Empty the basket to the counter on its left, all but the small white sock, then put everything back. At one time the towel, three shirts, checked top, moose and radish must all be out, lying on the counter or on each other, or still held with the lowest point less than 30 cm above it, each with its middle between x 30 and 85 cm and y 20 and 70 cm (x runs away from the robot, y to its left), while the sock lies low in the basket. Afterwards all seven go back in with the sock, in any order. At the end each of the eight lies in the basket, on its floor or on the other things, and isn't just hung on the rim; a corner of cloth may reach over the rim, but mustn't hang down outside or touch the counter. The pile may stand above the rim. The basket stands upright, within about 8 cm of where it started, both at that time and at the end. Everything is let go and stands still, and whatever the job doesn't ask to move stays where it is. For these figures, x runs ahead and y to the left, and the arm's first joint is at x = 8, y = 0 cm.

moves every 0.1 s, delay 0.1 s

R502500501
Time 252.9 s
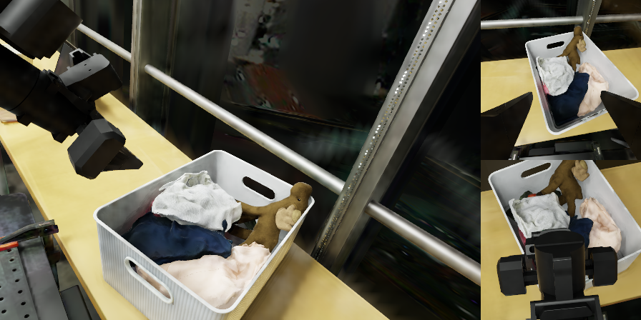C529 R473565350561563548562499422087

R507500504498499501500
R512501509495497503500
R518502514493495504500
R523505518492494505500
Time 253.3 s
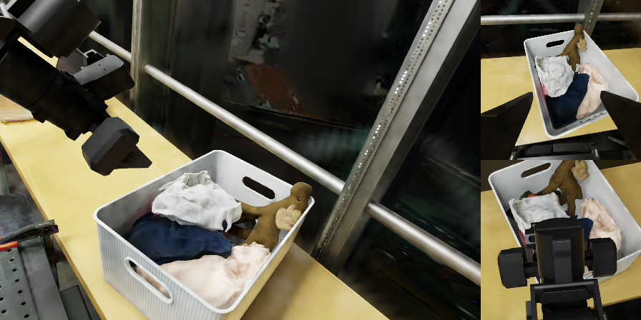C529 R477566352559567546564497423086

R528509521491493506500
R531514523490493506500
R532519523490492507500
R532524523491492508500
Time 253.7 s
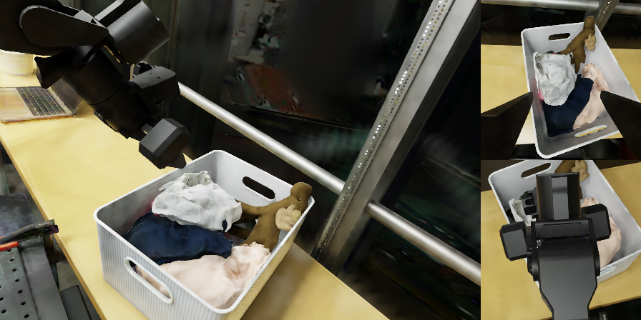C529 R488571361549577542571493430086

R531528522491491508500
R529532520491492507500
R526532516493492507500
R521531513494493507500
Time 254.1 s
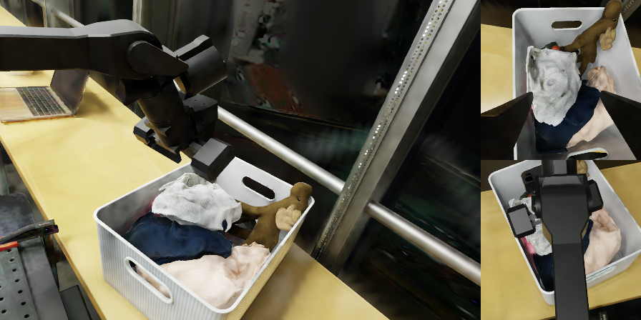C529 R499583369535586536580492440086

R516527510495494505500
R511522507496496504500
R506513505498497503500
R503505503
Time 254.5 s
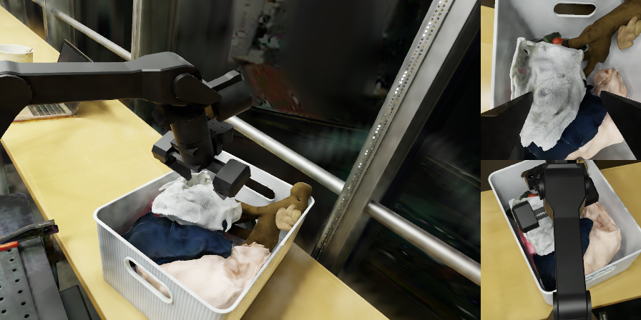C529 R505594373526591532584495447086

hold
hold
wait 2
R502506500500500500487
R502511501499500501487
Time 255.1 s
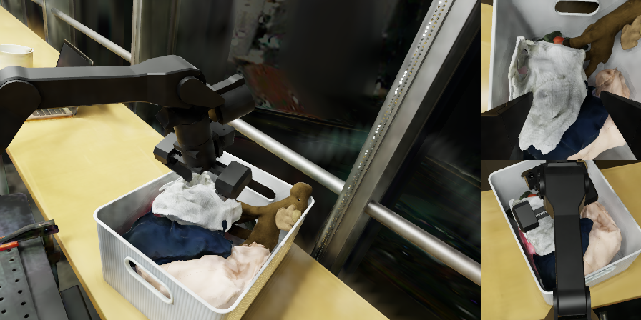C529 R505595373525591532585495447082

R502515501
R502514502499500501506
R503514502499500502500
R503513502
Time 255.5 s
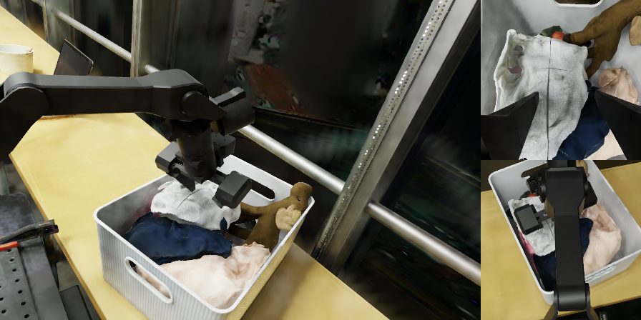C529 R506601374523592531585496447072

R503514501499500501500
R502515501498500502500
R502515501
R502517501499501502500
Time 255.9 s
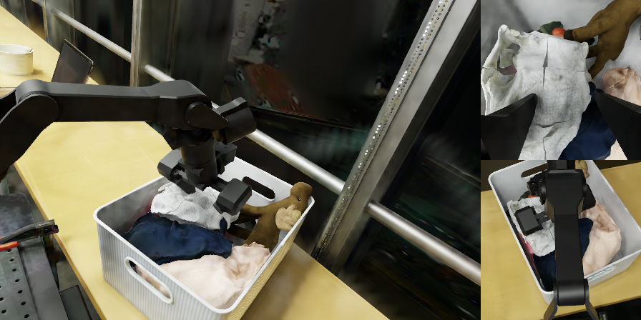C529 R507605375522593531585497447072

R502512501
R501507500499500501460
R500504499499500501460
R500503499499500500460
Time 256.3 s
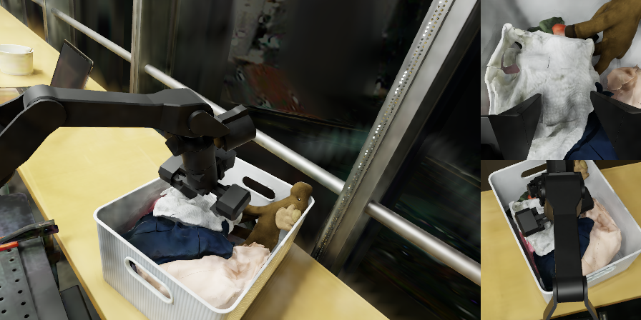C529 R507608375521593530585498447049

R501503499499500500463
R498503501500499501478
R499501501500500500481
R499501500500500500481
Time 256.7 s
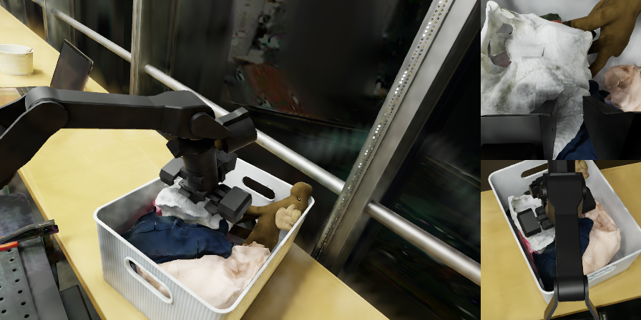C529 R508609374521593529585497447020

R500501500500500500481
R501488499502500498490
R503474499504501494490
R503460498506502491490
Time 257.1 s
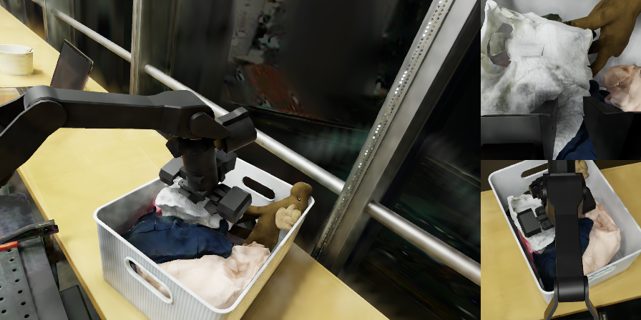C529 R507607374522593530585497447020

R503450497508503489490
R497447497508502489490
R491447498507502490490
R480451500506500492490
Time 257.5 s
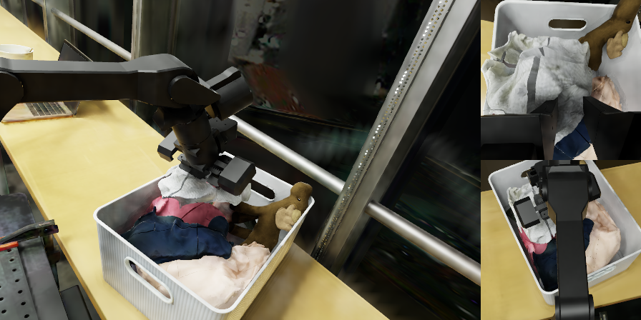C529 R507588374534586538583492444020

R473455502505499493490
R466461503504499495490
R462466505503498497490
R460468504502497498490
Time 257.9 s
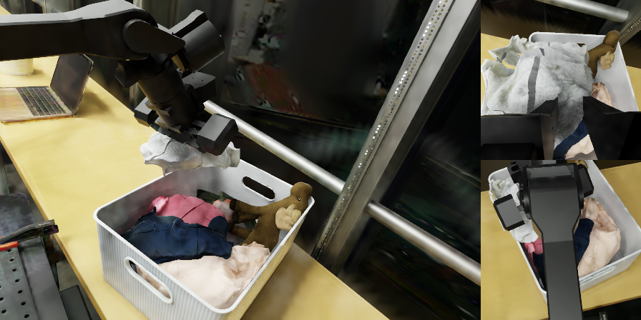C529 R496572376540580545583489445020

R459469505502496499490
R458469505502496498490
R458469505502496498490
R463472504502496499490
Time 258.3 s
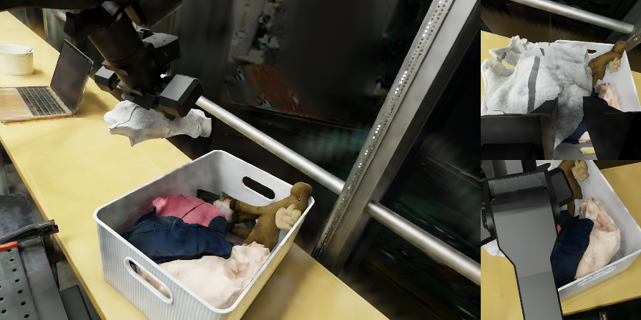C529 R477559379538579549587489451020

R467475504502496499490
R483485501
R495493499
R502497498
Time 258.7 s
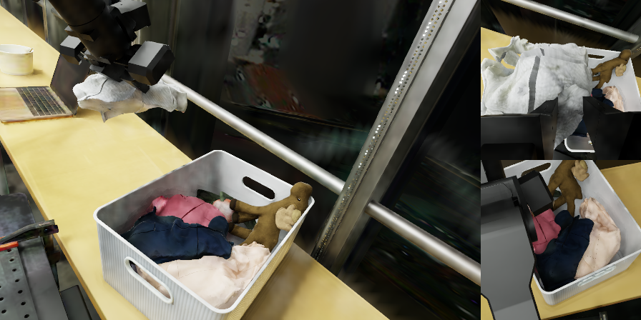C529 R468552380536578552589490455019

R501498499
R500497500
R501498499
R501498499
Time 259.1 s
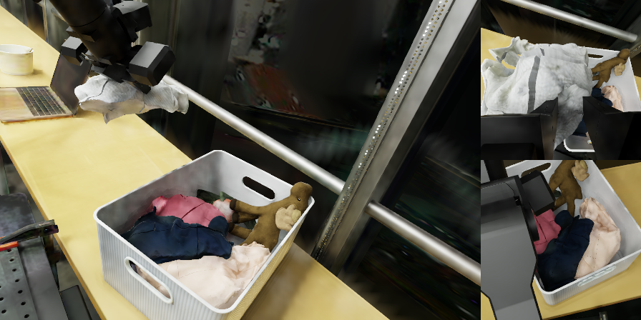C529 R468552380536578552588489454019

hold
hold
hold
R496501503501499500490
R493504508501498500490
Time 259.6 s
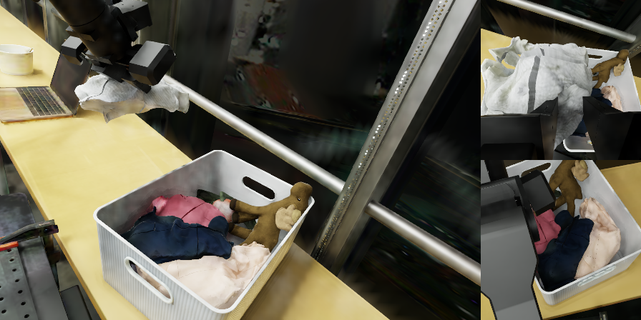C529 R468552380536577552588489454019

R490505511501497500490
R491506511500497500490
R490506511500497500490
R490505511500497501490
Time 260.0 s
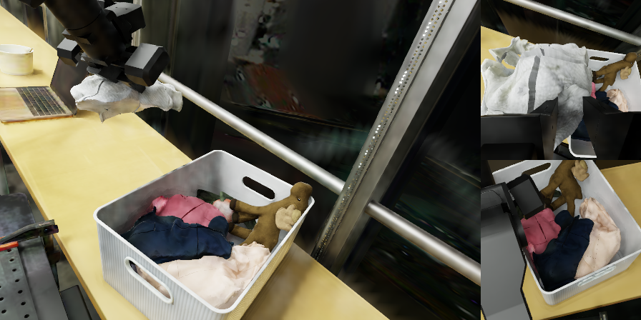C529 R465554384534577554590490457019

R491504510501497500490
R491505511501497500490
R494504507
R493504507500498501490
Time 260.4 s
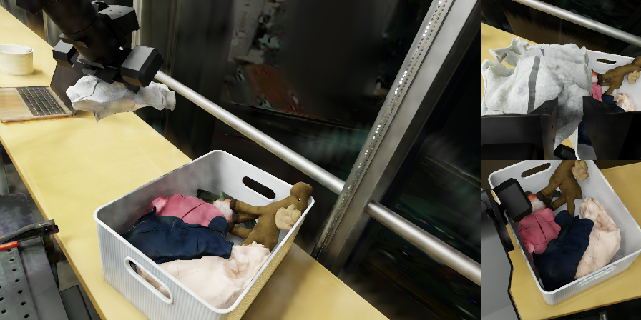C529 R461556387532577556591490461019

R492505508501498501490
R490505511501497500490
R490506512500497500490
R490506511500497500490
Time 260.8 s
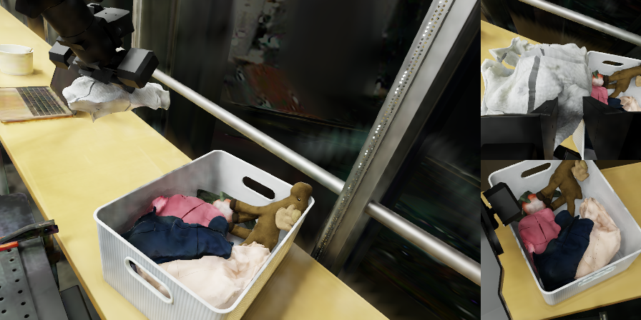C529 R457558391530576557593491464019

R490506511501497501490
R490507510501497501490
R490505510
R494503506
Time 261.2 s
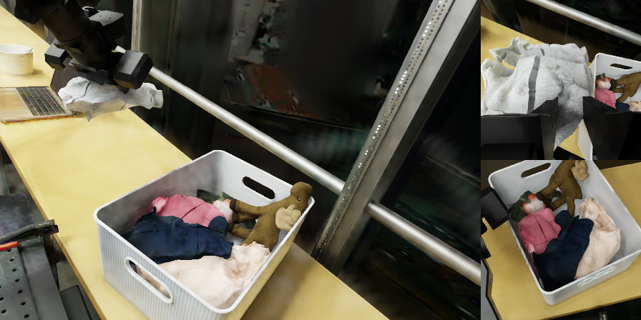C529 R454560395528576559594491467019

R494504507500498500490
R493505509
R490505511500497500490
R490506511500497501490
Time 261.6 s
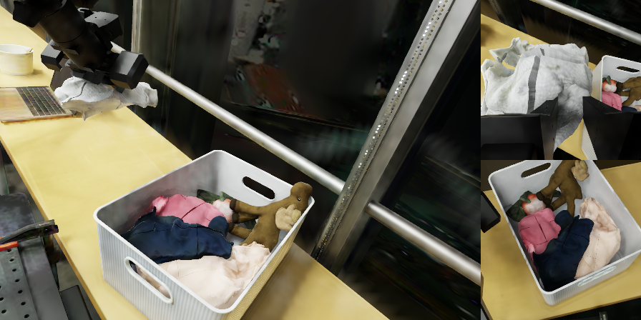C529 R450562398526576560595492470019

R491505511501497501490
R491506511
R490506511501497500490
R490506511
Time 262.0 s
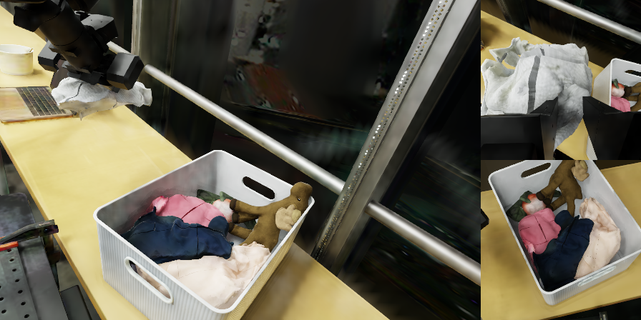C529 R446564402523575561596493473019

R494504507
R493504507500498501490
R491505509
R490506511501497501490
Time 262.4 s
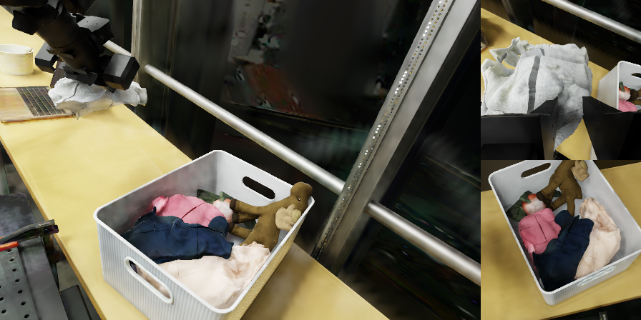C529 R444565405522575562597493475019

R489506511501497500490
R490506510500497500490
R491505510
R491505511501498501490
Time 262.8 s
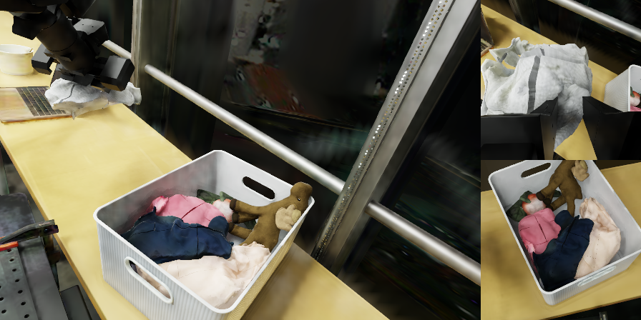C529 R439568409519575564597493479019

R491505511
R494503507500499500490
R493503507500498500490
R492504508501497500490
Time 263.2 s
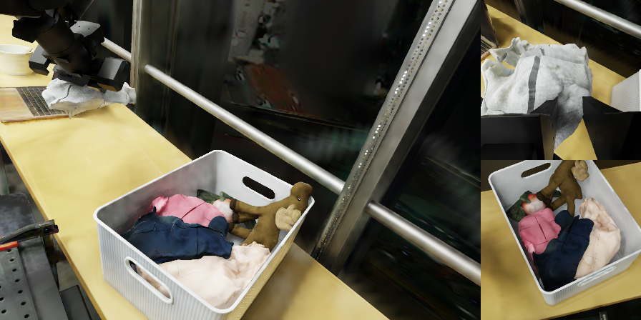C529 R436570413517575564598494481019

R490505510
R490506512500498501490
R490506511500498501490
R490504511
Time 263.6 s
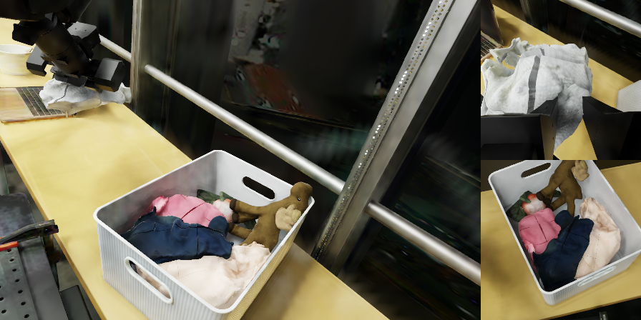C529 R432572417515574565598495484019

R490505511501498500490
R490505511501497500490
R494504506
R494504506
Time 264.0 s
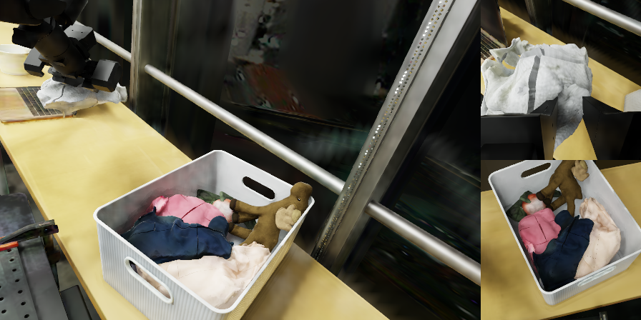C529 R429574421513574566599495486019

R491505509500498501490
R490505511
R491505511
R490506511500498501490
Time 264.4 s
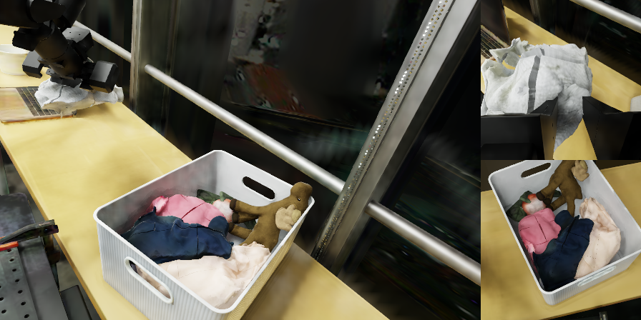C529 R425576424511574567599496488019

R490505511
R490505511501498500490
R490505511
R494503507
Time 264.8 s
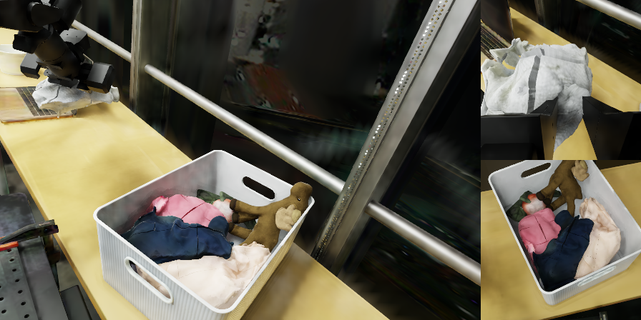C529 R422578428509573567599496490019

R494504506500499501490
R492503508
R490505511501498501490
R490505511
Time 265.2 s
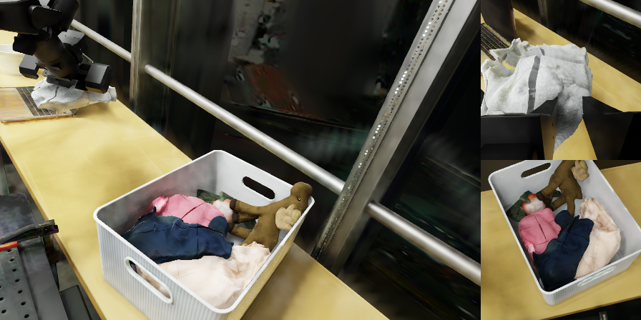C529 R419579431508573568600497491019

R490506511500498501490
R491505511500498500490
R488504511
R490505511501498500490
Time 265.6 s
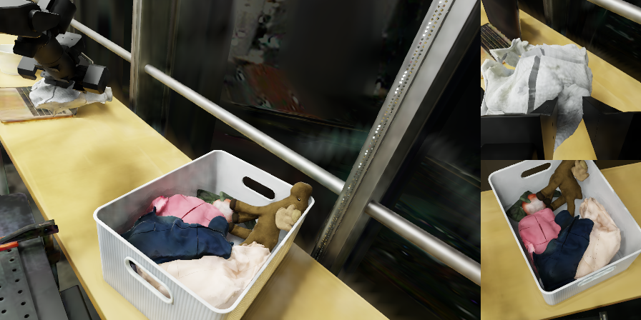C529 R415582435506573568600498494019

R494503506
R494506506
R493507508500499501490
R491508510
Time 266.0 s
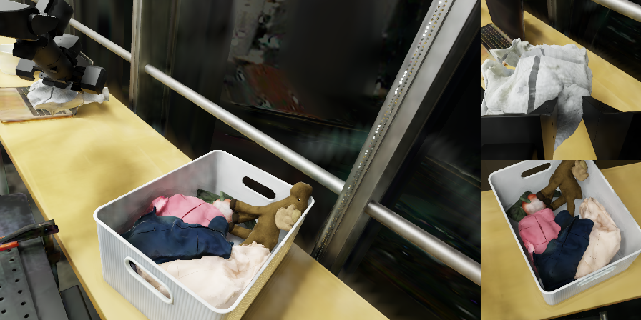C529 R412584438505572569600498495019

R490508509500498501490
R491508509
R491507509
R491508510499499501490
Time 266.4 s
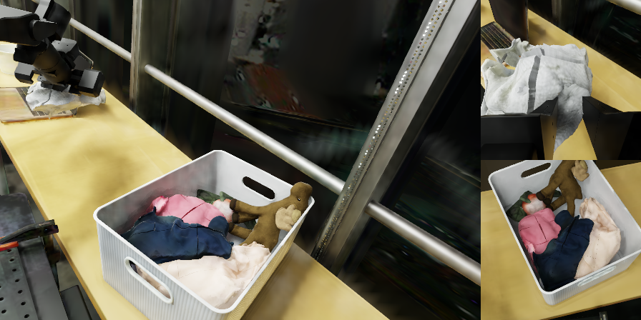C529 R408587441503573569600499497019

R491507510
R492509508499498500490
R494512507
R494513506499499500490
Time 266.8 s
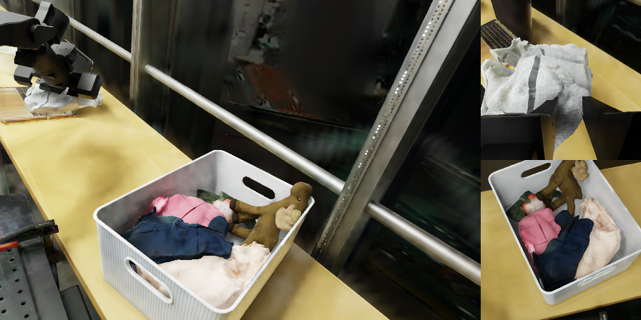C529 R405591445502574568600499498019

R494513506
R494514506498499501490
R495512506
R494512506498499501490
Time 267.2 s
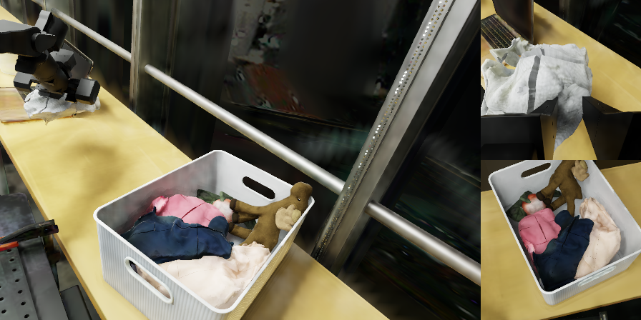C529 R403596447501575566600499500019

R493513506
R494513506499499500490
R496514504498499500490
R497516503
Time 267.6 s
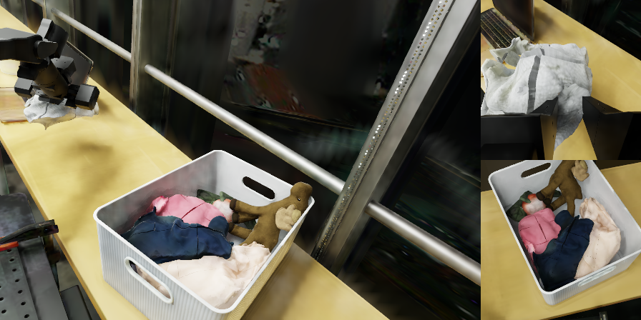C529 R401602449500576565600500500019

R497515503498499500490
R497514503498499500490
R497514503497500500490
R497514503
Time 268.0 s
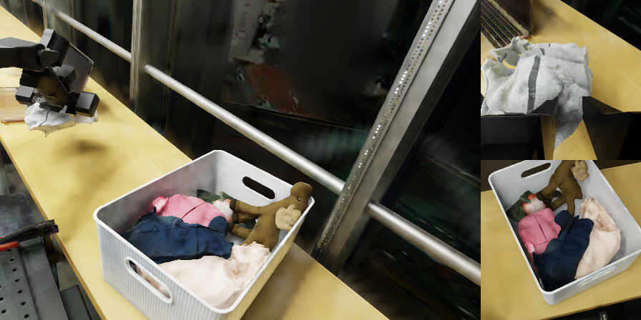C529 R400607450500578562600500501019

R496514503498499501490
R498510501
R498509502
R498512502498500500490
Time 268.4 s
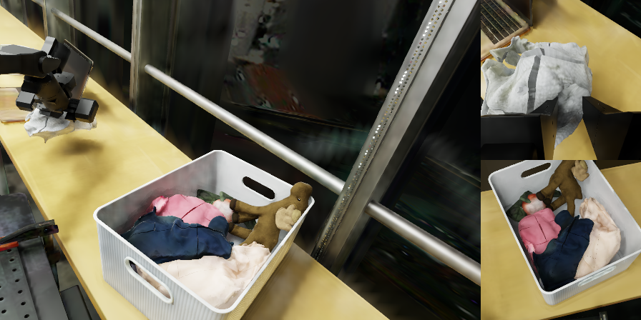C529 R399612450499580560600500502019

R496515503
R497515503498500500490
R498515503498499500490
R497515502497499500490
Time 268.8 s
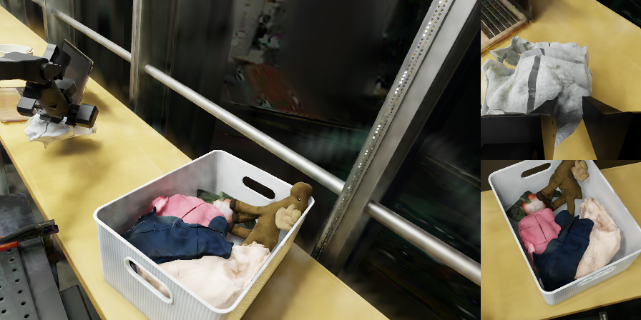C529 R398618451498581558600500502019

R498511501
R499505501499500500530
R500501500500500500530
R500499500500500500527
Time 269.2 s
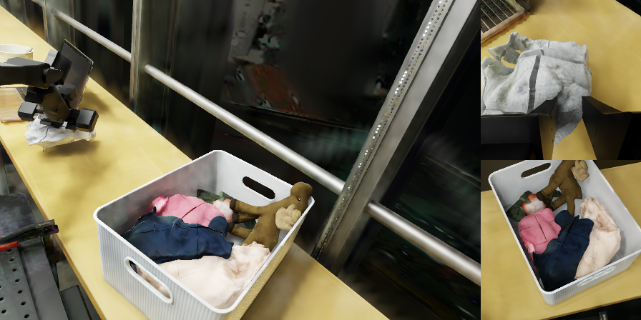C529 R398621452498582557600500503042

R500501500500500500506
hold
hold
hold
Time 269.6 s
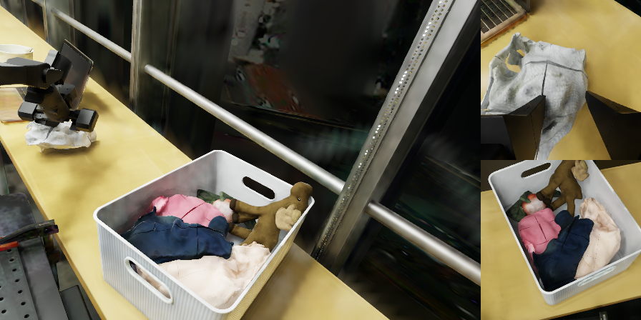C529 R398621452498582557600500503048

hold
R500485495501500500500
R500472490502500500500
R504459484503501500500
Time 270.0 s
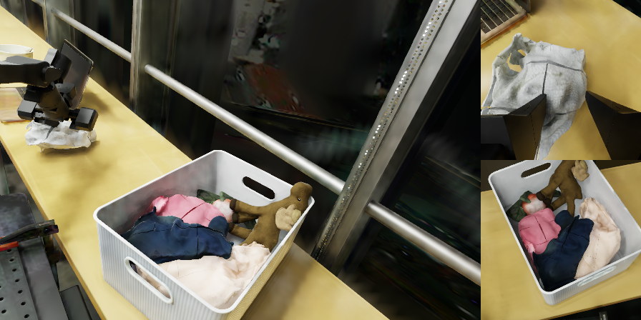C529 R398618451498582557600500503048

R509453481504502500500
R516455476502503500500
R521459474502504500500
R526464472501505500506
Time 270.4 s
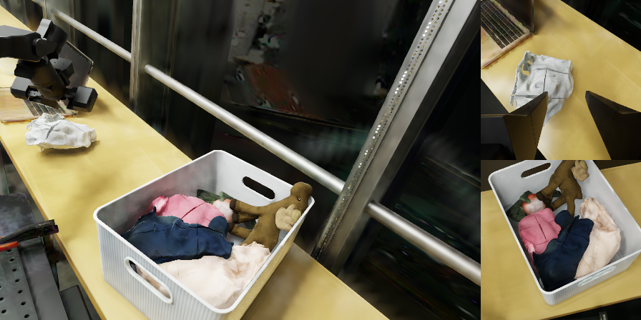C529 R404597442501579561600500499048

R530467471501507500506
R533470470500507500507
R534471470500508500500
R533471470500508500505
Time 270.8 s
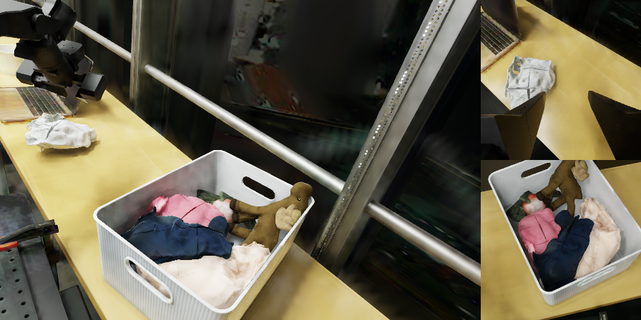C529 R417584431507578562599500489056

R534471470500508500500
R534470471501508500506
R533470471501509500500
R530474473500508500505
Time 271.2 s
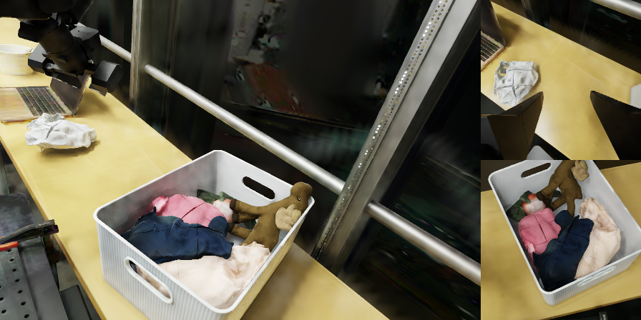C529 R430573421513578561598500478061

R527476476500507500500
R515486487500504500500
R504496496
R498501500
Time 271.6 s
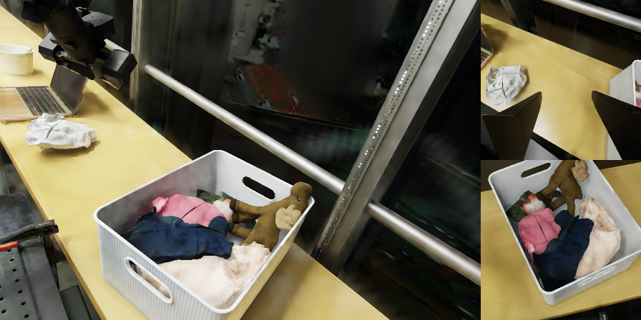C529 R439565414519578560595500470064

hold
hold
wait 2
R506503498499502500500
R525512489496506501500
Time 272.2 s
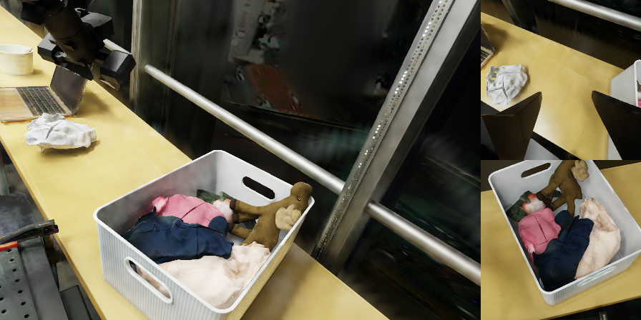C529 R439566414518578560596500470064

R548522477492512503500
R568534461488518506500
R577540447486522508500
R579543432485524510500
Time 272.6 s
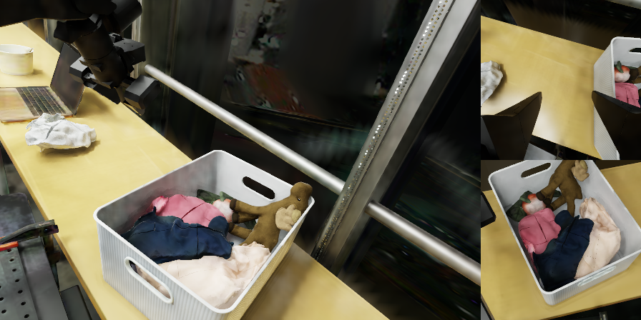C529 R464577400525587543586500449064

R574543422485526511500
R564541417487525513500
R550537419489523513500
R537530427492520512500
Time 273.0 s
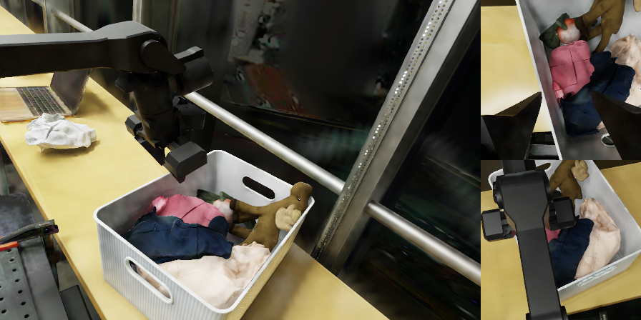C529 R489592371521596519566500425064

R524523442494515509500
R512514465496509506500
R504506486498503503500
R501500498
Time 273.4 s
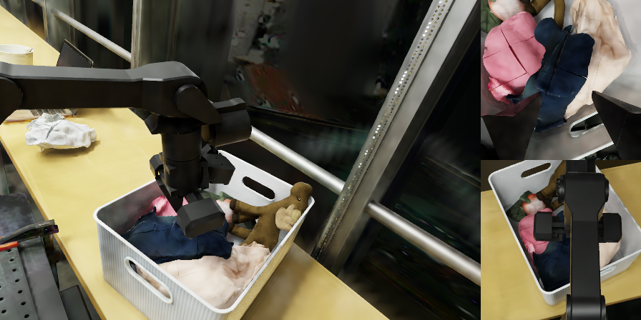C529 R498599351513599508551500414064

hold
hold
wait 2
R500506501500502501500
R501512500500504502500
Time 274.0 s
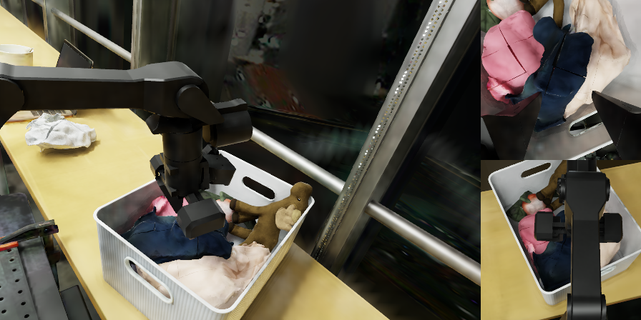C529 R498599351513599508551500414064

R501516501499504503500
R501516501499504503500
R500515500499504503500
R500515501500504503500
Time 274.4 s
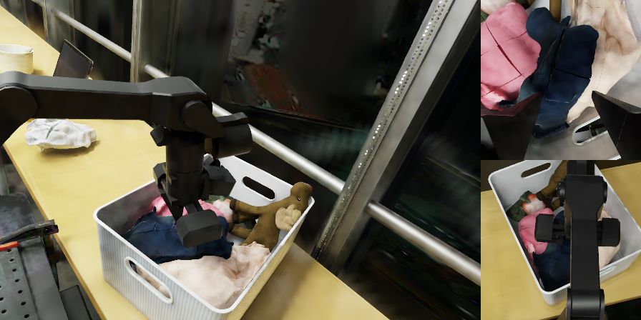C529 R498605351510599506547501412064

R500516501499504503500
R501515500499504502500
R500515501499504503500
R500516501499504503500
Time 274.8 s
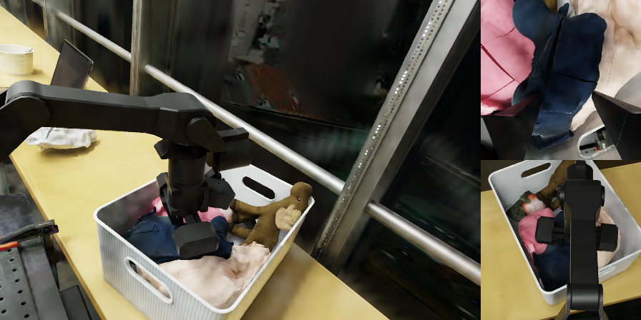C529 R498611351507600505542501409064

R501516500499504503500
R500509500500503502460
R499504501500501501460
R499502501500500500460
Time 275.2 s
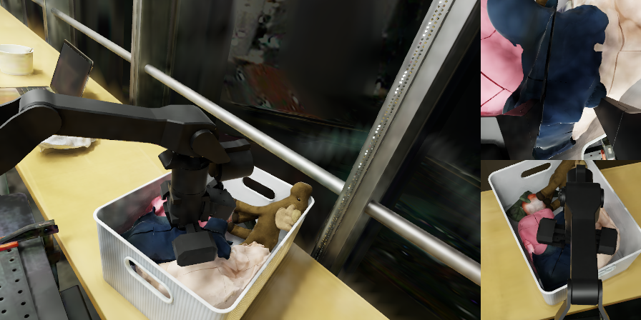C529 R498615351505600503537501407052

R499502501500500500460
R499501500500500500460
R500501500500500501460
R500501500500500501460
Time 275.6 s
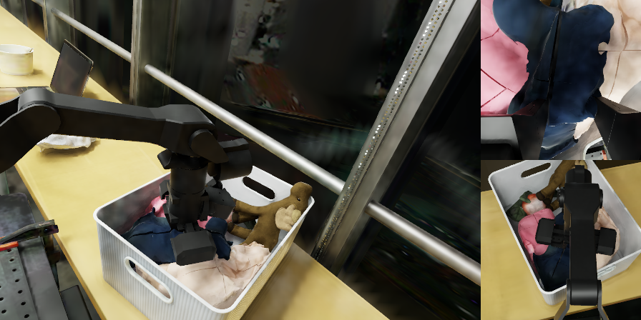C529 R498615351505600503538501407041

R500501500500500500460
R502485503502500495490
R504471506505499491490
R506455509507499487490
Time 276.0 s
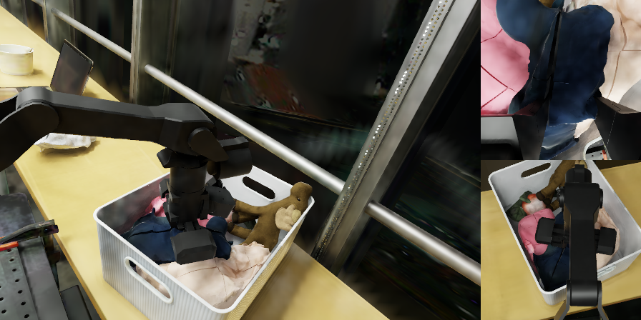C529 R498613352507600505538502407041

R507445511509498484490
R507440512510498483490
R506439512510498482490
R499442514510497484490
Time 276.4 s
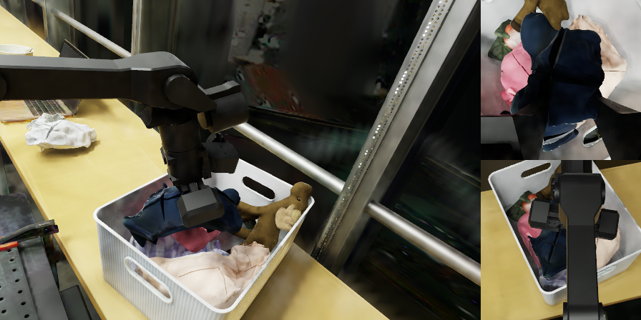C529 R502592357527594518540505409041

R492442516509496485490
R480446518509494487490
R473451518508493489490
R465458519506491492490
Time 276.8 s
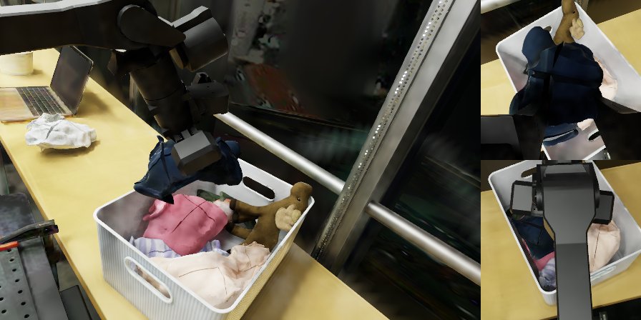C529 R497570364543584532548509413040

R460463520505490493490
R461468518505491495490
R464471516504491496490
R480483509502495497490
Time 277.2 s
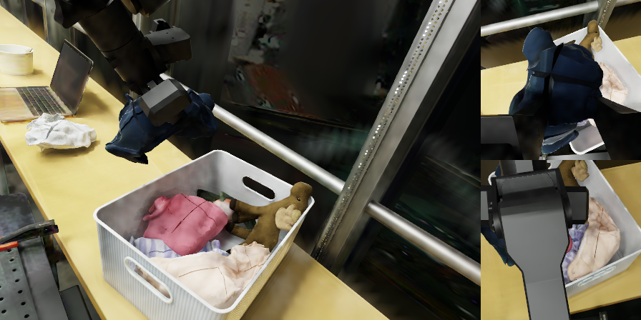C529 R482556372545578544560510420040

R493493502
hold
hold
R500498499
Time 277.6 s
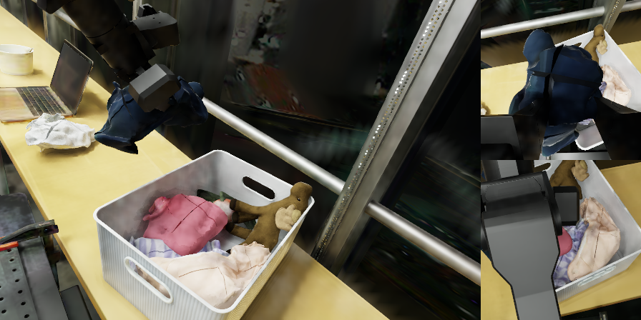C529 R479554373545577546562510422040

hold
hold
hold
hold
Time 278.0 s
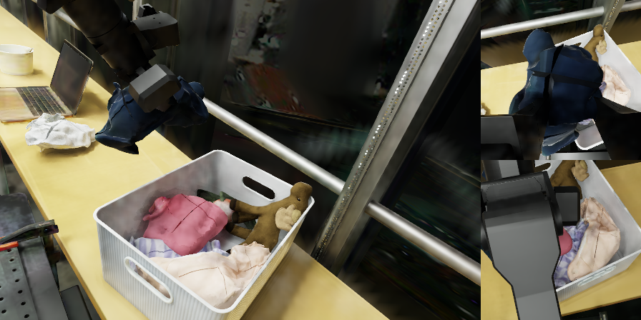C529 R479553373545577546562510422040

R497501505501498500490
R495504510501497500490
R493505513501497500490
R493506514500496500490
R494505513500496499490
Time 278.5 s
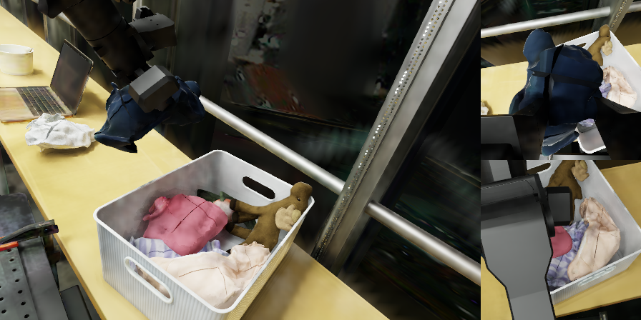C529 R477555377544576548565511424040

R494506513501497499490
R494506513501497500490
R494506512501497500490
R496502508
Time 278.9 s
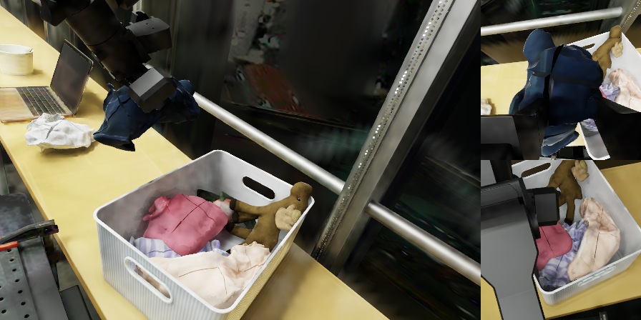C529 R474557382542575551568511428040

R495505508500498500490
R494505511500497500490
R494507513500497500490
R494506513501497500490
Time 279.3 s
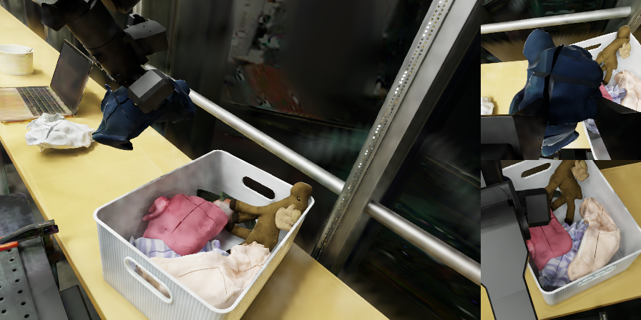C529 R472559386540575552571511430040

R494506513501496499490
R494505513501497499490
R493505513500497499490
R493506513500497500490
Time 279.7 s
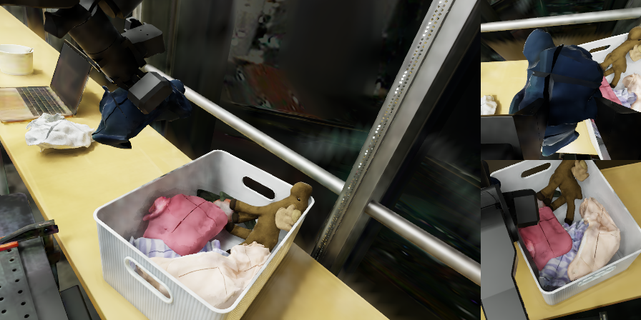C529 R470561391539574555574511433040

R496505508
R496504508500498500490
R496505510501498500490
R493506513501497500490
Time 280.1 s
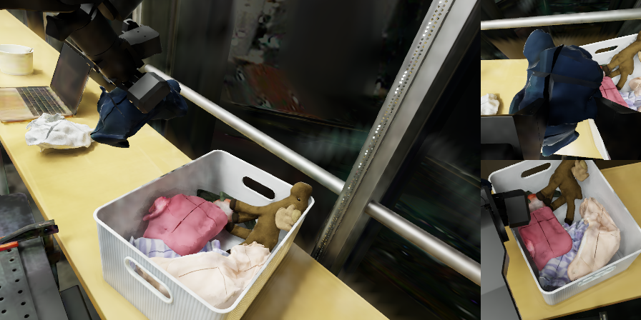C529 R468563394537574556576511436040

R494507513500497500490
R494506512500497500490
R494506513501497499490
R493507513501497500490
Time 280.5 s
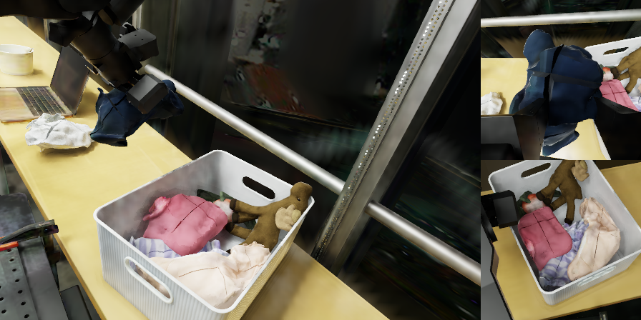C529 R465565399535573558578511439040

R493506513501497500490
R496504508
R496504508
R495506510500498500490
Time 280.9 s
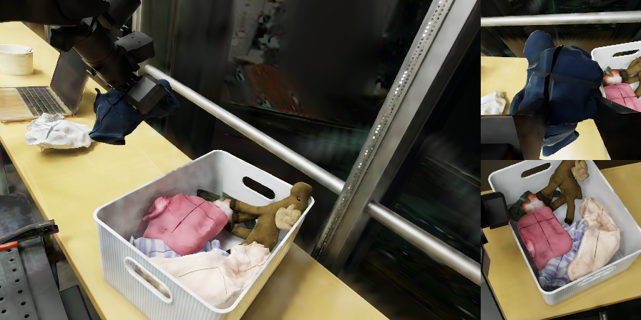C529 R463567404534572560580512441040

R494506513500497499490
R493506514501497500490
R494506513501497500490
R494506513
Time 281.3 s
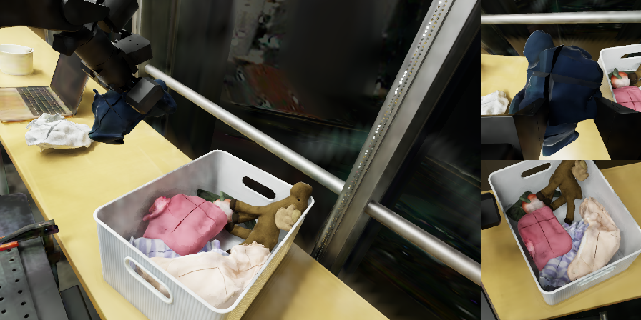C529 R460569408532572562582512444040

R494507513500498499490
R493506513500497500490
R496504508
R496504508500498500490
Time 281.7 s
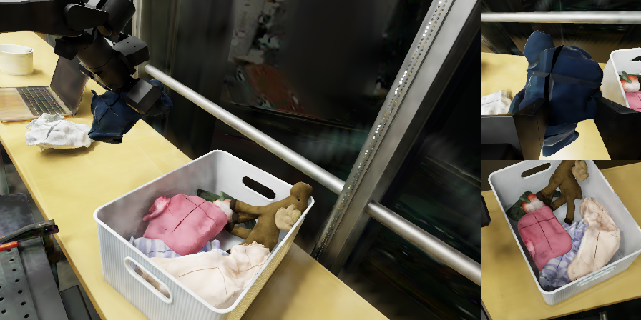C529 R458571413530571563584512447040

R495504511
R494506513501498500490
R493506513501498500490
R493506512501497500490
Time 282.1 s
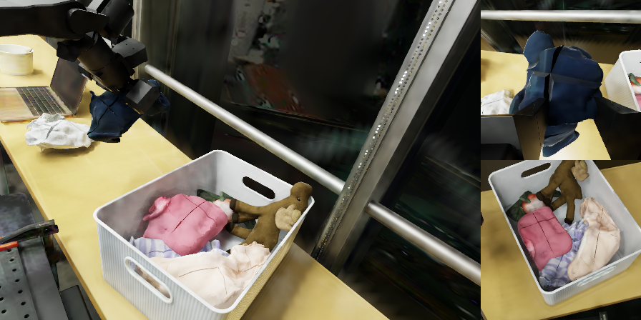C529 R455573417528571565585512450040

R494506513
R493506513501498499490
R494505513501498499490
R496505508
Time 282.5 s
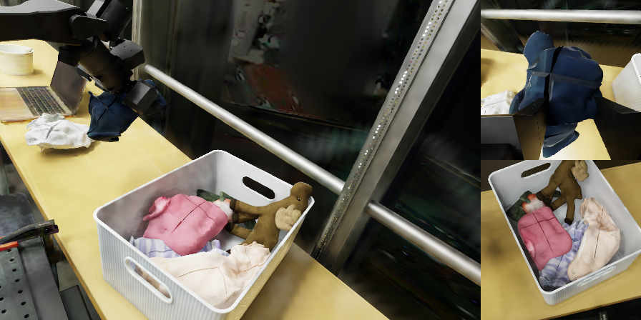C529 R453576422527570566587512452040

R497505507500498500490
R495504510
R493505513501498500490
R493506514
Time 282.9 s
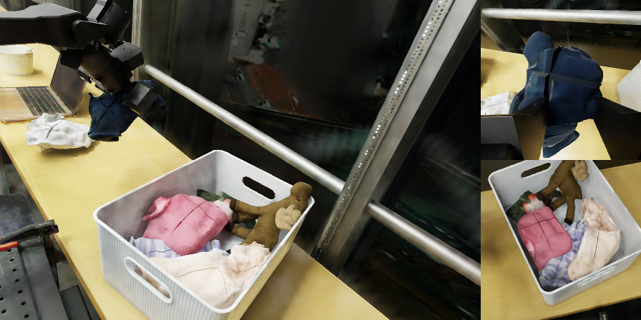C529 R451577426526569567588512454040

R494505513501498500490
R494505513501497500490
R493506513
R493506513500498500490
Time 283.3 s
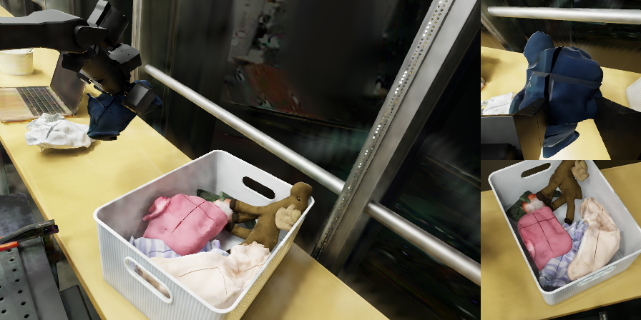C529 R448580431524569569589512457040

R495502508
R496503508501499500490
R496506509501499500490
R495507512501498500490
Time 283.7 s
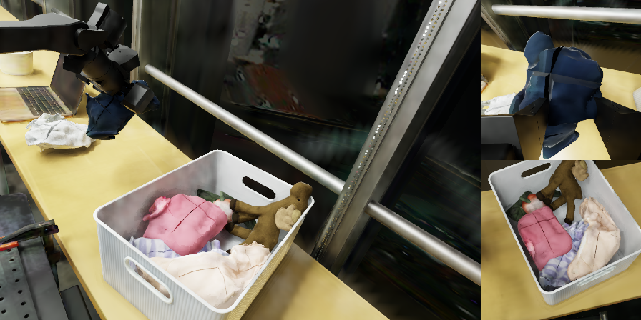C529 R446582435522568570590513459040

R494508513
R495507513500498500490
R495506512501498499490
R495508512
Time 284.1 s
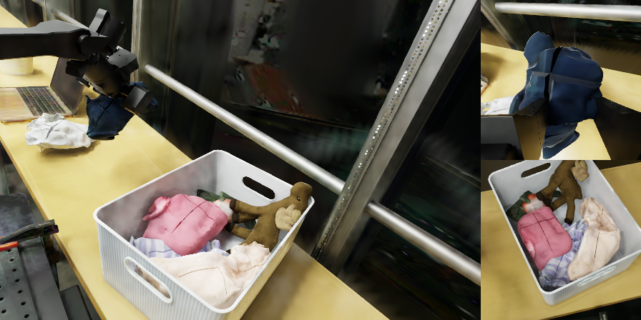C529 R444585439521568571591513461040

R494508512501498500490
R495509511
R497510510
R498511511
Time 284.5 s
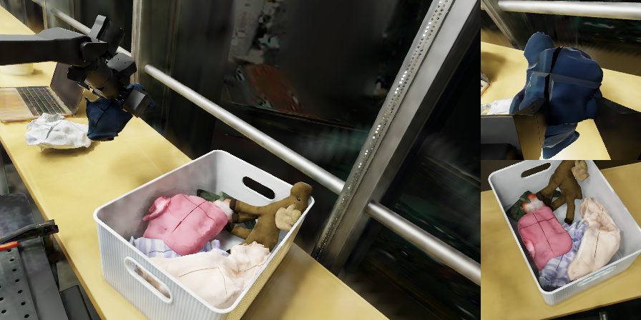C529 R442588444519567572592513463040

R497511510500499500490
R497511510
R497512510500499500490
R497512510
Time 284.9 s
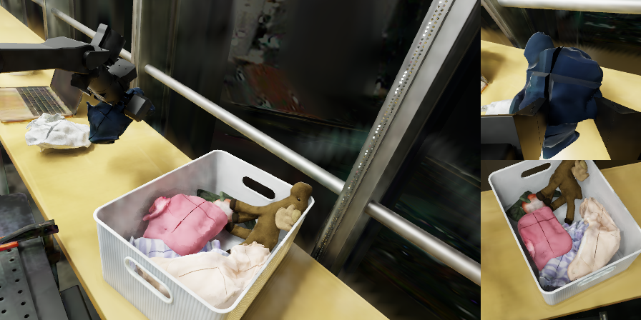C529 R441593448519567572592513464040

R498510510501499500490
R499512509
R500513507
R500514507
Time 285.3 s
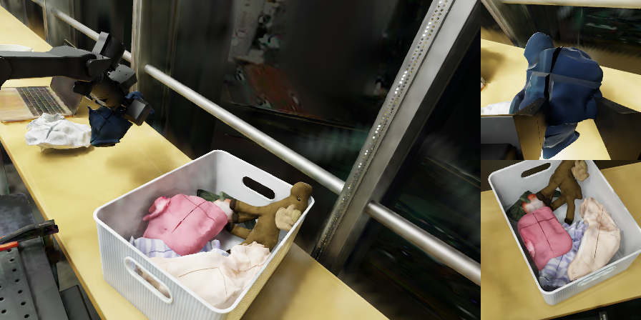C529 R440597451518566573593513465040

R501515506
R500514506
R500513507
R500514507
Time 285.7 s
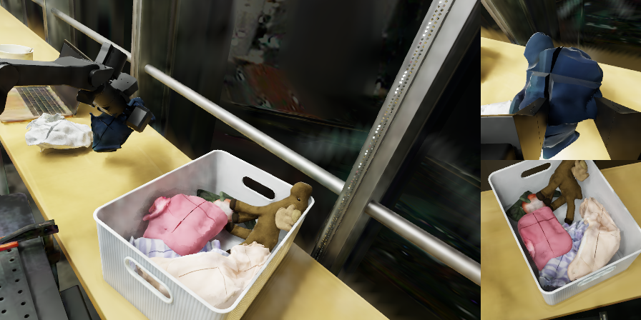C529 R441603453518567573593513465040

R501513507
R501513506
R502515505499499500490
R501514506
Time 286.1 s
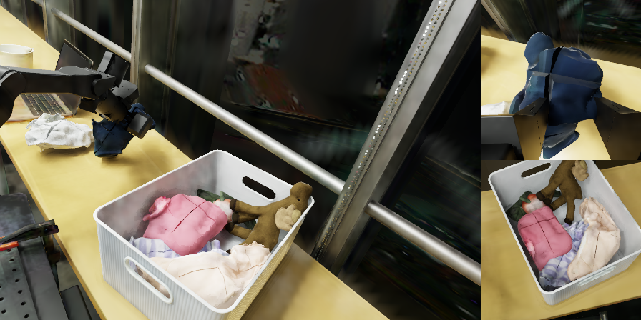C529 R441609456518567572593513465040

R502514505
R501515505
R500516505
R500516505
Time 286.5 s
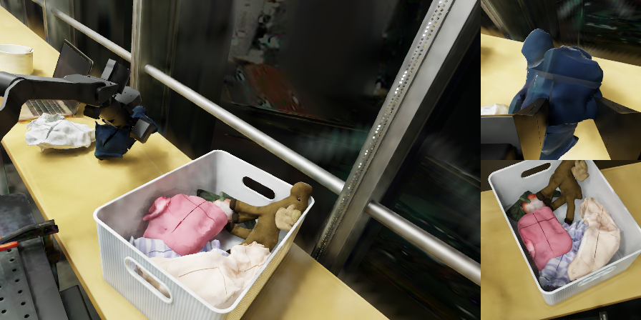C529 R442613458518566573593513465040

R502517505
R502516505
R501516503
R500512501498501500530
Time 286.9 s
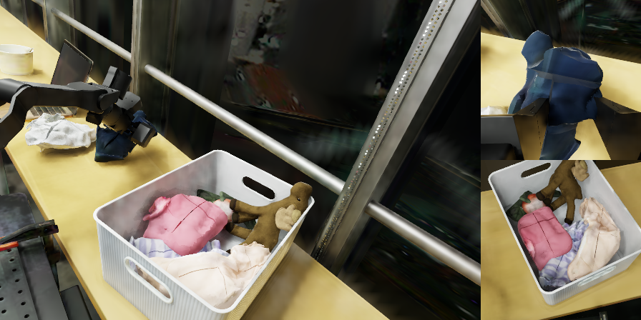C529 R442618460517566573593513466040

R501506500499501500530
R501500500500500500529
R498501500500499501509
hold
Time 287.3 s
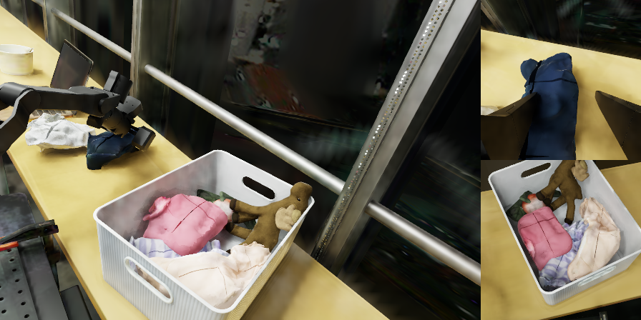C529 R442620460518567572593513465069

hold
hold
hold
R499485492499500499500
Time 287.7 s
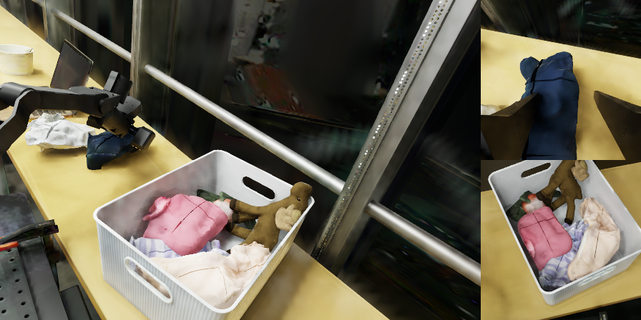C529 R442620460517567572593513465069

R497471485497499498500
R498460474496499498500
R500458468496499498500
R505460461495500499500
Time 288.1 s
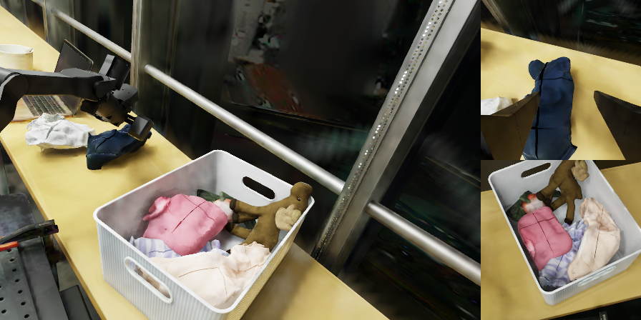C529 R441608453518569570594510467069

R508464458495501499500
R509468455495501499494
R511470453495502499494
R512471453494503500500
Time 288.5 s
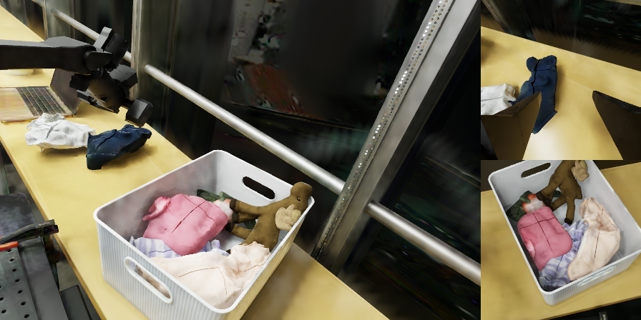C529 R445593437520573565593506465063

R512470453494504500500
R512470453495504500494
R511470452495504500500
R511471452495504500495
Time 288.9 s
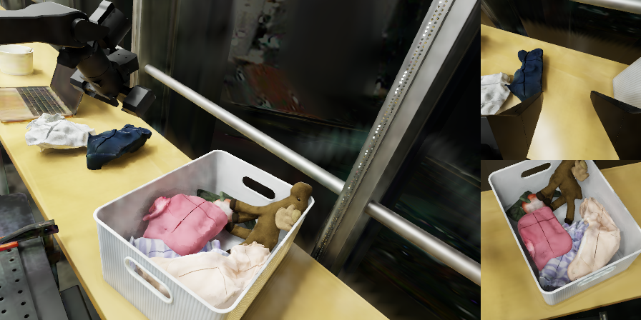C529 R451578416524578558591503459056

R511470453495505500500
R510472458496505501500
R510475462496504501500
R505487479498502500500
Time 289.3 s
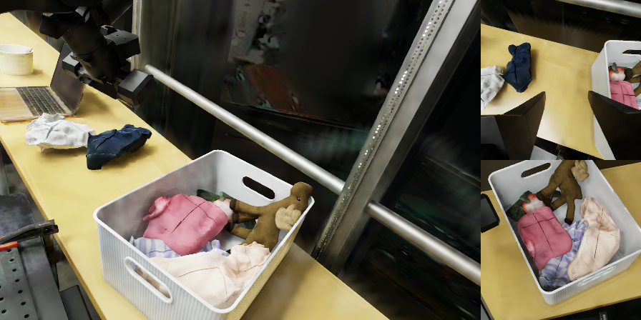C529 R455568400526581552589501454054

R501496493
hold
hold
hold
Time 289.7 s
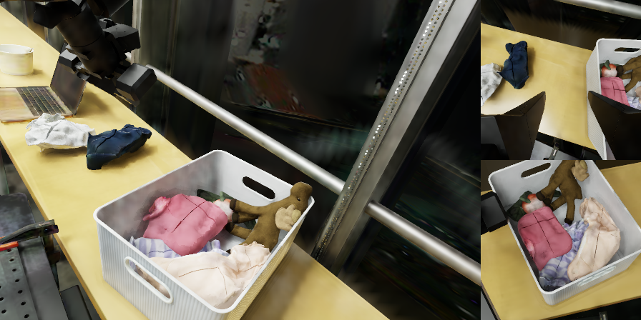C529 R456565397527582551589500454054

hold
R508505499499500501500
R527518495496501502500
R551537488492501504500
R571553478490501506500
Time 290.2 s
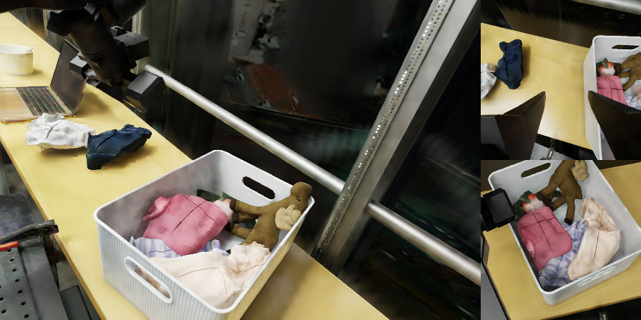C529 R463570396526584548588500452054

R580562466490501507500
R578563456492502508500
R568559452494502509500
R552548456497501508500
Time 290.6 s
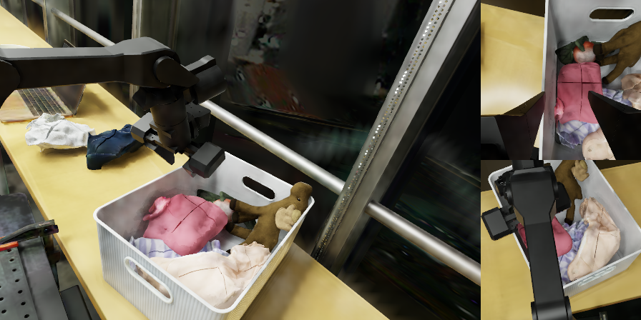C529 R494595381517592536587503450054

R531530470499500505500
R511512489
R502501499
hold
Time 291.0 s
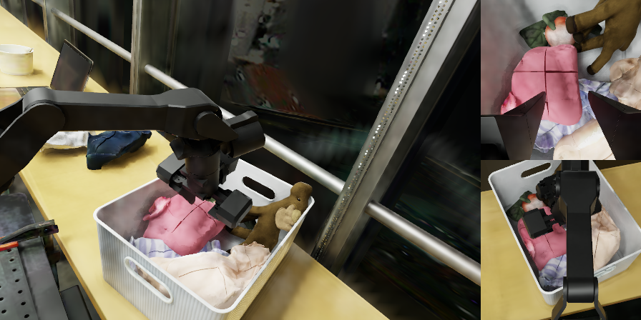C529 R505606371511593534586508450054

hold
hold
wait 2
R500506501
R500511502499500501500
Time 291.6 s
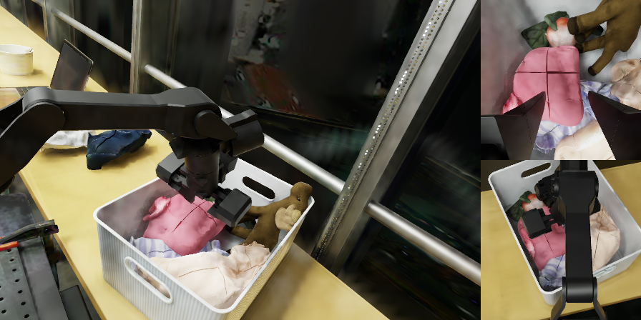C529 R505606371511593534586508450054

R501515502498500502500
R500515502498499502500
R500515502498499502500
R500516501
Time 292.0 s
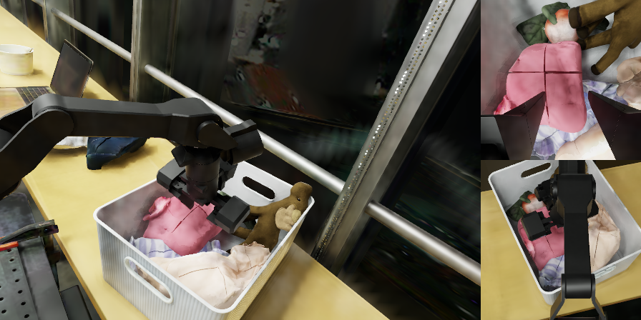C529 R505611372509594533586509449054

R501515502499500502500
R501516502498500502500
R501515502498500502500
R500514503
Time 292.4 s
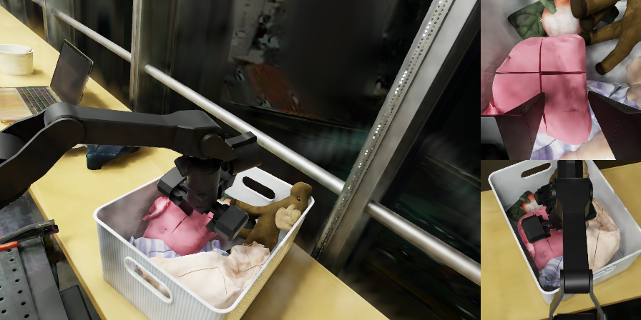C529 R505617373507595531586510450054

R501515503499499502500
R501515502498499502500
R500510501
R499507500
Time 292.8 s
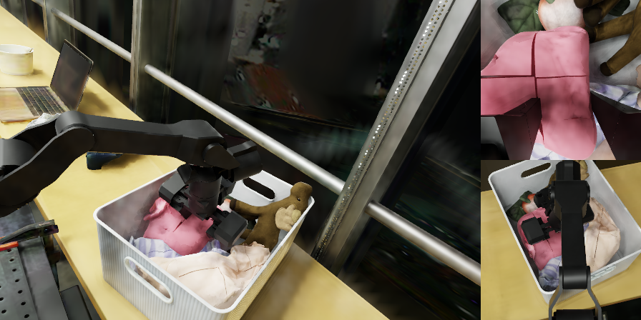C529 R505622374505595530586511450054

R499505500499500501460
R499503500500500501460
R500502499500500501460
R500502499500500501460
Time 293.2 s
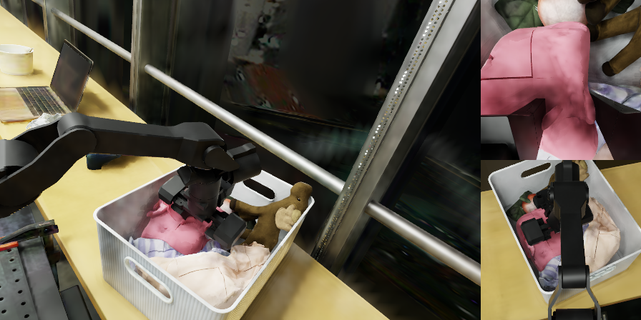C529 R505623374504596529586512450044

R499502500499500501460
R499501500499500500460
R502488499502501497490
R503476498504502495490
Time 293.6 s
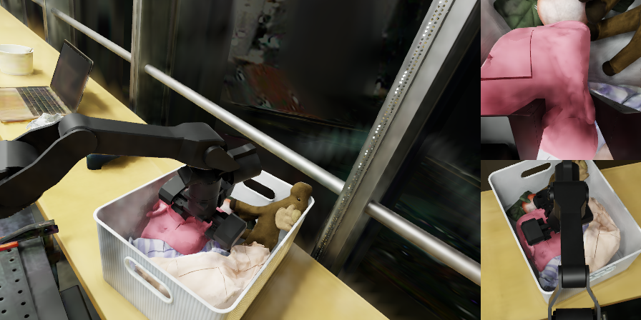C529 R505622374505596529586511450044

R504461498506502491490
R505452497506502489490
R506447497507503488490
R506446496508503489490
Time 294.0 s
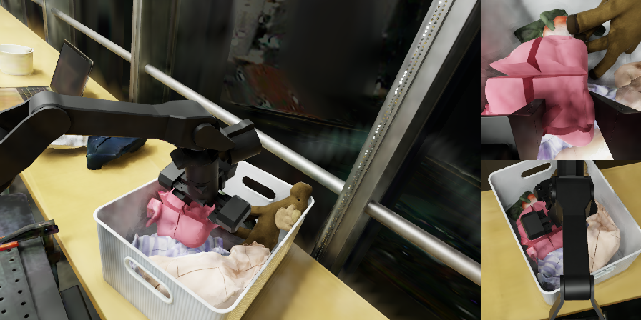C529 R507606373517591537586504448044

R500446499507503489490
R495447501507503489490
R486449505506502491490
R480452507505501492490
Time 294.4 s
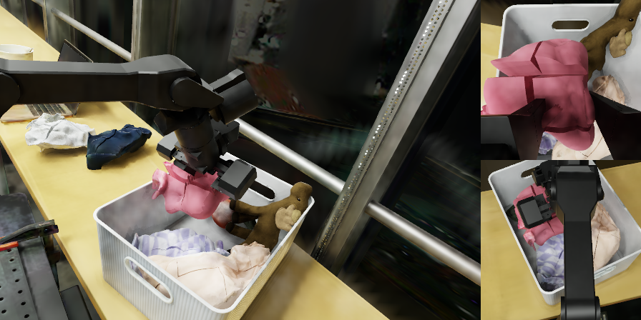C529 R507588373530585544584498445044

R472458509504500494490
R466462512503500495490
R462466513502500496490
R461469514502499497490
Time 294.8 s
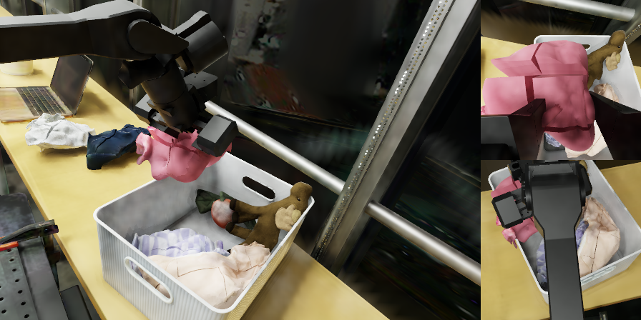C529 R495571378536580548584495446044

R465473513502498498490
R468476512
R482485506
R494493501
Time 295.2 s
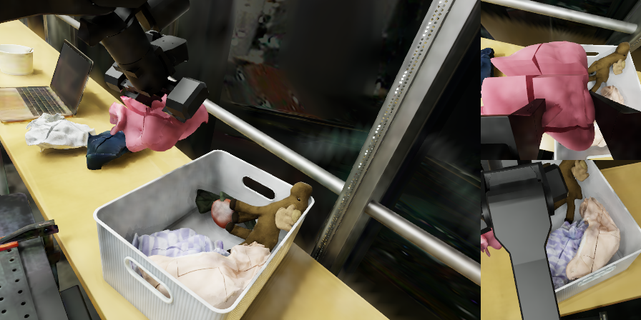C529 R482562383537578550585493447044

R501498499
hold
R499497500
R500498500
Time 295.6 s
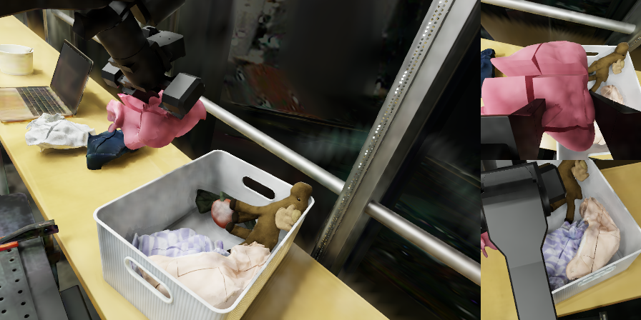C529 R482561383538578549584493446044

hold
hold
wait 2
R498502506501499500490
R497506510
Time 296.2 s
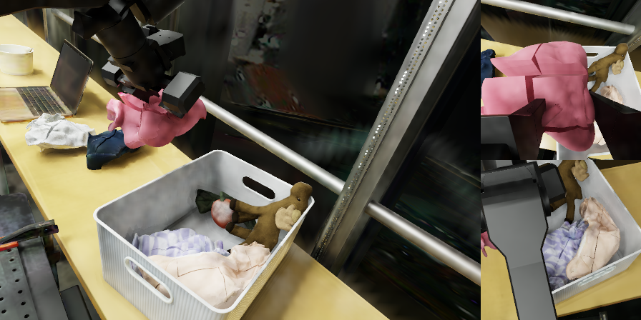C529 R482561383538578550584493446044

R496508513
R497508512501499500490
R497509512
R497508513500499500490
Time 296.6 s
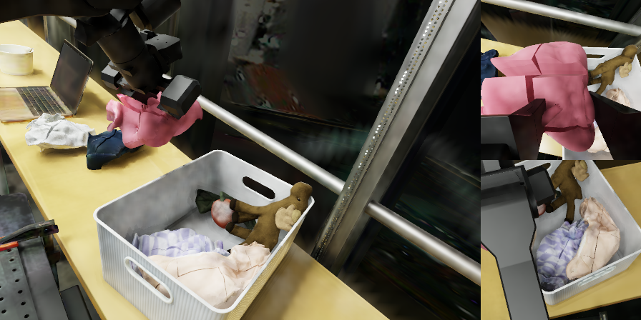C529 R480564388537578551585494448044

R497507513500499500490
R497508513501498500490
R499505507
R498505508
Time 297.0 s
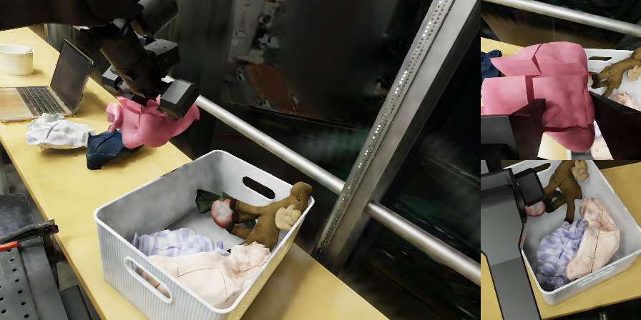C529 R478567393536577552586494450044

R497505510
R496507513500499501490
R497509513
R497507512501499500490
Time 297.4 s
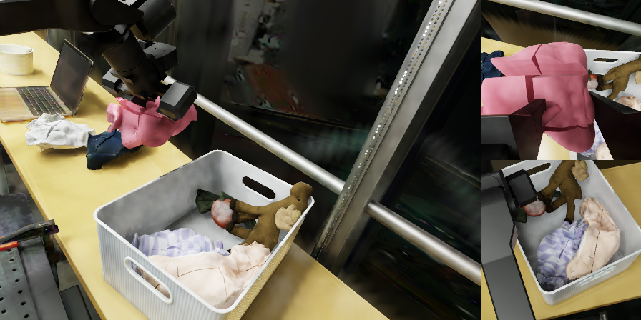C529 R477569396535577553587495451044

R498508512
R498508512501499501490
R497507513
R498504508
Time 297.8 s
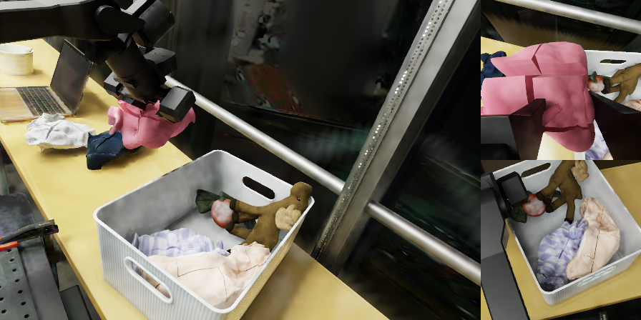C529 R476572401534577554587496452043

R498504508
R498505510
R497507512501499500490
R497507513
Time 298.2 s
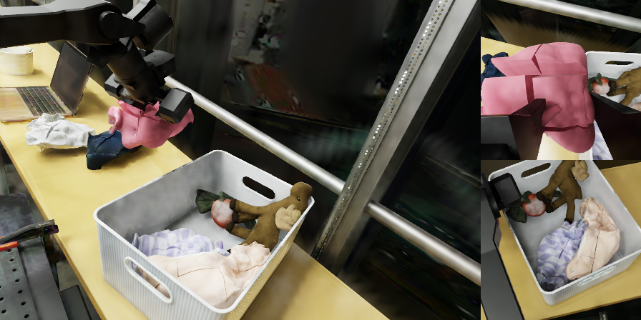C529 R474575405533577554588496452043

R497508513
R496508513500499500490
R497508513
R497508512500499501490
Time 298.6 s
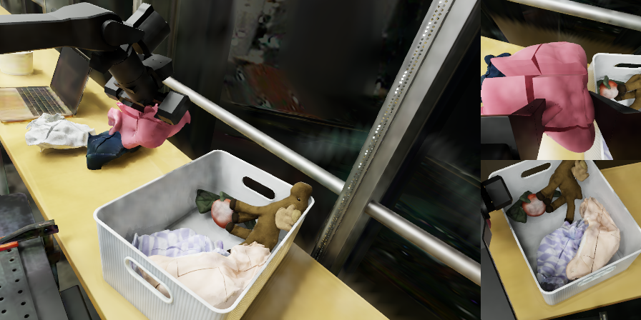C529 R472578410532577555589497454043

R498507512
R498509512
R498509512501499500490
R498510512
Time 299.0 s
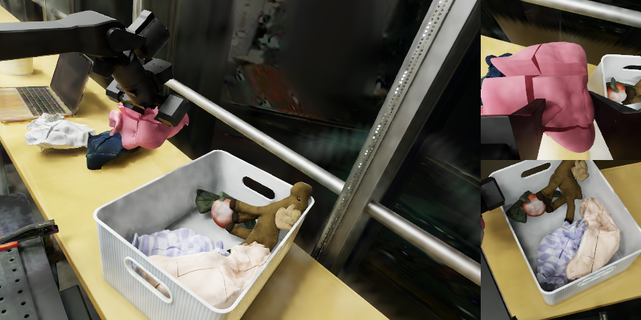C529 R471581415531577556589498454043

R498509512
R497508512
R497508512501500501490
R498508512
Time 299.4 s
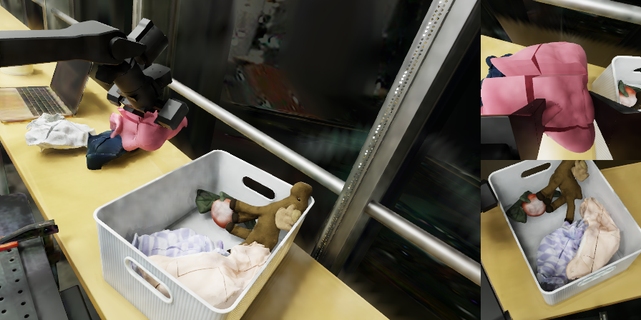C529 R470585419530577557589498455043

R499510511
R500511510500499500490
R500513509
R500512509
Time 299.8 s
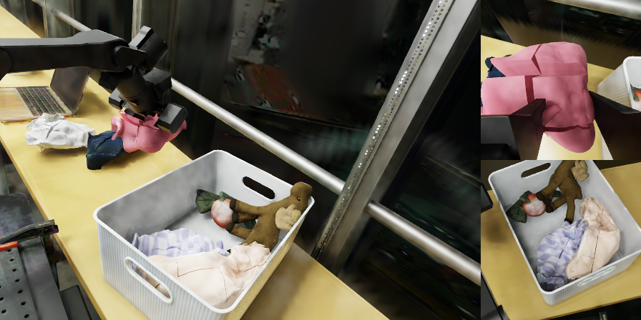C529 R469589424529577557589499455043

R500512509
R500512510
R500511509
R500511509500500501490
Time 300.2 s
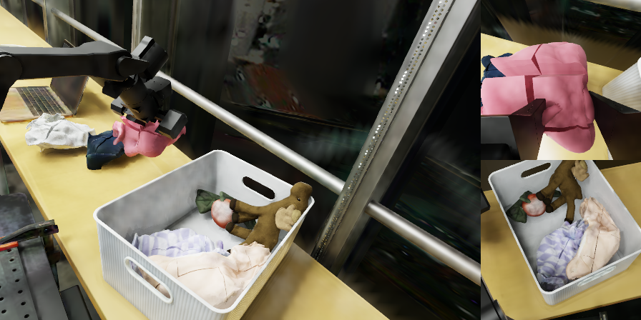C529 R469595427529577557590499456043

R501511508
R502513507
R503513506
R502514506
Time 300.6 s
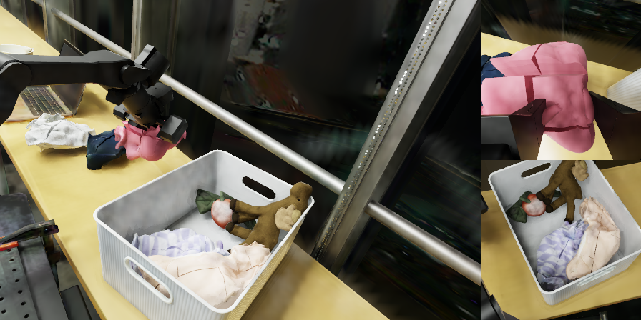C529 R470600430528577557590500456043

R502514506499500500490
R502514506
R503514507
R503513506
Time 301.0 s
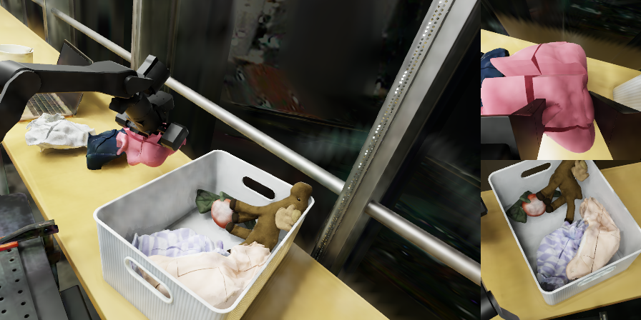C529 R470606433528578556590500456043

R502513506
R502513505499500501490
R503514505
R503514506
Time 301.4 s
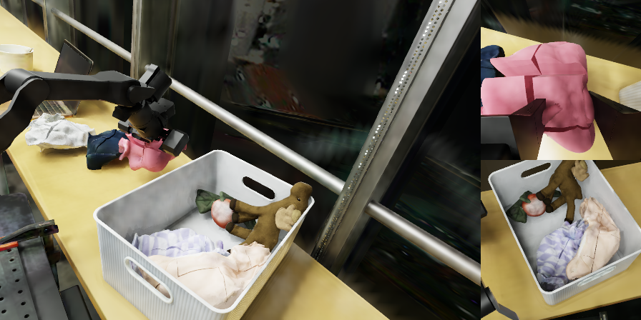C529 R471611434527578556590500456043

R503514506
R503513505
R503514505
R503514505
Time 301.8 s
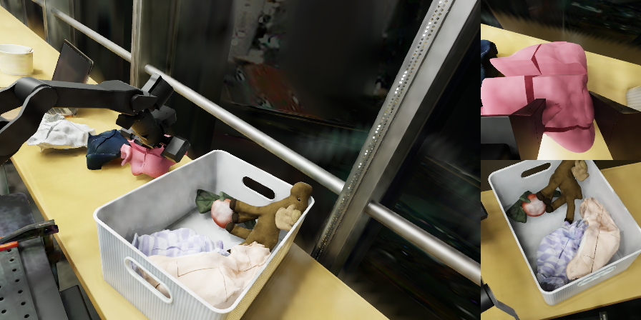C529 R472616436527579556590500456043

R503512505499500500490
R502509505
R502505502499500500530
R500503501500500501530
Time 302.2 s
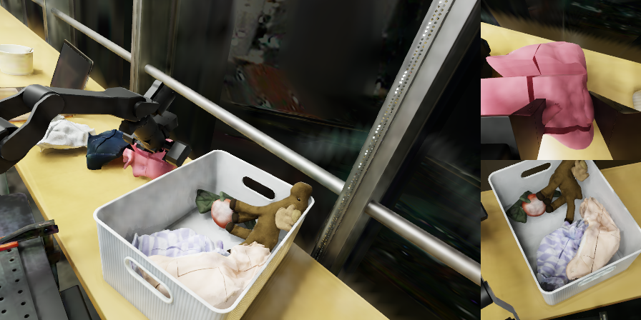C529 R473621438527579555590500456044

R499501500500500500529
R500502499500500500509
hold
hold
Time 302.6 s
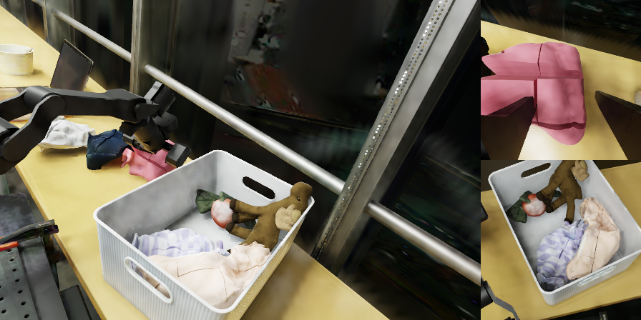C529 R472621438527579555590500456073

hold
hold
R497484496501500499500
R496469492502500499500
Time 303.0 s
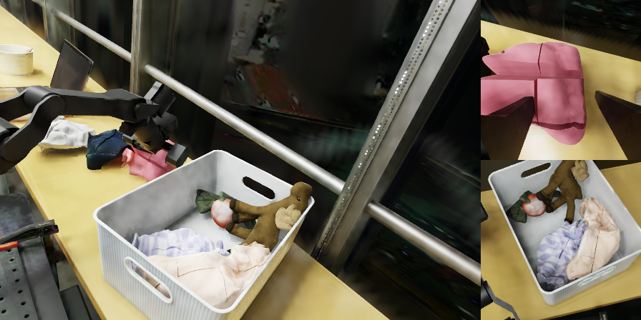C529 R472620438527579555590500456073

R494455488504500498500
R492448485504500498500
R490450480
R488452476501501499500
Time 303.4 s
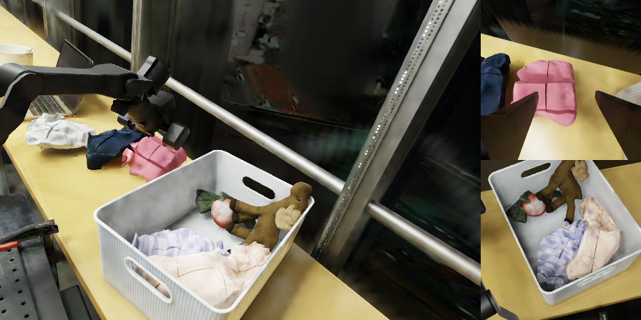C529 R470602433529576559590500456073

R487456469500501500495
R485459465499501501495
R484464461497501502494
R483468458496501502500
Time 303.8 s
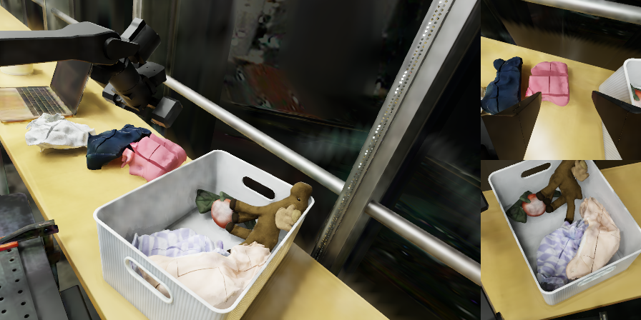C529 R465581419529576558589500455067

R483471456495501502492
R482472456495501503500
R483474460495501503494
R486476464496501502500
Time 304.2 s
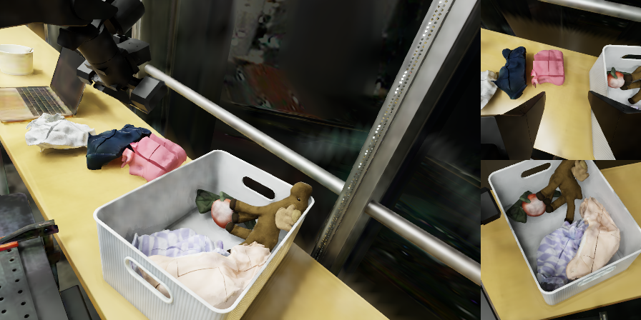C529 R459570404528580553589500454056

R492487479
R497496493
hold
hold
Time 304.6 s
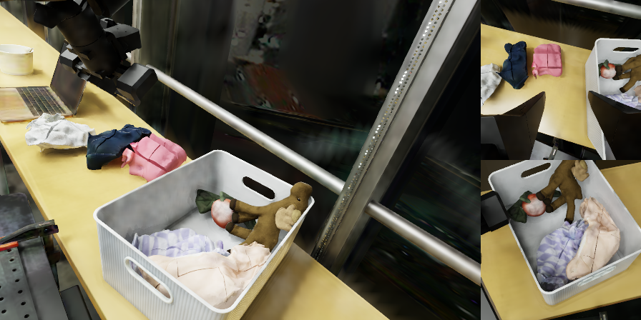C529 R457565397527582551588500453055

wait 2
R511506496498504500500
R539522483492512500500
R571542461484521500500
R595558436476528501500
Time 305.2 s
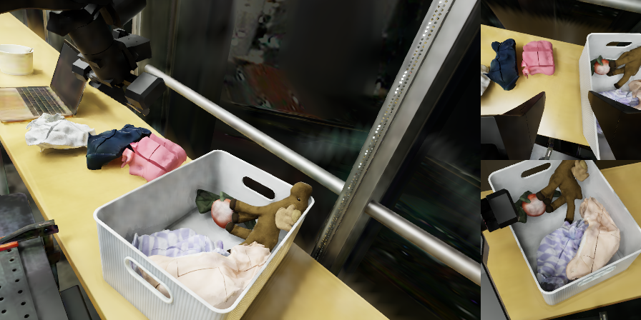C529 R466571392532585542583496445055

R598565414473531502500
R588564399472531504500
R569557396474528506500
R546545411480522507500
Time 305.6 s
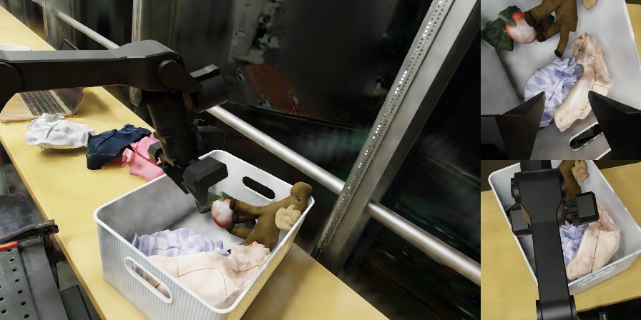C529 R504596357537593493555472421055

R525527443488513504500
R509509477495505501500
R501501497
hold
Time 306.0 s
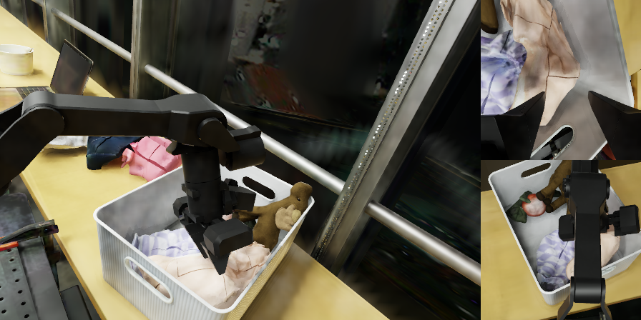C529 R513605337530592474544462418055

hold
hold
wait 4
R501506498
R502512497500501501500
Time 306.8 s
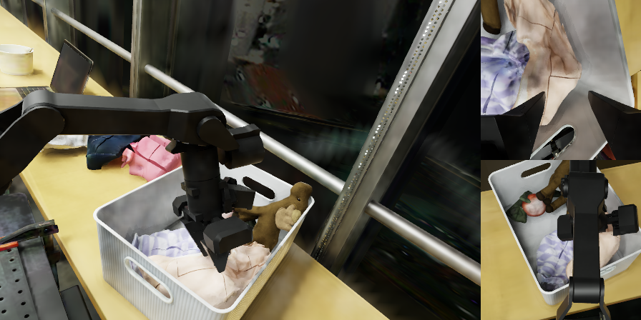C529 R513606337530592474544462419055

R503515496
R503514497499501501500
R502515497
R503514496500502501500
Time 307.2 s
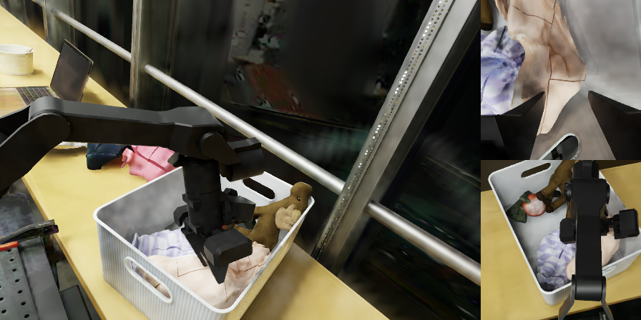C529 R514611336529592473543462418055

R503515496
R503514496
R502515497499501501500
R502514497
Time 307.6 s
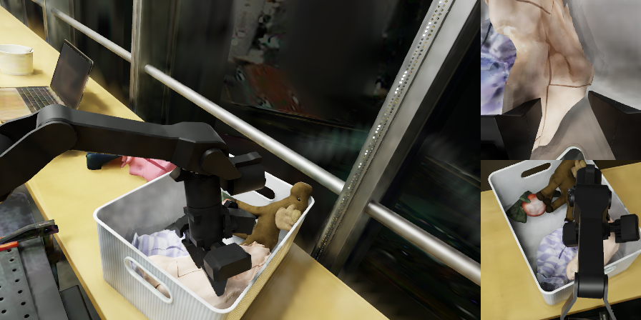C529 R515616335528592472543462418055

R503513497
R501509498500501501460
R500505498500501502460
R500503498500500501460
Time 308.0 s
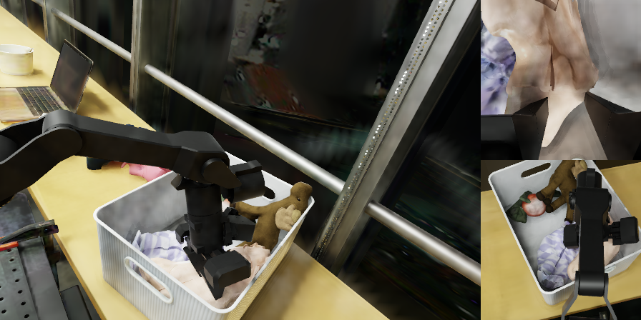C529 R515620335526592472543463418035

R501501497499501500473
R500502498499501500474
R500500500500500500474
R500501499500500500474
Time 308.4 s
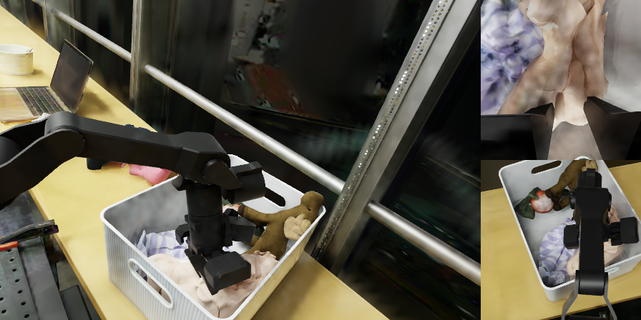C529 R515620334526592472543463418027

R499487504502499497490
R498474509503498494490
R497459515504497490490
R497449519505496488490
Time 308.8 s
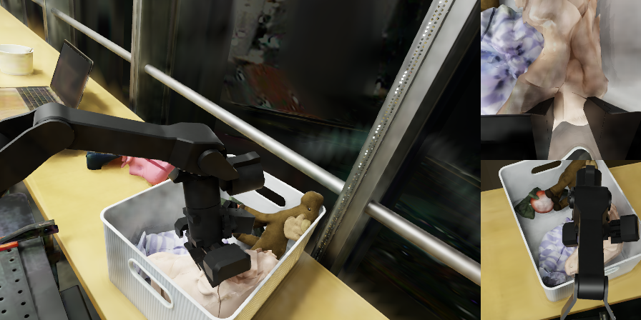C529 R515612337532591475542463417027

R496445518506496487490
R496444519507496487490
R492446519507495488490
R488446521507495488490
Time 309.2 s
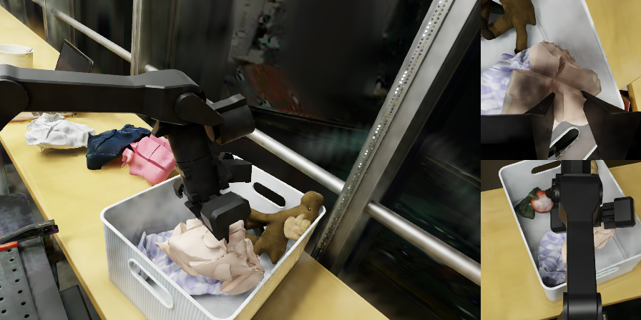C529 R514594344547587484540463416027

R480451524507493489490
R476453525508492490490
R470458524509491492490
R466461525509491494490
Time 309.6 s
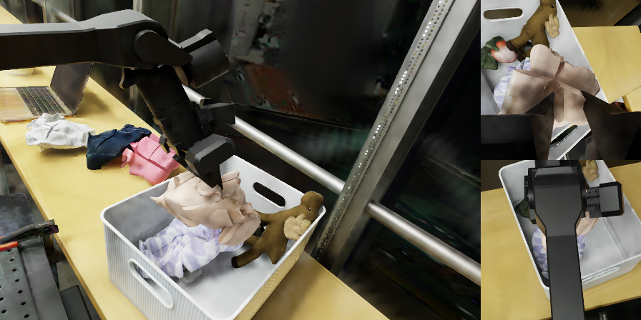C529 R506575353559581498544467416027

R462465526509490495490
R460466526509489495490
R460467525509488496490
R460467525509488496490
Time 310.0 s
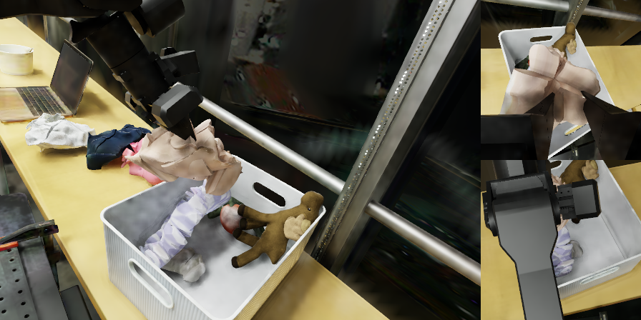C529 R491561364563576517553474419027

R460467525509487496490
R460467525509487497490
R463470523508488498490
R467472520507489498490
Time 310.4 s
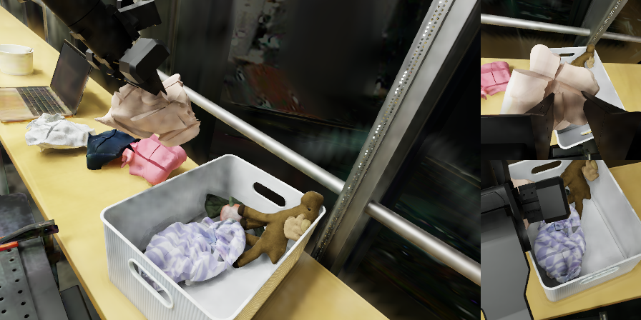C529 R476548374561570537566481427027

R481484511504494498490
R493494503
hold
R500498500
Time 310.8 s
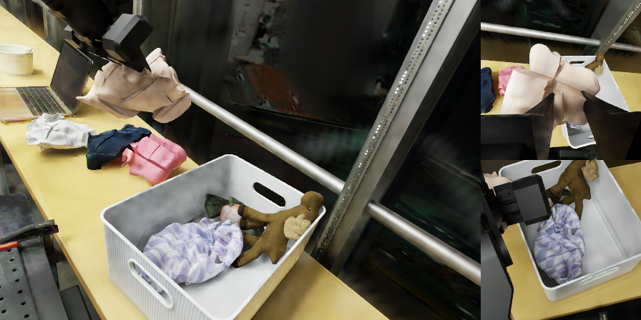C529 R469543378559568544570484431027

hold
hold
hold
hold
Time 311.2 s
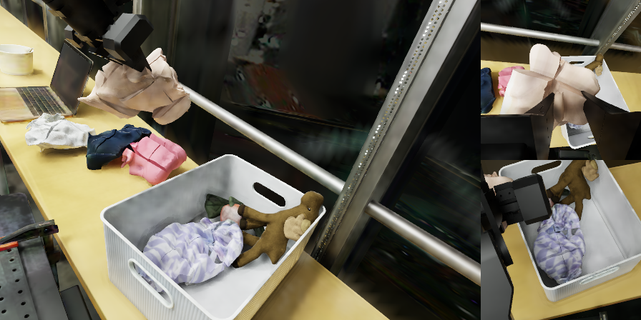C529 R469543378559567544570484431027

hold
hold
hold
hold
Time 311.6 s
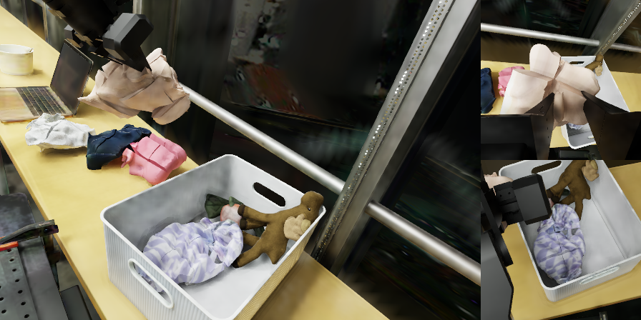C529 R469543378559567544570484431027

R497505502499499501490
R494510504498499502490
R493513506497499502490
R493512506497499502490
R493512507496498502490
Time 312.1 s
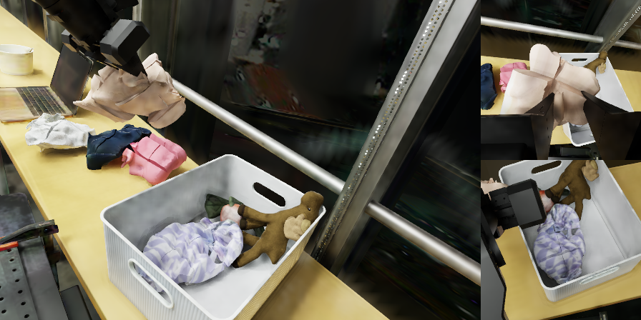C529 R467546379557570543572483432027

R494513507496499502490
R494513507496499502490
R494513506497499502490
R495509504
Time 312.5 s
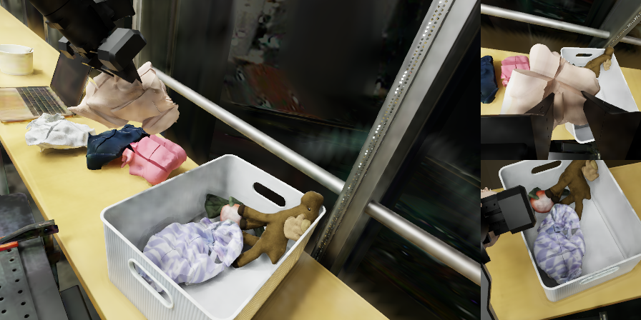C529 R464551382555573541573481435027

R495509504498499501490
R494509505497499501490
R494512506496499501490
R493513506496498501490
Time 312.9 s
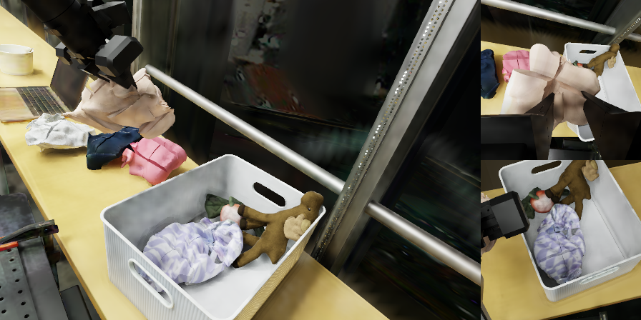C529 R462554383553575539574480436027

R493513506496498501490
R493513506497499502490
R493512506497499502490
R493513506496499502490
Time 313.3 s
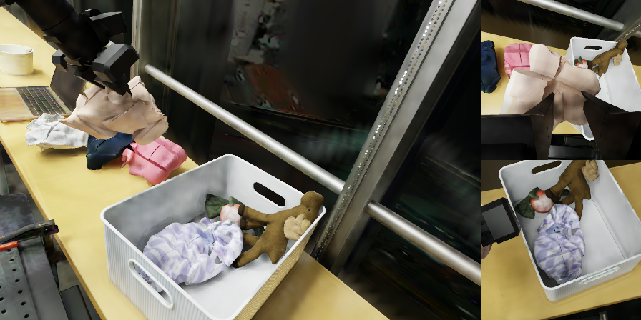C529 R459559386551578536576478439027

R496509504497499501490
R495509504498499501490
R495511505497499501490
R494512506496499501490
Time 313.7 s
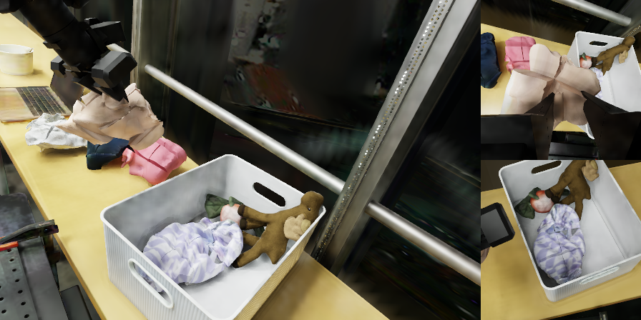C529 R456563387550580534577477441027

R493512507496498501490
R493512506496498501490
R493513506496499501490
R493513507496499501490
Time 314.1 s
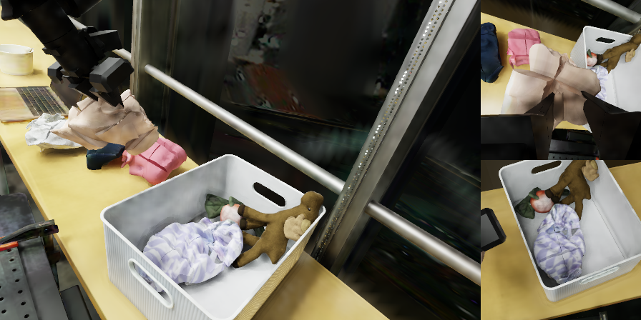C529 R453568389548582531579475444027

R493513506496499501490
R495509504
R496509504498499500490
R495511505497498501490
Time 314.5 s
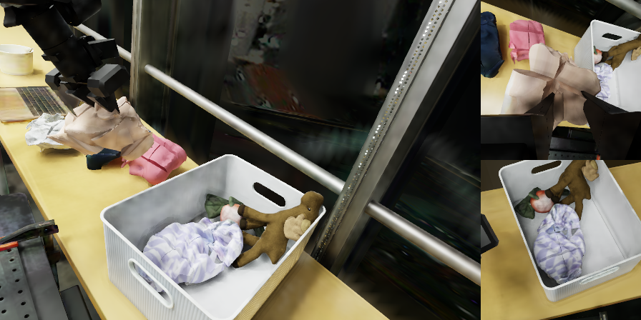C529 R451572391547584527580473446027

R494513506496498501490
R493512506496499501490
R493513506496499501490
R493513506496498500490
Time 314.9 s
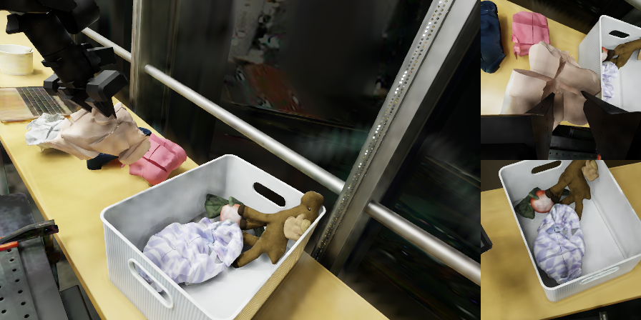C529 R448577394545586524581471449027

R493514505496498500490
R493514505496499501490
R496509503
R496508504498499501490
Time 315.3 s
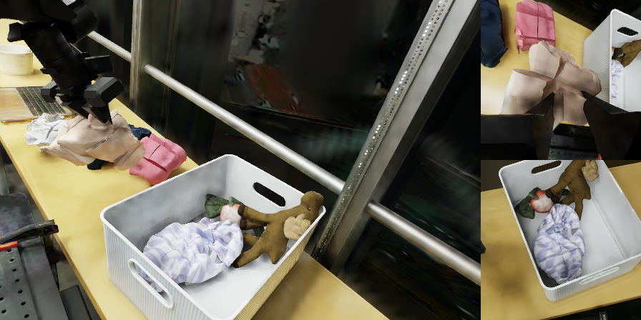C529 R446582395544587521582470452027

R496511504497499501490
R495514505496498501490
R495515505496498501490
R495514504496499501490
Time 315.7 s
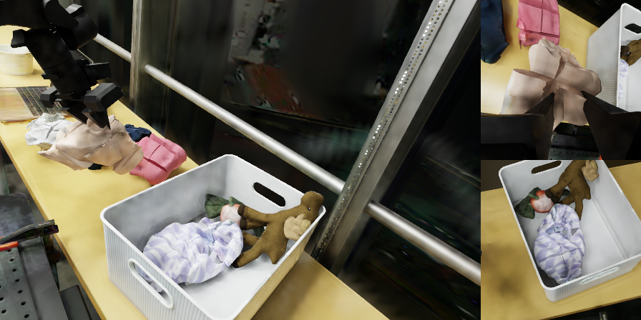C529 R444586397543588518583469454027

R494514504496499500490
R494515504496499501490
R495514504497499501490
R497509503
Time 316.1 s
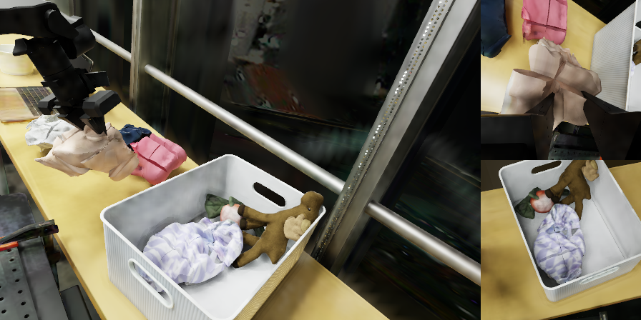C529 R442592398542590514584467458027

R497509502498499500490
R497512503497499501490
R497515503496499501490
R496515503496499501490
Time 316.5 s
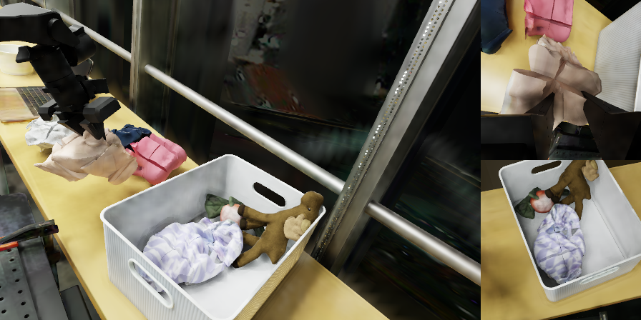C529 R441595399542590512585466459027

R496515502497499501490
R496516503497499501490
R496516503497499501490
R496516503496499501490
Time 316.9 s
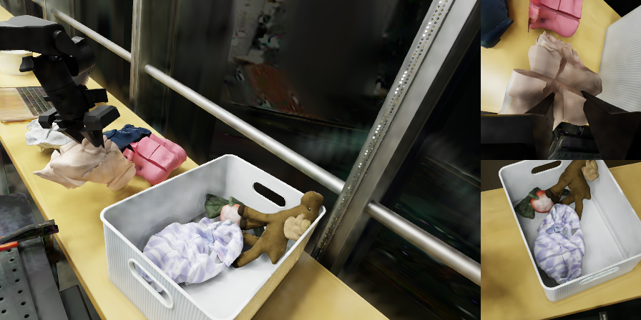C529 R439601400541591508586465462027

R498510502497499501490
R498510502498499501490
R498512502498499501490
R497516502497499501490
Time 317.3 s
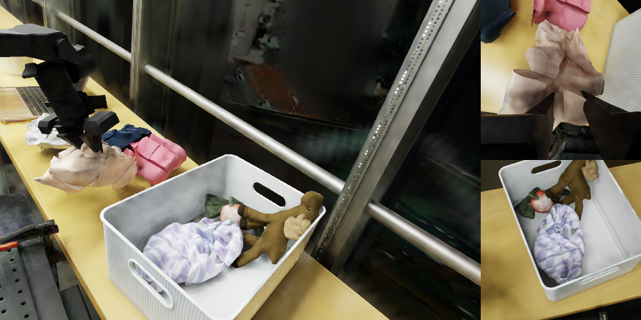C529 R438606401540592506586465464027

R497516502496499502490
R496516502496499502490
R497515502497499501490
R497516502497499501490
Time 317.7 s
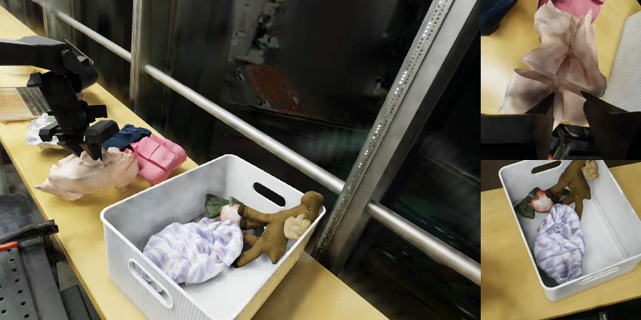C529 R437612401538593502587465467027

R497515502497499501490
R498511501
R497511501497499501490
R498513501497499501490
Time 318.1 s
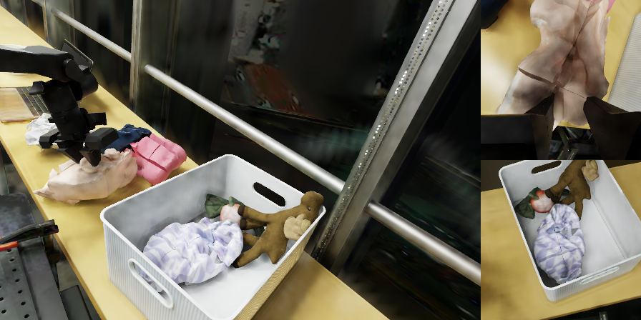C529 R436616402537593499588465468027

R498516502496499502490
R497511501
R498507500499500501530
R498505499499500500530
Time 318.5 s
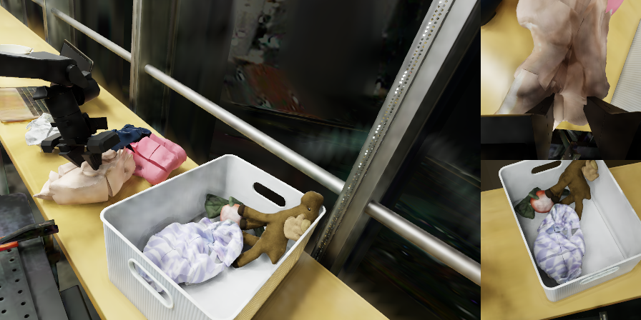C529 R436619403537593498588464469027

R498504499499500500529
R498504499499500501508
R498504499
R499503499
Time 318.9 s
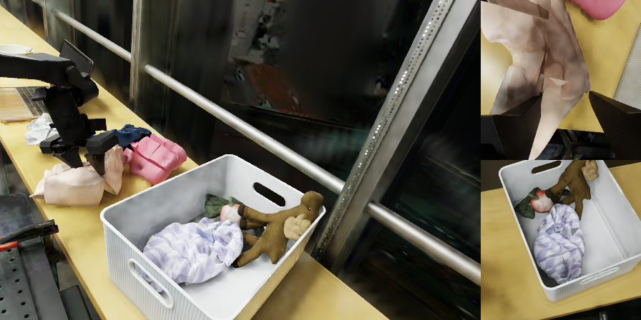C529 R436620402537593497588464470056

hold
hold
R498486500504499502500
R496471501507498503500
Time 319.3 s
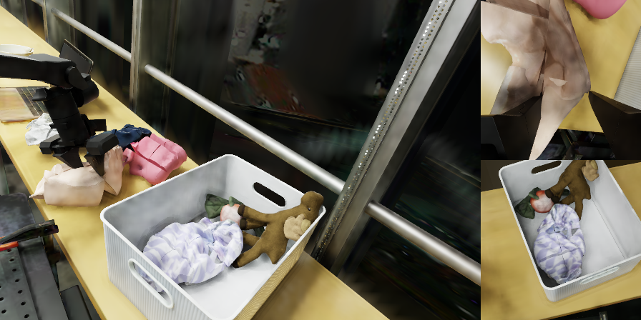C529 R436620402536593497589465470056

R495457501511498504500
R495449502514497505500
R499447499515497505500
R502446498515498505500
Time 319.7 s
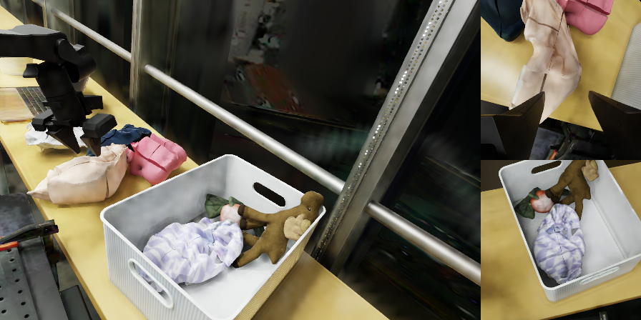C529 R433601403528595515592478468056

R510448494515500504500
R517449492516502503500
R525455488515504502506
R531459487515505501506
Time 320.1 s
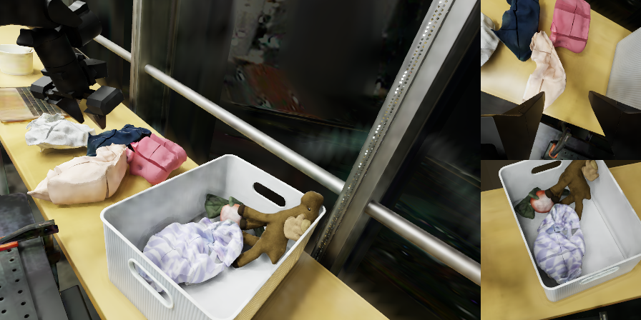C529 R438584401523592531593489464057

R536464484513507500507
R538468483513507500500
R535471484511507499505
R531474486510506499500
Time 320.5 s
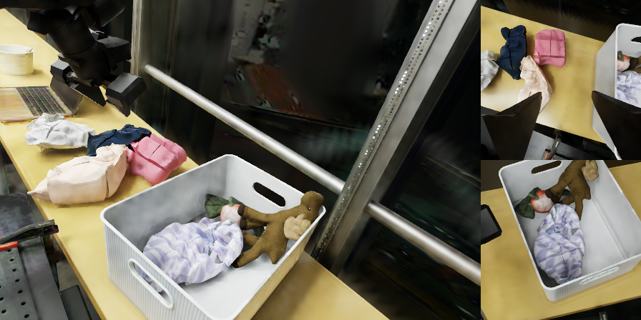C529 R453571396526585545589498454064

R517485492506503499500
R506494497
hold
hold
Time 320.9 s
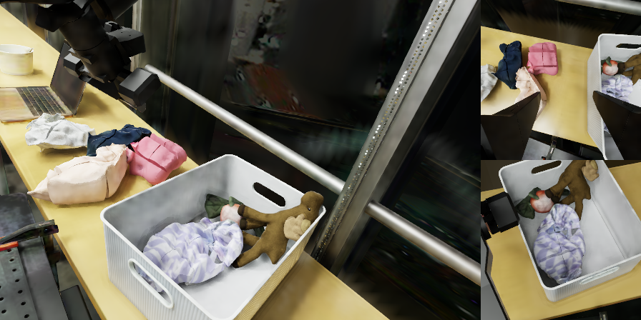C529 R459566393528582550587501450067

hold
hold
R508504497498501500500
R530520490494503501500
R555538477490505503500
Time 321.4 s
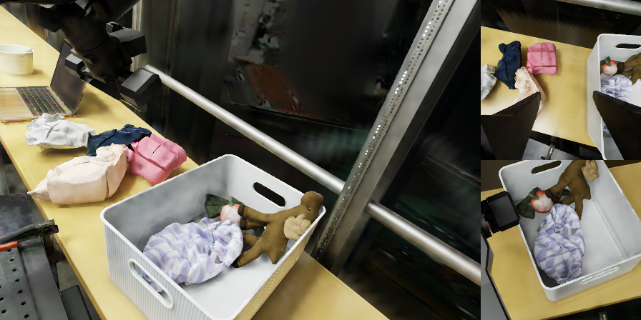C529 R462567393529583548586500449067

R573555463487506506500
R580565448486507508500
R576566437487507510500
R563561433490506510500
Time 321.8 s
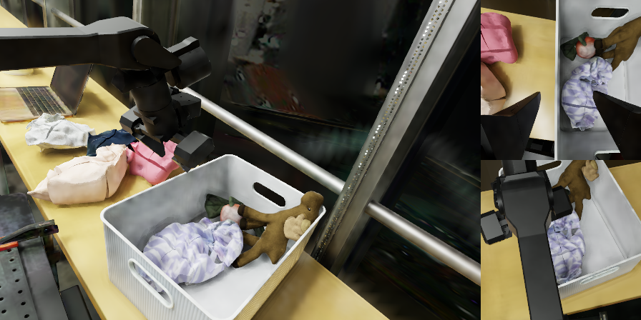C529 R494593373523593528581497441067

R546550441493505509500
R526532462496503506500
R510512486
R501502498
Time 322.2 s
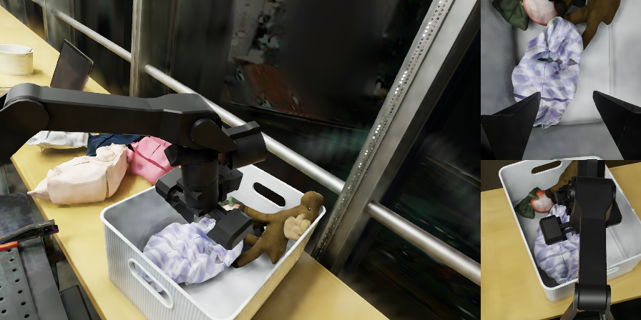C529 R507607356516597520578501437067

hold
hold
hold
hold
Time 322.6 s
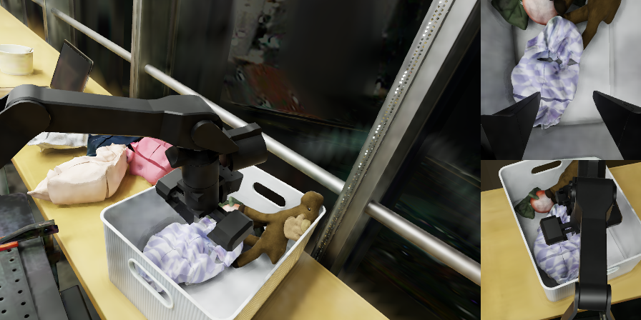C529 R507607356516597521578501437067

R500505501
R501512502
R501515502
R501515503
R500514503
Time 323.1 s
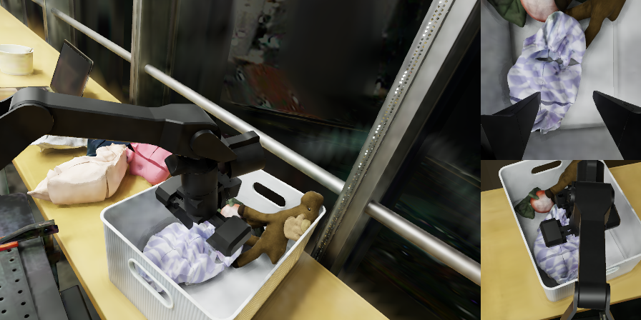C529 R507612357516597521578501438067

R500515503500499500500
R501516502
R501514502
R501514502
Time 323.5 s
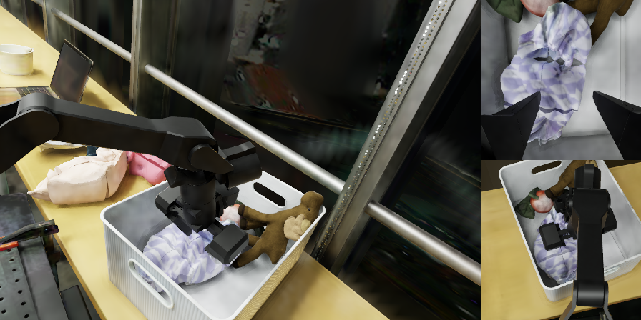C529 R507617357516597521578501438067

R501515502
R501515502
R500515502
R501515502500499500500
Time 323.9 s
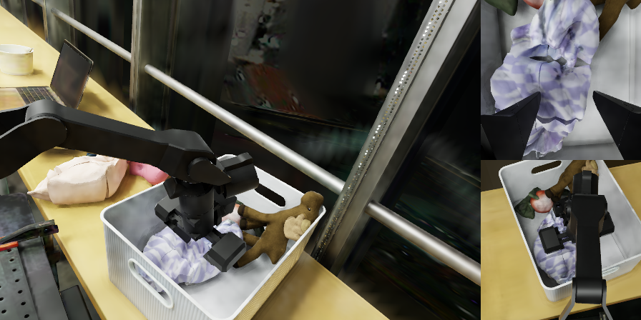C529 R507623358515597521579501438067

R501515502
R501515502
R501515503
R500510501500500500460
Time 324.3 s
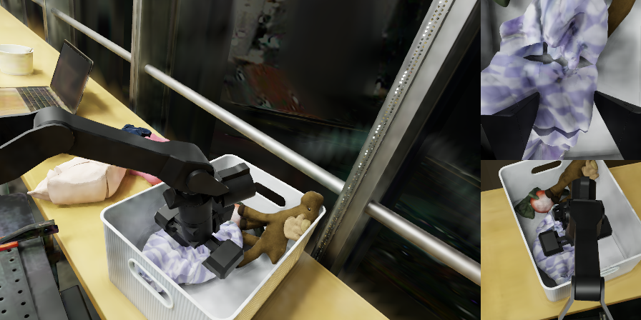C529 R508628359516596521579501439067

R499505500500499501460
R499503499500500501460
R500502500500500501460
R500502499500500500460
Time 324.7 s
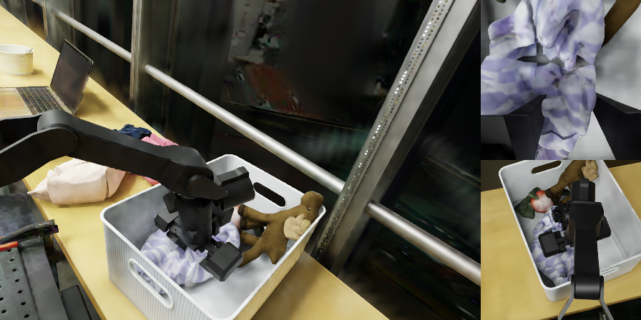C529 R508630359515596522579501439047

R500500500500500500460
R499488500501500499490
R500474500502501496490
R500458500503501493490
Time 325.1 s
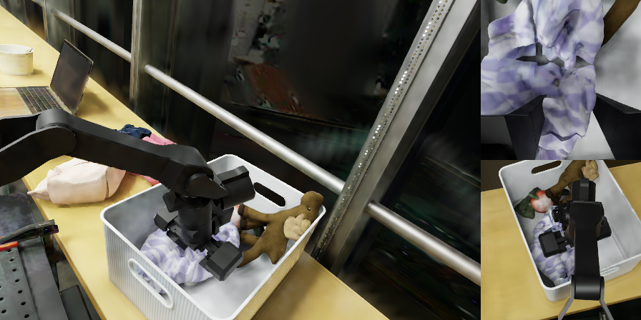C529 R508628359516596522579501439047

R500449501504501492490
R501446500505501492490
R500444500505501492490
R500444500505501492490
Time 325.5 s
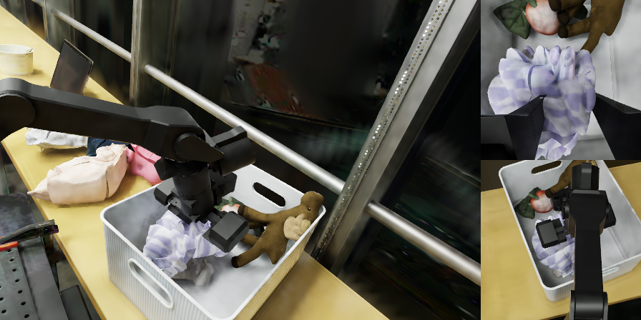C529 R508608360526593527578496438047

R499444501505501492490
R494446505505500492490
R490446508505499491490
R484449514505497491490
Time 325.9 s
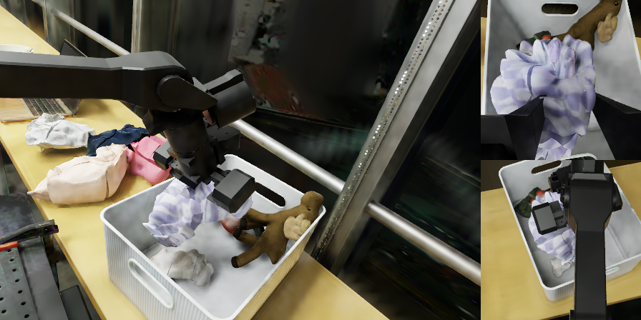C529 R507584362537586534577492437047

R480451518506497492490
R474458523506496493490
R470462526507495492490
R468466528507494493490
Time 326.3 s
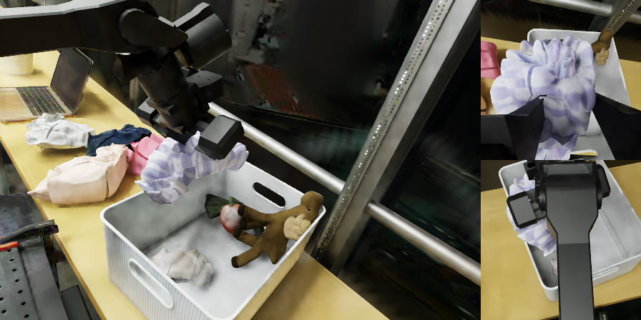C529 R499569369543580542580489440046

R467467529507494494490
R466467530507494494490
R466467529507494494490
R470470526507494495490
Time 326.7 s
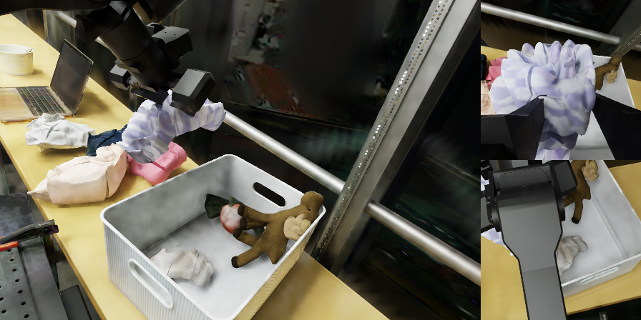C529 R484554383545571554584487447046

R473473523507494496490
R486485512504497498490
R495493504
R501498499
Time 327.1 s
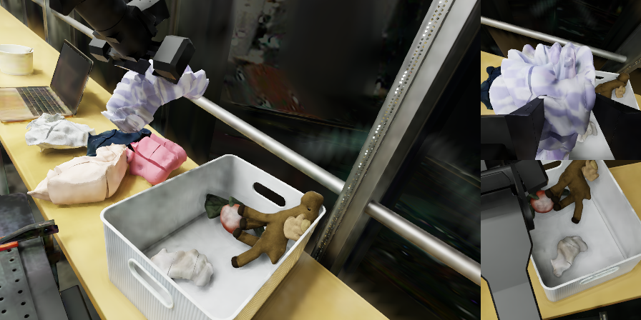C529 R477548389544566561586488451046

hold
hold
hold
hold
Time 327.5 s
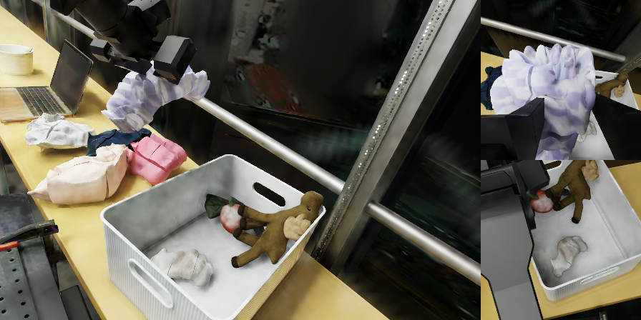C529 R477548389544566560586488451039

R499500500500500500468
R500500500500500500489
hold
hold
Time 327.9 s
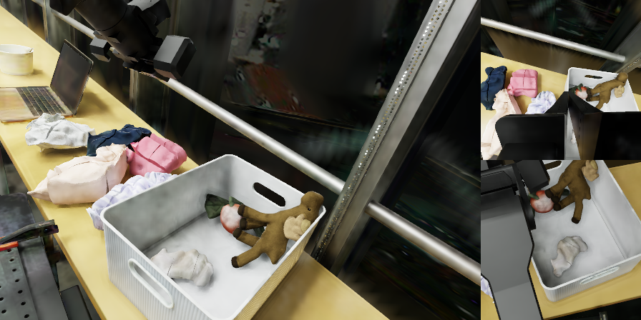C529 R477547389544566561586488451000

hold
hold
hold
hold
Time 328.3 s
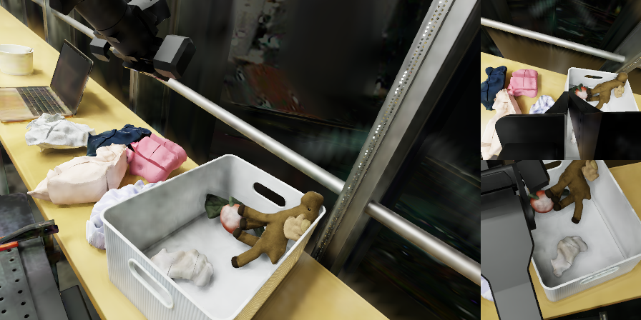C529 R477547389544566561586488451000

hold
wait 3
R496506502498499501540
R493509504498499502540
R492510504498499503540
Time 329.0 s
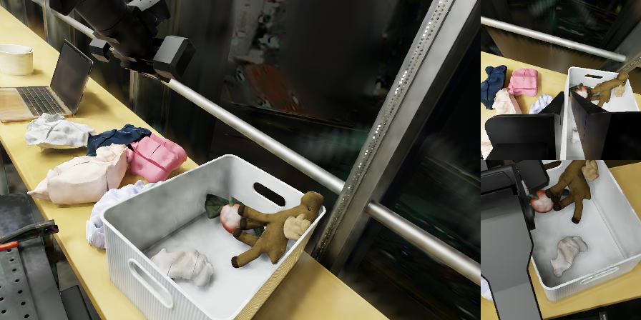C529 R476549389544567560586488451019

R493509504498499503540
R495508502498500503525
R495508503498499503514
R495507503
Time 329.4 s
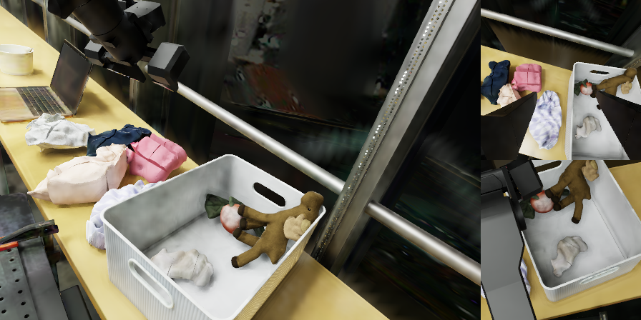C529 R473552390541570558587489452075

R496506502498500502500
R496507502
R496505502499500501500
R496505502499499501500
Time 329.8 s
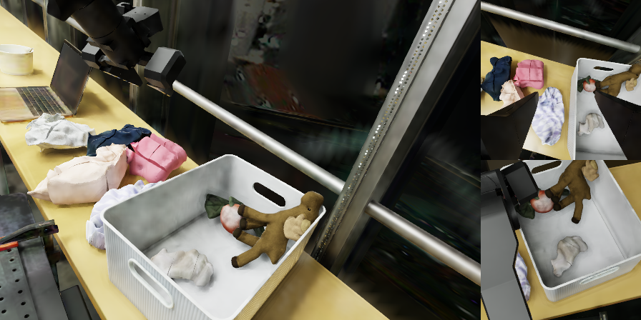C529 R472555391539573557588490453072

R497503501
R497503501499499501500
R497504501
R497503502499500502500
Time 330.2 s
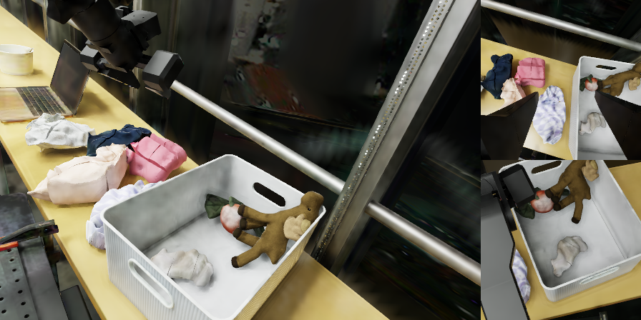C529 R470556391537574556588491454072

R497505502
R497503502
R496504502499499501500
R497504501
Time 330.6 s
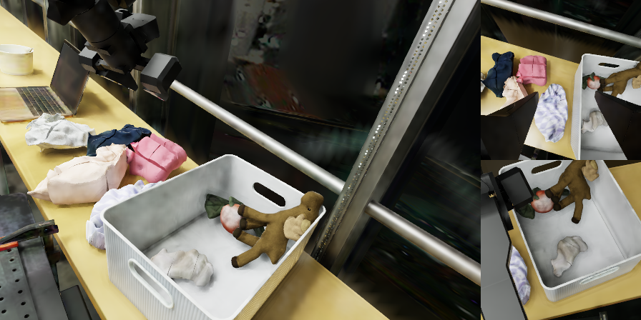C529 R469558392536575555588492454072

R497503501499499501500
R497505501
R498501501
hold
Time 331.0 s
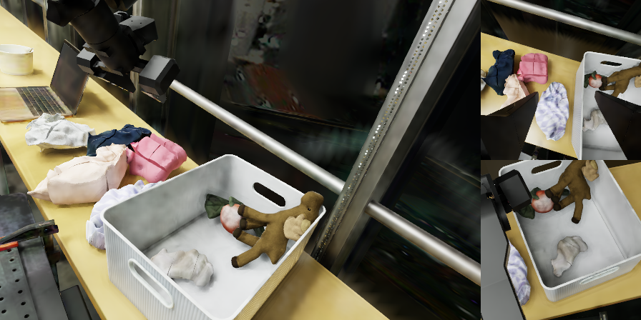C529 R468559392535576554589492455072

hold
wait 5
R499512504498500503500
R496544511492501508500
R490583517485501514500
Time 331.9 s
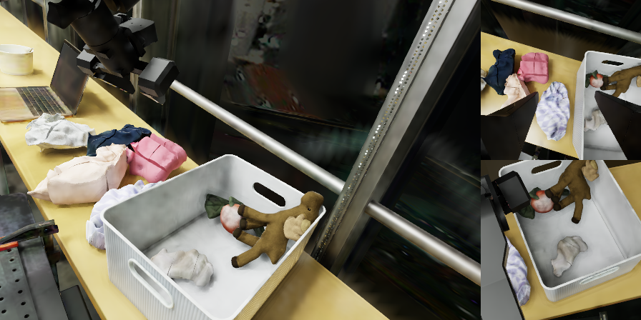C529 R467562393533578553589493454072

R481610515480501517500
R474614505479501517500
R471598495482501514500
R479563492488501508500
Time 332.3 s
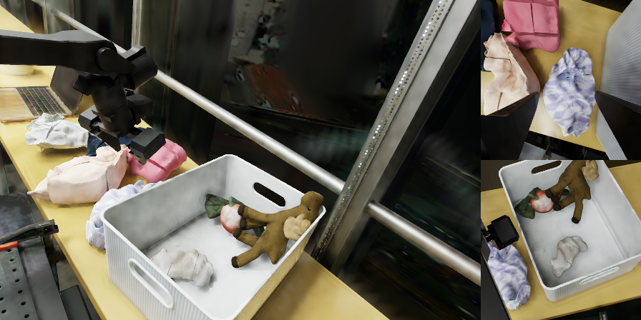C529 R458603396515594529589500454072

R490526496495501503500
R498505499
hold
hold
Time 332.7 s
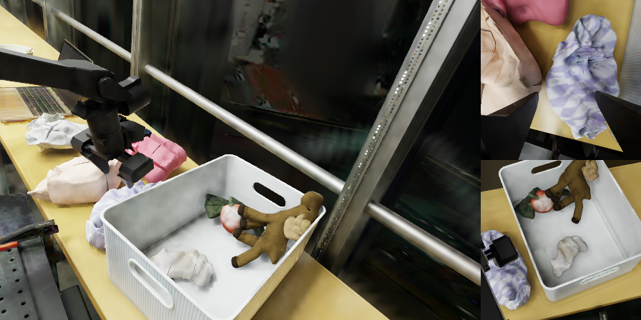C529 R454614394511597522588501453072

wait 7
R501506501
R501512501
R501515502
R501514501
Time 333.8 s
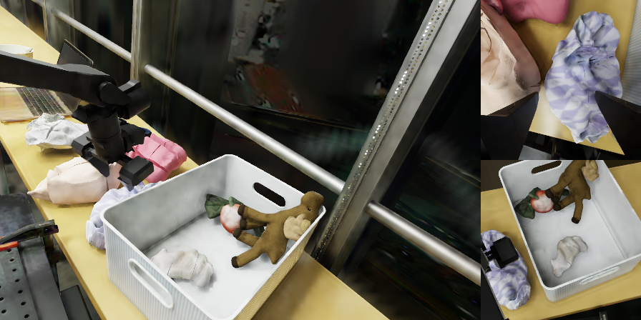C529 R454617394511597522588501453072

R502514502
R502515502
R501515502
R501514501
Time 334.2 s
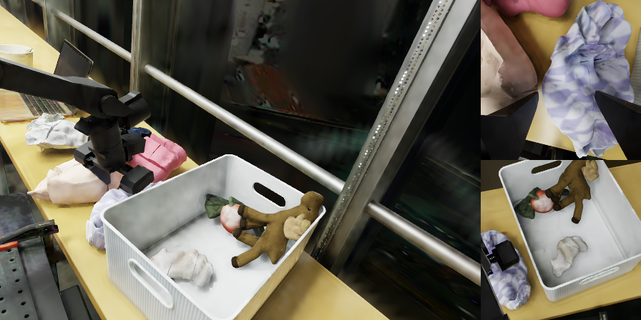C529 R455624395511597522588501453072

R501514501
R501514501
R501515502
R501514502
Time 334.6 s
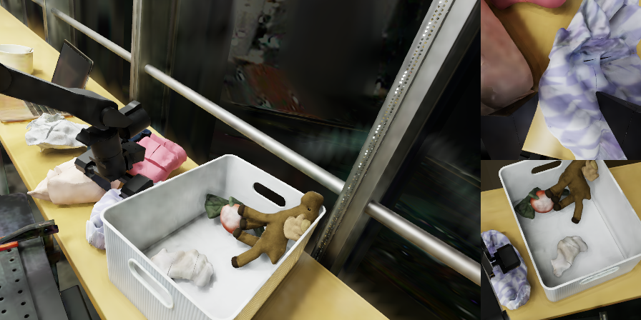C529 R455629395511597522588501453072

R501513502
R501513500
R500509500499500500460
R500505499499500500460
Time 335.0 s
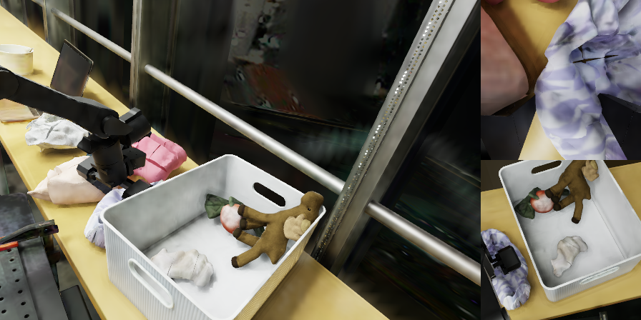C529 R456633396512597523588500453066

R500502499500500500460
R499502499500500501460
R500502499499500501460
R500502500499500501460
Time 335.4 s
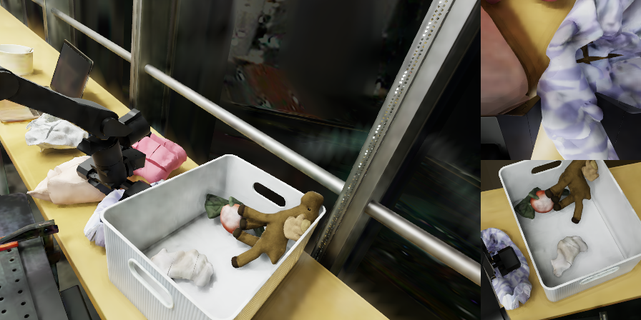C529 R455633396512597523588500453053

R499489498501500499490
R498475497503500498490
R495462498505499497490
R493455500507498497490
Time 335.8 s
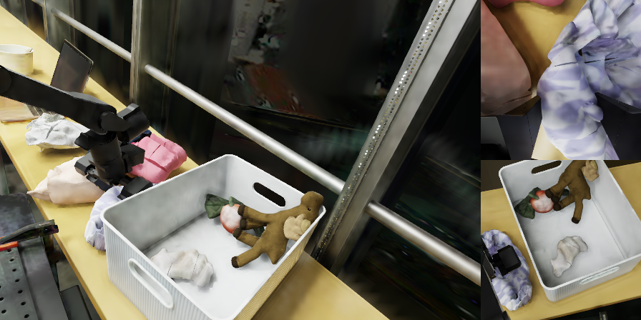C529 R455628395513596524588500453053

R489452505507497496490
R486453509507496496490
R480457513507494497490
R477459517507493497490
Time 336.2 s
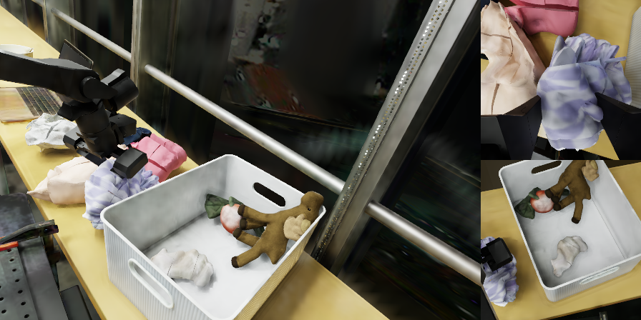C529 R450610397516593533591500457053

R474464521507492497490
R471466524507492497490
R470469525506491498490
R470470525506491498490
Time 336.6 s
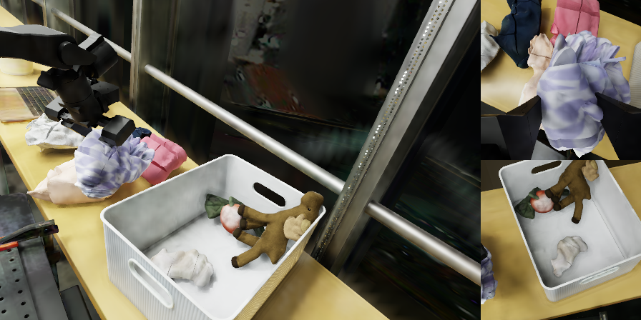C529 R440597406515589543595500468053

R469471525506491498490
R470470525506492498490
R469470525506492499490
R469470525507492499490
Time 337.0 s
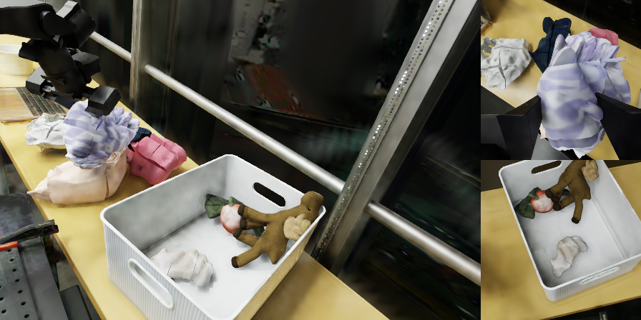C529 R427586416511585551598500480053

R472473523506492499490
R474473522506493499490
R485483512504496499490
R494493504
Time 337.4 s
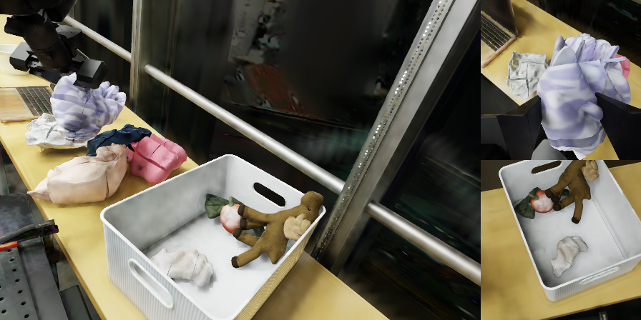C529 R416577425507581558599500489053

hold
R500498500
R501498500
hold
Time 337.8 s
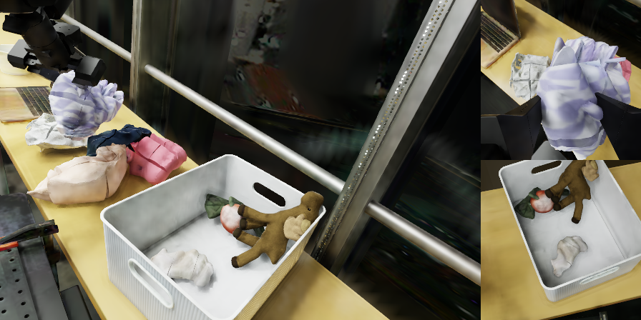C529 R416576426506581558599500489053

R500498500
R499497500
hold
hold
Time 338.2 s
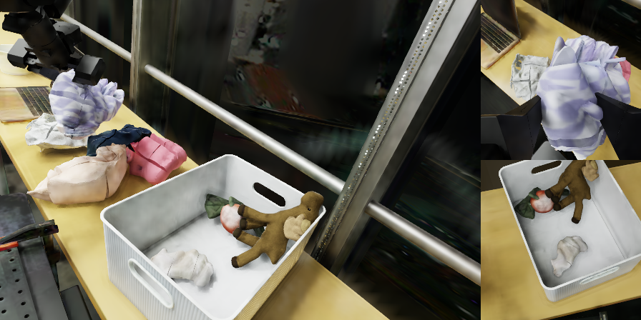C529 R416576426506581559599500489053

hold
hold
R495501504501499500490
R491501508502498500490
R489500510503497500490
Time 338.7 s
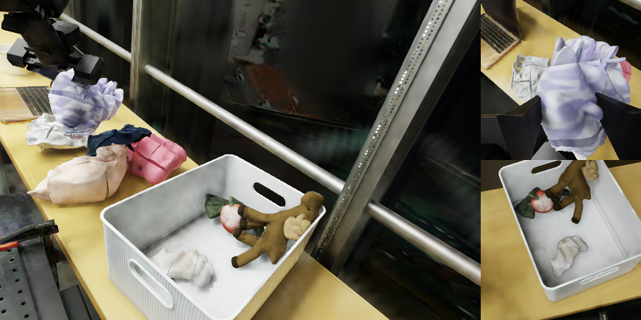C529 R415576426506580559600500490052

R490500511503497500490
R488500511503498500490
R488500511503498499490
R488500510504497499490
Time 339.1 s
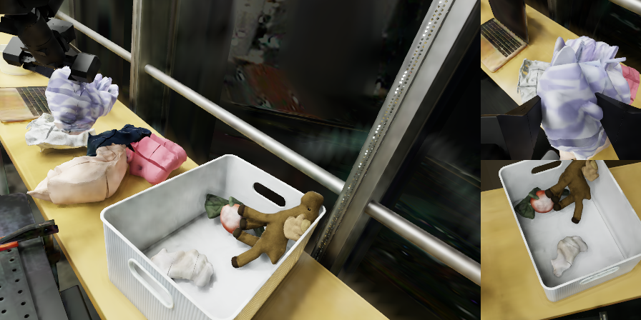C529 R410576431504578563600500494052

R489501510503497500490
R494501506
R493500506502499500490
R491501509503498500490
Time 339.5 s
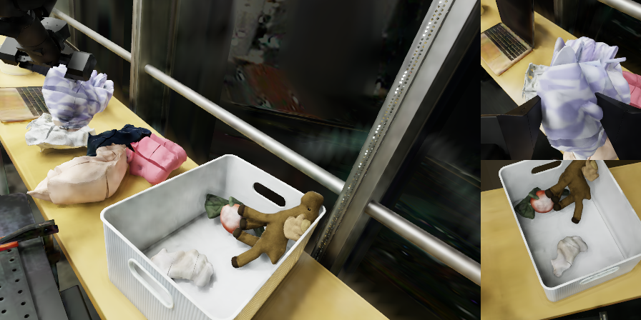C529 R406576434502575566600500497052

R489502510503498500490
R488502510503498500490
R490502510503498499490
R489501511503497500490
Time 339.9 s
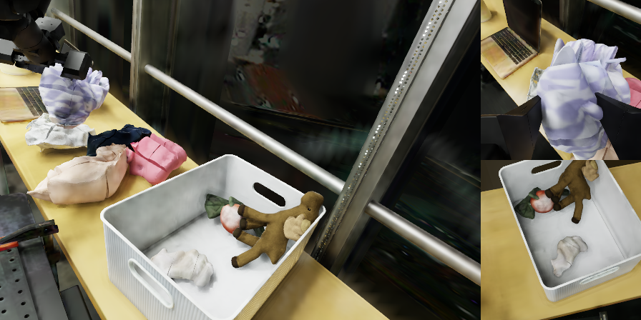C529 R402576438500572569600500500052

R490502511503498500490
R489501510503498500490
R494501506
R494503506
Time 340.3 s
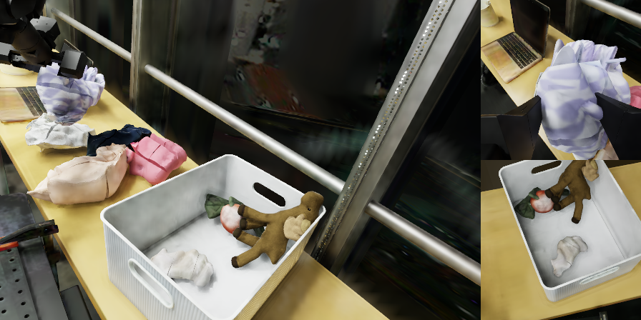C529 R397577442498569572600500503052

R493506508501499500490
R491509508501498500490
R490509508
R491509509501498500490
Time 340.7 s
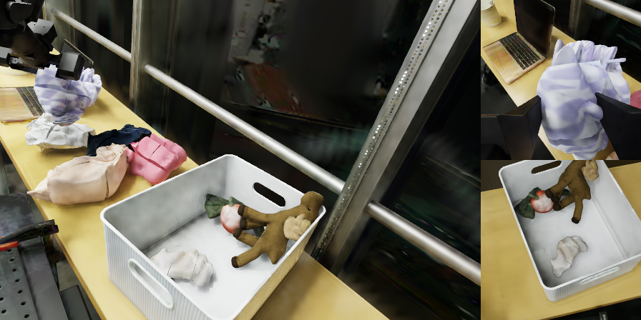C529 R394580444497569573600500505052

R491508509
R491509508501498500490
R492508508
R493510506500498500490
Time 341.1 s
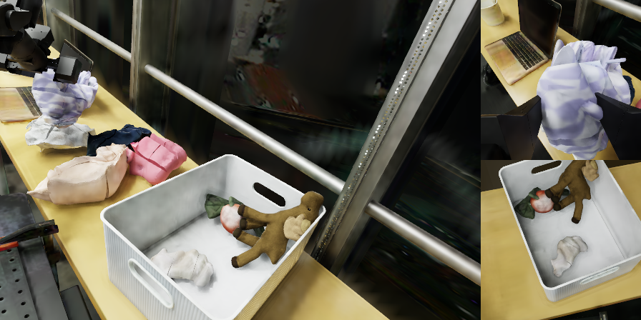C529 R391583447495568573600500507052

R495512505499499500490
R495515504498499500490
R496515504498499500490
R496514504498499500490
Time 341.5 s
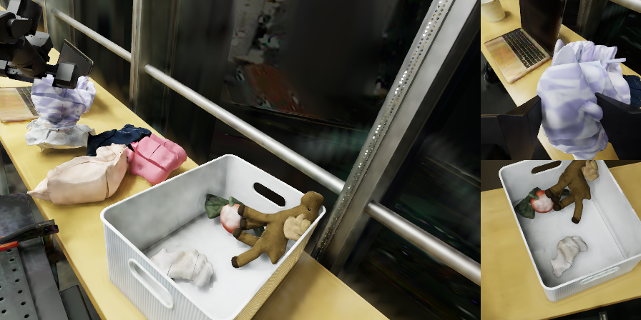C529 R388588449494569572600500508052

R496514504
R495513504498499500490
R496514504
R497514503498500499490
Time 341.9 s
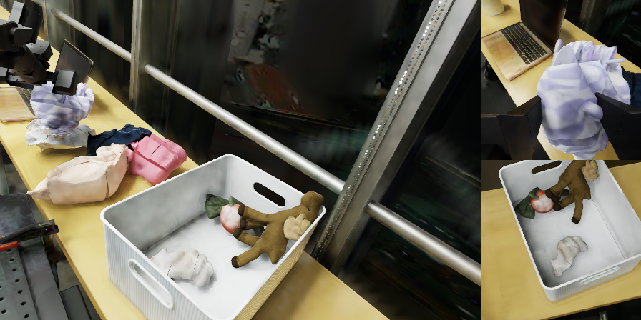C529 R387594450493571570600500509052

R497515502497500500490
R497515503497499500490
R498515503497499500490
R498514502
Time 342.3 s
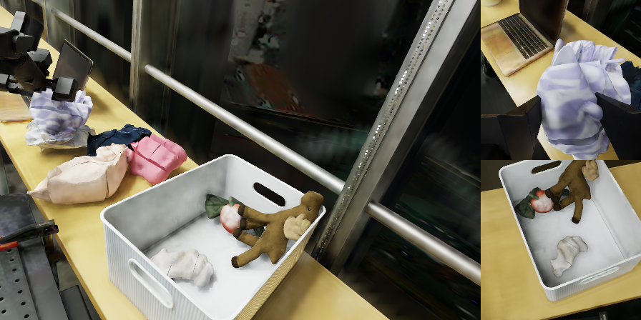C529 R385601451493574567599500510052

R498514502498500499490
R498516502497500499490
R499509502
R499504501499500500524
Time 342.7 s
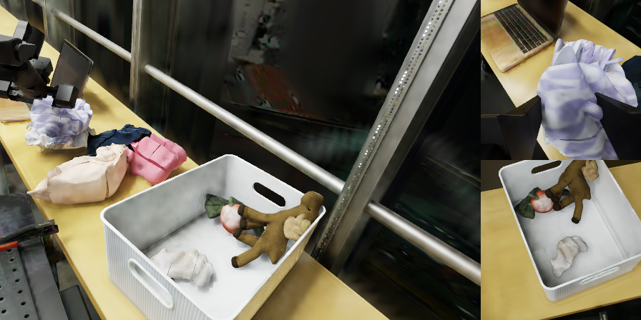C529 R384605452493575565599500511052

R500501500500500500524
R500500500500500500523
hold
hold
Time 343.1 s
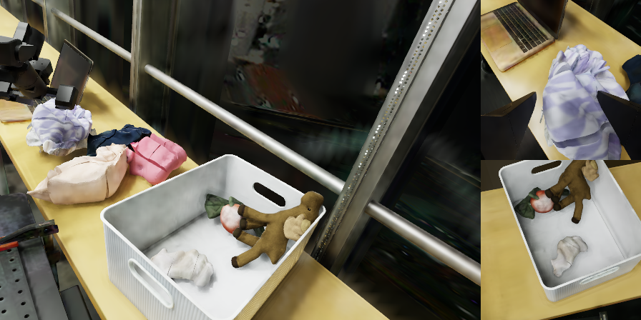C529 R384606452493575565599500511074

hold
hold
hold
R501486495501497497500
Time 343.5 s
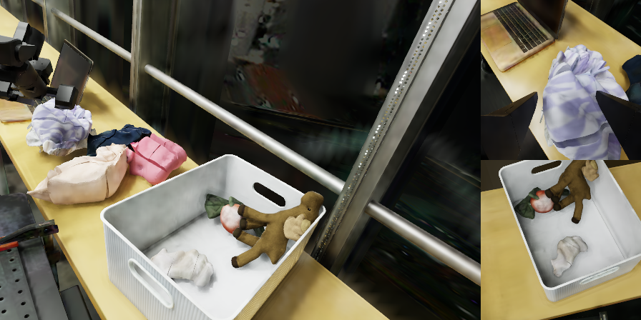C529 R384606452493576565599500511074

R503474489502494494500
R507461484504492492500
R511456481504492491500
R518458478503494491500
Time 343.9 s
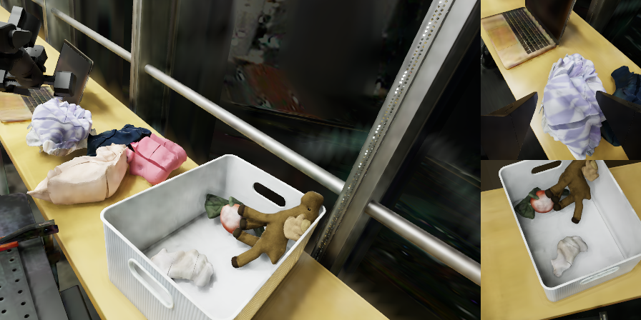C529 R386595448493574567598492519074

R523460477503496491500
R530464477502498492494
R534468478501500493494
R535470477501501493493
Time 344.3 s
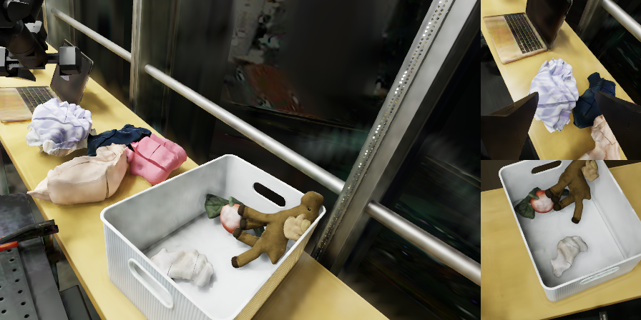C529 R399577439499572569595479523064

R536471477502501493500
R533473479501501494494
R529477482500502495500
R516486490500501497500
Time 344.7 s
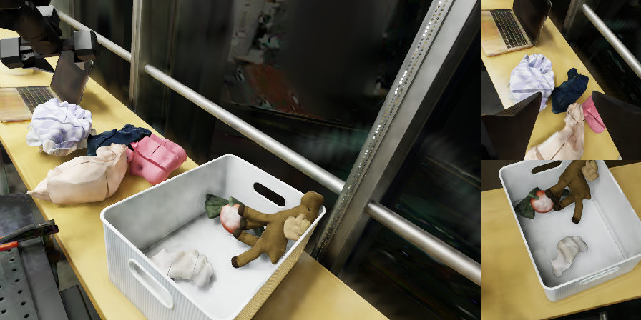C529 R411568432505571571593472521062

R504495496
R499500500
hold
hold
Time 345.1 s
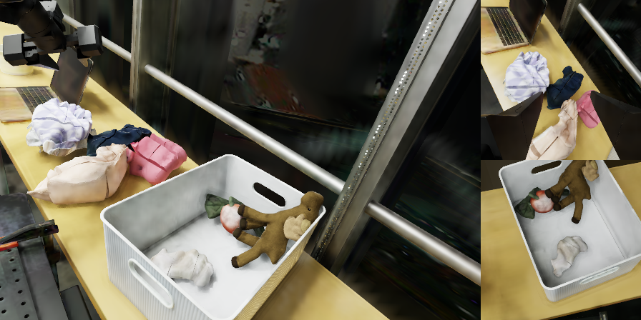C529 R414565430507570571593470521061

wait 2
R502500500
R509501501500500497500
R518504501499499494500
R527506502499498492500
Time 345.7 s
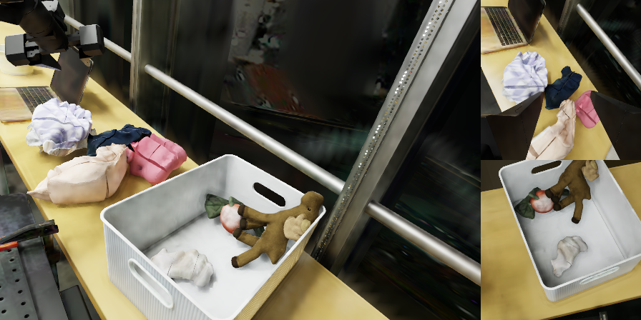C529 R417565431508570571592467522061

R537509502498498490500
R544510501497497487500
R551511498497497485500
R557512496496497484500
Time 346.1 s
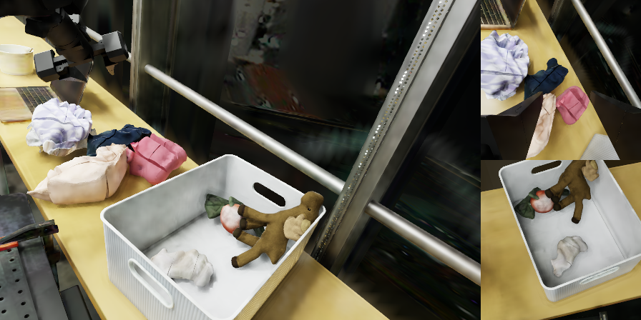C529 R431569431515570569586455526061

R562513493494496483500
R566515489493496482500
R569515484492496481500
R570516480491496481500
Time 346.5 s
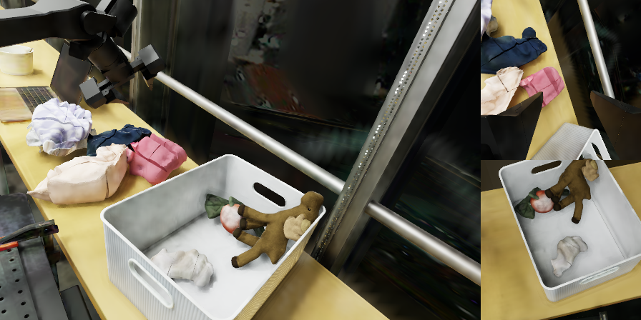C529 R461575428530570565569437536061

R571517475489495482500
R571517471489495482500
R569517467488496483500
R566517464488496484500
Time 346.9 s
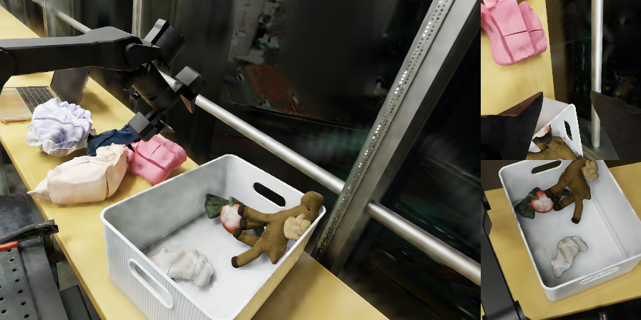C529 R490582416543570557549429550061

R562516462487496485500
R557516460487496486500
R551514461487496487500
R546513462488497489500
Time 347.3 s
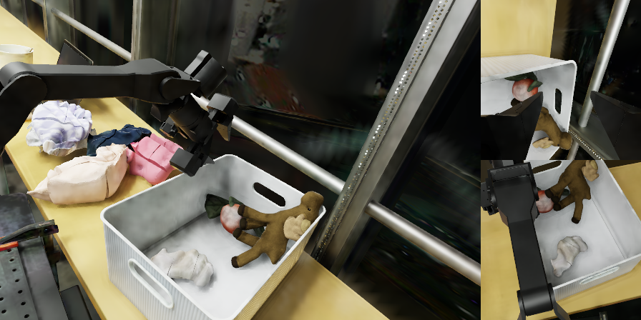C529 R511588403552570550534430563061

R539512465489497491500
R532511468491498493500
R525509474492498494500
R517506481494498496500
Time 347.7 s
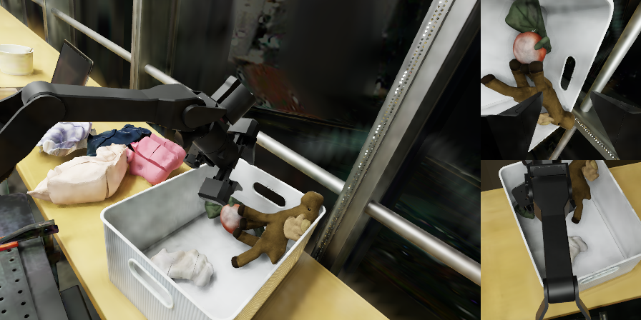C529 R527593390558570543523436573061

R510504490497499498500
R504501496
hold
hold
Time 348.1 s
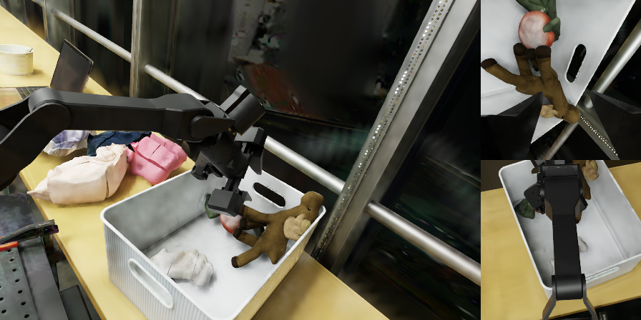C529 R530594386559570541521438576061

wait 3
R502505501
R504511503
R505515503
R505516503
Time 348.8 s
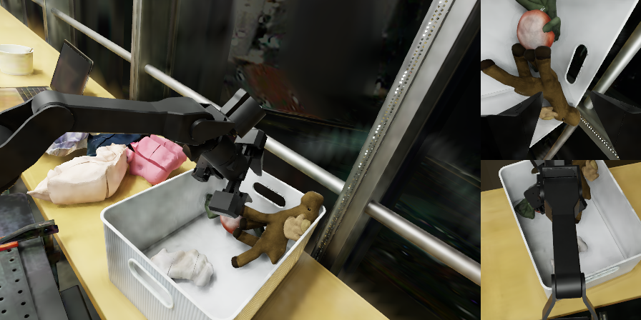C529 R531596386559569541521438576061

R505513503
R506514503
R505515504
R505515503
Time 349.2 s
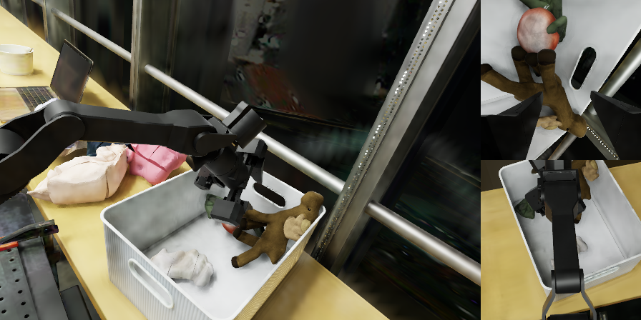C529 R533603388559570541521438576061

R505513502
R504514504
R505515504
R505514503
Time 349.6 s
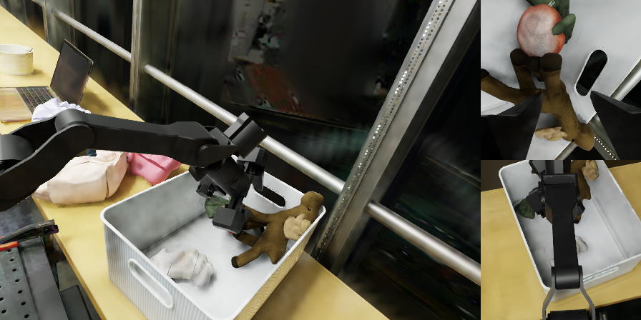C529 R535609389559570540521438576061

R505513503
R506513503
R506513503
R505513503
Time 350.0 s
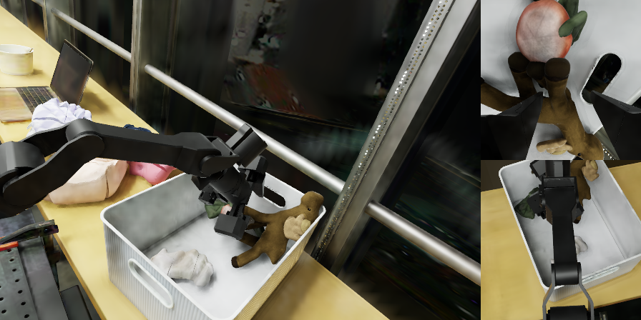C529 R537613390559570540521438576061

R505512503
R505513503
R502509502500500500460
R500505500499500500460
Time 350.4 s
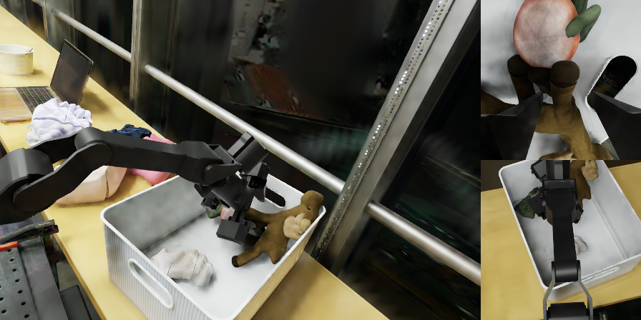C529 R539617391560569541521438576054

R499503500499500500460
R500502500500500500469
R500502501500500500469
R499503500500500501469
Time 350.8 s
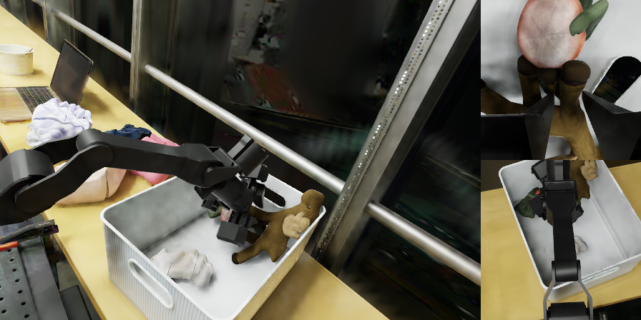C529 R539618391560569540521438576032

R497489497500500500490
R496475495501501499490
R491460494503501498490
R488449493504501498490
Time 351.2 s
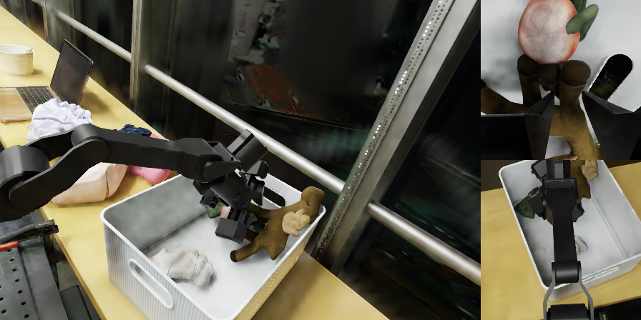C529 R537613390560569540521438576032

R481450496504501499490
R477450500505500499490
R470455506505499499490
R465459510505498500490
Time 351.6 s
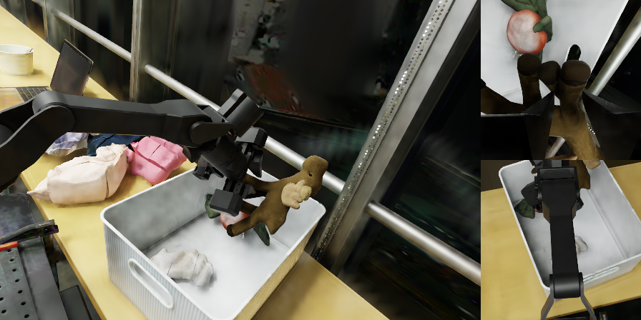C529 R529590389562565544520432571032

R461464513505497501490
R458466515505497501490
R457469516505496502490
R457469516505496502490
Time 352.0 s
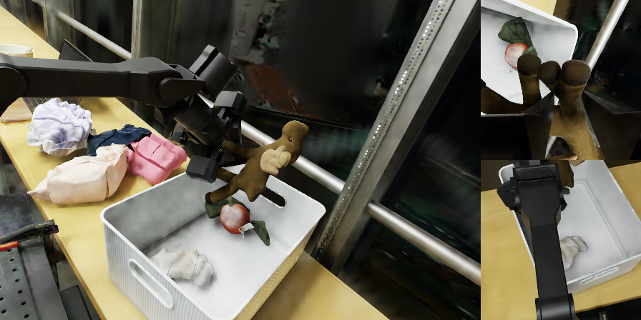C529 R515578394559563550519429568032

R457469516505495502490
R458467516505495502490
R458467516505495502490
R458468516505495502490
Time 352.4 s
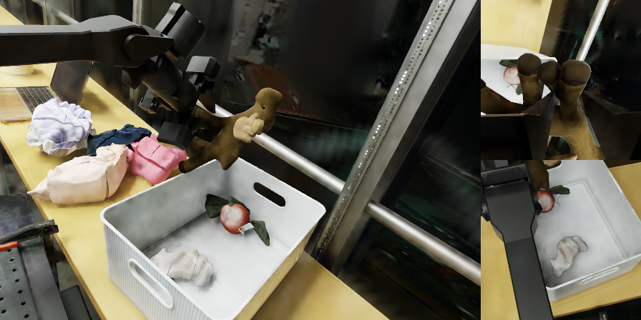C529 R498566401553562557517426565032

R462471514504496502490
R466475513503496502490
R481484507502498501490
R495493501
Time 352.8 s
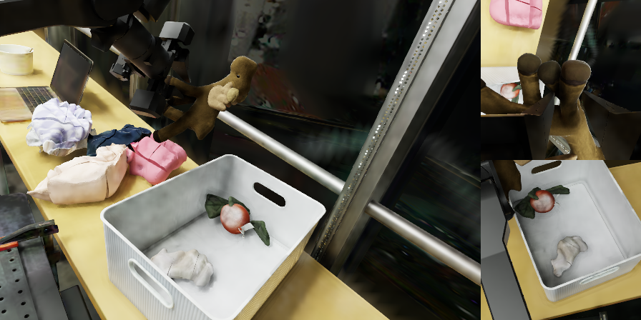C529 R483555407548560564515423562032

R501498499
hold
hold
hold
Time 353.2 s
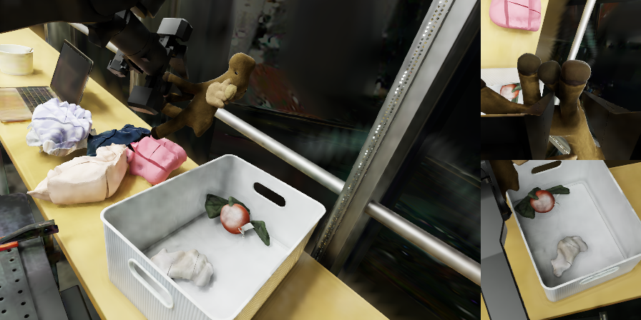C529 R482555407548560564515423562032

hold
R495500503501499500490
R490502506501497501490
R487503508501496501490
R487503508501497501490
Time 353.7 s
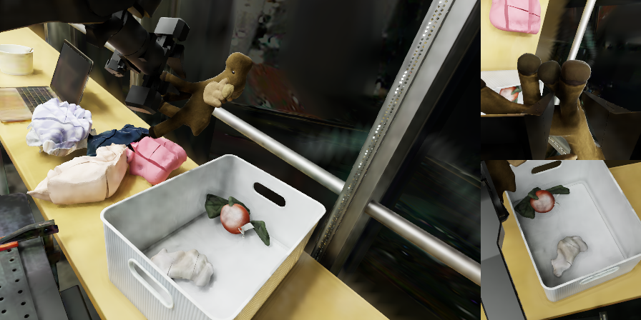C529 R480555408546560565514422561032

R487503508501497501490
R487503509501497502490
R487503508501497502490
R487503508501497501490
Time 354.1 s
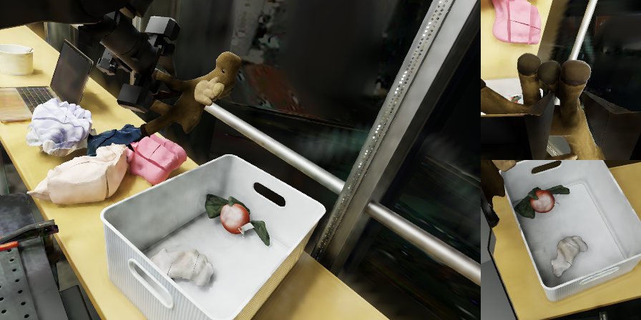C529 R475556411542560568513422561032

R491503505
R491502505500498501490
R489502507500497501490
R488501508501497501490
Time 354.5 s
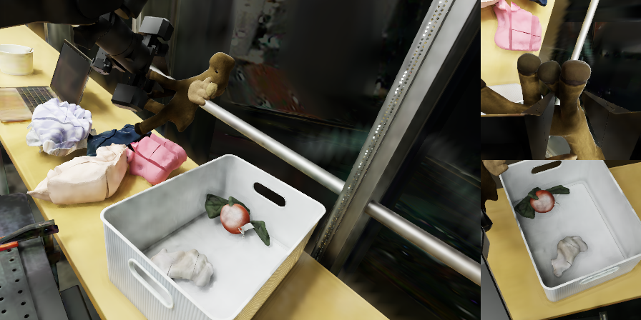C529 R470557413540560569513422561032

R487504509501497502490
R487504508501497502490
R487503508500497501490
R487502508500497501490
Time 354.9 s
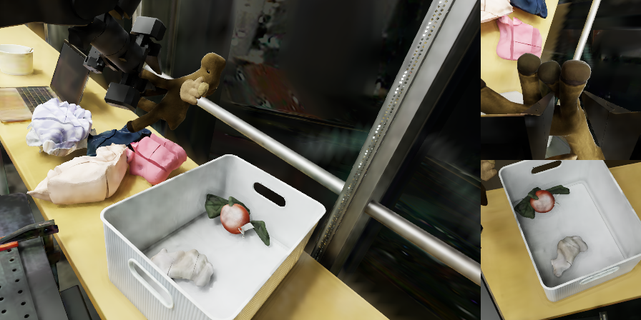C529 R466558416536560571512421561032

R487502508501497501490
R492502505
R492502505500498501490
R489501507501497502490
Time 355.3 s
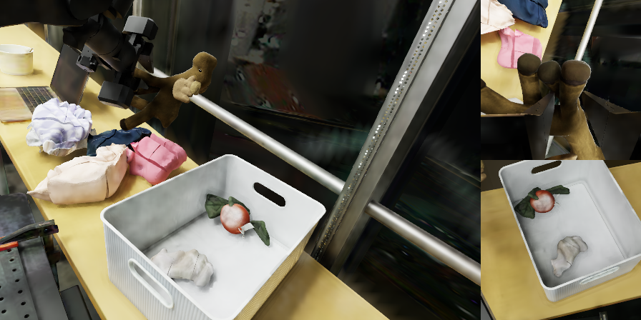C529 R461559419533560573511421561032

R487502508501497501490
R486504509500497501490
R487504508500497502490
R487502508501497502490
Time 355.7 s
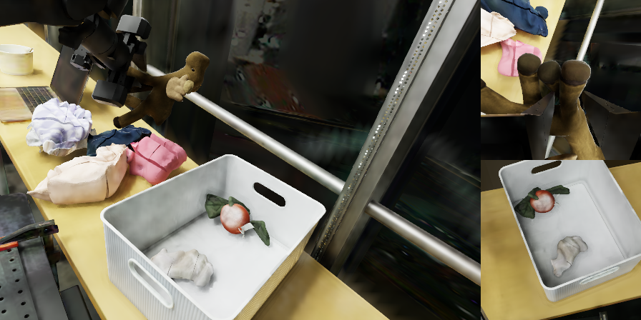C529 R456560422529561574510421561032

R488503508501497501490
R488504508500497501490
R491503506
R491501505500498501490
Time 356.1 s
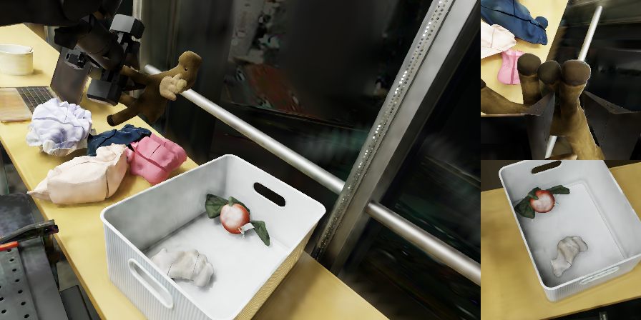C529 R451561425525561575509421561032

R489502507501498501490
R487503508501497502490
R486503508500497502490
R486502508500497502490
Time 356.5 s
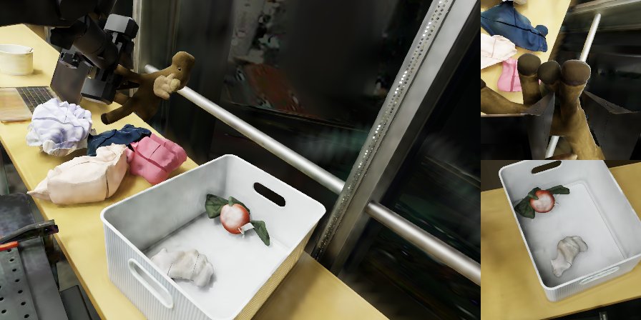C529 R447562427522561576509421560032

R487502508501497501490
R486502508501497501490
R487503508500497502490
R492501505
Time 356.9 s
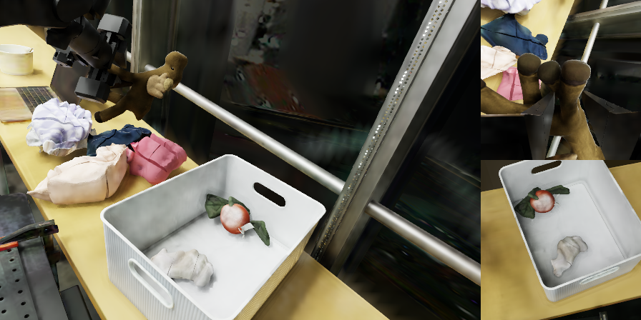C529 R442564430518561577508421560032

R492502505
R490502507500498501490
R487504508500497502490
R487502508501497501490
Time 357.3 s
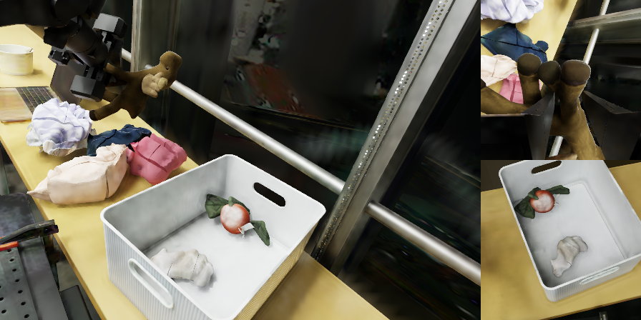C529 R438564432515561578508421561032

R486503508500497501490
R487504508500497502490
R487503509500497502490
R487503508500497501490
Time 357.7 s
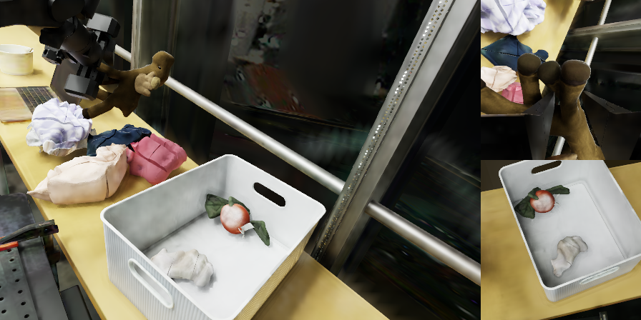C529 R432566435511561578507421561032

R491502505
R492504505500498501490
R490506507500498502490
R489508507499498502490
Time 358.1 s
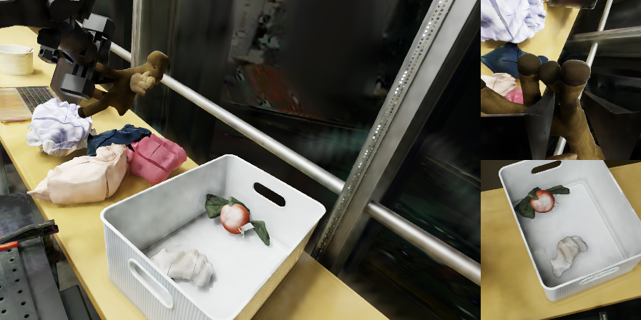C529 R428568438507562578507421561032

R487506507499498502490
R488506508499497501490
R488506507499497501490
R488507507499498501490
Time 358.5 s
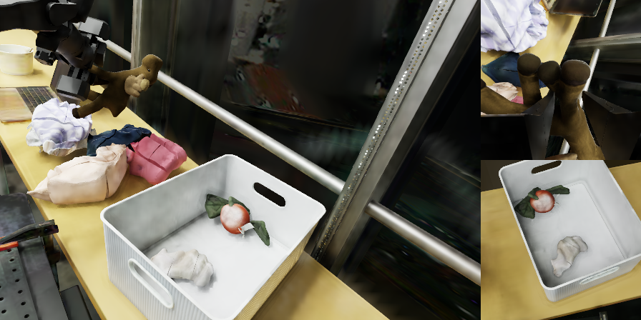C529 R423570441504563578507422563032

R488507507499498502490
R490510506498498501490
R492512505498498501490
R492513505498498501490
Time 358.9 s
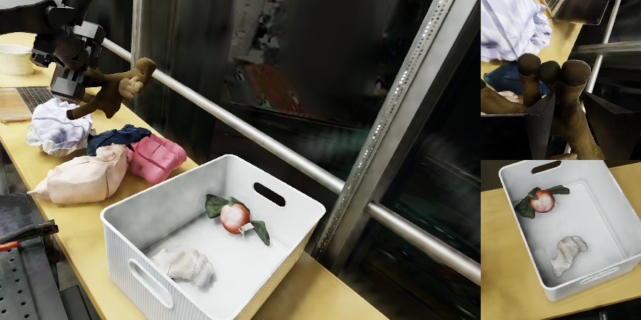C529 R419573443501564576506424564032

R492514505497498501490
R493513505497499501490
R492513505497499501490
R492513504497498501490
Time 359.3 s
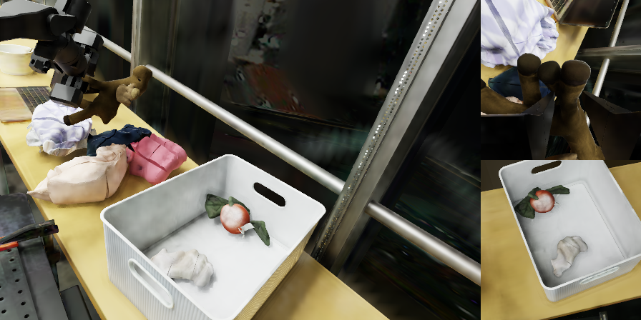C529 R416579444499567574506426567032

R492513504497498501490
R494514504497499501490
R496514503497500501490
R496514502497499501490
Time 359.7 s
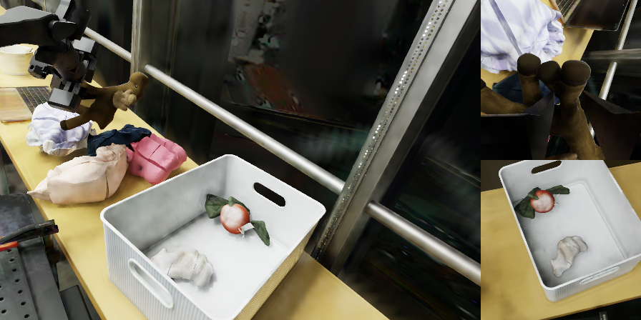C529 R414584446497570571505429570031

R496515502497499500490
R497515502497499500490
R496516502496499500490
R497516502496500501490
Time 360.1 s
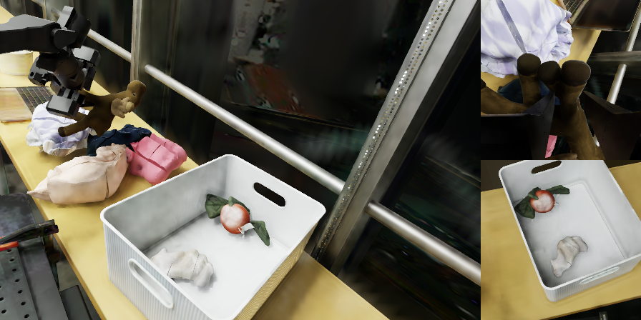C529 R413590446496573568505432573031

R497515502497499501490
R498509501
R498509502498499500490
R497512502497500500490
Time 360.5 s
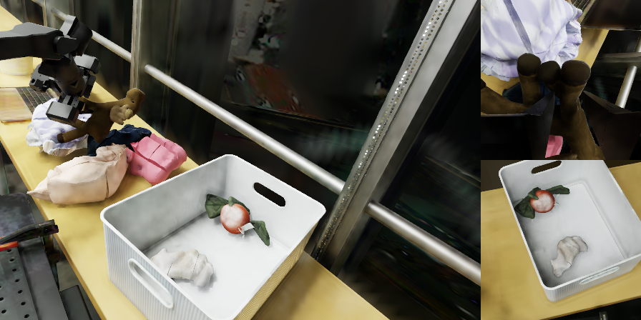C529 R412595446495576565505435576031

R496515502497500500490
R497516502497499500490
R497516502496499500490
R498510501
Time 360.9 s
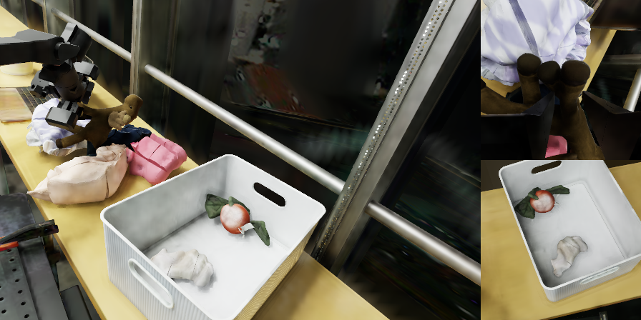C529 R410601447495579561505439579031

R499504500499500500540
R499501500500500500540
R499500500500499500539
R500499500500500500518
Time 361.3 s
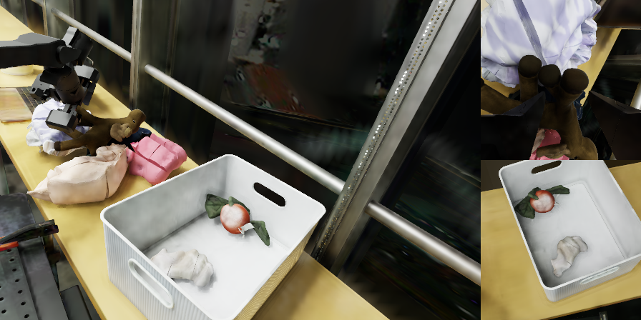C529 R410602447495579560505440580065

hold
hold
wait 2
R501488496501505504500
R501474491503511507500
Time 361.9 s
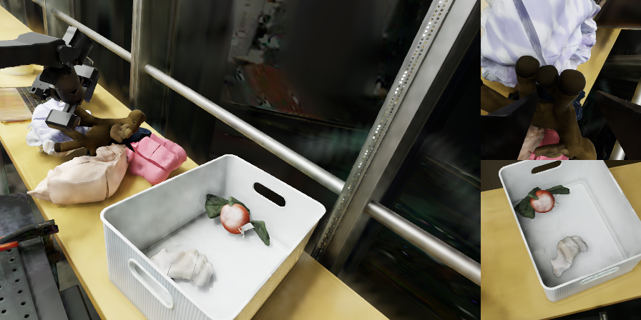C529 R410602447495580560505440580074

R504467487504515509500
R506466486503515510500
R509469484503515510500
R512469482503516509500
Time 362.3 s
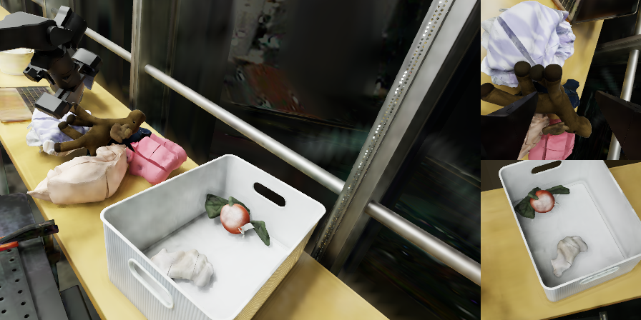C529 R412589442498576565528439574074

R516471480503516509500
R518471479503516509500
R522474476502516508506
R524474475503516508506
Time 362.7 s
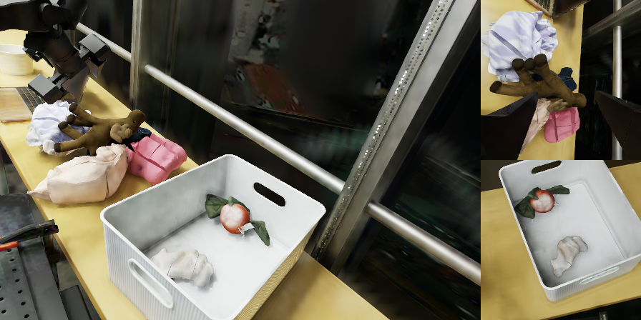C529 R419577435504574567551441562074

R526475474503516508506
R526476474503516508500
R526476474503517507500
R526476474503517507500
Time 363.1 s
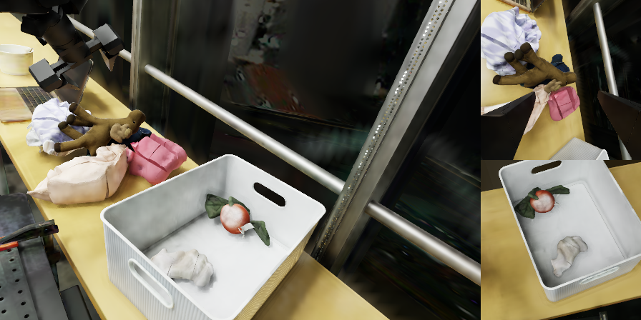C529 R430567425512572568569445547080

R525477475503516507506
R524478476503515507506
R514487486502509504500
R504496495501503501500
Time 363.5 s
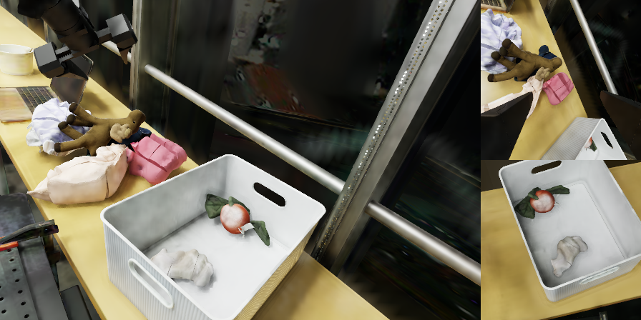C529 R440558416520571568582450528086

R499501501
hold
hold
hold
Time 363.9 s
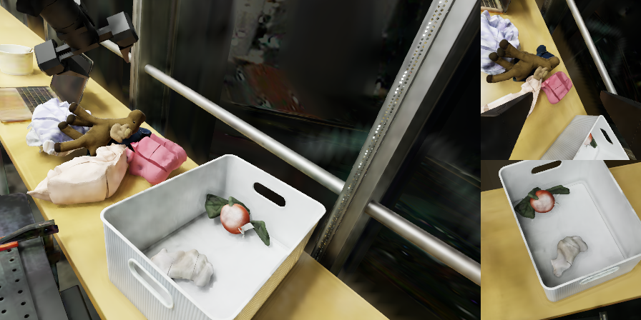C529 R440557416521570568582450527086

hold
R507503500
R526510501499503500500
R552520500498506500500
R577529497498508499500
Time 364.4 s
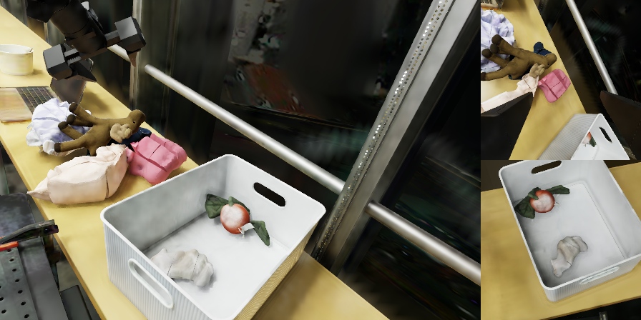C529 R447560416523571567583450525086

R594536488498509499500
R606542476498511499500
R609545463498511500500
R606545452498511499500
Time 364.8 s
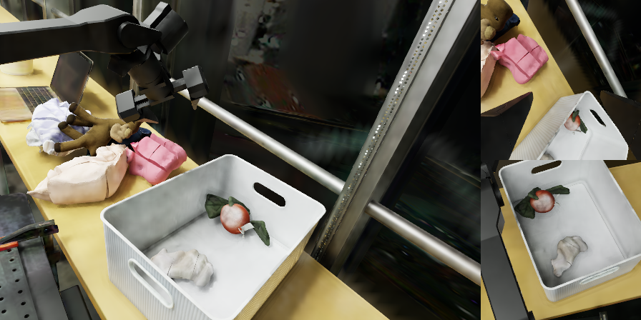C529 R485576410532573560586451515086

R595543445499510499500
R578538446500509499500
R557530454500507500500
R533518471500504500500
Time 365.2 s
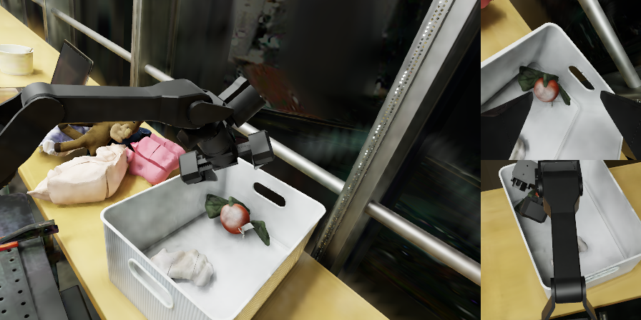C529 R525595386541574554587450502086

R512507489
hold
R499499502
hold
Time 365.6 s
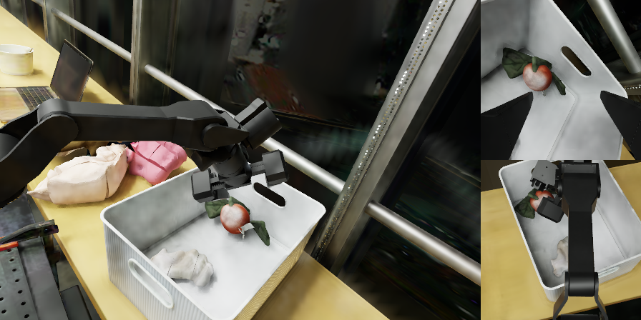C529 R527597384541574553587451501086

hold
hold
R498504504500498501500
R496508507501496502500
R495511509501496502500
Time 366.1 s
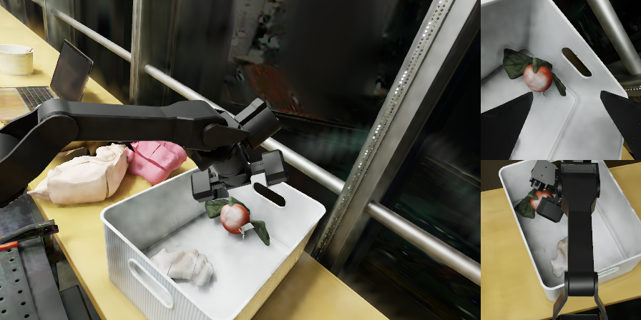C529 R527598385540574554587451502086

R495512509501496502500
R496512509501496502500
R497513508501497502500
R497513508500497502500
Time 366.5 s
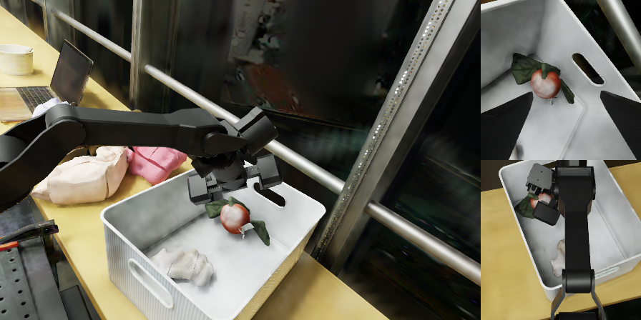C529 R525603389534574558589454507086

R497513508500497502500
R498512508
R500513507501498501500
R500514507
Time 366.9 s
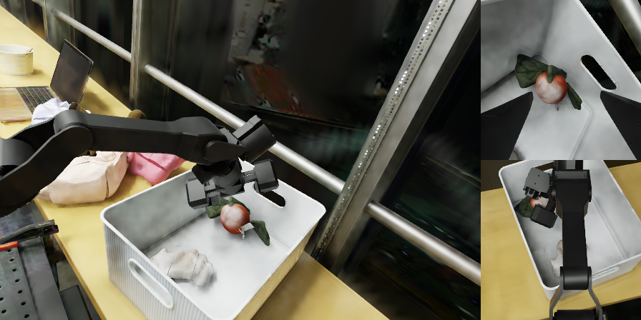C529 R524607391531575559589456509086

R500513506
R502514505500499500500
R502515505
R503515506
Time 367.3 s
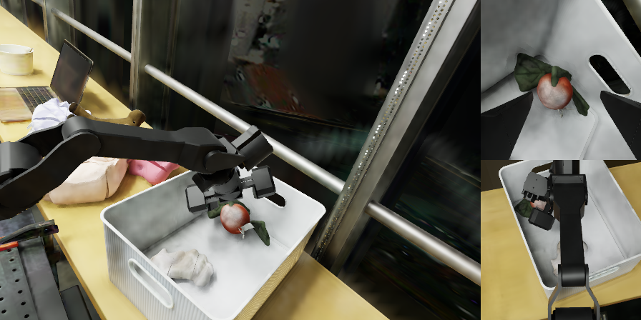C529 R524613393530575560589456510086

R502514505
R503513505
R503514505500499500500
R503514505
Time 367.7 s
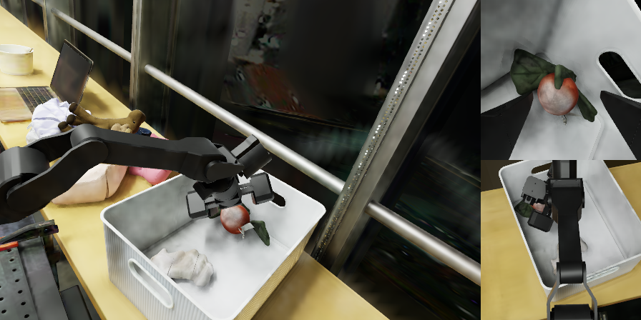C529 R524618395529575560589456511086

R503513505
R504512505
R503513505
R503515505
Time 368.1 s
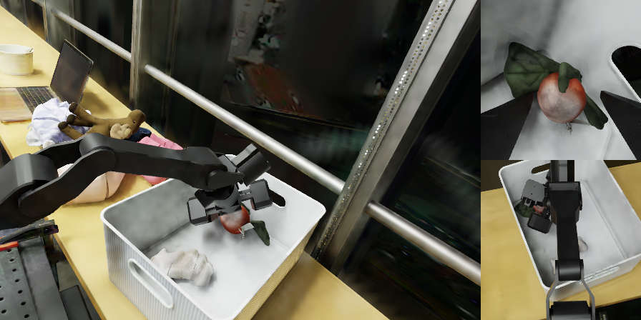C529 R525623397529575560589456512086

R503514505
R501510504500499501460
R500503502500499500460
R500499501500500500460
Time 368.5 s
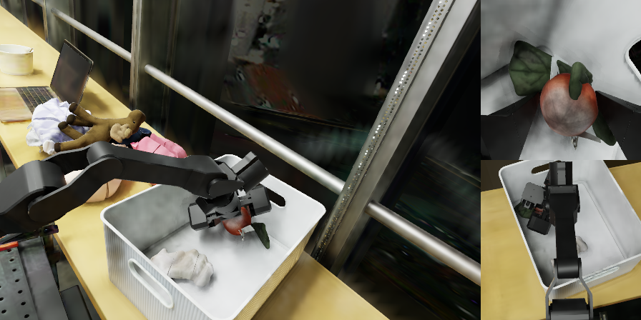C529 R526628399528575560589456512061

R500500500500500500460
R500500501500500500460
R500500501500500500460
R500499501500500500460
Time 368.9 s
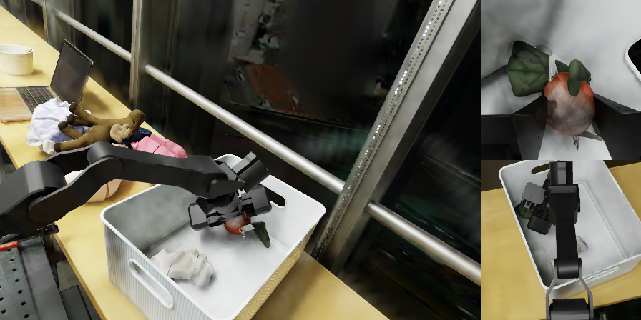C529 R526628399528575560589457512042

R500500500500500500460
R500488496501501499490
R500476491502502498490
R500463488503503497490
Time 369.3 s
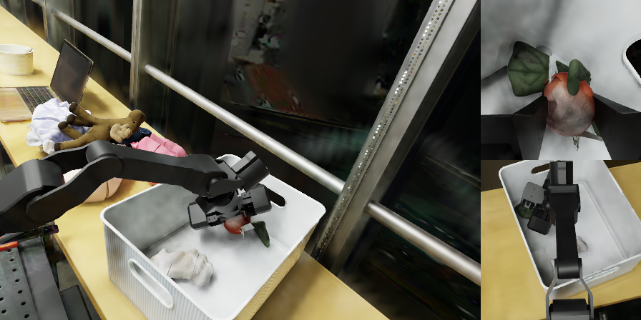C529 R526626398529574560589456512041

R500455486504504496490
R499451486504504496490
R497450487504503496490
R493449494504503496490
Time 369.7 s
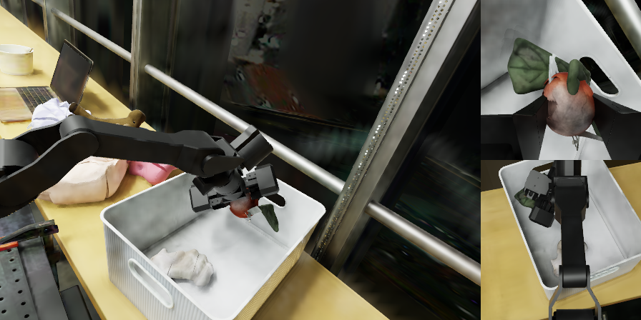C529 R526605393536568563587450504041

R488451500504503496490
R482454509505502496490
R477457517506500496490
R473462524506499498490
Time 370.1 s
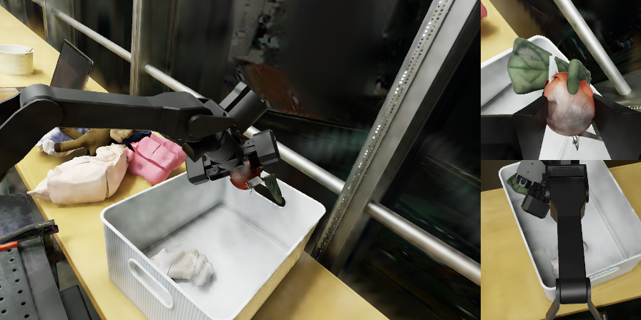C529 R521588395541563566584446499041

R471467528505499499490
R472470529505499499490
R473472528505499498490
R478477523504499499490
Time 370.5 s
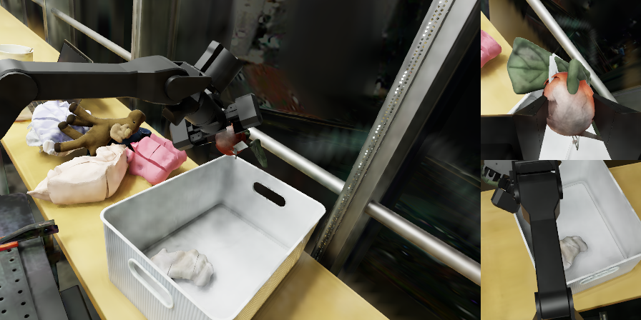C529 R510575406541557571583444496040

R482480519504499499490
R485488513502500500490
R487497509501501502490
R488500507
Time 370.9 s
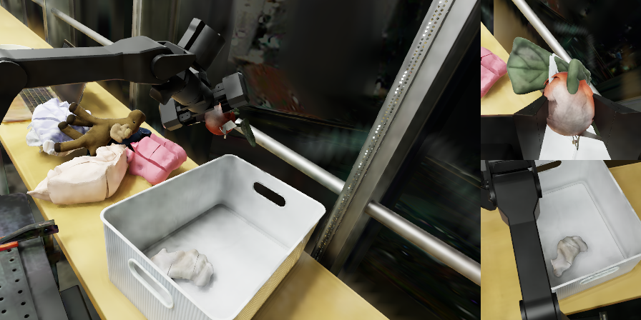C529 R502569413541554574583444495040

R487500507500500502490
R487500507500500502490
R487499507501501503490
R488500507
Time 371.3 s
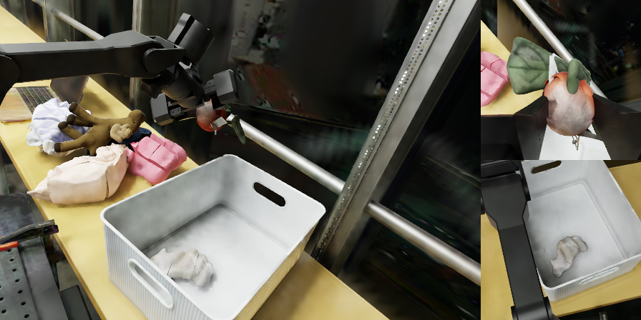C529 R497569416540555573584447494040

R489500506500501502490
R488500507500501502490
R487499507
R488500506501501502490
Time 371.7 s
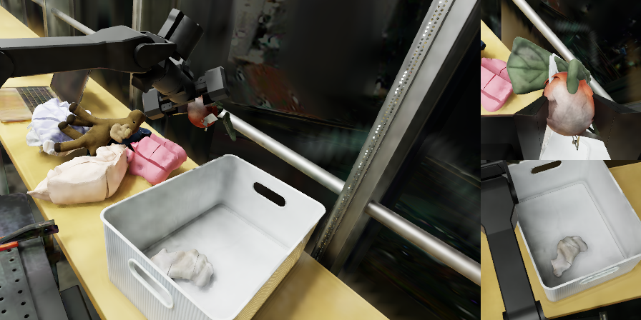C529 R492569419539556573586449493040

R488500507501501502490
R488500507501501503490
R488500506
R487499507500501502490
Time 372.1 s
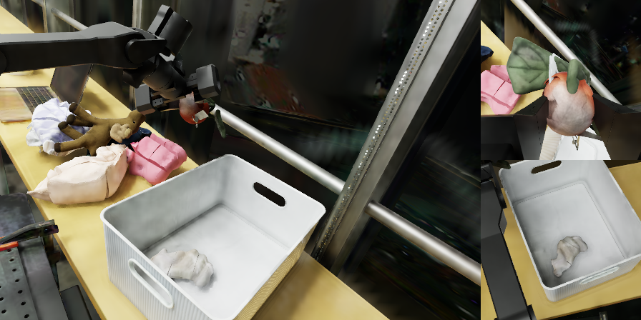C529 R487569421538556573587452492040

R488500506
R488499507500501502490
R489500506
R489499507501501502490
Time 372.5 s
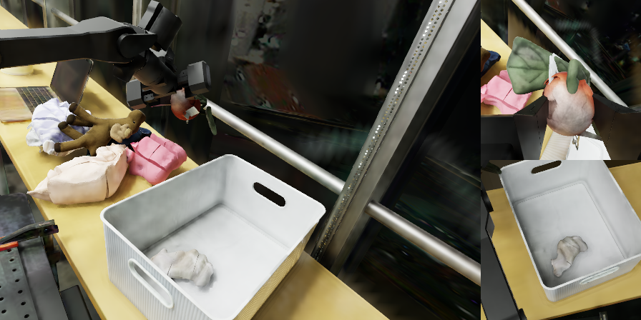C529 R481569424538557573588454491040

R490500506
R492500504
R493500503500500501490
R494499504
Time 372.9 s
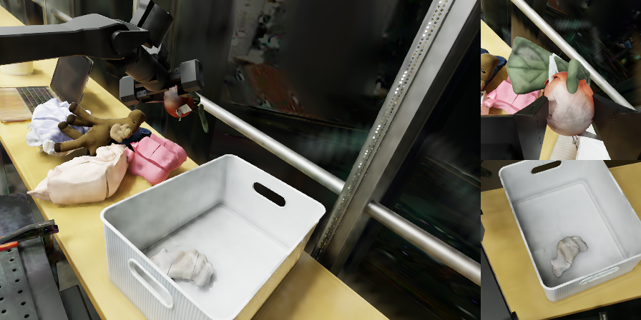C529 R477569426537558573589455490040

R494499504500501501490
R494500504
R494501503
R495499502500500501490
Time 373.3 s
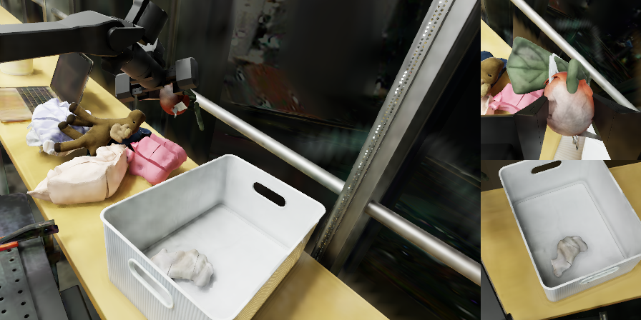C529 R474569428537558573589456490040

R496500503
R497499502
R497500502501501501490
R496500502
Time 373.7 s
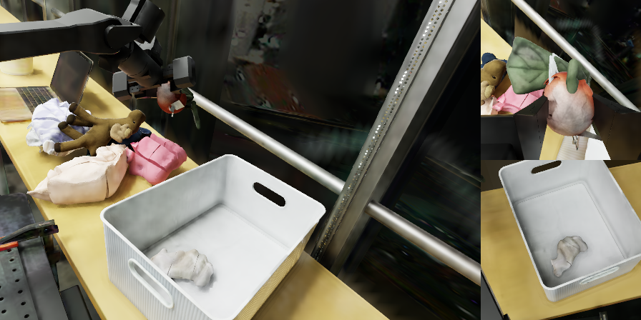C529 R472569429536559573590457489040

R497500502
R496500502
R496499502
R496500502500500501490
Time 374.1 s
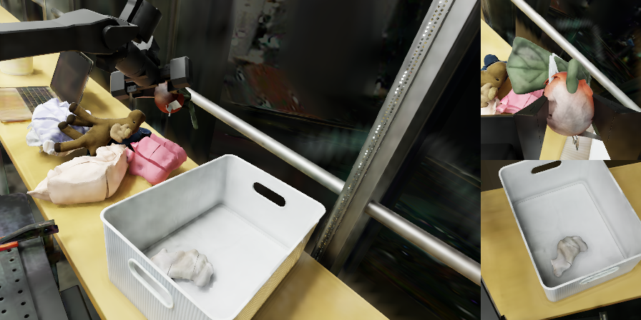C529 R471569430536558573590458489040

R496500502
R497500502
R496499502
R497501502
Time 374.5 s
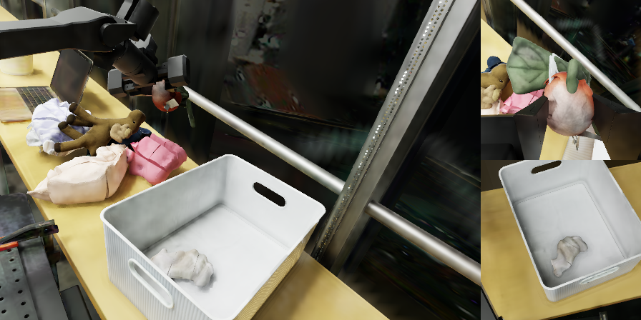C529 R469569430536559573590459489040

hold
hold
R502500499
hold
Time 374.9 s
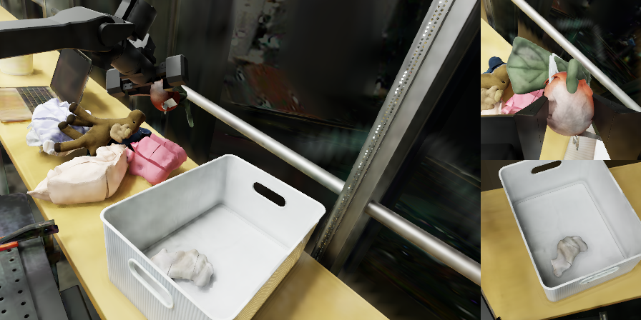C529 R469569431536559573590459489039

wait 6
R505501497
R510502493
R512502492499500499490
R512502492499499498490
R511502492499499498490
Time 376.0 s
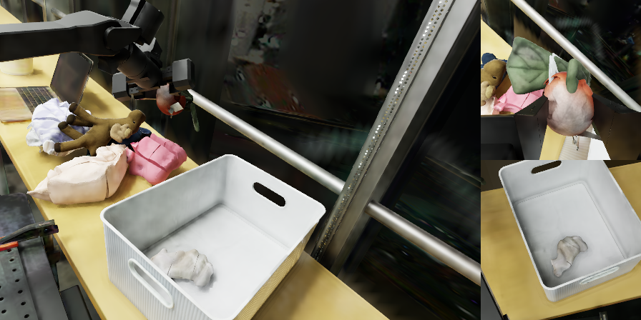C529 R473570428537559572590458488039

R511503492499499498490
R512501492499499498490
R512502491
R507500495
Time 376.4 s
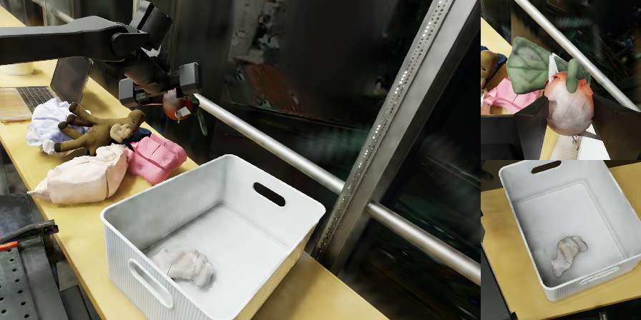C529 R479571425537559572589456490039

R507502495499499499490
R509501494499499498490
R511503493499499498490
R513501491500499498490
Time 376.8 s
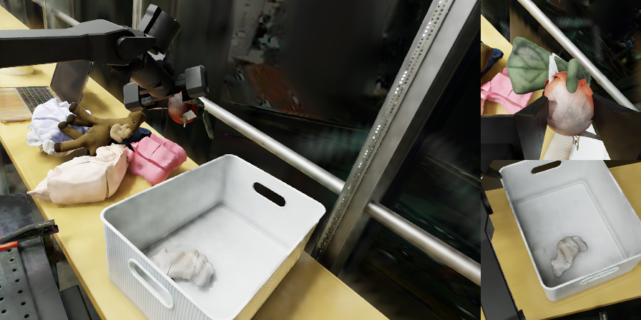C529 R482571423537559571589454491039

R511501492500498498490
R511502492499499498490
R511502492499499498490
R511501491
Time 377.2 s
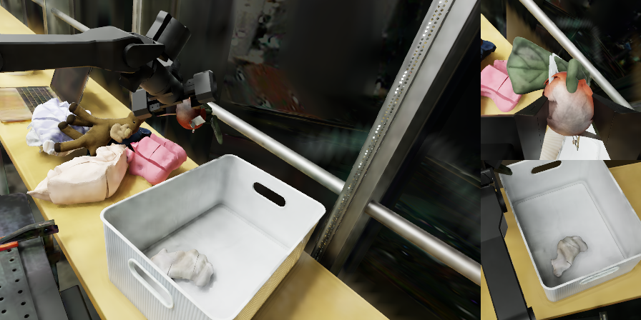C529 R487572419538559571588452493039

R507501495
R508501495499499498490
R510501494
R512502492499499498490
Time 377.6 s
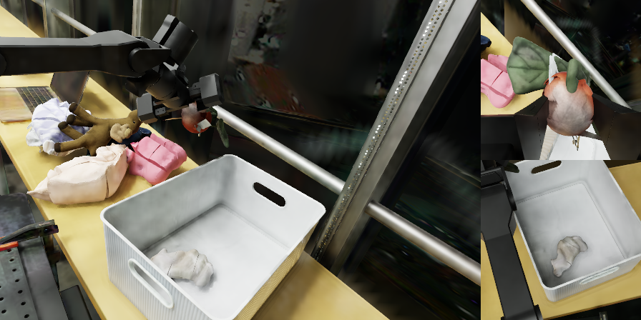C529 R490573417538559571587451494039

R512502491
R511502492499499498490
R511503492
R512502492499499498490
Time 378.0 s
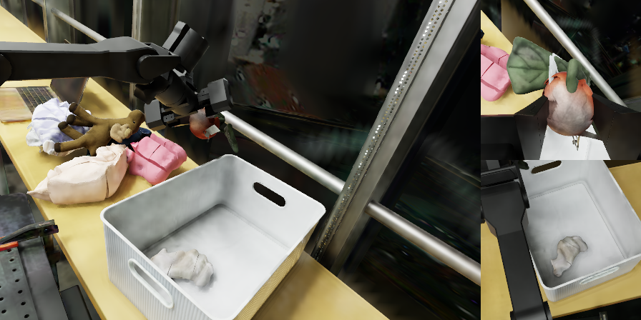C529 R496574413539559571586449496039

R512502492500499498490
R508500495
R508501495500499498490
R509501494
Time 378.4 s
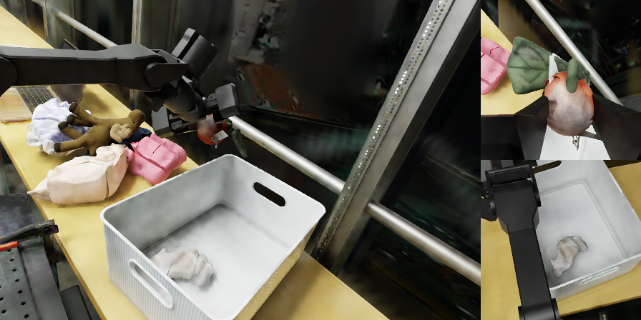C529 R500575411539558571585447496039

R511503492499499498490
R512502492
R511502493499499498490
R512502492499499498490
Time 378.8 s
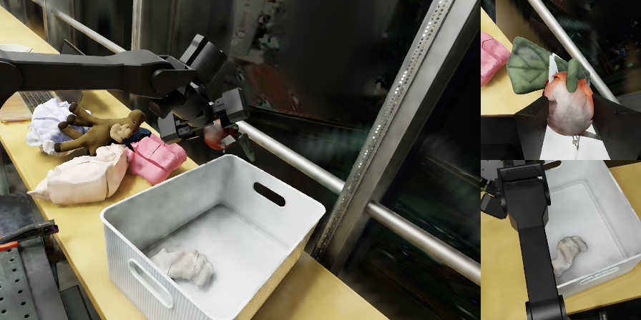C529 R505576408540558571584445498039

R512502492
R513501491499499498490
R507501495
R507503496
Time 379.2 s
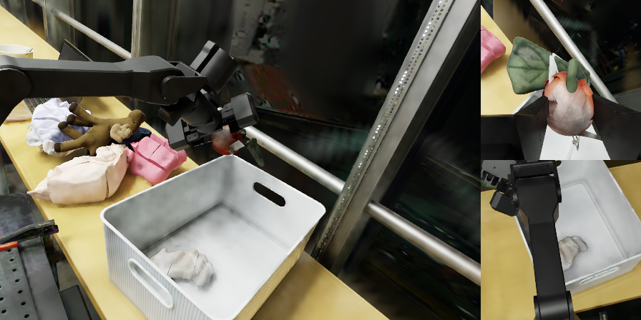C529 R510577404541558571582443499039

R508505495499499499490
R510506493
R511508492499499499490
R510508493
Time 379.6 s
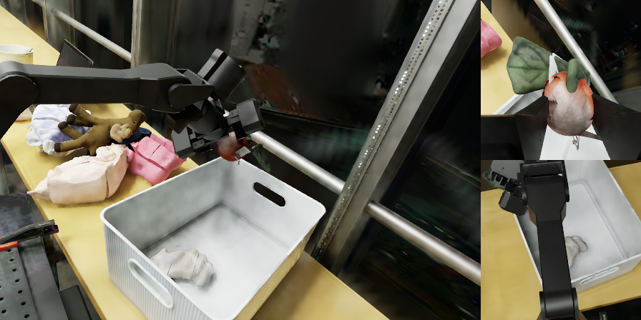C529 R513579402541558571582442501039

R510507494499498499490
R512507492
R511507493499499499490
R509509494498500499490
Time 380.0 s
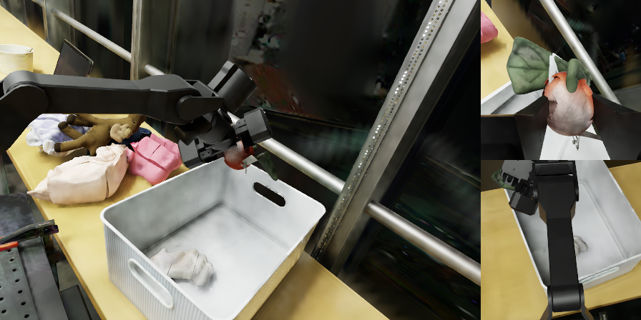C529 R517582399540559571581442503039

R505512497
R505513497499499501490
R506514496499500501490
R506512496498500501490
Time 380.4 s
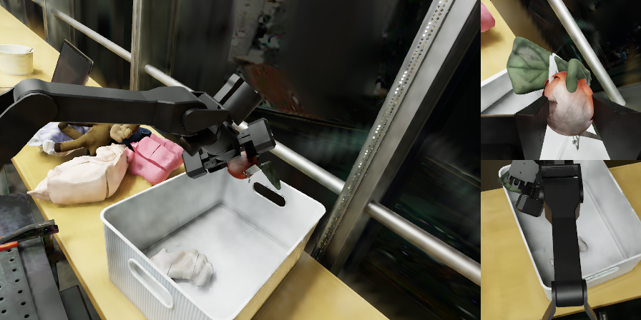C529 R520587397539560570581442504039

R505513496
R505512497499499501490
R505514496
R504514497498500501490
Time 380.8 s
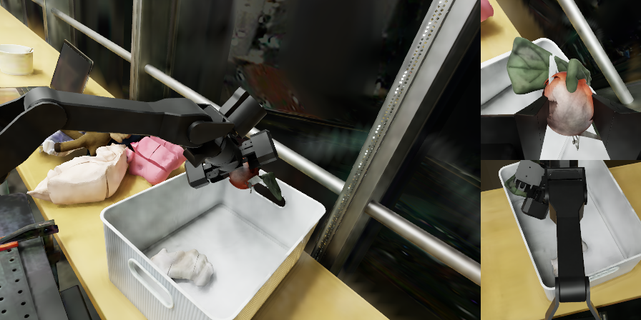C529 R522593395538562568582444505039

R502515499
R502515500499500502490
R501515500499500502490
R501514499499500502490
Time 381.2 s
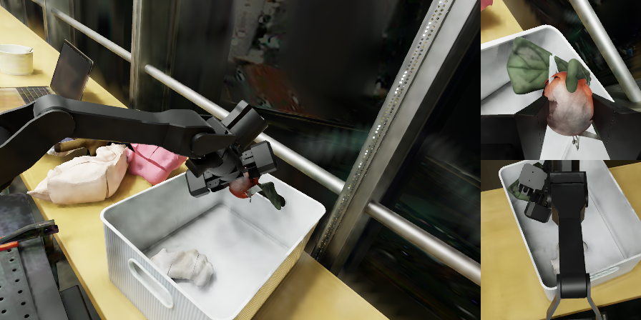C529 R523599395537564567584445506039

R501515500498500502490
R502515499
R501515500499500502490
R500510500
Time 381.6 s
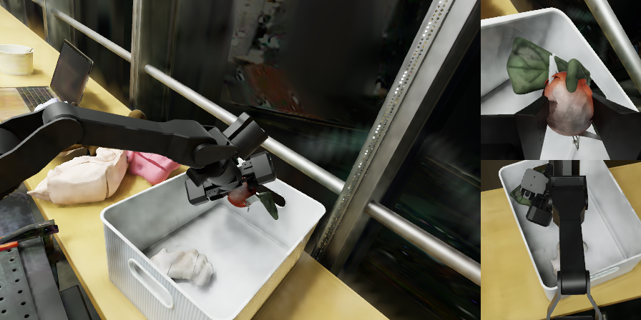C529 R523604395536566566585447507039

R501509499499500501490
R501510500499500501490
R500514500498500502490
R501517499
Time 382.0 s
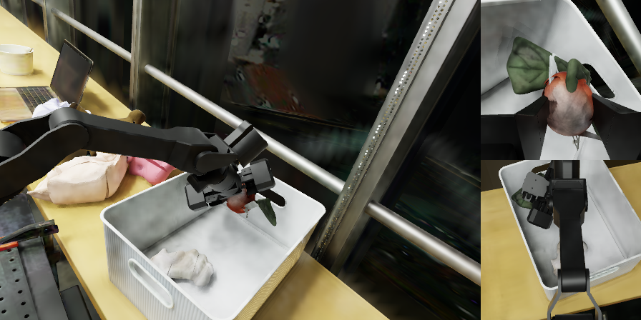C529 R524609394534568564586450508039

R501515500499500502490
R501515500
R502514499498500502490
R501514499
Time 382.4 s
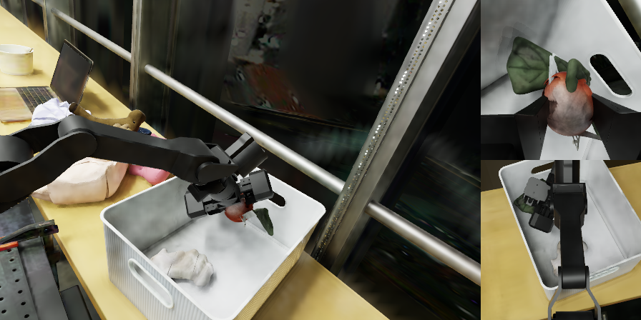C529 R524615394533570563587452508039

R501509499
R500510500499500501490
R501512500
R502514500499500502490
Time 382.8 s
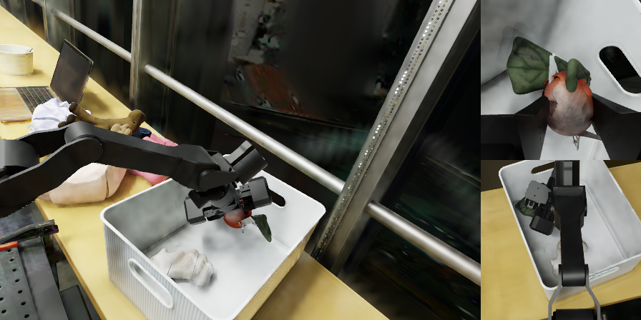C529 R524619394532572562588453509039

R501515499498500502490
R501515499498500502490
R502514499
R501511499499500502490
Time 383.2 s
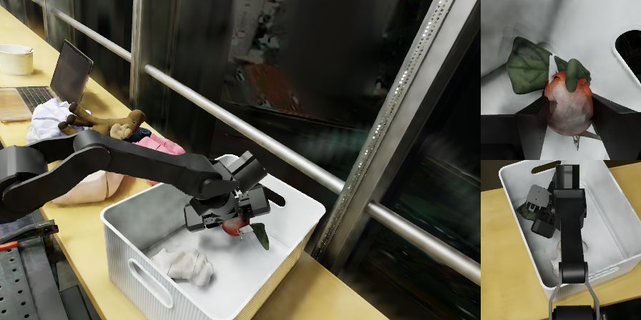C529 R524625393530574560589456510039

R500504500500500501540
R500500501500500500540
R500499500500500500540
R500499500500500500523
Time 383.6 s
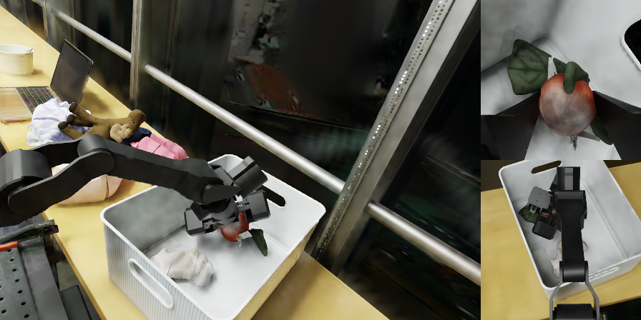C529 R525627393530575559590457510083

R500500500
hold
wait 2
R498484497501502500500
R499469491502504500500
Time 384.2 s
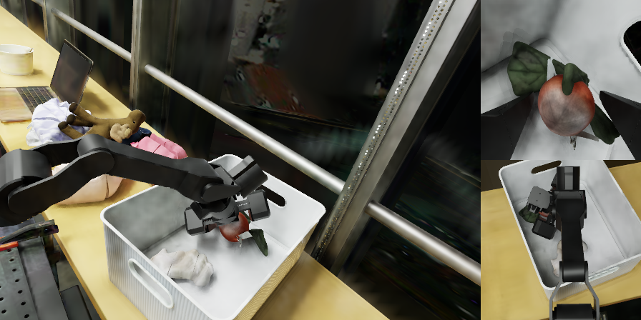C529 R525627393530575559590457510084

R497454488502506500500
R497447485502507501500
R492446487503508502500
R489445490504509502500
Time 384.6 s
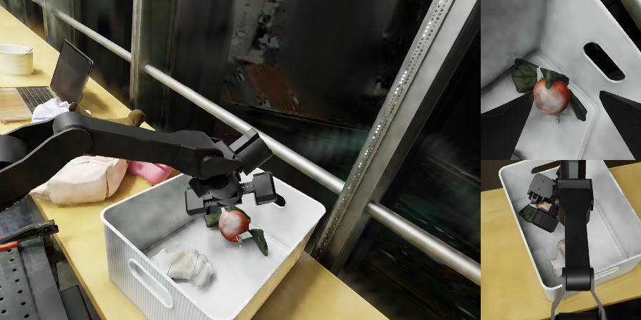C529 R524608388534574559590457501084

R481449497504510503495
R474452502505510505495
R466457509506510506488
R462460513506511506500
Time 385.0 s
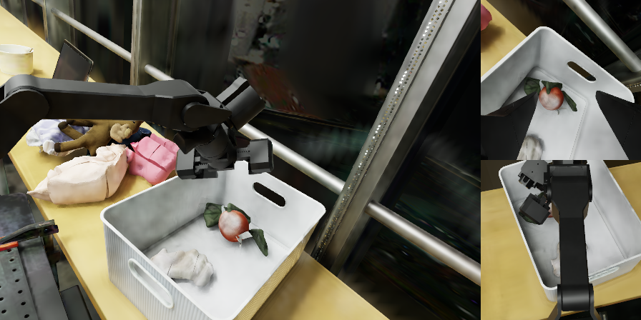C529 R515586388539572558592463484076

R460467515506511507487
R458467518507510507500
R457469519507510508487
R458469518507510508500
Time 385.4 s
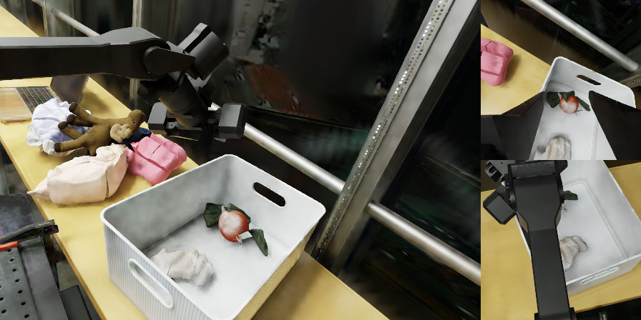C529 R500574394541571558591473470058

R461472516507509507488
R465475515507508506500
R481485508504505503495
R494495502501501501506
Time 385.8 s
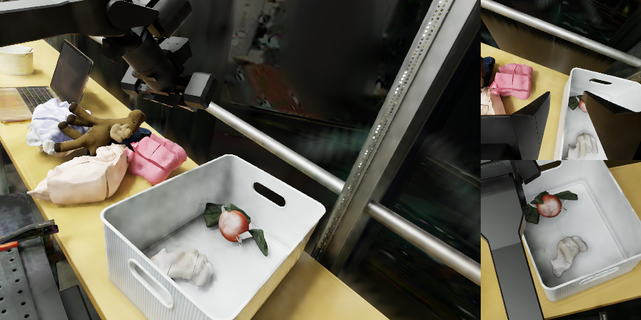C529 R485563400541569559589483457046

hold
hold
hold
hold
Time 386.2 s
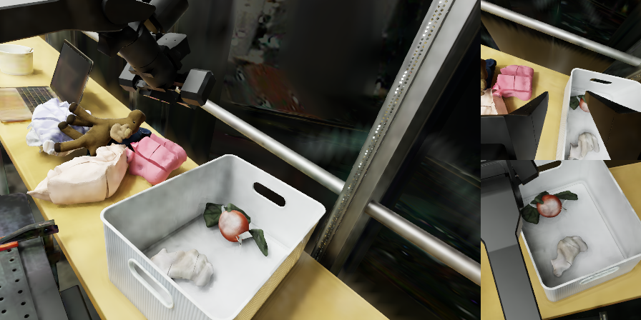C529 R485562400542569559588484456047

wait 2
R497501503
R489507509500501503500
R477515518500503507500
R465521526500504511500
R454528531499504513500
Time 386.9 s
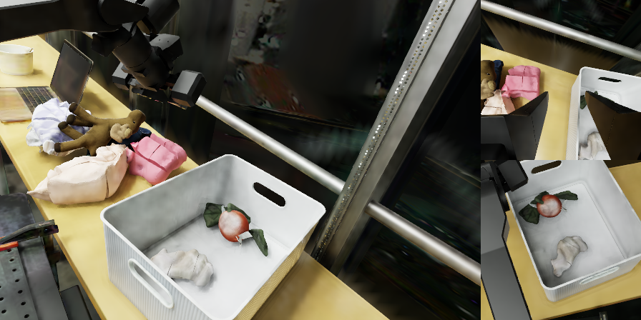C529 R478566405539572558588489455047

R445532532499505514500
R438536531498506514500
R431537529497507514500
R427537525496507513500
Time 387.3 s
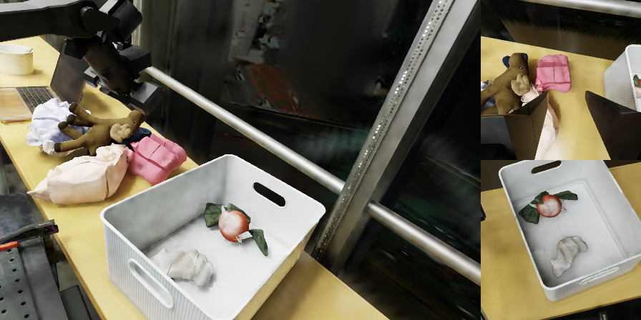C529 R455579417529580553585503448047

R427535518496508512500
R431533512496508510500
R435530507496507508500
R443527503496507506500
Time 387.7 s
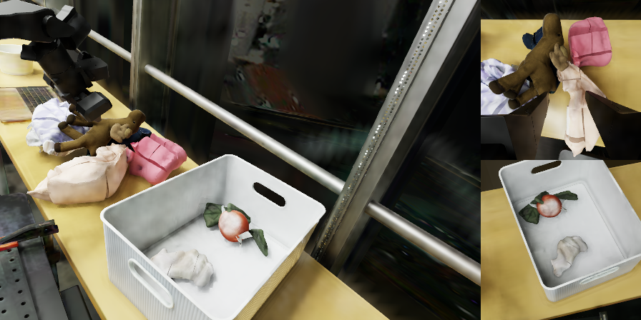C529 R425592422522586546578512439047

R453521500497506504500
R465516499498505502500
R479509499499503501500
R492504499
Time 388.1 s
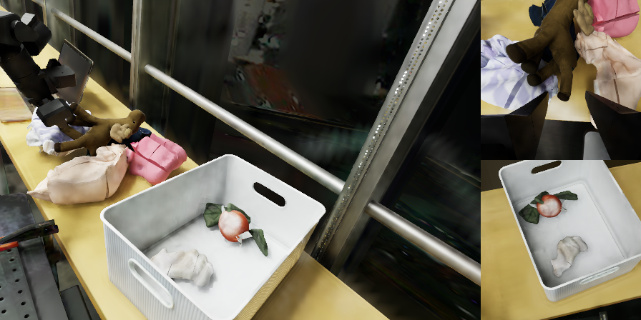C529 R407600422522589541573513433047

hold
hold
hold
hold
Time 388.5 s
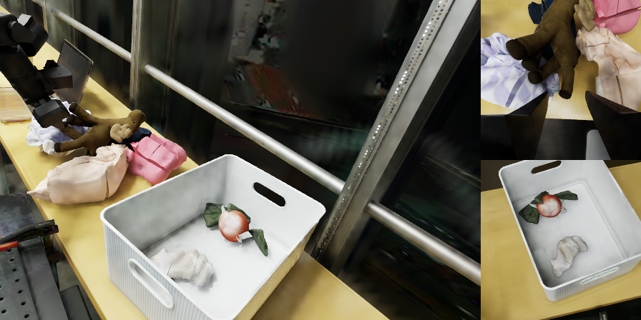C529 R407600422522589540572513432047

hold
R501507501499500500496
R502511503
R503514504
R503515504
R502514505500501500500
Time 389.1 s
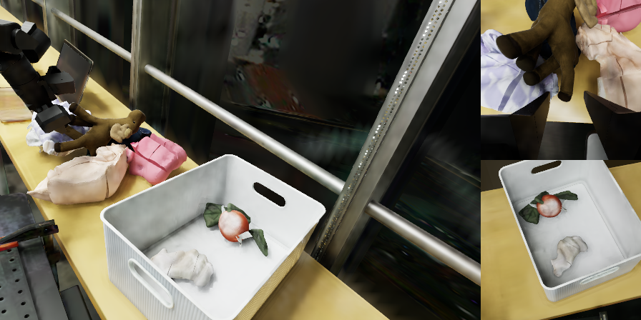C529 R408605423523589540572512432043

R503514505
R503515504
R503514503
R503514504
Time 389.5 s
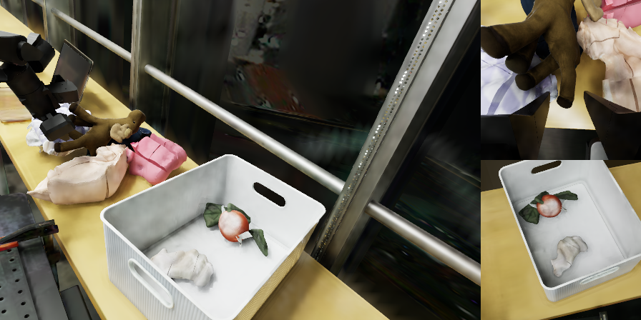C529 R409610424523589539572512431043

R503514505500501500500
R503515504
R502514504
R503513503
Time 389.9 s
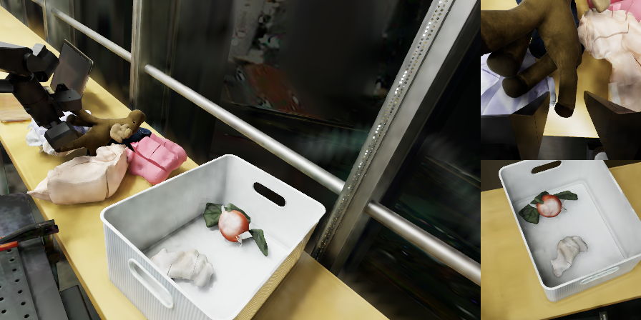C529 R410616426523589539571512431043

R502512503
R501506502501501501460
R500502501500501500460
R500501500500500500473
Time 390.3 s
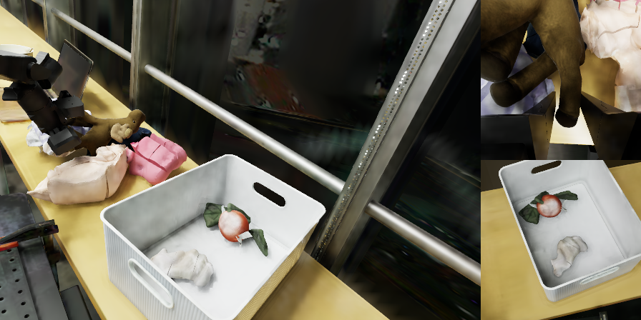C529 R411619427523589539571512431025

R499500500500500500479
R500501500500500500479
R500500500500500500479
R499488498500496500490
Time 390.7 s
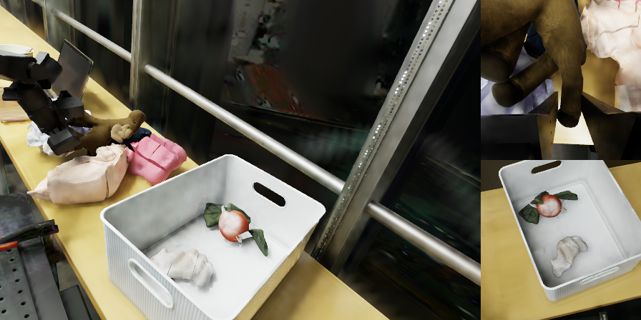C529 R411620427524589539571512430022

R497474497501493500490
R496460495502490499490
R496454493502489498490
R500450491502489498490
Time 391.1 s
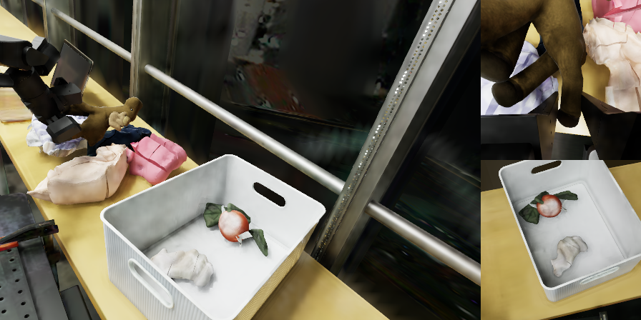C529 R409609425520588542577513438022

R503450489503489498490
R510452485503491497490
R516454483503492497490
R524458480503496497490
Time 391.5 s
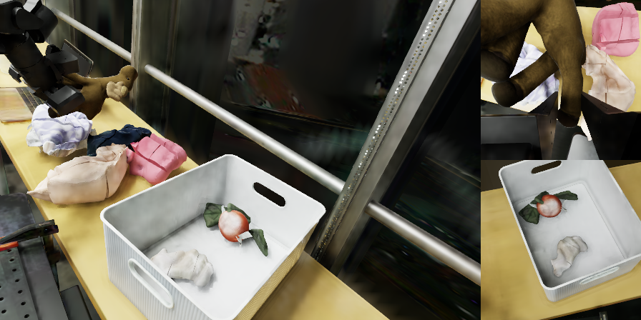C529 R412589421516586548586512450022

R527463478503498498490
R531466476503500497490
R534470476503502498490
R535471476503503497490
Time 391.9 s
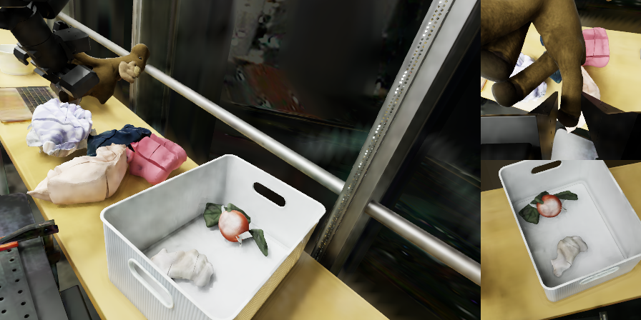C529 R424574413517584552587512452022

R535471476503503497490
R532473477502503497490
R528477480502502498490
R515487489
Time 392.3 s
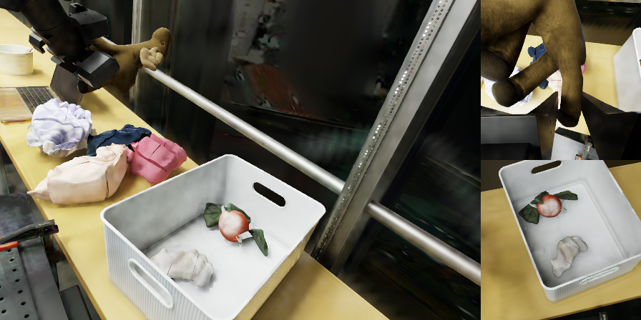C529 R440562403523581554585510448022

R504495497
hold
hold
hold
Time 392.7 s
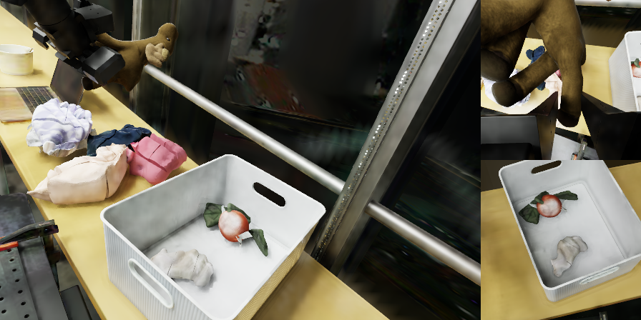C529 R440561403523581555585511449022

hold
R504502496499501499490
R508504492
R511506491
R511505491499501499490
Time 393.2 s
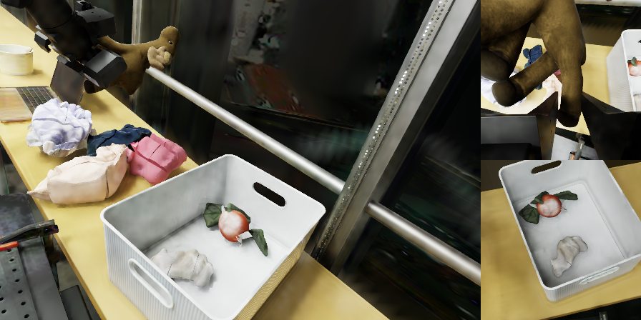C529 R442562401524581553585510448022

R511505491
R511506490498501500490
R510505490498500500490
R510505491498501499490
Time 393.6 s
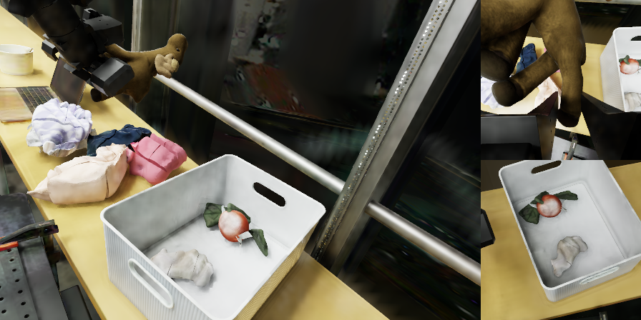C529 R447564397525582552584508446022

R506503494
R507503494
R509505492499500500490
R511506490498501500490
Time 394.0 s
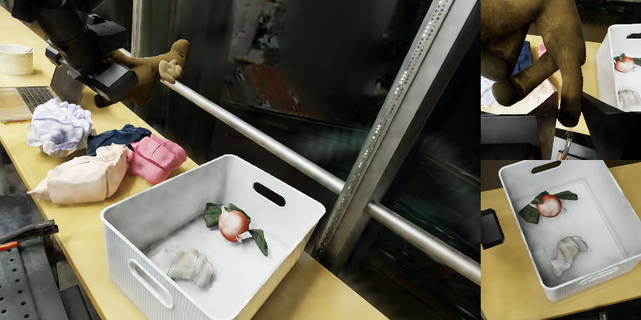C529 R450565394526582550584507446022

R510505491
R510505491499501499490
R510506491498501499490
R510506490
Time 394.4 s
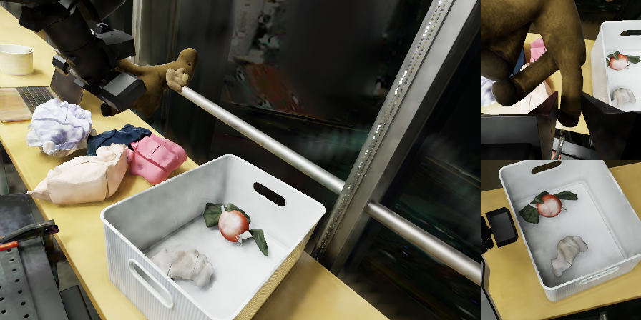C529 R455568390527583548583505444022

R510504490499501500490
R506504494
R507503494499501500490
R509504493
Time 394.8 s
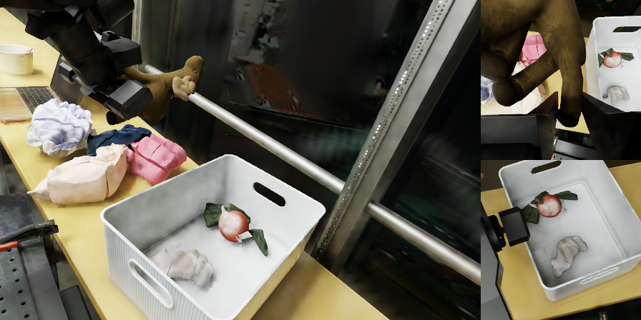C529 R458570387528584546582504443022

R510505490498501500490
R510505490
R510505491499501499490
R511506491498501500490
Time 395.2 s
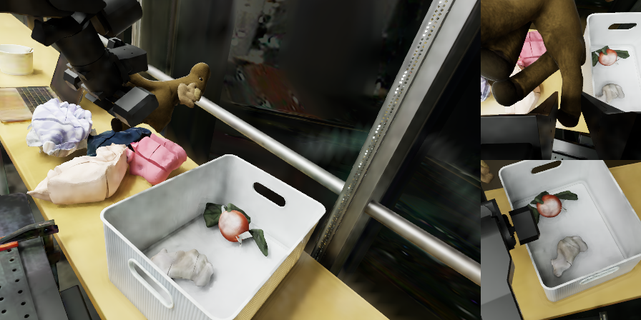C529 R462571384528585544582503442022

R511504490499502500490
R510504491499501500490
R506504494
R507503494499501500490
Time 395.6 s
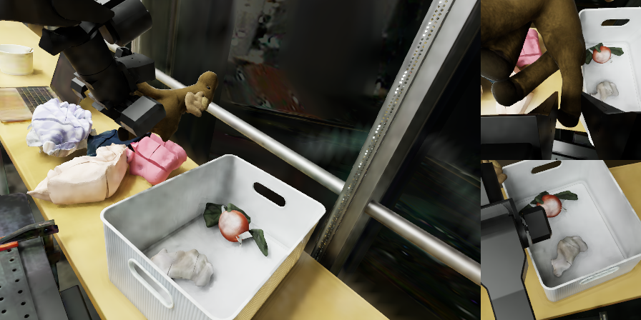C529 R467573380529586542581502441022

R509504492
R511505490499501499490
R511506490498501499490
R510505491
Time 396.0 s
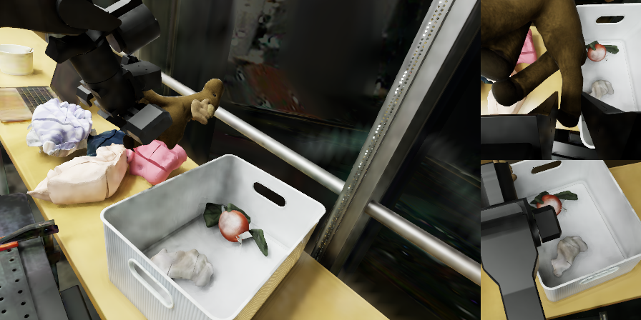C529 R470575377530586541580500440022

R510505491499501500490
R510505491
R511505490499501501490
R507503494
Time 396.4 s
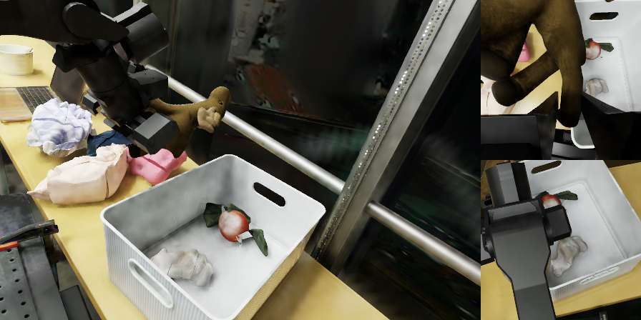C529 R474577373531587539579499439022

R507503494499501500490
R508504492499501500490
R511506491498501500490
R511505490
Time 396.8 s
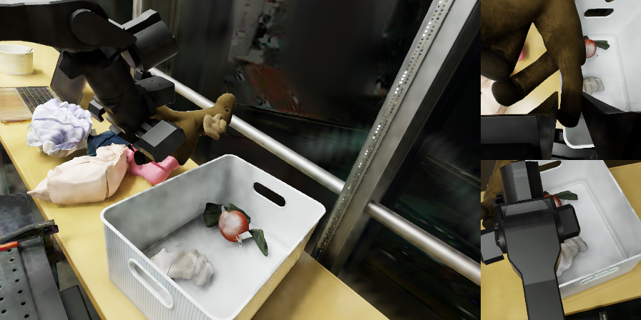C529 R478578370531588537578499438022

R511506491499501500490
R510505491499502500490
R510505491
R510506490498501500490
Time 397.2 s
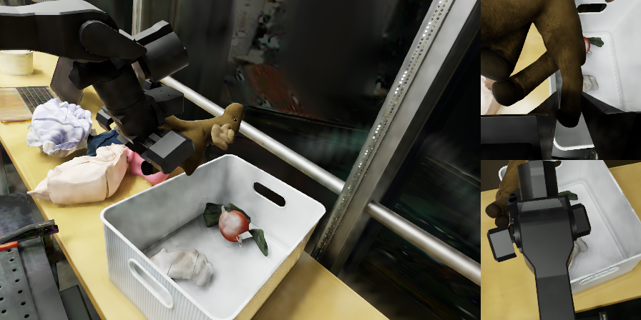C529 R482581366531588535577498437022

R507504494
R507504494
R509504492499501500490
R510505490
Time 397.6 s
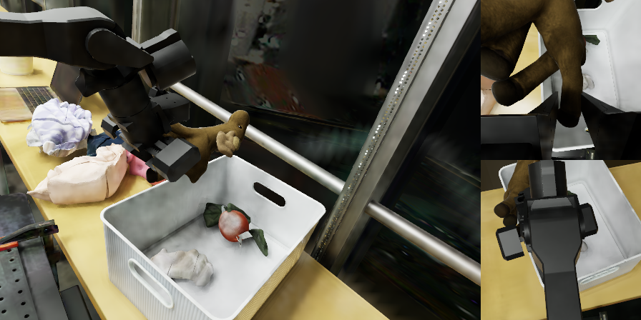C529 R485582363532589534577497436022

R510506491
R511506490499501501490
R511506490
R511505491499501500490
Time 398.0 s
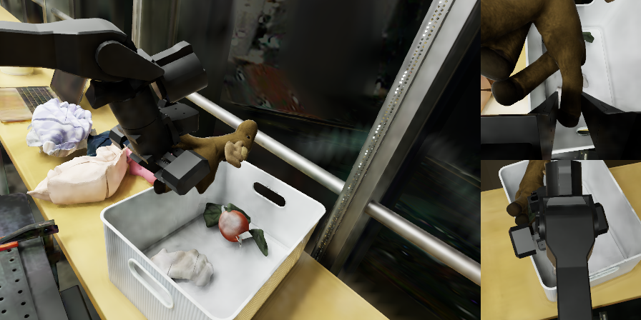C529 R490585359531589532576497435022

R510505491498501500490
R507503495
R507504494
R508506493500501501490
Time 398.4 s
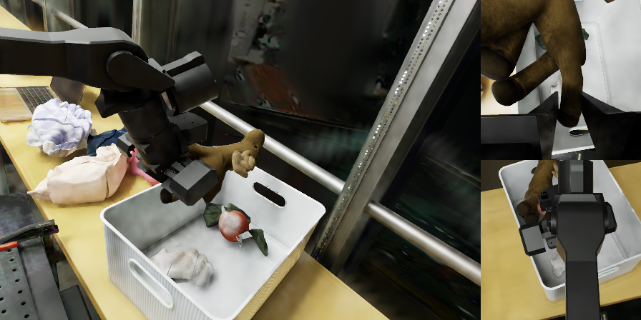C529 R493586356532590530575496434022

R509509491
R509508491499501501490
R509508492
R510508492498500501490
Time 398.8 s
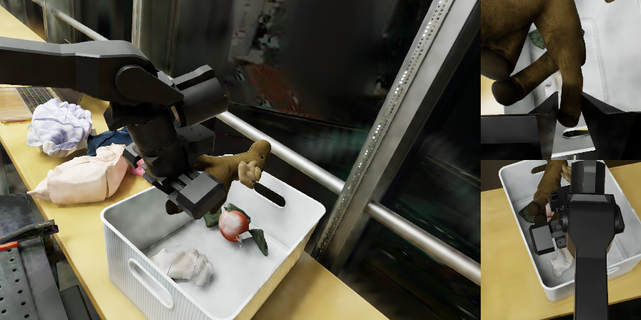C529 R496589353531590529575496433022

R510508491
R510508491499501501490
R505504495
R504507496
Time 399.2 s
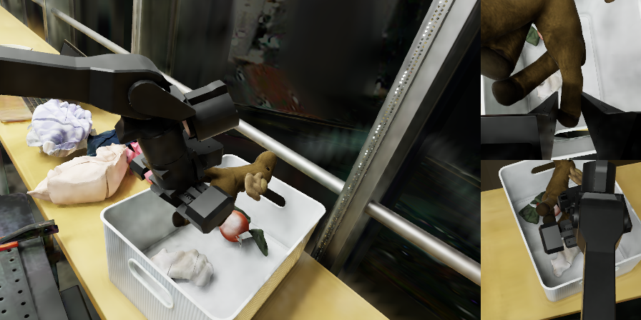C529 R500592350530591527574496433022

R505511496499500501490
R507512494
R507512494499501502490
R506513495
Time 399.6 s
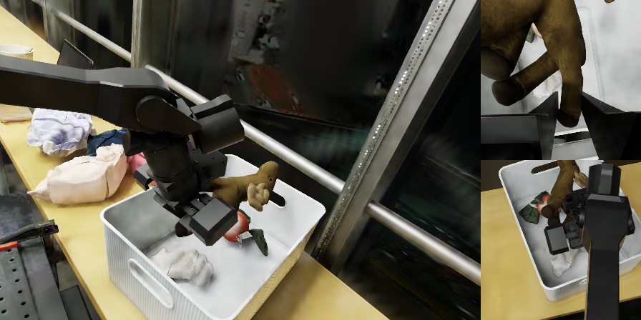C529 R503597348529592526574496433022

R506513495499501502490
R506513494
R507513494499501501490
R504507497
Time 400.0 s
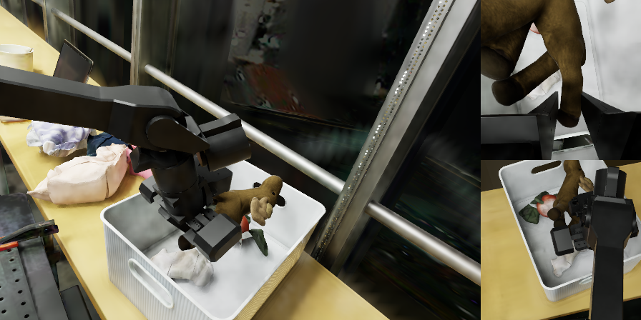C529 R505602345527593525573497432022

R502508498499500501490
R502512498499501502490
R503515497
R503515497499501502490
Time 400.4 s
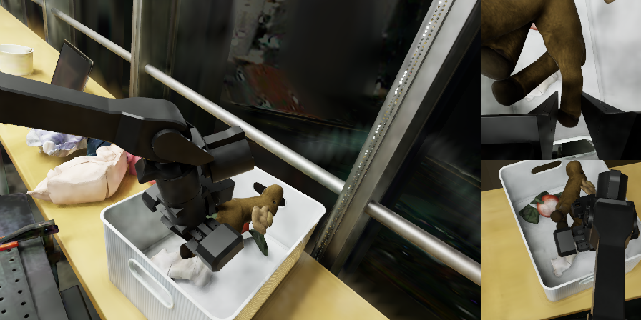C529 R506605345526594523573497431022

R503514497499501502490
R503515497
R503515497499501502490
R503515498
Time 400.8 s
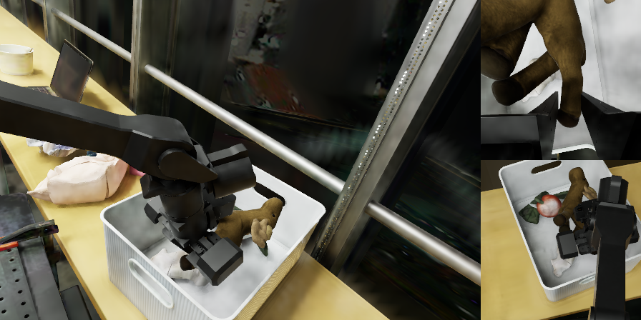C529 R507611344524595522572498431022

R502509499
R502510498500500502490
R502512497
R503515497499501502490
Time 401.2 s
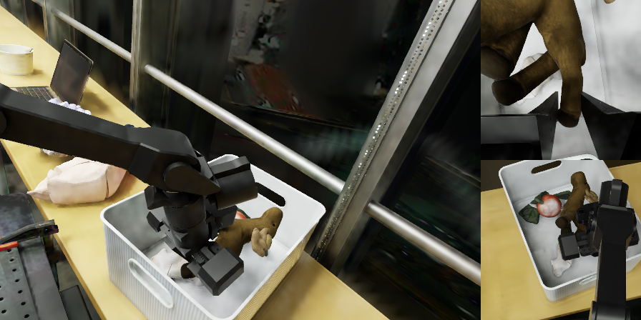C529 R507616343522595521571499430022

R502515498
R502514499499501502490
R503515497
R503515497499501502490
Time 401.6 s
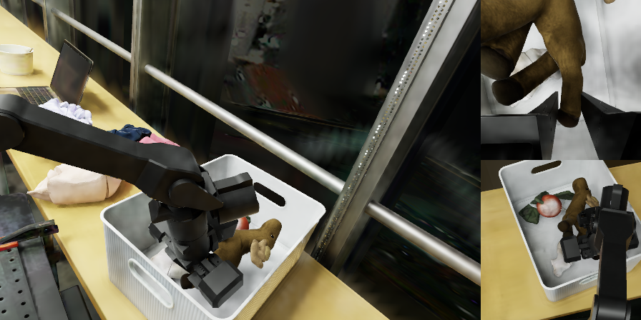C529 R508622342520596520571500430022

R502508499499500502530
R500502500500500501530
R500500500500500500527
R500500500500500500506
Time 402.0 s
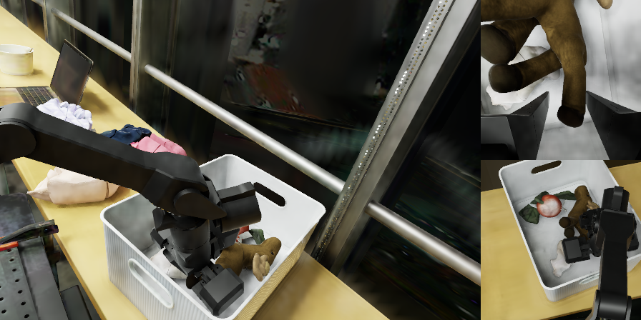C529 R509624341518596519570501429049

hold
hold
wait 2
R500484504501500498500
R500469509501500497500
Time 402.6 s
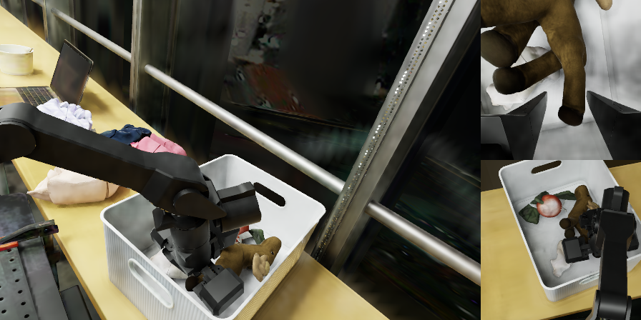C529 R509624341519596519571500429050

R500453514502499495500
R499448516503500494500
R492448520503499494500
R487449523503499494500
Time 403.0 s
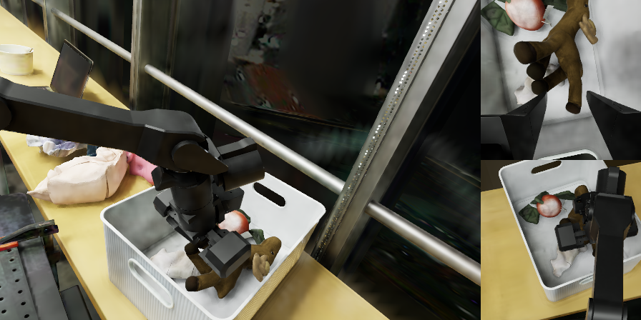C529 R509606347525594523571498430050

R480453527504498494507
R476457527504499495507
R470461529504498496508
R466465530504497496500
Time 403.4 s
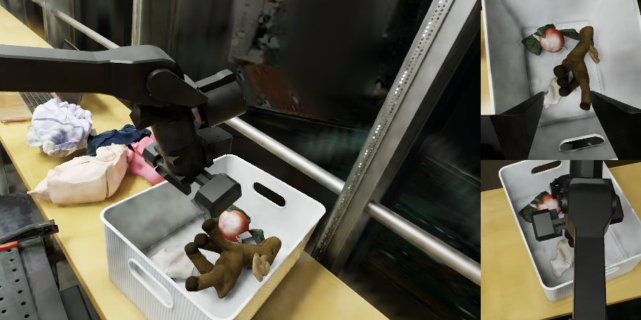C529 R501588358531591528572496431058

R464468530505497497507
R464468530505497497505
R464467531505497497508
R465468530505496497505
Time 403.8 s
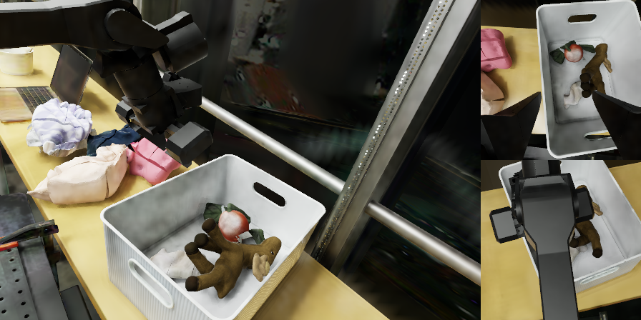C529 R486575370534587535575497434066

R468470527505496497506
R472473524505497498500
R484485513503499499500
R495495504
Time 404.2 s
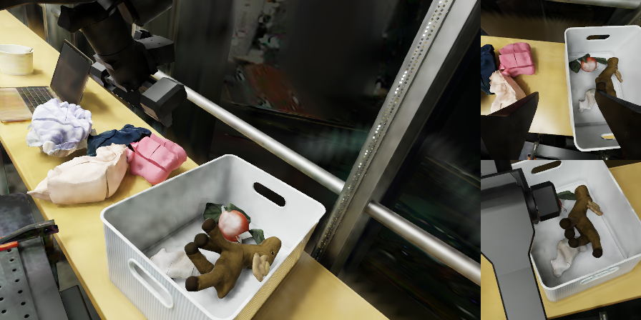C529 R474563381535584542578499438072

hold
hold
hold
hold
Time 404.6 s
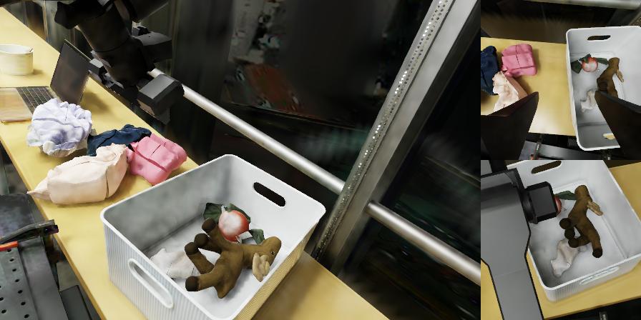C529 R474563381535584542578499437072

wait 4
R497501506500498500500
R488508527500493500500
R472516553501487500500
R454524575502481499500
R435530587502477499500
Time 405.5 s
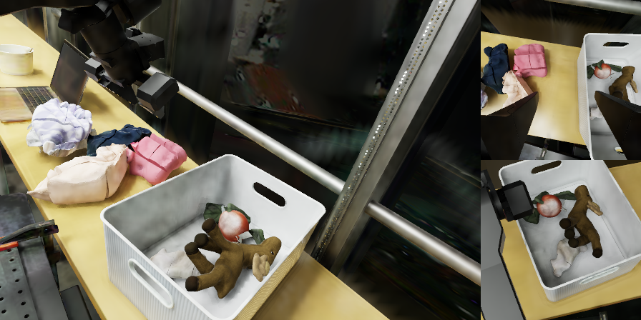C529 R463568399529583548587499451072

R415536591502475499500
R398539586502473500500
R387539574503474500500
R387538558503475500500
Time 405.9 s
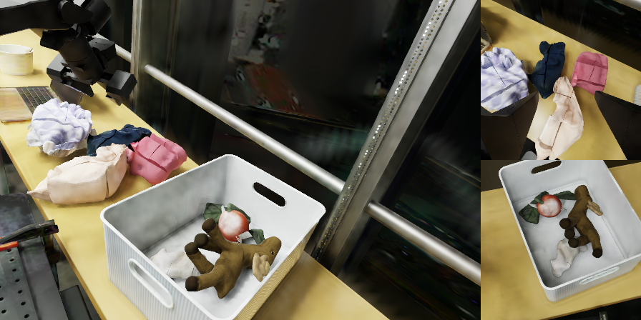C529 R429582429512581557598499481072

R396534541502479500500
R416527526502484500500
R448517513501491500500
R480507505500496501500
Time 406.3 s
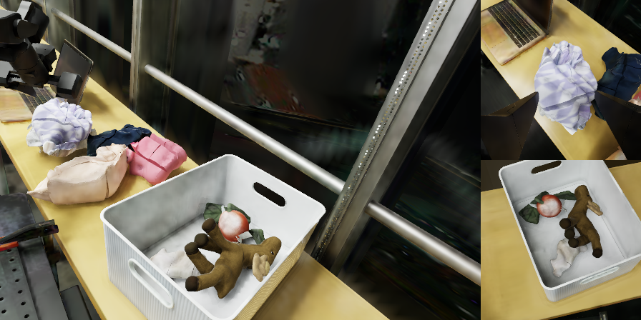C529 R390595443495580560600499508072

R497501500
R501499500
hold
hold
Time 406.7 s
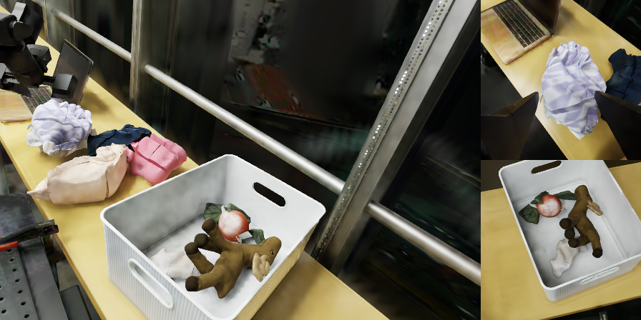C529 R388596444495580560600500509072

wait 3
R499506502500498499508
R499512505500497499508
R498514506500496499500
R498513506501495499500
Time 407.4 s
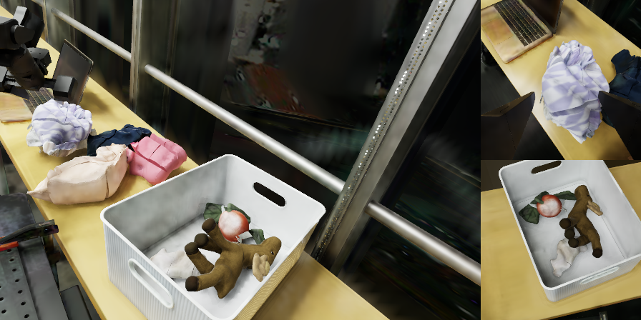C529 R387599445493580560599499512081

R499513506500495499500
R498513506500495500500
R498513506500495500500
R499514505500496499500
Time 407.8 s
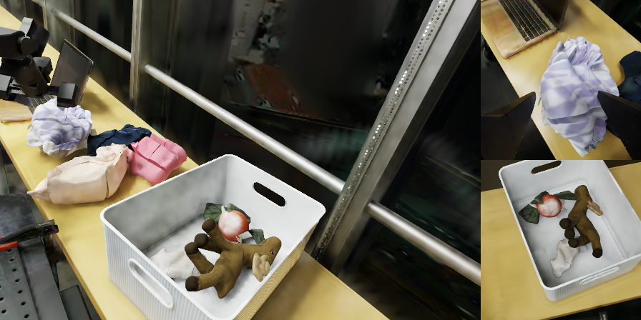C529 R386604447490580559598499519079

R499513506501496499500
R499513506501496499500
R498514506500495499500
R499513506500495499500
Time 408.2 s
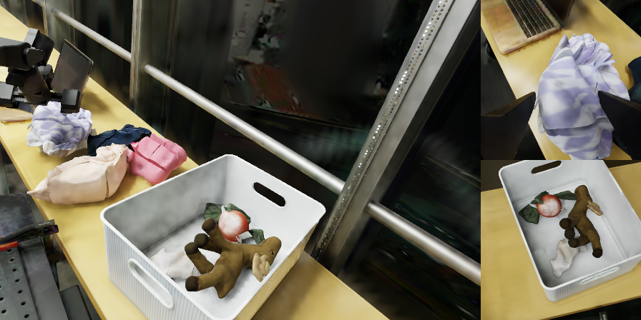C529 R386610449487579559597498524079

R499511505500496500500
R499508504501497500500
R499505502501498500460
R500502501500499500460
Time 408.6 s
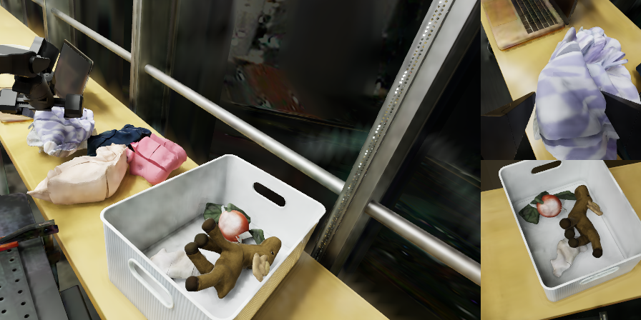C529 R386614451484579559596497529072

R499501500499500500460
R500500500500500500460
R499500500500500500460
R501500500500500500460
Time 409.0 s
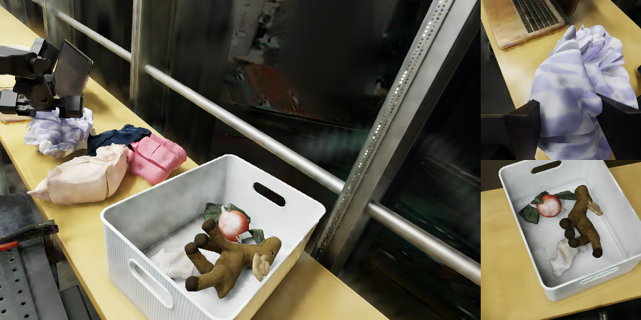C529 R386614451484579559595498530048

R499500500500500500460
R501488496501501499490
R503475491502501499490
R507462486503501500490
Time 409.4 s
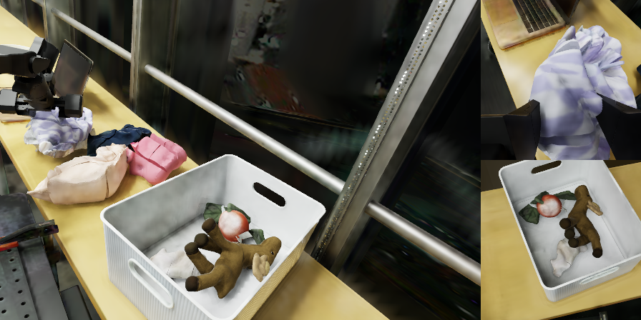C529 R386610449485579559596497529048

R510454483505502500490
R518454480505504500490
R523458478504505499490
R529461477504506499490
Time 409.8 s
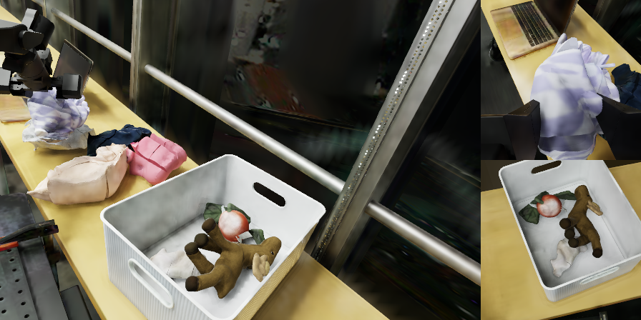C529 R391594443486576564596495526047

R533464476504507499490
R536467476504508499490
R538469476504509500490
R538469476504509500490
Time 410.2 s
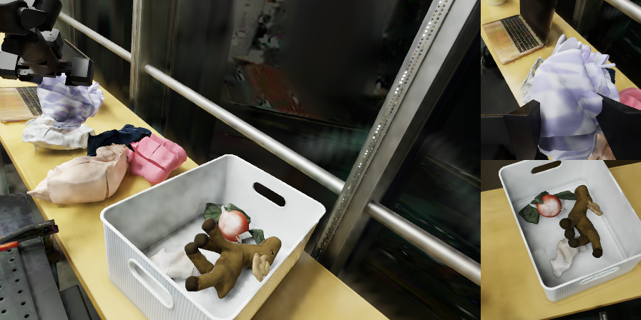C529 R405580435494572569599493516047

R537469476504509499490
R538470475503509499490
R538469475503509499490
R538469475503510499490
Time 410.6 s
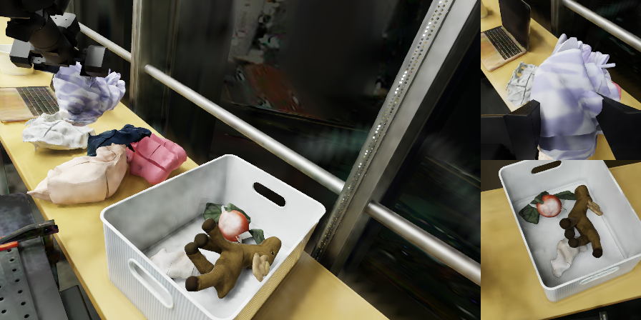C529 R421568426504569572600492502047

R538468475504510498490
R538469476504510498490
R537470476503510498490
R534472477503510499490
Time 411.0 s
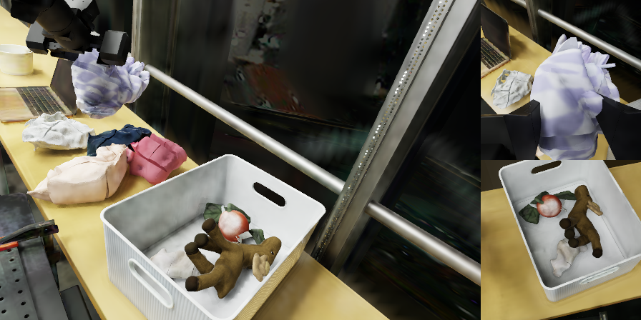C529 R436555417515565574599490488047

R530475480503509499490
R516486489502504499490
R505494496
hold
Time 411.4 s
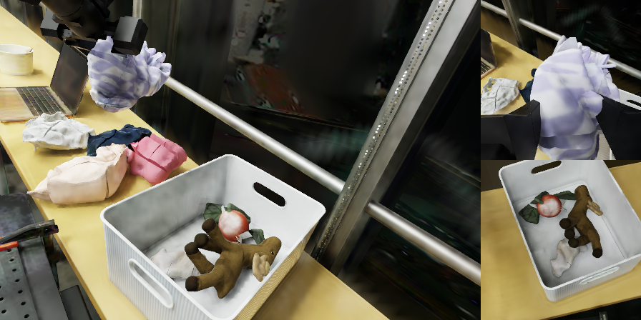C529 R446548411524563574597489478047

hold
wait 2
R505500498500501500490
R512502496500503500490
R515503494500503500490
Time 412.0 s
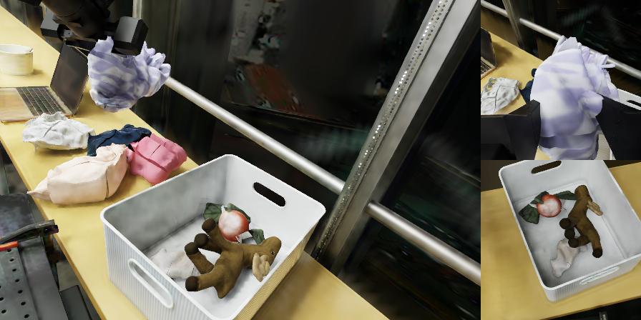C529 R448548410524563574597490477047

R514504494500503501490
R513502494
R513502494501503501490
R514502495
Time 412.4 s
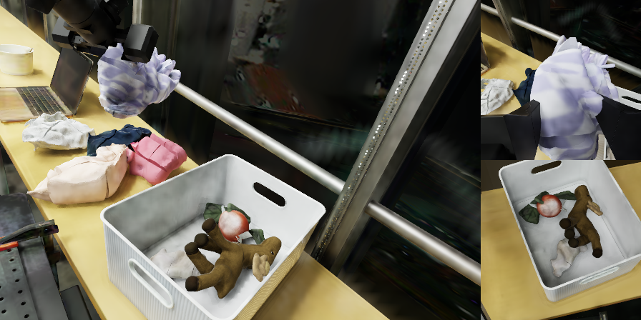C529 R454549408526563573596491474047

R514502494501503500490
R509501496
R508501496500502500490
R511500495501502500490
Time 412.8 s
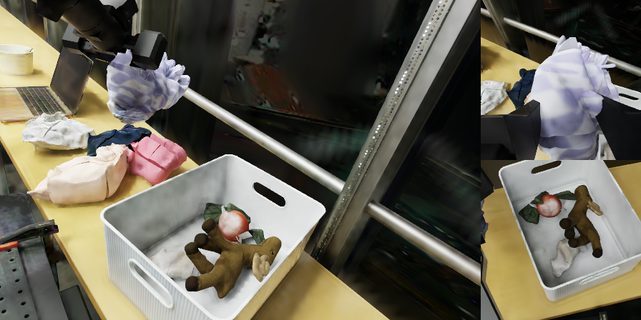C529 R458550406528562573595491471047

R515502494501503500490
R514503494
R513502494500503500490
R513502494
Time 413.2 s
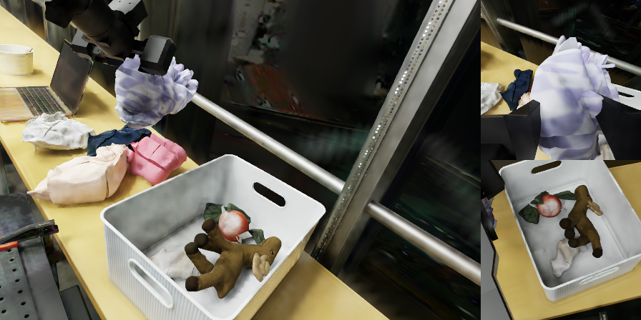C529 R463551404531562573594491468047

R514502494501503500490
R515503494501503500490
R509502497
R509501496500502500490
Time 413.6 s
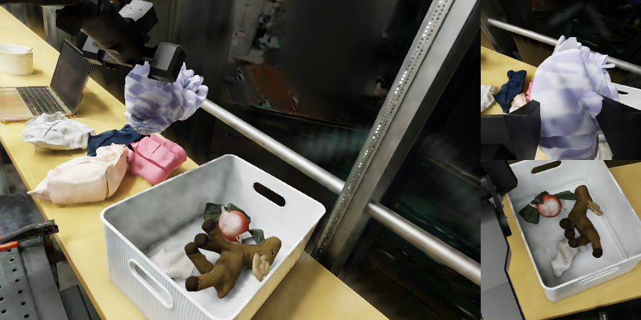C529 R469552402533561572593492464047

R511501495501502500490
R514502494501502501490
R515503494500503501490
R514502495501503500490
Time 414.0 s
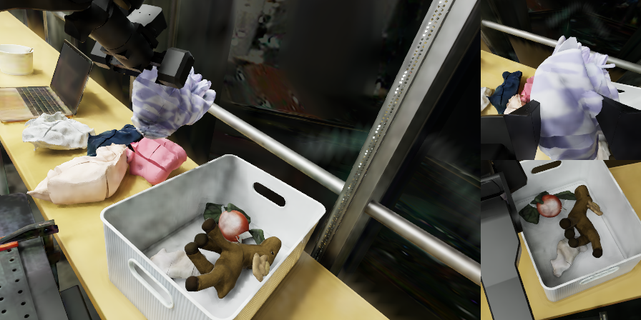C529 R474553400535561571592493461047

R513502495
R514503494501502500490
R513502493500503500490
R509502496
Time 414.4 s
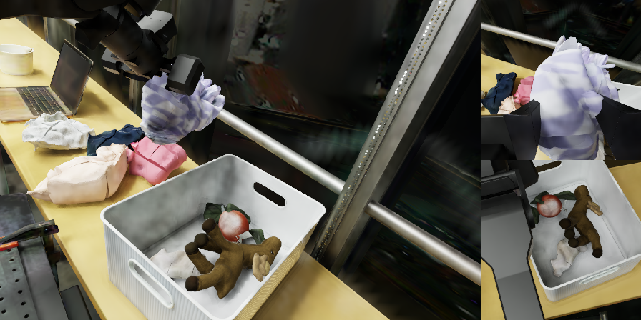C529 R480554398537560571590494458047

R509501497501502500490
R511502495
R514503494501502501490
R514502494500502500490
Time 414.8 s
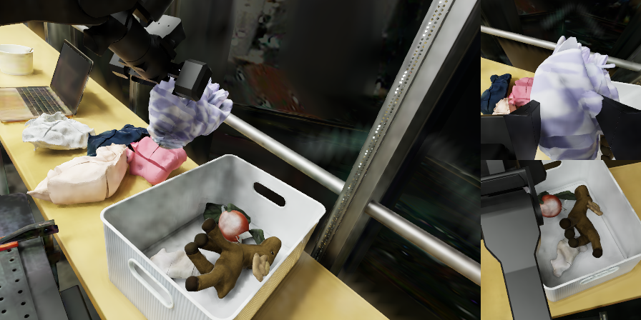C529 R483554396539560570589494456047

R514501494500503500490
R514502494
R514502494501502500490
R514502494501503500490
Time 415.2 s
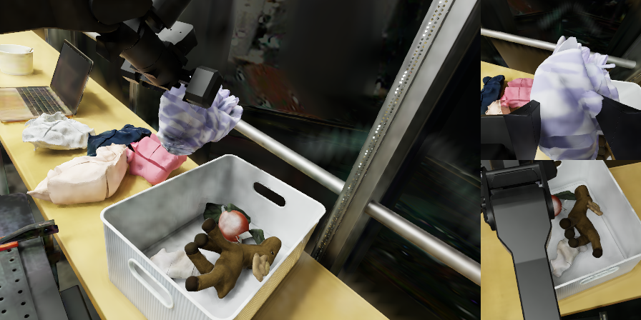C529 R489556394541560569588495453047

R509501496
R509502496
R511502495501502500490
R513504494
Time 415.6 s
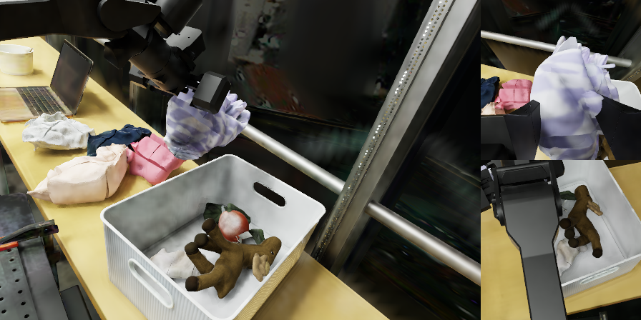C529 R493556393542559568587495451047

R513503494500502501490
R514504495500502501490
R514503494501502500490
R513503494501502500490
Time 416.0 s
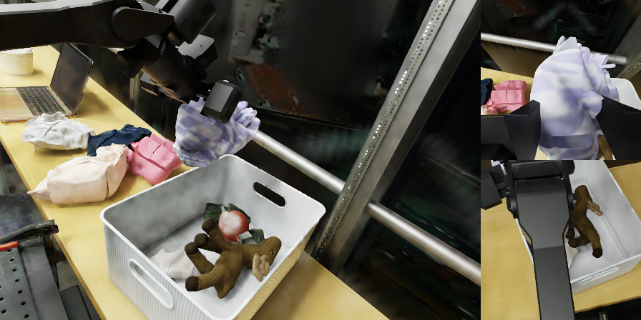C529 R499558390544559567585496448047

R513503494501502500490
R509502496
R507504497499501501490
R508508497499501502490
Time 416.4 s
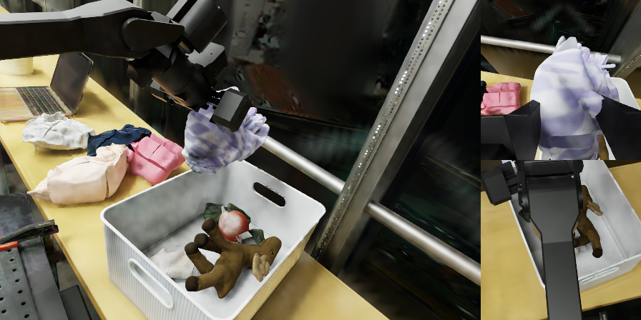C529 R503559389545559567584497446047

R510511496499502502490
R510512496
R510511496499502502490
R510510495
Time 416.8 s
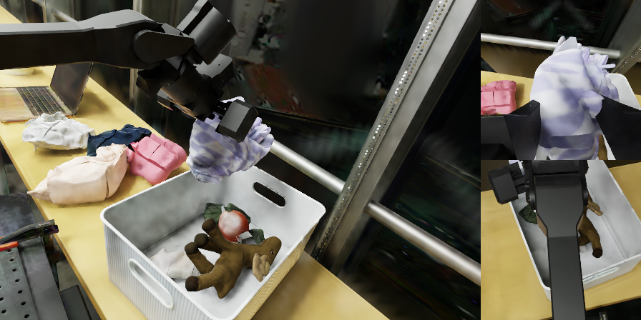C529 R507564387545561565583498444047

R510510495499501502490
R509510496499501502490
R506512498498501503490
R504514499498501503490
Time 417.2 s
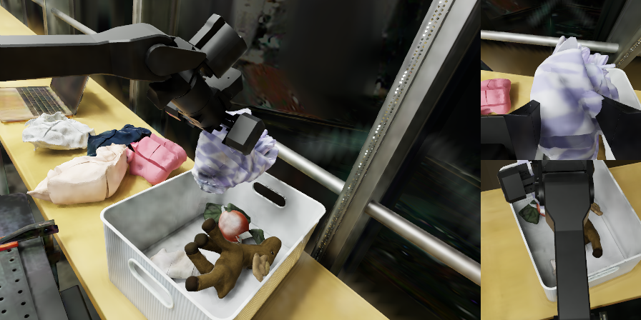C529 R510568385544563563582500443047

R502515499498500503490
R502515498498500503490
R503516498497500503490
R502515499498501503490
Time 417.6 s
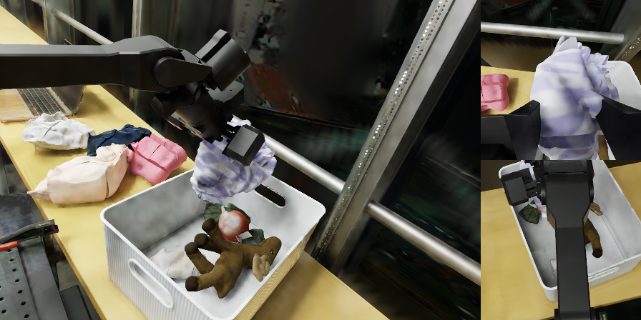C529 R511574385542567561582501443047

R502515499498501503490
R502516499498501503490
R502508499
R501510500498500502490
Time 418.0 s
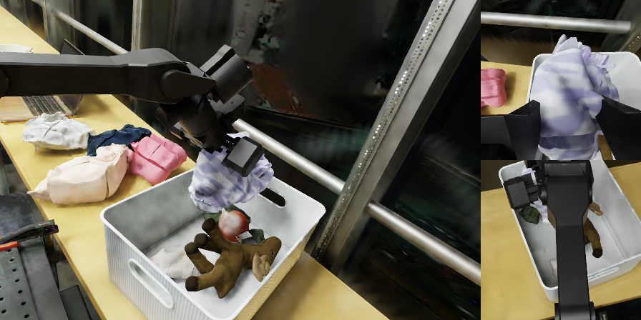C529 R512580385540570559582502442047

R501512500498500502490
R501514500498500503490
R500516499497500503490
R500515499497500503490
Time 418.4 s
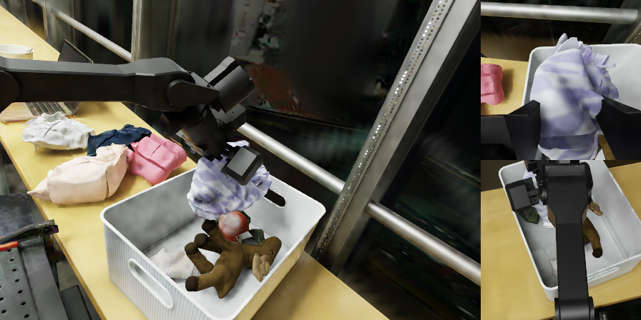C529 R512585385537573557581504442047

R500516499498500503490
R501515500498500503490
R500515500497500503490
R500509499
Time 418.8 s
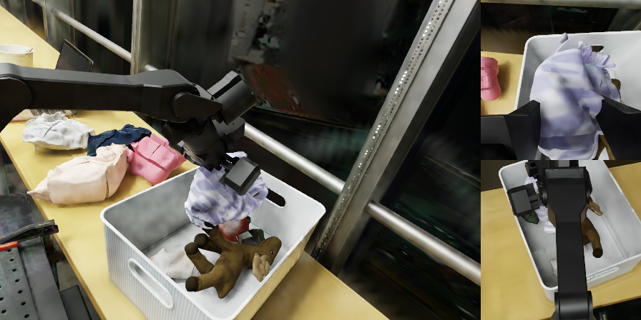C529 R512591384534577554581505442047

R500509499499500502490
R500513500498500503490
R501515499498500503490
R500515500498500503490
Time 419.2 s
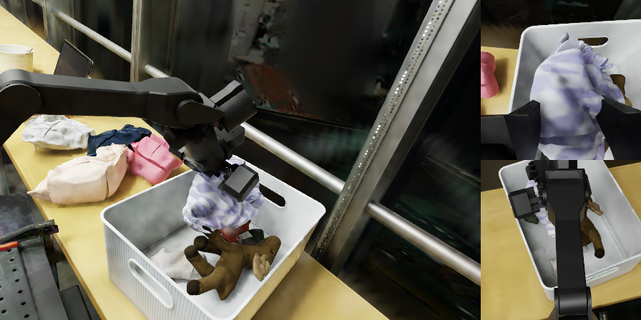C529 R511595384532579552581506442047

R500515499497501503490
R500515500497500503490
R500515500498500503490
R501514500498500503490
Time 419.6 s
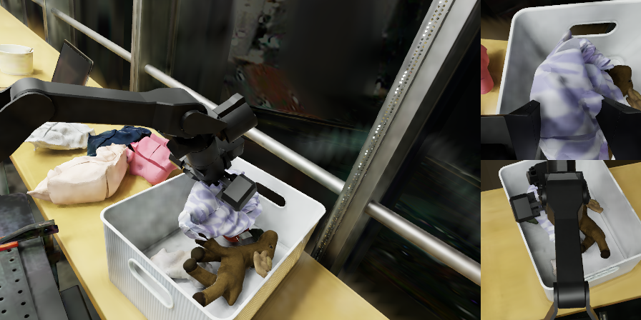C529 R511601384528582549581507441047

R500511500498500503490
R500510500
R501512499498500502490
R501513499498500503490
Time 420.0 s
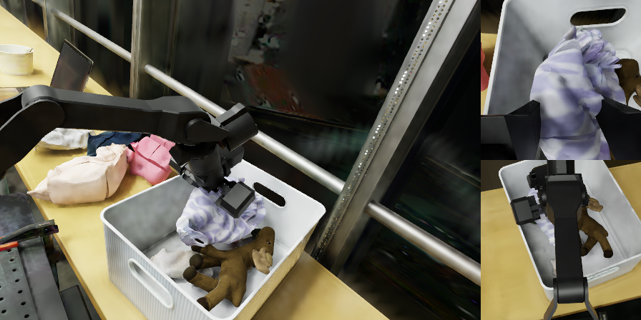C529 R511606384526584547581508441047

R500506500499500502525
R499501500500500500525
R500499500500500500524
hold
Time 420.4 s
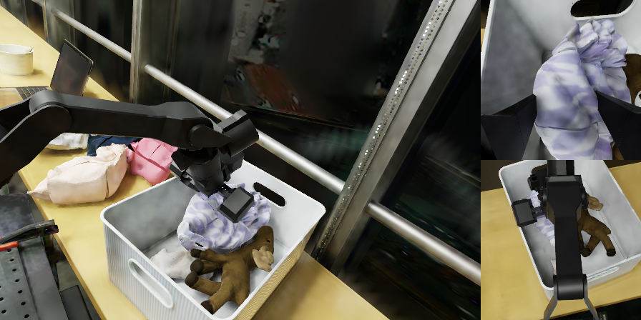C529 R511609384524585546581509441070

hold
hold
hold
hold
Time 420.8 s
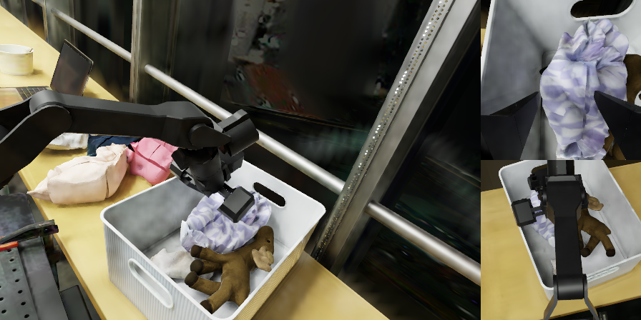C529 R511609384524586546580509441070

R501484496501502498500
R501467493502503496500
R494453492503504494500
R485448494503504494500
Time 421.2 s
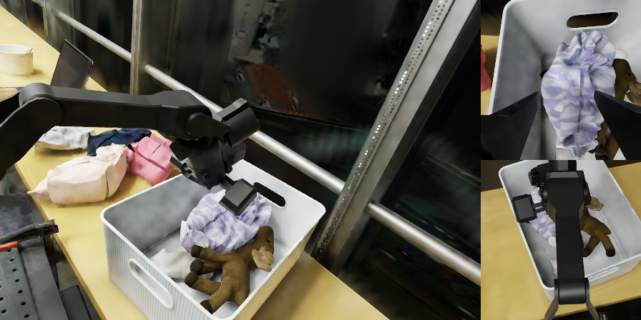C529 R511598382529583547579507439070

R471453501501502496500
R463458506500501497500
R457463509
R455467511500500498500
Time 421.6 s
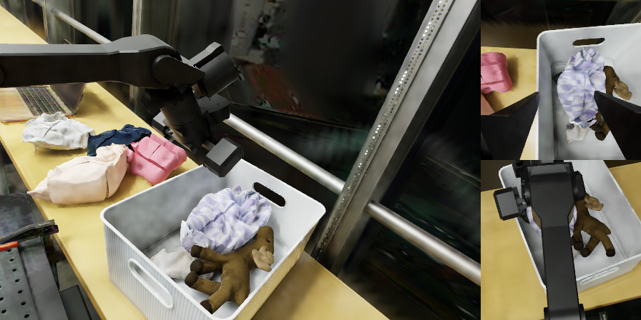C529 R500581383534581547578504438070

R454469512499499498496
R454470512499498498500
R458471510500498498500
R462473509500498498500
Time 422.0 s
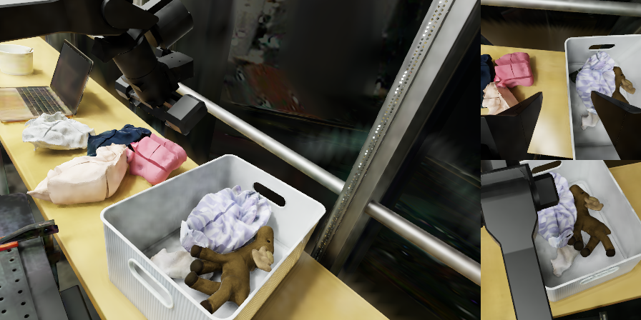C529 R481568388535580548580501440064

R480484505
R494495501
R501501499
hold
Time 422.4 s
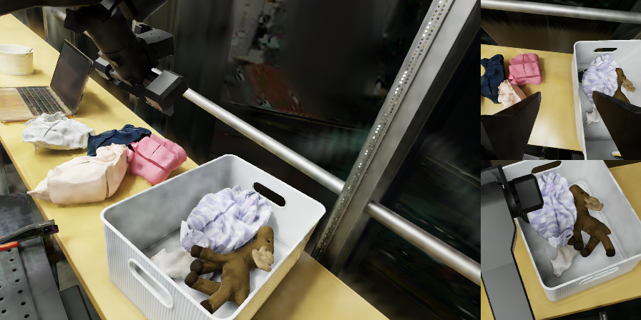C529 R474563390536580548580500440066

hold
hold
hold
R492510507499500502500
R472536522495499508500
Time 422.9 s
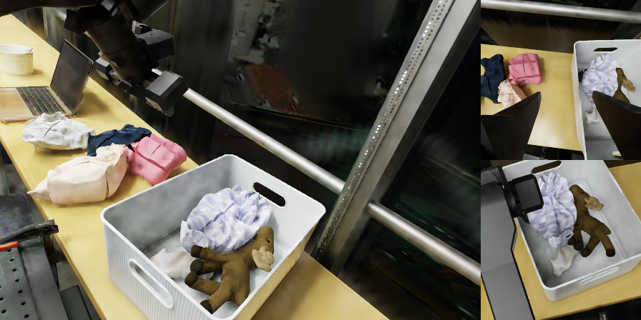C529 R473564390536580548580500441066

R445567536489499514500
R423588537484500516500
R414592525482500513500
R424579510484500509500
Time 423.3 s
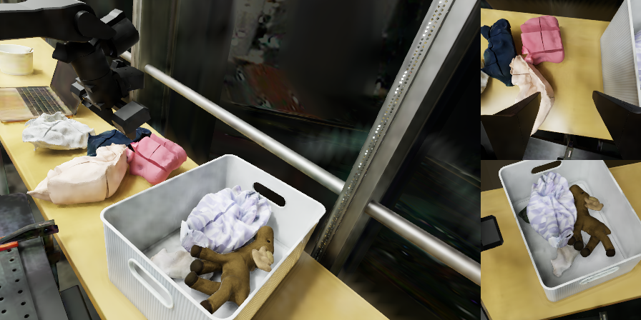C529 R444595402520593530581502441066

R449550501489500504500
R479521498495500501500
R497503499
hold
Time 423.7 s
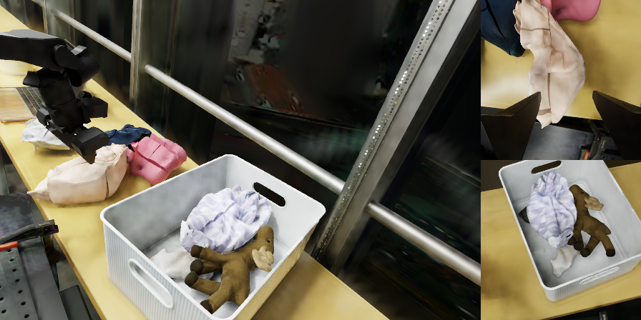C529 R432608401517596521581499441066

hold
hold
hold
R501505501
R502512501
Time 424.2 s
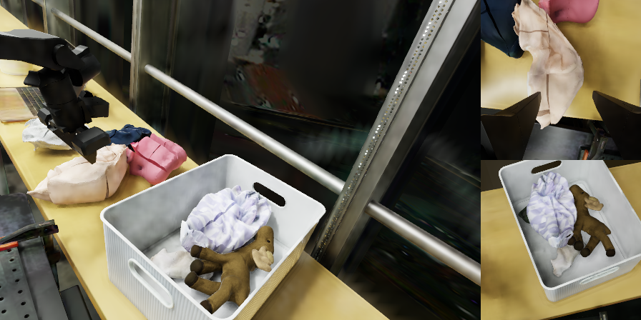C529 R432608401517596521580499441066

R502515501
R502516502500501501500
R503515502
R501515502
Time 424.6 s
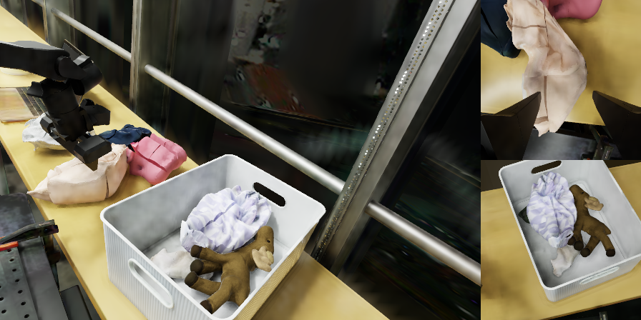C529 R433613402517596521580499441066

R501515501
R502515501
R502515502
R501515503
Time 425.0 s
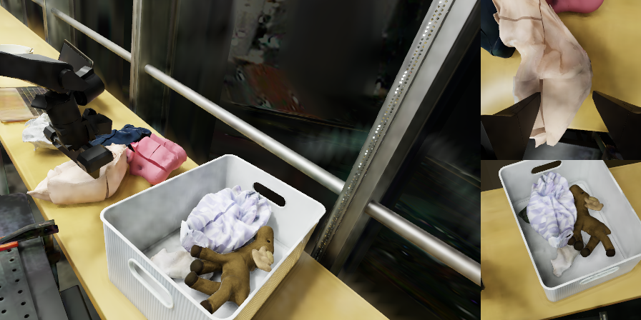C529 R433619402517596521580499440066

R501515502
R502514501500501500500
R501509501500501500460
R500505499499501500460
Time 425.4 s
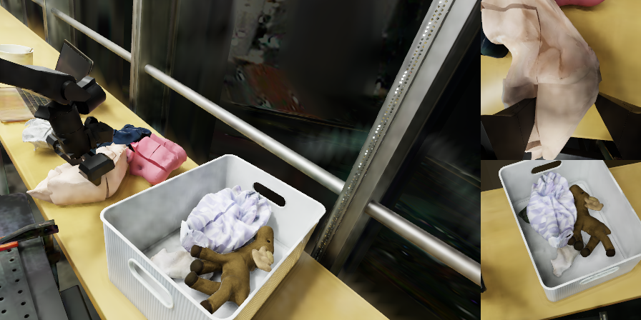C529 R434624403517596522580499440059

R500501499500500500460
R500501499500500500460
R500501499499500500460
R499501500499500500460
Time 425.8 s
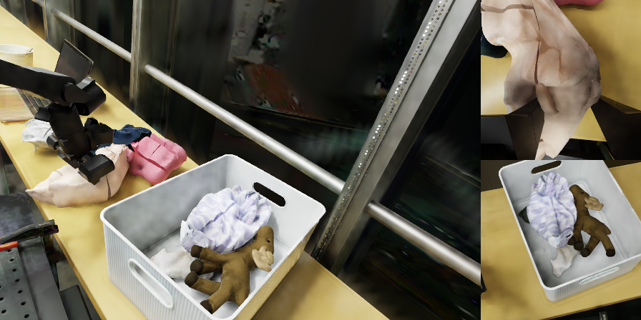C529 R434624403517596522580499440046

R499486499501496499490
R499472497503493498490
R497456497504490497490
R498448497505488496490
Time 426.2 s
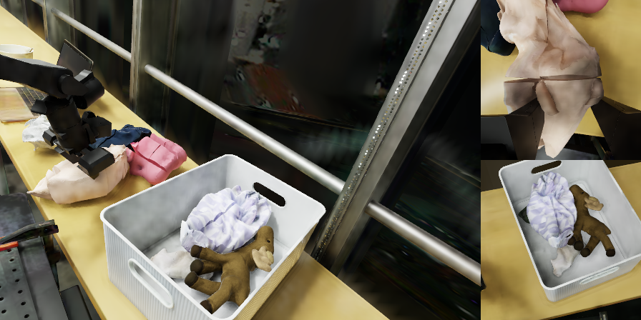C529 R434618402518596524583499445046

R501444494505489496490
R505444491505489495490
R513446486505493495490
R519449482505495495490
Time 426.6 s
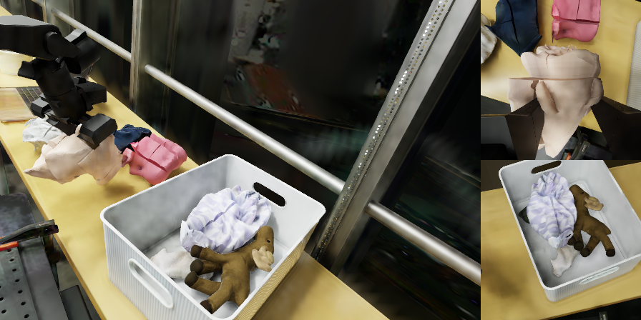C529 R436594400518592534591497459046

R526455477505499495490
R530459474505501494490
R533464472504504494490
R536467472504505495490
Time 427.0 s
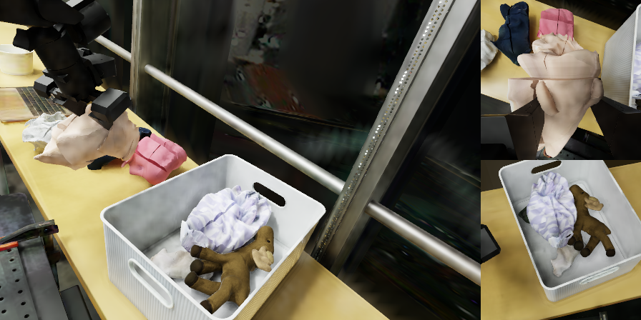C529 R446579392524589539591494458046

R536467471504505495490
R537466471504506494490
R536467471503506494490
R535466471503506494490
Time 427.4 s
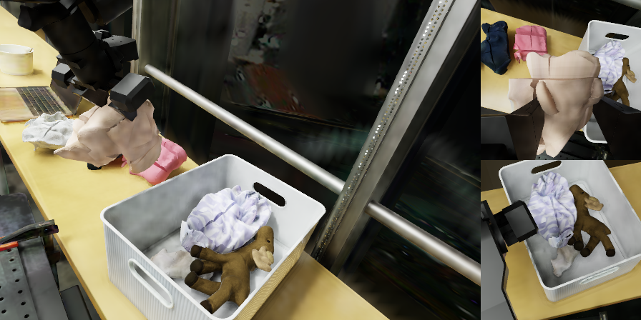C529 R462566381533585541586490451046

R531470473502505494490
R528474476501505494490
R516485488501502497490
R505495496
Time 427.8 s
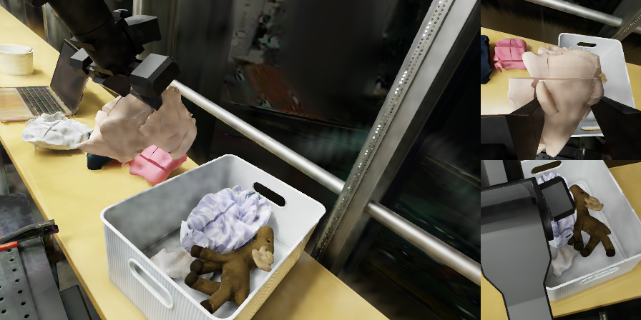C529 R475555371543581541582485444046

hold
hold
hold
hold
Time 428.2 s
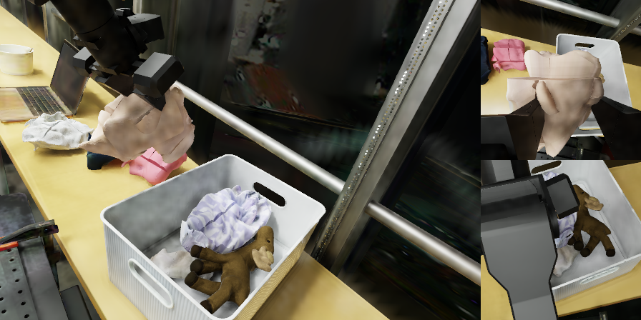C529 R475555371542581541582485445046

hold
hold
hold
hold
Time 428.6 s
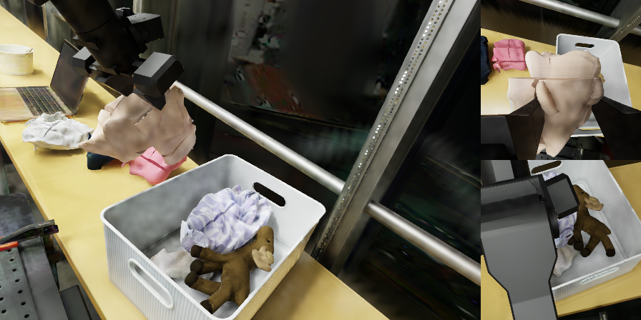C529 R475554371542581541582485445046

hold
hold
hold
hold
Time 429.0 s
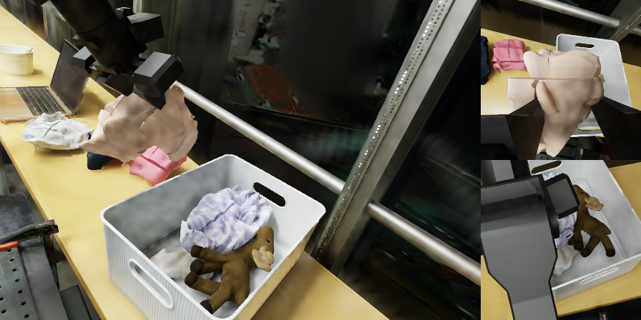C529 R475554371542581541582485445046

hold
hold
hold
hold
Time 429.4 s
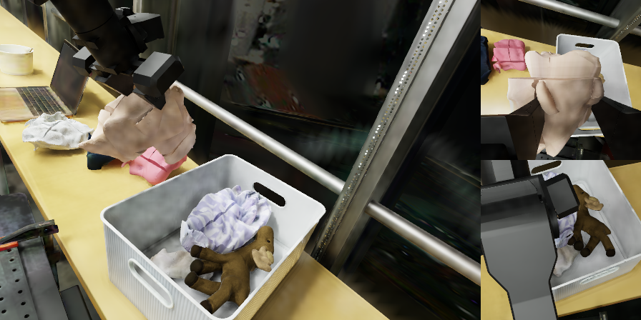C529 R475554371542581541582485445046

hold
hold
hold
hold
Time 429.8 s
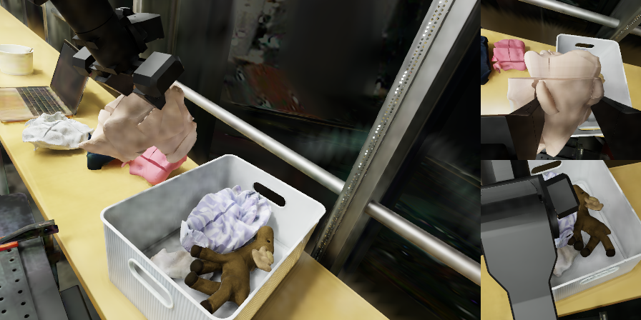C529 R475554371542581541582485445046

R505502498499501500490
R511503496499502499490
R514505495
R514505495499501498490
R514505495
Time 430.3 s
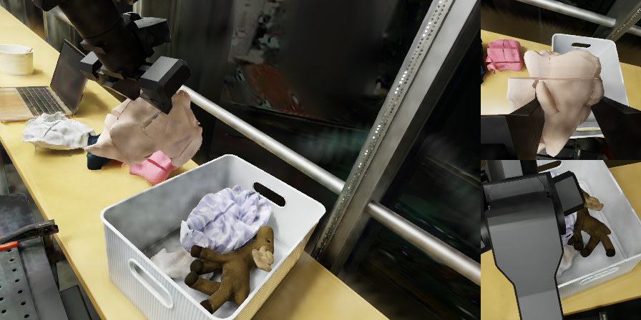C529 R479556369544580540581484443046

R513506495499501498490
R513505495499501499490
R513505495499502499490
R508503497
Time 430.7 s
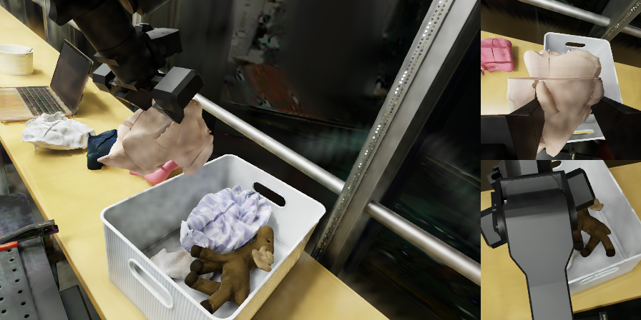C529 R485558367546580538580482442046

R509504497
R512504496499501499490
R514505494
R513505495499501498490
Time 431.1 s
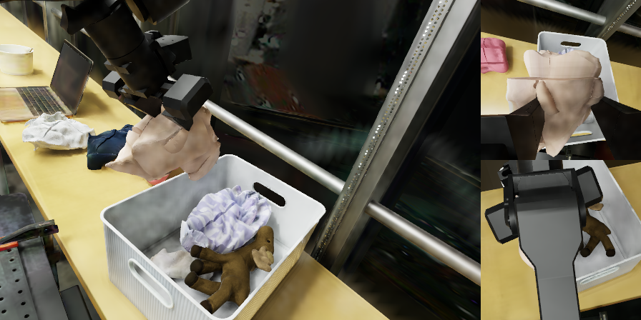C529 R489559365548580537578481441046

R513504495
R514505494499501498490
R514505494
R514506495499501499490
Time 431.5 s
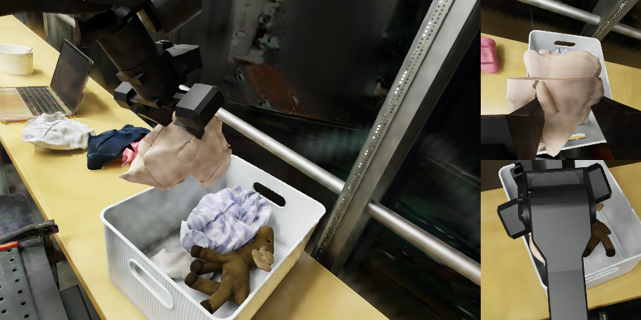C529 R494561363550579536577478440046

R508503497
R508502497
R511502496499501498490
R514504495
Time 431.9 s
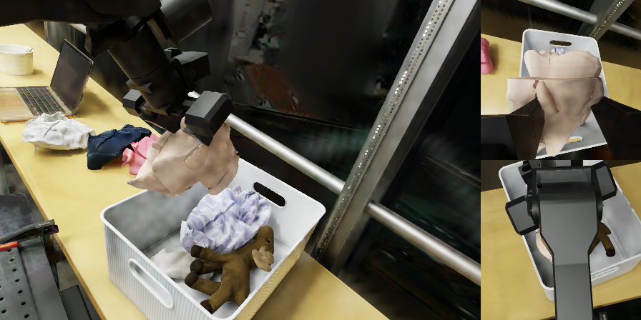C529 R498562362551579535576477440046

R514506495
R513505495499500499490
R513505495
R513504496499501498490
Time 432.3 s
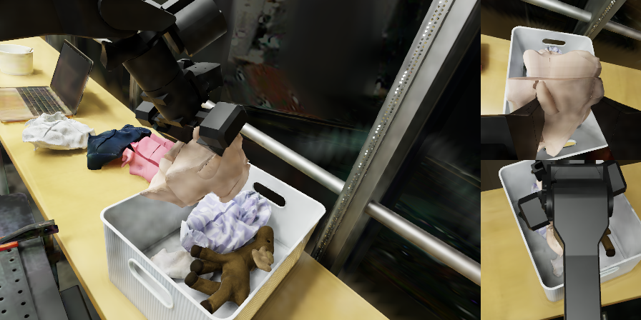C529 R504565360553578533575475439046

R513505495
R509502496
R508504497499500500490
R510505496498500499490
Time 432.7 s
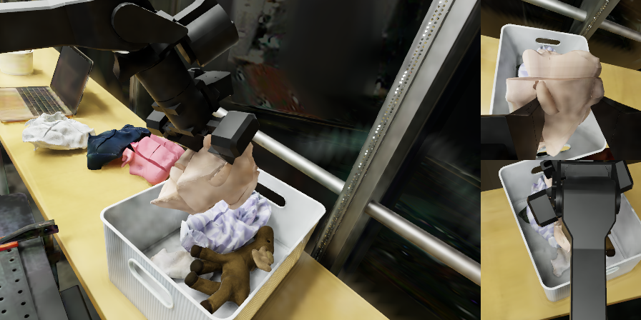C529 R508566358554578532574473439046

R512508496
R513509494498501500490
R512507496
R512508495
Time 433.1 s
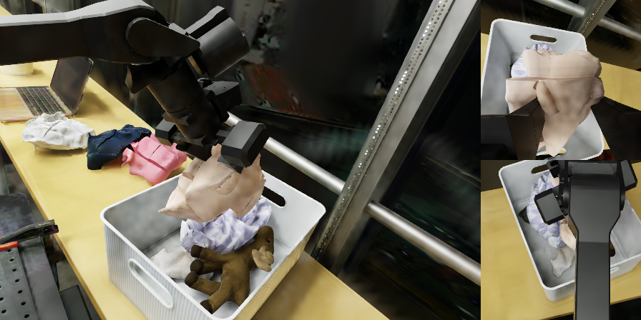C529 R513569357554578530574472439046

R512507496499501499490
R512508496
R511510496498501500490
R509512496498500501490
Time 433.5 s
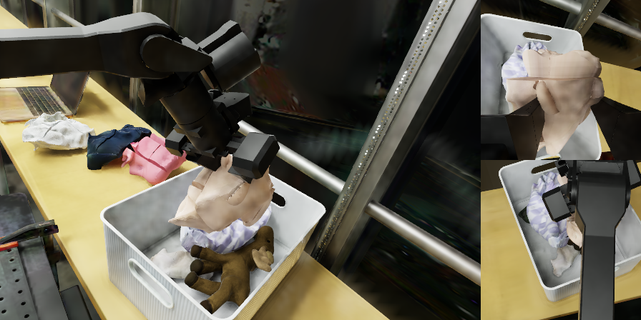C529 R518573355555578529573471439046

R508512497498500502490
R507512497
R508512496499501501490
R508512496498501501490
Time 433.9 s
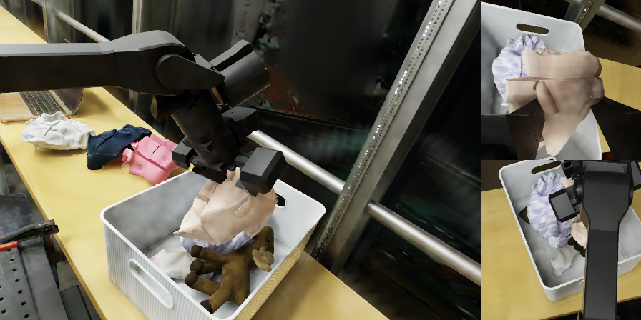C529 R520577354554580527574471439046

R508512497498500502490
R508513497
R506514497499501502490
R505515498498501503490
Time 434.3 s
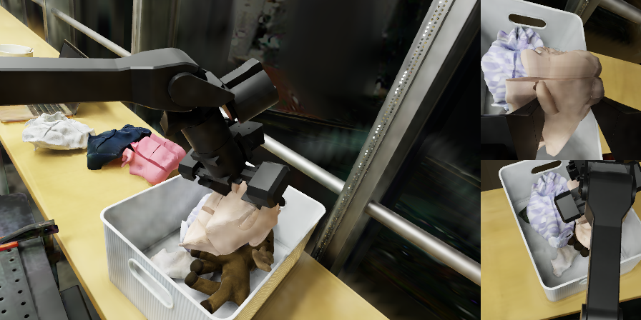C529 R523582352552582525574471439046

R504516499498500503490
R503515498499500503490
R503515499499501503490
R504516498498501503490
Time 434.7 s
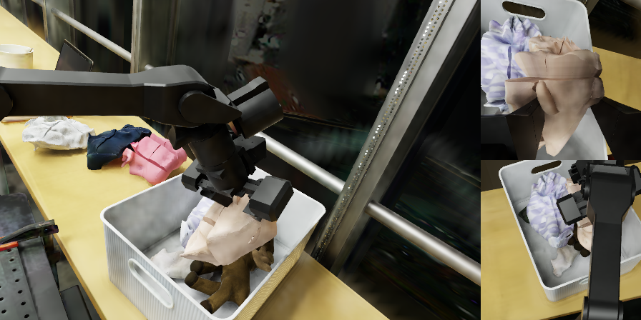C529 R525588352549584523575473440046

R504516498498500503490
R504515498499500503490
R502508499
R502509499499500502490
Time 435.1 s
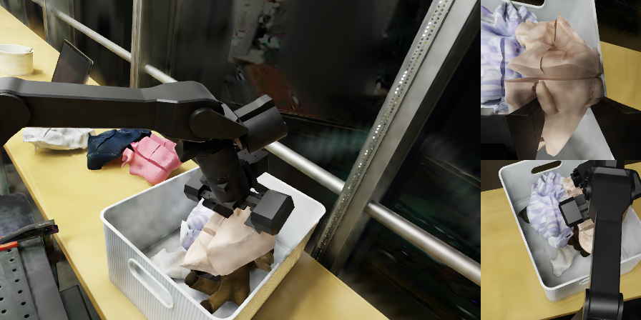C529 R526594351546586521575474439046

R503512499499501502490
R503515499498501503490
R503517499498501504490
R503515499499500503490
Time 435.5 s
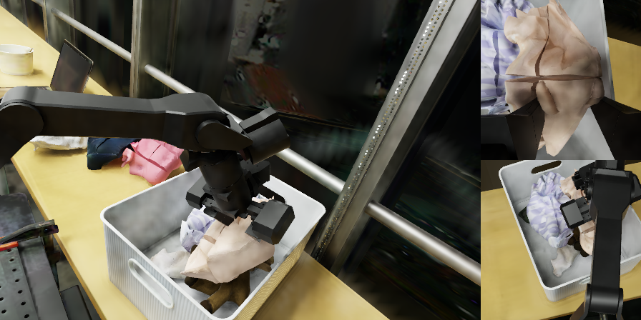C529 R527599351543588520576476440046

R503515499499500503490
R502513499499500503490
R501507499499501502526
R500502499500500500526
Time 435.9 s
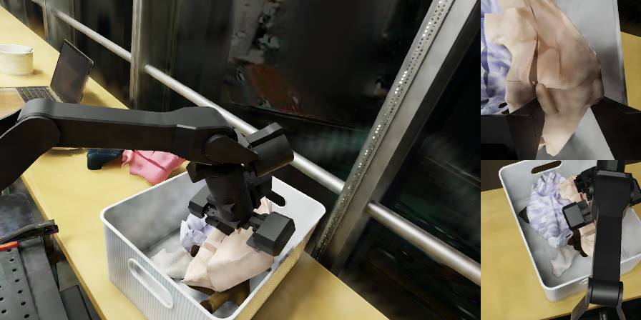C529 R528604350540590518576478439046

R500501500500500500525
R500501500500500500505
hold
hold
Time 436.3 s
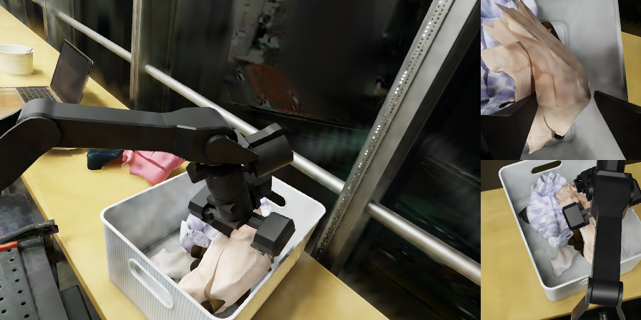C529 R528604350540590518576478439070

hold
hold
R497486502501500498500
R493470505503500495500
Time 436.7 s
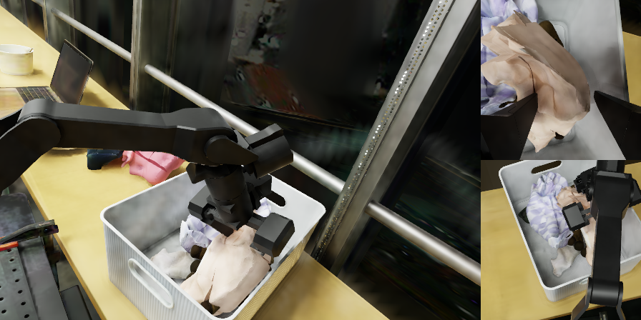C529 R528604350541590518576478439070

R488458509505501493500
R482455512507501494500
R476457516507501495500
R472460518507501497500
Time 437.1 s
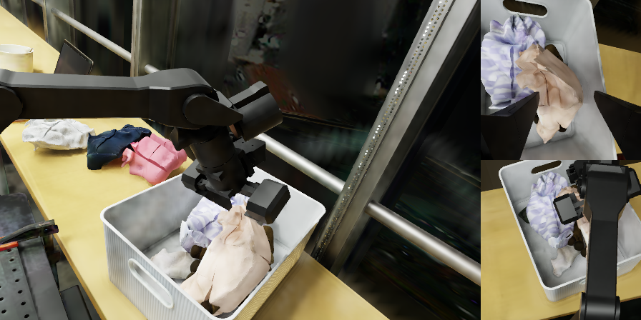C529 R523588354548585524574476437070

R468465521508501498494
R466467522508501499494
R464470523508500501494
R464471523507500501500
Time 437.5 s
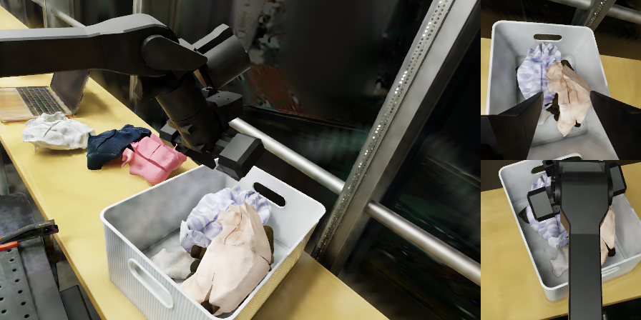C529 R510573363550580532572481434062

R467474521507499501495
R471476519506499501500
R484487510504500501500
R495495503
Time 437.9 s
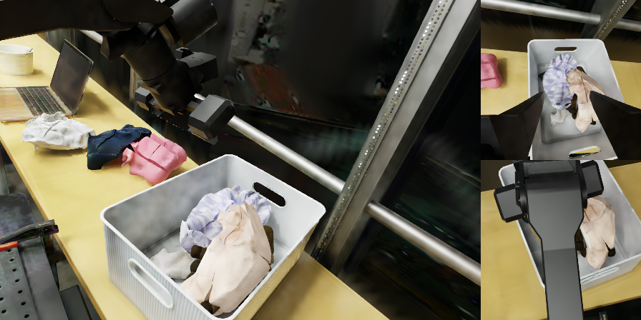C529 R497563371549578539573488433058

hold
hold
hold
hold
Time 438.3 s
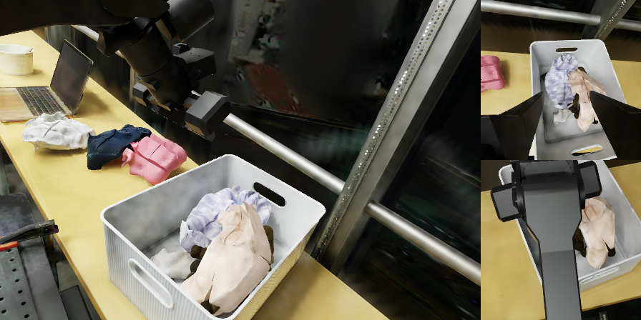C529 R497563371549578539572489432058

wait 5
R499509515500498500500
R496528553501493502500
R483556600503487504500
R462578629504483506500
R471553582502489505500
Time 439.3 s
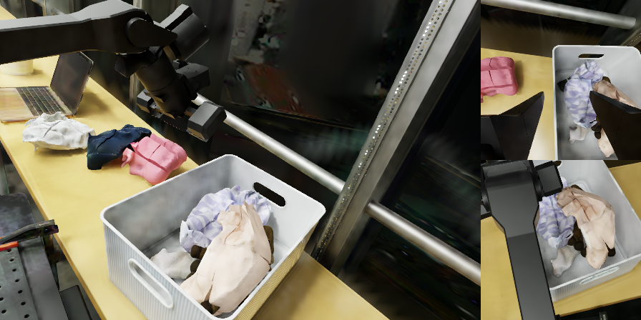C529 R491578397541579546581492441058

R460552574502490504500
R451557576502490503500
R449554568502490503500
R474528529500495503500
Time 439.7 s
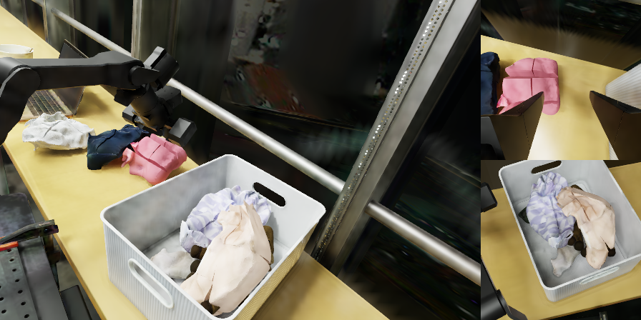C529 R471603430528580553589499455058

R500502503
R504496499
hold
hold
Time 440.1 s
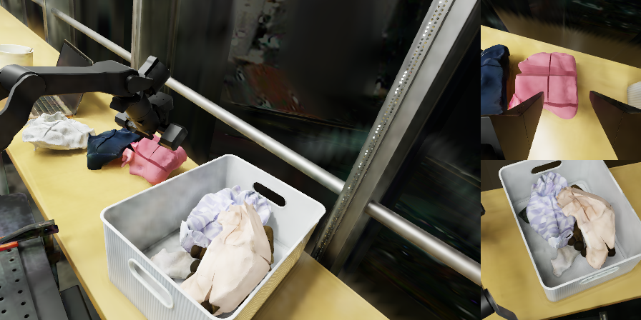C529 R468606433526580554590500457058

hold
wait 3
R501505502
R502511503
R502514505
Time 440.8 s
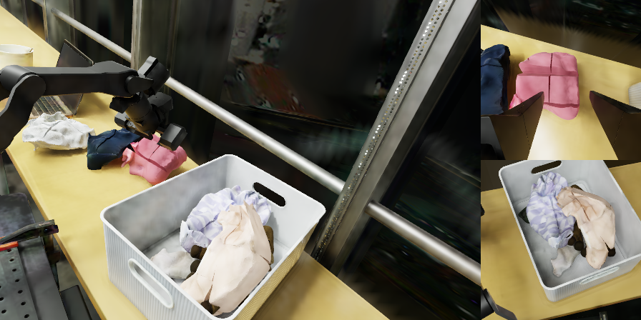C529 R468607434526580554590500457058

R502514505
R502514505
R502515505
R502514505499499500500
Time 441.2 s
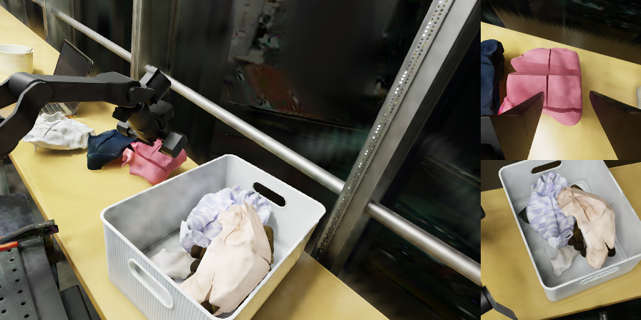C529 R469613435526580554590500457058

R502514505
R502513505
R502514505
R502513505
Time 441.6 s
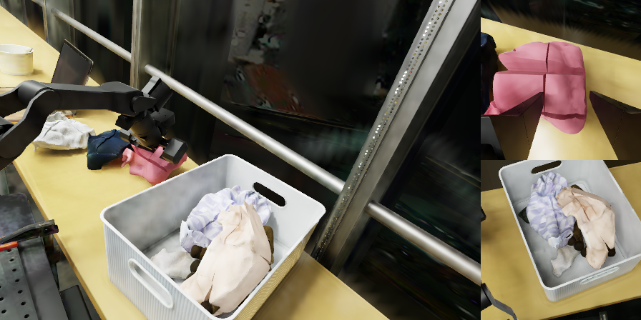C529 R470619437526580553590500457058

R502513505
R502509502
R500504502
R499501501499500500460
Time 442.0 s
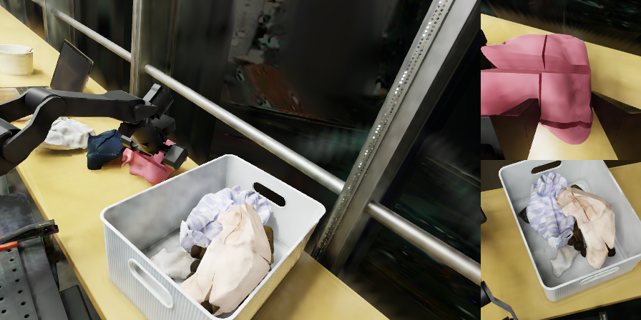C529 R471623438526580553590500457058

R499500500499500501460
R500500500500500500460
R500501501500500500468
R501500501500500500469
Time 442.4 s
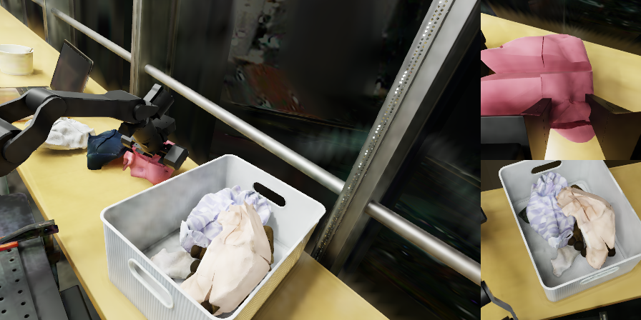C529 R471623438526581553590500457031

R499498501500500500470
R500501499500500500472
R500501500500500500472
R500500500500500500472
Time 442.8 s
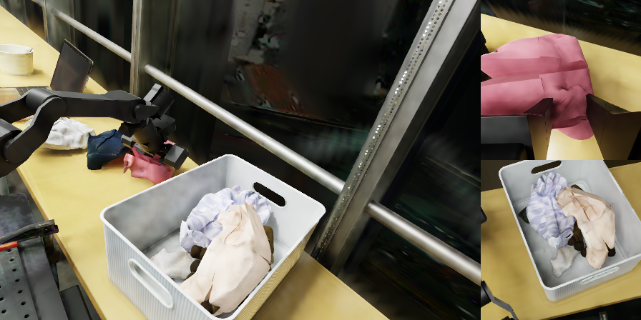C529 R471623438526581553590500457029

R498487497501499499490
R496474493501497498490
R495461488501496497490
R495453484502495497490
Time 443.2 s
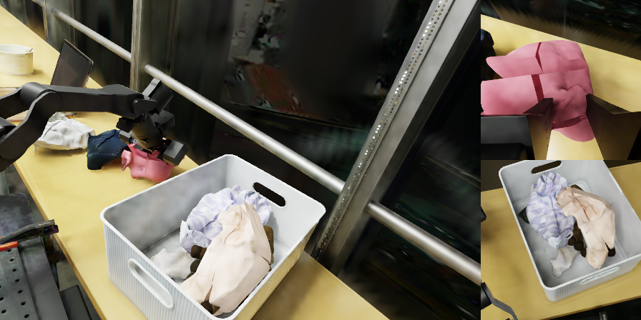C529 R470617437526580554591499459029

R497451478502496497490
R500453473501497496490
R502458468500498497490
R504461464500499498490
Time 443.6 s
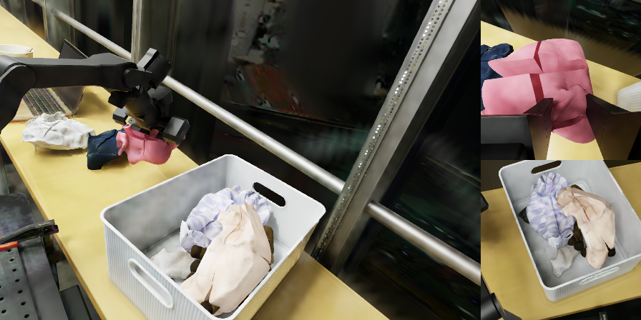C529 R470598428526578557593495464029

R507464460500501498490
R509467458499502498490
R510469456499503499490
R510470456499504499490
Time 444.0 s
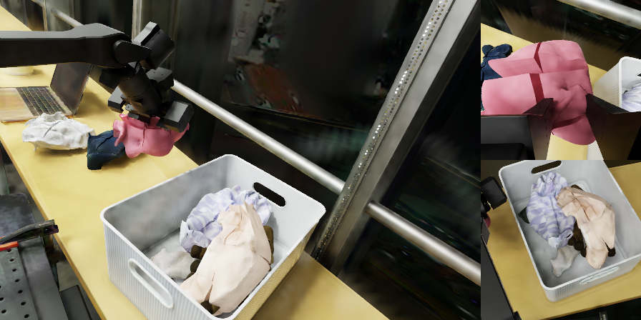C529 R473584413528578556592493463029

R510471456499504499490
R510470456499504499490
R510470456499504499490
R510470456499505499490
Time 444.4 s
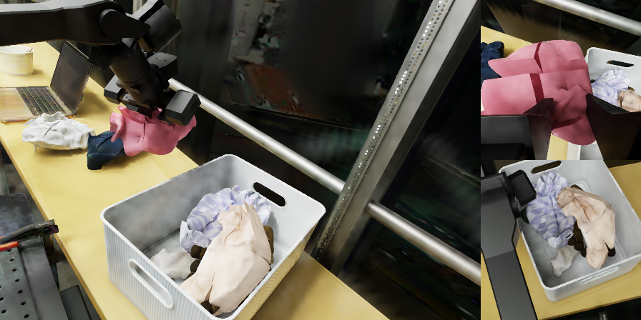C529 R478572395532579553590492458029

R508472461499505499490
R507476465499504499490
R504485480
R501494494
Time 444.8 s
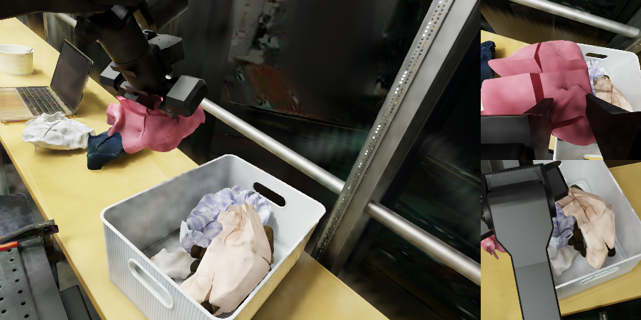C529 R482561380536579550587490452029

hold
hold
hold
hold
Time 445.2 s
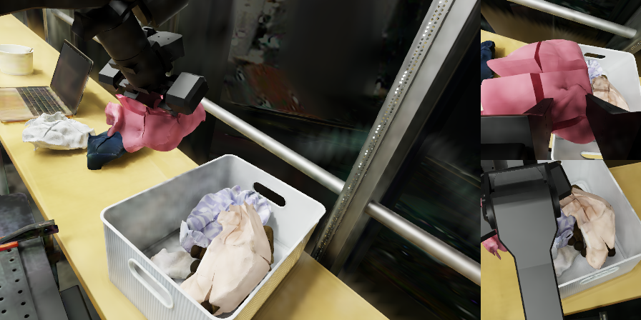C529 R482561380536579550588490453028

hold
hold
hold
R503502496
R506505491500501500490
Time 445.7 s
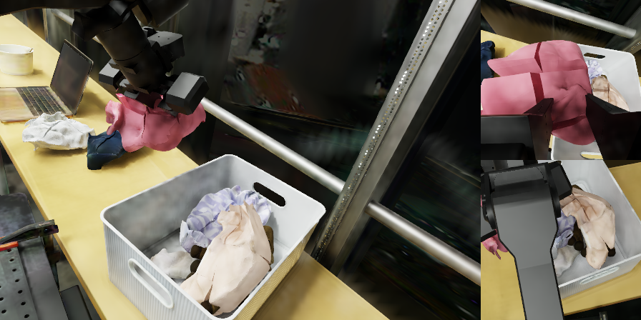C529 R482561380536579550587490453028

R508507488
R507507488500501501490
R507507488
R508507488500502501490
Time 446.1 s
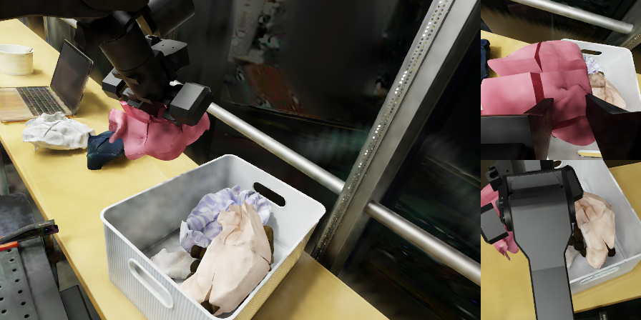C529 R485563375536579550587491451028

R508506488
R507506488
R504504492
R504506493500501501490
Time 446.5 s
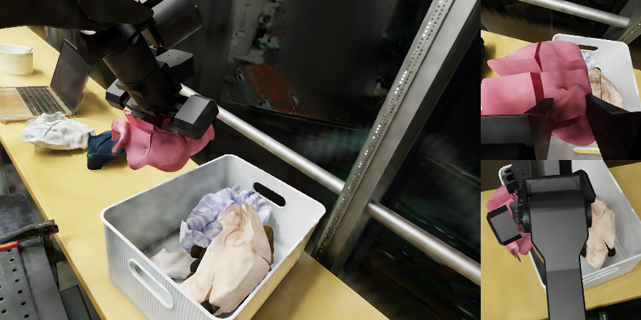C529 R488565371537579549586491450028

R505508492
R506510490
R507510490500501501490
R506510490
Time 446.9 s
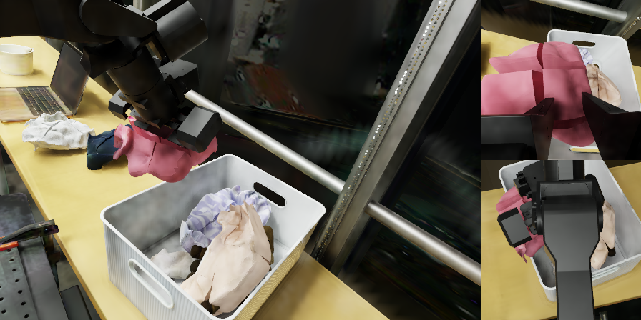C529 R491568367537579549585492448025

R506510490501501501478
R506510490501502500478
R506510490500501500478
R504507494
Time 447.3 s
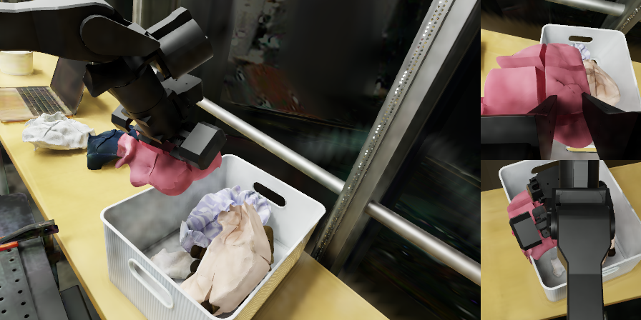C529 R493572363537579549584494447023

R503508495500501501490
R503510494
R503513494
R504513493
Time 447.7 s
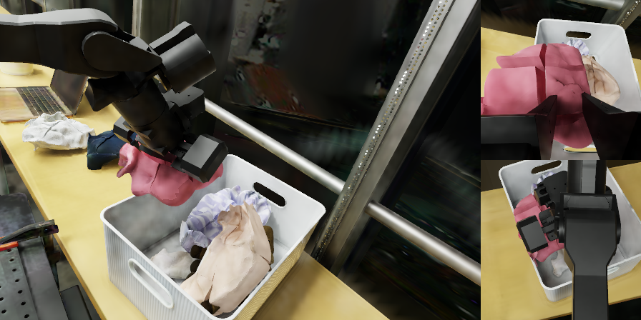C529 R494576361537579549584494446023

R504514494500501501490
R504514494
R504513494
R504514493500501501490
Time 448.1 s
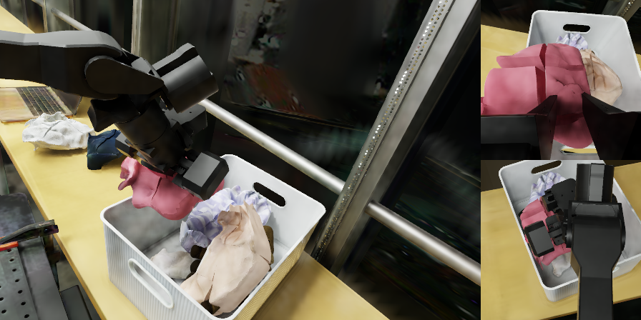C529 R496581358537579548583495445023

R503509495
R502509497
R501512498
R501516497499501500490
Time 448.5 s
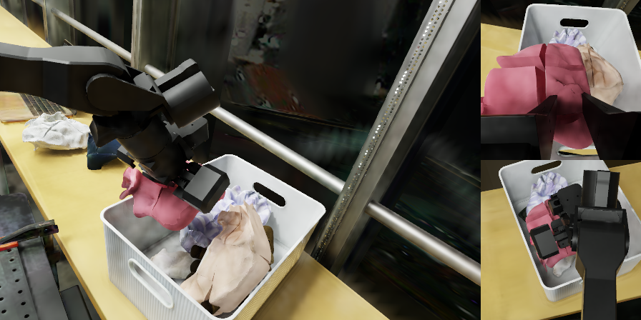C529 R497586357537580548583496444023

R502515496
R502515497
R502515497500501501490
R502515497
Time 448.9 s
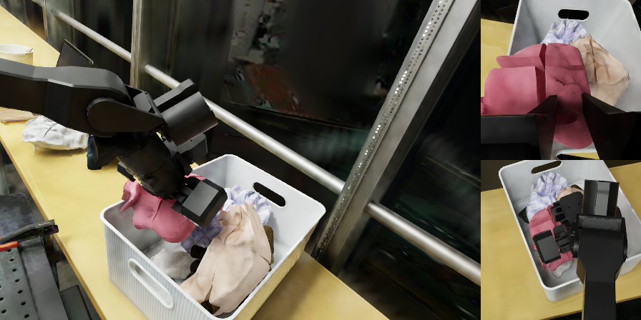C529 R498591356537580547582495443023

R502515496
R501510497
R501509498
R501512498500501501490
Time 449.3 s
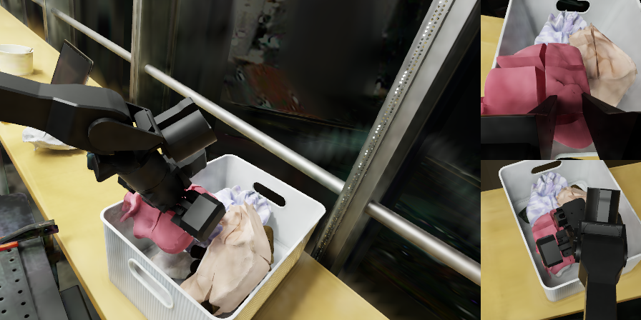C529 R498595354537580547582496443023

R502516497
R502516497
R501517497499501501490
R502516497
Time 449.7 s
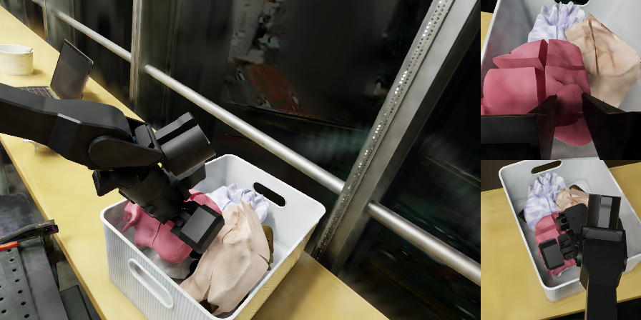C529 R499601354537580547581496442023

R502516497
R502517496499501501490
R500512497
R500512498
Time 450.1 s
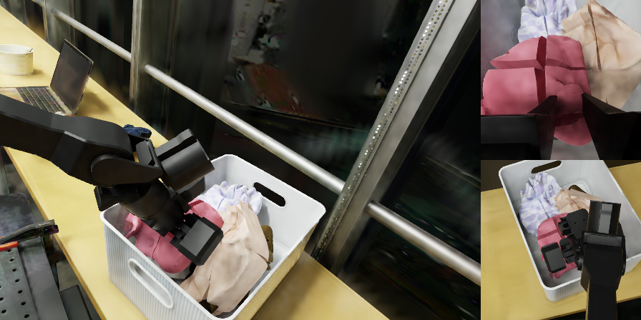C529 R499606353537580546581496441023

R501514497
R501515497500501501490
R500509498500501501538
R500503499500501500538
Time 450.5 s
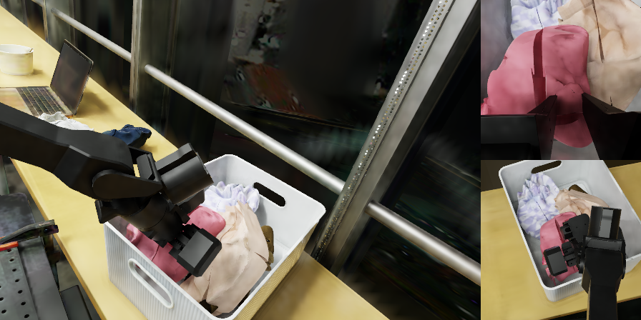C529 R500611351537581545580497440024

R500501499500500500535
R499501500500500500513
R500501499
hold
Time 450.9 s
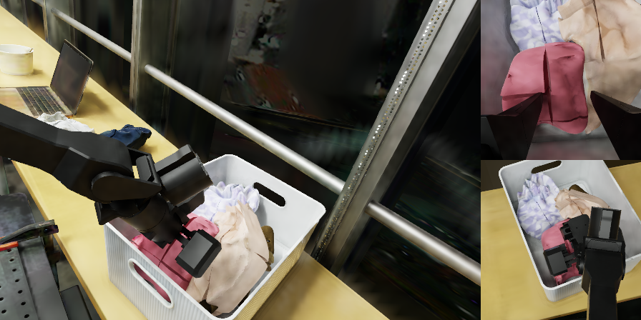C529 R500611351538581546580496440060

hold
hold
R502486503
R505471505500502500500
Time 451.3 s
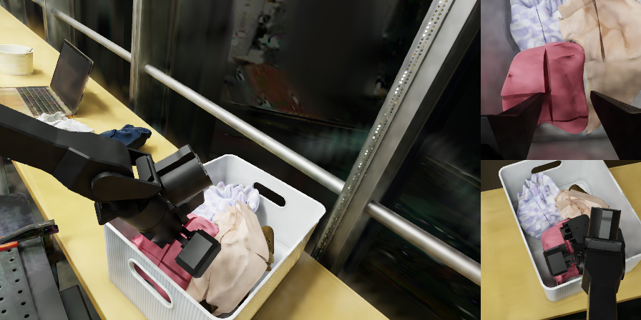C529 R500610352537581545580497440060

R500458511
R494454517501502499500
R486456523501500500500
R479459526
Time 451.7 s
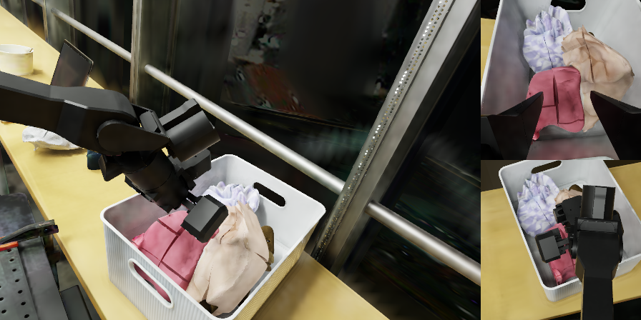C529 R499594357539580545579496439060

R473465528501499500500
R470468529501498500500
R469470530501498500500
R469470530501498501500
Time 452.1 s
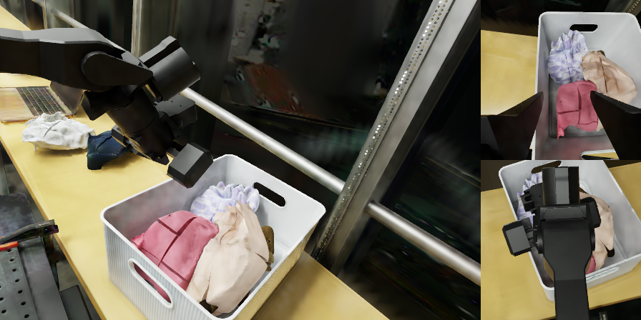C529 R489580369538580547580497440060

R469471530502497501505
R469470529502497500505
R469471530501498500505
R469470530501498500500
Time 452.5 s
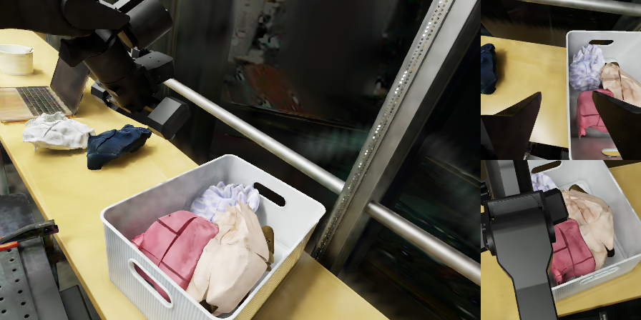C529 R476568381535579550583499444065

R472474526501498501500
R474477523502498501500
R487487513
R496496504
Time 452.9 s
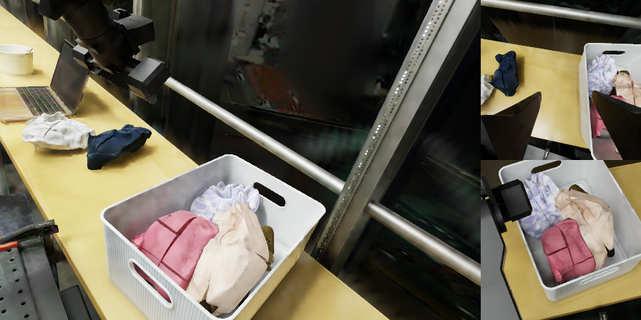C529 R465558391533578552584500446065

hold
hold
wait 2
R501504506
R500512523501497499500
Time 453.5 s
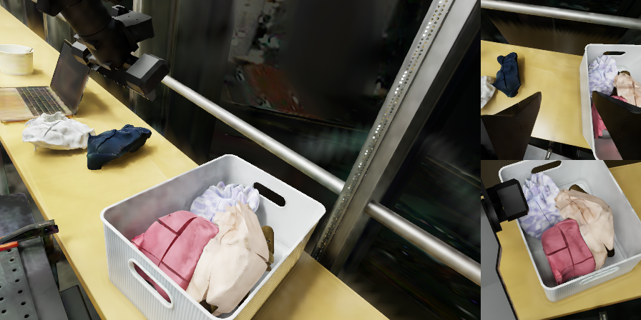C529 R465558392534578552584500446065

R499522545502494498500
R494535565503490498500
R487547577503489498500
R478555583504488498500
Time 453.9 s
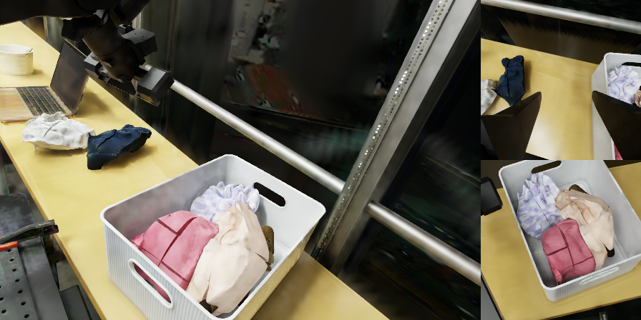C529 R462569411530576557589500454065

R469560583505487498500
R462562576505487498500
R458560565505488498500
R459554551504490499500
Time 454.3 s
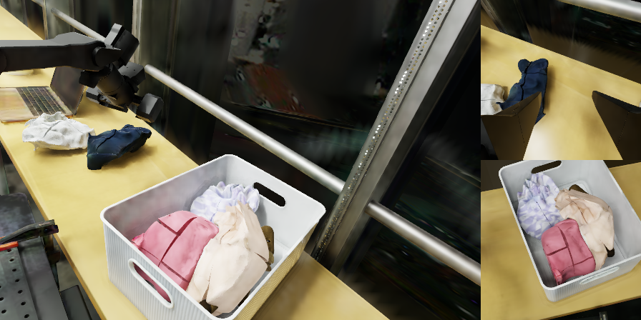C529 R446598445520572567596499472065

R466542537503493499500
R479526521502496500500
R491510508
hold
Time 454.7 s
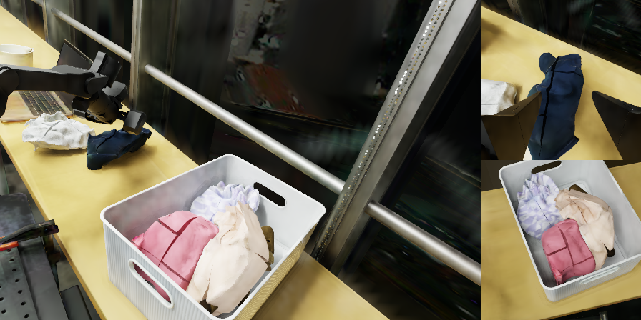C529 R435610454515570570598500479065

hold
R501498500
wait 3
R501505503
R502510505
R502513507
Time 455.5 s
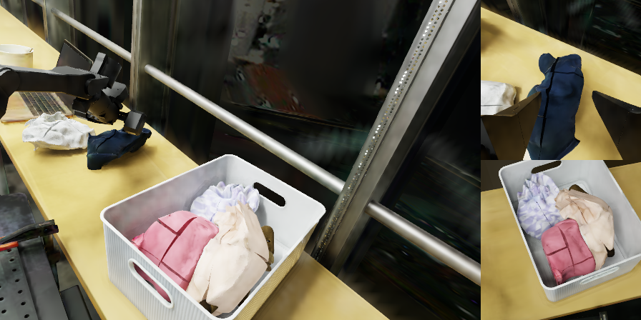C529 R436611455515569570598500479065

R503514506
R502513507
R502513506
R501513506
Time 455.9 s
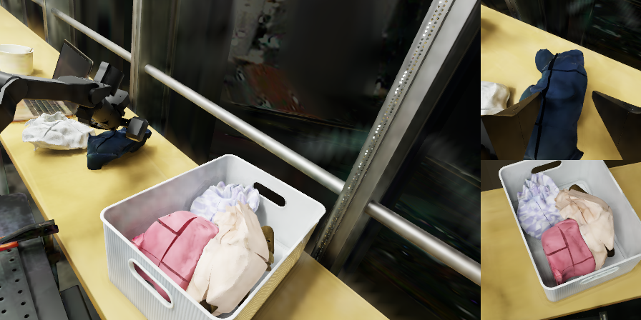C529 R436617457515570570598500479065

R502511506
R501513506
R502513506
R502514506
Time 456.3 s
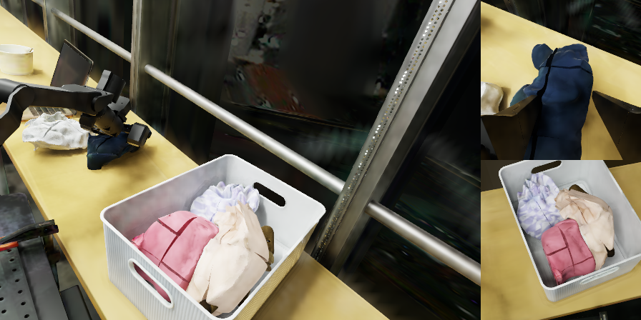C529 R437622459515570570598500479065

R502512506
R501507504500500500460
R500503502500500500460
R500502500500500500460
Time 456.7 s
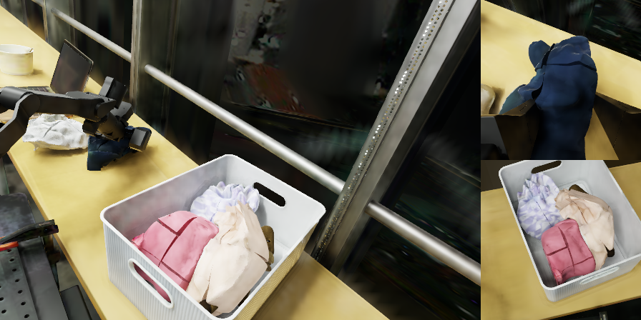C529 R438626461515569570598500479052

R500501500500500500460
R500502500500500500460
R500500500500500500460
R499488494500499500490
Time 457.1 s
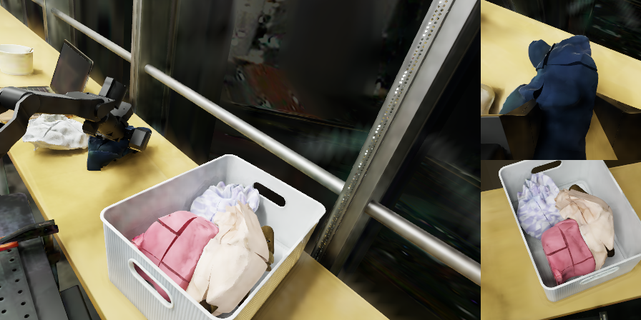C529 R438626461515569570598500479050

R498474488500498499490
R504463479
R509457473501500498490
R516458468
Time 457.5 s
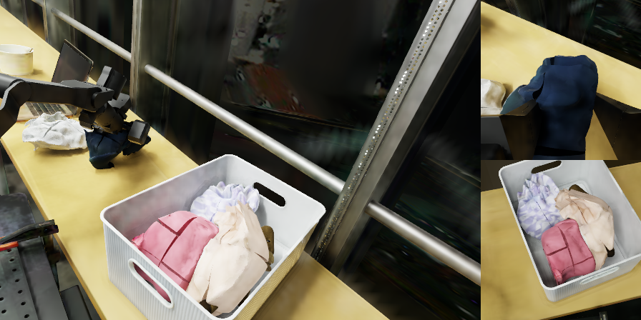C529 R438616455515570570598499480050

R521461466501502499490
R527464464501504499490
R529467464501505498490
R530468464501506499490
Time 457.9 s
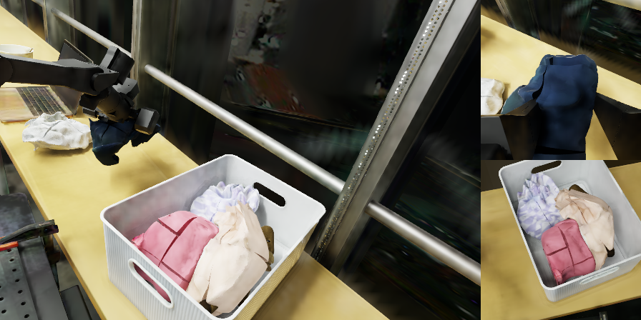C529 R448601442519568571597498476050

R531468464500506499490
R529468464500505499490
R530466463501506498490
R530467463501506498490
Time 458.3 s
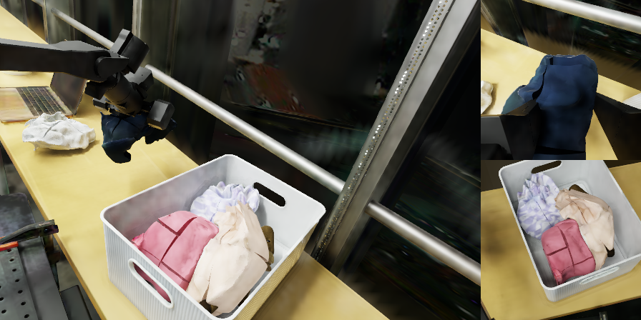C529 R463586426526568569594497467050

R530468464501507499490
R530468464501507499490
R529467464500507499490
R530466464500507498490
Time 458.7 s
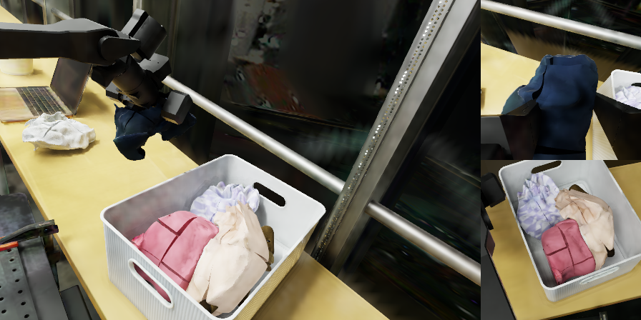C529 R474575414533567567591496459050

R530467464500507498490
R526471467501506499490
R523473471501506499490
R513485484500503499490
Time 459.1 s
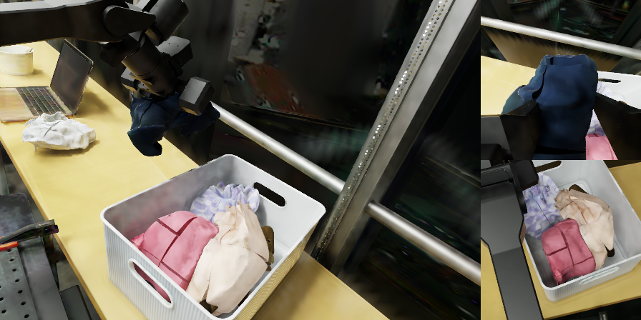C529 R486563401540566563587495451050

R504494495
hold
hold
hold
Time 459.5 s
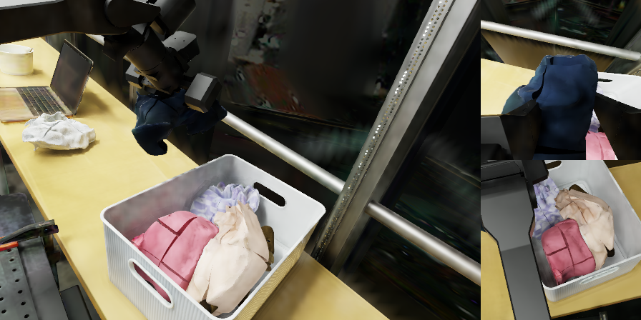C529 R488561398541566563586494449050

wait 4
R505500496501501500490
R510501494
R513501493501502500490
R514501493501502500490
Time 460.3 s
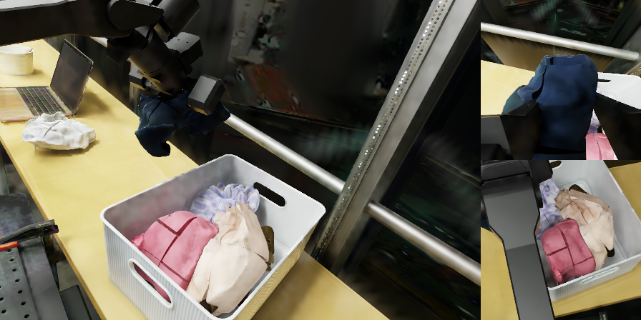C529 R491560397542565563586495448050

R513502493501502500490
R513502493502502499490
R514502492
R513502493501501500490
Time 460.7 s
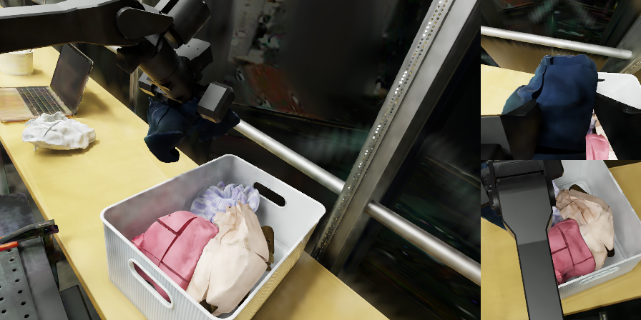C529 R496562394544564563584495446050

R508499495
R508501496501501500490
R510502494
R513503492501502500490
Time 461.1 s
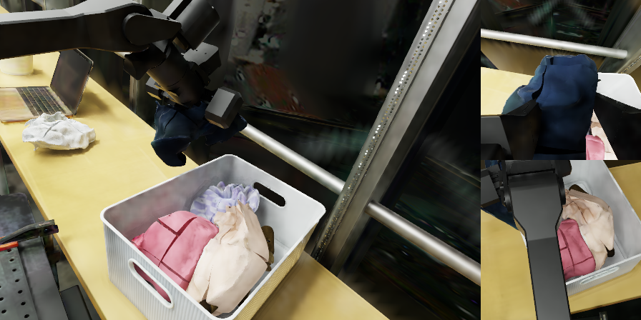C529 R500562392545563563583496445050

R513503492
R514503493501502499490
R513503493
R513503493501502500490
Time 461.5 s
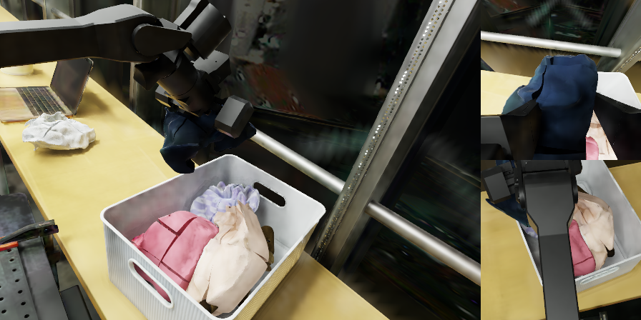C529 R505563389546562563582497443050

R514503492
R508502496
R507504496501501500490
R508508495
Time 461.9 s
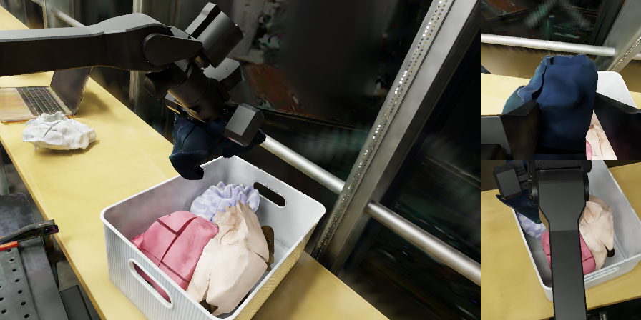C529 R510565387547562563581497441050

R509511495
R510511495500501500490
R510510495
R510510495500501501490
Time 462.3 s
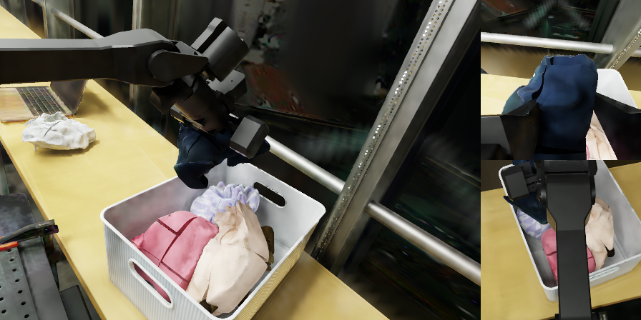C529 R513568385548562562580498440050

R509510495
R509509495500501501490
R506512496
R504514498500501501490
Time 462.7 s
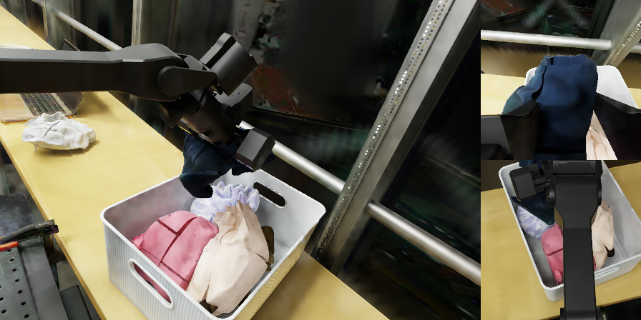C529 R517573383548562562579499439050

R503515499499501502490
R502514499
R502514499499500502490
R502517499
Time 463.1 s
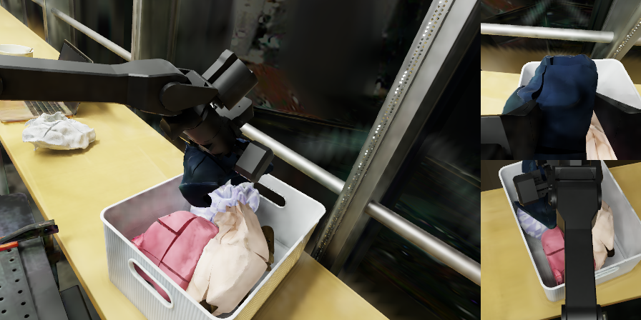C529 R517579382547564561579500439050

R503514499499500501490
R503515499499501502490
R502509499
R500510500
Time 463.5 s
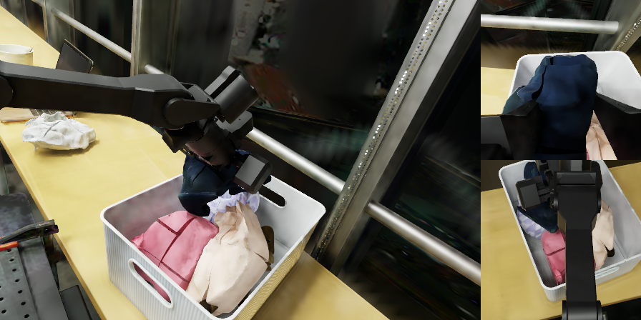C529 R518584382546566560579501439050

R500512500499500501490
R501515499
R501515499498500502490
R500516500
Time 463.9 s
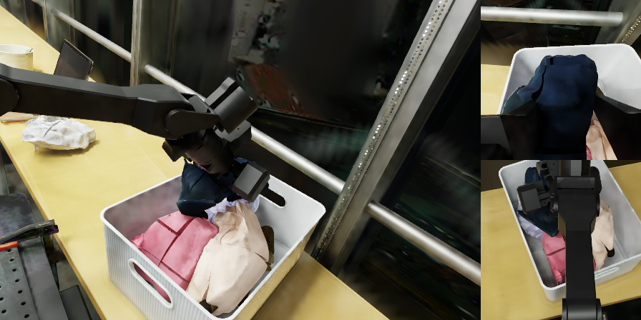C529 R518589382545567559579501439050

R500516500499500502490
R501516499499500502490
R501516499498500502490
R501512500
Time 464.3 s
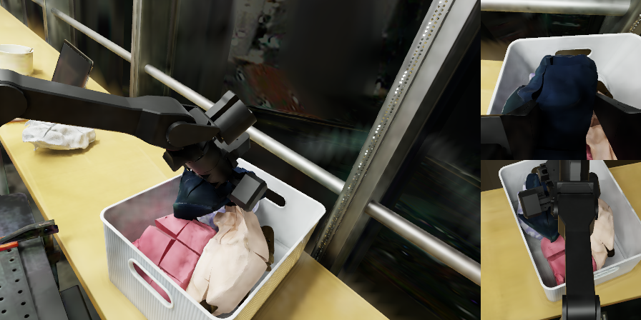C529 R518594382543569558579502439050

R500508500
R500506500
R500505499500500501524
R500504499499500501524
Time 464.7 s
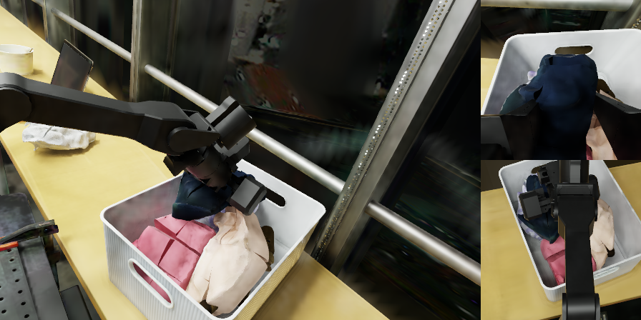C529 R518596382543569558579502439050

R500503499499501501523
R500503500
R500502500
hold
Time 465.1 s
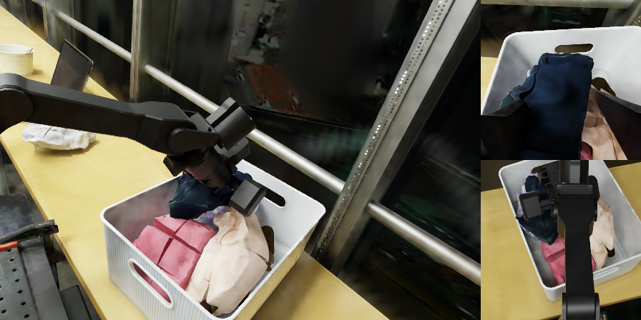C529 R518597382542570557579502439072

hold
hold
R500486496
R500472491500502500500
R493460492500504499500
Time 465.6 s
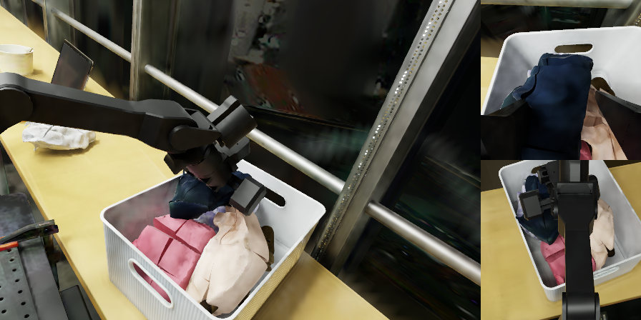C529 R518595381542571557579503438072

R486454495500504499500
R476457500
R469461505499501500500
R464466510
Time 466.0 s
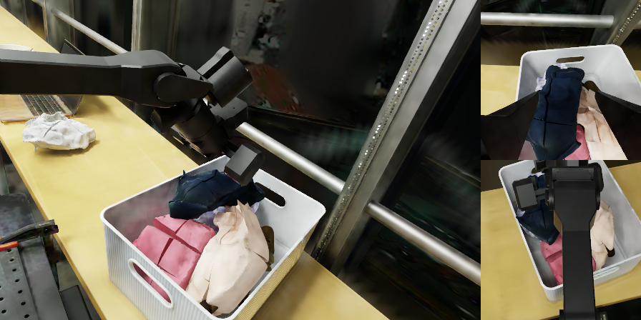C529 R512578379545571554576501435072

R461469513
R460471514499499499500
R461471513
R464475512
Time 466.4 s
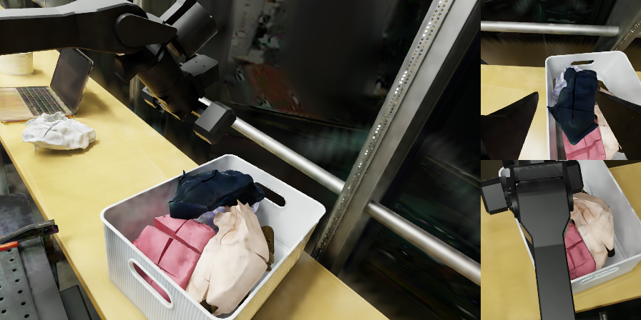C529 R496565384546571554577499436072

R469477511500499499500
R482487506
R494494502
hold
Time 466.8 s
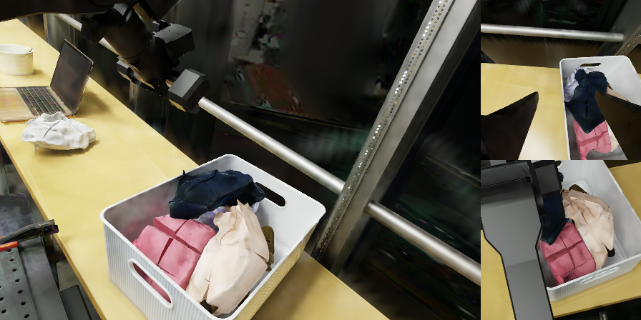C529 R486558388546571554577498436072

hold
hold
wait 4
R497503507500498501500
R486512528499494501500
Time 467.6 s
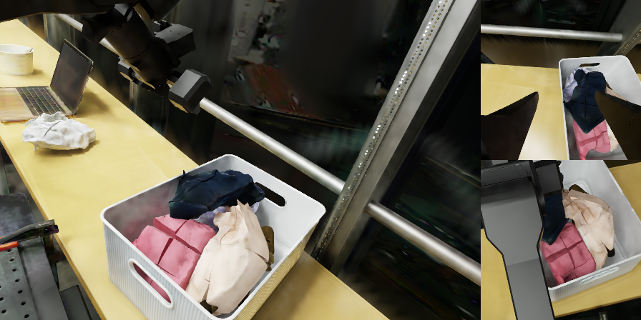C529 R487558388546571554577498436072

R471526555498488502500
R451540578497482503500
R430549590497478503500
R410558593496476503500
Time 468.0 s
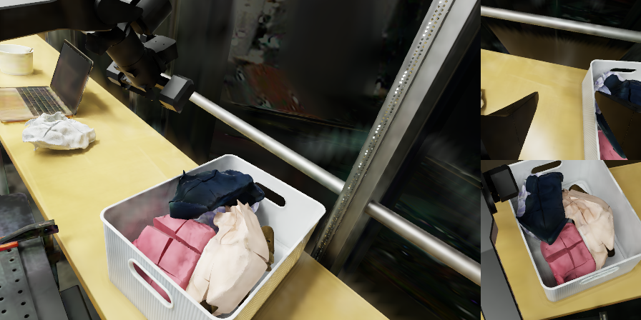C529 R471570411533574559588499452072

R392562586495475502500
R383564573495476502500
R382560556496477501500
R393553538496480501500
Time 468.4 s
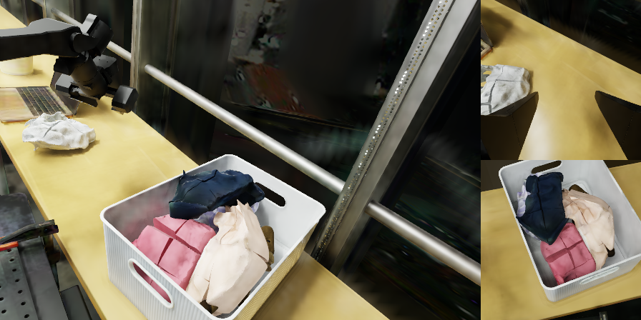C529 R425595442509579561599500486072

R415542522497485500500
R449525511499491500500
R481510504500497500500
hold
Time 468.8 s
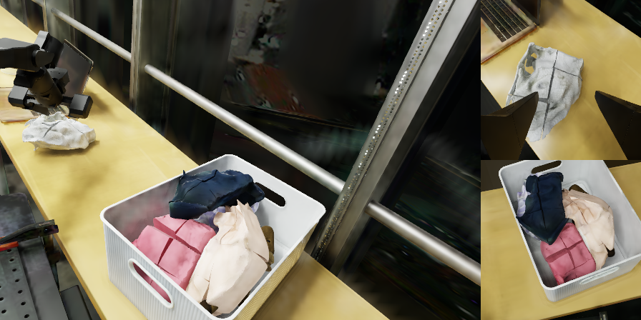C529 R395610449498581559600500504072

hold
hold
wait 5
R500505502500501501495
R500511504500501502495
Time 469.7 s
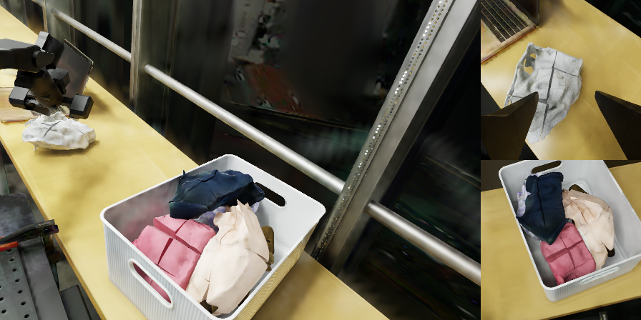C529 R396610449498581559600500504071

R500514505500502502500
R500515505
R500515506499502501500
R500514506500502502500
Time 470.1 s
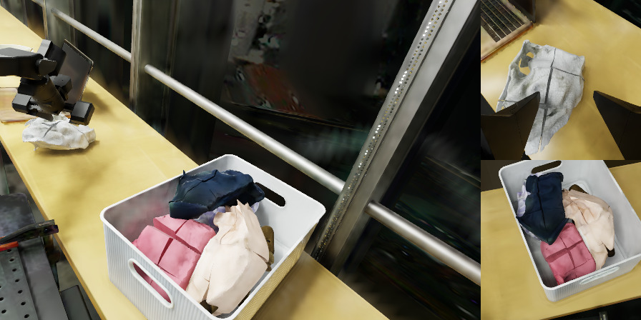C529 R396616451498581559600502501068

R501514506500503502500
R500514505500502502500
R501513505500502502500
R501514505
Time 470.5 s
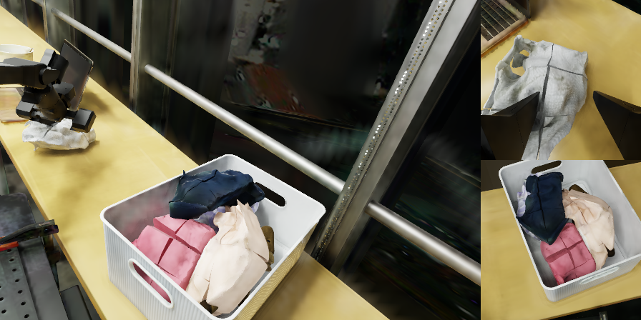C529 R396621453498581559600504498067

R501514505500502502500
R500514505500502502500
R500514504499502501500
R500513504499502501500
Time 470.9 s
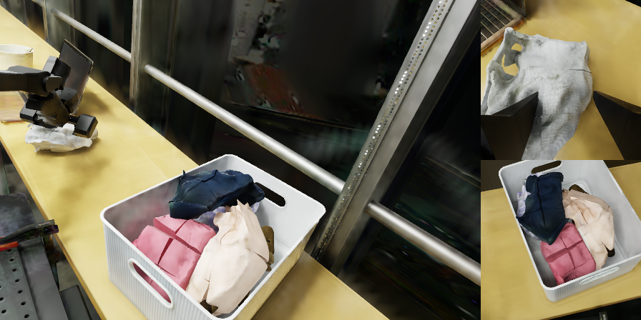C529 R396625455498580560600507495067

R500509503500501501460
R500506500499501500460
R500504499499500500460
R500503499499500500469
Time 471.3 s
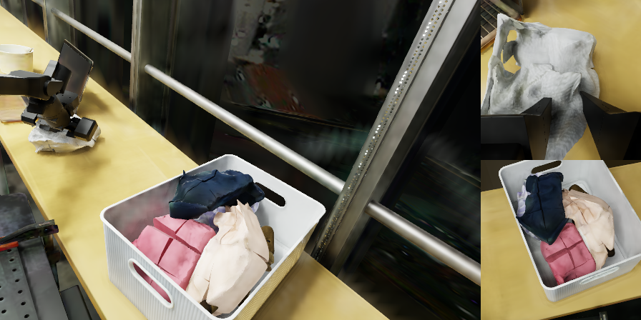C529 R396628456498581559600507494023

R499502500500500500485
R500501500500500500495
R500501500500500500495
R499500500500500500495
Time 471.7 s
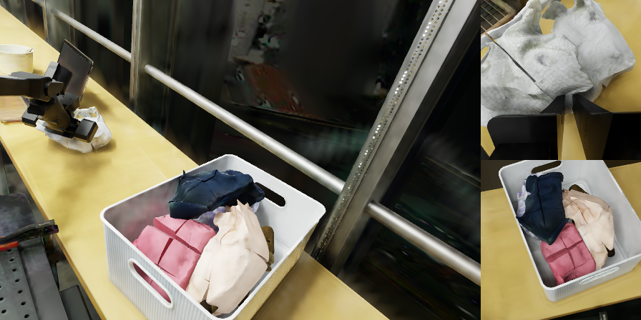C529 R396629456498581559600507494006

R502487495500499500495
R501474490501498499495
R510463482
R518458477501500499495
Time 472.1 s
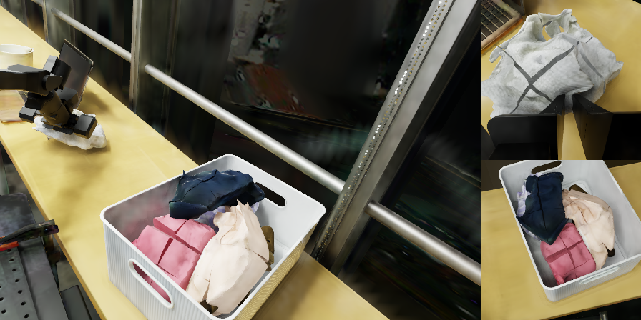C529 R397623453498581559600506495006

R526459473501501498495
R530463471501502498495
R533467470501504499495
R535468470501505499495
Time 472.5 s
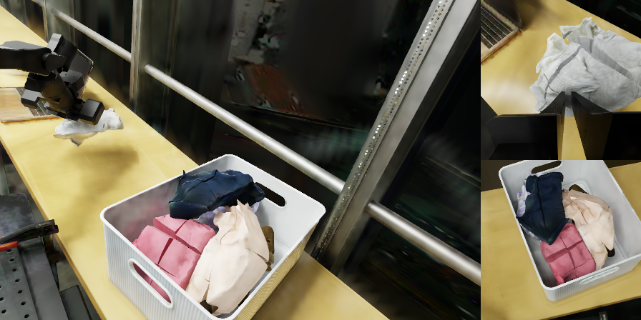C529 R409605442501580560600505492006

R535469469501505499495
R535469469500505499495
R536468469500506499495
R536469470501506499495
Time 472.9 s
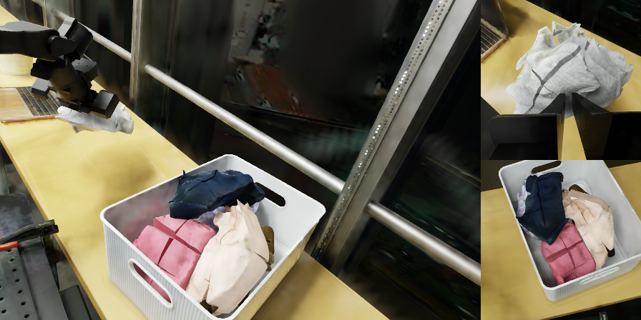C529 R422594432506579560599504485006

R536469470501506499495
R535468470501506499495
R536468469501507498495
R536468469501507498495
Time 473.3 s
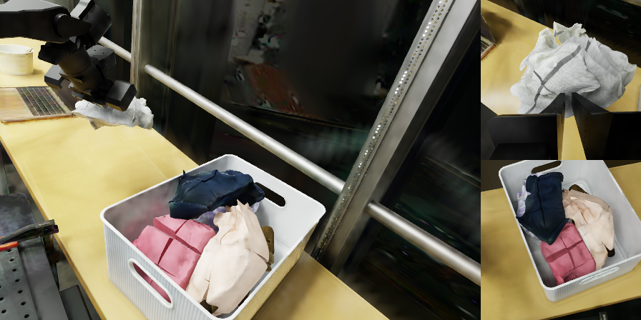C529 R437581420512579560597503477006

R536468470501507499495
R535468470500508499495
R531471472500507499495
R528475475501506499495
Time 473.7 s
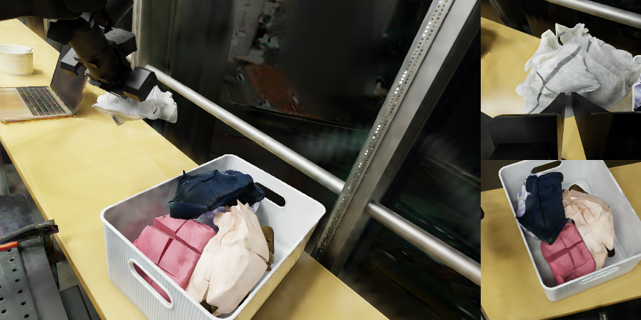C529 R452568409520578559594501467006

R516486486501503499495
R505495496
hold
hold
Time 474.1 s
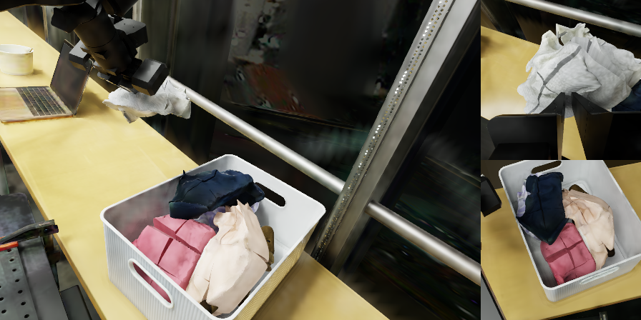C529 R458563404523577559593501463006

hold
hold
hold
hold
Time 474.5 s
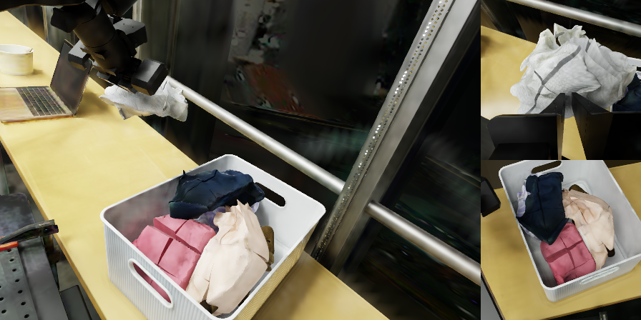C529 R458563404523577559593501463006

hold
hold
hold
hold
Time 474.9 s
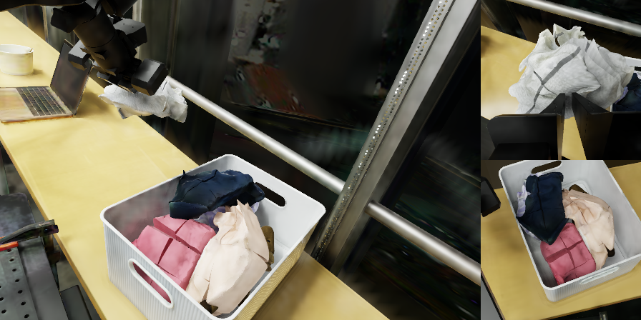C529 R458563404523577559593501463006

hold
hold
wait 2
R505501495499501500495
R508501491
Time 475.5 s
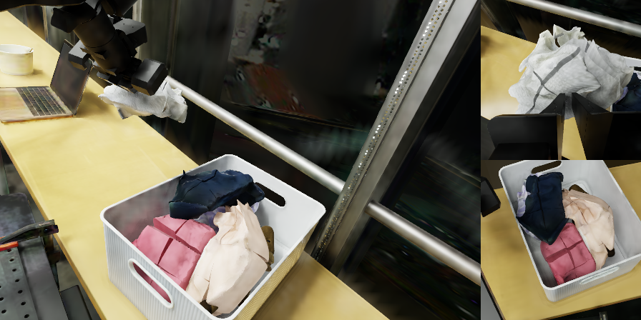C529 R458563404523577559593501463006

R511500488500502500495
R510500489500502499495
R510501489499502499495
R510499489500502499495
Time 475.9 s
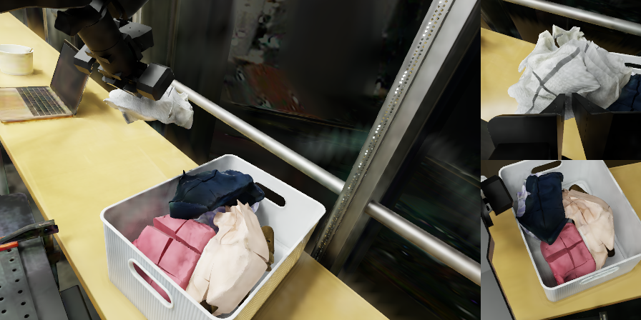C529 R463563400525577558592500460006

R510500489500502500495
R510500489500502500495
R505500494
R506500493499501499495
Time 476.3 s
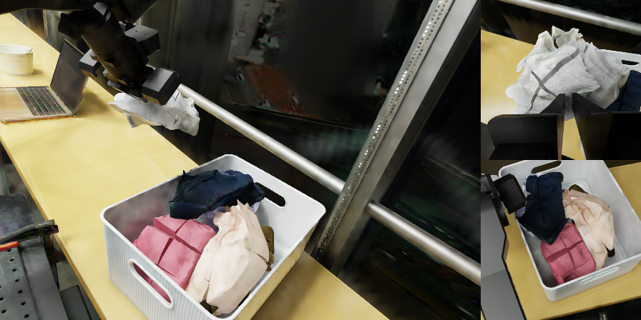C529 R467563396527578557591499458006

R508500491499502499495
R510500489
R510500488500502500495
R510501489500502499495
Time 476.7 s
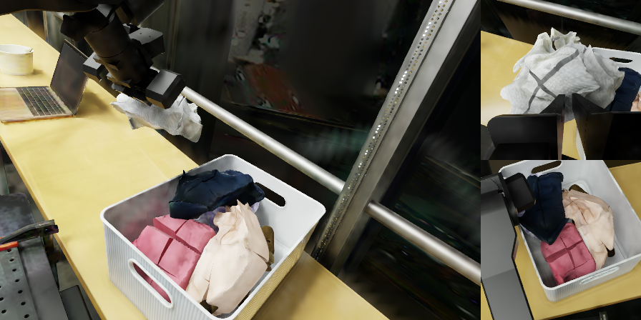C529 R470563392529578556590498456006

R510501489499503500495
R510500489
R511500488500502499495
R507500492
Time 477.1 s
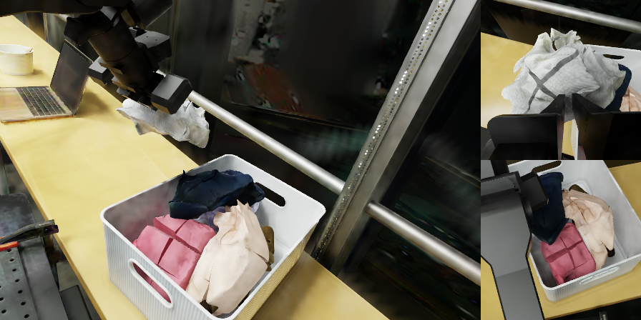C529 R474564388531578554588498453006

R506500493500501500495
R507499492499502500495
R510500489
R510499489500502499495
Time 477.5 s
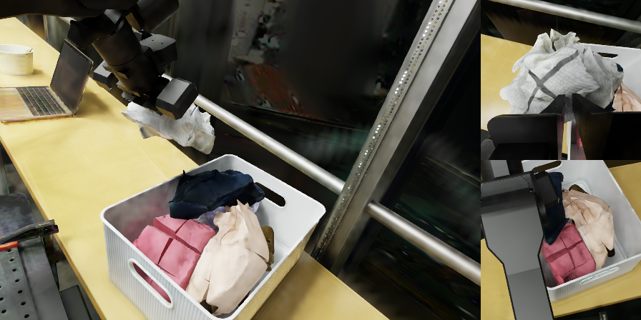C529 R478563384533578553587497451006

R510500489500502499495
R509501489500503500495
R509500489
R510500489499502499495
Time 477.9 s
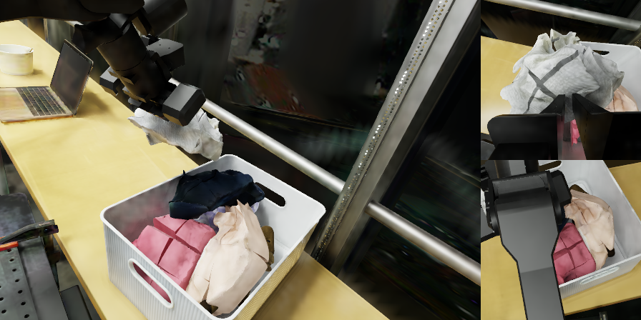C529 R483564379535578552585496448006

R507500493
R507499493
R508500491500502500495
R510499489
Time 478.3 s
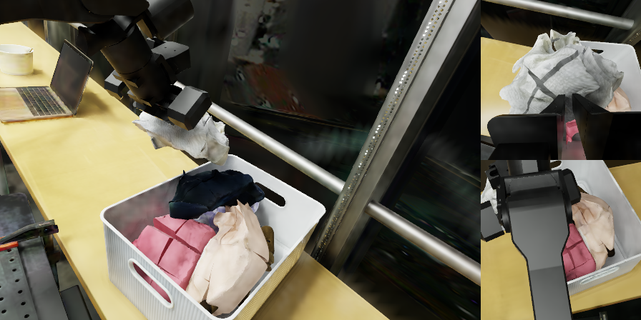C529 R485564377537578550584495447006

R510500489500502500495
R510499489500502499495
R510500489499502499495
R510501489499502500495
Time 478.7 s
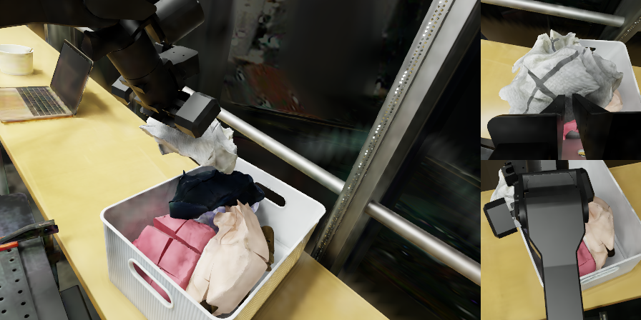C529 R490564372539578549583495444006

R510500489500502500495
R506500493
R506501494499502500495
R508502492
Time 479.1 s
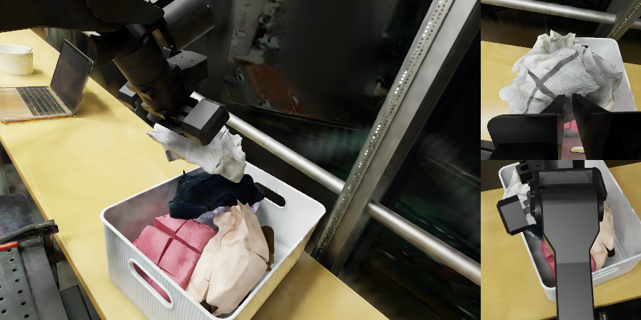C529 R493564368540578548581494442006

R510502489499502499495
R510502489500502499495
R510503489500503500495
R510502489
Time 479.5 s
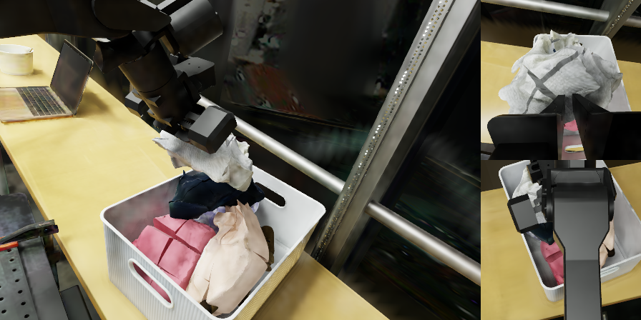C529 R497565364542579546579493439006

R510502489499502500495
R510502489
R506502494
R505505495500501500495
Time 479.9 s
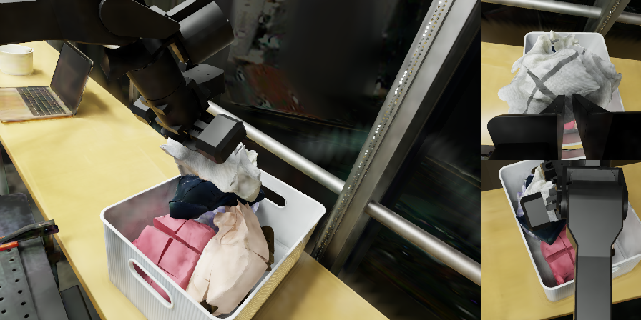C529 R501566360543579544578492437006

R505508494500502500495
R507511492499502501495
R508511492
R508510492499502500495
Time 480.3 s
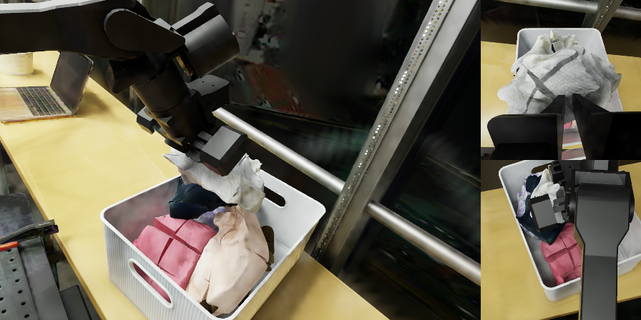C529 R504569358543579542576493436006

R508510492
R508510492499502501495
R507510492
R505511494499501501495
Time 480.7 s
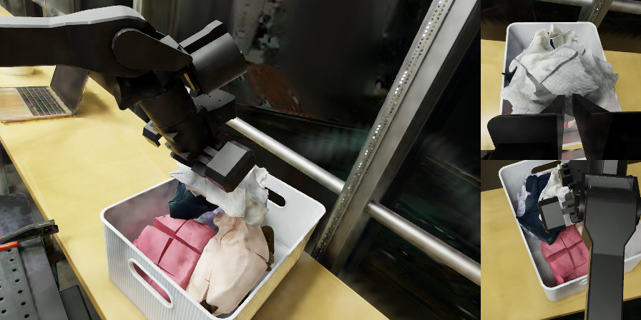C529 R507573354544580540575492434006

R504514496
R503515497500501501495
R503515497500501501495
R503515497
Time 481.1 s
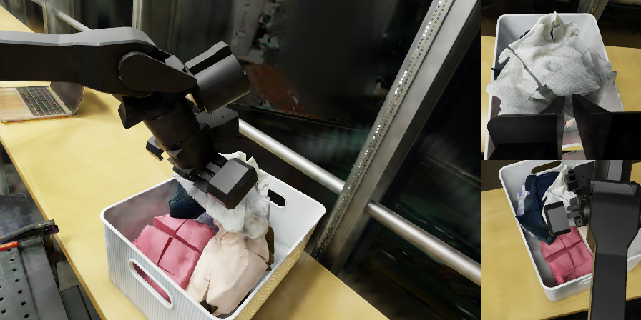C529 R508578352544581539574493433006

R502514497499501501495
R502514497
R503515497499501502495
R502509498
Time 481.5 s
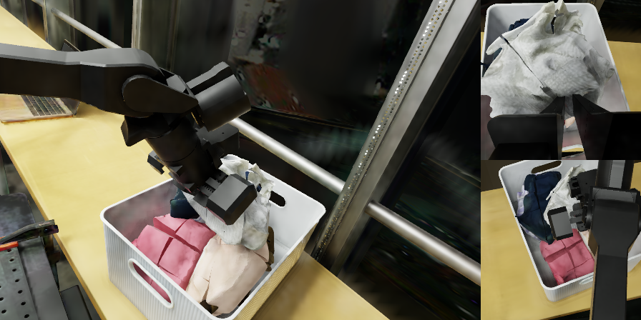C529 R509584351543582538573493432006

R501510499
R501514499
R502517498500501502495
R502516498
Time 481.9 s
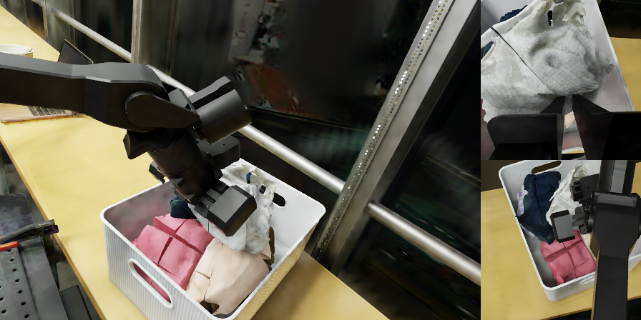C529 R510588350543582537572493431006

R501517498499501502495
R501518498
R501515498
R501511500499500502540
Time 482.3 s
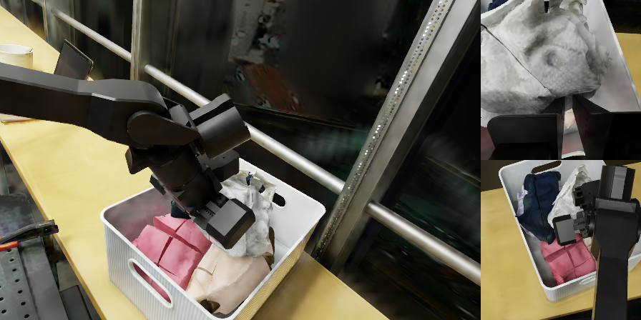C529 R511593349543583536572493431006

R500505500499500502540
R499503501500500501535
R499501501500500500515
hold
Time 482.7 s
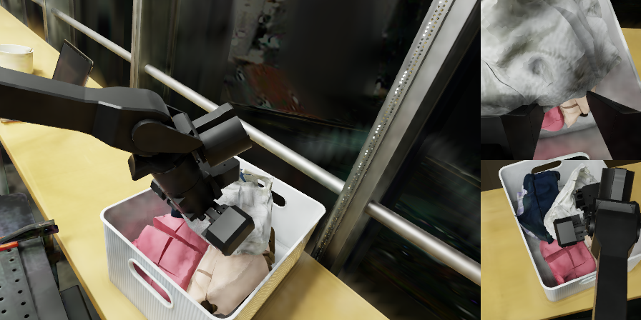C529 R511596349541584535572494431049

hold
hold
hold
hold
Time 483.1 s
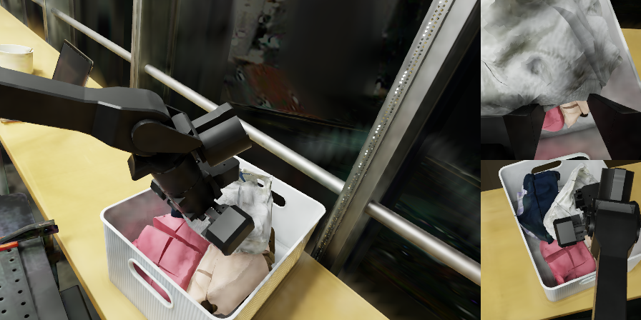C529 R511595349542584535572494431048

R500486503
R502472506501501500500
R496459505502504500506
R489455502502507500506
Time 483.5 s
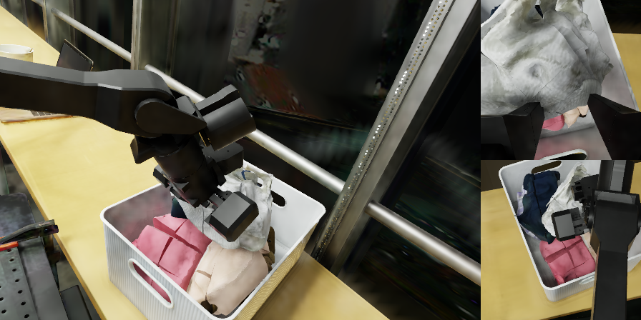C529 R511588350542583536571494430049

R479457497502509500514
R472460493503510500510
R466467489503511501518
R464471487503512501511
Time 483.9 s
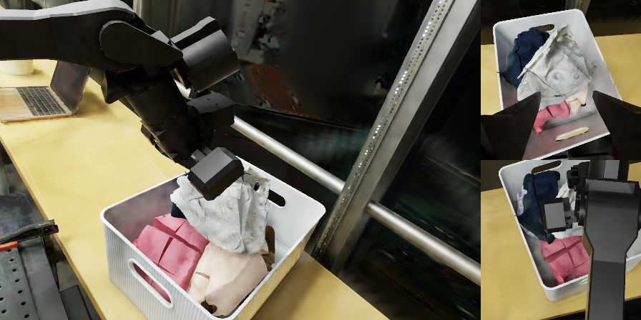C529 R503571349546582533562497422068

R466476487502511501516
R469478488502510500507
R482488493501505500506
R495497498
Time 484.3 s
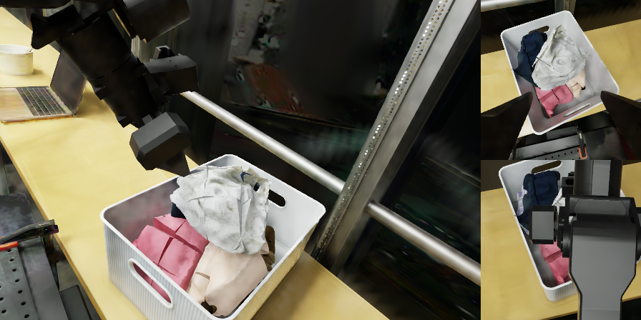C529 R490561344550582529550499413087

hold
hold
hold
hold
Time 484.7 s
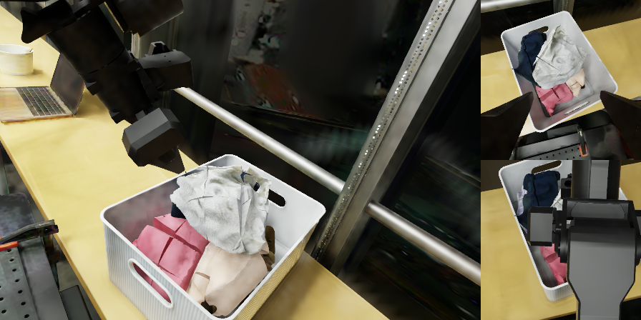C529 R489560344551582528550499413086

hold
hold
hold
hold
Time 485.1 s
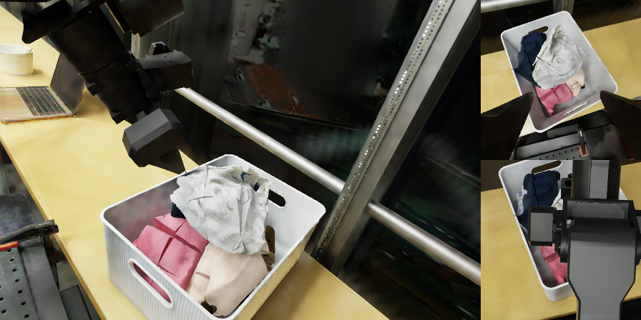C529 R489560344551582528550499413086

hold
hold
hold
hold
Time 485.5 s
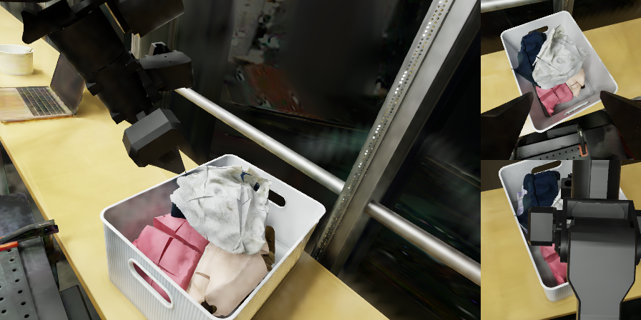C529 R489560344551582528550499413086

hold
hold
hold
hold
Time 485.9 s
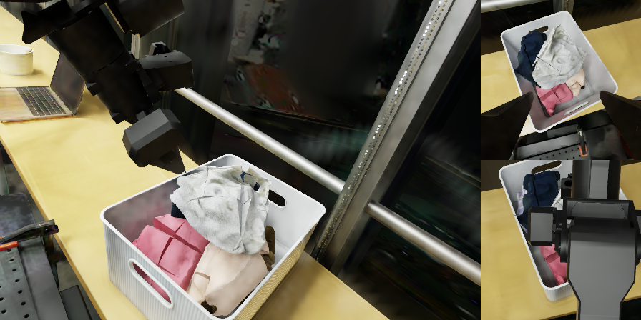C529 R489560344551582528550499413086

done
